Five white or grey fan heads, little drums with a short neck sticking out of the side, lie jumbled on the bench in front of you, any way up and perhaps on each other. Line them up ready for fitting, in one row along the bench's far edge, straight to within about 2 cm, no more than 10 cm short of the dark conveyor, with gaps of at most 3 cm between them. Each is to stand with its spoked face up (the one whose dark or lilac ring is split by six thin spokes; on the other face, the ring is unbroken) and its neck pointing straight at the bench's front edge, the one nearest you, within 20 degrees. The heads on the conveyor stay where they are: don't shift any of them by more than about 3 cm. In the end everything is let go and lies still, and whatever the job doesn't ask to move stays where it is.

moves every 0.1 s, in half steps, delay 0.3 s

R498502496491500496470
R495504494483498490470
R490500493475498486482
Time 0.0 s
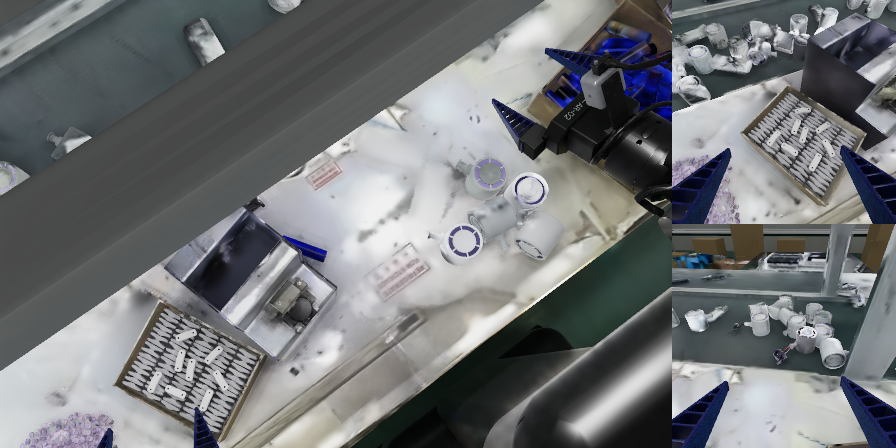C576 R559703352434528569572497570104e647653259 L444703240482557580597498524104e485609155

R487498490472498484500
R486494489470498483500
R486496492470500483500
R486496495470500483500
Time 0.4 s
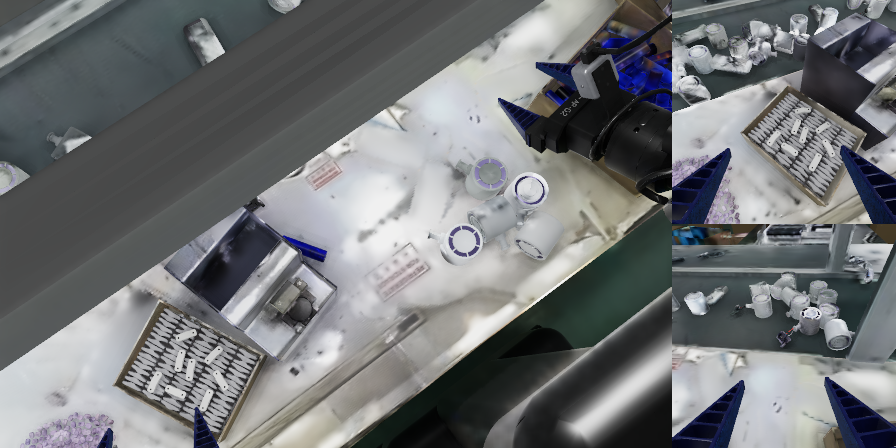C576 R558705350437547562571503570074e648654263 L444703240482557580597498524104e485609155

R488496493469500482500
R488494493472500481500
R485496494472500481500
R488498493470502480500
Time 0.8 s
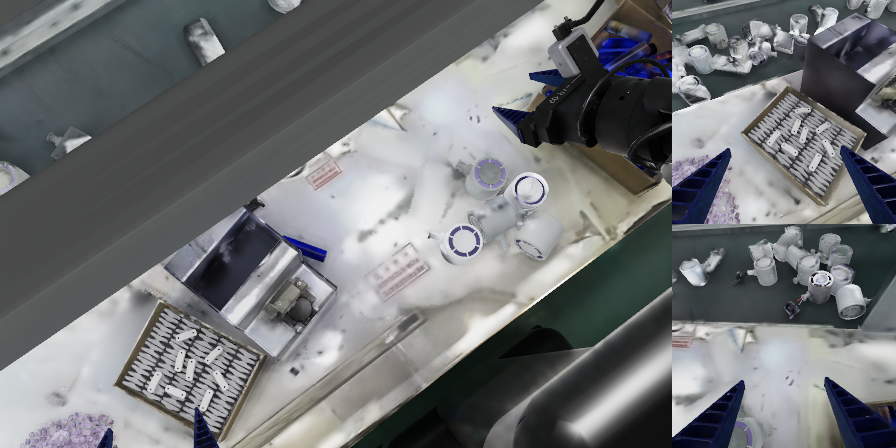C576 R556707347446569548572510568074e644659275 L444703240482557580597498524104e485609155

R488498496471502478500
R488500493471502478500
R488502493471502478500
R488502493471504478500e445486587
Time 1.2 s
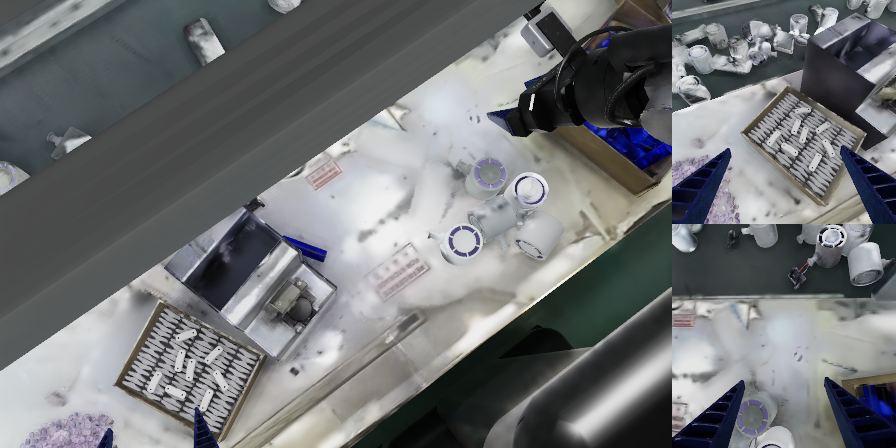C576 R555707344459586530575513565074e633663292 L444703240482557580597498524104e485609155

R488502493471504478500e450476587
R492502494474502475500
R492504491471504476500
R492504491471504476500
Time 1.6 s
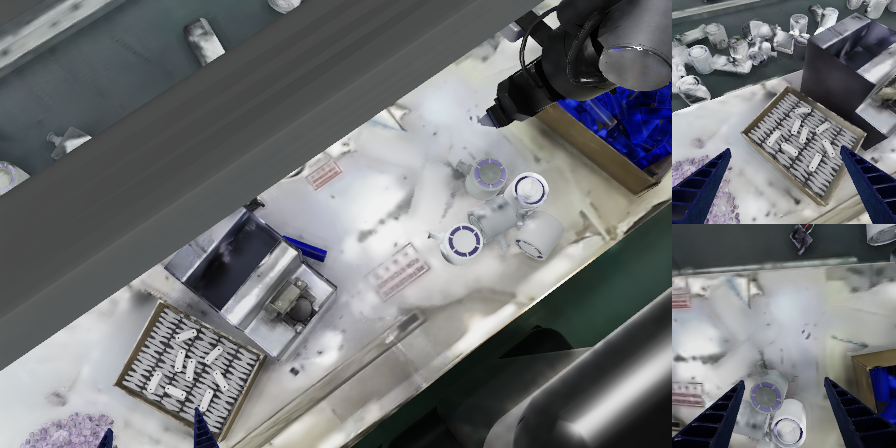C576 R553708341476597509579515559074e620660311 L444703240482557580597498524104e485609155

R496504495473504472500e461438586
R493504492473502472500e449440569
R494504495475502474500
R495504494476504472500
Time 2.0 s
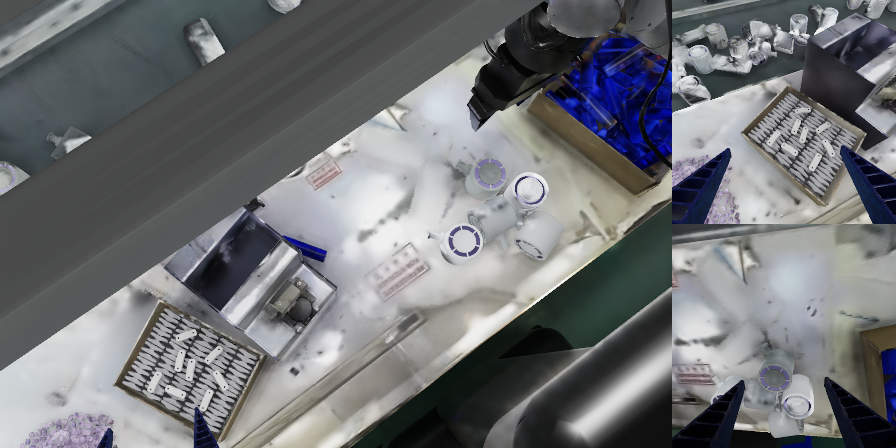C576 R551709338491599489583513554074e611653324 L444703240482557580597498524104e485609155

R494502488474504471500
R495500496486502482500
R495502496485502484500
R496504489477504478500e419456505
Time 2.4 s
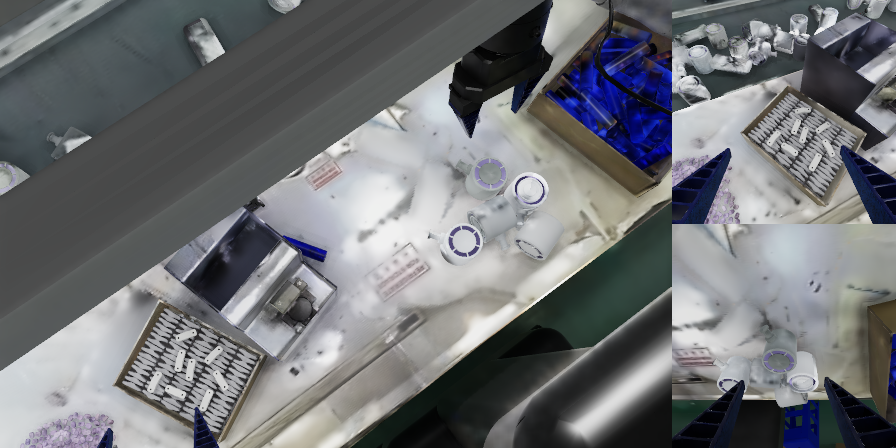C576 R550710336511595470586506550074e597642333 L444703240482557580597498524104e485609155

R493500492481504478500
R497500500490502483500
R498500499494502491500
hold
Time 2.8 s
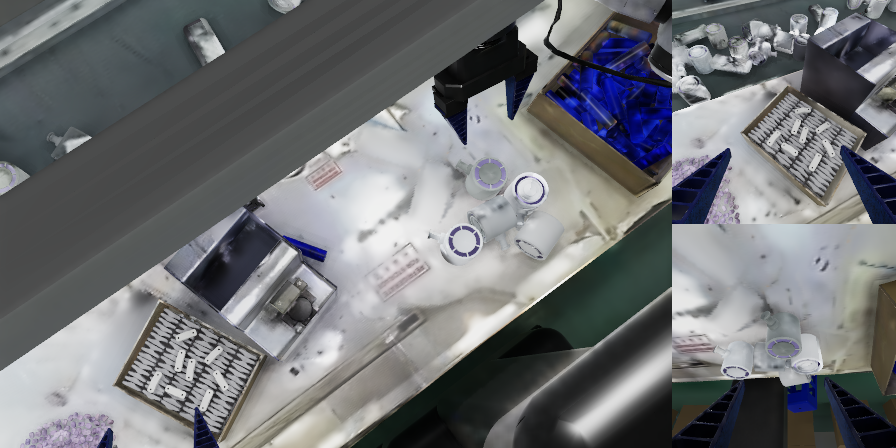C576 R549710335522588458587502549074e584636334 L444703240482557580597498524104e485609155

hold
hold
hold
R503514492500504500500
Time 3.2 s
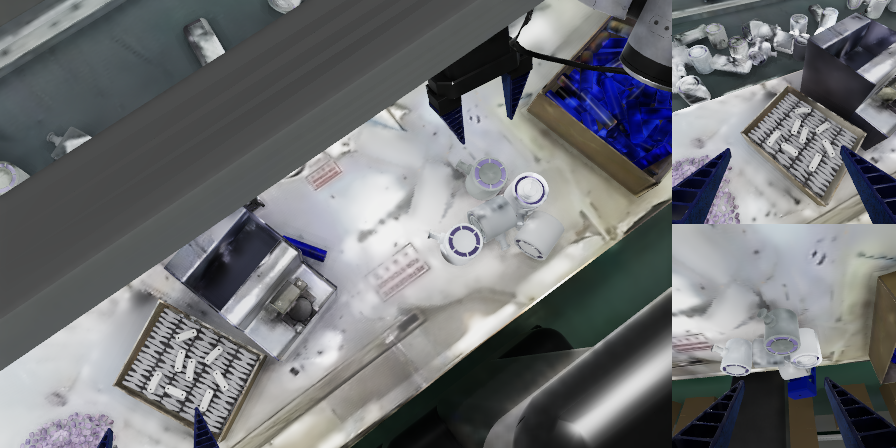C576 R549710334524587456588500548074e579634333 L444703240482557580597498524104e485609155

R508528486500510500500
R514548478500514500500
R515556476500516500500
R516558472498512499500e525522496
R514550475500506500500e518514499
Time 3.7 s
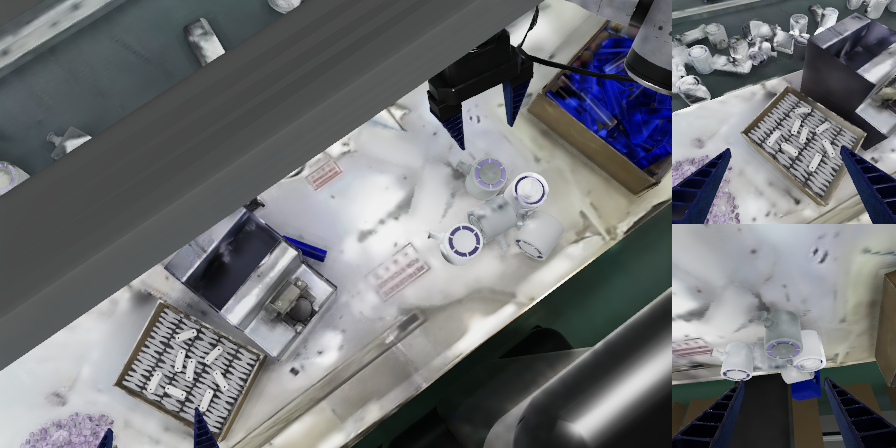C576 R550717331521587455591500542074e582637333 L444703240482557580597498524104e485609155

R515534486
R510526487
R507526488
R508526486
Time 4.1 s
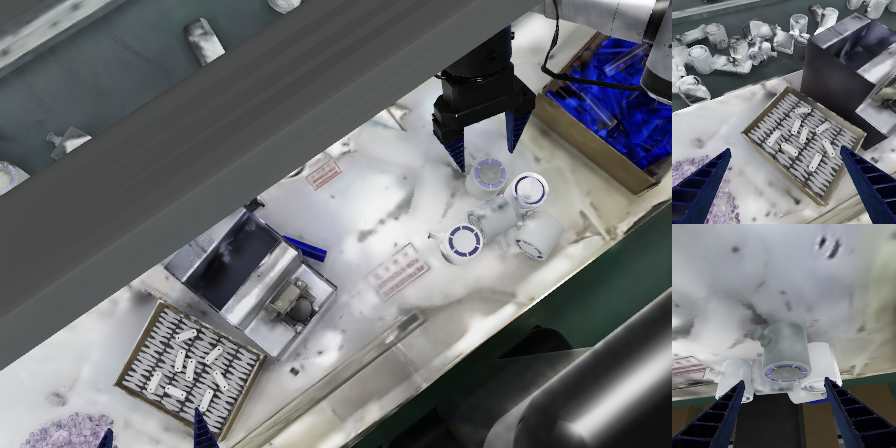C576 R552725327519587454592500538074e585640332 L444703240482557580597498524104e485609155

R506518489
R503514492
R503514492
R504514491e500498503
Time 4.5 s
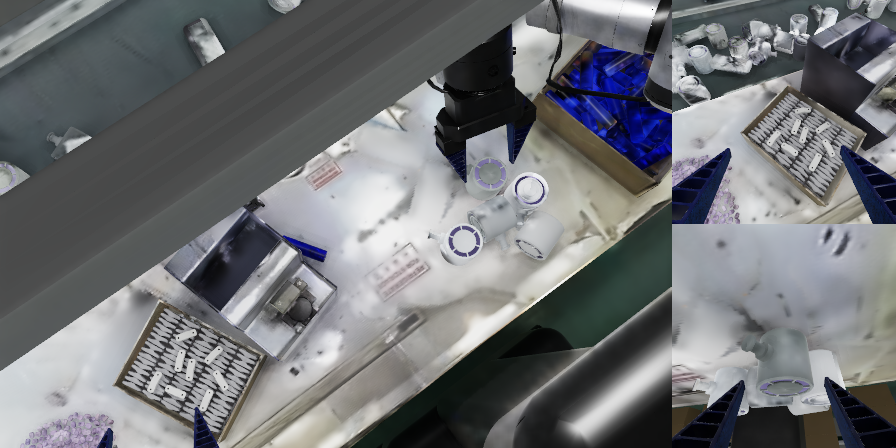C576 R553730325519587454592500538074e586642330 L444703240482557580597498524104e485609155

R504514491e500496503
R507512500
R504510498
R501506498500502500460
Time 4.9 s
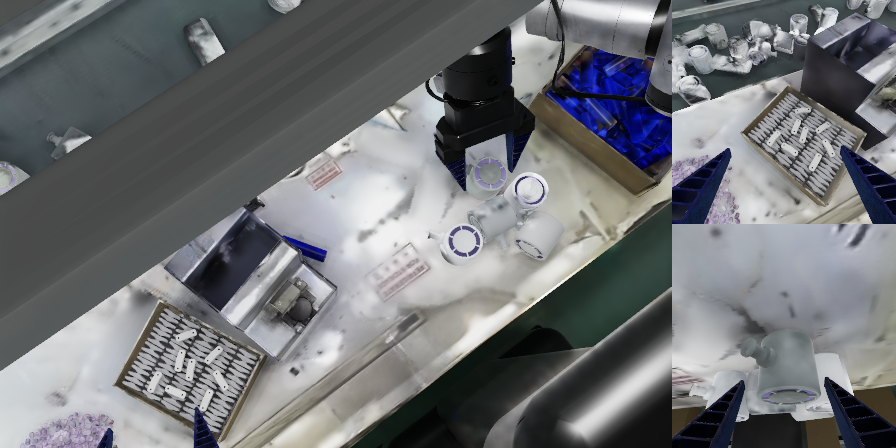C576 R554732323519587454592500538074e586643330 L444703240482557580597498524104e485609155

R501504498498502499460
R501502498498502499460
R500502497500502500460
R498502499500500500460
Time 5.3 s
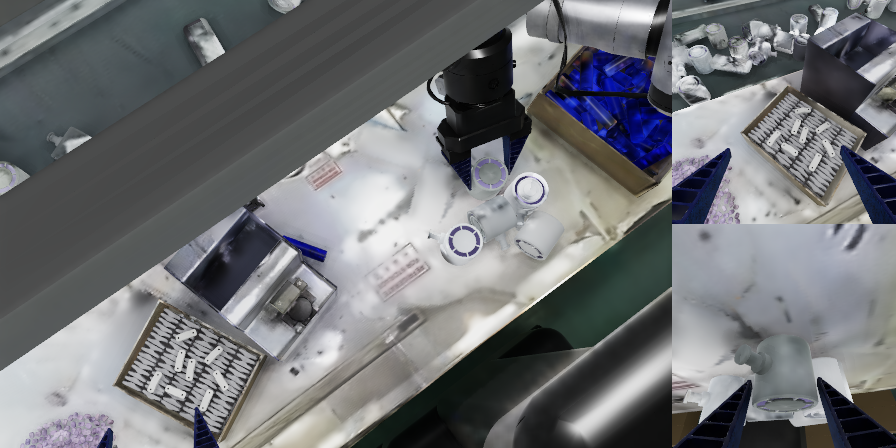C576 R554733323519587454593499538053e586643330 L444703240482557580597498524104e485609155

R500502500500500500460
hold
hold
hold
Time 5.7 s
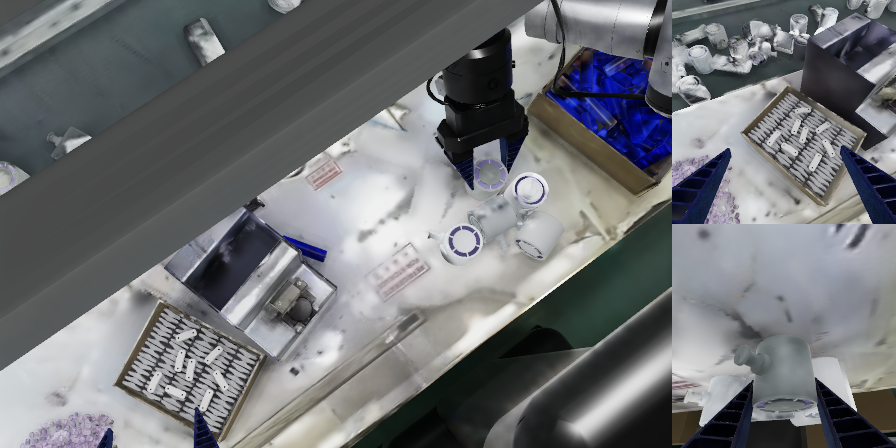C576 R554733323519586454593499538053e586643330 L444703240482557580597498524104e485609155

hold
R500494500 L505500506500504500473
R500488500 L510500510499508502473
R500476500 L515498516497512500484
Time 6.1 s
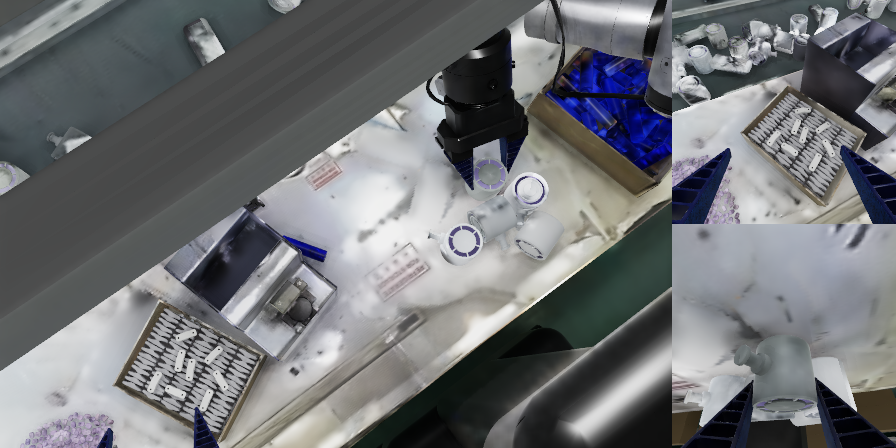C576 R554733323519587454593499537053e586642330 L444703240482557580597498523098e485609155

R501470498 L519498522497514500500
R501468498 L522498524499516502500
R500468497 L523498522499516502500
R498468499499496502490 L520498523499516502500
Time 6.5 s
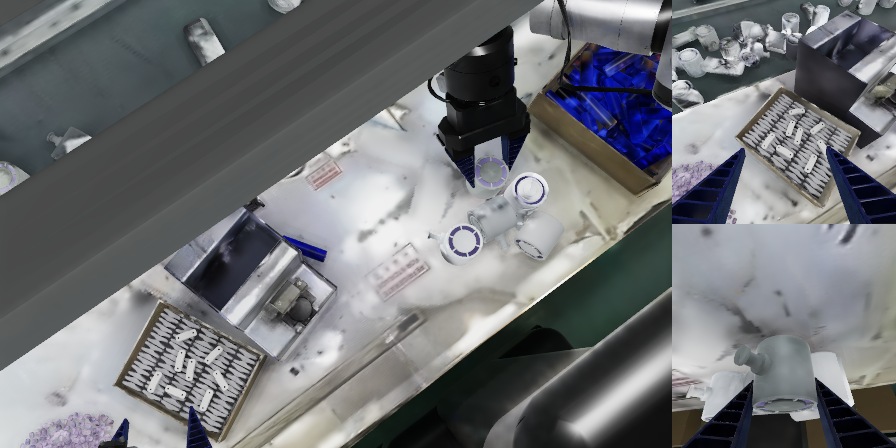C576 R554730324519587454593499537053e588642332 L446703243487558580599499517077e482608157

R499468502499494504490e516476522 L520498523499516502500
R498468506501486508490e515472524 L520498523499516502500
R498472516506478509490 L522498524499516502500
R491474516505472514490 L522498524499516502500
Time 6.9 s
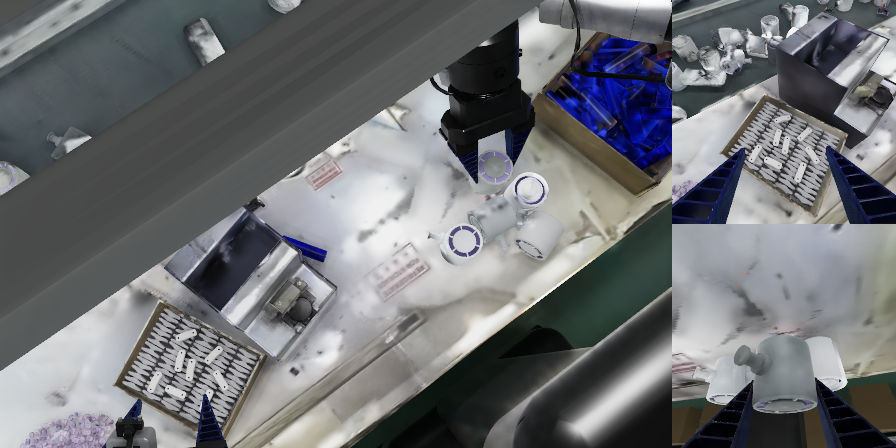C576 R554723323518587454592501540053e592639335 L451703248496559581600501504077e478606160

R493478520508466516490 L522498521498516499500
R494482521509464514490 L520496523500516500500
R493486520506464515490 L519498522499516502500
R492490521508464513490e498474516 L520498520499516502500
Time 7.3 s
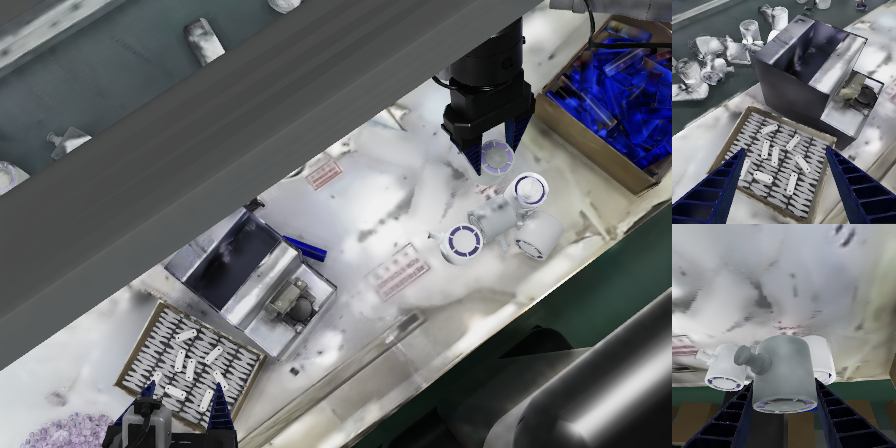C576 R553720327518590461583507555053e594636338 L454702252504560580600501494077e474605163

R493492522508464513490e498472516 L520498523500516500500
R492494521509462512490 L520498523502514501500
R493496522509464512490 L519498522500514503500
R491494518507462510490 L522498521500516500500
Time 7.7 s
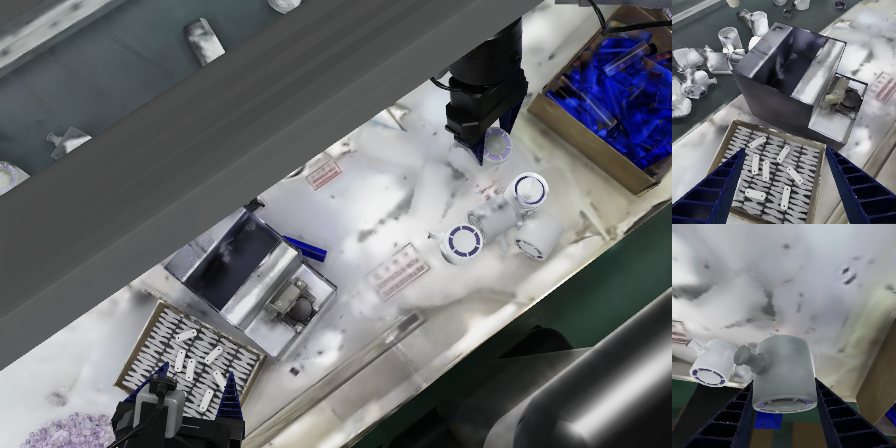C576 R552718331517594471565512575053e595633340 L458702256512560579599502483077e470605167

R493494522508462509490 L520498523500516500500
R492496521508462509490 L517498520502516501500
R494496521510464507490 L519498522502516501500
R493494520508462506490 L517498520502516501500
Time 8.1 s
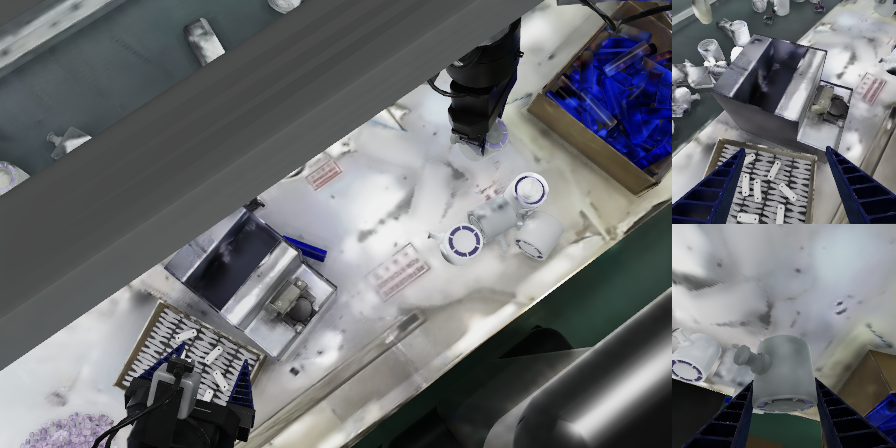C576 R550718335516597481541511590053e595630341 L462702261520560577596503473077e467605170

R492494521508462506490 L519498522502516501500
R492496521509462504490 L517498520502514501500
R493496520510462503490 L519498522502514501500
R492496521509462502490 L519498522502516501500
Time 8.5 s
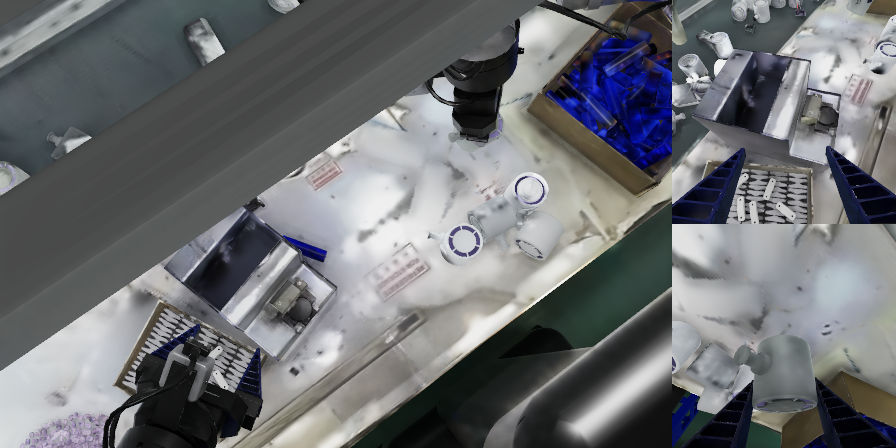C576 R549718340515599493511506599053e595628342 L467701266530559575592504461077e464607174

R492494521509462502490 L519498522503516500500
R493494522510462500490 L519498522504514501500
R493496520510462500490 L519498522504514501500
R493496522508462499490 L520498523503514500500
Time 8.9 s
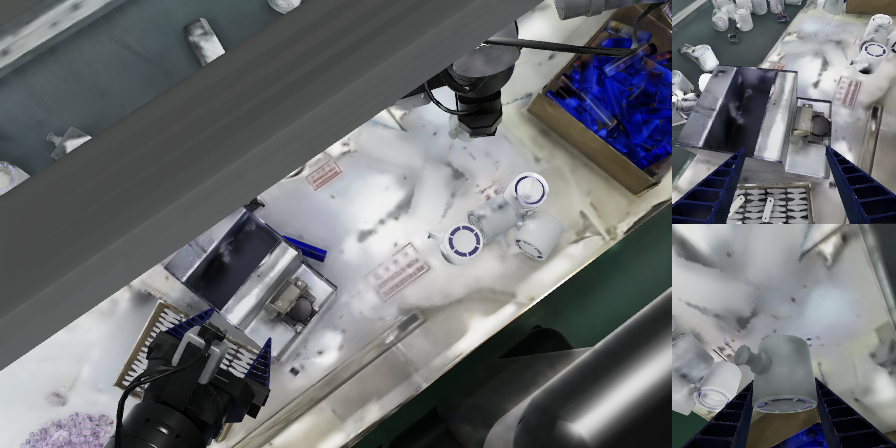C576 R548718344514599502487500599053e594627342 L470701269537558573588505452077e462609177

R493494522510462497490 L518498523502514501500
R493494522511462498490 L519498522503516500500
R493496520510462497490 L519498522504516501500
R494496521509464494490 L510500513503508500500
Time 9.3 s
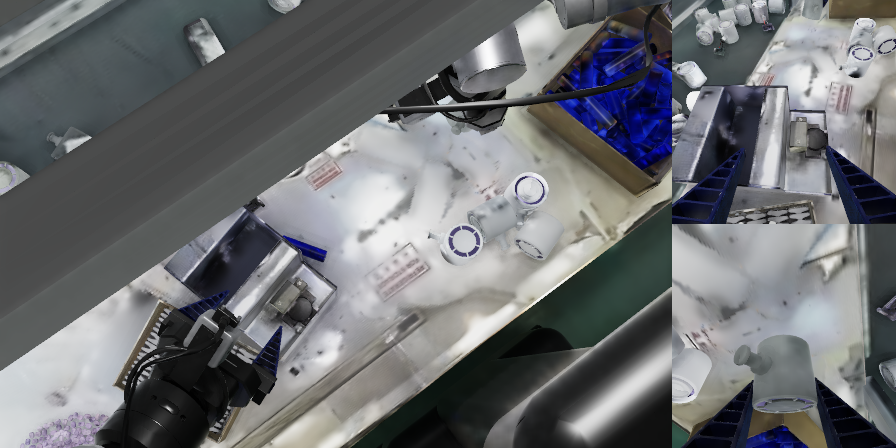C576 R546718349512598514457493590053e593625343 L475700274545557569581506442077e460612181

R492494521510464493490 L504498505
R490496520510462493490
R490496520510462493490
R493496520512464491490
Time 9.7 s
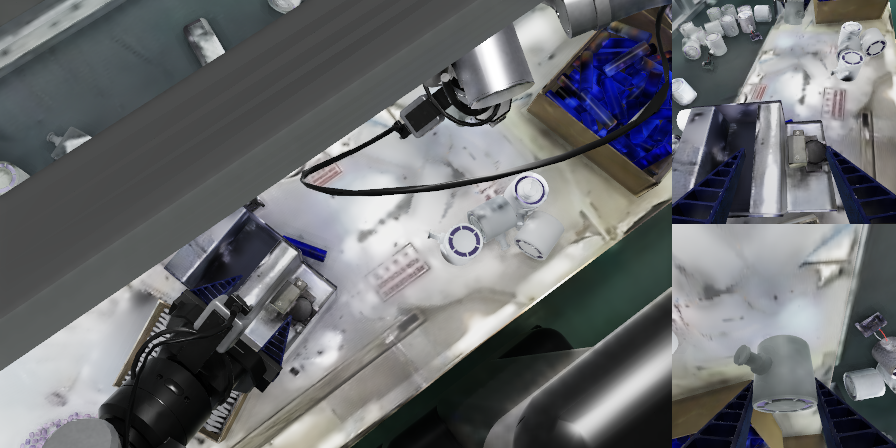C576 R545718353511597523434489574053e593624343 L477700276548556568578507438077e459614183

R493496520512464491490
R491498518512464491490
R492498521511464488490
R490502520512464487490
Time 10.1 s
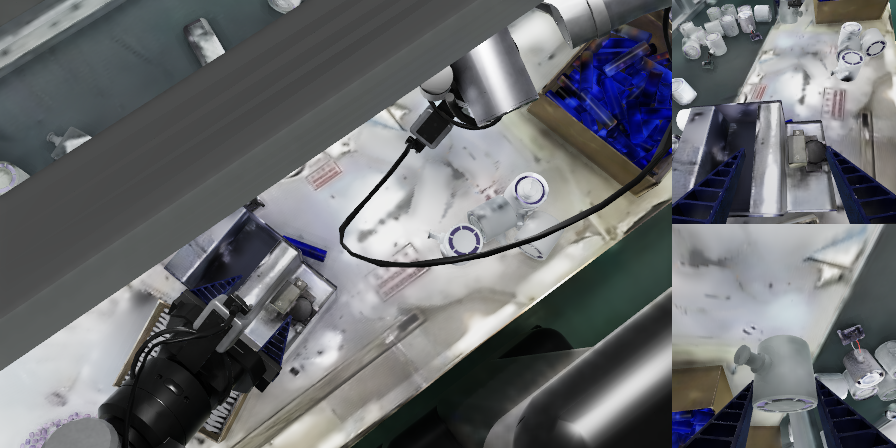C576 R544718357509594532418489556053e591623343 L477700276548556568578507438077e459614183

R492504521512464487490e494508495
R494510521512466487490e495512494
R497516518511472486490
R498510509506484492490
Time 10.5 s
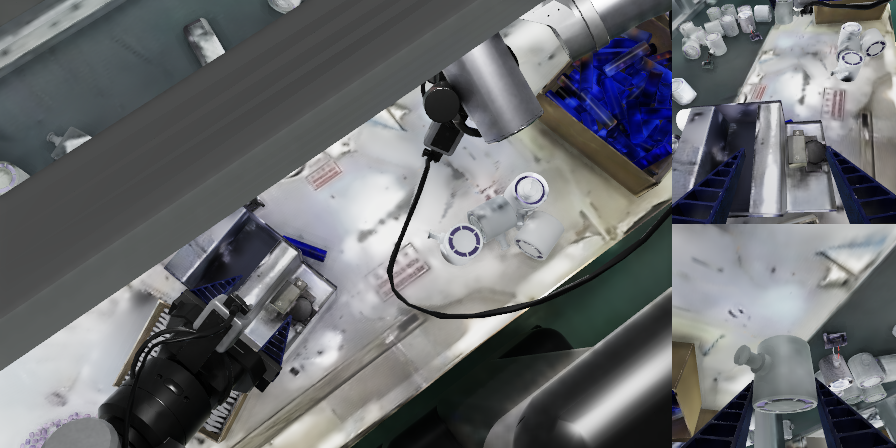C576 R541719361507590542405492531053e589623343 L477700276548556568578507438077e459614183

R498508509504490495490
R497512510505490494490
R498514509505490494490
R499514504502494497490
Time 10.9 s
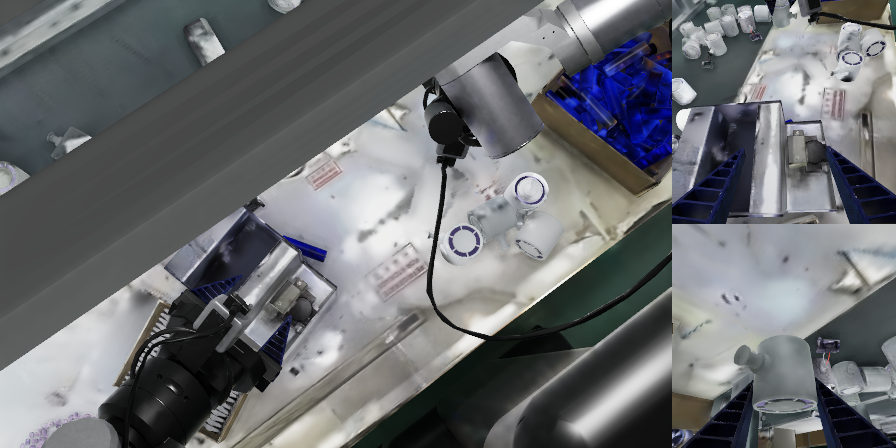C576 R541722363506588547401497517053e588625341 L477700276548556568578507438077e459614183

R502514504
R502514501
R502510501
R499508502
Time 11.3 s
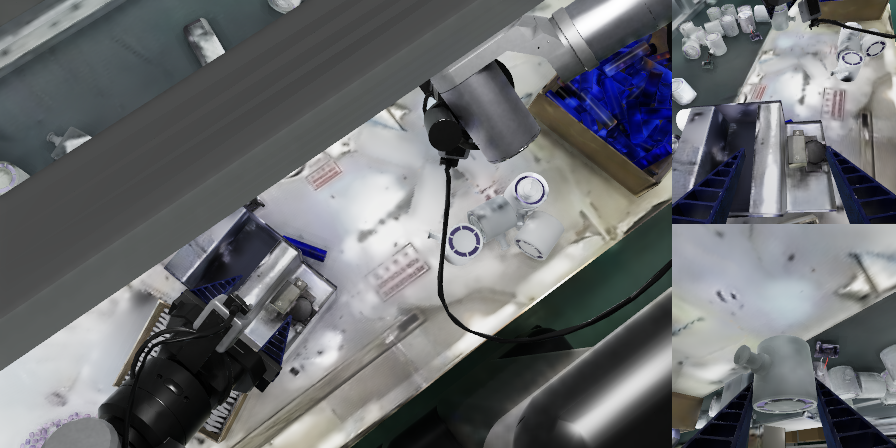C576 R541725364505587549401499512053e587626341 L477700276548556568578507438077e459614183

R499508502
R502510501
R502508501
R500508500
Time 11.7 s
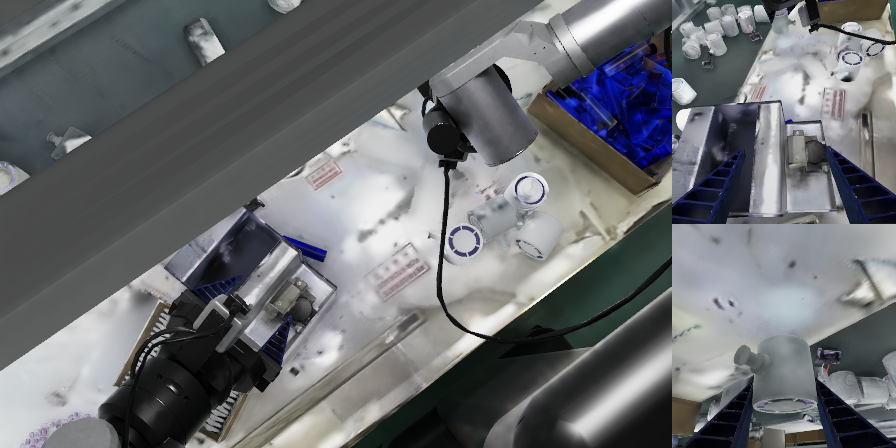C576 R541727364505587549401499512053e587628340 L477700276548556568578507438077e459614183

R499506502
R502506501
R500504503
R500504500
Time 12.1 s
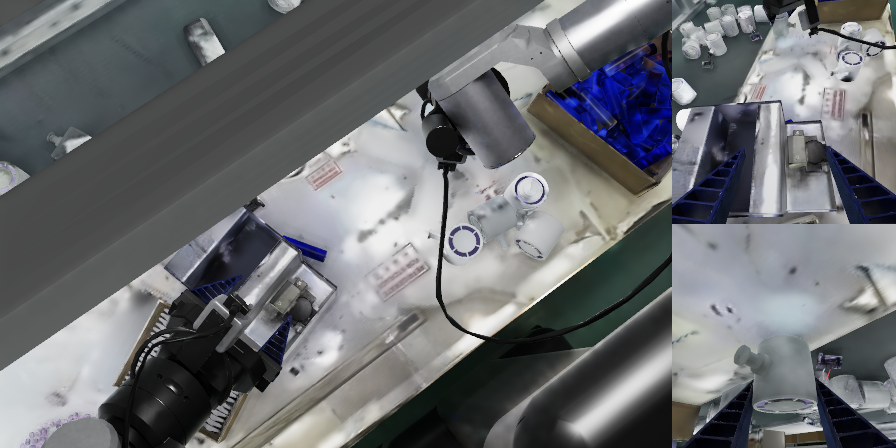C576 R541729364506587549401500512053e586629339 L477700276548556568578507438077e459614183

R499504502
R502506501
R502506501
R500504500
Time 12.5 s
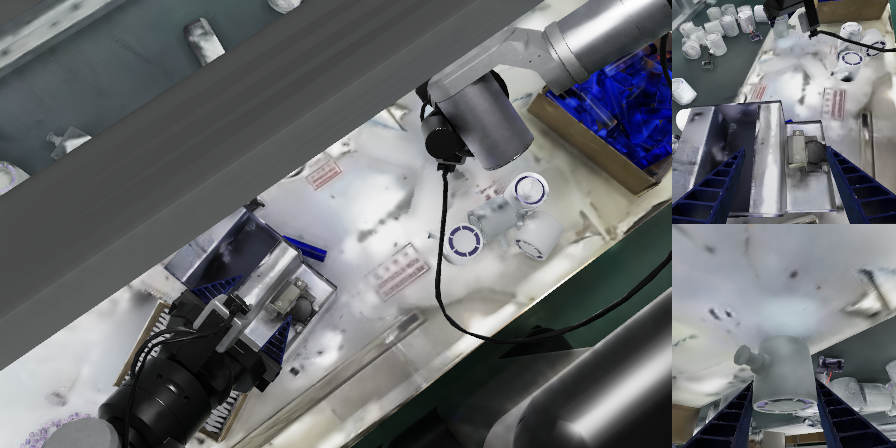C576 R541731364506587549401499512053e586630338 L477700276548556568578507438077e459614183

R499504502
R500504503
R502506501
R500502500501498498516
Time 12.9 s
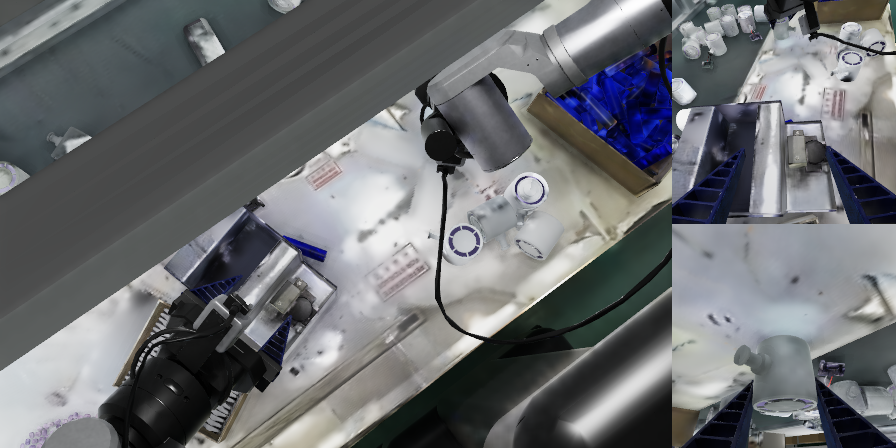C576 R541732364506587549401499512053e586631338 L477700276548556568578507438077e459614183

R500500500501498498516
R499498502501500498514
hold
hold
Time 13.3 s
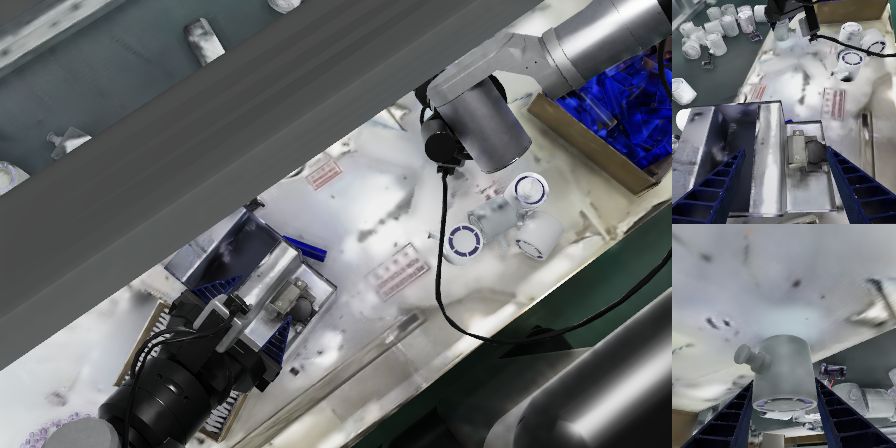C576 R541733364506587549401500511066e585631338 L477700276548556568578507438077e459614183

hold
hold
hold
hold
hold
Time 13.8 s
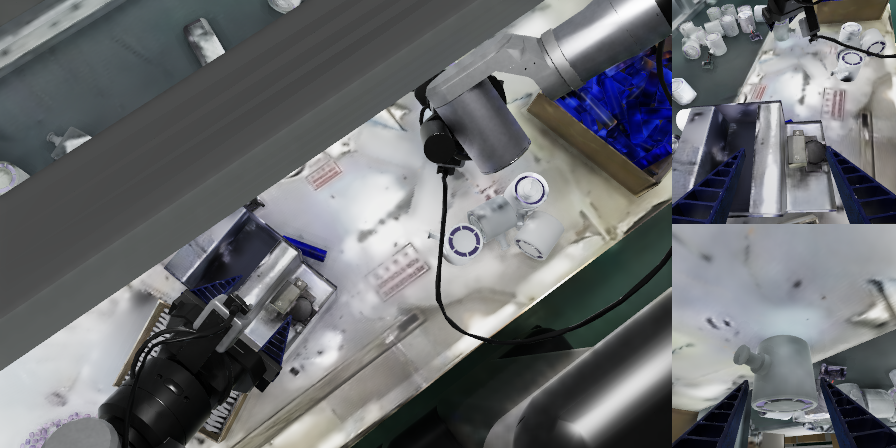C576 R541733364506587550401500512067e585631338 L477700276548556568578507438077e459614183

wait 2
R500484500
R500468500
R505450494498500503500
R510444483495500504500
R519454464488502503500
R525466449485504504500
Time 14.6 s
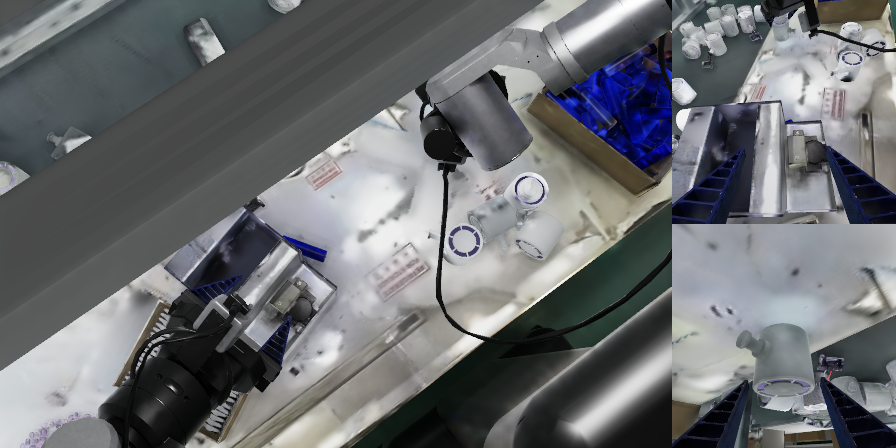C576 R541727364506587549401500512067e587628340 L477700276548556568578507438077e459614183

R532476444484504505500
R531482441482502504500
R534488441480502503500
R535490439480504503500
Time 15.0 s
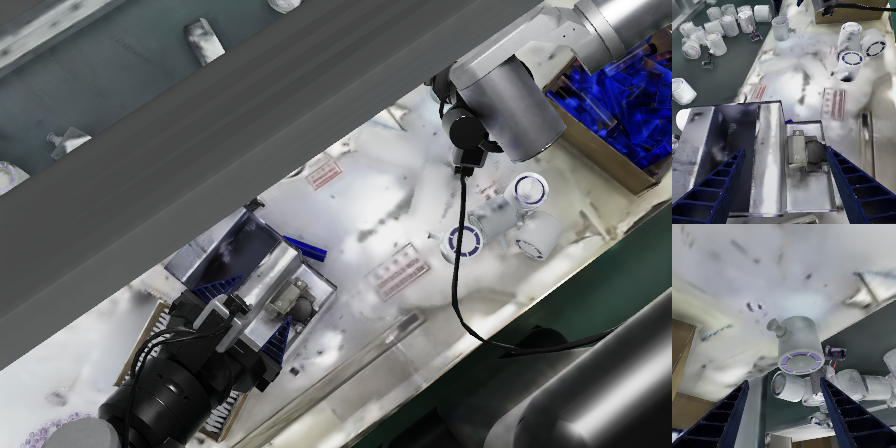C576 R547719354504592539401499515067e594621344 L477700276548556568578507438077e459614183

R537492440481504506500
R535492439481504506500
R538492436480504503500
R535492436480504503500
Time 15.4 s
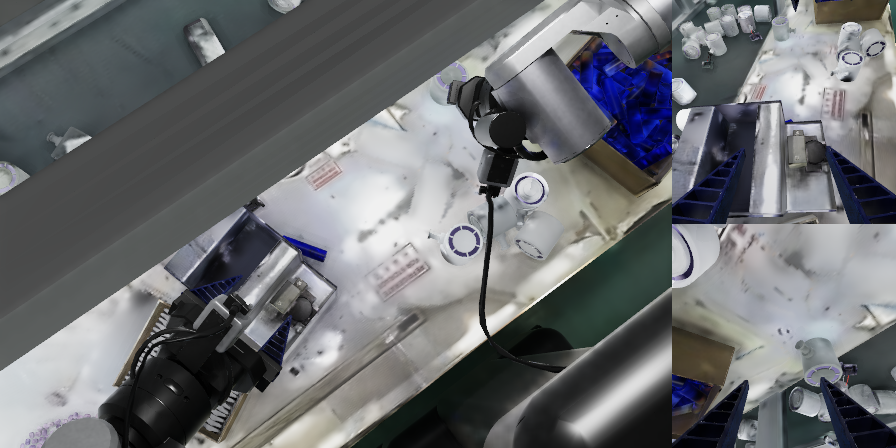C576 R554716342503596526402498517067e602619346 L477700276548556568578507438077e459614183

R535492439480504503500
R531492446483504502500
R521494461488504503500
R518496469489502502500
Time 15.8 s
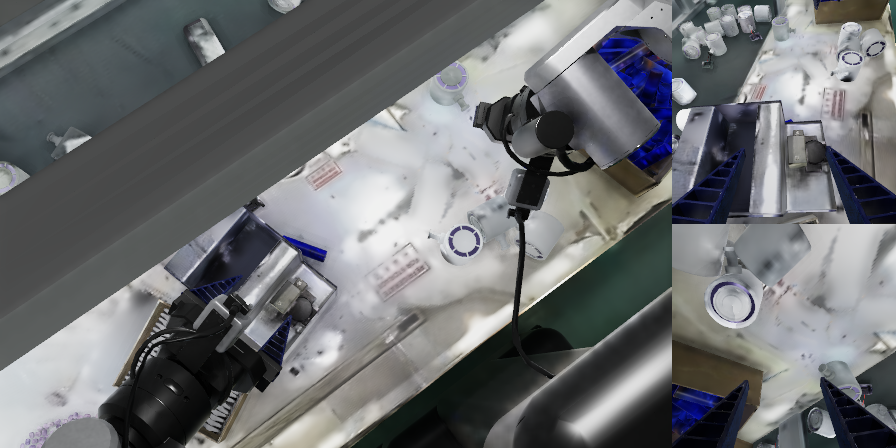C576 R561714330502599514402499520067e609617347 L477700276548556568578507438077e459614183

R519496472490502500500
R516498472492502501500
R514498475493502502500e521506496
R512498481494502501500
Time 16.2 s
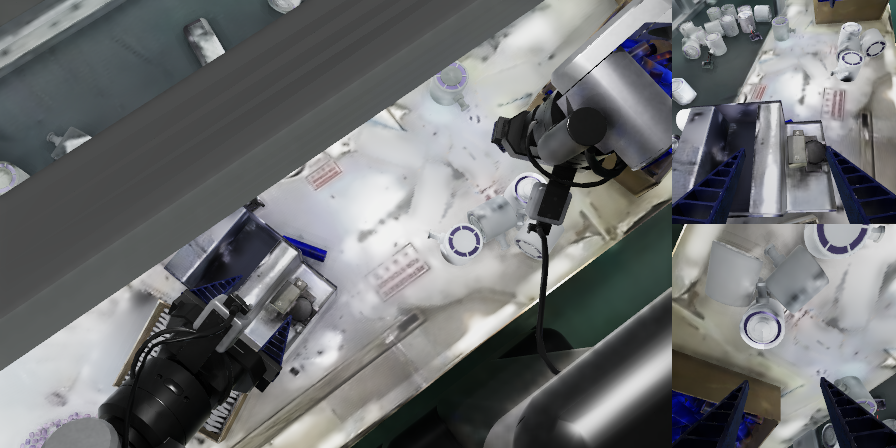C576 R565713324501600507402499522067e614616347 L477700276548556568578507438077e459614183

R511498486494502501500
R510498487
R509500484494500501500
R509500484
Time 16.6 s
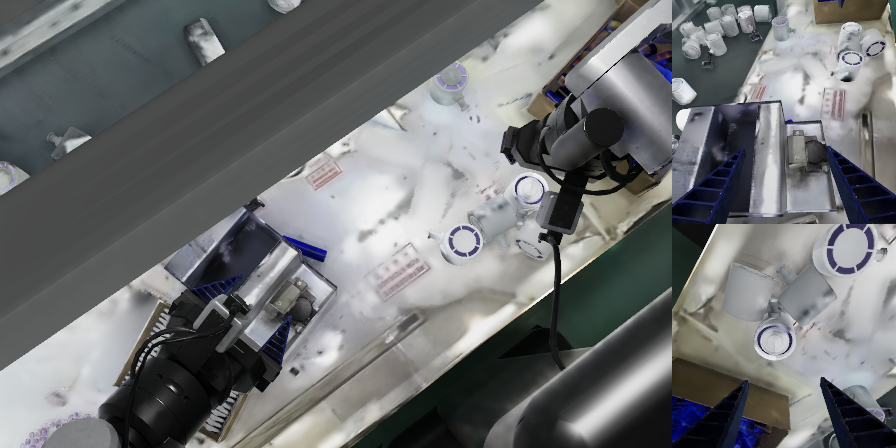C576 R566713321500600503403499523067e616616347 L477700276548556568578507438077e459614183

R508500489496502499500
R505500494
hold
hold
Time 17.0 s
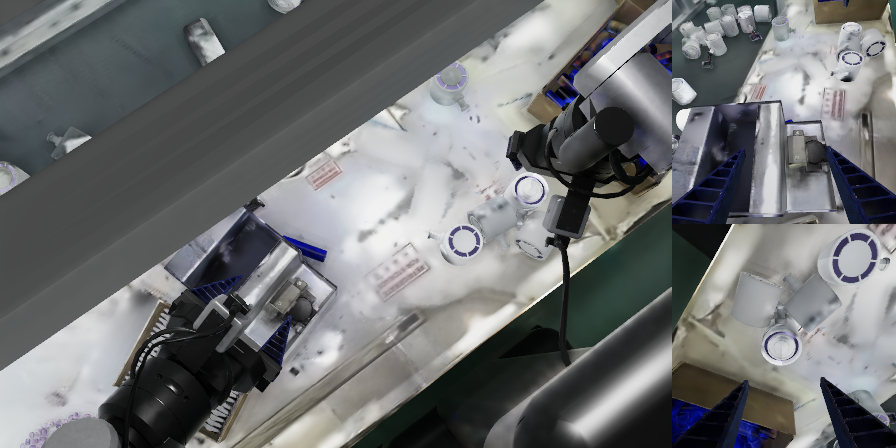C576 R568712318500600500403500523067e617616347 L477700276548556568578507438077e459614183

hold
R501514498500500500506
R501528498500500500506
R502546497
R501556498
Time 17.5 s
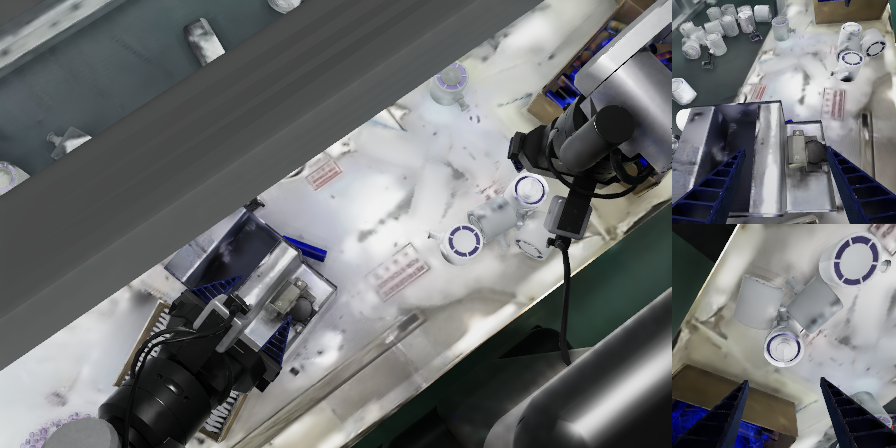C576 R568714319500600500403500524071e617618346 L477700276548556568578507438077e459614183

R504556498
R504548498
R504532498
R502526497
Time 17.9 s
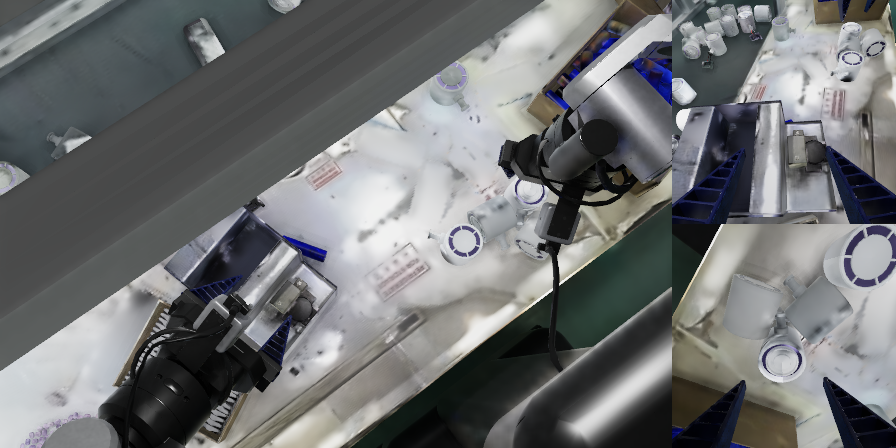C576 R567723319500600500403499524072e617622345 L477700276548556568578507438077e459614183

R501524498
R502522497
R501516498
R501514496
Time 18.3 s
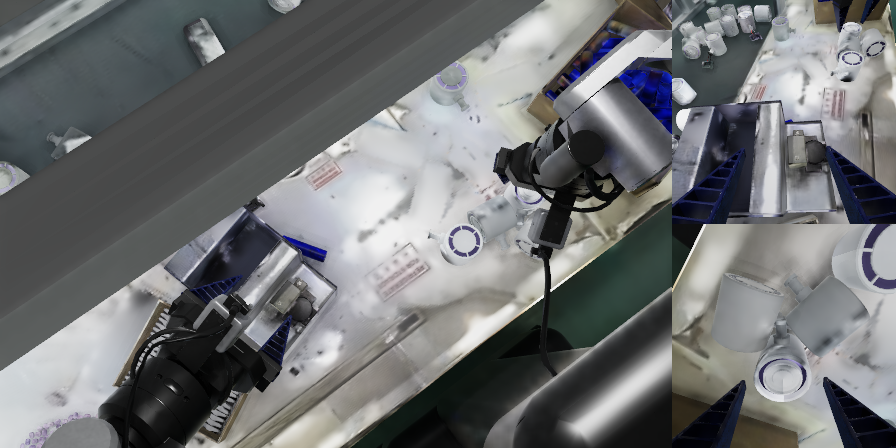C576 R568729319500600500403500524072e616625344 L477700276548556568578507438077e459614183

R502514497
R502516497
R501512498
R500510497
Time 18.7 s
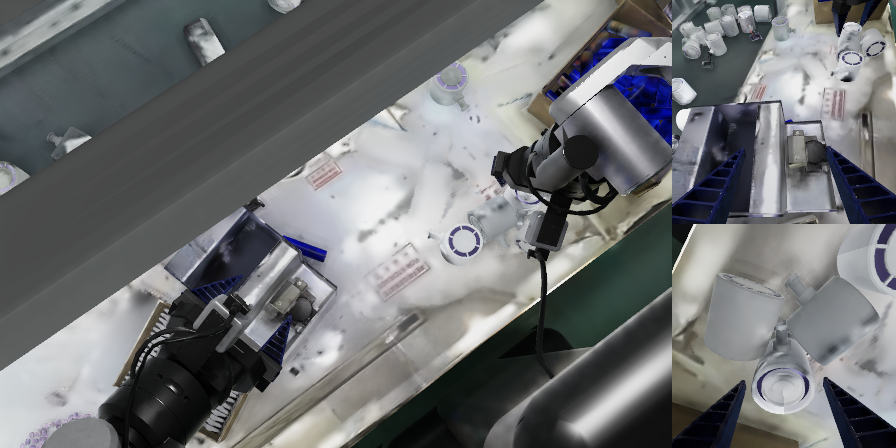C576 R568732319500600500403500524072e615627343 L477700276548556568578507438077e459614183

R500510497
R502506497500500500460
R502502497500500500460
R502502497500500500460
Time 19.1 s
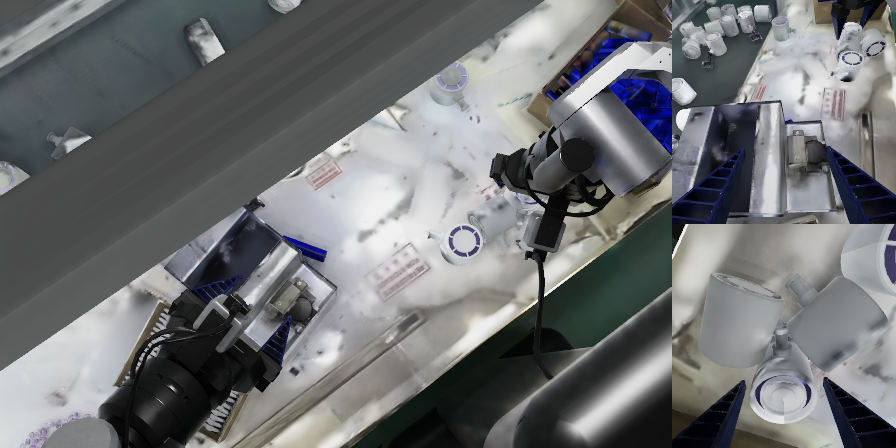C576 R568734319500600500403500524066e615628343 L477700276548556568578507438077e459614183

R501502498500500500460
R502500497500500500460
R502500497500500500460
hold
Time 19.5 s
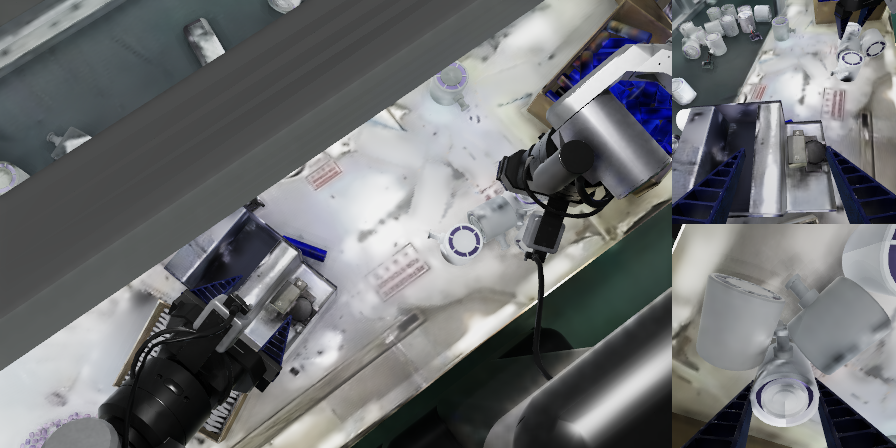C576 R568734319500600500403500524053e615629343 L477700276548556568578507438077e459614183

hold
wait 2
R500494500 L505500504502504501500
R500486500 L508500509502508501500
R498476503 L514500515503510500500
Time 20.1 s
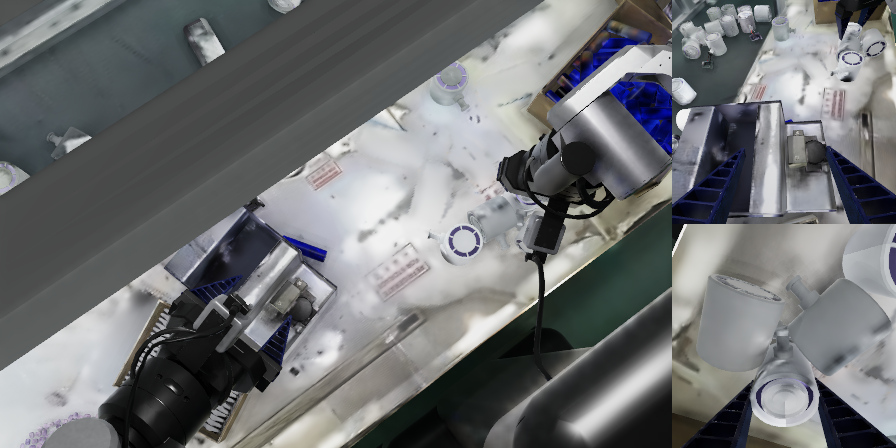C576 R568734318500600501403499524053e615628343 L477700276548556568578507438077e459614183

R494470505 L516498519503512500500
R494468505 L518498519504514501500
R494468505 L517498520504514501500
R491468506499500504490 L518500519504514501500
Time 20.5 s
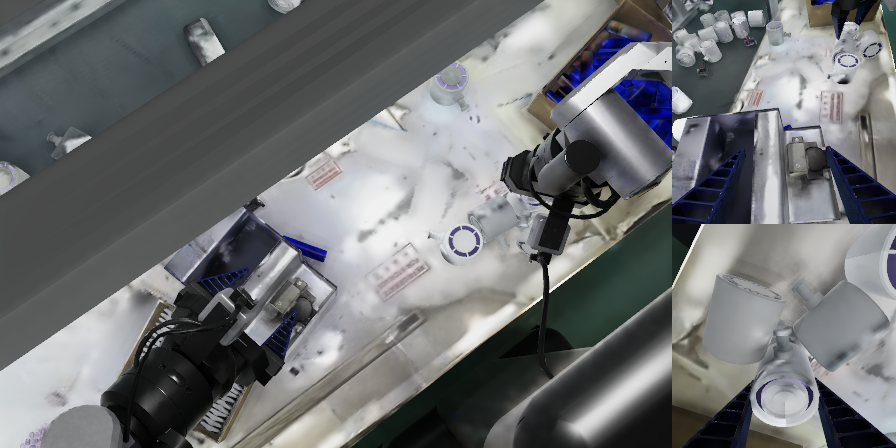C576 R569731318500600500403500524053e616627344 L480700279553554565574508433077e459616186

R488468506500500507490 L517498520504514501500
R484468505500502510490 L516498519506514499500
R479468502499502514490 L516498519506514499500
R476472502498502519490 L516500519504514501500
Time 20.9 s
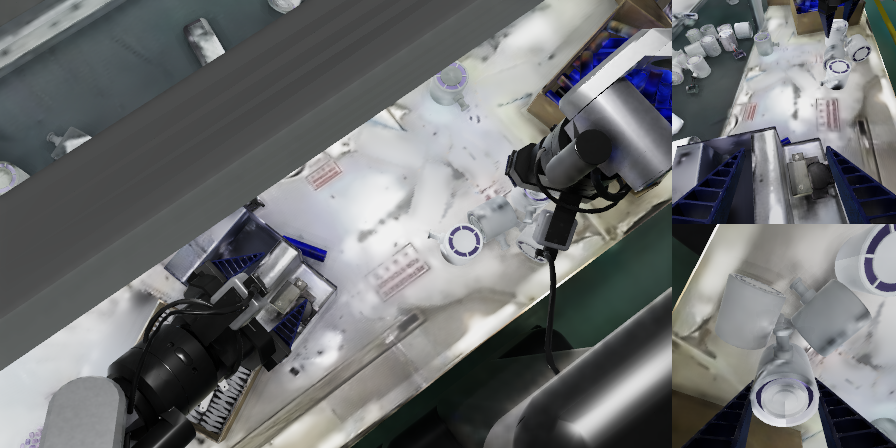C576 R568724318498600499403498524053e619623345 L484699284560552561566511425077e458621191

R476474499497502520490 L517498520504514501500
R476478499494504521490 L517498520506514499500
R473478500495504524490 L517500520506514499500
R472482501496504525490 L516500519506512499500
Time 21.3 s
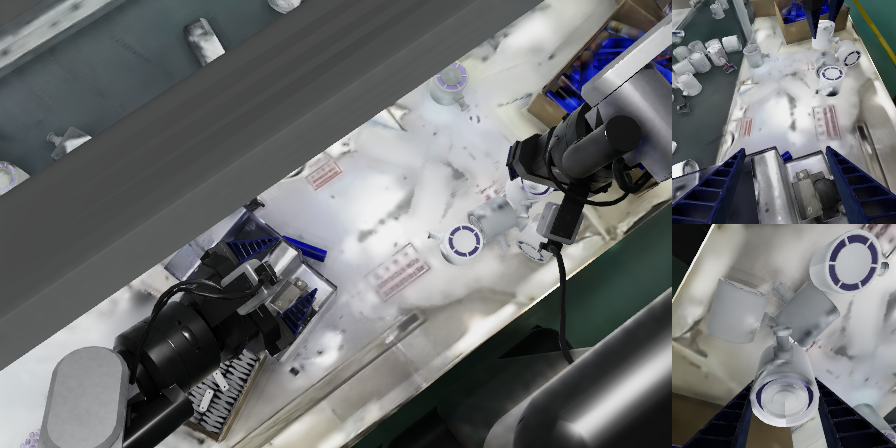C576 R564719318485599497404487526053e625619345 L488698288567549556558514420077e457625196

R472482497495504526490 L516498519506512499500
R471484498494504528490 L516500519506514499500
R471486498492504527490 L517500520506514499500
R470486500492506527490 L516500519506512499500
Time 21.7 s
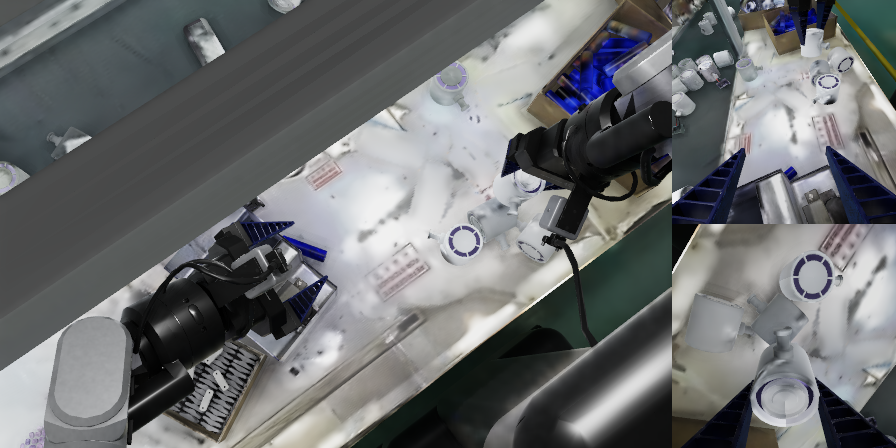C576 R558716317467594495409470530053e632616343 L492698292572546552550516415077e457629202

R470488503494506528490 L516498519506514499500
R473488502494504528490 L516500519506514499500
R473488502494504525490 L516500522507512498500
R472488504494506525490 L516500519507512498500
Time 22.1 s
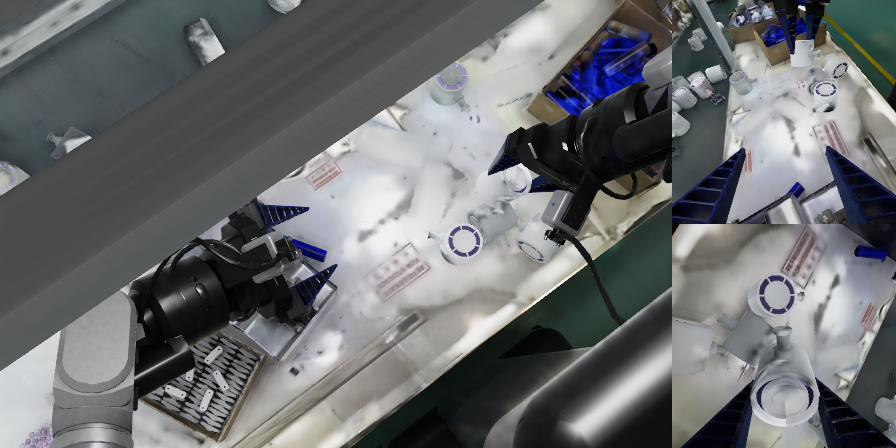C576 R552713316449585491418454535053e640616339 L495697296578543546542520411077e458633209

R470488503494506528490e533522472 L516500519506512499500
R473490502494504528490 L516500519506512499500
R473490502492504527490 L517498520507512498500
R473488502491504528490 L516500519507512498500
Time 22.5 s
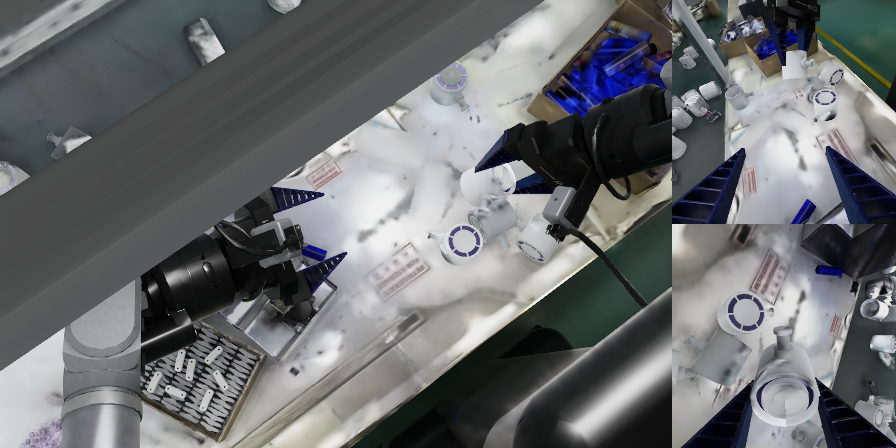C576 R546710316433573489429441540053e646619335 L499697300582539541534523409077e460636216

R470488503491504528490 L516500519508512499500
R472490504492504527490 L516500519507512498500
R472488504492504527490 L514500521507512498500
R474488505491504526490 L514500521507512498500
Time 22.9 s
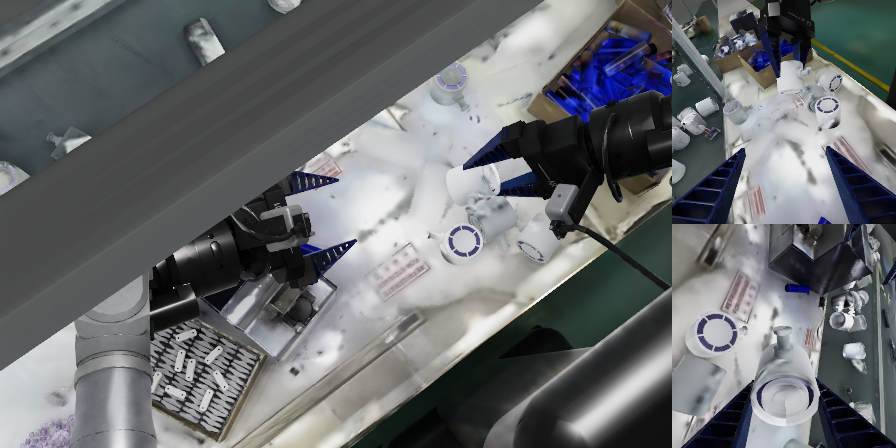C576 R541708315419557486443431545053e651627327 L503696304587535535526528408077e462638225

R474488505492504527490 L516500519507512498500
R482492507498502516490 L509500512503506500500
R485494506496502515490 L506502512503506500500
R478488506494502521490 L509502512506508499500e510492540
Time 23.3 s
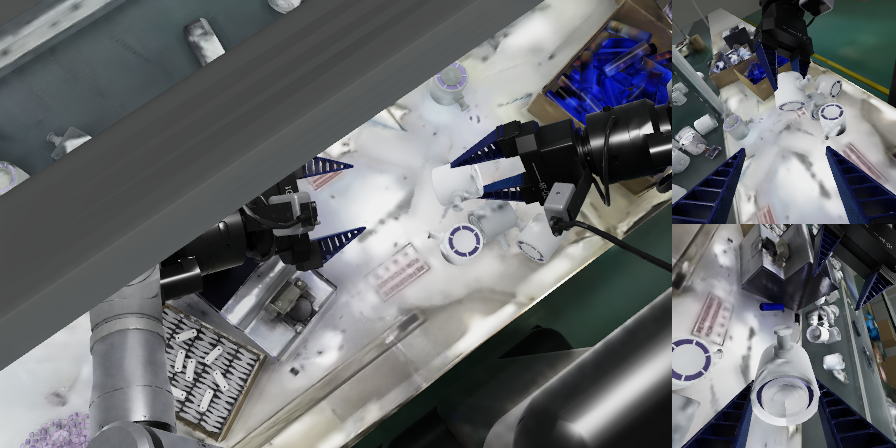C576 R535706315410541484457425551053e653635320 L507696308590532529519532407077e465640233

R482494504495502516490 L509500512504506498500e508490533
R485494506496502515490 L502504504502504501500
R482490504495502516490 L504502505503504500500
R483492502495502516490 L505500506
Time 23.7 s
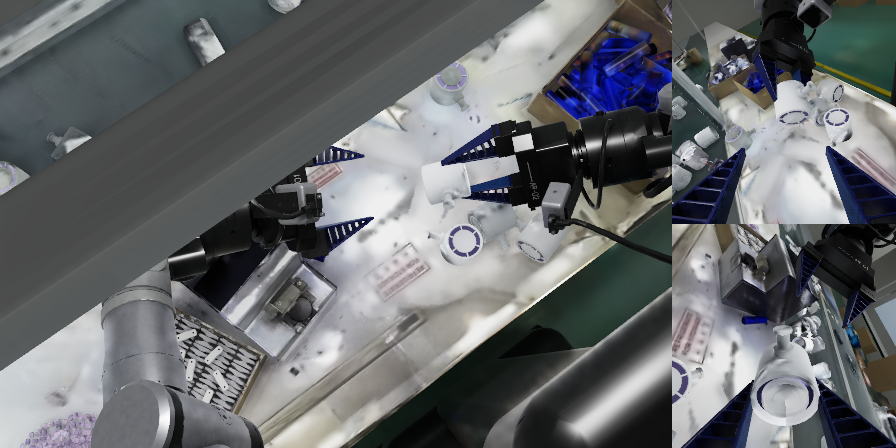C576 R532704315406529484467423554053e652641315 L508696310592530526515534407077e467640239

R489494504499500512490 L502500504
R490496507497502510490
R486494505496502512490 Le500492510
R485492504498500513490 Le500492510
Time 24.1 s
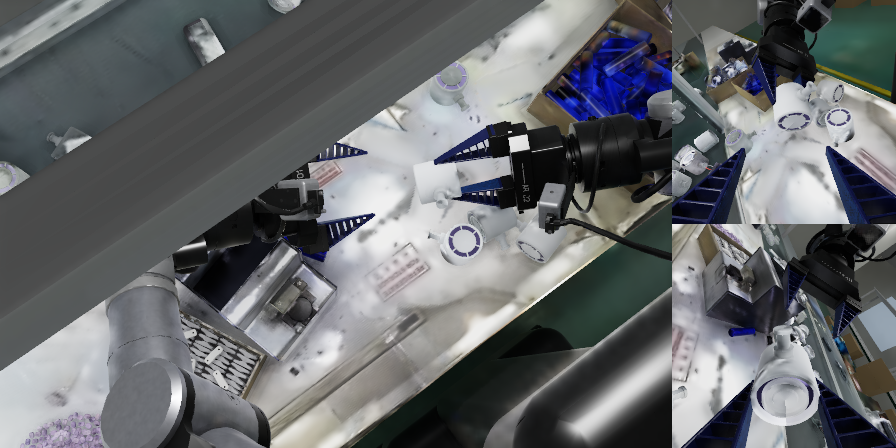C576 R529703314403520484475422557053e649646312 L509696311592529525514535408077e468639242

R489494504499500512490 L497504498
R488492506498502509490
R492494507
R492494507500500507490
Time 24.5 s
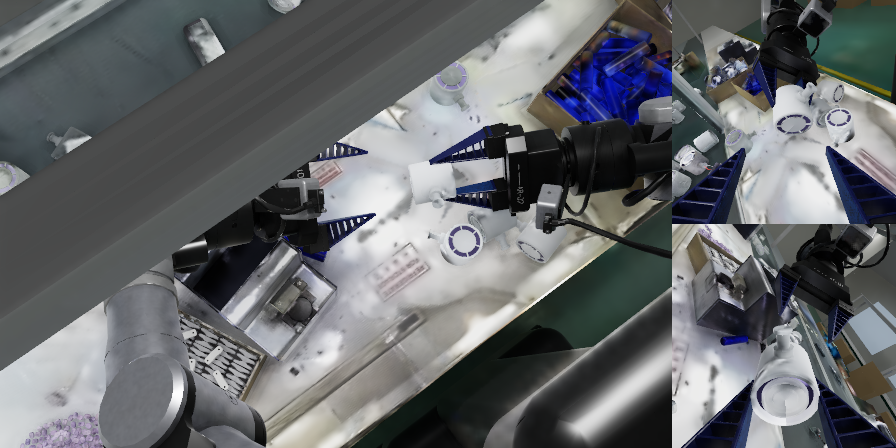C576 R528702314402512483480422559053e647649310 L509696311592530525514535407077e468639242

R491494506498500509490
R489494504500500507490 Le500492510
R489492504500500507490 Le499490512
R489492504498500509490 L500504497
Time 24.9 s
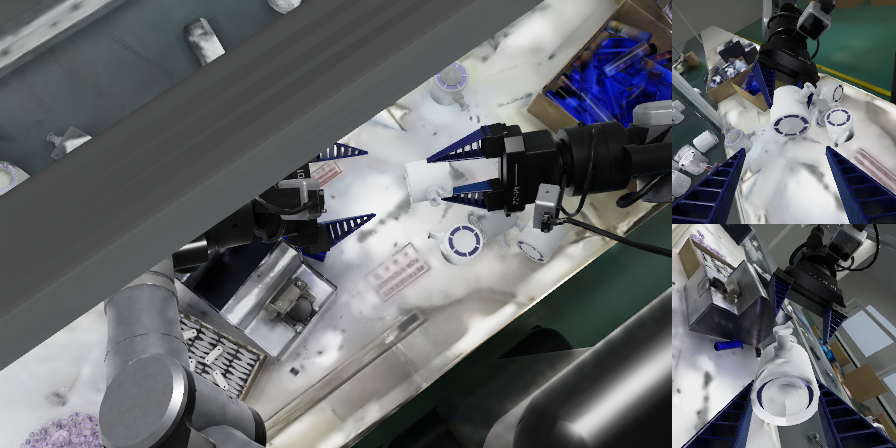C576 R526702314402507484484422561053e646651309 L509696311592529525514535407077e468638242

R489492504498500509490
R491494506500500507490
R491494506501500506490
R491494506500500507490
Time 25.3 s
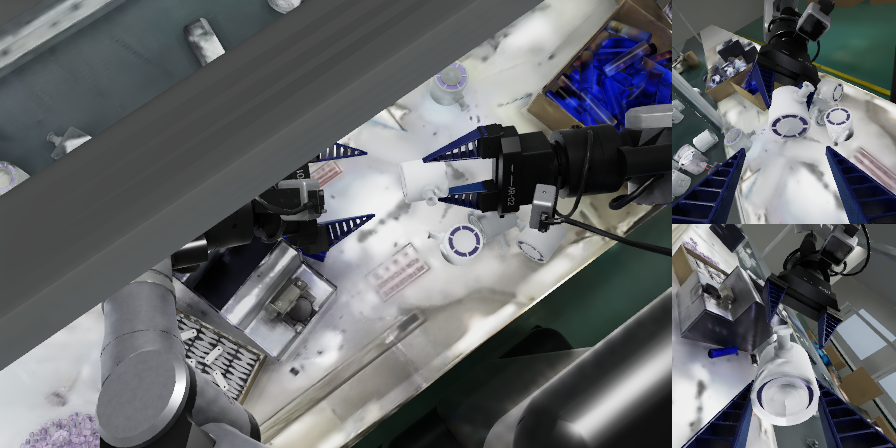C576 R525701314401502483488422562053e643653308 L509696311592530525514535408077e467638242

R492492504498500509490
R491492506500502507490 Le502494511
R491492506500502507490 Le502492511
R494494505
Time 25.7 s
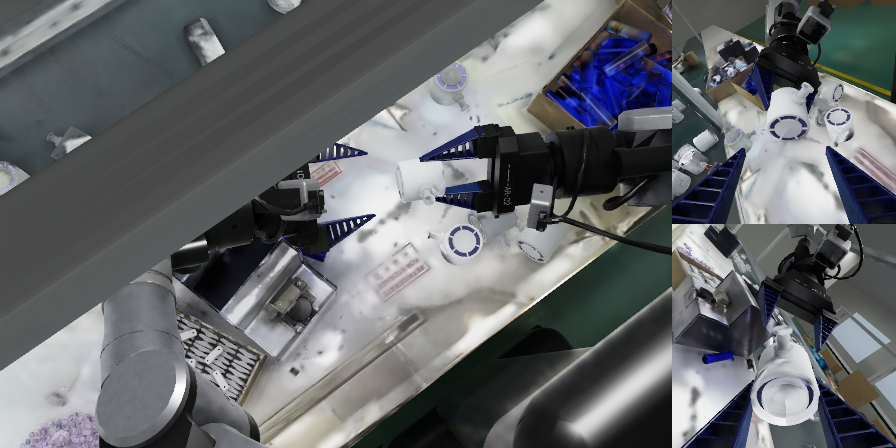C576 R524701314401497483491423563053e641655307 L509696311592529526514535408077e467637243

R496496505
R496494505
R496494505
R496496505
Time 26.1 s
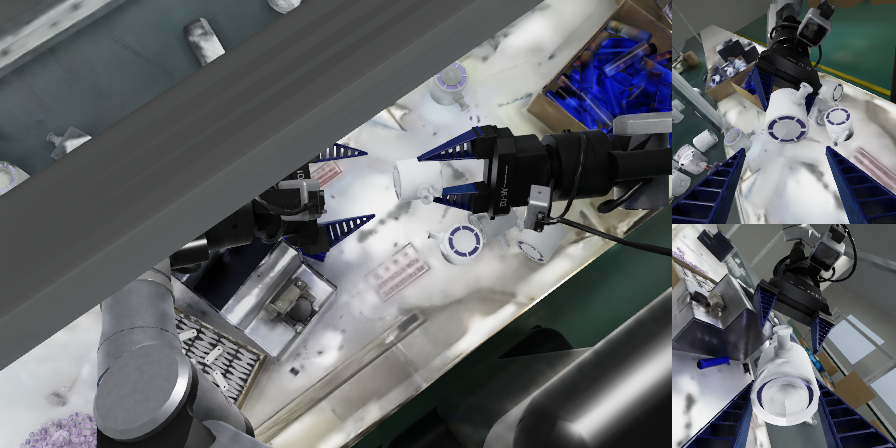C576 R523701314401495484493423564053e639656307 L509696311592530525514535408077e467636243

R498496503
hold
hold
hold
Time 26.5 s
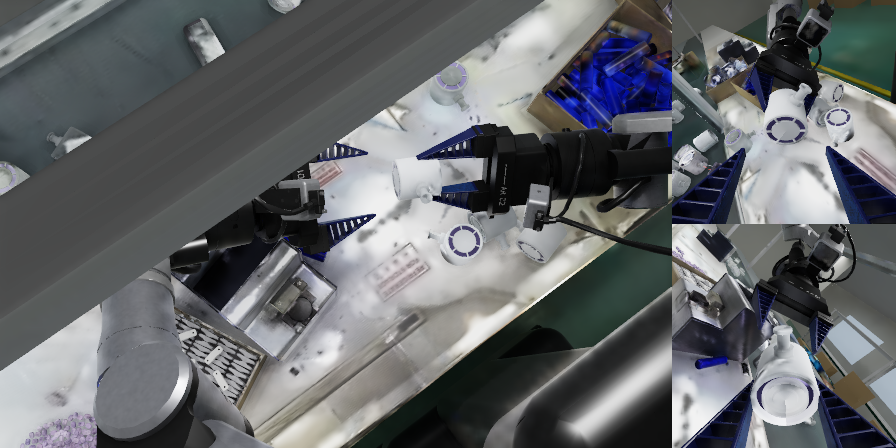C576 R523700314401495484494423563053e639656307 L509696311592529525514535407077e467636243

R487496498504500501490
R476492495507500500490
R475492494506500502490
R478492493
R478494493503500500490
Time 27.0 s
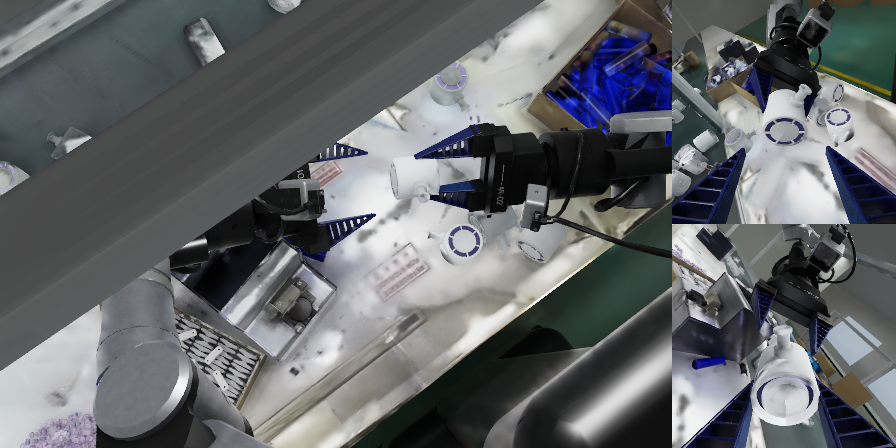C576 R520699314401495484494421561053e638656307 L509696311592530525514535408077e467636243

R476494492
R476494492
R474494491 Le503494510
R473492490 Le502494511
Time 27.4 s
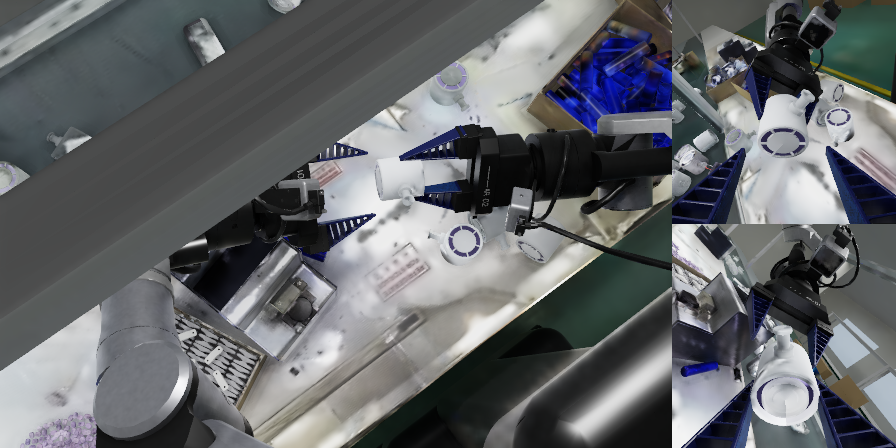C576 R516697313401494484495420560053e636658307 L509696311592530525514535408077e467636243

R473492490
R483496492
R489498494
R492500497
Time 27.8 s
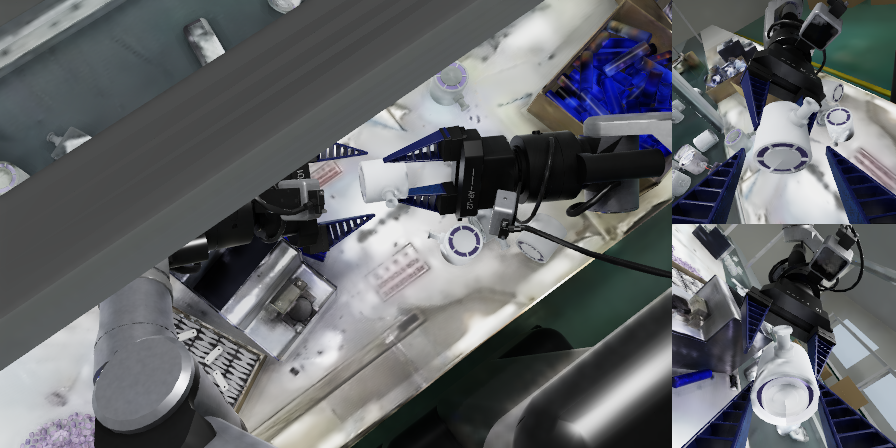C576 R510696312401494484495420559053e634659307 L509696311592530525514535408077e466635244

R495500496 L500500500500502500460
R498502496 L499498502500502500460
R500504497 L500498503500500500460
L501500498500500500460
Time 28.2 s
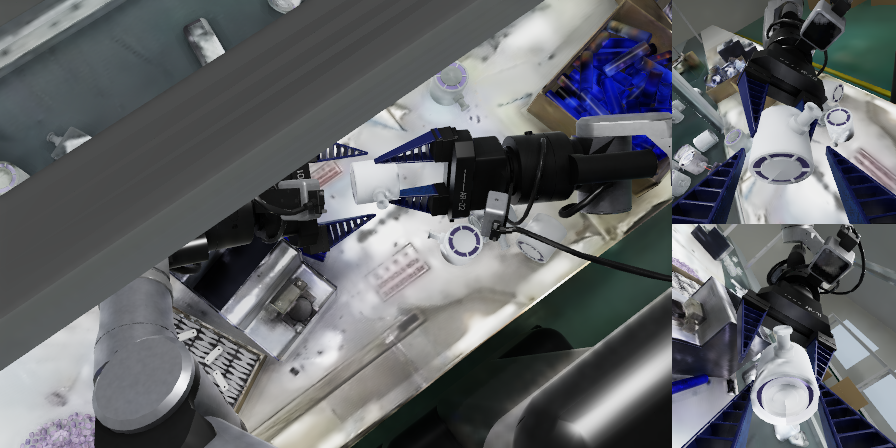C576 R509695311401494484495420559053e633659307 L509696311592530525514535407063e466635244

L501500498500500500460
L501500498501502498460
R500502500501500498522
R500502500501500498522
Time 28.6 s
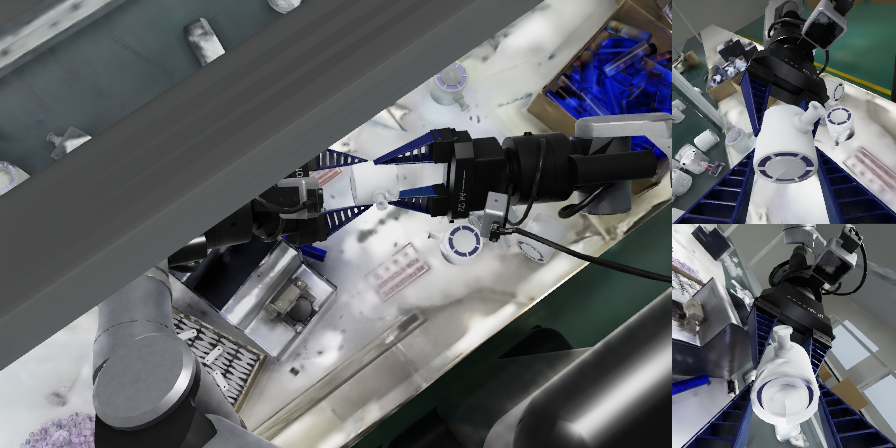C576 R509695311402494484495420559053e633659307 L509696311592530525514536408053e467635244

R500500500500500500518
hold
hold
hold
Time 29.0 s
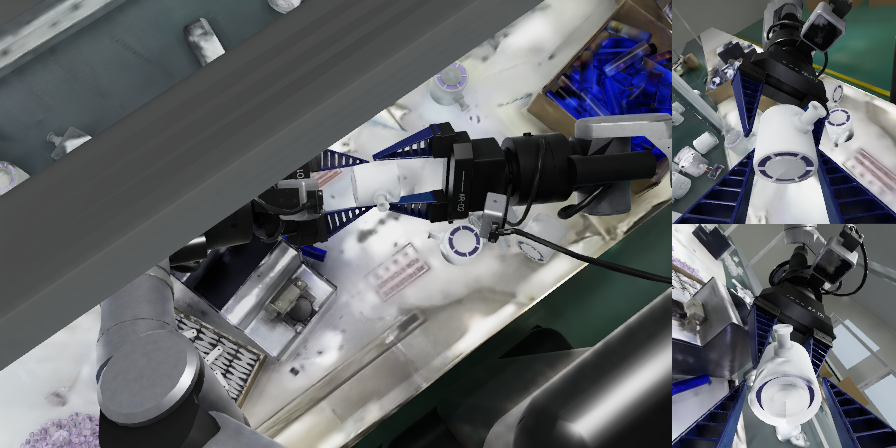C576 R509695311401495484494420559073e633659307 L509696311593529524513536408053e467635245

hold
R507500500 L495506504500498510490
R513500502 L491510506500498520490
R522502504 L487512508501500528490
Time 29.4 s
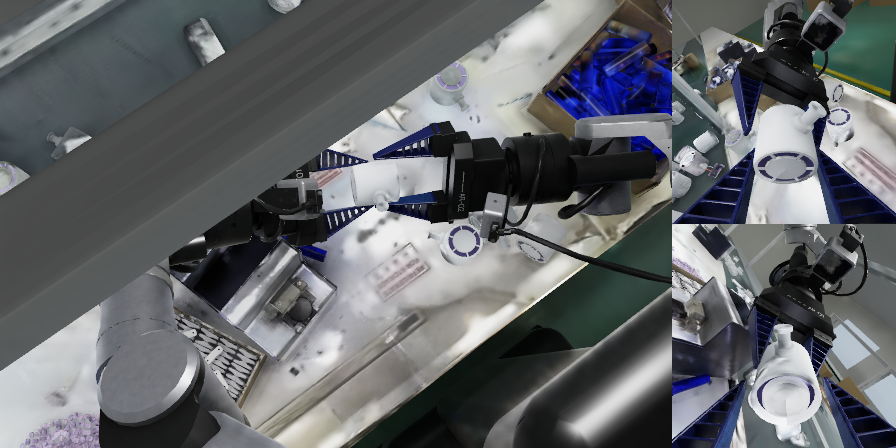C576 R509695311401495484494420559072e633659307 L509696311592530525513536408053e465634243

R528502503 L486516509502500534490
R530504503500500497500 L484516511501500538490
R530506503500500493500 L486514509501502538490
R528506499498500486500 L486512509501504536490
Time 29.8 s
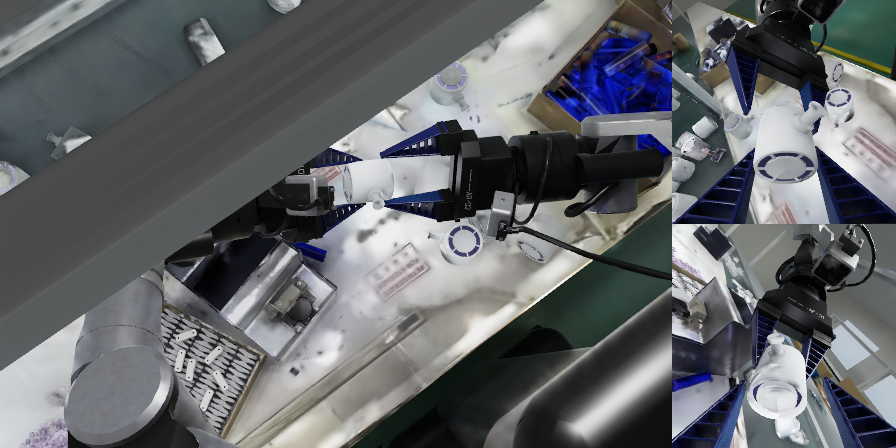C576 R513695312402495483494420559073e636657307 L505700313582550527506538408053e461627241

R528508496496500479500 L483516510500502537490
R527510490495500474500 L483518510500502540490
R527510488494502468500 L486516509500504537490
R524508485493502465500 L483516510498504536490
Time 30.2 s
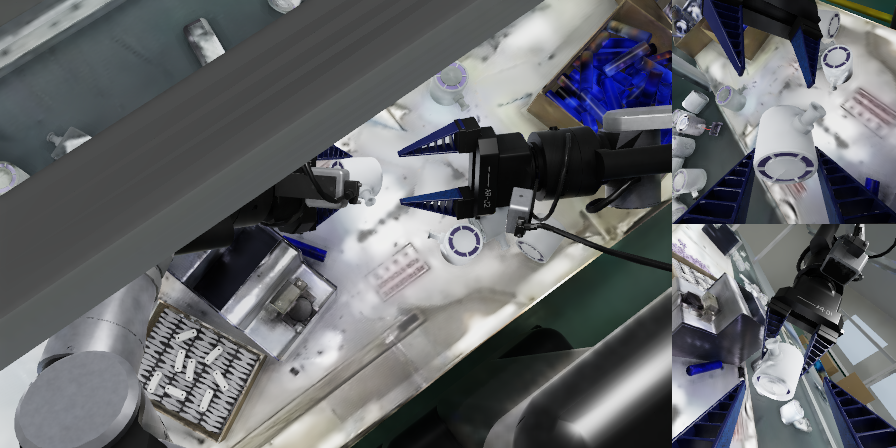C576 R519697312402507484485422560073e643652310 L501704316565571526495538408053e458617242

R523508482493502465500 L482516511499504539490
R520506483495502464500 L484516511499506539490
R519508482495502464500 L486516509497506538490
R516506482495502464500 L481516508495506536490
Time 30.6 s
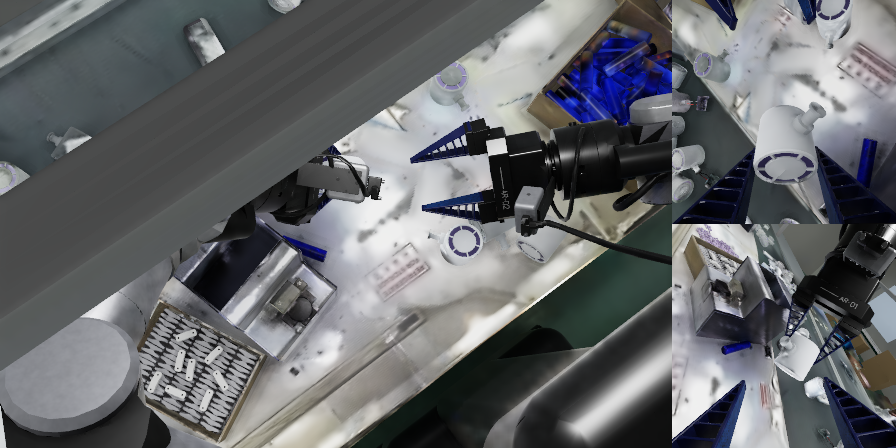C576 R524701310406532485467431564073e648643317 L497708318543587524483534408053e460607249

R518508483495504464500 L481516508494508538490e532482544
R516506485496506465500 L480518510494506538490e531498538
R516506485496506465500 L490518513496504532490
R516506485496506465500e452488541 L487518510496506532490
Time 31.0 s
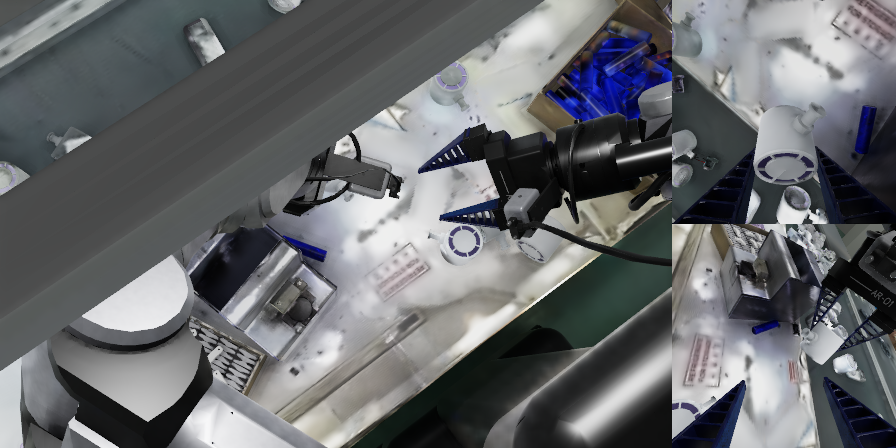C576 R528703308416553487453443568073e646636325 L492711320521596519472525407053e465600258

R516506485497506463500 L481520508493506532490
R515506484499506464500 L483522510493504530490e526536525
R514506485499508464500 L483522510495502526490e519550514
R515508486499508464500 L494528505496500519490
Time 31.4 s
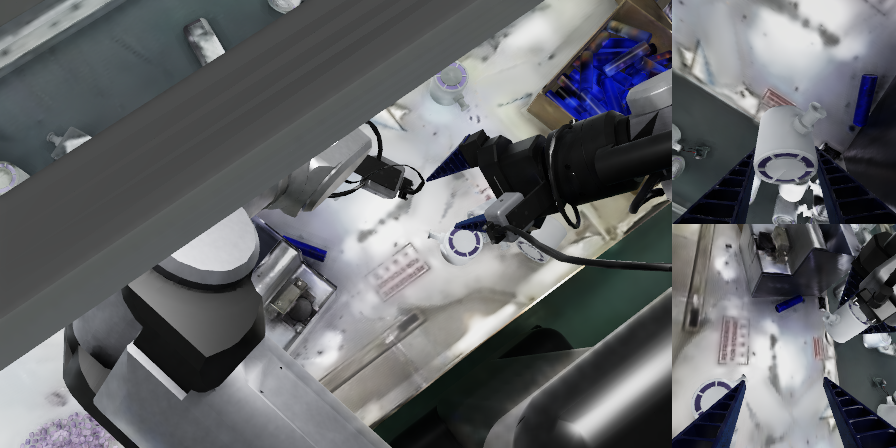C576 R533706305436576490443462573073e635634333 L489716322495599515463512408053e473602267

R514508488501508466500 L495528506495502516490
R516510489501510466500 L489528504495502514490
R516510489502510464500 L489528502496500512490e511550498
R516508492502512464500 L494530501498500509490e500556490
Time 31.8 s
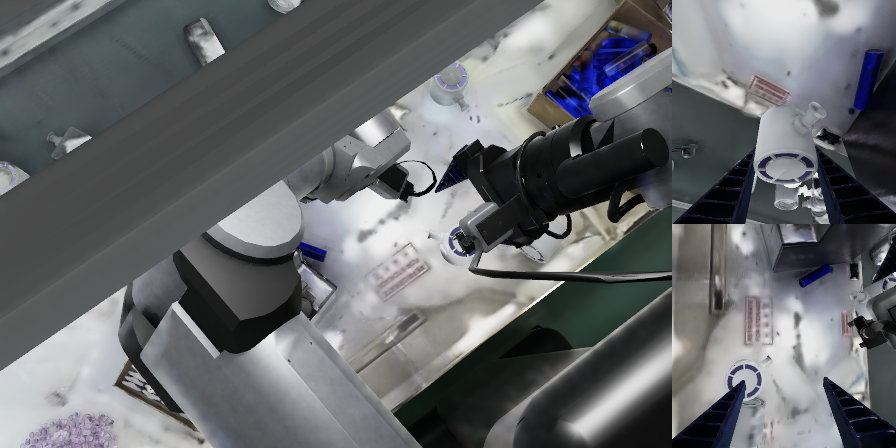C576 R537708303457590493441478577073e620637337 L487721324481597512460503408053e479609270

R516508492503512465500 L505532496
R516510492505512466500 L504530498
R516510492505510466500 L500530500
R514508495506508472500 L501528498e501544486
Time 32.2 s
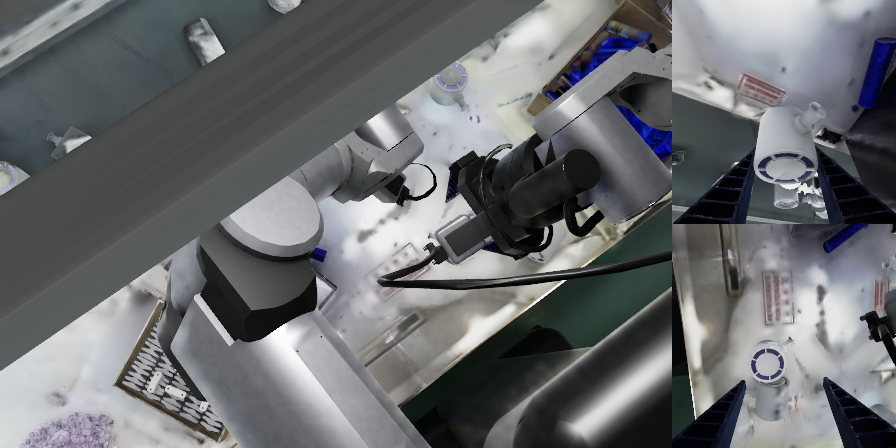C576 R540709301479598496443491582073e605640336 L486726324476596511460500409053e481616271

R510506497504506481500e443476503 L500526497e499546482
R507504498501504488500e465466514 L502522497
R499502504 L501514498
L502508501500500500516
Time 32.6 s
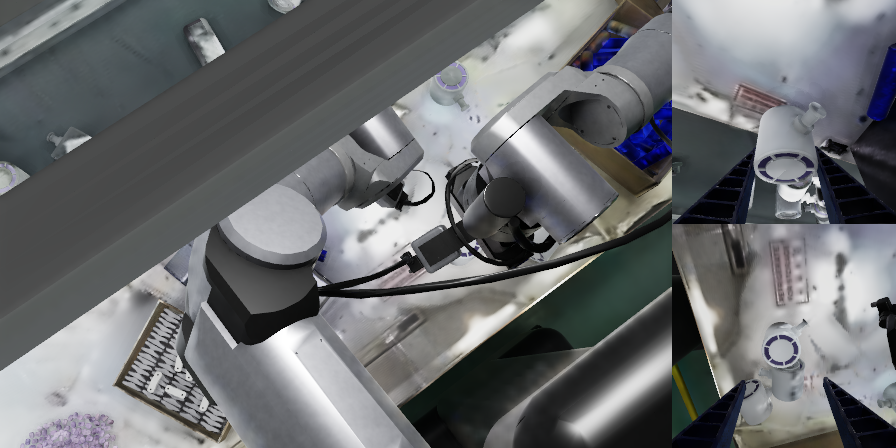C576 R543711298499600500448500585073e593640335 L486732324476596511459500409053e482622270

Re496490505 L503504500500500500516
Re496490505 L501502498501500498514
hold
hold
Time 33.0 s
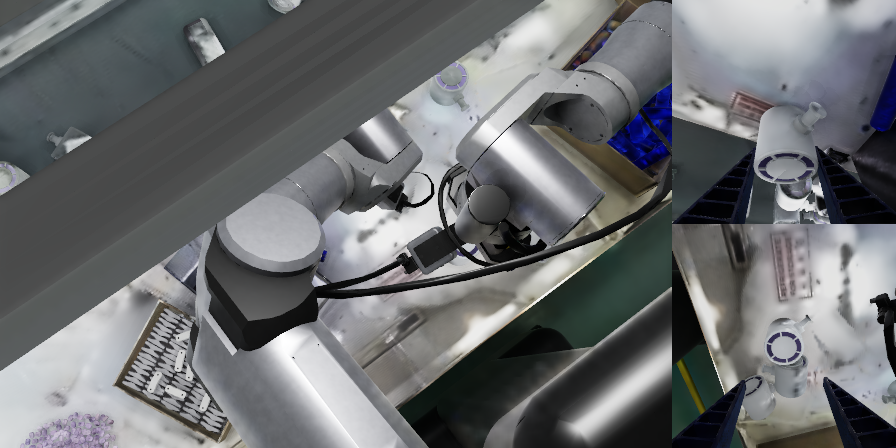C576 R543711299500600500448500586073e589637336 L486733324476596511459500409067e483625269

hold
hold
L500494500
L499488502
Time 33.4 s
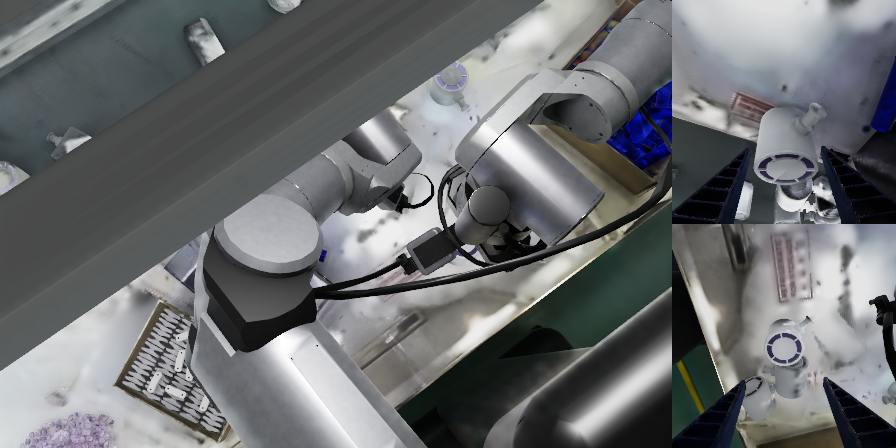C576 R543711299500600500448500586073e589636336 L486733324476597511459500409068e482625268

L500480503e492502494
Re490472513 L500478503e490500493
Re488468516 L503486500
R498498506 L501486498
L502482501
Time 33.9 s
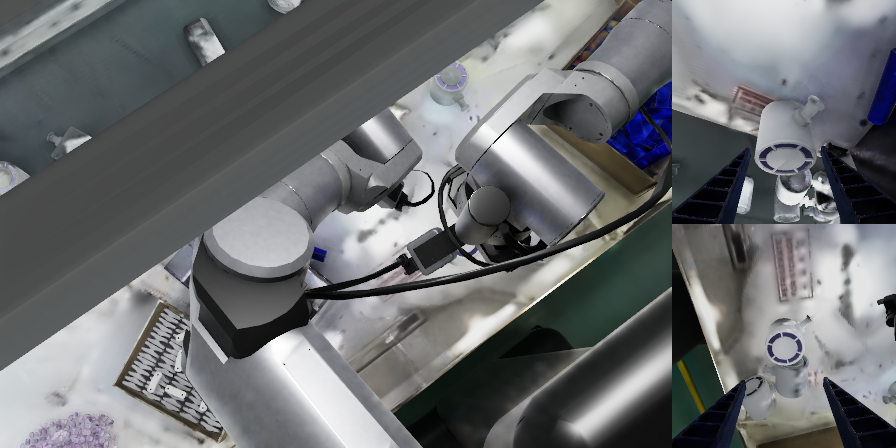C576 R543711299500600500448500586073e589635337 L486730324476596511460500409068e481624268

L500482503
L500488503
Re490474510 L499488502
Re490474510 L502486501
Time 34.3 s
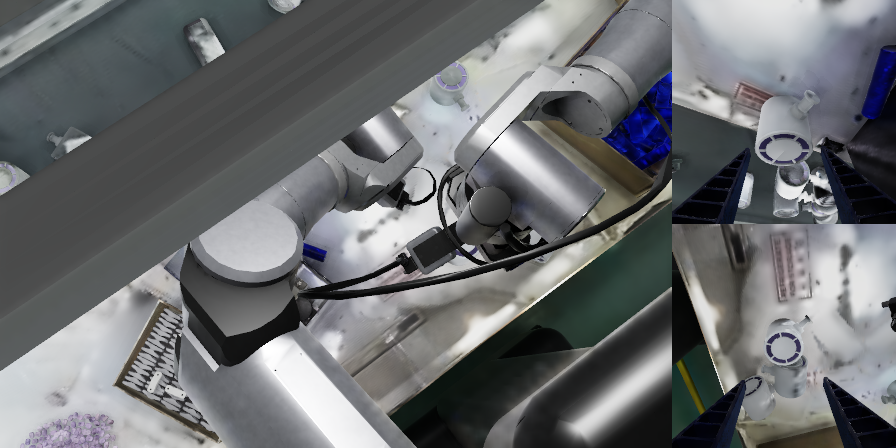C576 R543711299500600500448500585073e587632338 L486727324476597511459500409068e479623267

L502486501
L502488501
L499490502
L500492503
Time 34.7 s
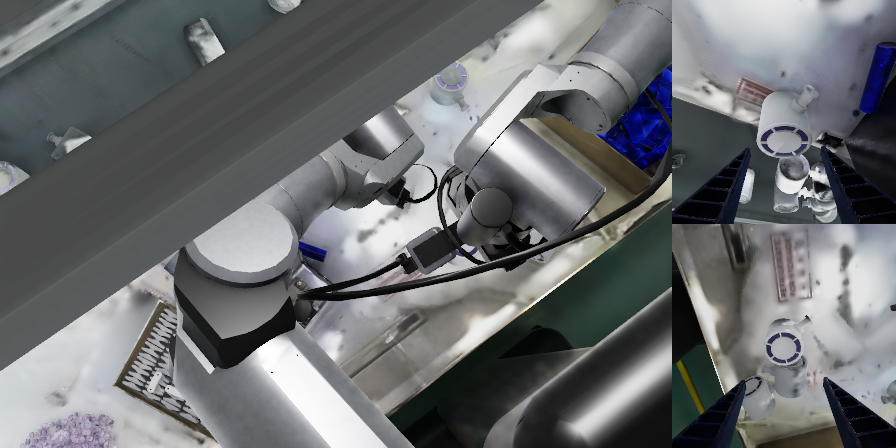C576 R543711299500600500448500585073e586630339 L486725324476597511459500409068e479622267

L500492500
L502490501
Re496486505 L500488503
Re495486506 L500488503
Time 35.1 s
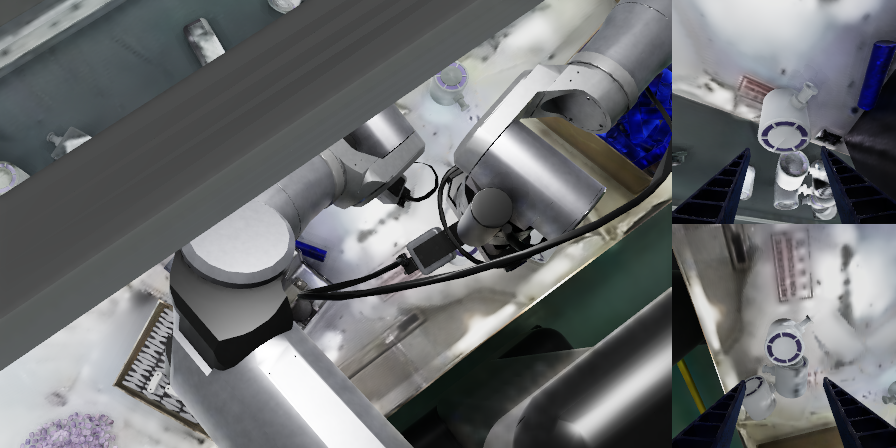C576 R543711299500600500448500586073e586629339 L486724324476597511459500409068e478621267

L499490502
L500490500
L502490501
L502490501
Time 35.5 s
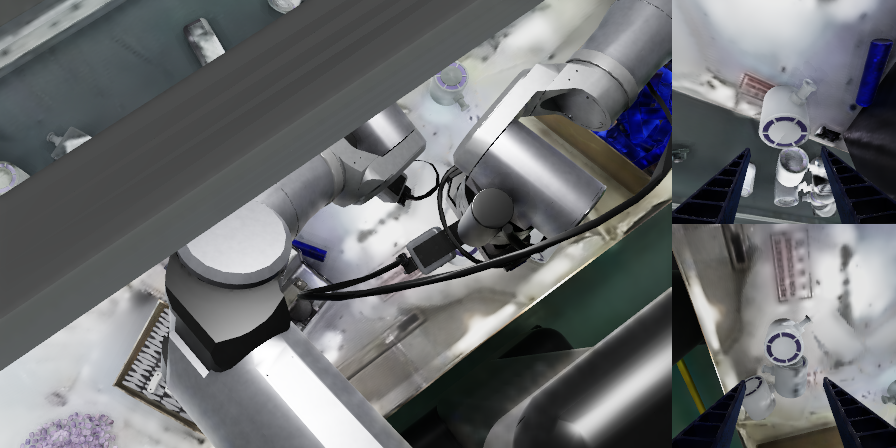C576 R543711299500600500448500585073e585628339 L486722324476597511459500409068e477619267

L502490501
L499492502
L499494502
hold
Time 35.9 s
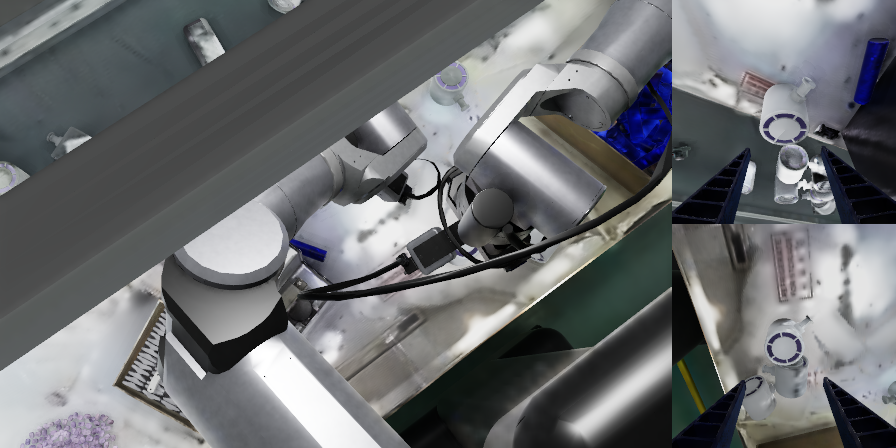C576 R543711299500600500448500586073e585628339 L486721324476597511459500409068e477619267

hold
hold
hold
hold
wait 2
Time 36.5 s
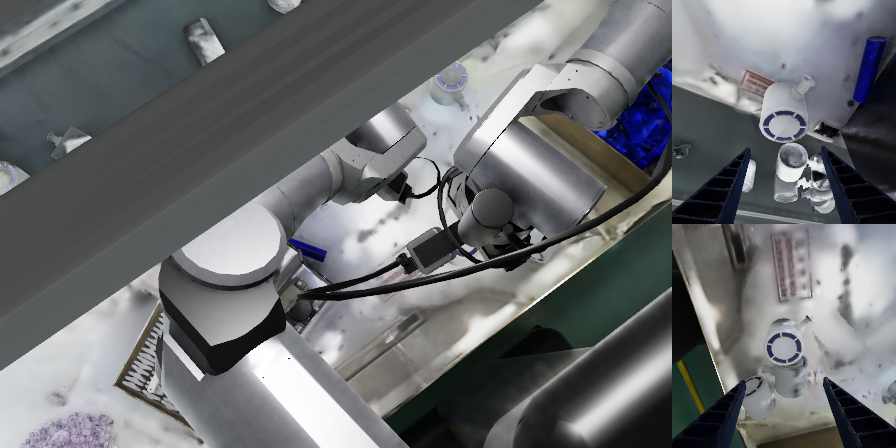C576 R543711299500600500448500586073e585628339 L486721324476597511460501409068e477618267

R500506500 L496496502
R500512500 L490492503
R500520500 L483486502
R502526497 L480484503
R502528497 L479484504
R502528497 L479484504
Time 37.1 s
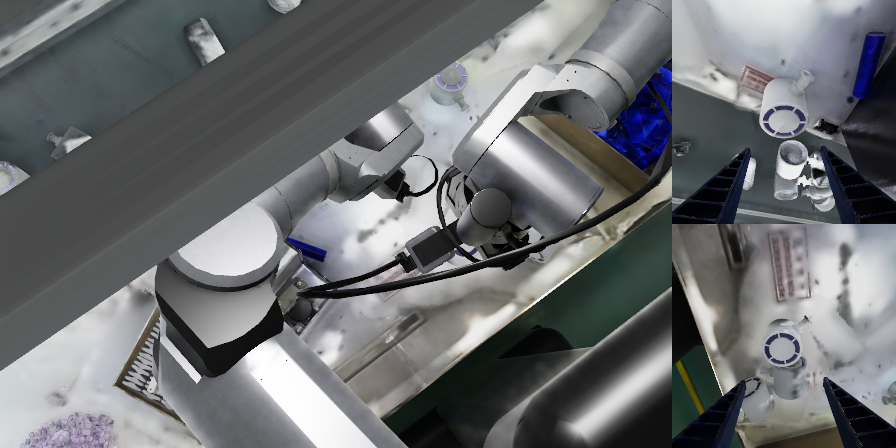C576 R543714300500600501449500586073e586629339 L483719324476597511460500409068e476617266

R502528497 L478482503
R502528497 L479482504
R501528496 L479482504
R501528496 L479482504
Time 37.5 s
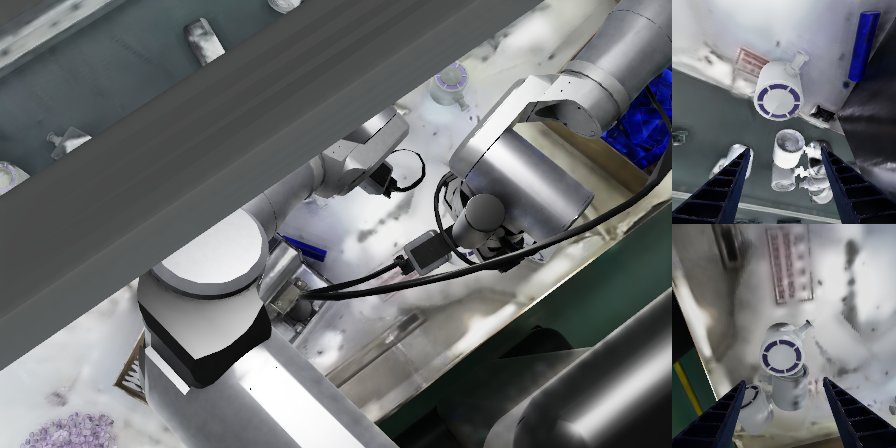C576 R543719300500600501448500586073e586631338 L479715325476597511459500409068e473615265

R502528497 L476482505
R502528497 L478484503
R501528496 L476484505
R501528496 L478482506
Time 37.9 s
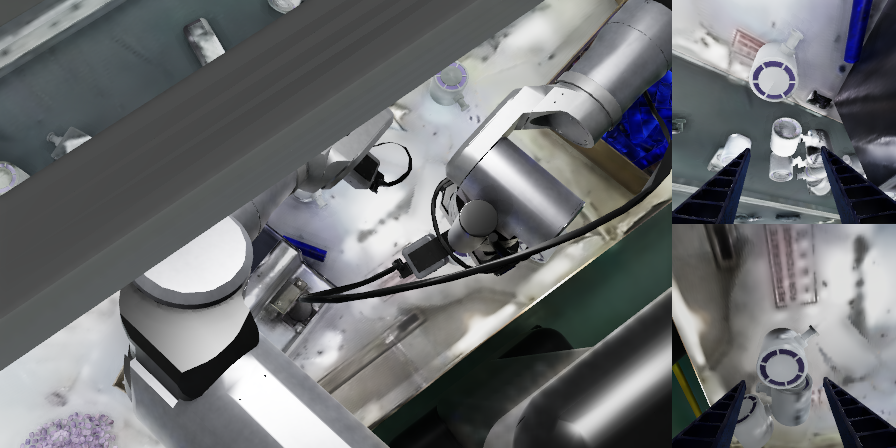C576 R543724300500600501448500586073e586633337 L475712325477597511459500409068e472612264

R502526497 L476482505
R502524497 L478482503
R501518496 L478484503
R501514496 L478484503
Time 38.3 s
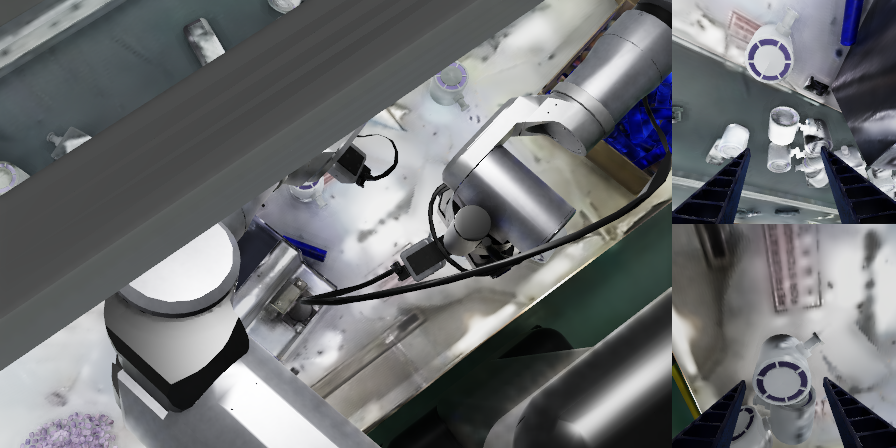C576 R543730300500600501449500586073e586636335 L470708326477597511459500409068e470610263

R501508496 L474484501
R501504496 L474484501
L474486501
L474488501
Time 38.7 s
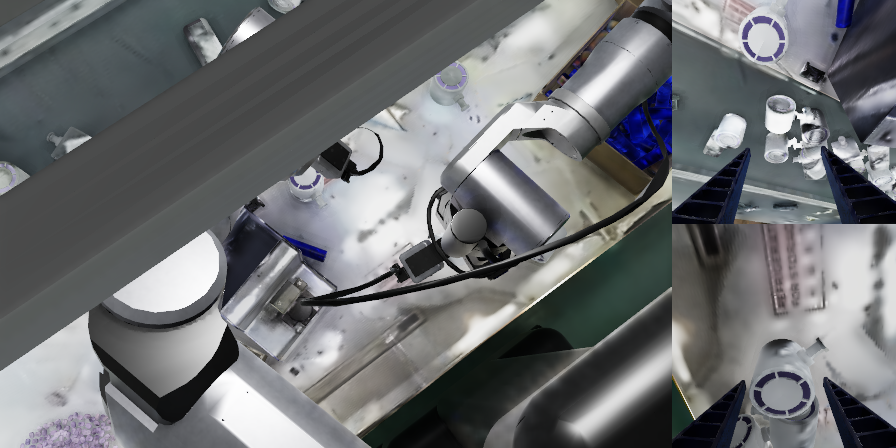C576 R543732300500600501449500586073e586637334 L466705326477597511459500409068e468608261

L474490498
L474490495
L473494492
L475496494
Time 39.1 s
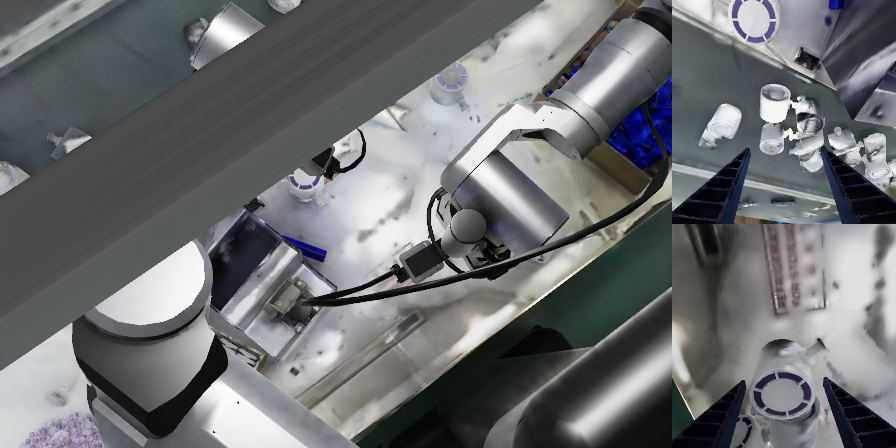C576 R543732299500600500448500586073e586637334 L461702326476597511459500409068e466607259

L477500490
L476504485
L479510482
L482512481
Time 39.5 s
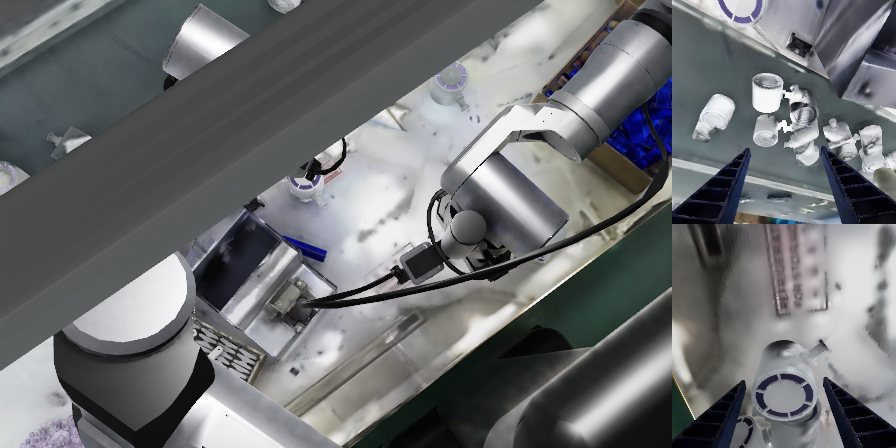C576 R543732299500600500448500586073e586637334 L456701325476596511459500409068e465606257

L481516478
L482518477
L485520476
L487520478
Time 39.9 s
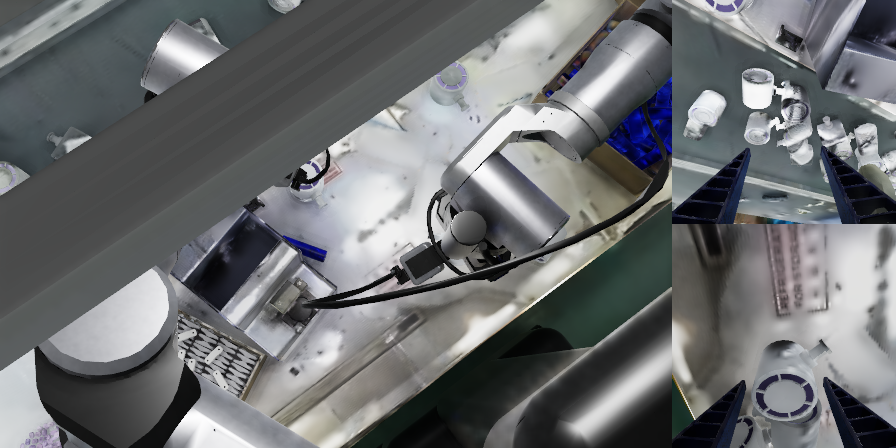C576 R543732299500600500448500586073e586637334 L452703321477597511460501408068e462606254

L492514484
L494514485
L492514484
L490514483
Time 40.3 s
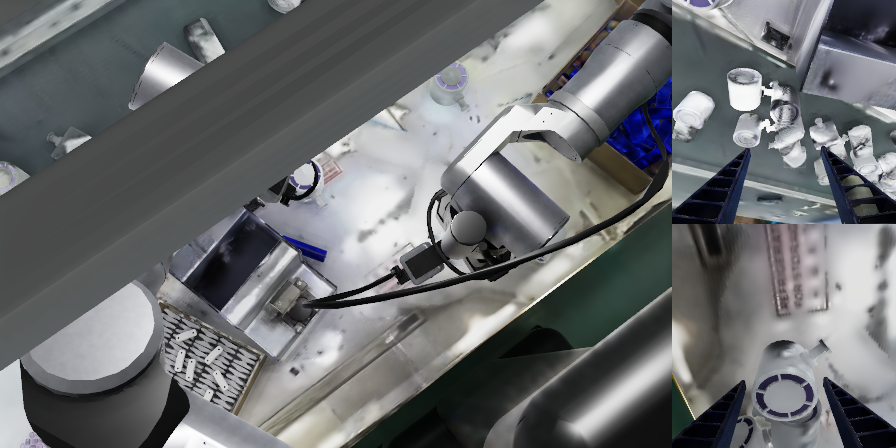C576 R543732299500600500448500586073e586637334 L450705318477597511459501409068e461607251

L492514484
L492514487
L492516484
L494510488
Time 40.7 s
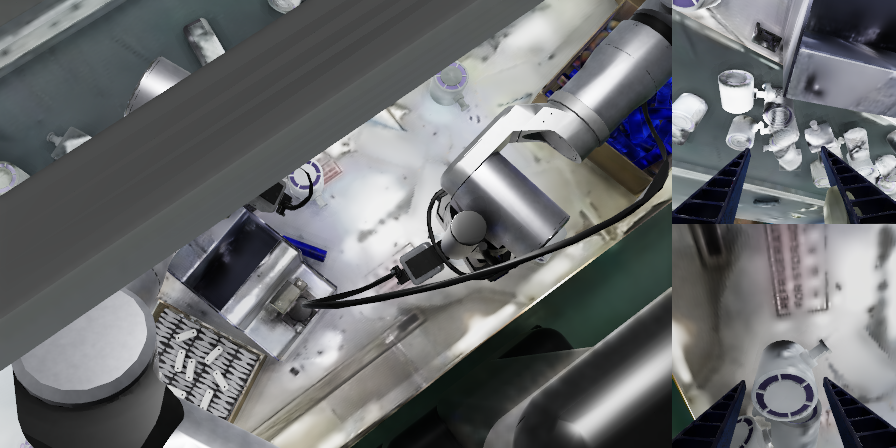C576 R543732299500600500448500586073e586637334 L448707316477597511459501409068e460608250

L494510488
L494510488
L494512488
L494512488e498514493
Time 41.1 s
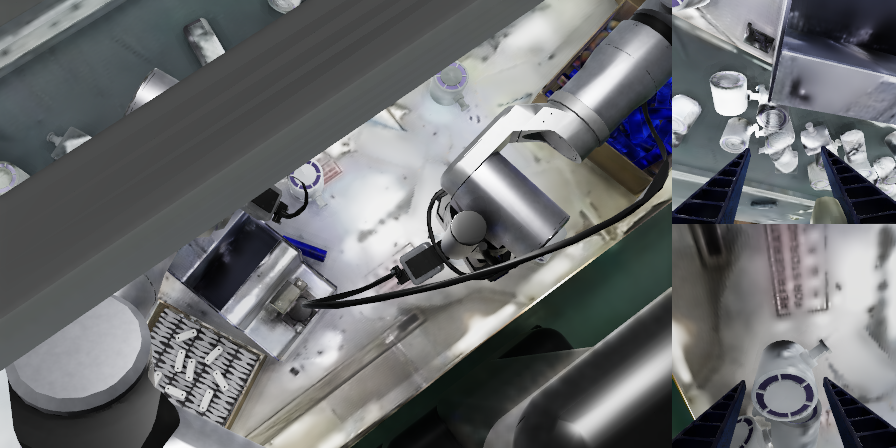C576 R543732299500600500448500586073e586637334 L447709314477597511459501409068e459608248

L496510489
L498506493
L498504496
L496506495
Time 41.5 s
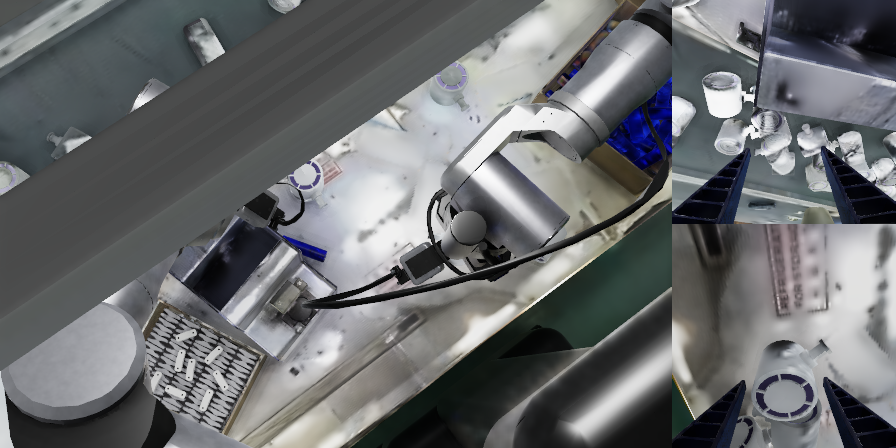C576 R543732299500600500448500586073e586637334 L446710312476597511460501409068e458609247

L495508494
L496508492
L496508492
L496508492
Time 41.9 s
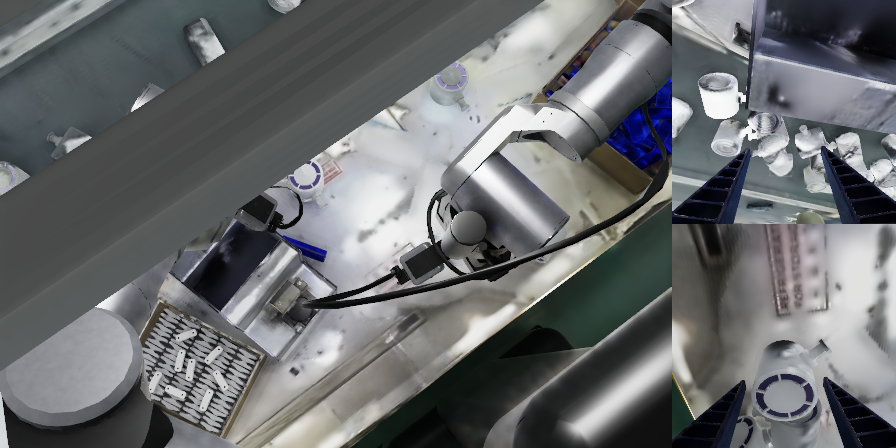C576 R543732299500600500448500586073e586637334 L446711311477597511460501409068e458610246

L496508492
L496506492
L498508493
L496508492
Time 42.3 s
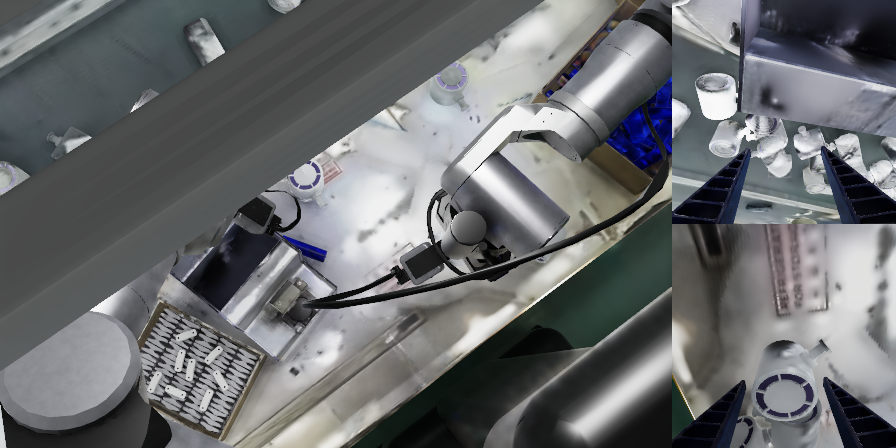C576 R543732299500600500448500586073e586637334 L445711311477597511460501408068e458610246

L496510489
L496508492
R500500500500500500460 L499506494
R500500500500500500460 L498504496
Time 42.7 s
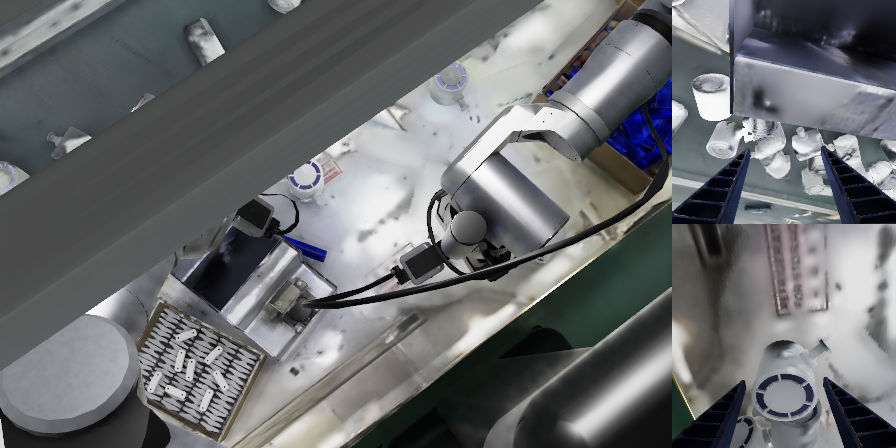C576 R543732299500600500448500586073e586637334 L444712310476597511460501409068e458610245

R500500500500500500460 L498504496
R500500500500500500460 L499504494
R500500500500500500460 L501504496
R500500500500500500460 L500504497
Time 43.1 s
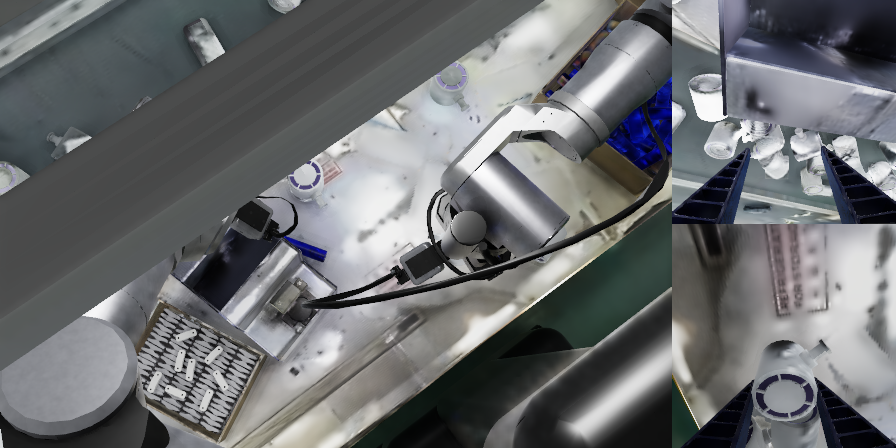C576 R543732299500600500448500586053e586637334 L444712309476597511460501409068e457610245

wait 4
R500492500
R500486500
R500476503
R499470504
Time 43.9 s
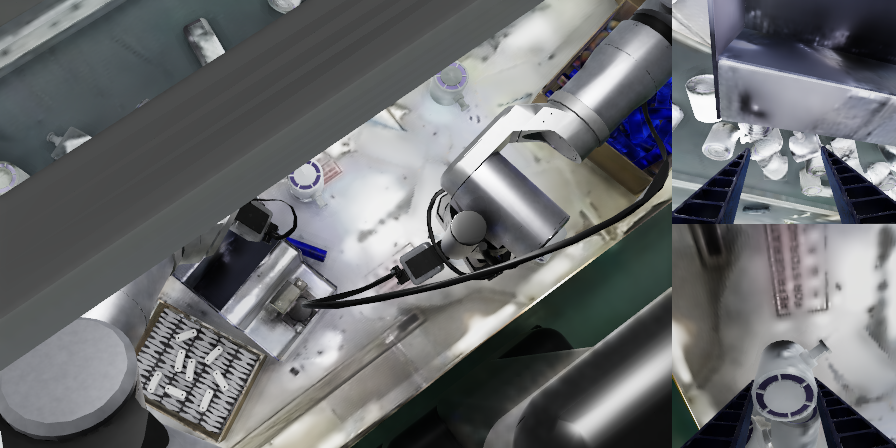C576 R543732299500600500448500585053e586637334 L444713309476597511460501409068e457610245

R498468503 L505496504497504500507
R498470503 L512494507496508499507
R498470506502504501490 L519488512497514498500
R498470509502506501490 L520486513497518498500
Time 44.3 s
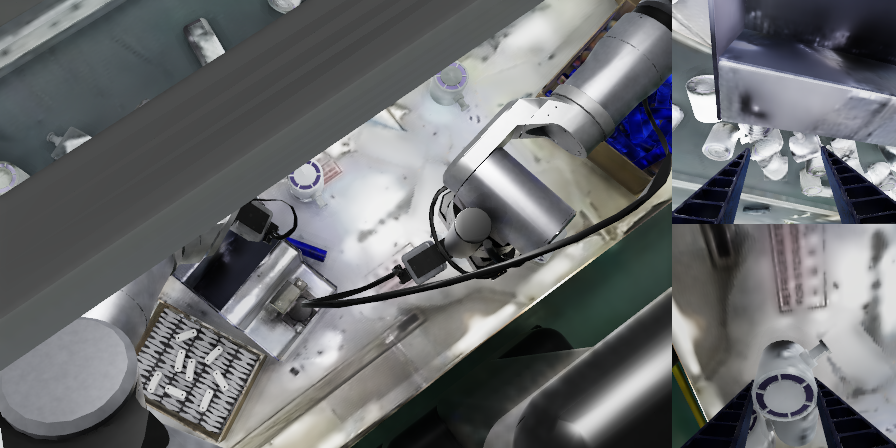C576 R543726299500600500448500585053e586635336 L445713309477597510458499409072e458610245

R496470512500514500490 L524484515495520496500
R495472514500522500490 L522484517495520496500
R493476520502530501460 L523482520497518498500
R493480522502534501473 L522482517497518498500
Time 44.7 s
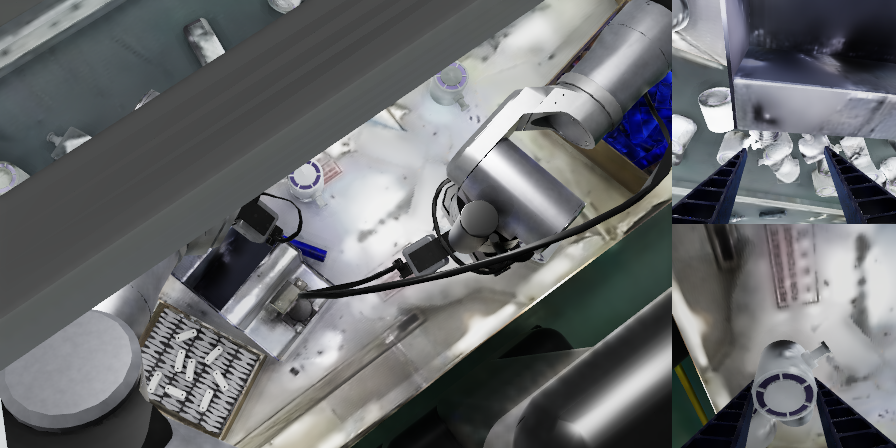C576 R543721299500600500453501588046e587633337 L449711310479597509447497415074e458609246

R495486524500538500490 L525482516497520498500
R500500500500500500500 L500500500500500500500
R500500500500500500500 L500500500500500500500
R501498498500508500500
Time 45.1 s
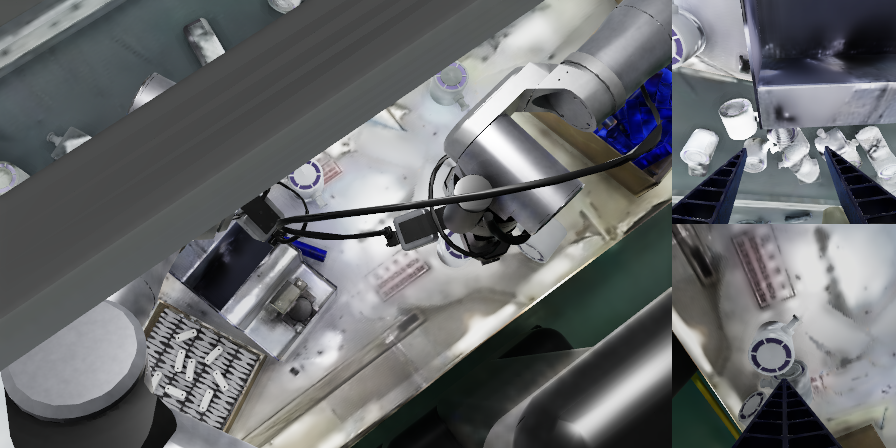C576 R542718303500600500474500597000e588632338 L453709313482598509437496423074e459608248

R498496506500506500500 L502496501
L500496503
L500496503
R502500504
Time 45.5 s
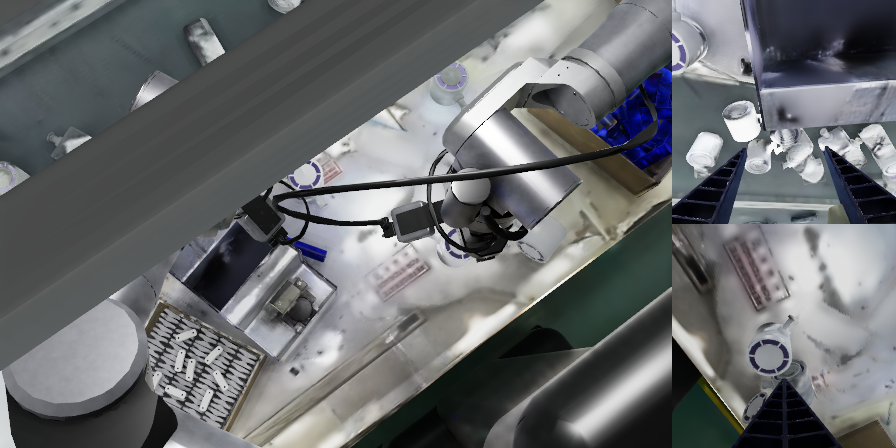C576 R541717303500600500475500597000e588632338 L453709313482598509436495423074e459608248

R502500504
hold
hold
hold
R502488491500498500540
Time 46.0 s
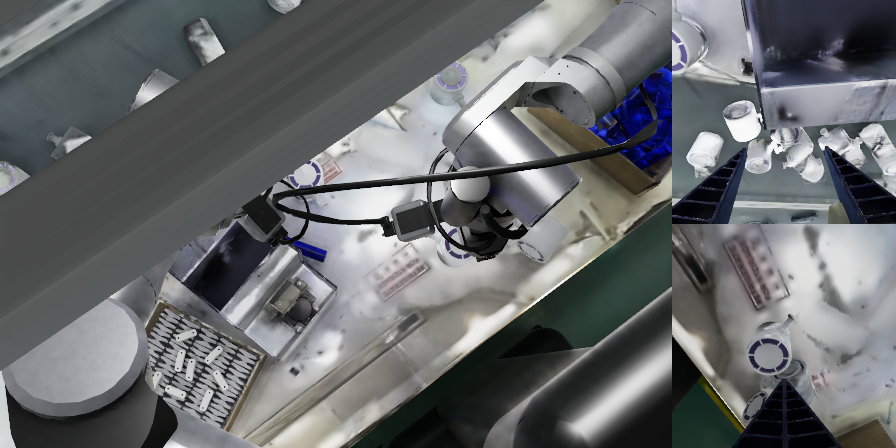C576 R542717303500600500475500597005e588631338 L453709313482598509436495423074e459608248

R502476481500498500540
R500472477500496500540
R498474476500496500540
R498484486502498501531
R498494493502498501517
hold
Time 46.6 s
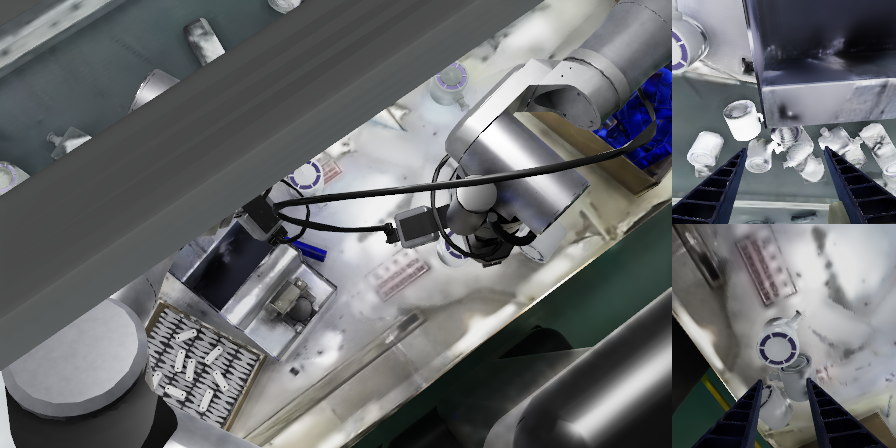C576 R543713299501600500474500597056e587631338 L453709313482598509436495423074e459608248

hold
hold
hold
R498514499
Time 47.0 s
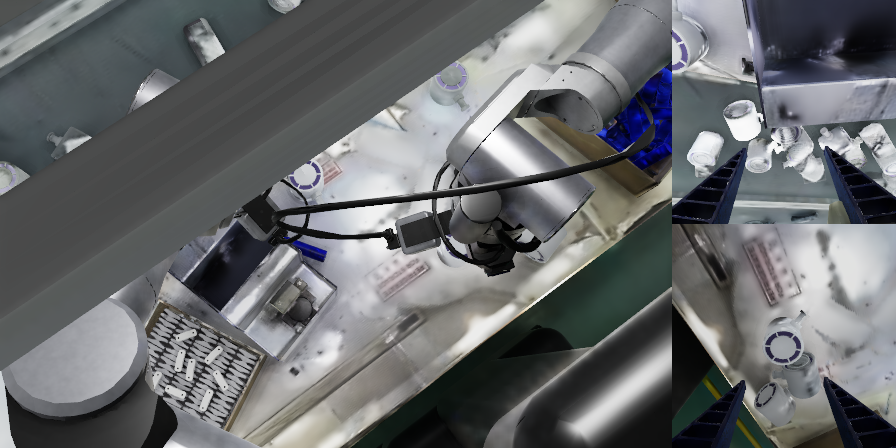C576 R542712299500600501474500596073e586631338 L453709313482598509436495423074e459608248

R500528500
R501544498
R502554497
R504556498
R504548498
R502532497
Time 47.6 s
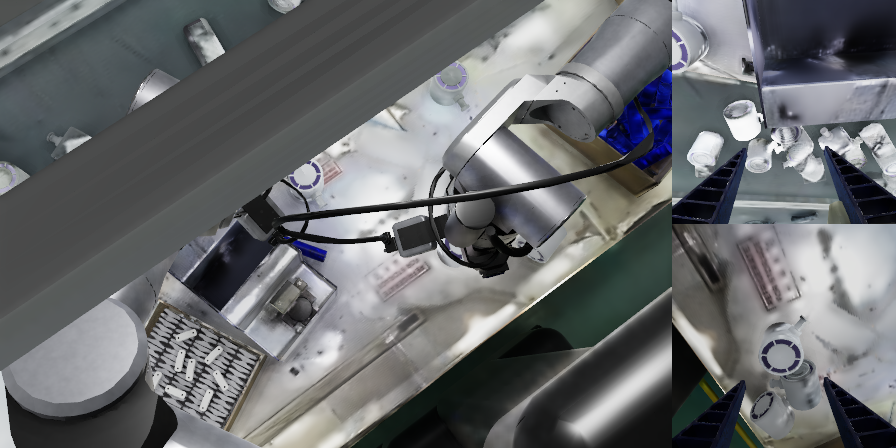C576 R542721299500600501473499596073e586634336 L453709313482598509436495423074e459608248

R502526497
R501524498
R501522498
R501516498
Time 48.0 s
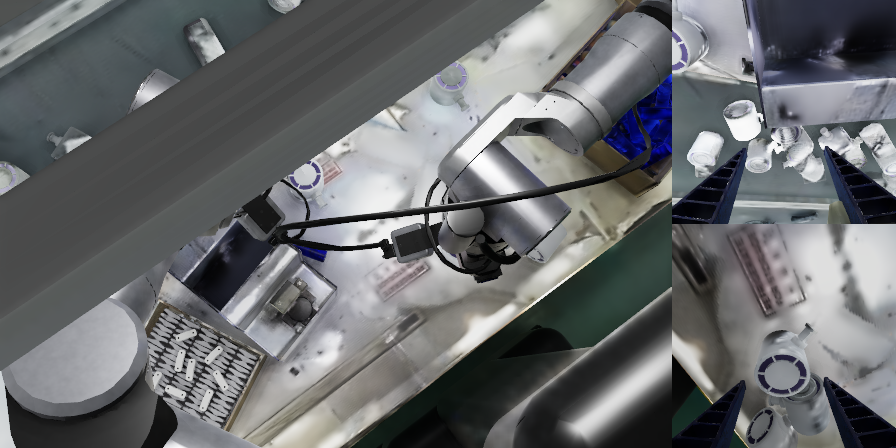C576 R542727299500600501473499596073e586637334 L453709313482598509436495423074e459608248

R502514497
R501514496
R501516496
R501512498
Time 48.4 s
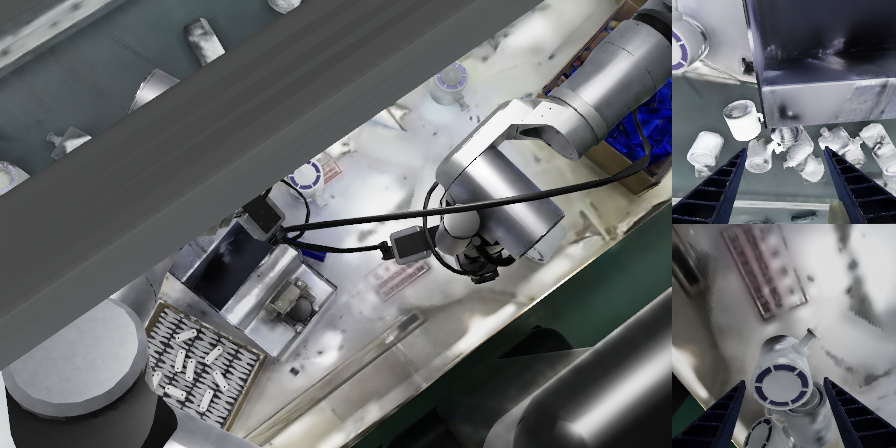C576 R542731299500600501473499596073e587639333 L453709313482598509436495423074e459608248

R501510498
R500510497
R501508498497500500460
R501504498497500500460
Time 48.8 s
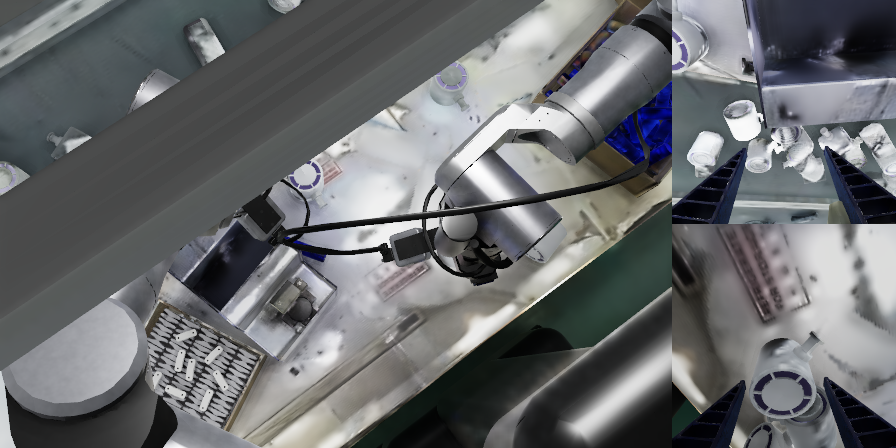C576 R542732299500600501473499596073e587639333 L453709313482598509436495423074e459608248

R503502500500502500460
R501502498500500500460
R501502498500500500460
R501502498498500499460
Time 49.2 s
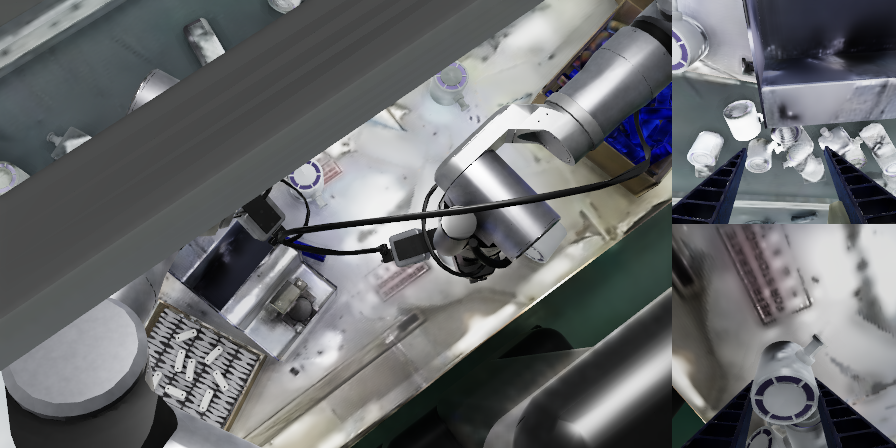C576 R542733299500600500474500596053e587640333 L453709313482598509436495423074e459608248

hold
hold
hold
hold
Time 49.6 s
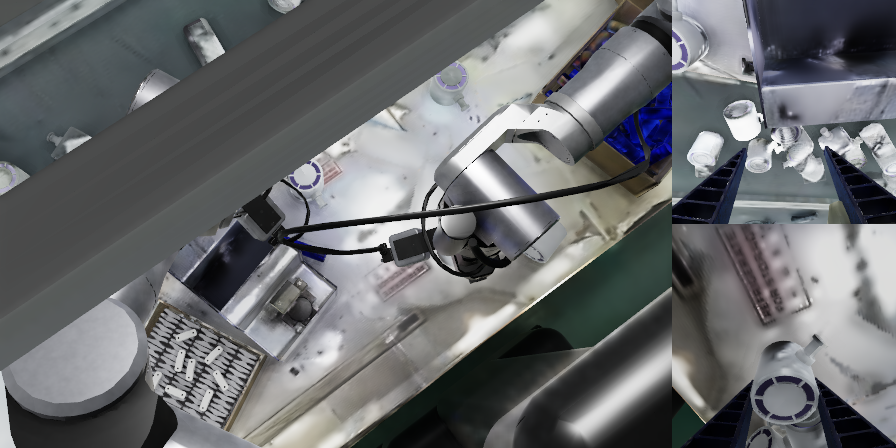C576 R542733299500600500473500596053e587639333 L453709313482598509436495423074e459608248

R501488498
R501476498
R499468502
R495478504
R495478504502502501490
R496472505
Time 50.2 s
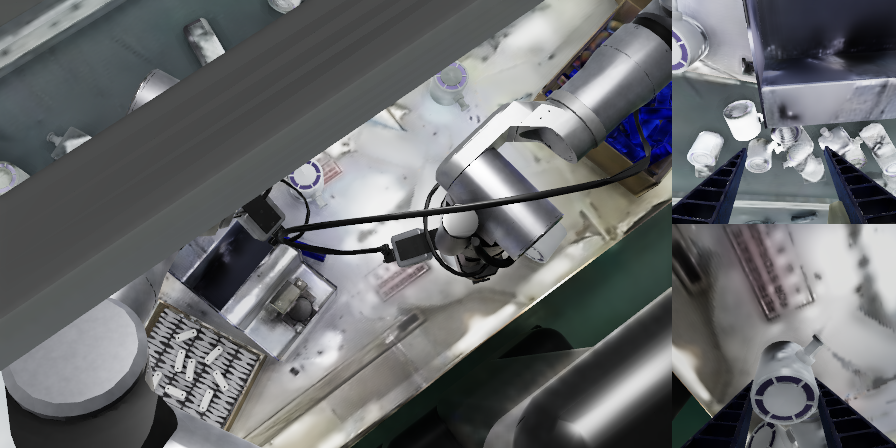C576 R543730298501600499473501596053e587638334 L453709313482598509436495423074e459608248

R495468506502504501490
R495470506
R496470509500512500490
R493470512500522500490
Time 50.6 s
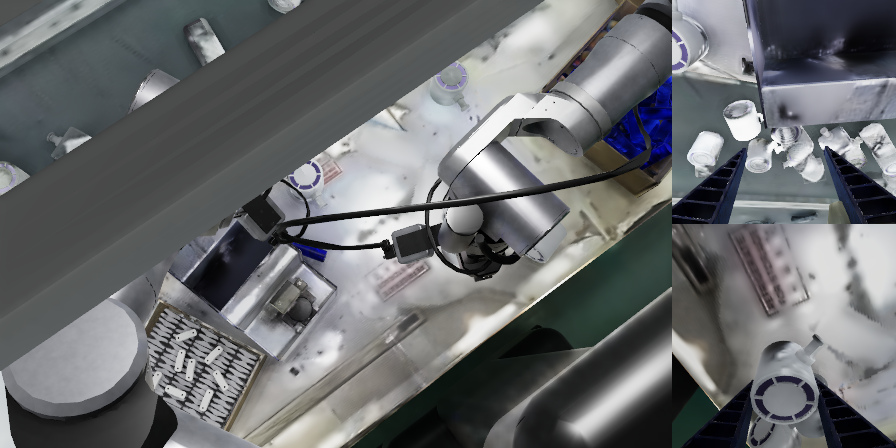C576 R543725299501600500476500597053e587636335 L453709313482598509436495423074e459608248

R490476520502530501490 L507498500498504499500
R490480523500536503490 L513494502498510499500
R494484525502538501490 L521490506497514498500
R495488524500538500490 L525490506495516496500
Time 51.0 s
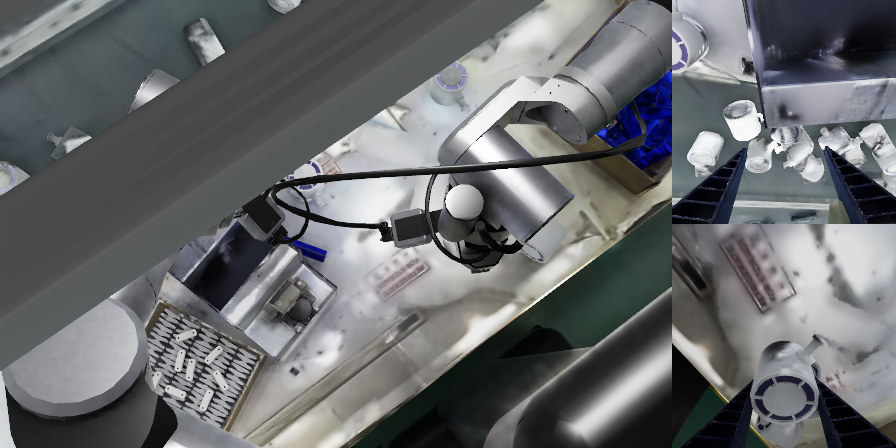C576 R542720301501600500490500599053e588635336 L453709313483598509435495424074e459608248

R492494521500538500490 L526488509497518498500
R494496525500540500490 L524488508497518498500
R493496522500540500490 L525488506498518496500
R494498525500540500490 L527488508498518496500
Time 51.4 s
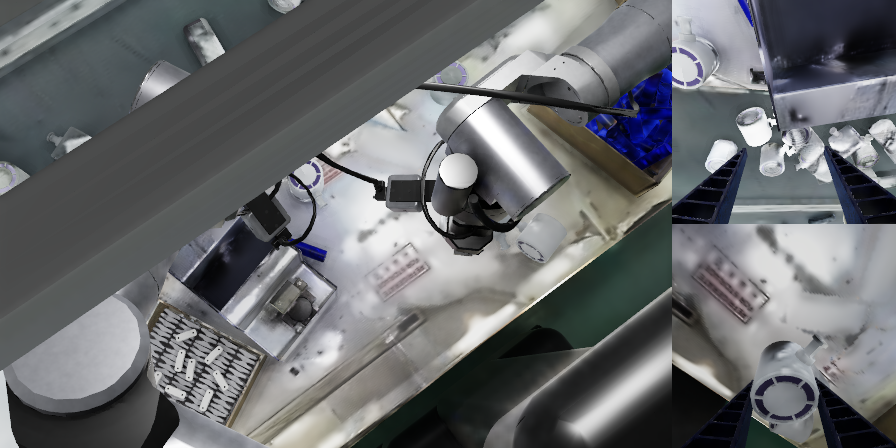C576 R540718305500600500518500598053e590635337 L458707314485599508427494432074e459607249

R493498522500538500490 L525488506495518496500
R495498524500540500490 L525488506495518496500
R493498522500540500490 L526488509498518496500
R494498525500538500490 L524488508498518496500
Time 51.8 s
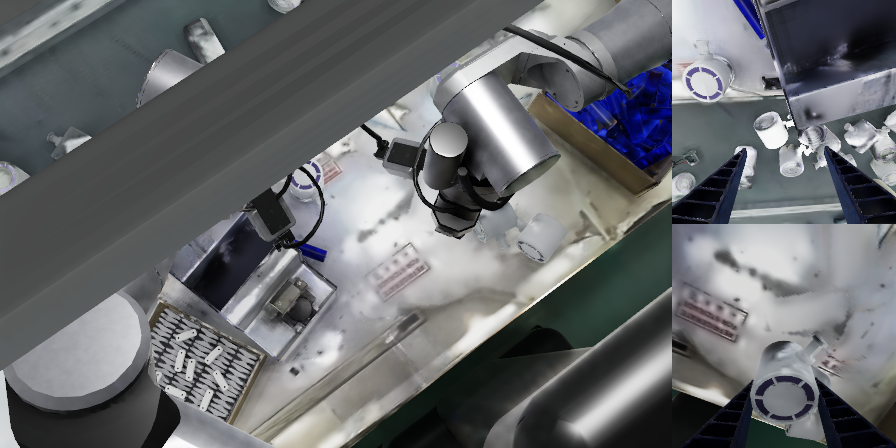C576 R539718309500600500546500589053e592635337 L463704315489599507418495443074e460606250

R495498524500538500490 L527488508498518496500
R495498524500540500490 L527488508498518496500
R495498524500540500490 L528488506498520496500
R494498525500538500490 L527490508498518496500
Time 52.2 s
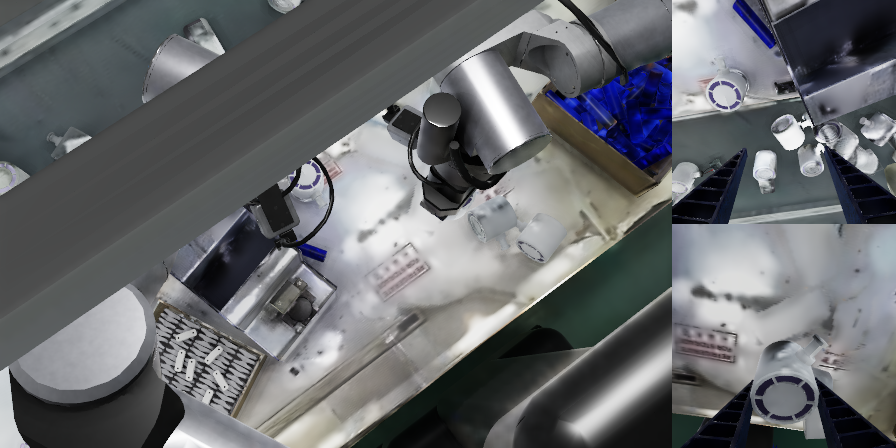C576 R538718314500600500572500570053e594636337 L469702317493600506410496456074e461605252

R495498524500538500490 L527490508498518496500
R495498524500540500490 L525490506500518497500
R495498524500540500490 L525490506500518497500
R494498525501540498490 L529492504498520496500
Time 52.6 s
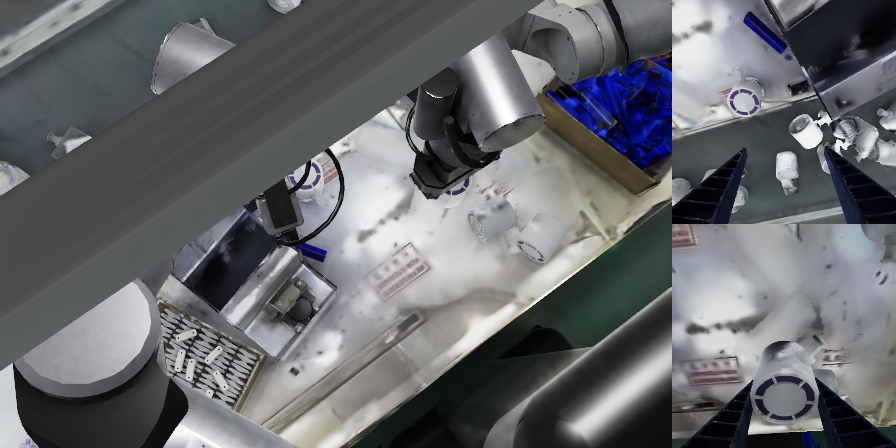C576 R537718318500600499589500546053e596637337 L474699319497600505405498469074e462604253

R494498525501538498490 L529492504498518496500
R492498521502536501490 L525494504498516496500
R495498514502522501490 L516496502500510497500
R496498512500520500490 L514498501500510497500
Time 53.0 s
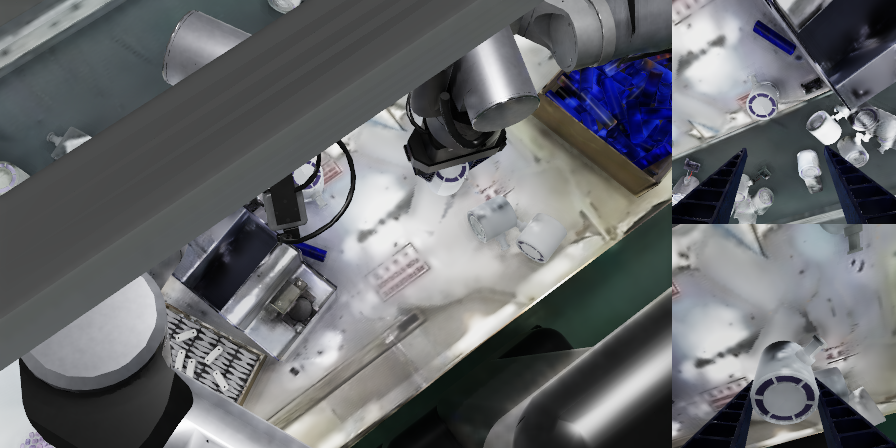C576 R536718323501600500597499523053e597638337 L479698319499600504402500481074e463604255

R495498516500526500490 L519498502500512497500
R496498515499524502490 L519498502500510497500
R496498512499522502490 L517498500500510497500
R496498515500522500490 L517498500498510499500
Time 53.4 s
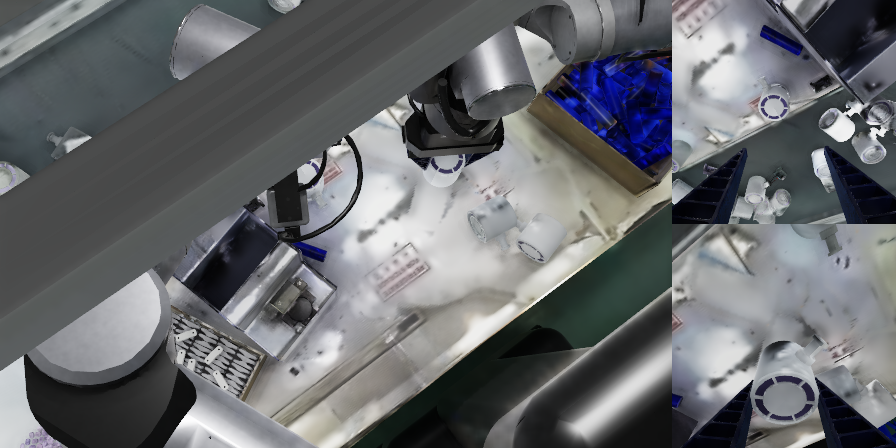C576 R535718326500600500600500502053e597638337 L483697320502600504401503490074e463604256

R494498515500522500490 L517498500498510499500
R494498511500518500490 L514498501501508498500
R496498509502516501490 L510500500501508498500
R497498508502514501490 L510500500501508498500
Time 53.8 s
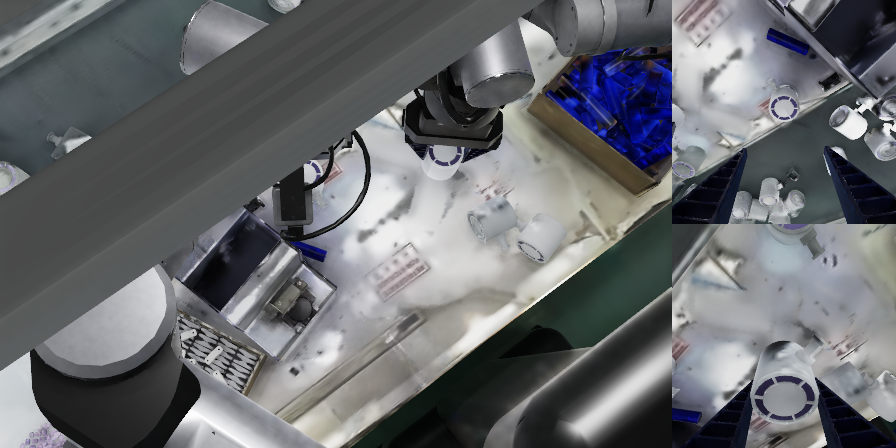C576 R534718328500600499599500488053e598639337 L486697320504600503400504497074e464604256

R497498508500512500490 L510500500500506497500
R496498509500512500490 L510502500
R497498508500512500490 L508502499500504500500
R496498505500510500490 L508502499500504500500
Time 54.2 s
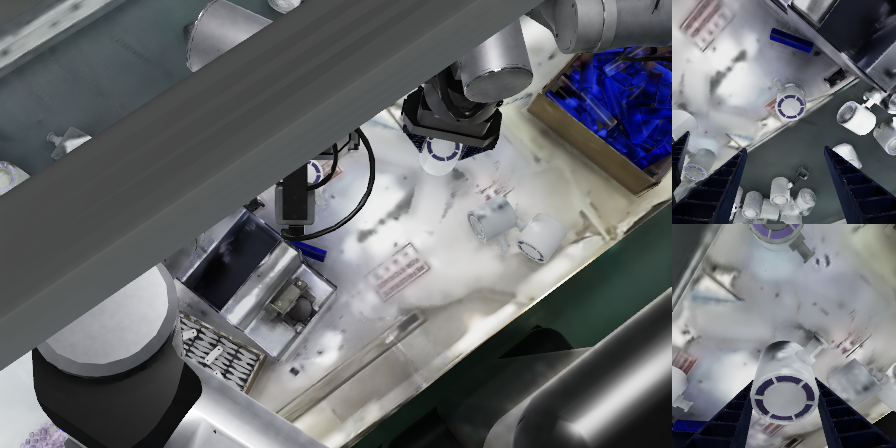C576 R534718329500600500597500478053e598639336 L488697320505600503400505502074e464604257

R496498505500508500490 L507502498
R496498505500508500490 L506502499498504499500
R498498506500510500490 L506502499498506499500
R498498506500510500490 L507502500
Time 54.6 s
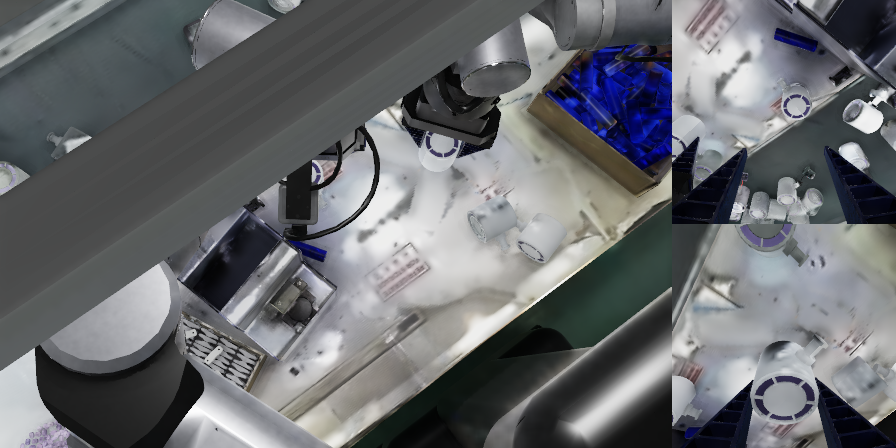C576 R533718331500600500595500470053e598639336 L490697320506600503400505505074e464604257

R497498508500510500490 L508502499501504498500
R497498508500510500490 L508502499
R498498506502510501490 L507502498501504498500
R498498506502510501490 L506502499500504500500
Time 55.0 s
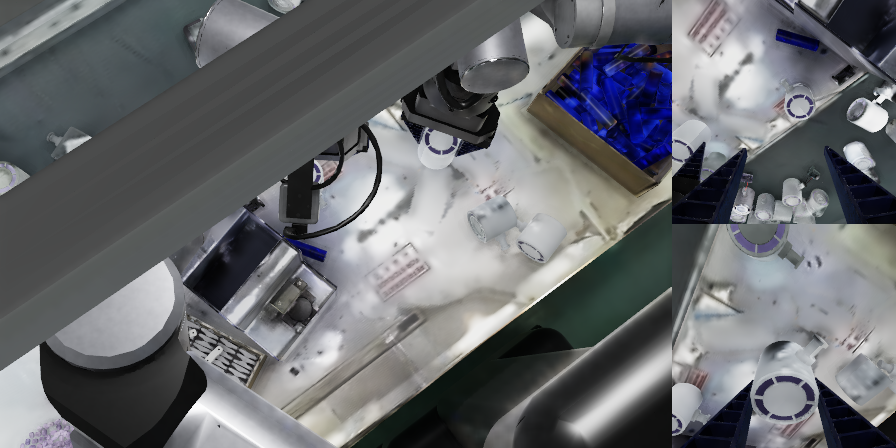C576 R533718332501600500593499463053e598640336 L492697320506600503401506508074e465604258

R496498505499508502490 L506502499498504499500
R496498505e500490507 L504502498
Re500490507
R498496506
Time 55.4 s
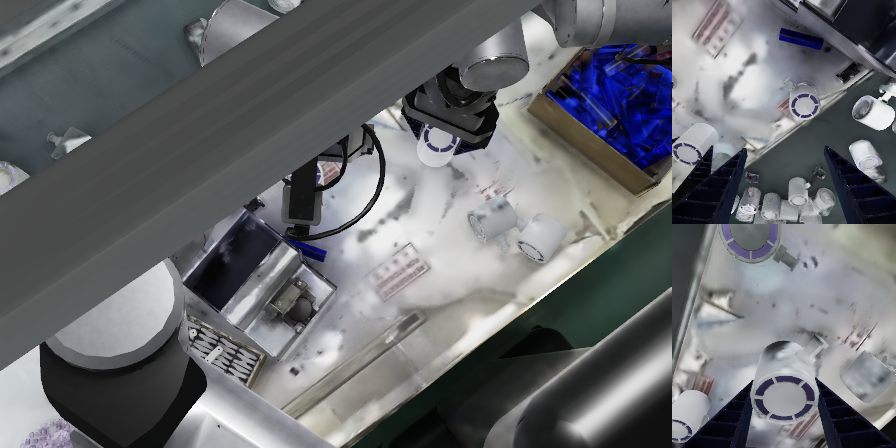C576 R533718333500600500591500458053e598640336 L493697320507600502401507511074e465604258

R498496503
R498496503
R498496503
hold
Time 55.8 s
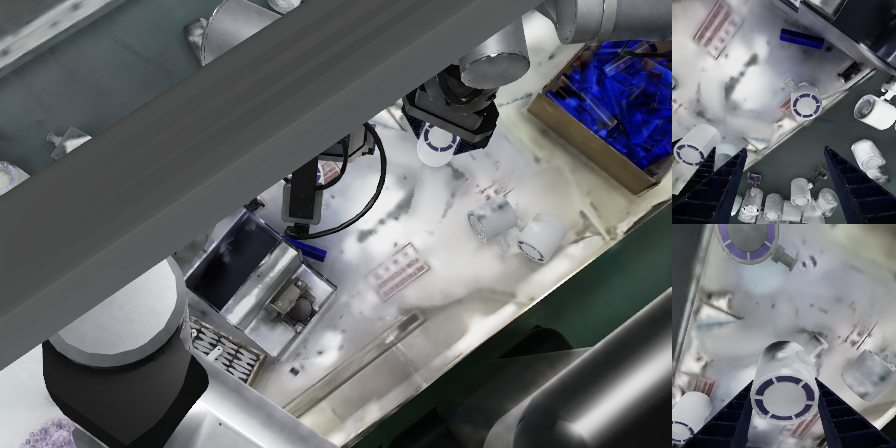C576 R533718333500600499590500457053e599639337 L493697320507600502401507511074e465605258

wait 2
R497500508500518500490 L510500500501508498500
R495500516500534500490 L523502500502514497500
R496502522500538500490 L530504500501516496500
R496502519500538500490 L531504498501516496500
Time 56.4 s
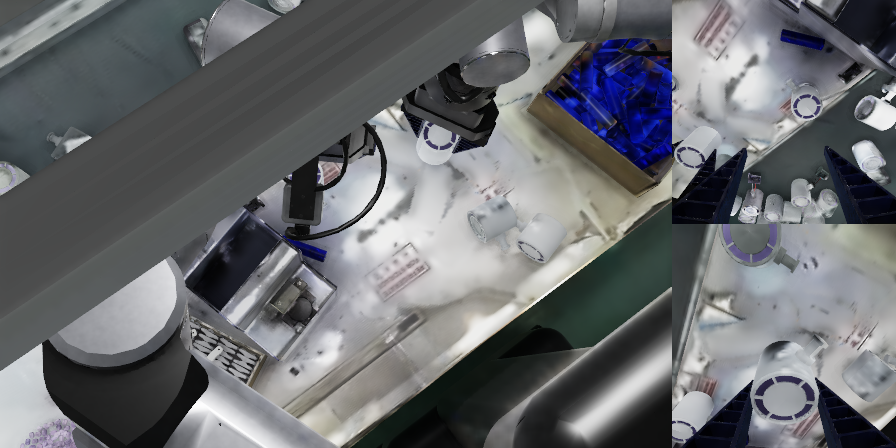C576 R532717334500600500586500449053e599639337 L494697320508600502401508515074e465605258

R496502519498538499490 L530504497501516496500
R497504518498538499490 L530506497501516496500
R498504519500540497490 L532506497501516496500
R498504516498540499490 L532506497501516496500
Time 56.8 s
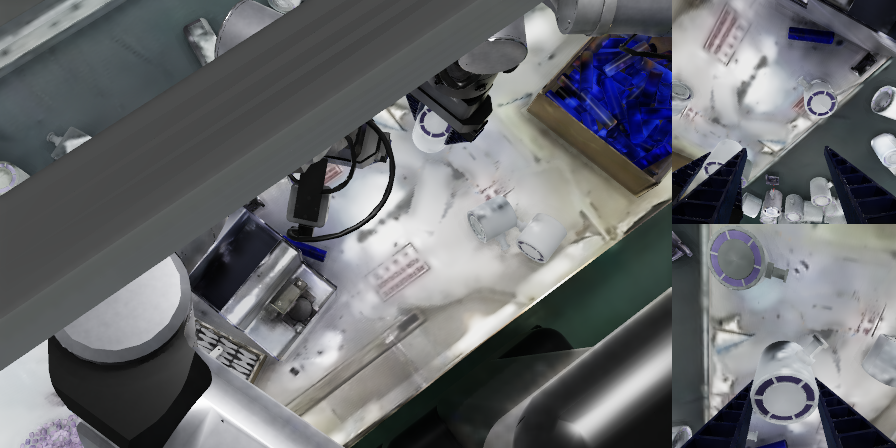C576 R531717339499600500568500427053e598639336 L499698319511599501404510526074e466606259

R497502518500538500490 L531508496501516496500
R497502520500538500490 L531508496501514496500
R495502516498538499490 L531508496501514496500
R497504518498538499490 L531508496501516496500
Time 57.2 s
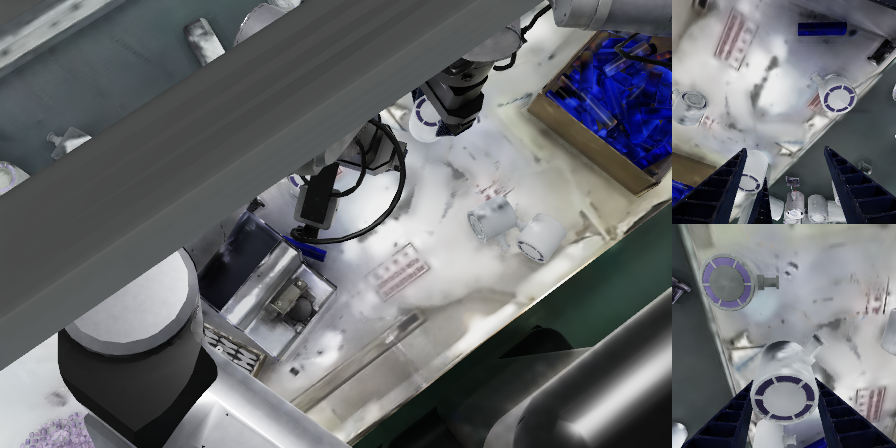C576 R530717343499600500544501410053e598640336 L505699318514599501408513536074e467608260

R497506518500538500490 L531508496501514496500
R498506519500540500490 L531510496502514497500
R497510518498538499490 L529510494502514497500
R496512519498538499490 L528510493501514496500
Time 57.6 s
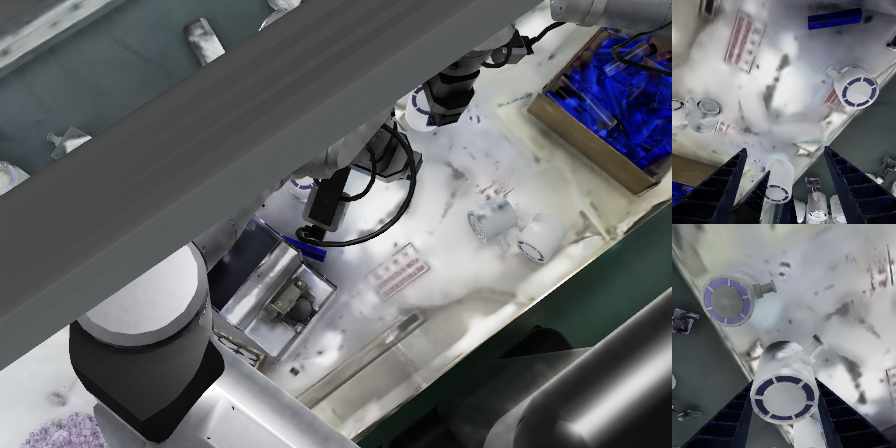C576 R529717347499600500520501402053e597641335 L510701317516599500412515544074e468609261

R494516518500538500490 L526512495501514496500
R494518518500536500490 L528512493502512497500
R497526510498524499490 L528512493502512497500
R501530506498514499490 L529514492501514496500
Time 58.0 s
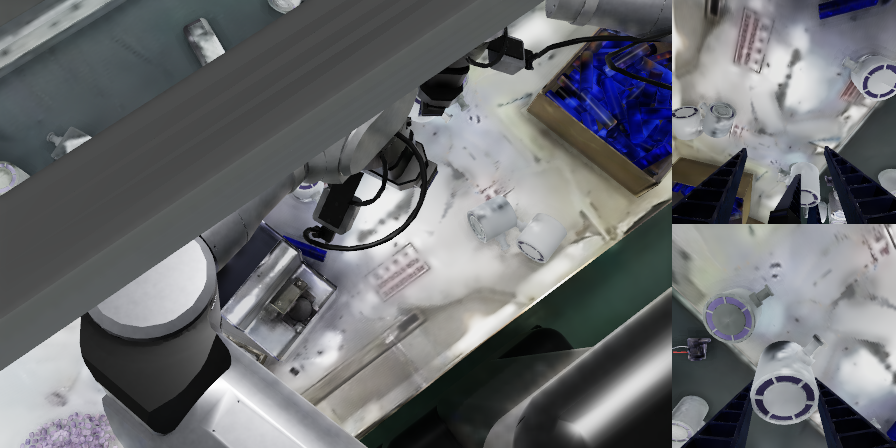C576 R527719352499600500489500401053e595642333 L516703316519598499417516554074e469611262

R500530503500512500490 L526514492501514496500
R500530503500510500490 L525512494501512498500
R503532500 L526512492501512498500
R504532498 L529514492502514497500
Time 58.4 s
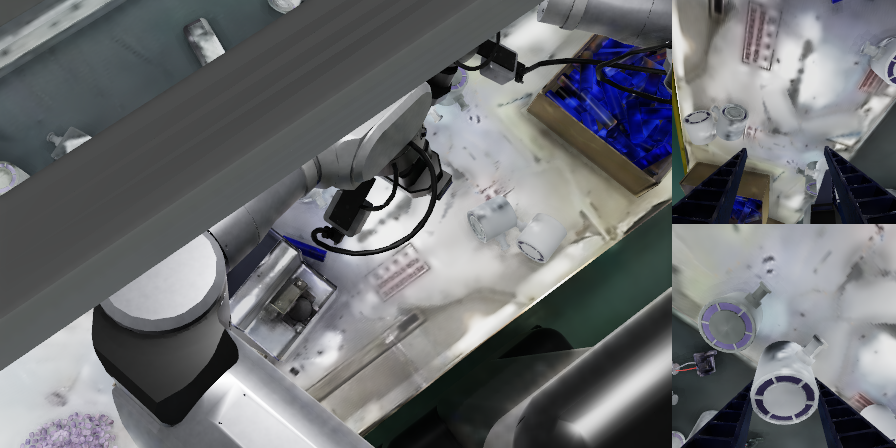C576 R527724354499600501477500403053e593643332 L522705315522598499423518561074e470613263

R505532496 L526514492502514497500
R504530495 L526514492502514497500
R504524495 L526514492502514497500
R504518495 L524514491502512497500
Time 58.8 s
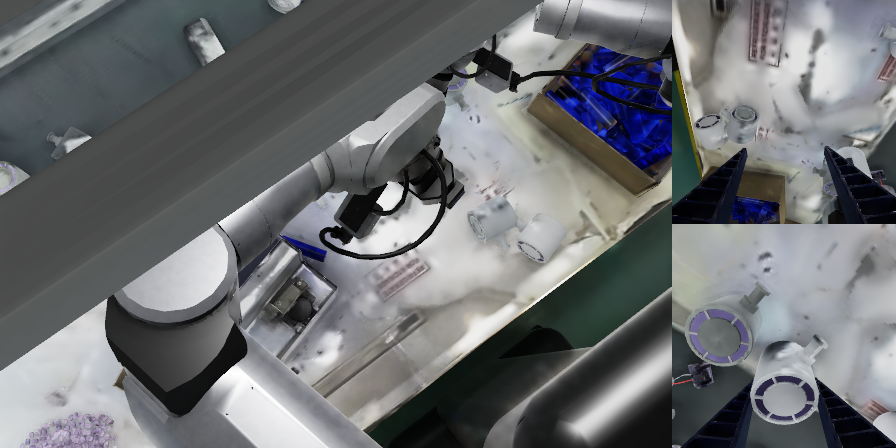C576 R527730354499600500476500403053e592645330 L527707313523597498430518569074e472615263

R502510497498500499515 L526512492502512497500
R502506497498500499515 L526512492501514496500
R501504498500500500513 L526514492502514497500
L525514494502512497500
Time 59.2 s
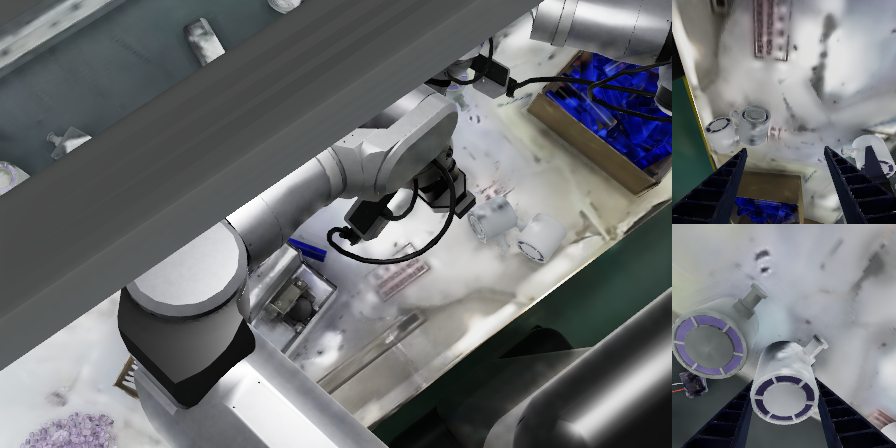C576 R527733354499600500476500403059e591645330 L532709312526597497437519575074e473618264

R500498497 L527514490502514497500
R502496497 L527512490502512497500
R503494500 L526514492502512497500
R504496501 L525512494502512497500
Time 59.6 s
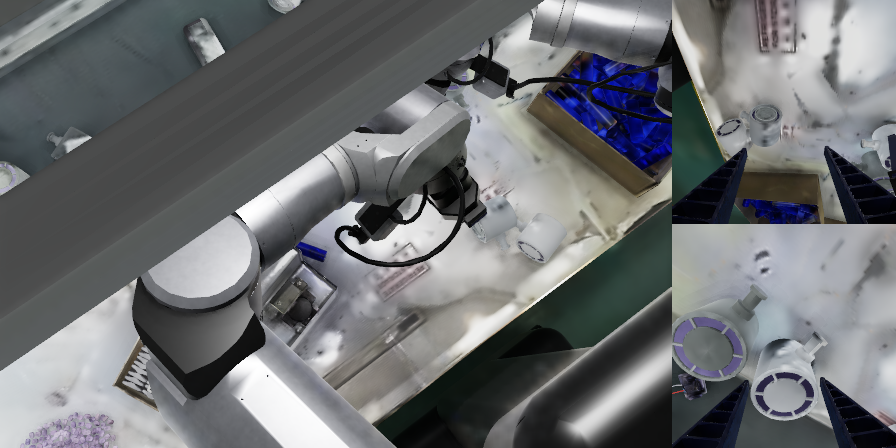C576 R527732354499600500476500403066e591645330 L538712310528596497444519581074e475620265

L514510495501508498500
R503490500 L510508497501506498500
R503484500 L512508497501506498500
R502482501 L515508496501506498500
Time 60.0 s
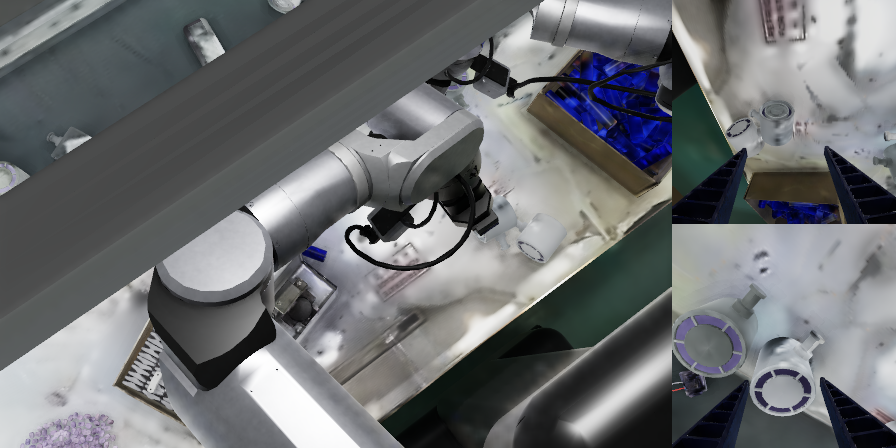C576 R527731353499600500476500403066e592645330 L542713309530595496450519585074e477622266

R502482501 L514508495501506498500
R500482503 L511508496501506498500
R499484502e497502498 L510508497503506500500
R500486500e498504496 L504504498
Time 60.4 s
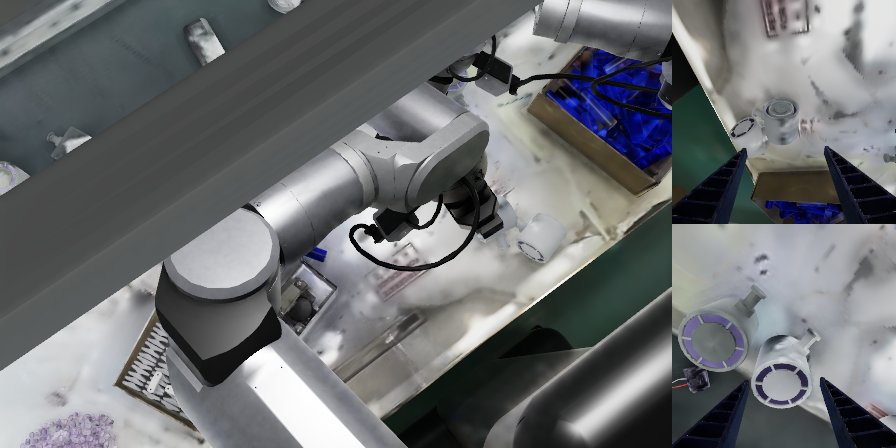C576 R527728353499600500476500403066e592645331 L544714309531595496454519587074e478623266

R501490496 L502502497
R501492498
R502492501
R502492501
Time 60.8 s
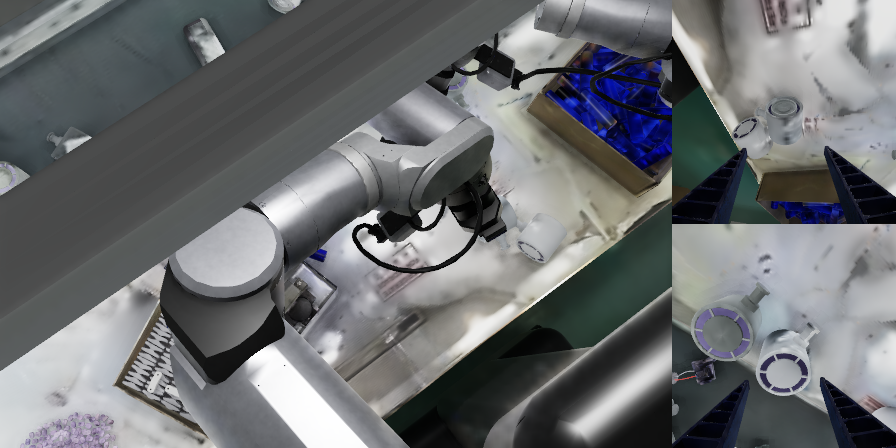C576 R527725353499600500476500403066e593645331 L545715308531595496456518588074e478623266

R502492501
R502492501
R502492501
R502490501
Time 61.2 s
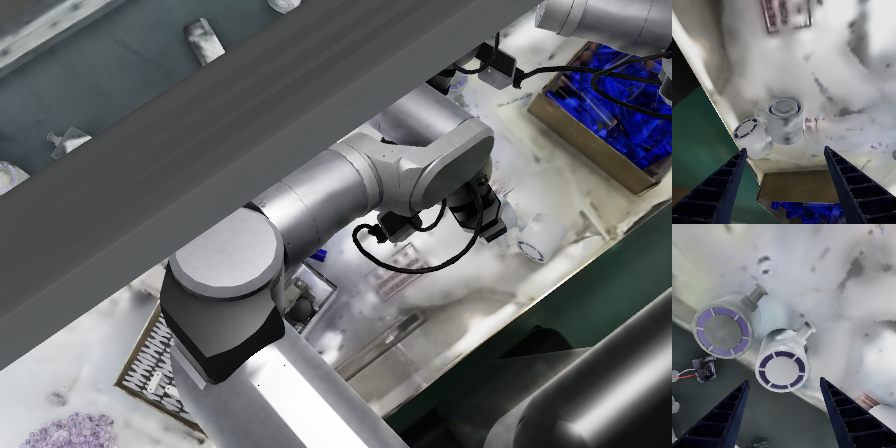C576 R527724353499600500476500403066e593644331 L545715308531595496456518588074e478623266

R500490503
R499490502
R500492500
R502492501
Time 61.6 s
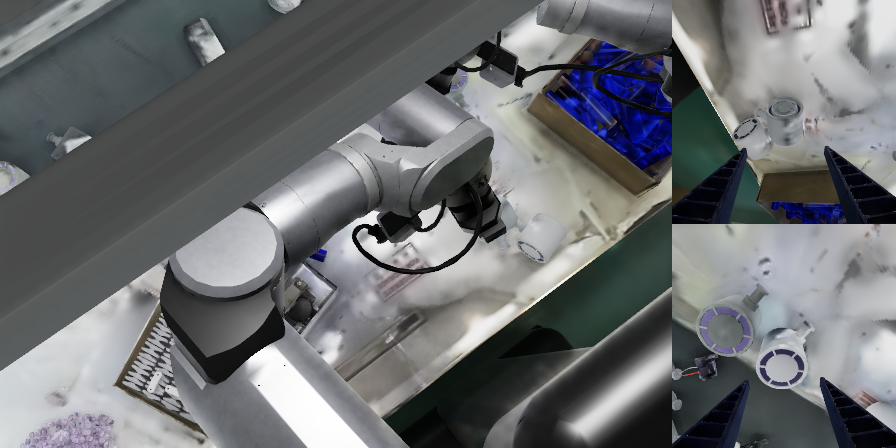C576 R527722353499600500476500403066e593644331 L545715308531595496456518588074e478623266

R502492501
R500492503
R499494502
hold
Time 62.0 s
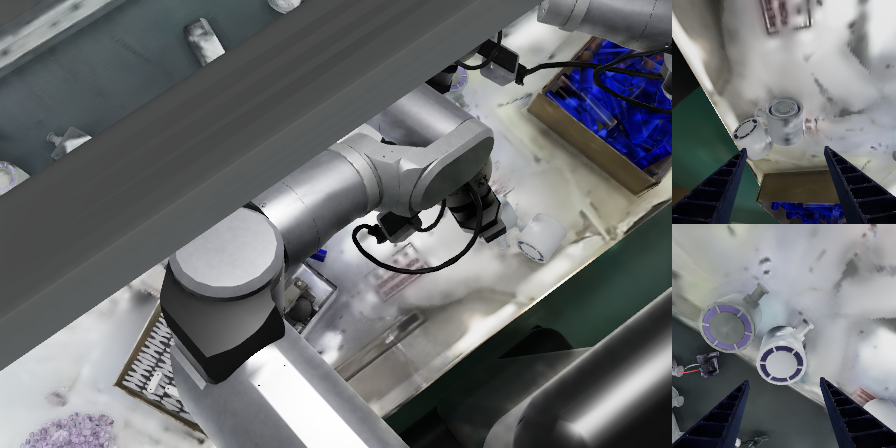C576 R527721353499600500476500403066e593644332 L545715308531595496456518588074e478623266

hold
hold
L503506500
L506512499502500501500
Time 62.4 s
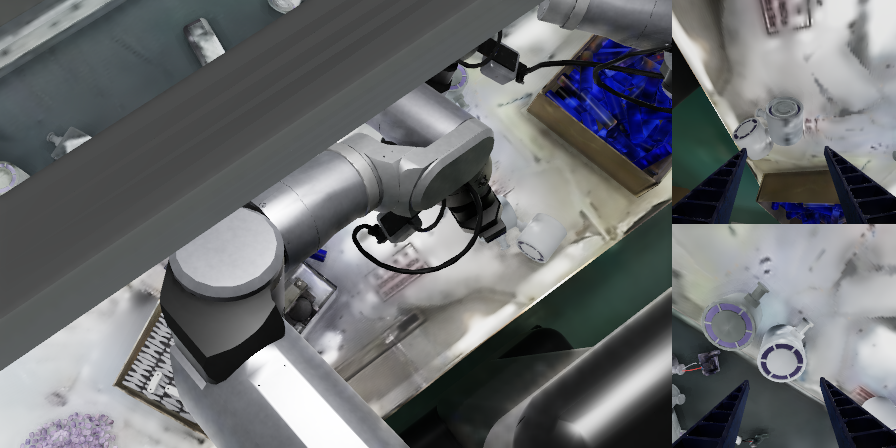C576 R527720353499600500476500403066e593644332 L545715308531595496456518588074e479624266

L508520499503498502500
L510524497503498502500
L512526494
L511526496503500500500
L508526499
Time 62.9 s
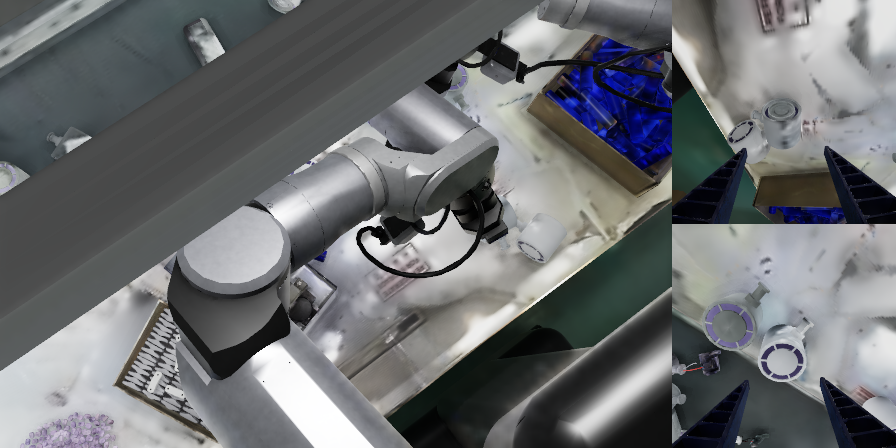C576 R527720353499600500476500403066e593644332 L547718309530595498455515588074e480625267

L508526496
L506516499
L504516498500500503500
L506518499
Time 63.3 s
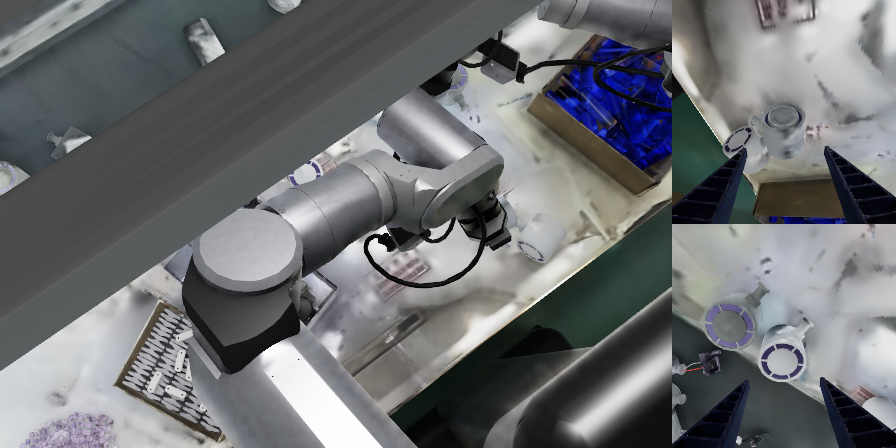C576 R527720353499600500476500403066e593644332 L549724308530595500455514588074e482628267

L505516496
L503516500
L503516500
L504516498
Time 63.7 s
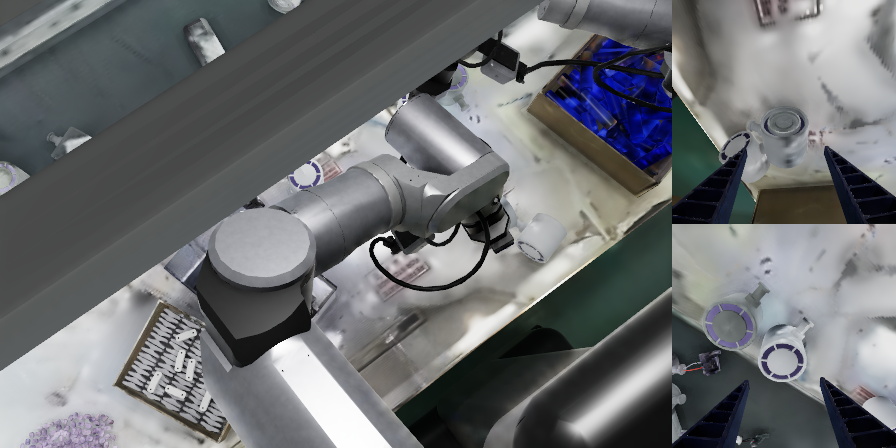C576 R527720353499600500476500403066e593644332 L550726308529596500455514588074e484630267

L503512500
L503512500
L503512500
L501512498
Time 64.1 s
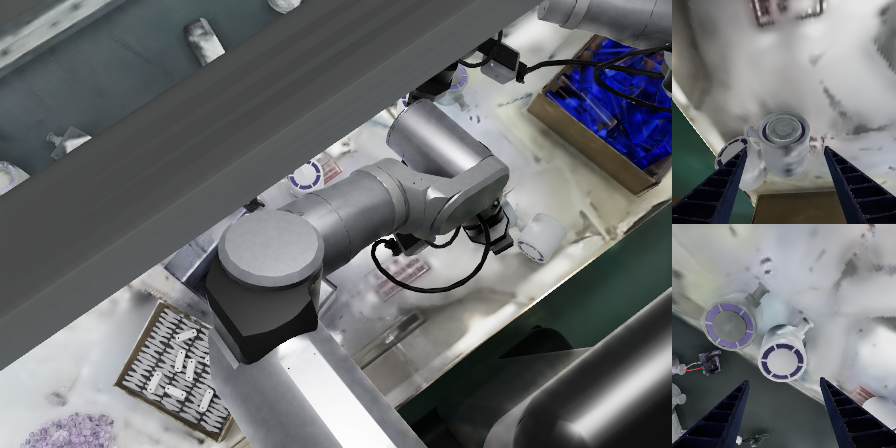C576 R527720353499600500476500403066e593644332 L551729308529596500455514588074e485631267

L501510498
L501508498
L503508500
L503508500
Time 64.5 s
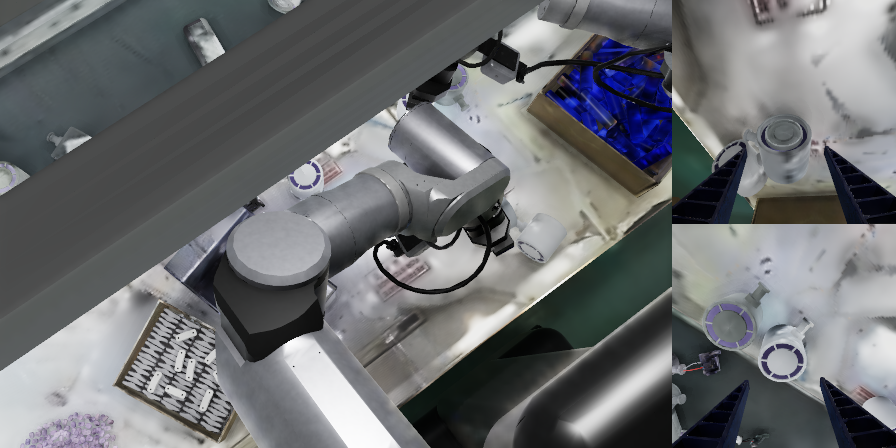C576 R527720353499600500476500403066e593644332 L551731308529596500454513588074e486632267

L501508498
L501508498
L501508498
L501508498
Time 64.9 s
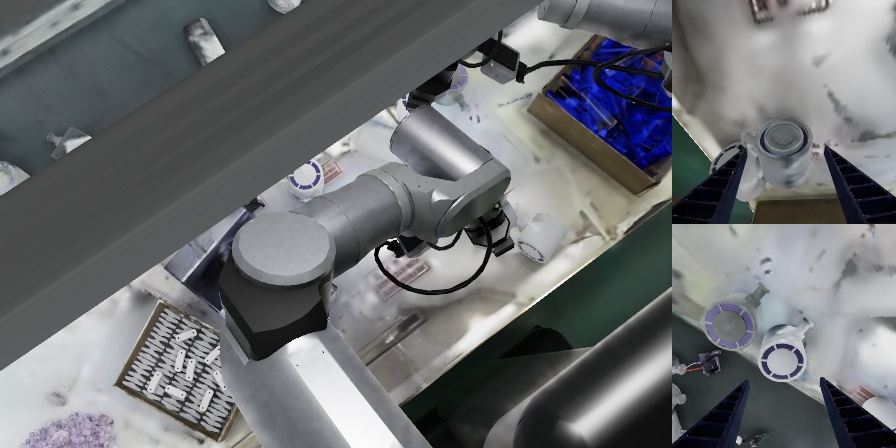C576 R527720353499600500476500403066e593644332 L552733308529596500455514588074e487633267

L501508498
L503508500
L503508500
L501508498
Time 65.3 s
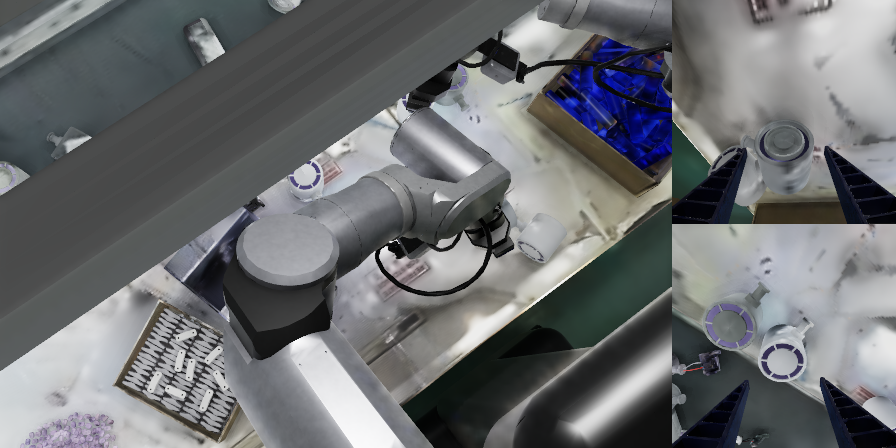C576 R527720353499600500476500403066e593644332 L552734308529596500455514588074e488634267

L498506499500500500460
L500502500500500500460
L500500500500500500460
L500500500500500500460
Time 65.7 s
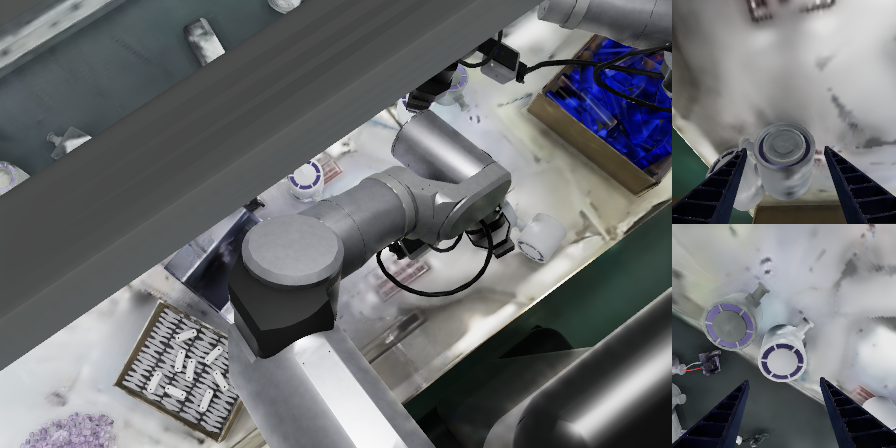C576 R527720353499600500476500403066e593644332 L552735308529596500455514588061e489635267

L500500500500500500460
L500500500500500500460
hold
hold
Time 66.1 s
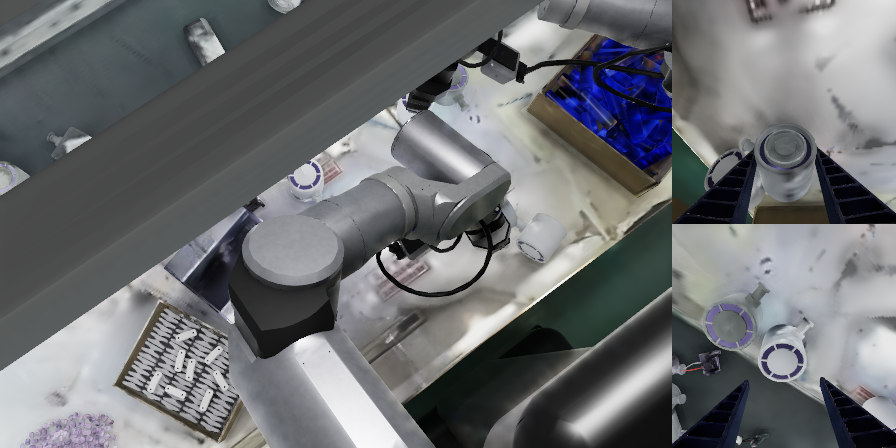C576 R527720353499600500476500403066e593644332 L552735308529596500455513588053e488635267

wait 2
L500494500
L500488500
R505498496496498502509 L499478502
R509494492494496505509 L498470503
R515494486492496507505 L499468504
R517492480490494510500 L500470503
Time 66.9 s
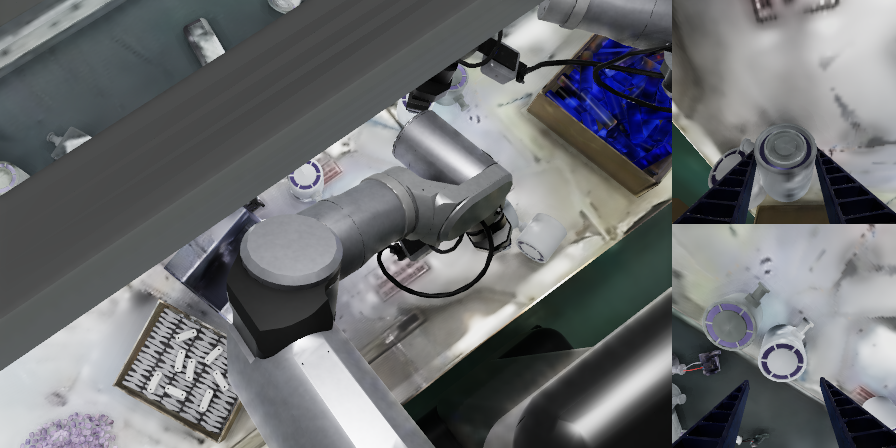C576 R527719353498600499477498403072e595644332 L552733307529596500455514588053e487633267

R520490480489494512500 L499470504
R519490482489494512500 L496468505502498497490
R517490480489492512500 L492468504505496496490
R517490480490494513500 L489470504505496496490
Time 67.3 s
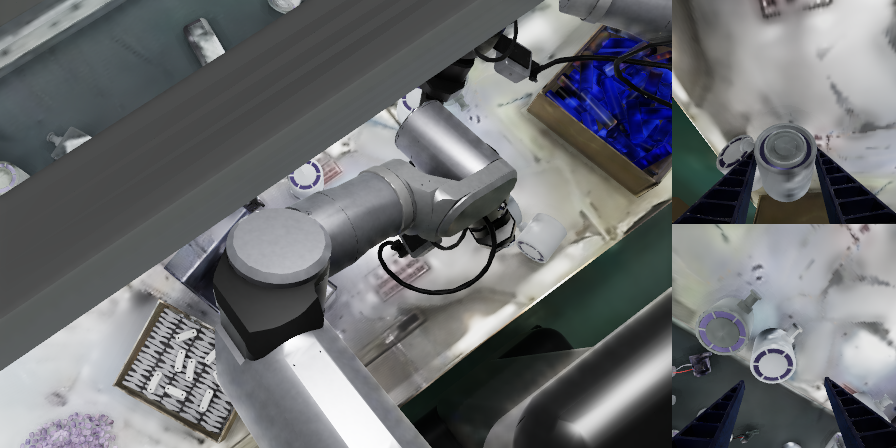C576 R530718350492599492480491402075e601644333 L552728308528596500455514588053e485631267

R516490482490494513500 L491472506506496495490
R517490480489494512500 L487474508508492496490
R518488483489494512500 L484476505509492494490
R519490482490494513500 L484476505509494492490
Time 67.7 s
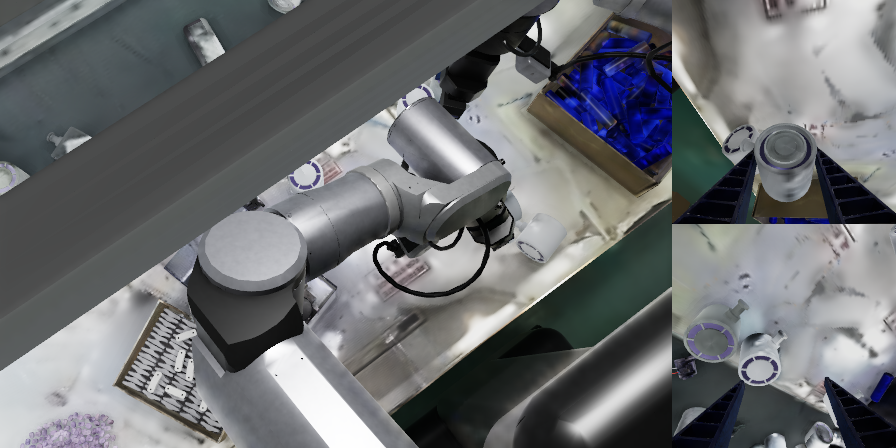C576 R534715346484597484487482403075e609645332 L550723308531595504452512587053e480628265

R518490483490494513500 L481480506509492492490
R519490482490494513500 L481480506510490493490
R516486485489494514500 L481482506509490492490
R518488483488494516500 L481482506510490490490
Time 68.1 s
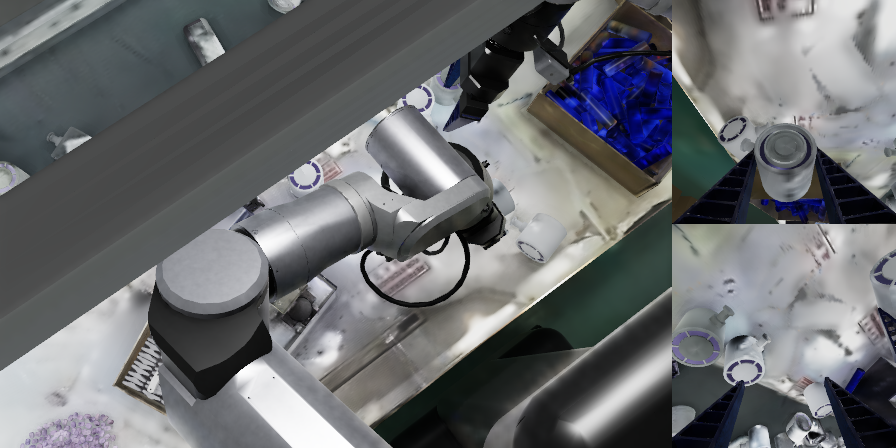C576 R537712342477594475494473404075e617646331 L546718309535593512448509585053e474626261

R516486485490494517500 L478484506512490491490
R518488483488494516500 L478484503510490490490
R516486485487494518500 L479484504510490490490
R518486489488494519500 L475486506510490490490
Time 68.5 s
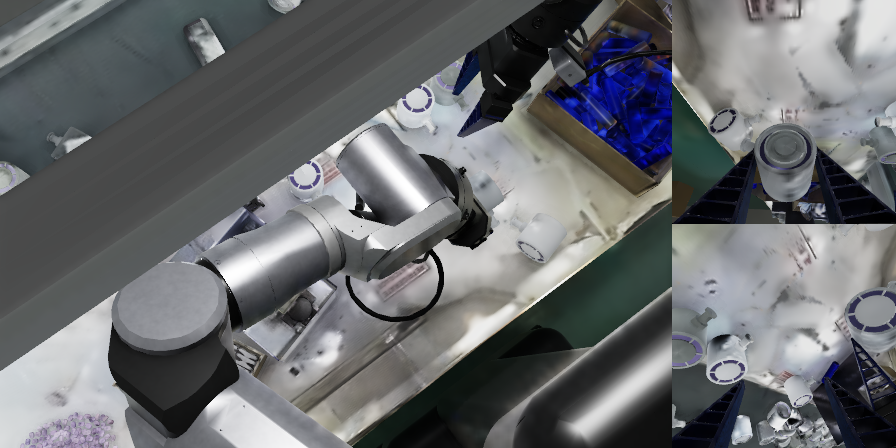C576 R540709338468589467503466406075e623647329 L542715310538590521442505581053e468625254

R519484492488494519500 L478486506510490490490
R517482490487492520500 L475486506510490490490e481510456
R516482492485492524500 L478486506510490490490e482510454
R516482492485494524500 L475486506510490490490
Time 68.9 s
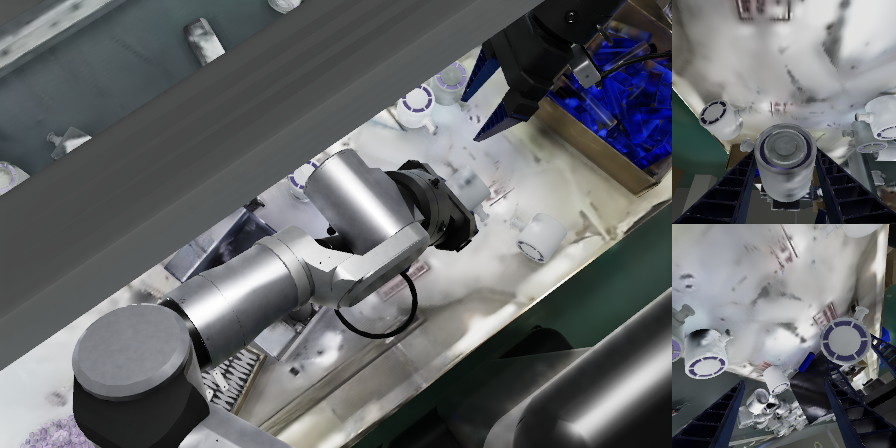C576 R543704335457578456516458411075e628647327 L536712312543584532436504577053e462626245

R513480492484494525500 L478484506510490490490
R512478494482492527500 L476486505510490490490
R507490498488498516500 L488492503506494492490
R501490496490498517500 L490494503504496495490
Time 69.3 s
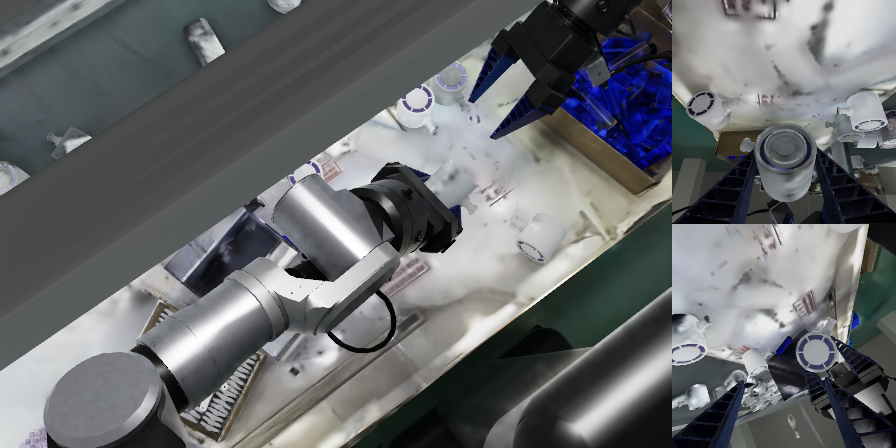C576 R546699333447566446528454416075e630648325 L532710313546580540432503573053e459627238

R498486486488494526500 L490494503504496495490
R500492490488496519500 L492496501
R494498491493498510500 L497498500
R490500490496500509500e500498503
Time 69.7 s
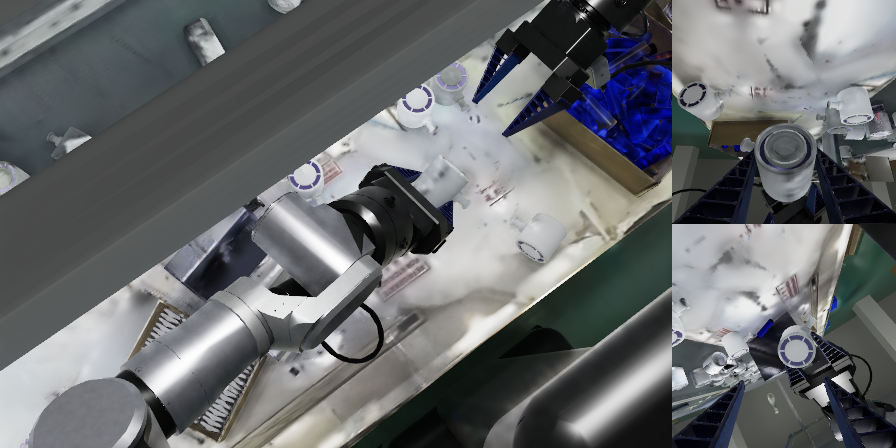C576 R547696332440552439540452421075e628649324 L530709313548576544430503571053e458627234

R489502484496500509500e502498501
R497508490
R496508492
R493508490
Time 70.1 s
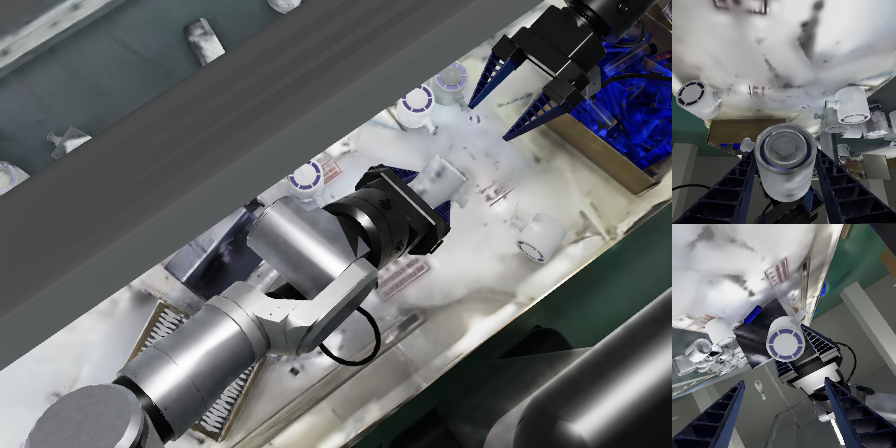C576 R545695330437545436544452424075e627650324 L530709313548576545429503571053e458627234

R491510488
R493508490
R494508491
R498506493
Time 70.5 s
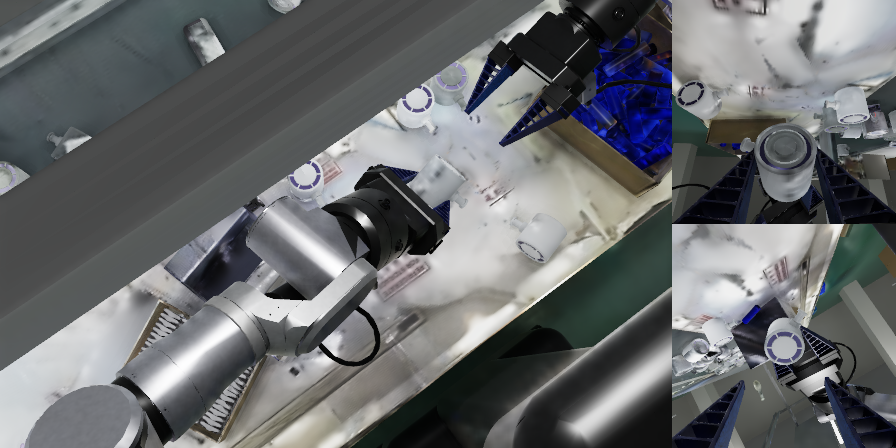C576 R544696328437544436544452424075e627650324 L529709313548576545429503571053e458627234

R496506495e501496506
R495508494e501496506
R496508495
R496504495
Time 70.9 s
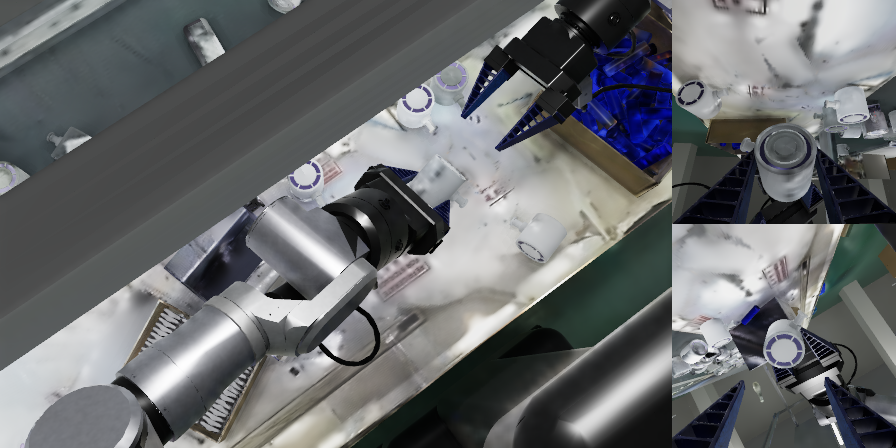C576 R543697327437544436544452424075e627651323 L529709313548575545429503571053e458627234

R495504494
R493506492
R496508492
R496506495
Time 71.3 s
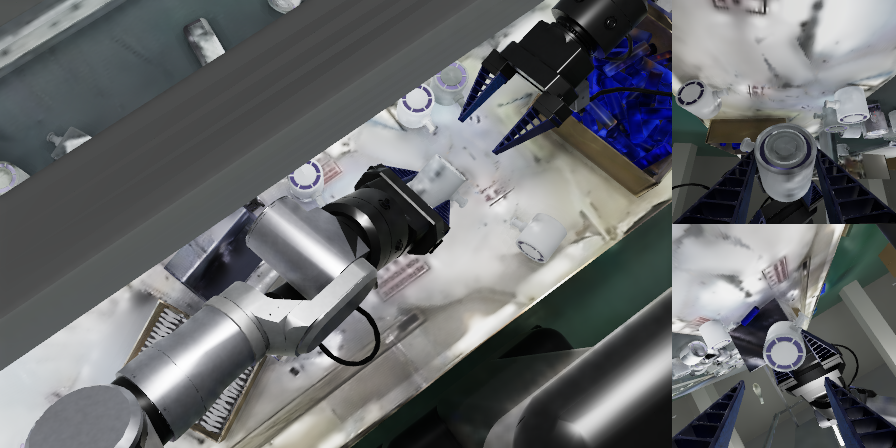C576 R542697326437544436544453424075e627651324 L529709313548575545429503571053e458627234

R496506495
R495506494
R496506492
R496506492
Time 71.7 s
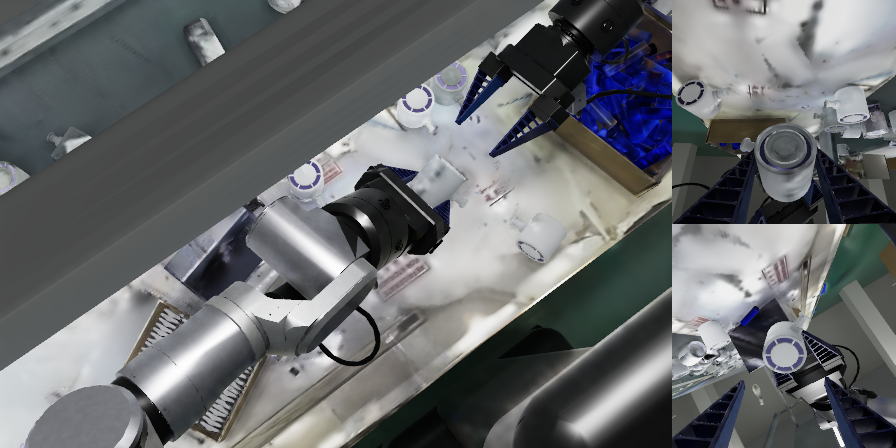C576 R541698326437544436544452424075e627651323 L529709313548575545429503571053e458627234

R498506493
R498504496
R500504497
R500504497
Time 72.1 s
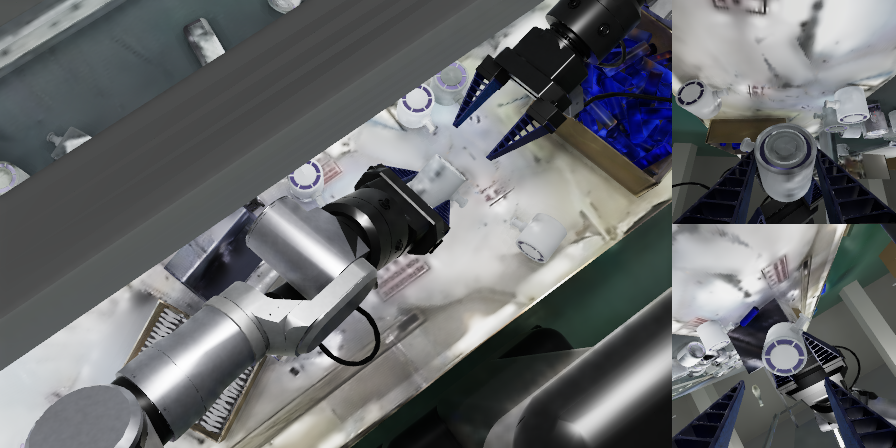C576 R540698325437544436544452424075e627651323 L529709313548575545429503571053e458627234

R500504497
R500504497
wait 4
R497504498502498504500
R493506492505496506500
R488508489507494508500
R484508485507494508500
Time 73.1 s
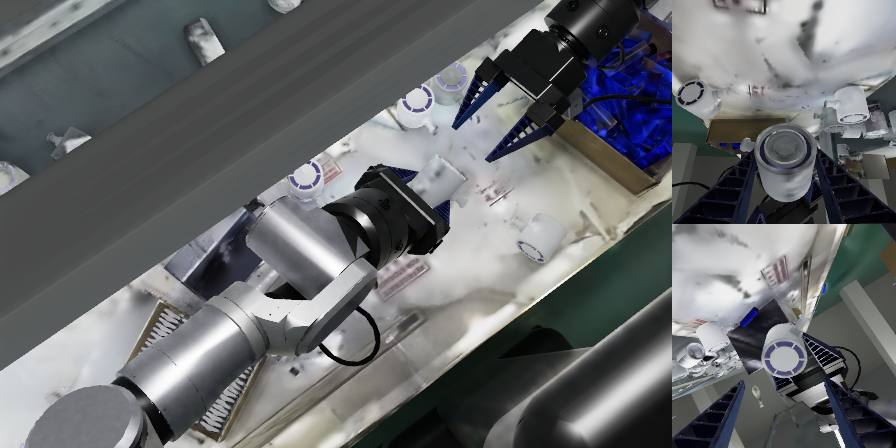C576 R540699324437544436545454424075e626652322 L529709313548575545429503571053e458627234

R482508484505496506500
R482508484504496505500
R482510484
R484510485
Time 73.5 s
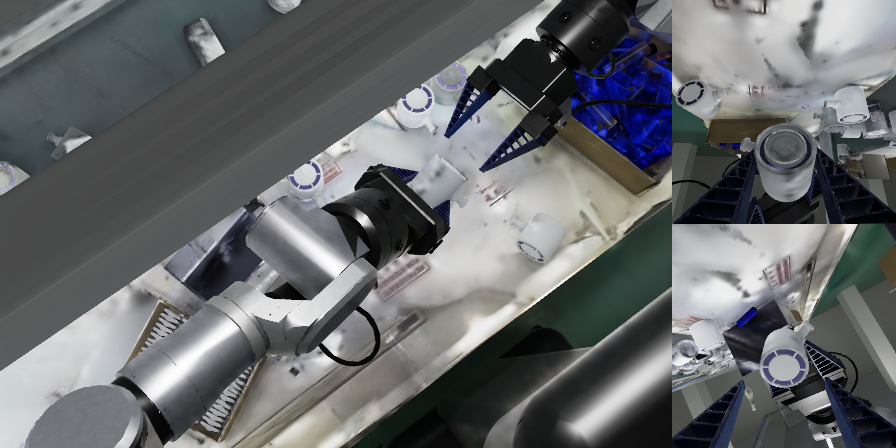C576 R537701321437544436550459424075e624653321 L529709313548575545429503571053e458627234

R485508486
R487506488
R488506489
R490506490
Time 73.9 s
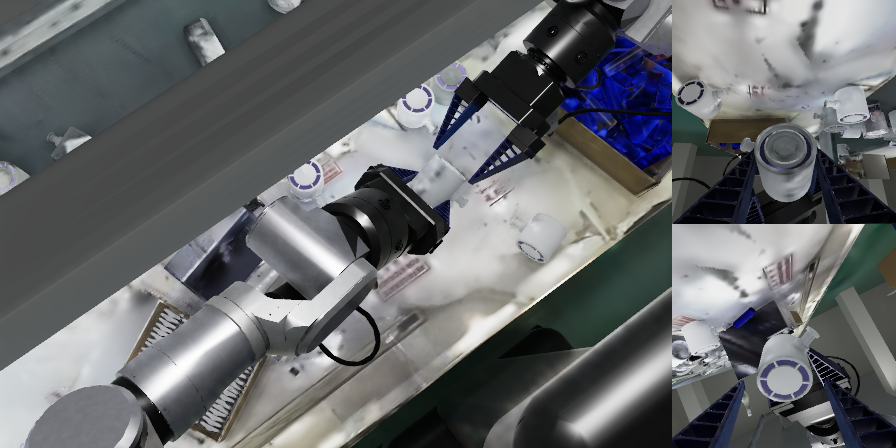C576 R534704318437543435551460424075e623655320 L529709313548575545429503571053e458627234

R492506491
R493504492
R493504492
R495504494
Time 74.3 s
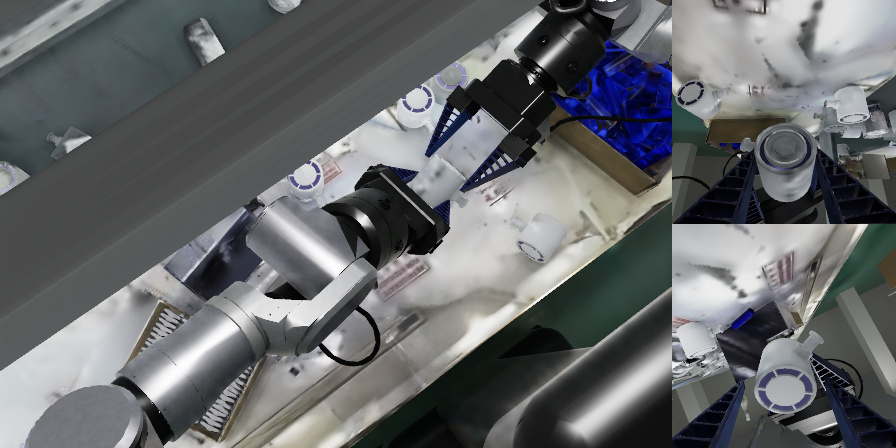C576 R532705316437543435551460424075e622656319 L529709313548575545429503571053e458627234

R496502495502500501460
R498500499502500501460
R500498500502500501460
R500498500500500500460
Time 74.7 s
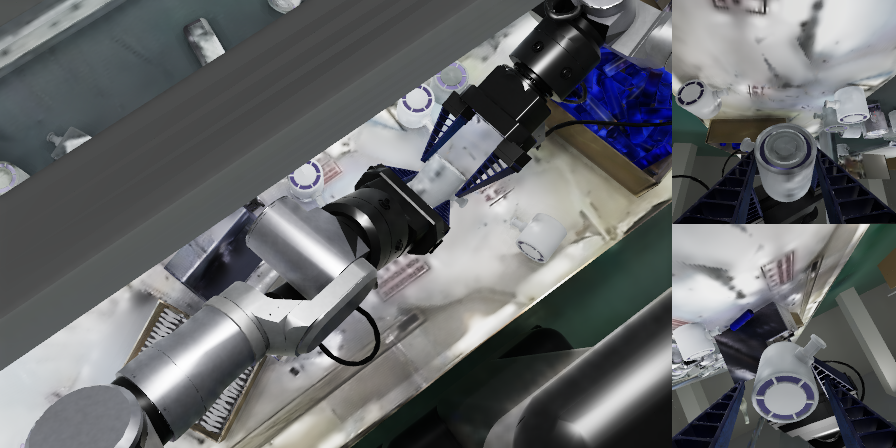C576 R531706315437543435551460424058e621656319 L529709313548575545429503571053e458626234

R500498500500500500460
R500500500500500500460
R500500500
hold
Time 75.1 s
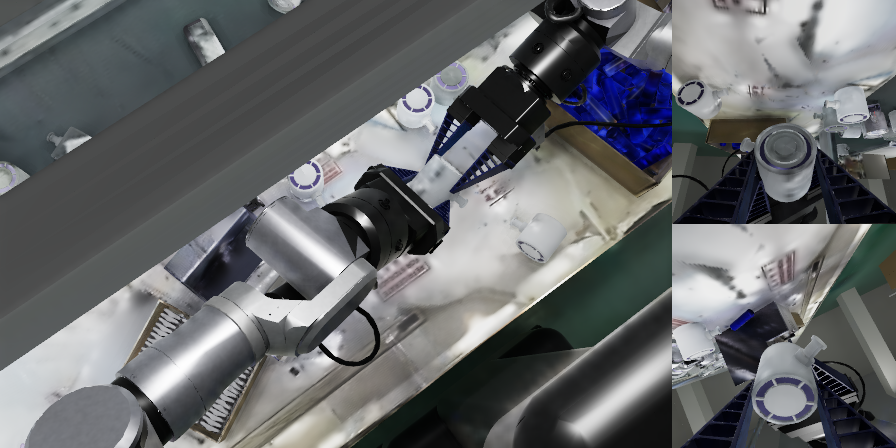C576 R531706315437544436551460424053e621656318 L529709313548575545429503571053e458626234

hold
hold
R500500500 L499500502500500500522
L499500502500500500522
L500500500502500501519
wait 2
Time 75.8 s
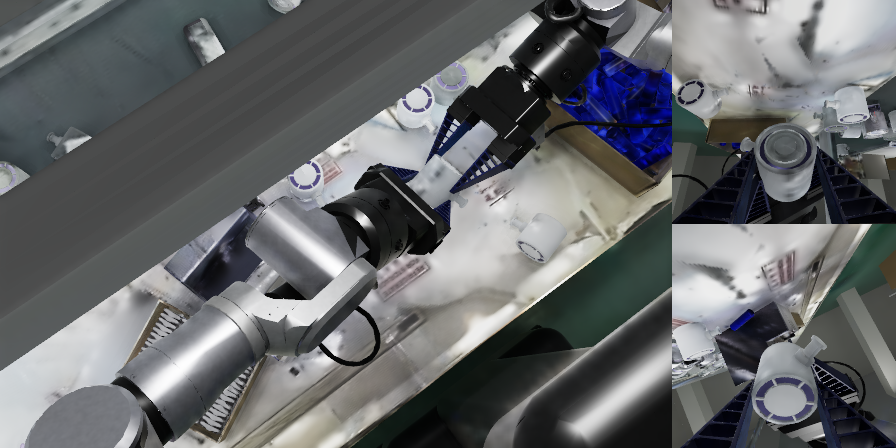C576 R531706315437544436551460424053e621656318 L529708313548575545429504570071e458627233

hold
hold
hold
hold
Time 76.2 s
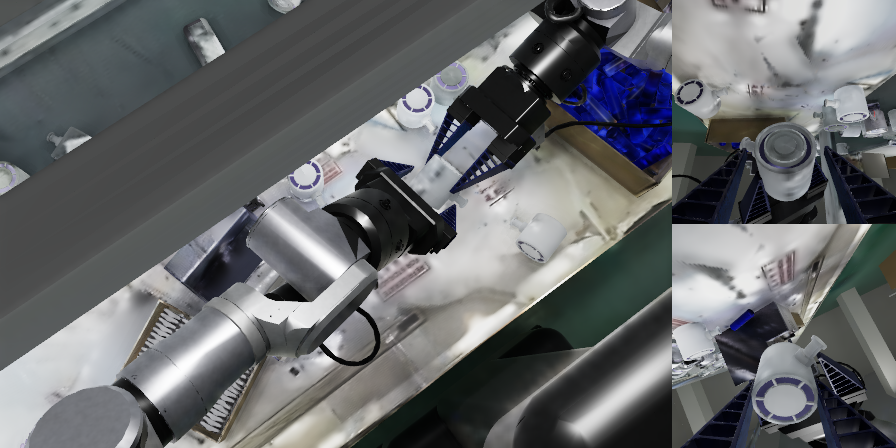C576 R531706315437544436551460424053e621656318 L529709313548575545429503571074e458627233

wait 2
R504508508501500498490
R509518514
R511522518501500496490
R510522517502502494490
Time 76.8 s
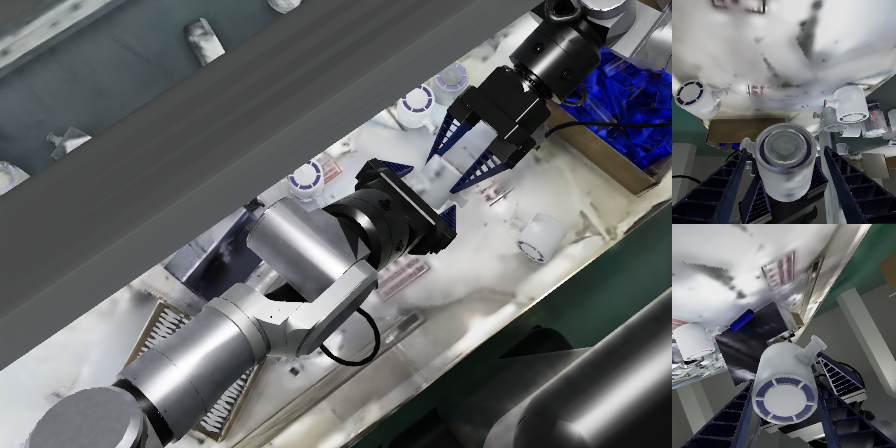C576 R531706315437544436550460423053e621656319 L529709313548575545429503570074e458627233

R509520514
R503518520506502489490
R495516524508504479490
R485508526512506477490
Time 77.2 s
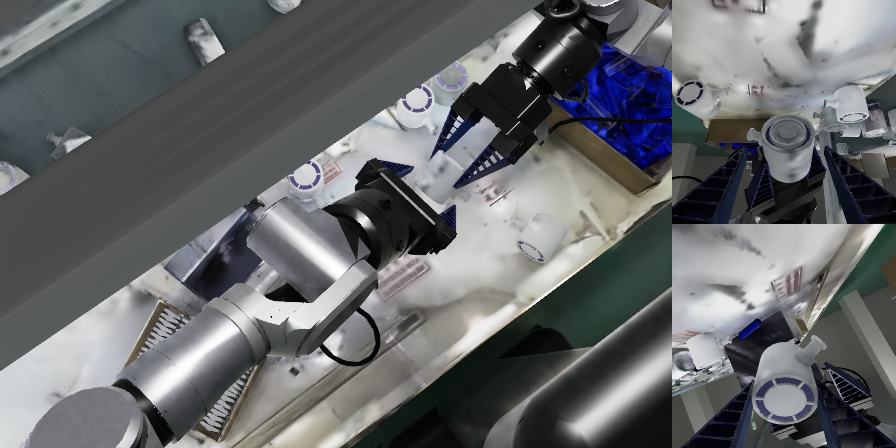C576 R534711319438548437548459422053e620655320 L529709313548575545429503570074e458627233

R482506524511506476490
R480504523512508477490
R479504524514508475490
R482502521514508475490
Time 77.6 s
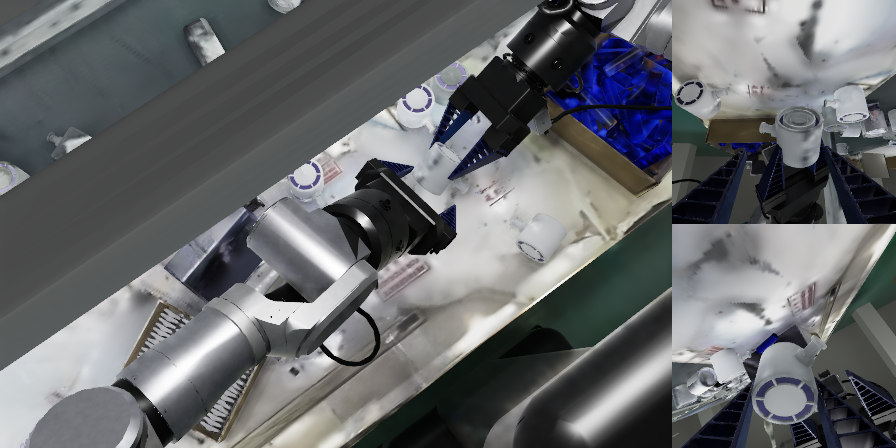C576 R531714324445562444536457417053e620653323 L529709313548575545429503570074e458627233

R478498523515508476490
R479500522515508476490
R476500522515508476490
R477500520514510478490
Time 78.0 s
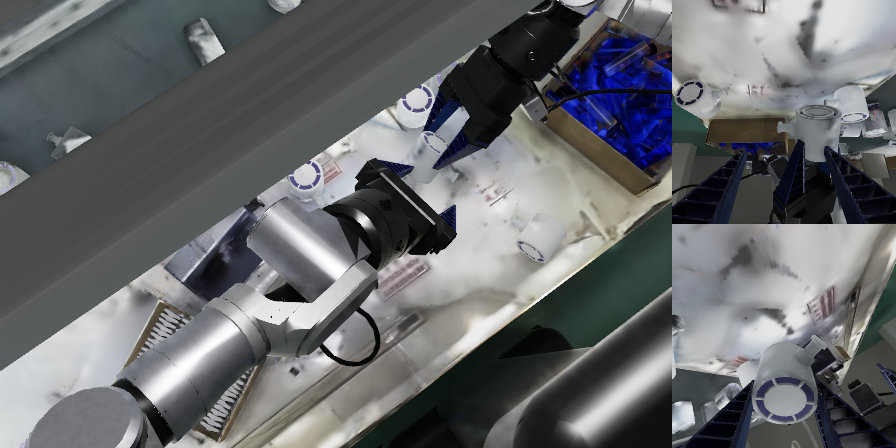C576 R528716328455577454521459411053e617650327 L529709313548575545429503570074e458627233

R477498520516510479490
R478500519517510478490
R477498518517510478490
R477498518516510479490
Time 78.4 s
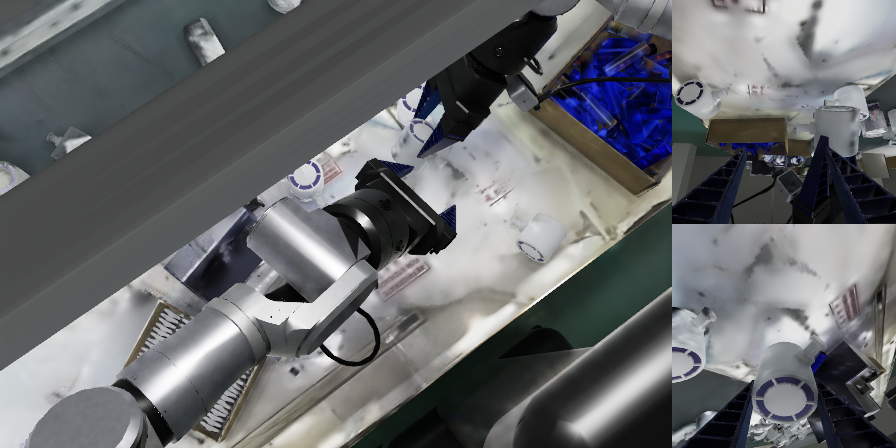C576 R525716333465587464508465407053e612647330 L529709313548575545429503570074e458627233

R477500518516510479490
R477504520516512479490
R478504519516512479490
R482508521517512480490
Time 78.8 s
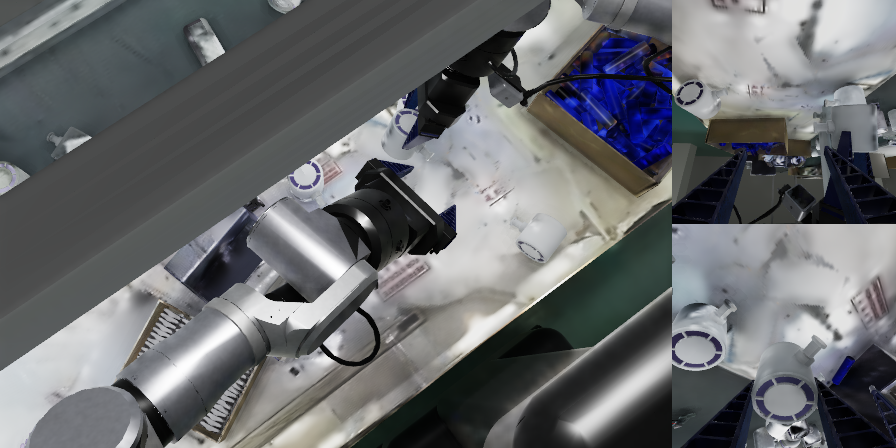C576 R520717337479595479493477403053e602644333 L529709313548575545429503570074e458627233

R480510520517510480490
R486516515514508485490
R489520512510506490490
R493528512509506492490
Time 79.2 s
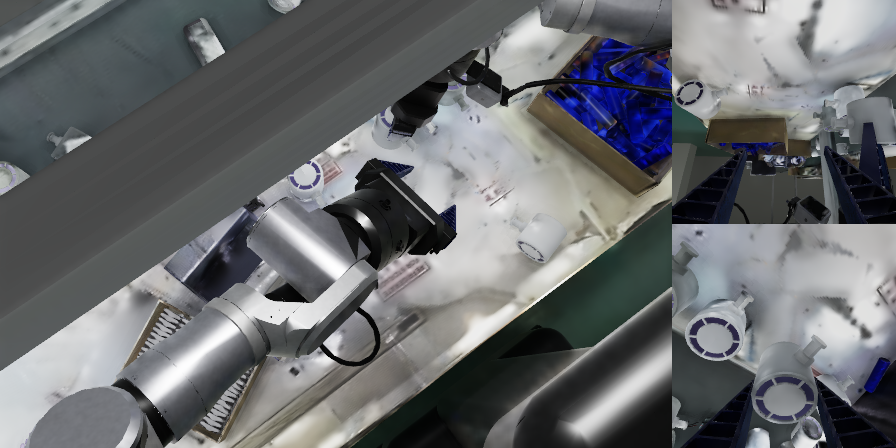C576 R516719341491599491482490402053e592643332 L529709313548575545429503570074e458627233

R487526510509506492490
R490524510509508492490
R491518508508506493490
R495522506
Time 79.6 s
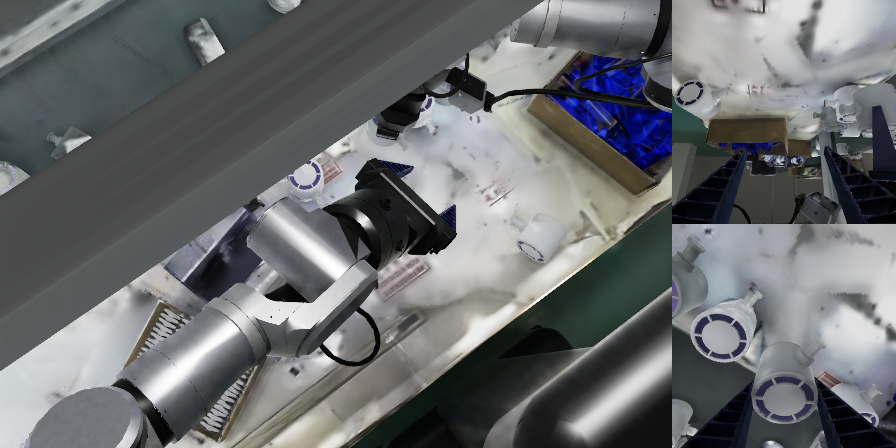C576 R515725343498600498477497403053e584642330 L529709313548575545429503570074e458627233

R496526505
R500528503
R502524501
R503518500
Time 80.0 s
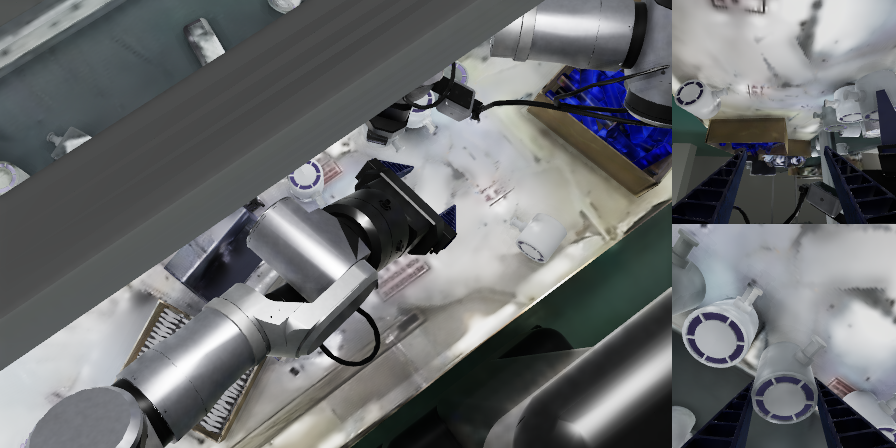C576 R514729344500600500476500403053e580642327 L529709313548575545429503570074e458627233

R500514500
R500508500500500500515
R500502500500500500515
R499500502500500500513
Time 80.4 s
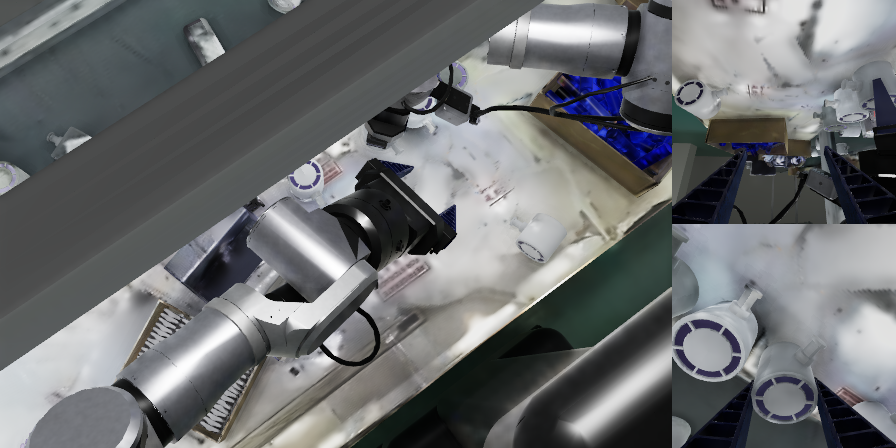C576 R514732344500600500476500403053e579643326 L529709313548575545429503570074e458627233

hold
hold
hold
hold
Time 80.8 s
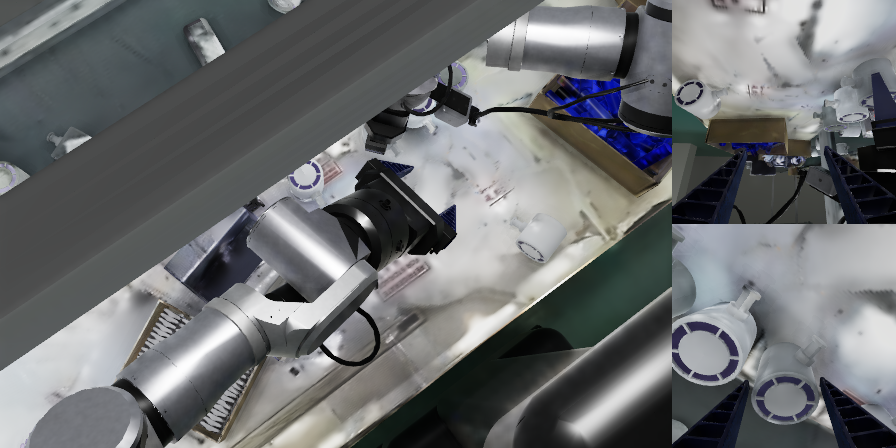C576 R514733344500600500476500403066e579643326 L529709313548575545429503570074e458627233

R499492502 L495498496
R500486500 L490496493
R502478501 L486494489
R502472501 L482494487
R502470501 L481492486
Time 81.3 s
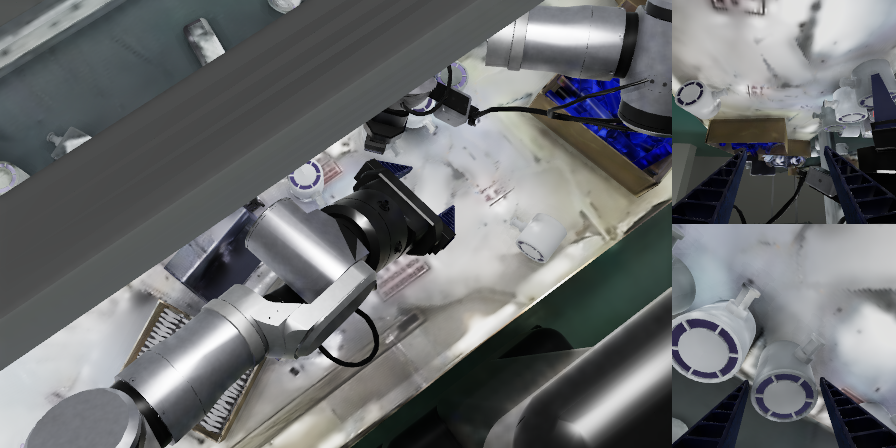C576 R514732344500600500476500403066e579643326 L528708313548575545429503570074e457626232

R502470501 L482492484
R507474498500496500507 L482492484
R512474494501494498507 L481494486
R520480490501492498500 L482494487
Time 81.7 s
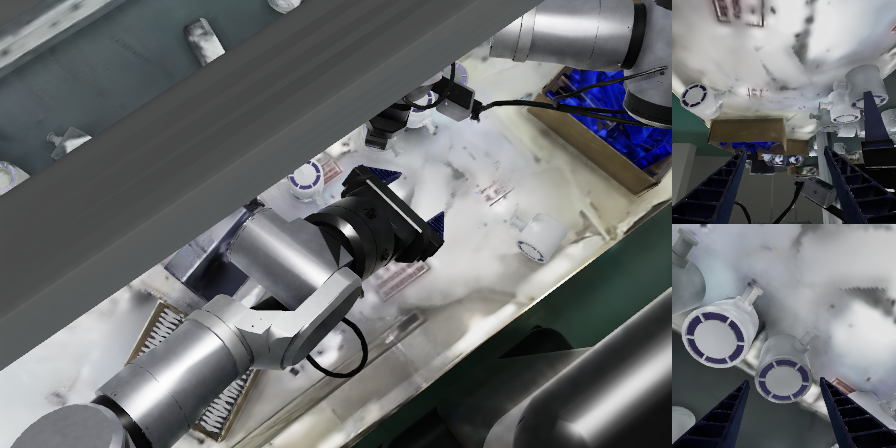C576 R514726343500600500476500403066e581642328 L524707310548575545429503570074e455622230

R522486487501492498500 L482492487
R528492483502490497500 L490494490
R526494482502488497500 L494498495
R529496484501488496500 L498498496
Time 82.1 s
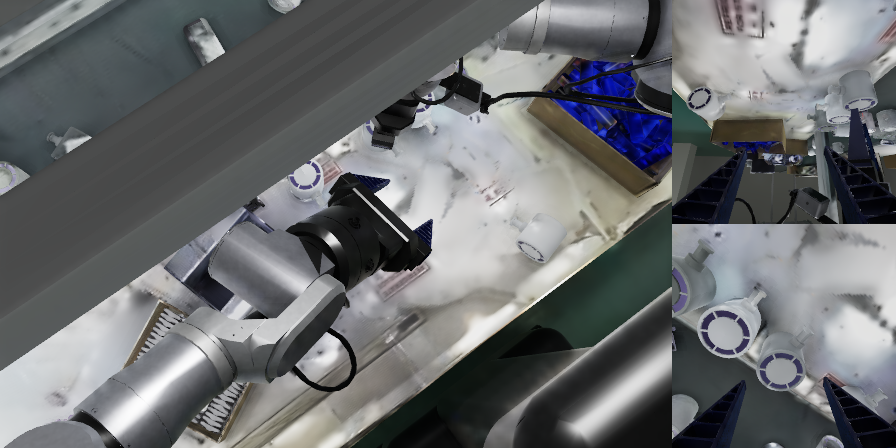C576 R517721342500600501481501402073e585641330 L520705307548575545429503570074e454619227

R528496486501490496500 L495498496
R528498483502490497500
R529498482502488497500
R530500483501488496500
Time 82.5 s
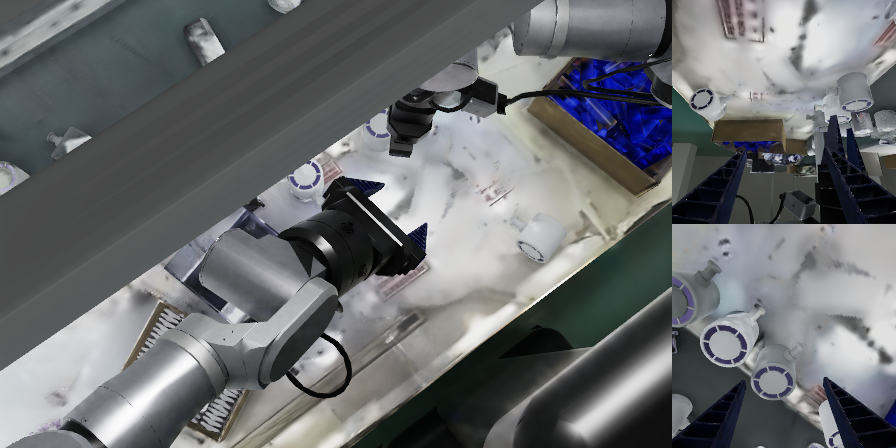C576 R521720339502600502489503401073e589642332 L519705306548575545429503570074e453618226

R526500485501490496500
R528500483501490496500
R529500482502488497500e520490513
R530500483502488497500e519488514
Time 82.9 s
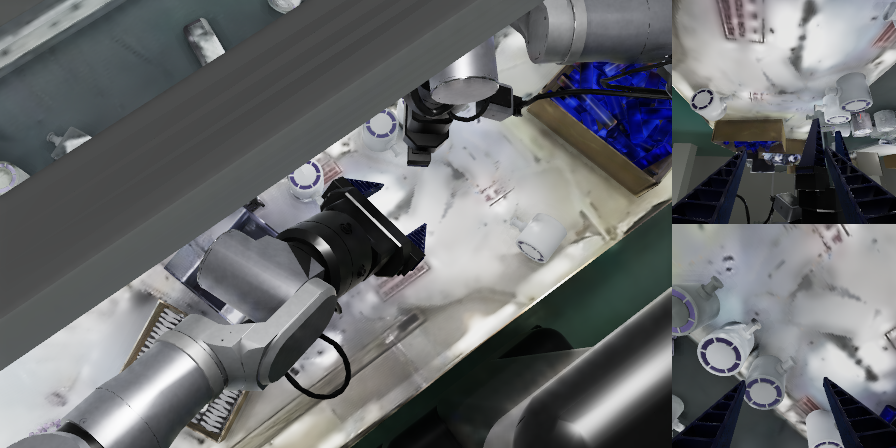C576 R526719335504600504498504400073e593642333 L519705306548575545429503570074e453617226

R525498486502488497500
R524498485501488496500
R529500482501488496500
R530502483501488496500
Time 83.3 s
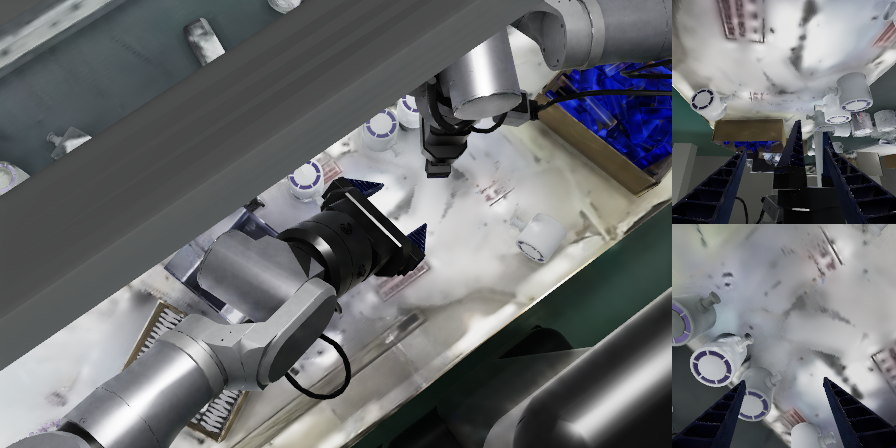C576 R531718331505600506507505400073e597642334 L519705306548575545429503570074e453617226

R530502483501488496500
R530500483501488496500
R528500483501490496500e513486512
R528500486501490496500e509482514
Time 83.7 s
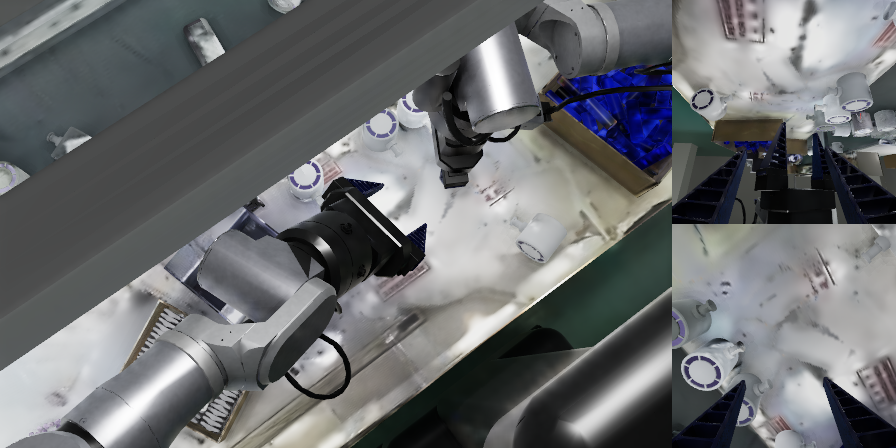C576 R536718328506600507515506401073e599641335 L519705306548575545429503570074e453617226

R525498486502488497500
R525498484502488497500
R526498485502488497500
R529500484501488496500
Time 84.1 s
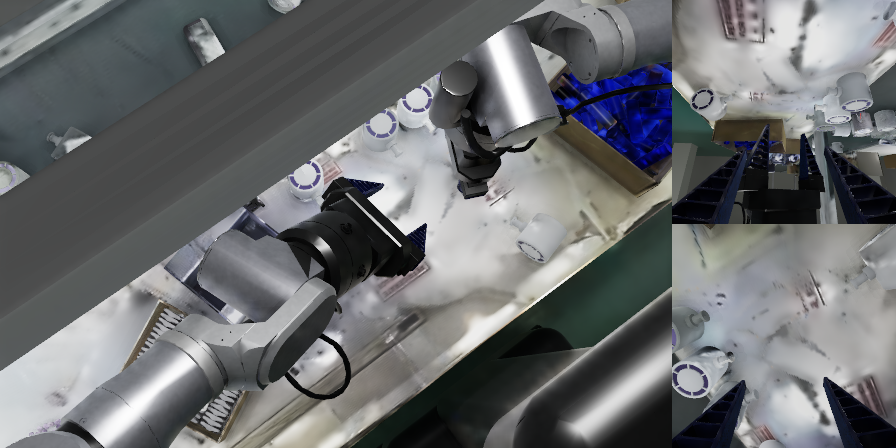C576 R540718325508599508522506403073e601639337 L519705306548575545429503570074e453617226

R530500483501488496500e507486510
R530500483501490496500e506482512
R526498485501488496500
R525498484501488496500
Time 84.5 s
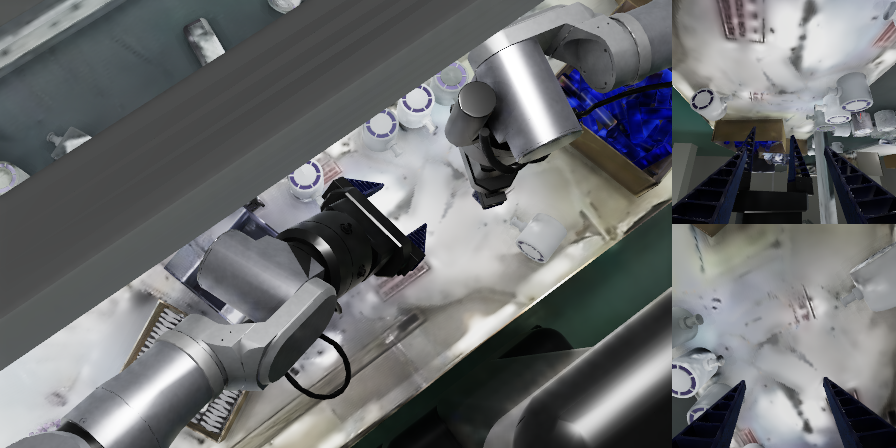C576 R545717321509599509530506405073e603638338 L519705306548575545429503570074e453617226

R525498486501490496500
R527500488501490496500
R528500486501488496500e503484510
R530500483501488496500e500482510
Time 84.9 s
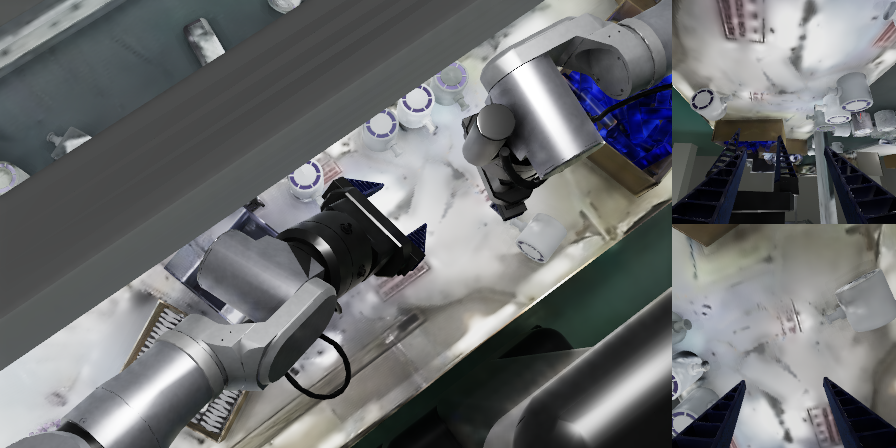C576 R550717318511599511539505408073e604636339 L519705306548575545429503570074e453617226

R526496485502488497500
R526498485501488496500
R525498486501490496500
R525498486501490496500
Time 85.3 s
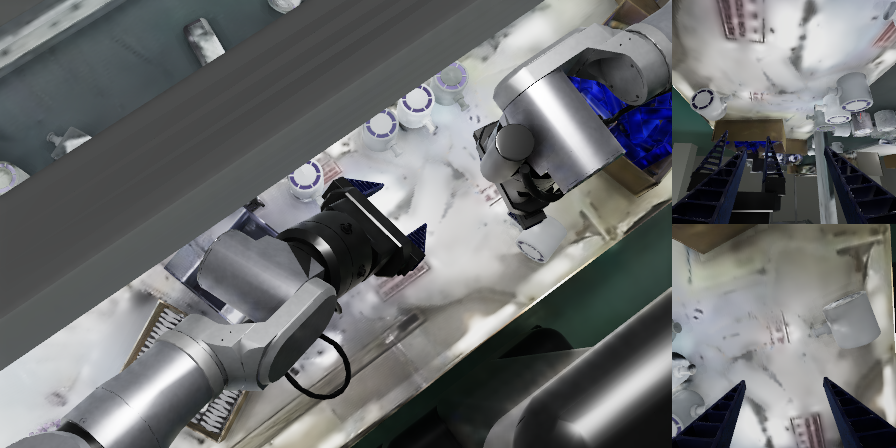C576 R555717315512599512546505411073e605634340 L519705306548575545429503570074e453617226

R526498485502488494500e494484508
R529500484502488494500e493482510
R525498486501488496500
R525498486500490497500
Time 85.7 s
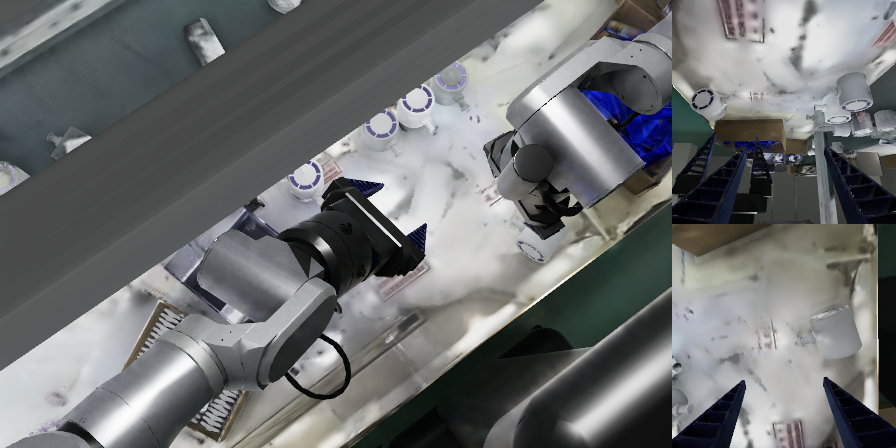C576 R560716311515598513553504415073e606634341 L519705306548575545429503570074e453617226

R523498490502490497500
R523498490501492496500e492488507
R520500487500492497500e490484507
R516498492501492498500
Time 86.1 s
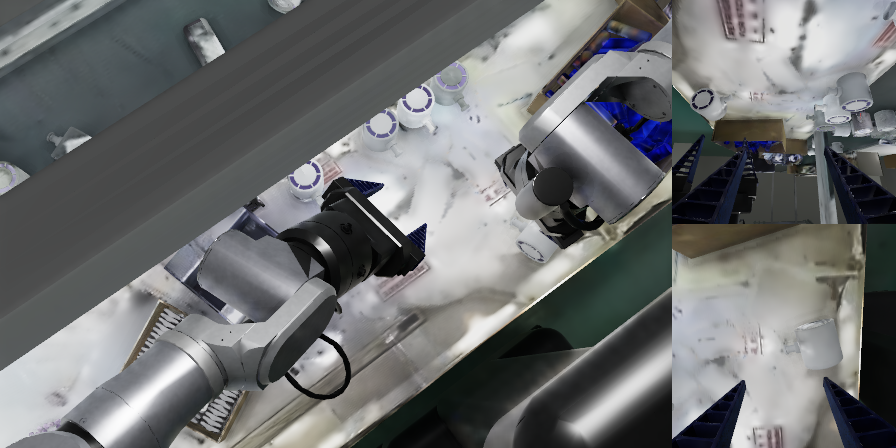C576 R564716309515598515559503419073e605631342 L519705306548575545429503570074e453617226

R515498494500494497500
R514498495501496496500
R514500495502496497500
R513500492501494498500e488486506
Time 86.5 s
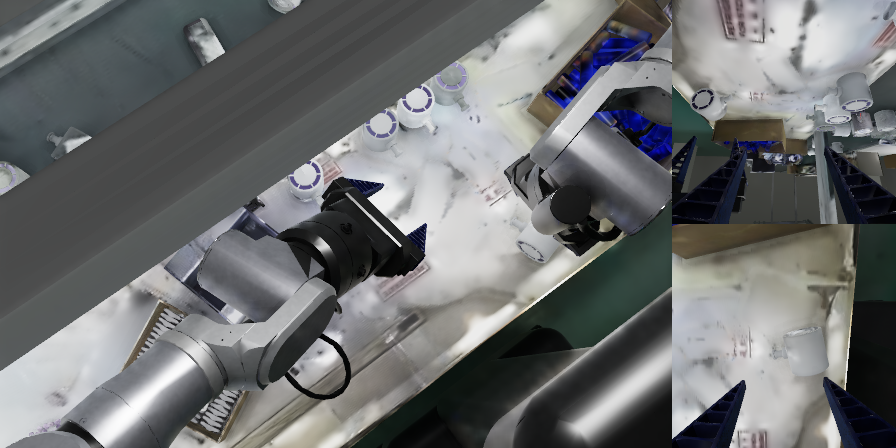C576 R567715306516598515563502423073e603630342 L519705306548575545429503570074e453617226

R512500494e487480508
R510498497500496497500
R510498497
R508500496501496498500
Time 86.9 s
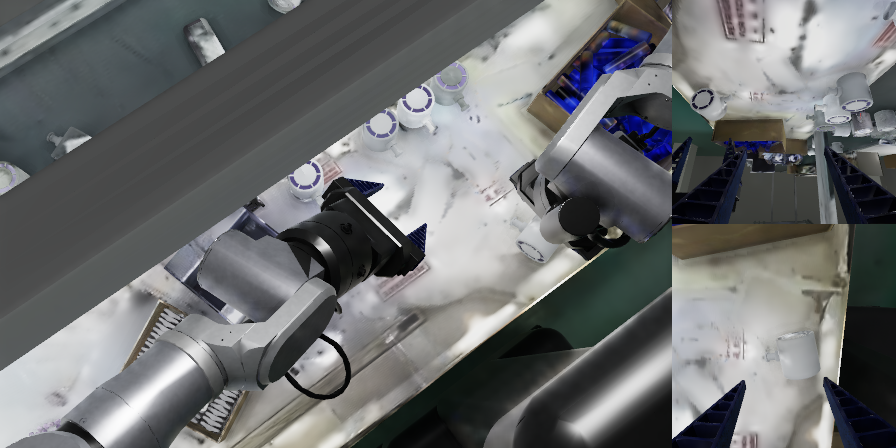C576 R569715305517597516566501425073e602629343 L519705306548575545429503570074e453617226

R508500496
R508500496500496497500
R510500497e489486504
R510500497e488484506
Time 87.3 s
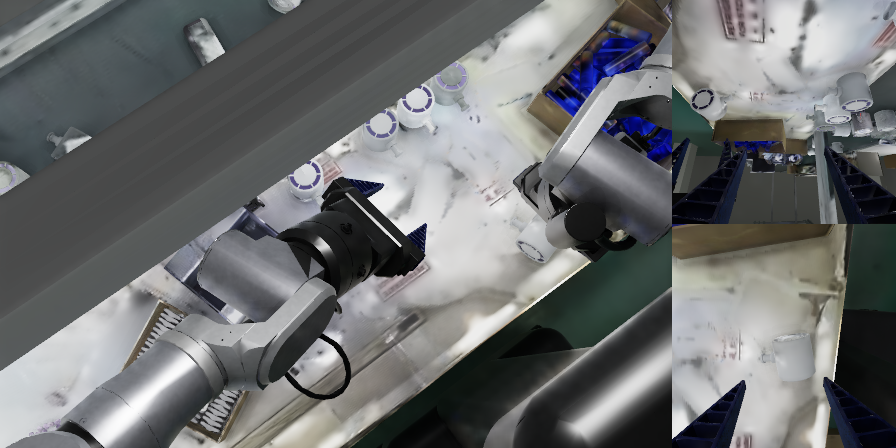C576 R570715304518597517567501426073e601627343 L519705306548575545429503570074e453617226

R507498498501496498500
R508498496
R508500496
R510500497501496498500
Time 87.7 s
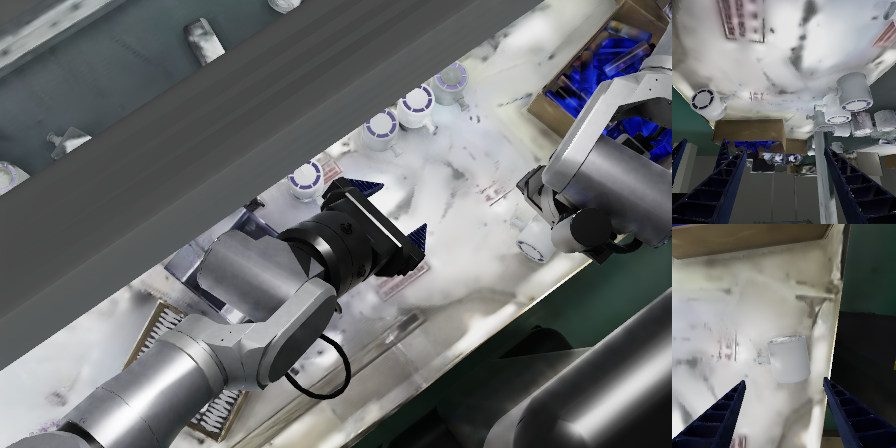C576 R571715303518597517569500427073e599626344 L519705306548575545429503570074e453617226

R511500496
R508500496e490488503
R504500498e492488504
hold
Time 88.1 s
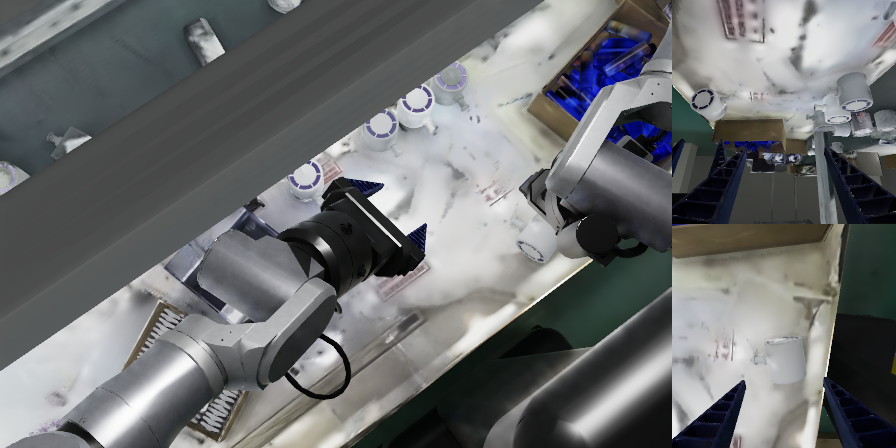C576 R573715302518597518571500429073e599626344 L519705306548575545429503570074e453617226

hold
hold
hold
R502518504500492500500
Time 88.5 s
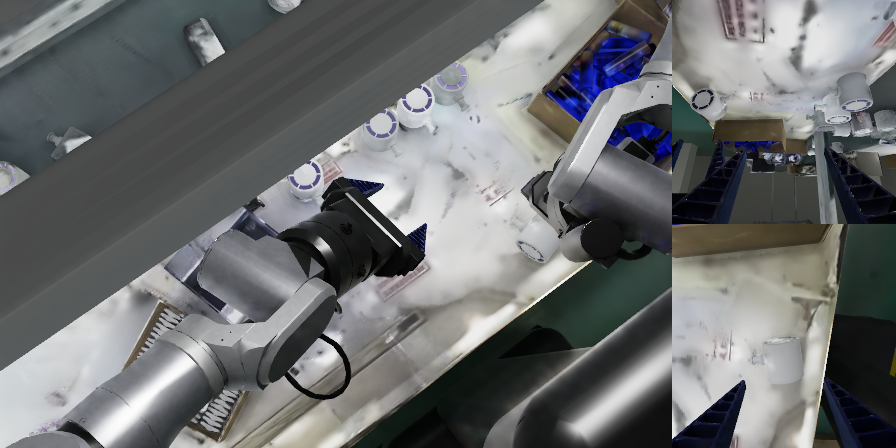C576 R573715302519597518571500429073e598625344 L519705306548575545429503570074e453617226

R502536507498484499500
R507552508498488499500
R508556509500494500500
R511540506501496498500e521532488
R508532506e526532489
R506532505
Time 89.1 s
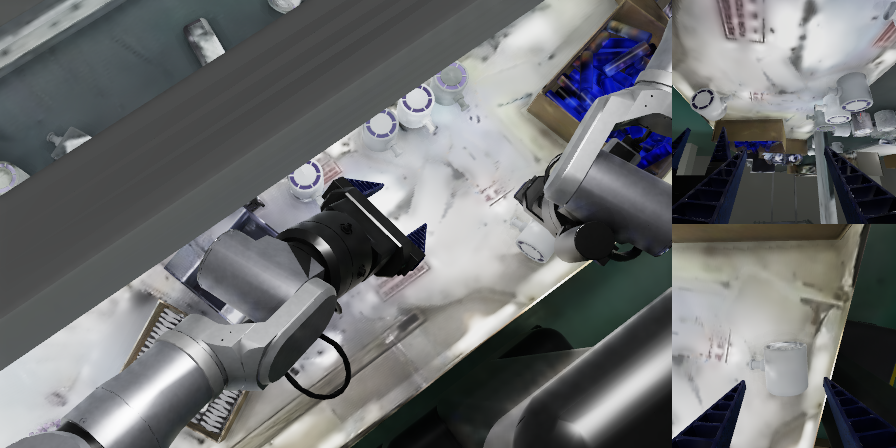C576 R574725304516597519577500436073e600629342 L519705306548575545429503570074e453617226

R506530505
R506520502
R505516504
R503516502e520518493
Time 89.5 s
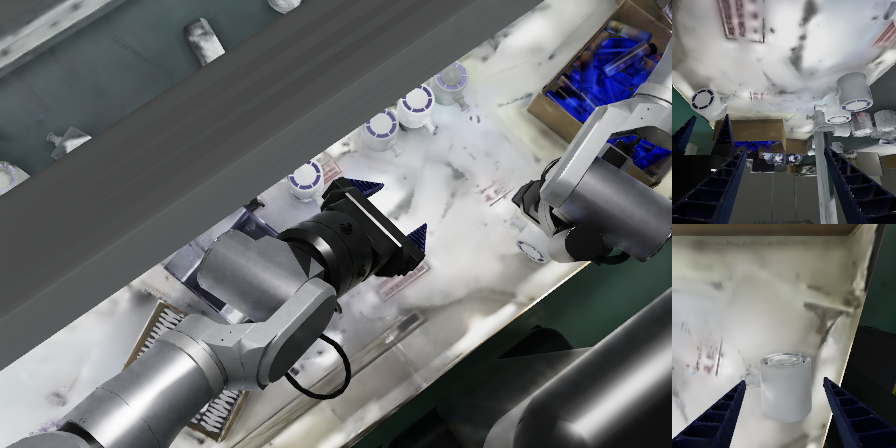C576 R575730305517597520577500436073e603633341 L519705306548575545429503570074e453617226

R505516504e523520490
R508516503
R504510505
R503510502
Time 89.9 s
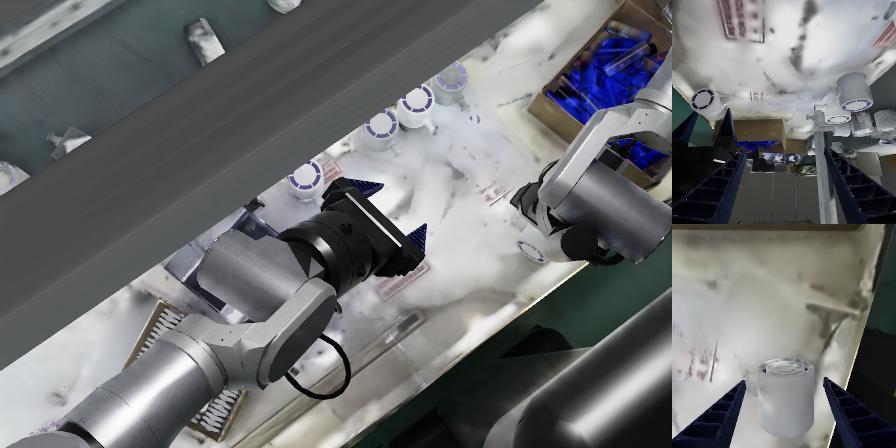C576 R575733305517597519577499437073e604635340 L519705306548575545429503570074e453617226

R503512502
R504510501498500499460
R503504500498500499460e511508496
R503502500500500500460e510506497
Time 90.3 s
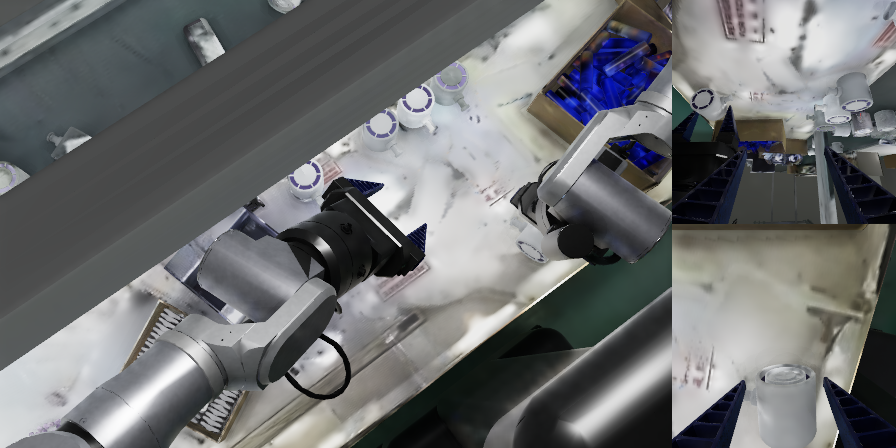C576 R575735306517597520577499436066e606637339 L519705306548575545429503570074e453617226

R503500502500502500460
R503500502500500500460
R500500503500500500460
hold
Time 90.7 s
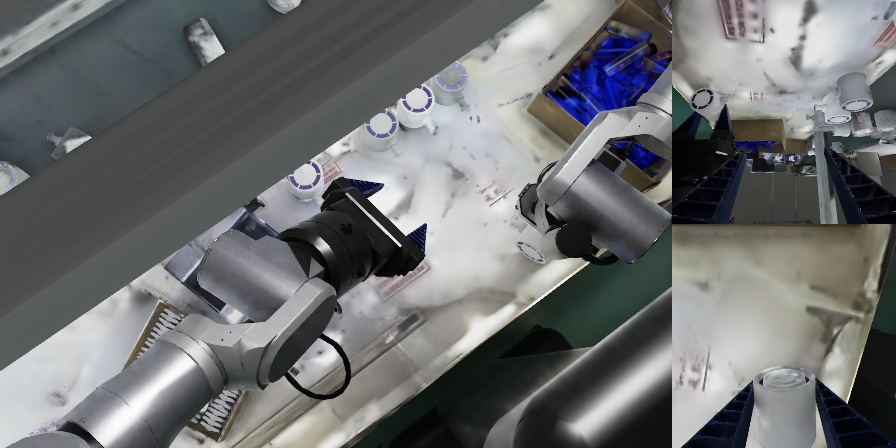C576 R576735306517597519577499436053e606637339 L519705306548575545429503570074e453617226

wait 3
R499494502
R500488500
R501478498
R501472498
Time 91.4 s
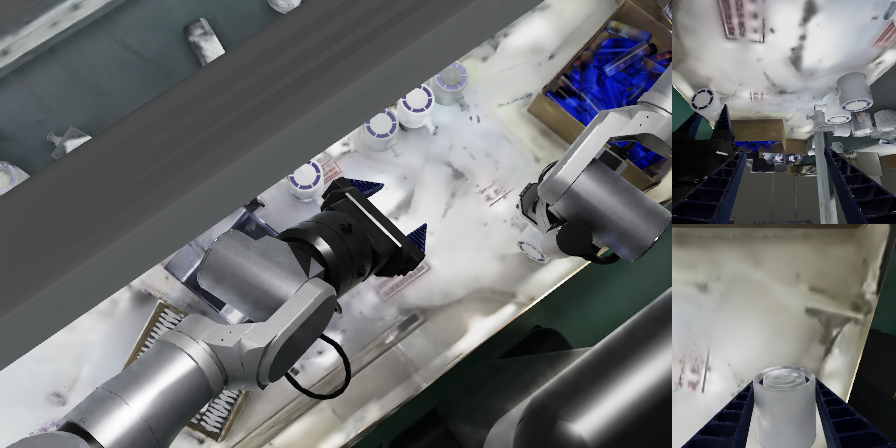C576 R576735306517597519577499436053e607637339 L519705306548575545429503570074e453617226

R500470500
R498470499
R497472500 L501500498496494495500
R494472501498498499490 L501498498493486490500
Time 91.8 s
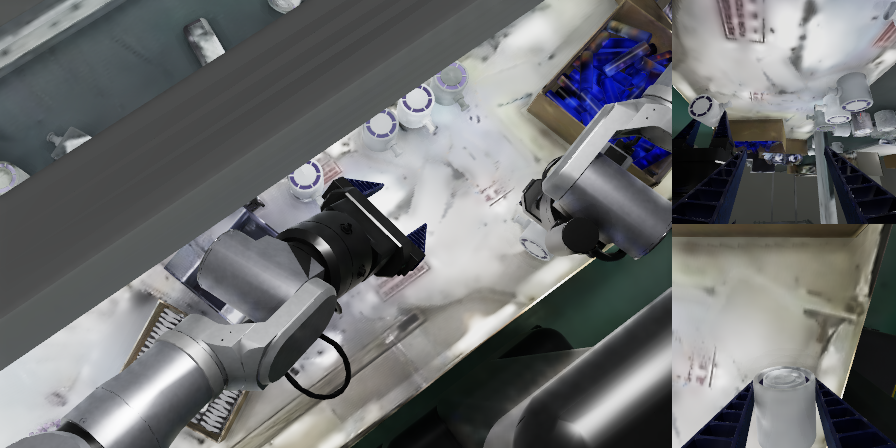C576 R576730306517597519577499436053e607634340 L519705306548575545429503570074e453617226

R492472504497494498490 L502498497488478483500
R486474505496492499490e500488507 L504496498487474480500
R482478507494490498490e500488507 L502496497487472478500
R481482508492490497490 L502496497487472478500
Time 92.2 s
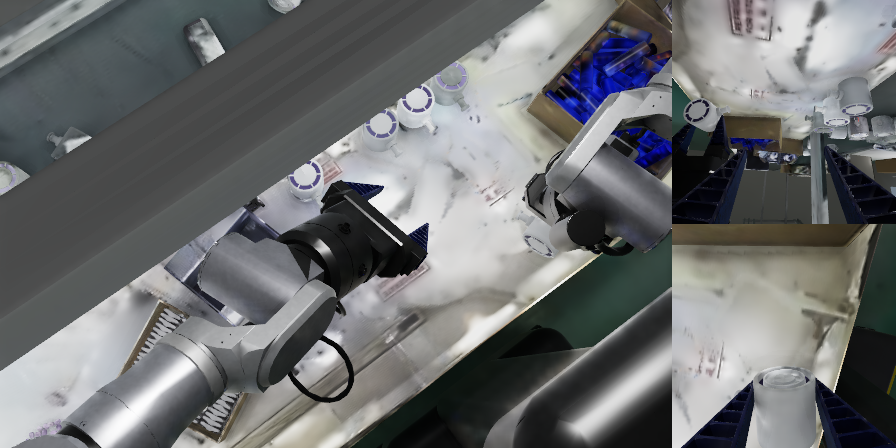C576 R574724306517597518579497439053e606631342 L520704306549574546422514561074e453619224

R476486512493488500490 L502496497485472476500
R474490511493488500490 L505496496485474476500
R474492511491488498490 L502496497484474478500
R473494512491486498490 L502496497484474478500
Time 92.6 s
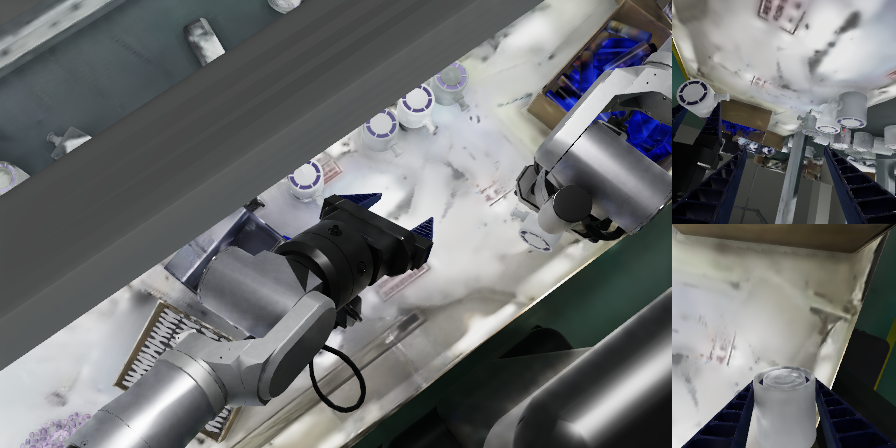C576 R571721308517597514583493445053e605629343 L521704305552571548416531544074e453620221

R473494512491486498490 L502496497485474476500
R474496511491486498490 L502496497485474476500
R472498511490486500490 L501496496485474476500
R473498510490486500490 L502496497485474476500e506518475
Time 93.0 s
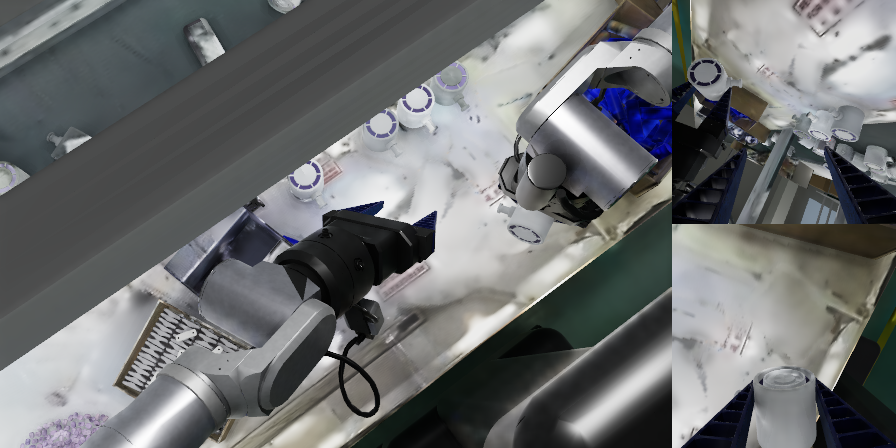C576 R567720310518598509588488455053e603626344 L521703304554568550416549523074e454622218

R472498511490488500490 L504496495482474477500e506518475
R471498508490486500490 L505496496482476477500
R472500511490486500490 L505496496485478476500
R473500510490486500490 L504498498484476475500
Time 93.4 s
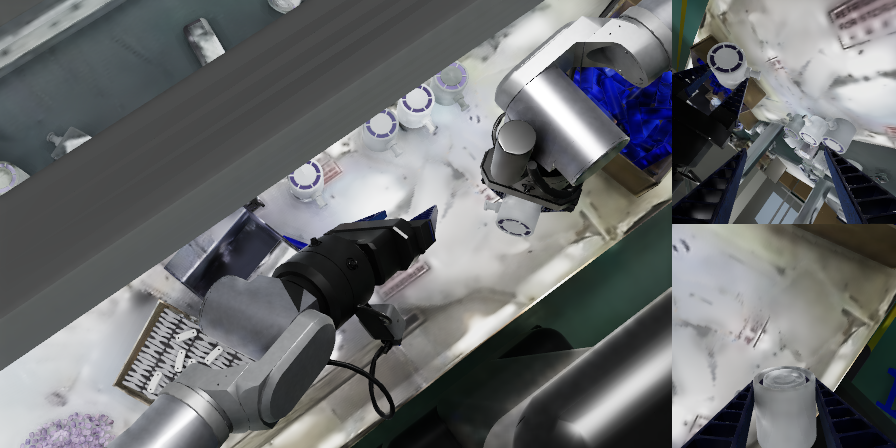C576 R561720312518598504593485465053e601624345 L522702303555565553424565500074e454625214

R473498510491488498490 L504498498482476474500
R473498510490486500490 L506496499484476475500
R472498511490486500490 L504500501484476475500
R474500511490488500490 L509500502484478475500
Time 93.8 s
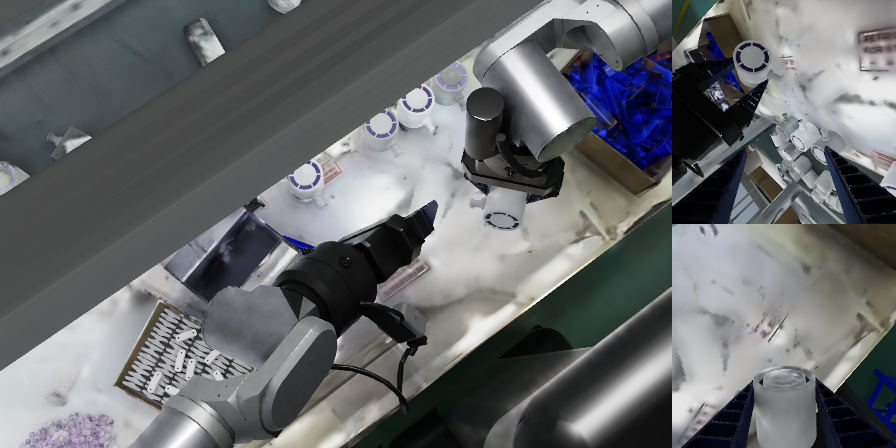C576 R555719314518598498596482479053e597623344 L523701303558561555441577477074e455627211

R471498508492486501490 L509502504482478474500
R473498510492486501490 L512504507484478475500
R484498505494492501490e492510494 L506504505491486486500e510520493
R488500506494494501490e494510495 L508508506495494494500
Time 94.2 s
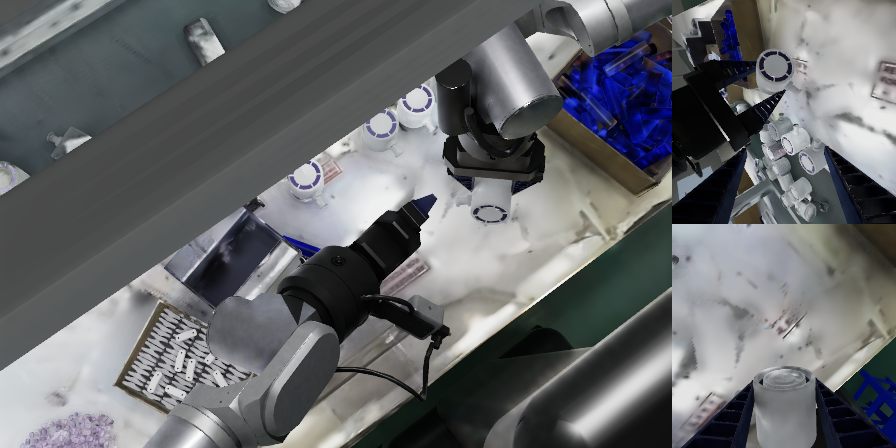C576 R550719317518598493598481490053e594623344 L525701303559557557461582458074e457630210

R486502502490490500490 L512510511495494494500
R485500504493492500490 L510508510496496495500
R484498505494494501490 L507510508
R485498504494492501490 L508512509
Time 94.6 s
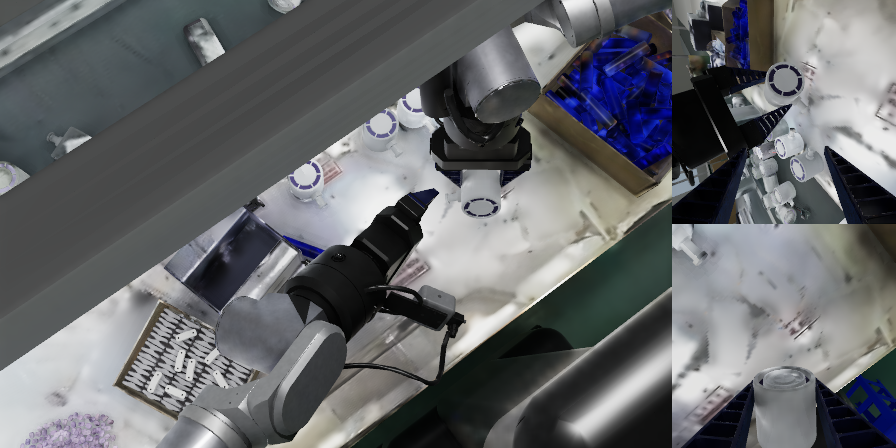C576 R547719318518598489598482497053e592624343 L527703305560556558469582453074e458633210

R485498504494492501490 L510510510
R489498502496494499490 L505506506
R490500503497494500490 L502504504
R490500503497494500490 L502506504
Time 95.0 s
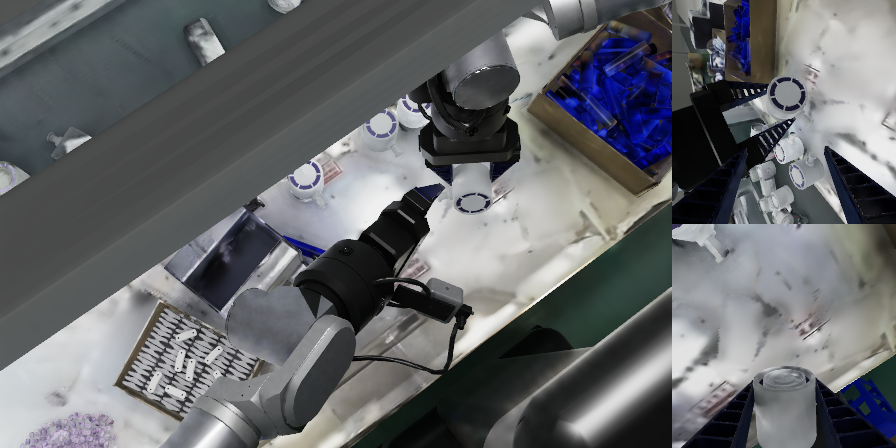C576 R544719319518597486598482504053e589625342 L529704306560555558470582452074e460636211

R490498500494494501490 L502506504
R490498500494494501490 L500504503
R492498501 L502504501
R496498499
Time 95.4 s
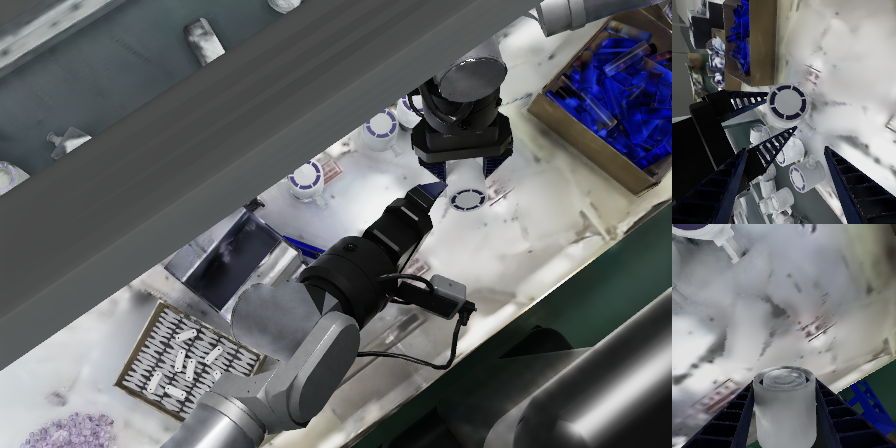C576 R542719320518597484598483508053e588625341 L530705307560555558470582452074e460637212

R496498499497496500490
R496500499496494499490
R493500500
R493498500497496500490
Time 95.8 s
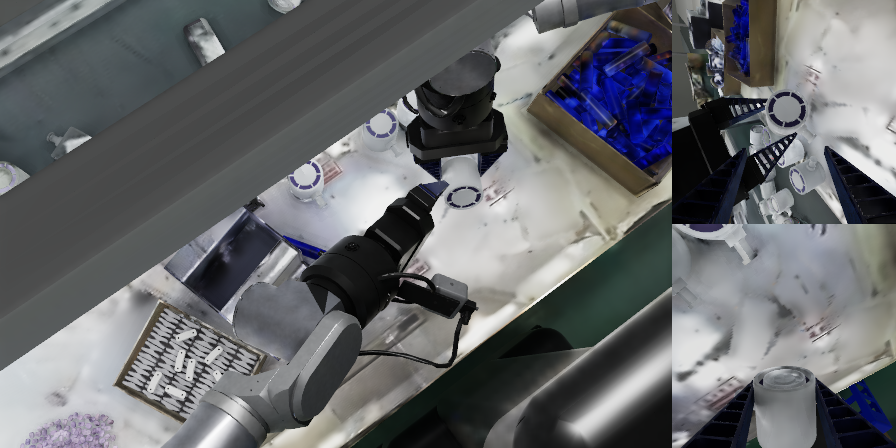C576 R541719321518597483598484510053e586625341 L530705307560555558470582452074e460637212

R494498501497496500490
R494498501497496500490
R493498500496496499490
R496498499
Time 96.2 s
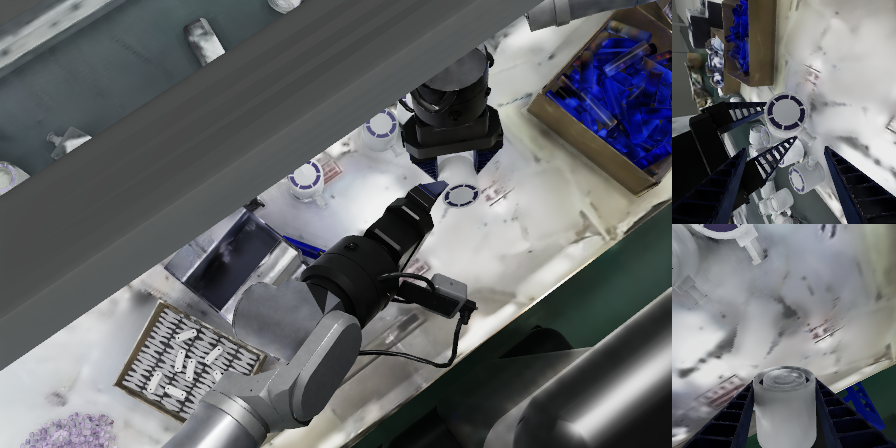C576 R539719321518597482598484513053e585626340 L530706307560556558470582452074e461637212

R496498499497498500490
R496498499497496500490
R494500498497496500490
R494500498
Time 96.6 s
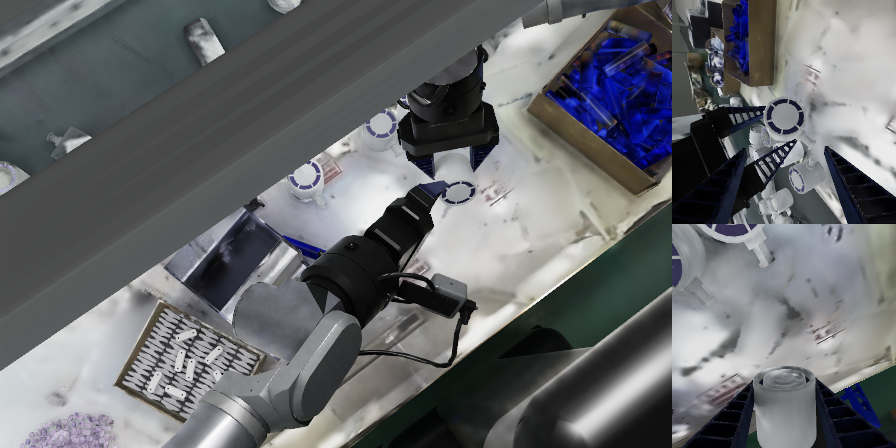C576 R538719322518596480598485516053e583626339 L530706307560556558470582452074e461637212

R497498498
hold
R501498496
R501498496
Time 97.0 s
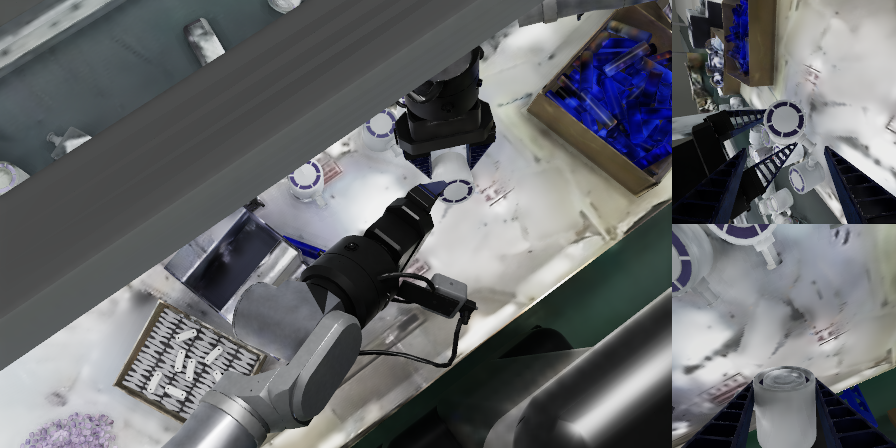C576 R537719322518596480597486517053e582626339 L530706307560556558470582452074e461637212

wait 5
R493496492500496497490
R484490485499496494490
R481490486501496496490
R486490489
R485488486501500496490
R484486485
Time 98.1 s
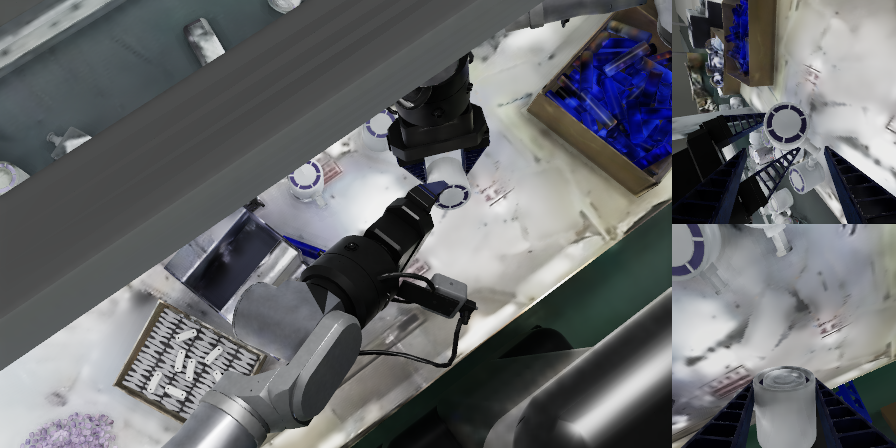C576 R534717319521596480596483520053e578626337 L530706307560556558470582452074e461637212

R486488489
R487488490
R484486485
R480484483
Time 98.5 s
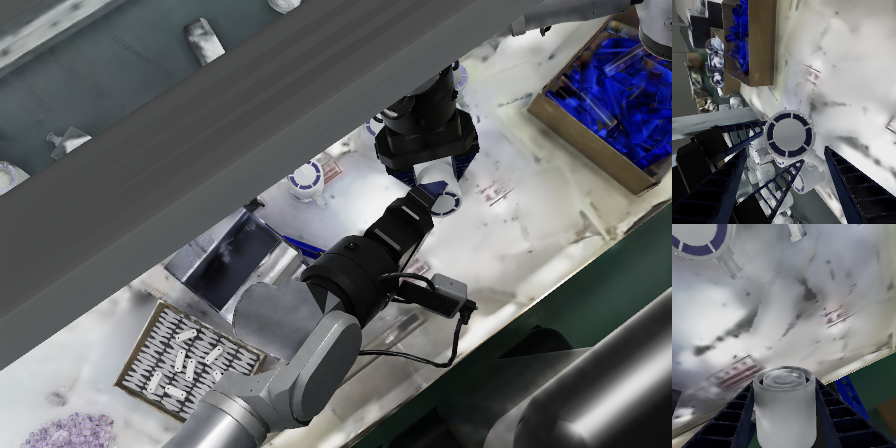C576 R532715316523595480596481520053e574625335 L530706307560556558470582452074e461637212

R489490492
R495494496
R497496498
R497496498 L500500500500500500460
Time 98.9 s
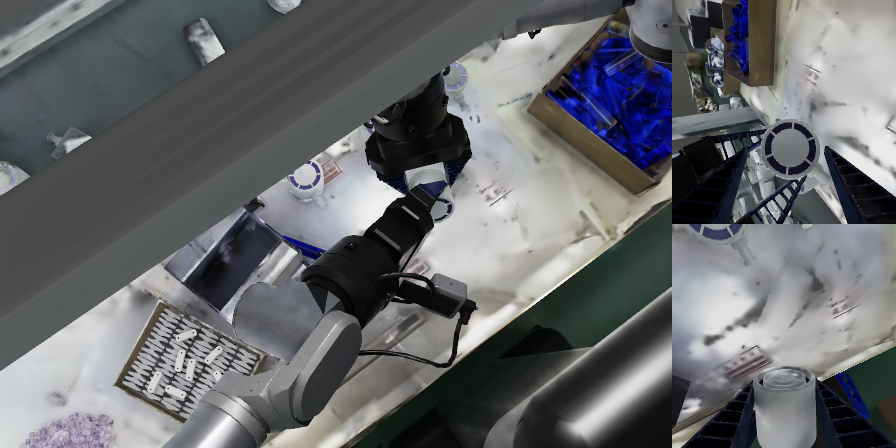C576 R528712313523595480596481520053e572624334 L530706307560556558470582452074e461637212

L500500500500500500460
L500500500500500500460
L502496504501500498460
L500496503501500498460
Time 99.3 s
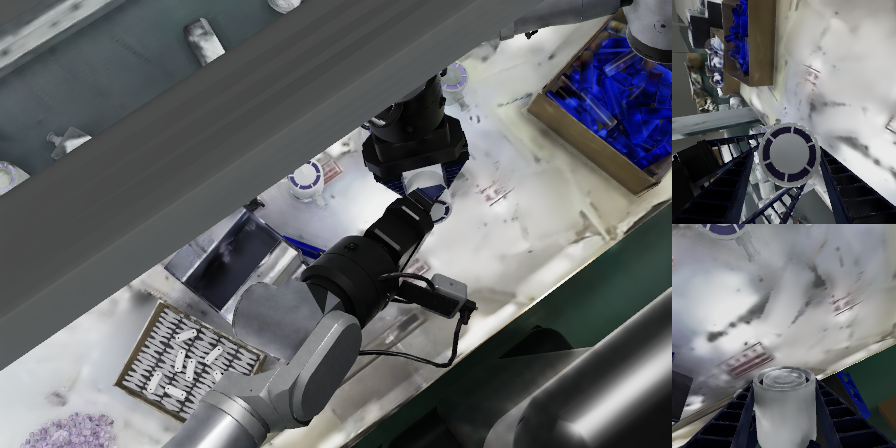C576 R528711313523595480596481520053e571623334 L530706307560556557470582451053e461637212

L500496503501500498460
R500502500500498500522 L500496503
R500502500500498500522 L500496503
R500502500500500500518
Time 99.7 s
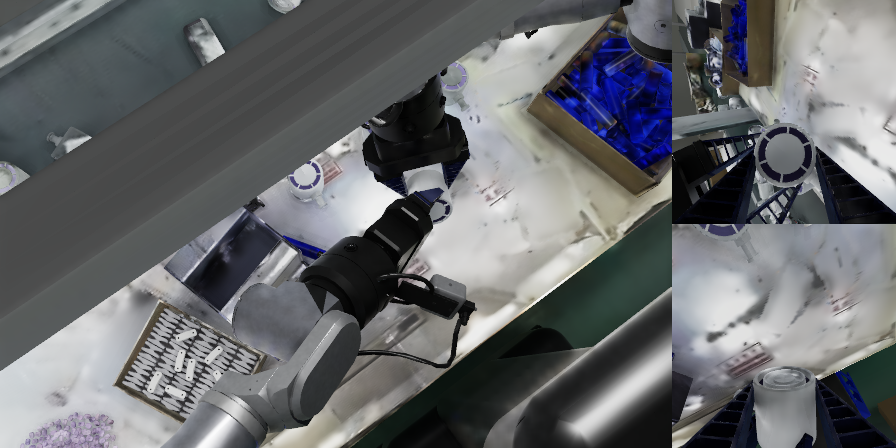C576 R528711313523595480596481520053e571623334 L530706307560556557470582452053e460637212

L500504497
L500504497
L500504497
hold
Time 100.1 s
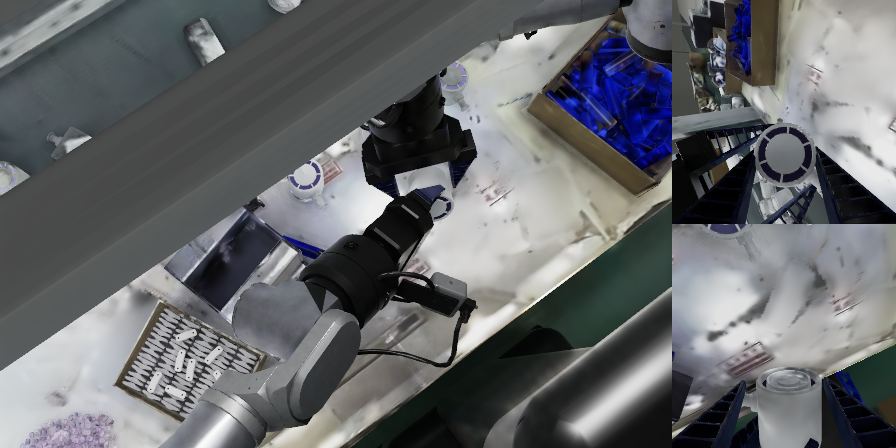C576 R528711313523595480596481521072e571623334 L530705308560555558471583452053e460637213

R499494502 L502510497
R498486503 L502516497
R495476506 L502522497498498499490
R494470508 L502528497496494499490
R495470506 L505530496494494498490
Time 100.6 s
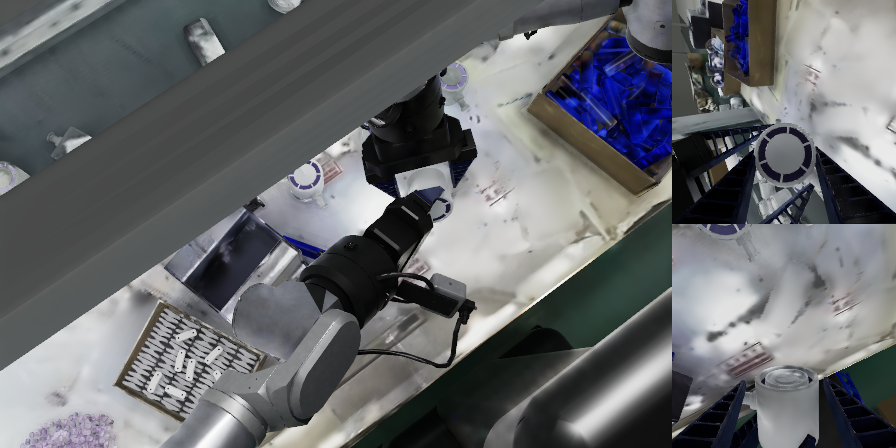C576 R528710313523595480596481520072e571622334 L530707307560555558470583452053e461638213

R496472505 L504524498495494496490
R502474507 L492520507489486492490
R510474510 L485518514482478487490
R516478512 L477508520482474487490
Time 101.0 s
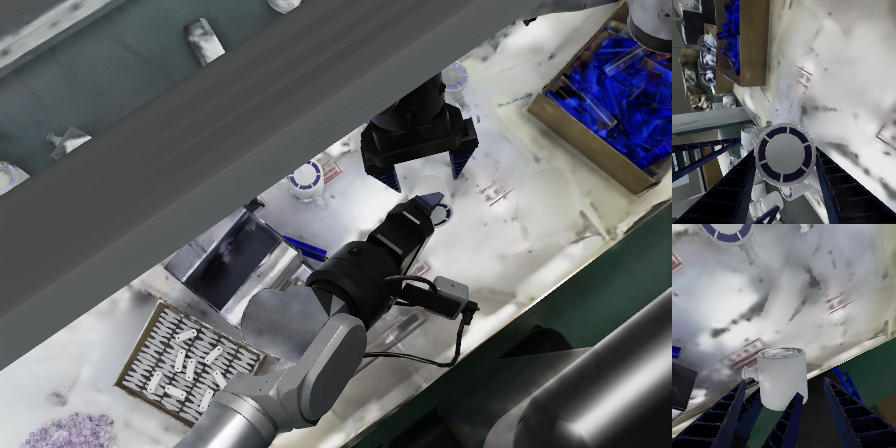C576 R528705315523595480596481520072e572620336 L531713307559557558475581447053e464642212

R516480512 L477506520482472487490
R517482510 L479502522482472487490
R520482510 L480500520484474485490
R521484508 L479498522484474485490
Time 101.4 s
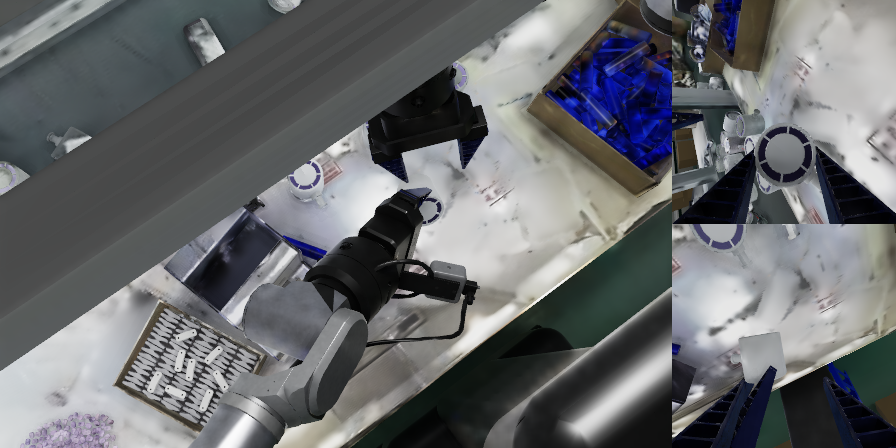C576 R530701317523595480596481520072e575618338 L527715310554559560491575434053e467646211

R523486510 L477500520482472487490
R523488510e519478514 L477498520485472486490
R523488510e519478514 L480496520486474485490
R523488512 L477498520485474486490
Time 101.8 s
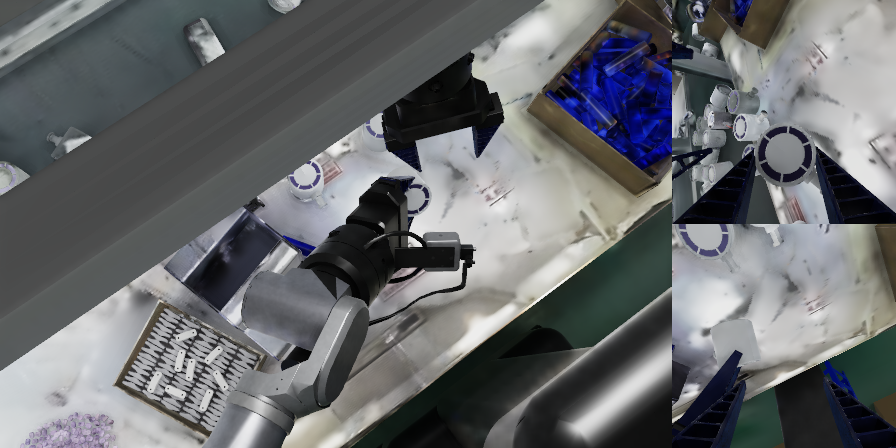C576 R535698320523595480596481520072e580615341 L523715315547562562515564425053e471651210

R523488510 L476498522485472486490
R523490510 L477498520486472485490e529524502
R524490508 L477498520488472486490
R524490508 L476500519488472486490
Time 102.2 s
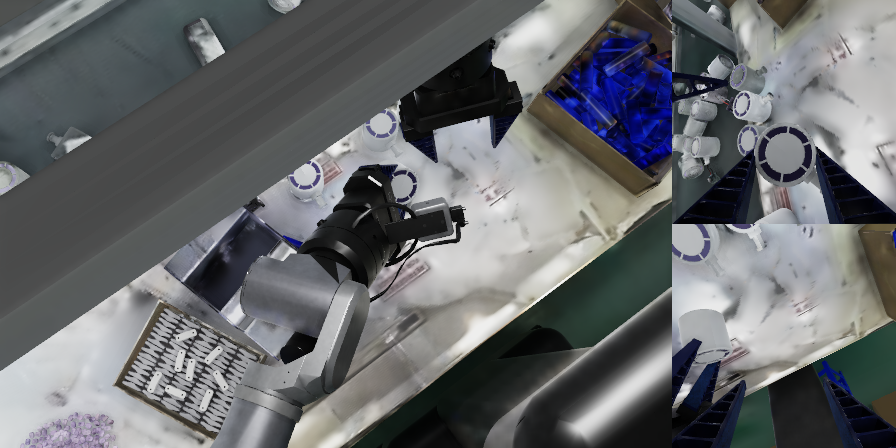C576 R539696322523595480596481520072e584613344 L519715318543564564534554423053e475654210

R524490508 L476500519486472485490
R526490509 L476500519488470483490
R526488509 L476498522489472484490
R524488508e520480507 L476500519489472484490
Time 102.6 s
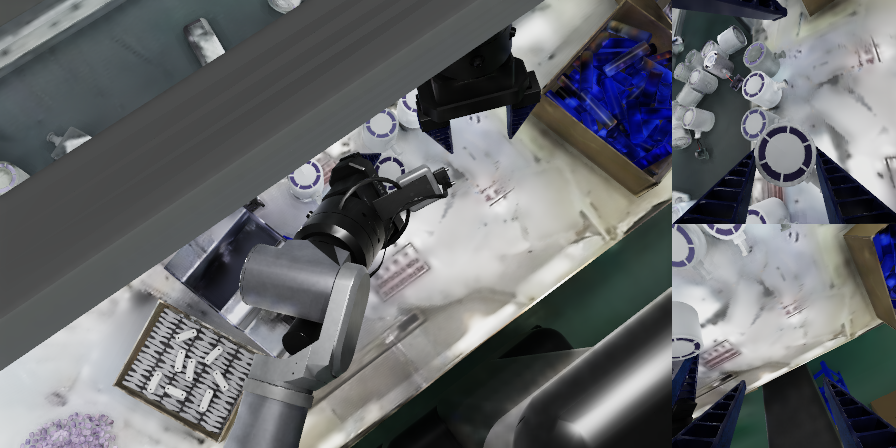C576 R544694324523595480596481520072e589611346 L515715322537566565554541427053e480658212

R522490507e520480507 L474498521491470486490
R516492509 L477498520491470486490
R511494506 L478502519489472484490
R506496502 L476502519489472484490
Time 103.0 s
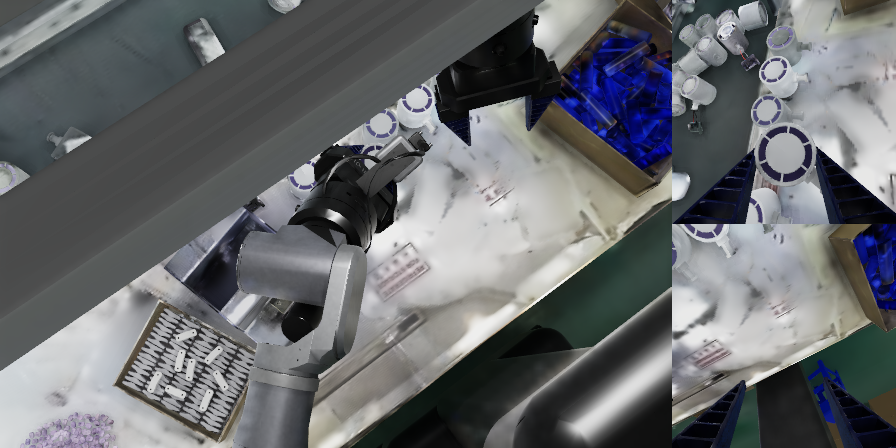C576 R550692327523595480596481520072e593608347 L510714327530568567575527440053e484661215

L474500521491470486490
L476504522494470485490
L477508520494472485490
L478514516492474487490
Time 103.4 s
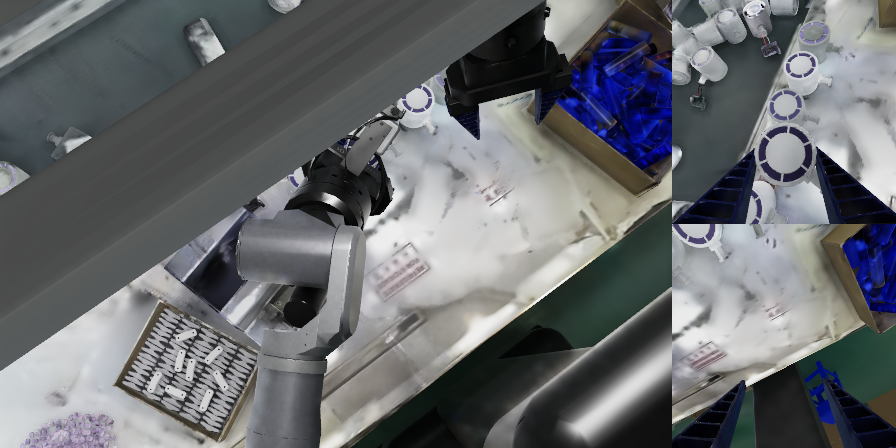C576 R551691327523595480596481520072e595607348 L506715330524570567587515453053e488663219

L481516516494476488490
L484522511497484490490
L488526506499490494490
L491528506498492496490
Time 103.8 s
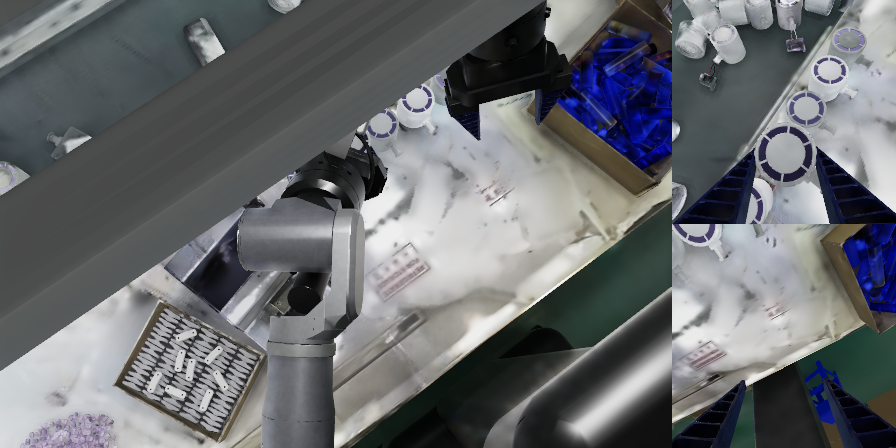C576 R551691327523595480596481520072e595607348 L503717334519571568595504470053e492664222

Re497488500 L494526505498492496490
Re497488500 L493526502
L496526502e487494500
L498530499e484494501
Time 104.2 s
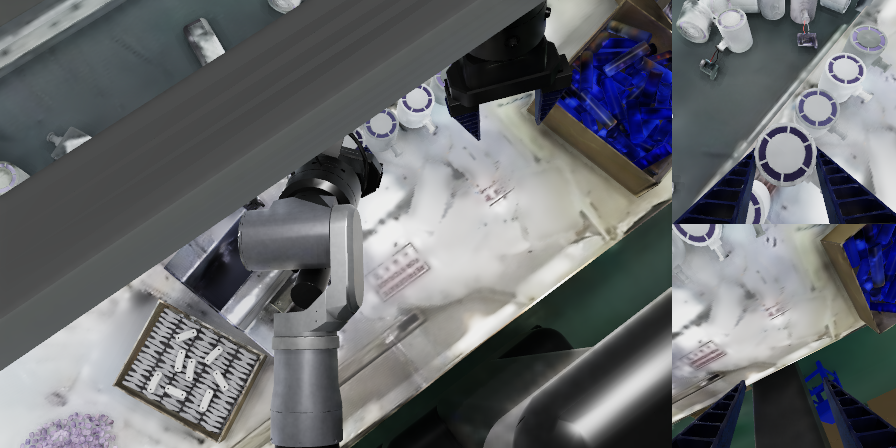C576 R551691327523595480596481520072e595607348 L501723335517571568597500476053e494665223

L497526498
L498518499
L500512500
L502506501500500500516
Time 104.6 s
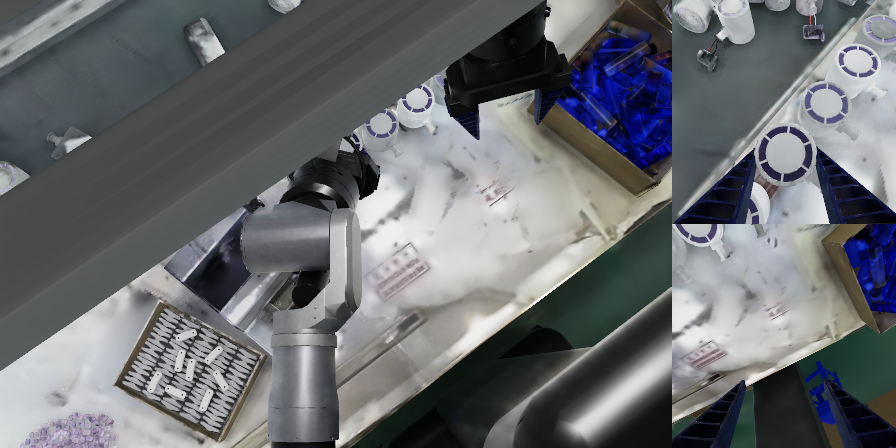C576 R551691327523595480596481520072e595606348 L501728335517571568597500477053e493665224

L502502501500500500516
L502500501500500500514
hold
hold
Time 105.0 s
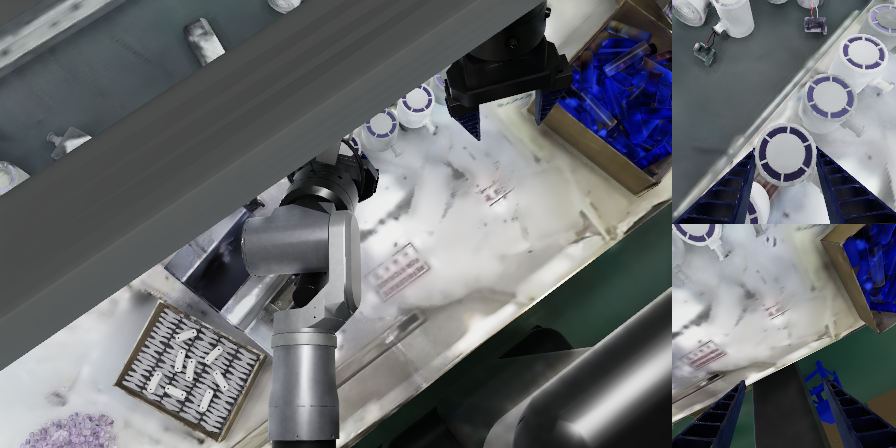C576 R551691327523595480596481520072e595606348 L500729335517571568597500477066e493665224

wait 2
L500494500
L500488500
L498478499e484494495
L496472499e480492493
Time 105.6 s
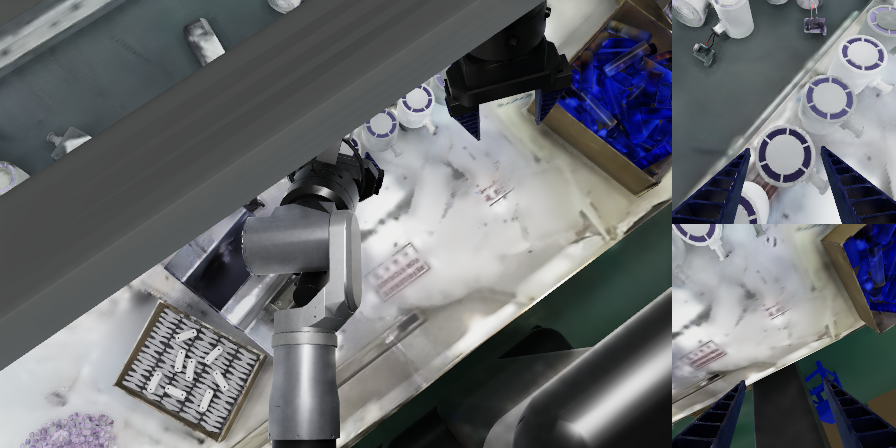C576 R551691327523595480596481520072e595606348 L501729335517571568597500477067e493664224

L497470500
L500474500
L496476499
L494476501
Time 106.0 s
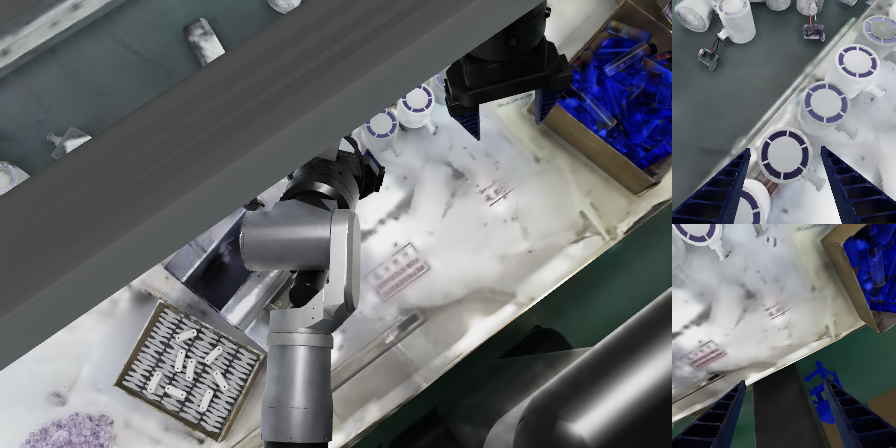C576 R551691327523595480596481520072e595606348 L501724335517571568597499477067e491664224

L494478501
L494480501
L494482501
L494484501
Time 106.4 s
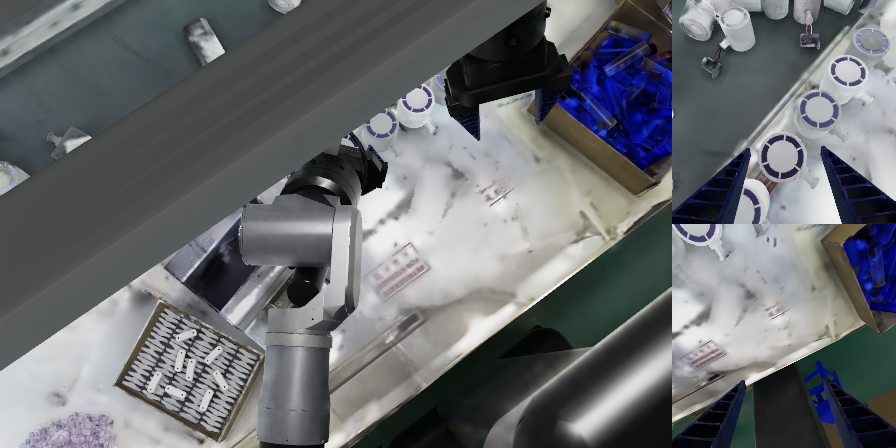C576 R551691327523595480596481520072e595606348 L501720335517571568597499476067e490663223

L494484501
L494486501
L494486501
L494488501
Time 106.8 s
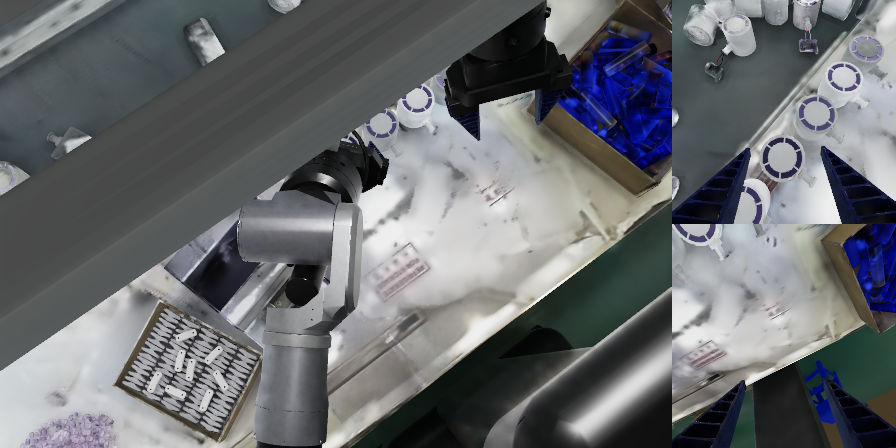C576 R551691327523595480596481520072e595606348 L501717335517571568597499476067e489663223

L494488501
L494490501
L493490500
L493490500
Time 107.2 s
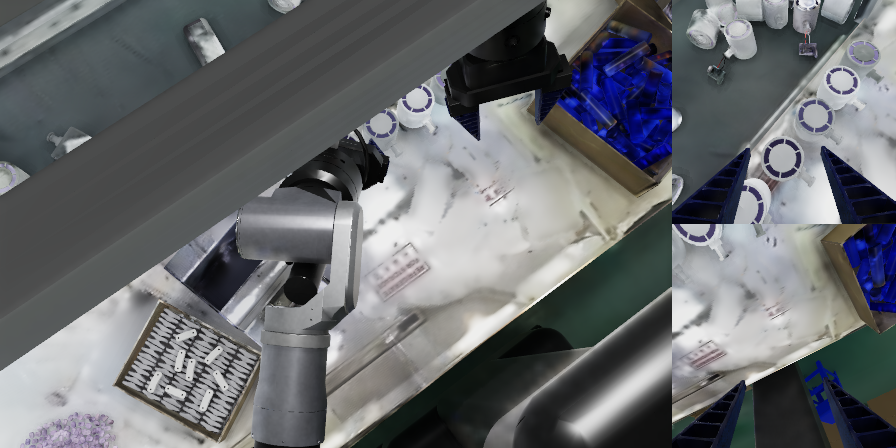C576 R551691327523595480596481520072e595606348 L501715335517571568597499476067e489663223

L496490499
L497490500
L494490501
L494490501
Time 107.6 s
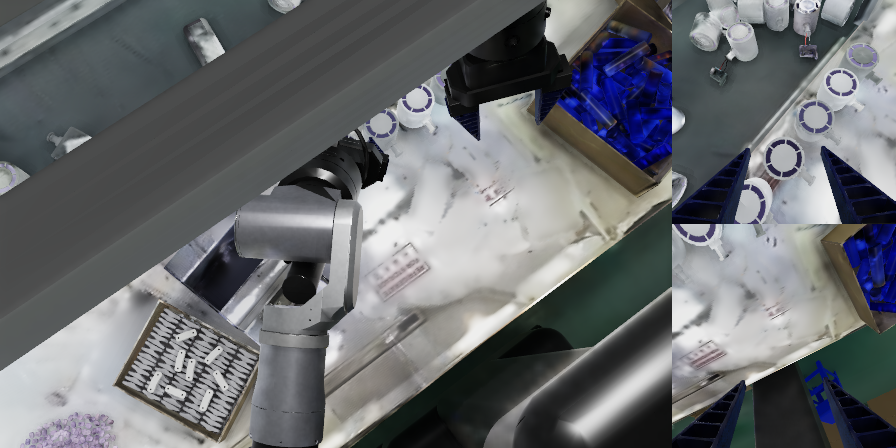C576 R551691327523595480596481520072e595606348 L501713335517571568597499476067e488662224

L496490499
L496492499
L493492500
L494494501
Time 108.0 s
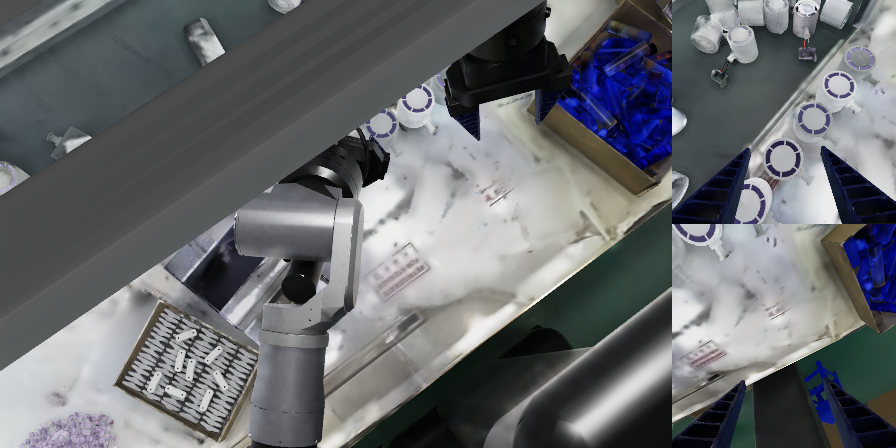C576 R551691327523595480596481520072e595606348 L502712335517571568597499476067e488662224

L494494501
L496496499
L496498499
L496500499
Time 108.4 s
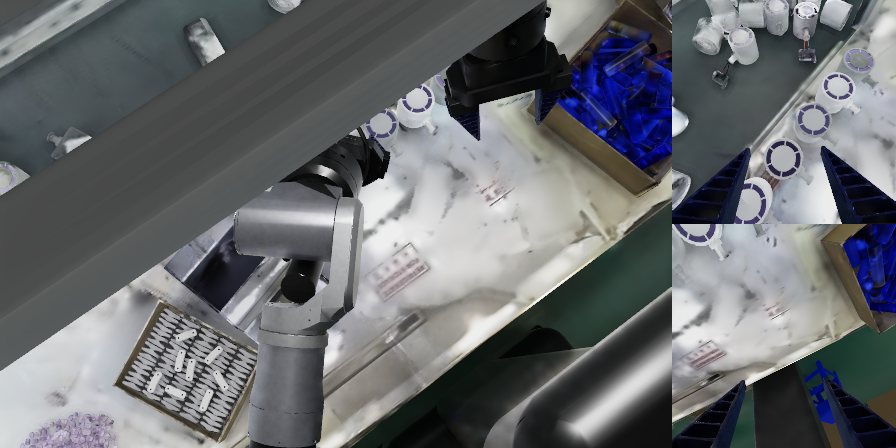C576 R551691327523595480596481520072e595606348 L501711335517571568597500476067e488662224

L496500499
L496500499
hold
hold
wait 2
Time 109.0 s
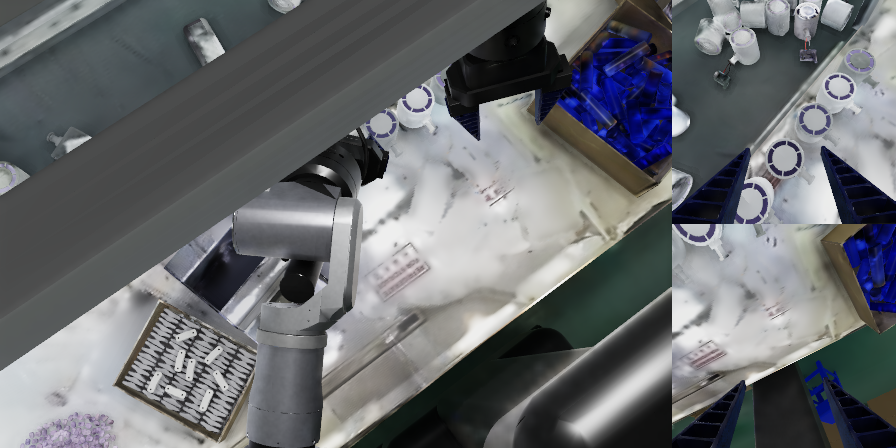C576 R551691327523595480596481520072e595606348 L501711335517571568597500477067e488662224

hold
hold
hold
hold
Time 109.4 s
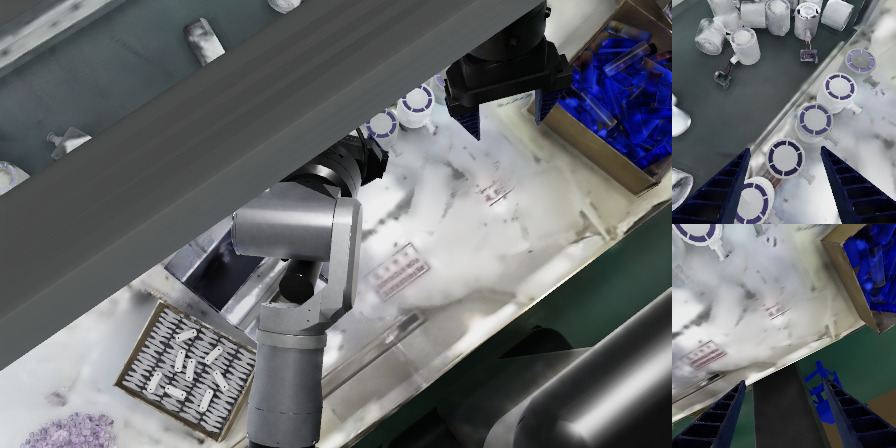C576 R551691327523595480596481520072e595606348 L501711335517571568597500477067e488662224

hold
hold
hold
hold
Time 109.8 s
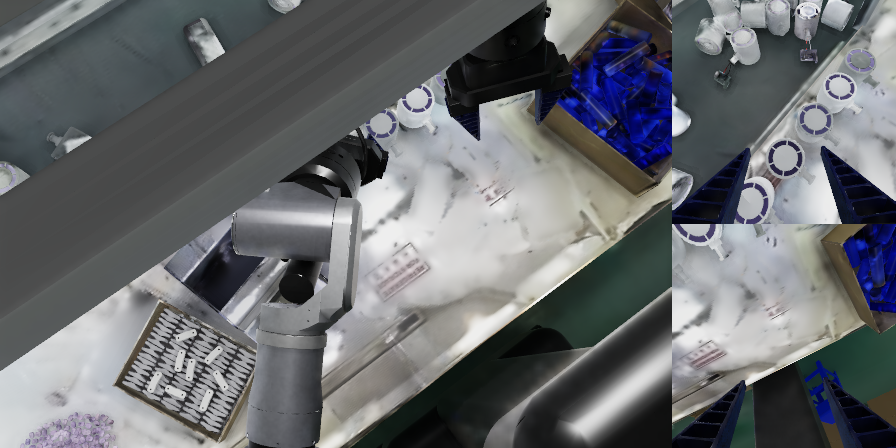C576 R551691327523595480596481520072e595606348 L501711335517571568597500477067e488662223

hold
hold
hold
hold
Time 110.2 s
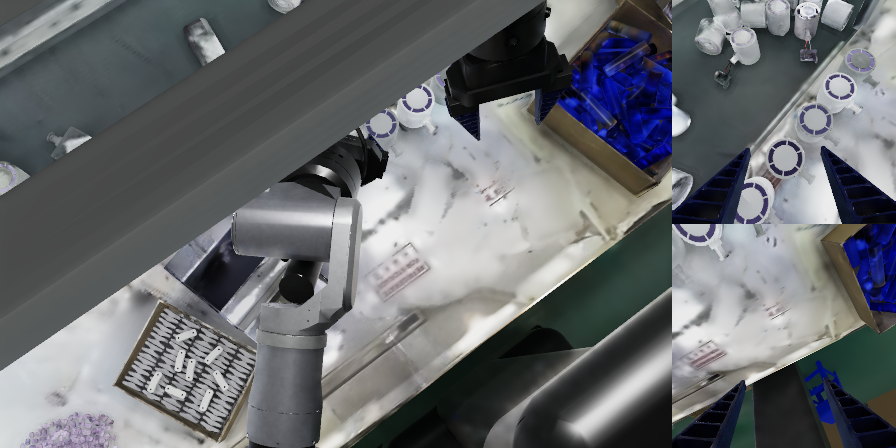C576 R551691327523595480596481520072e595606348 L501711335517571568597500477067e488662223

done
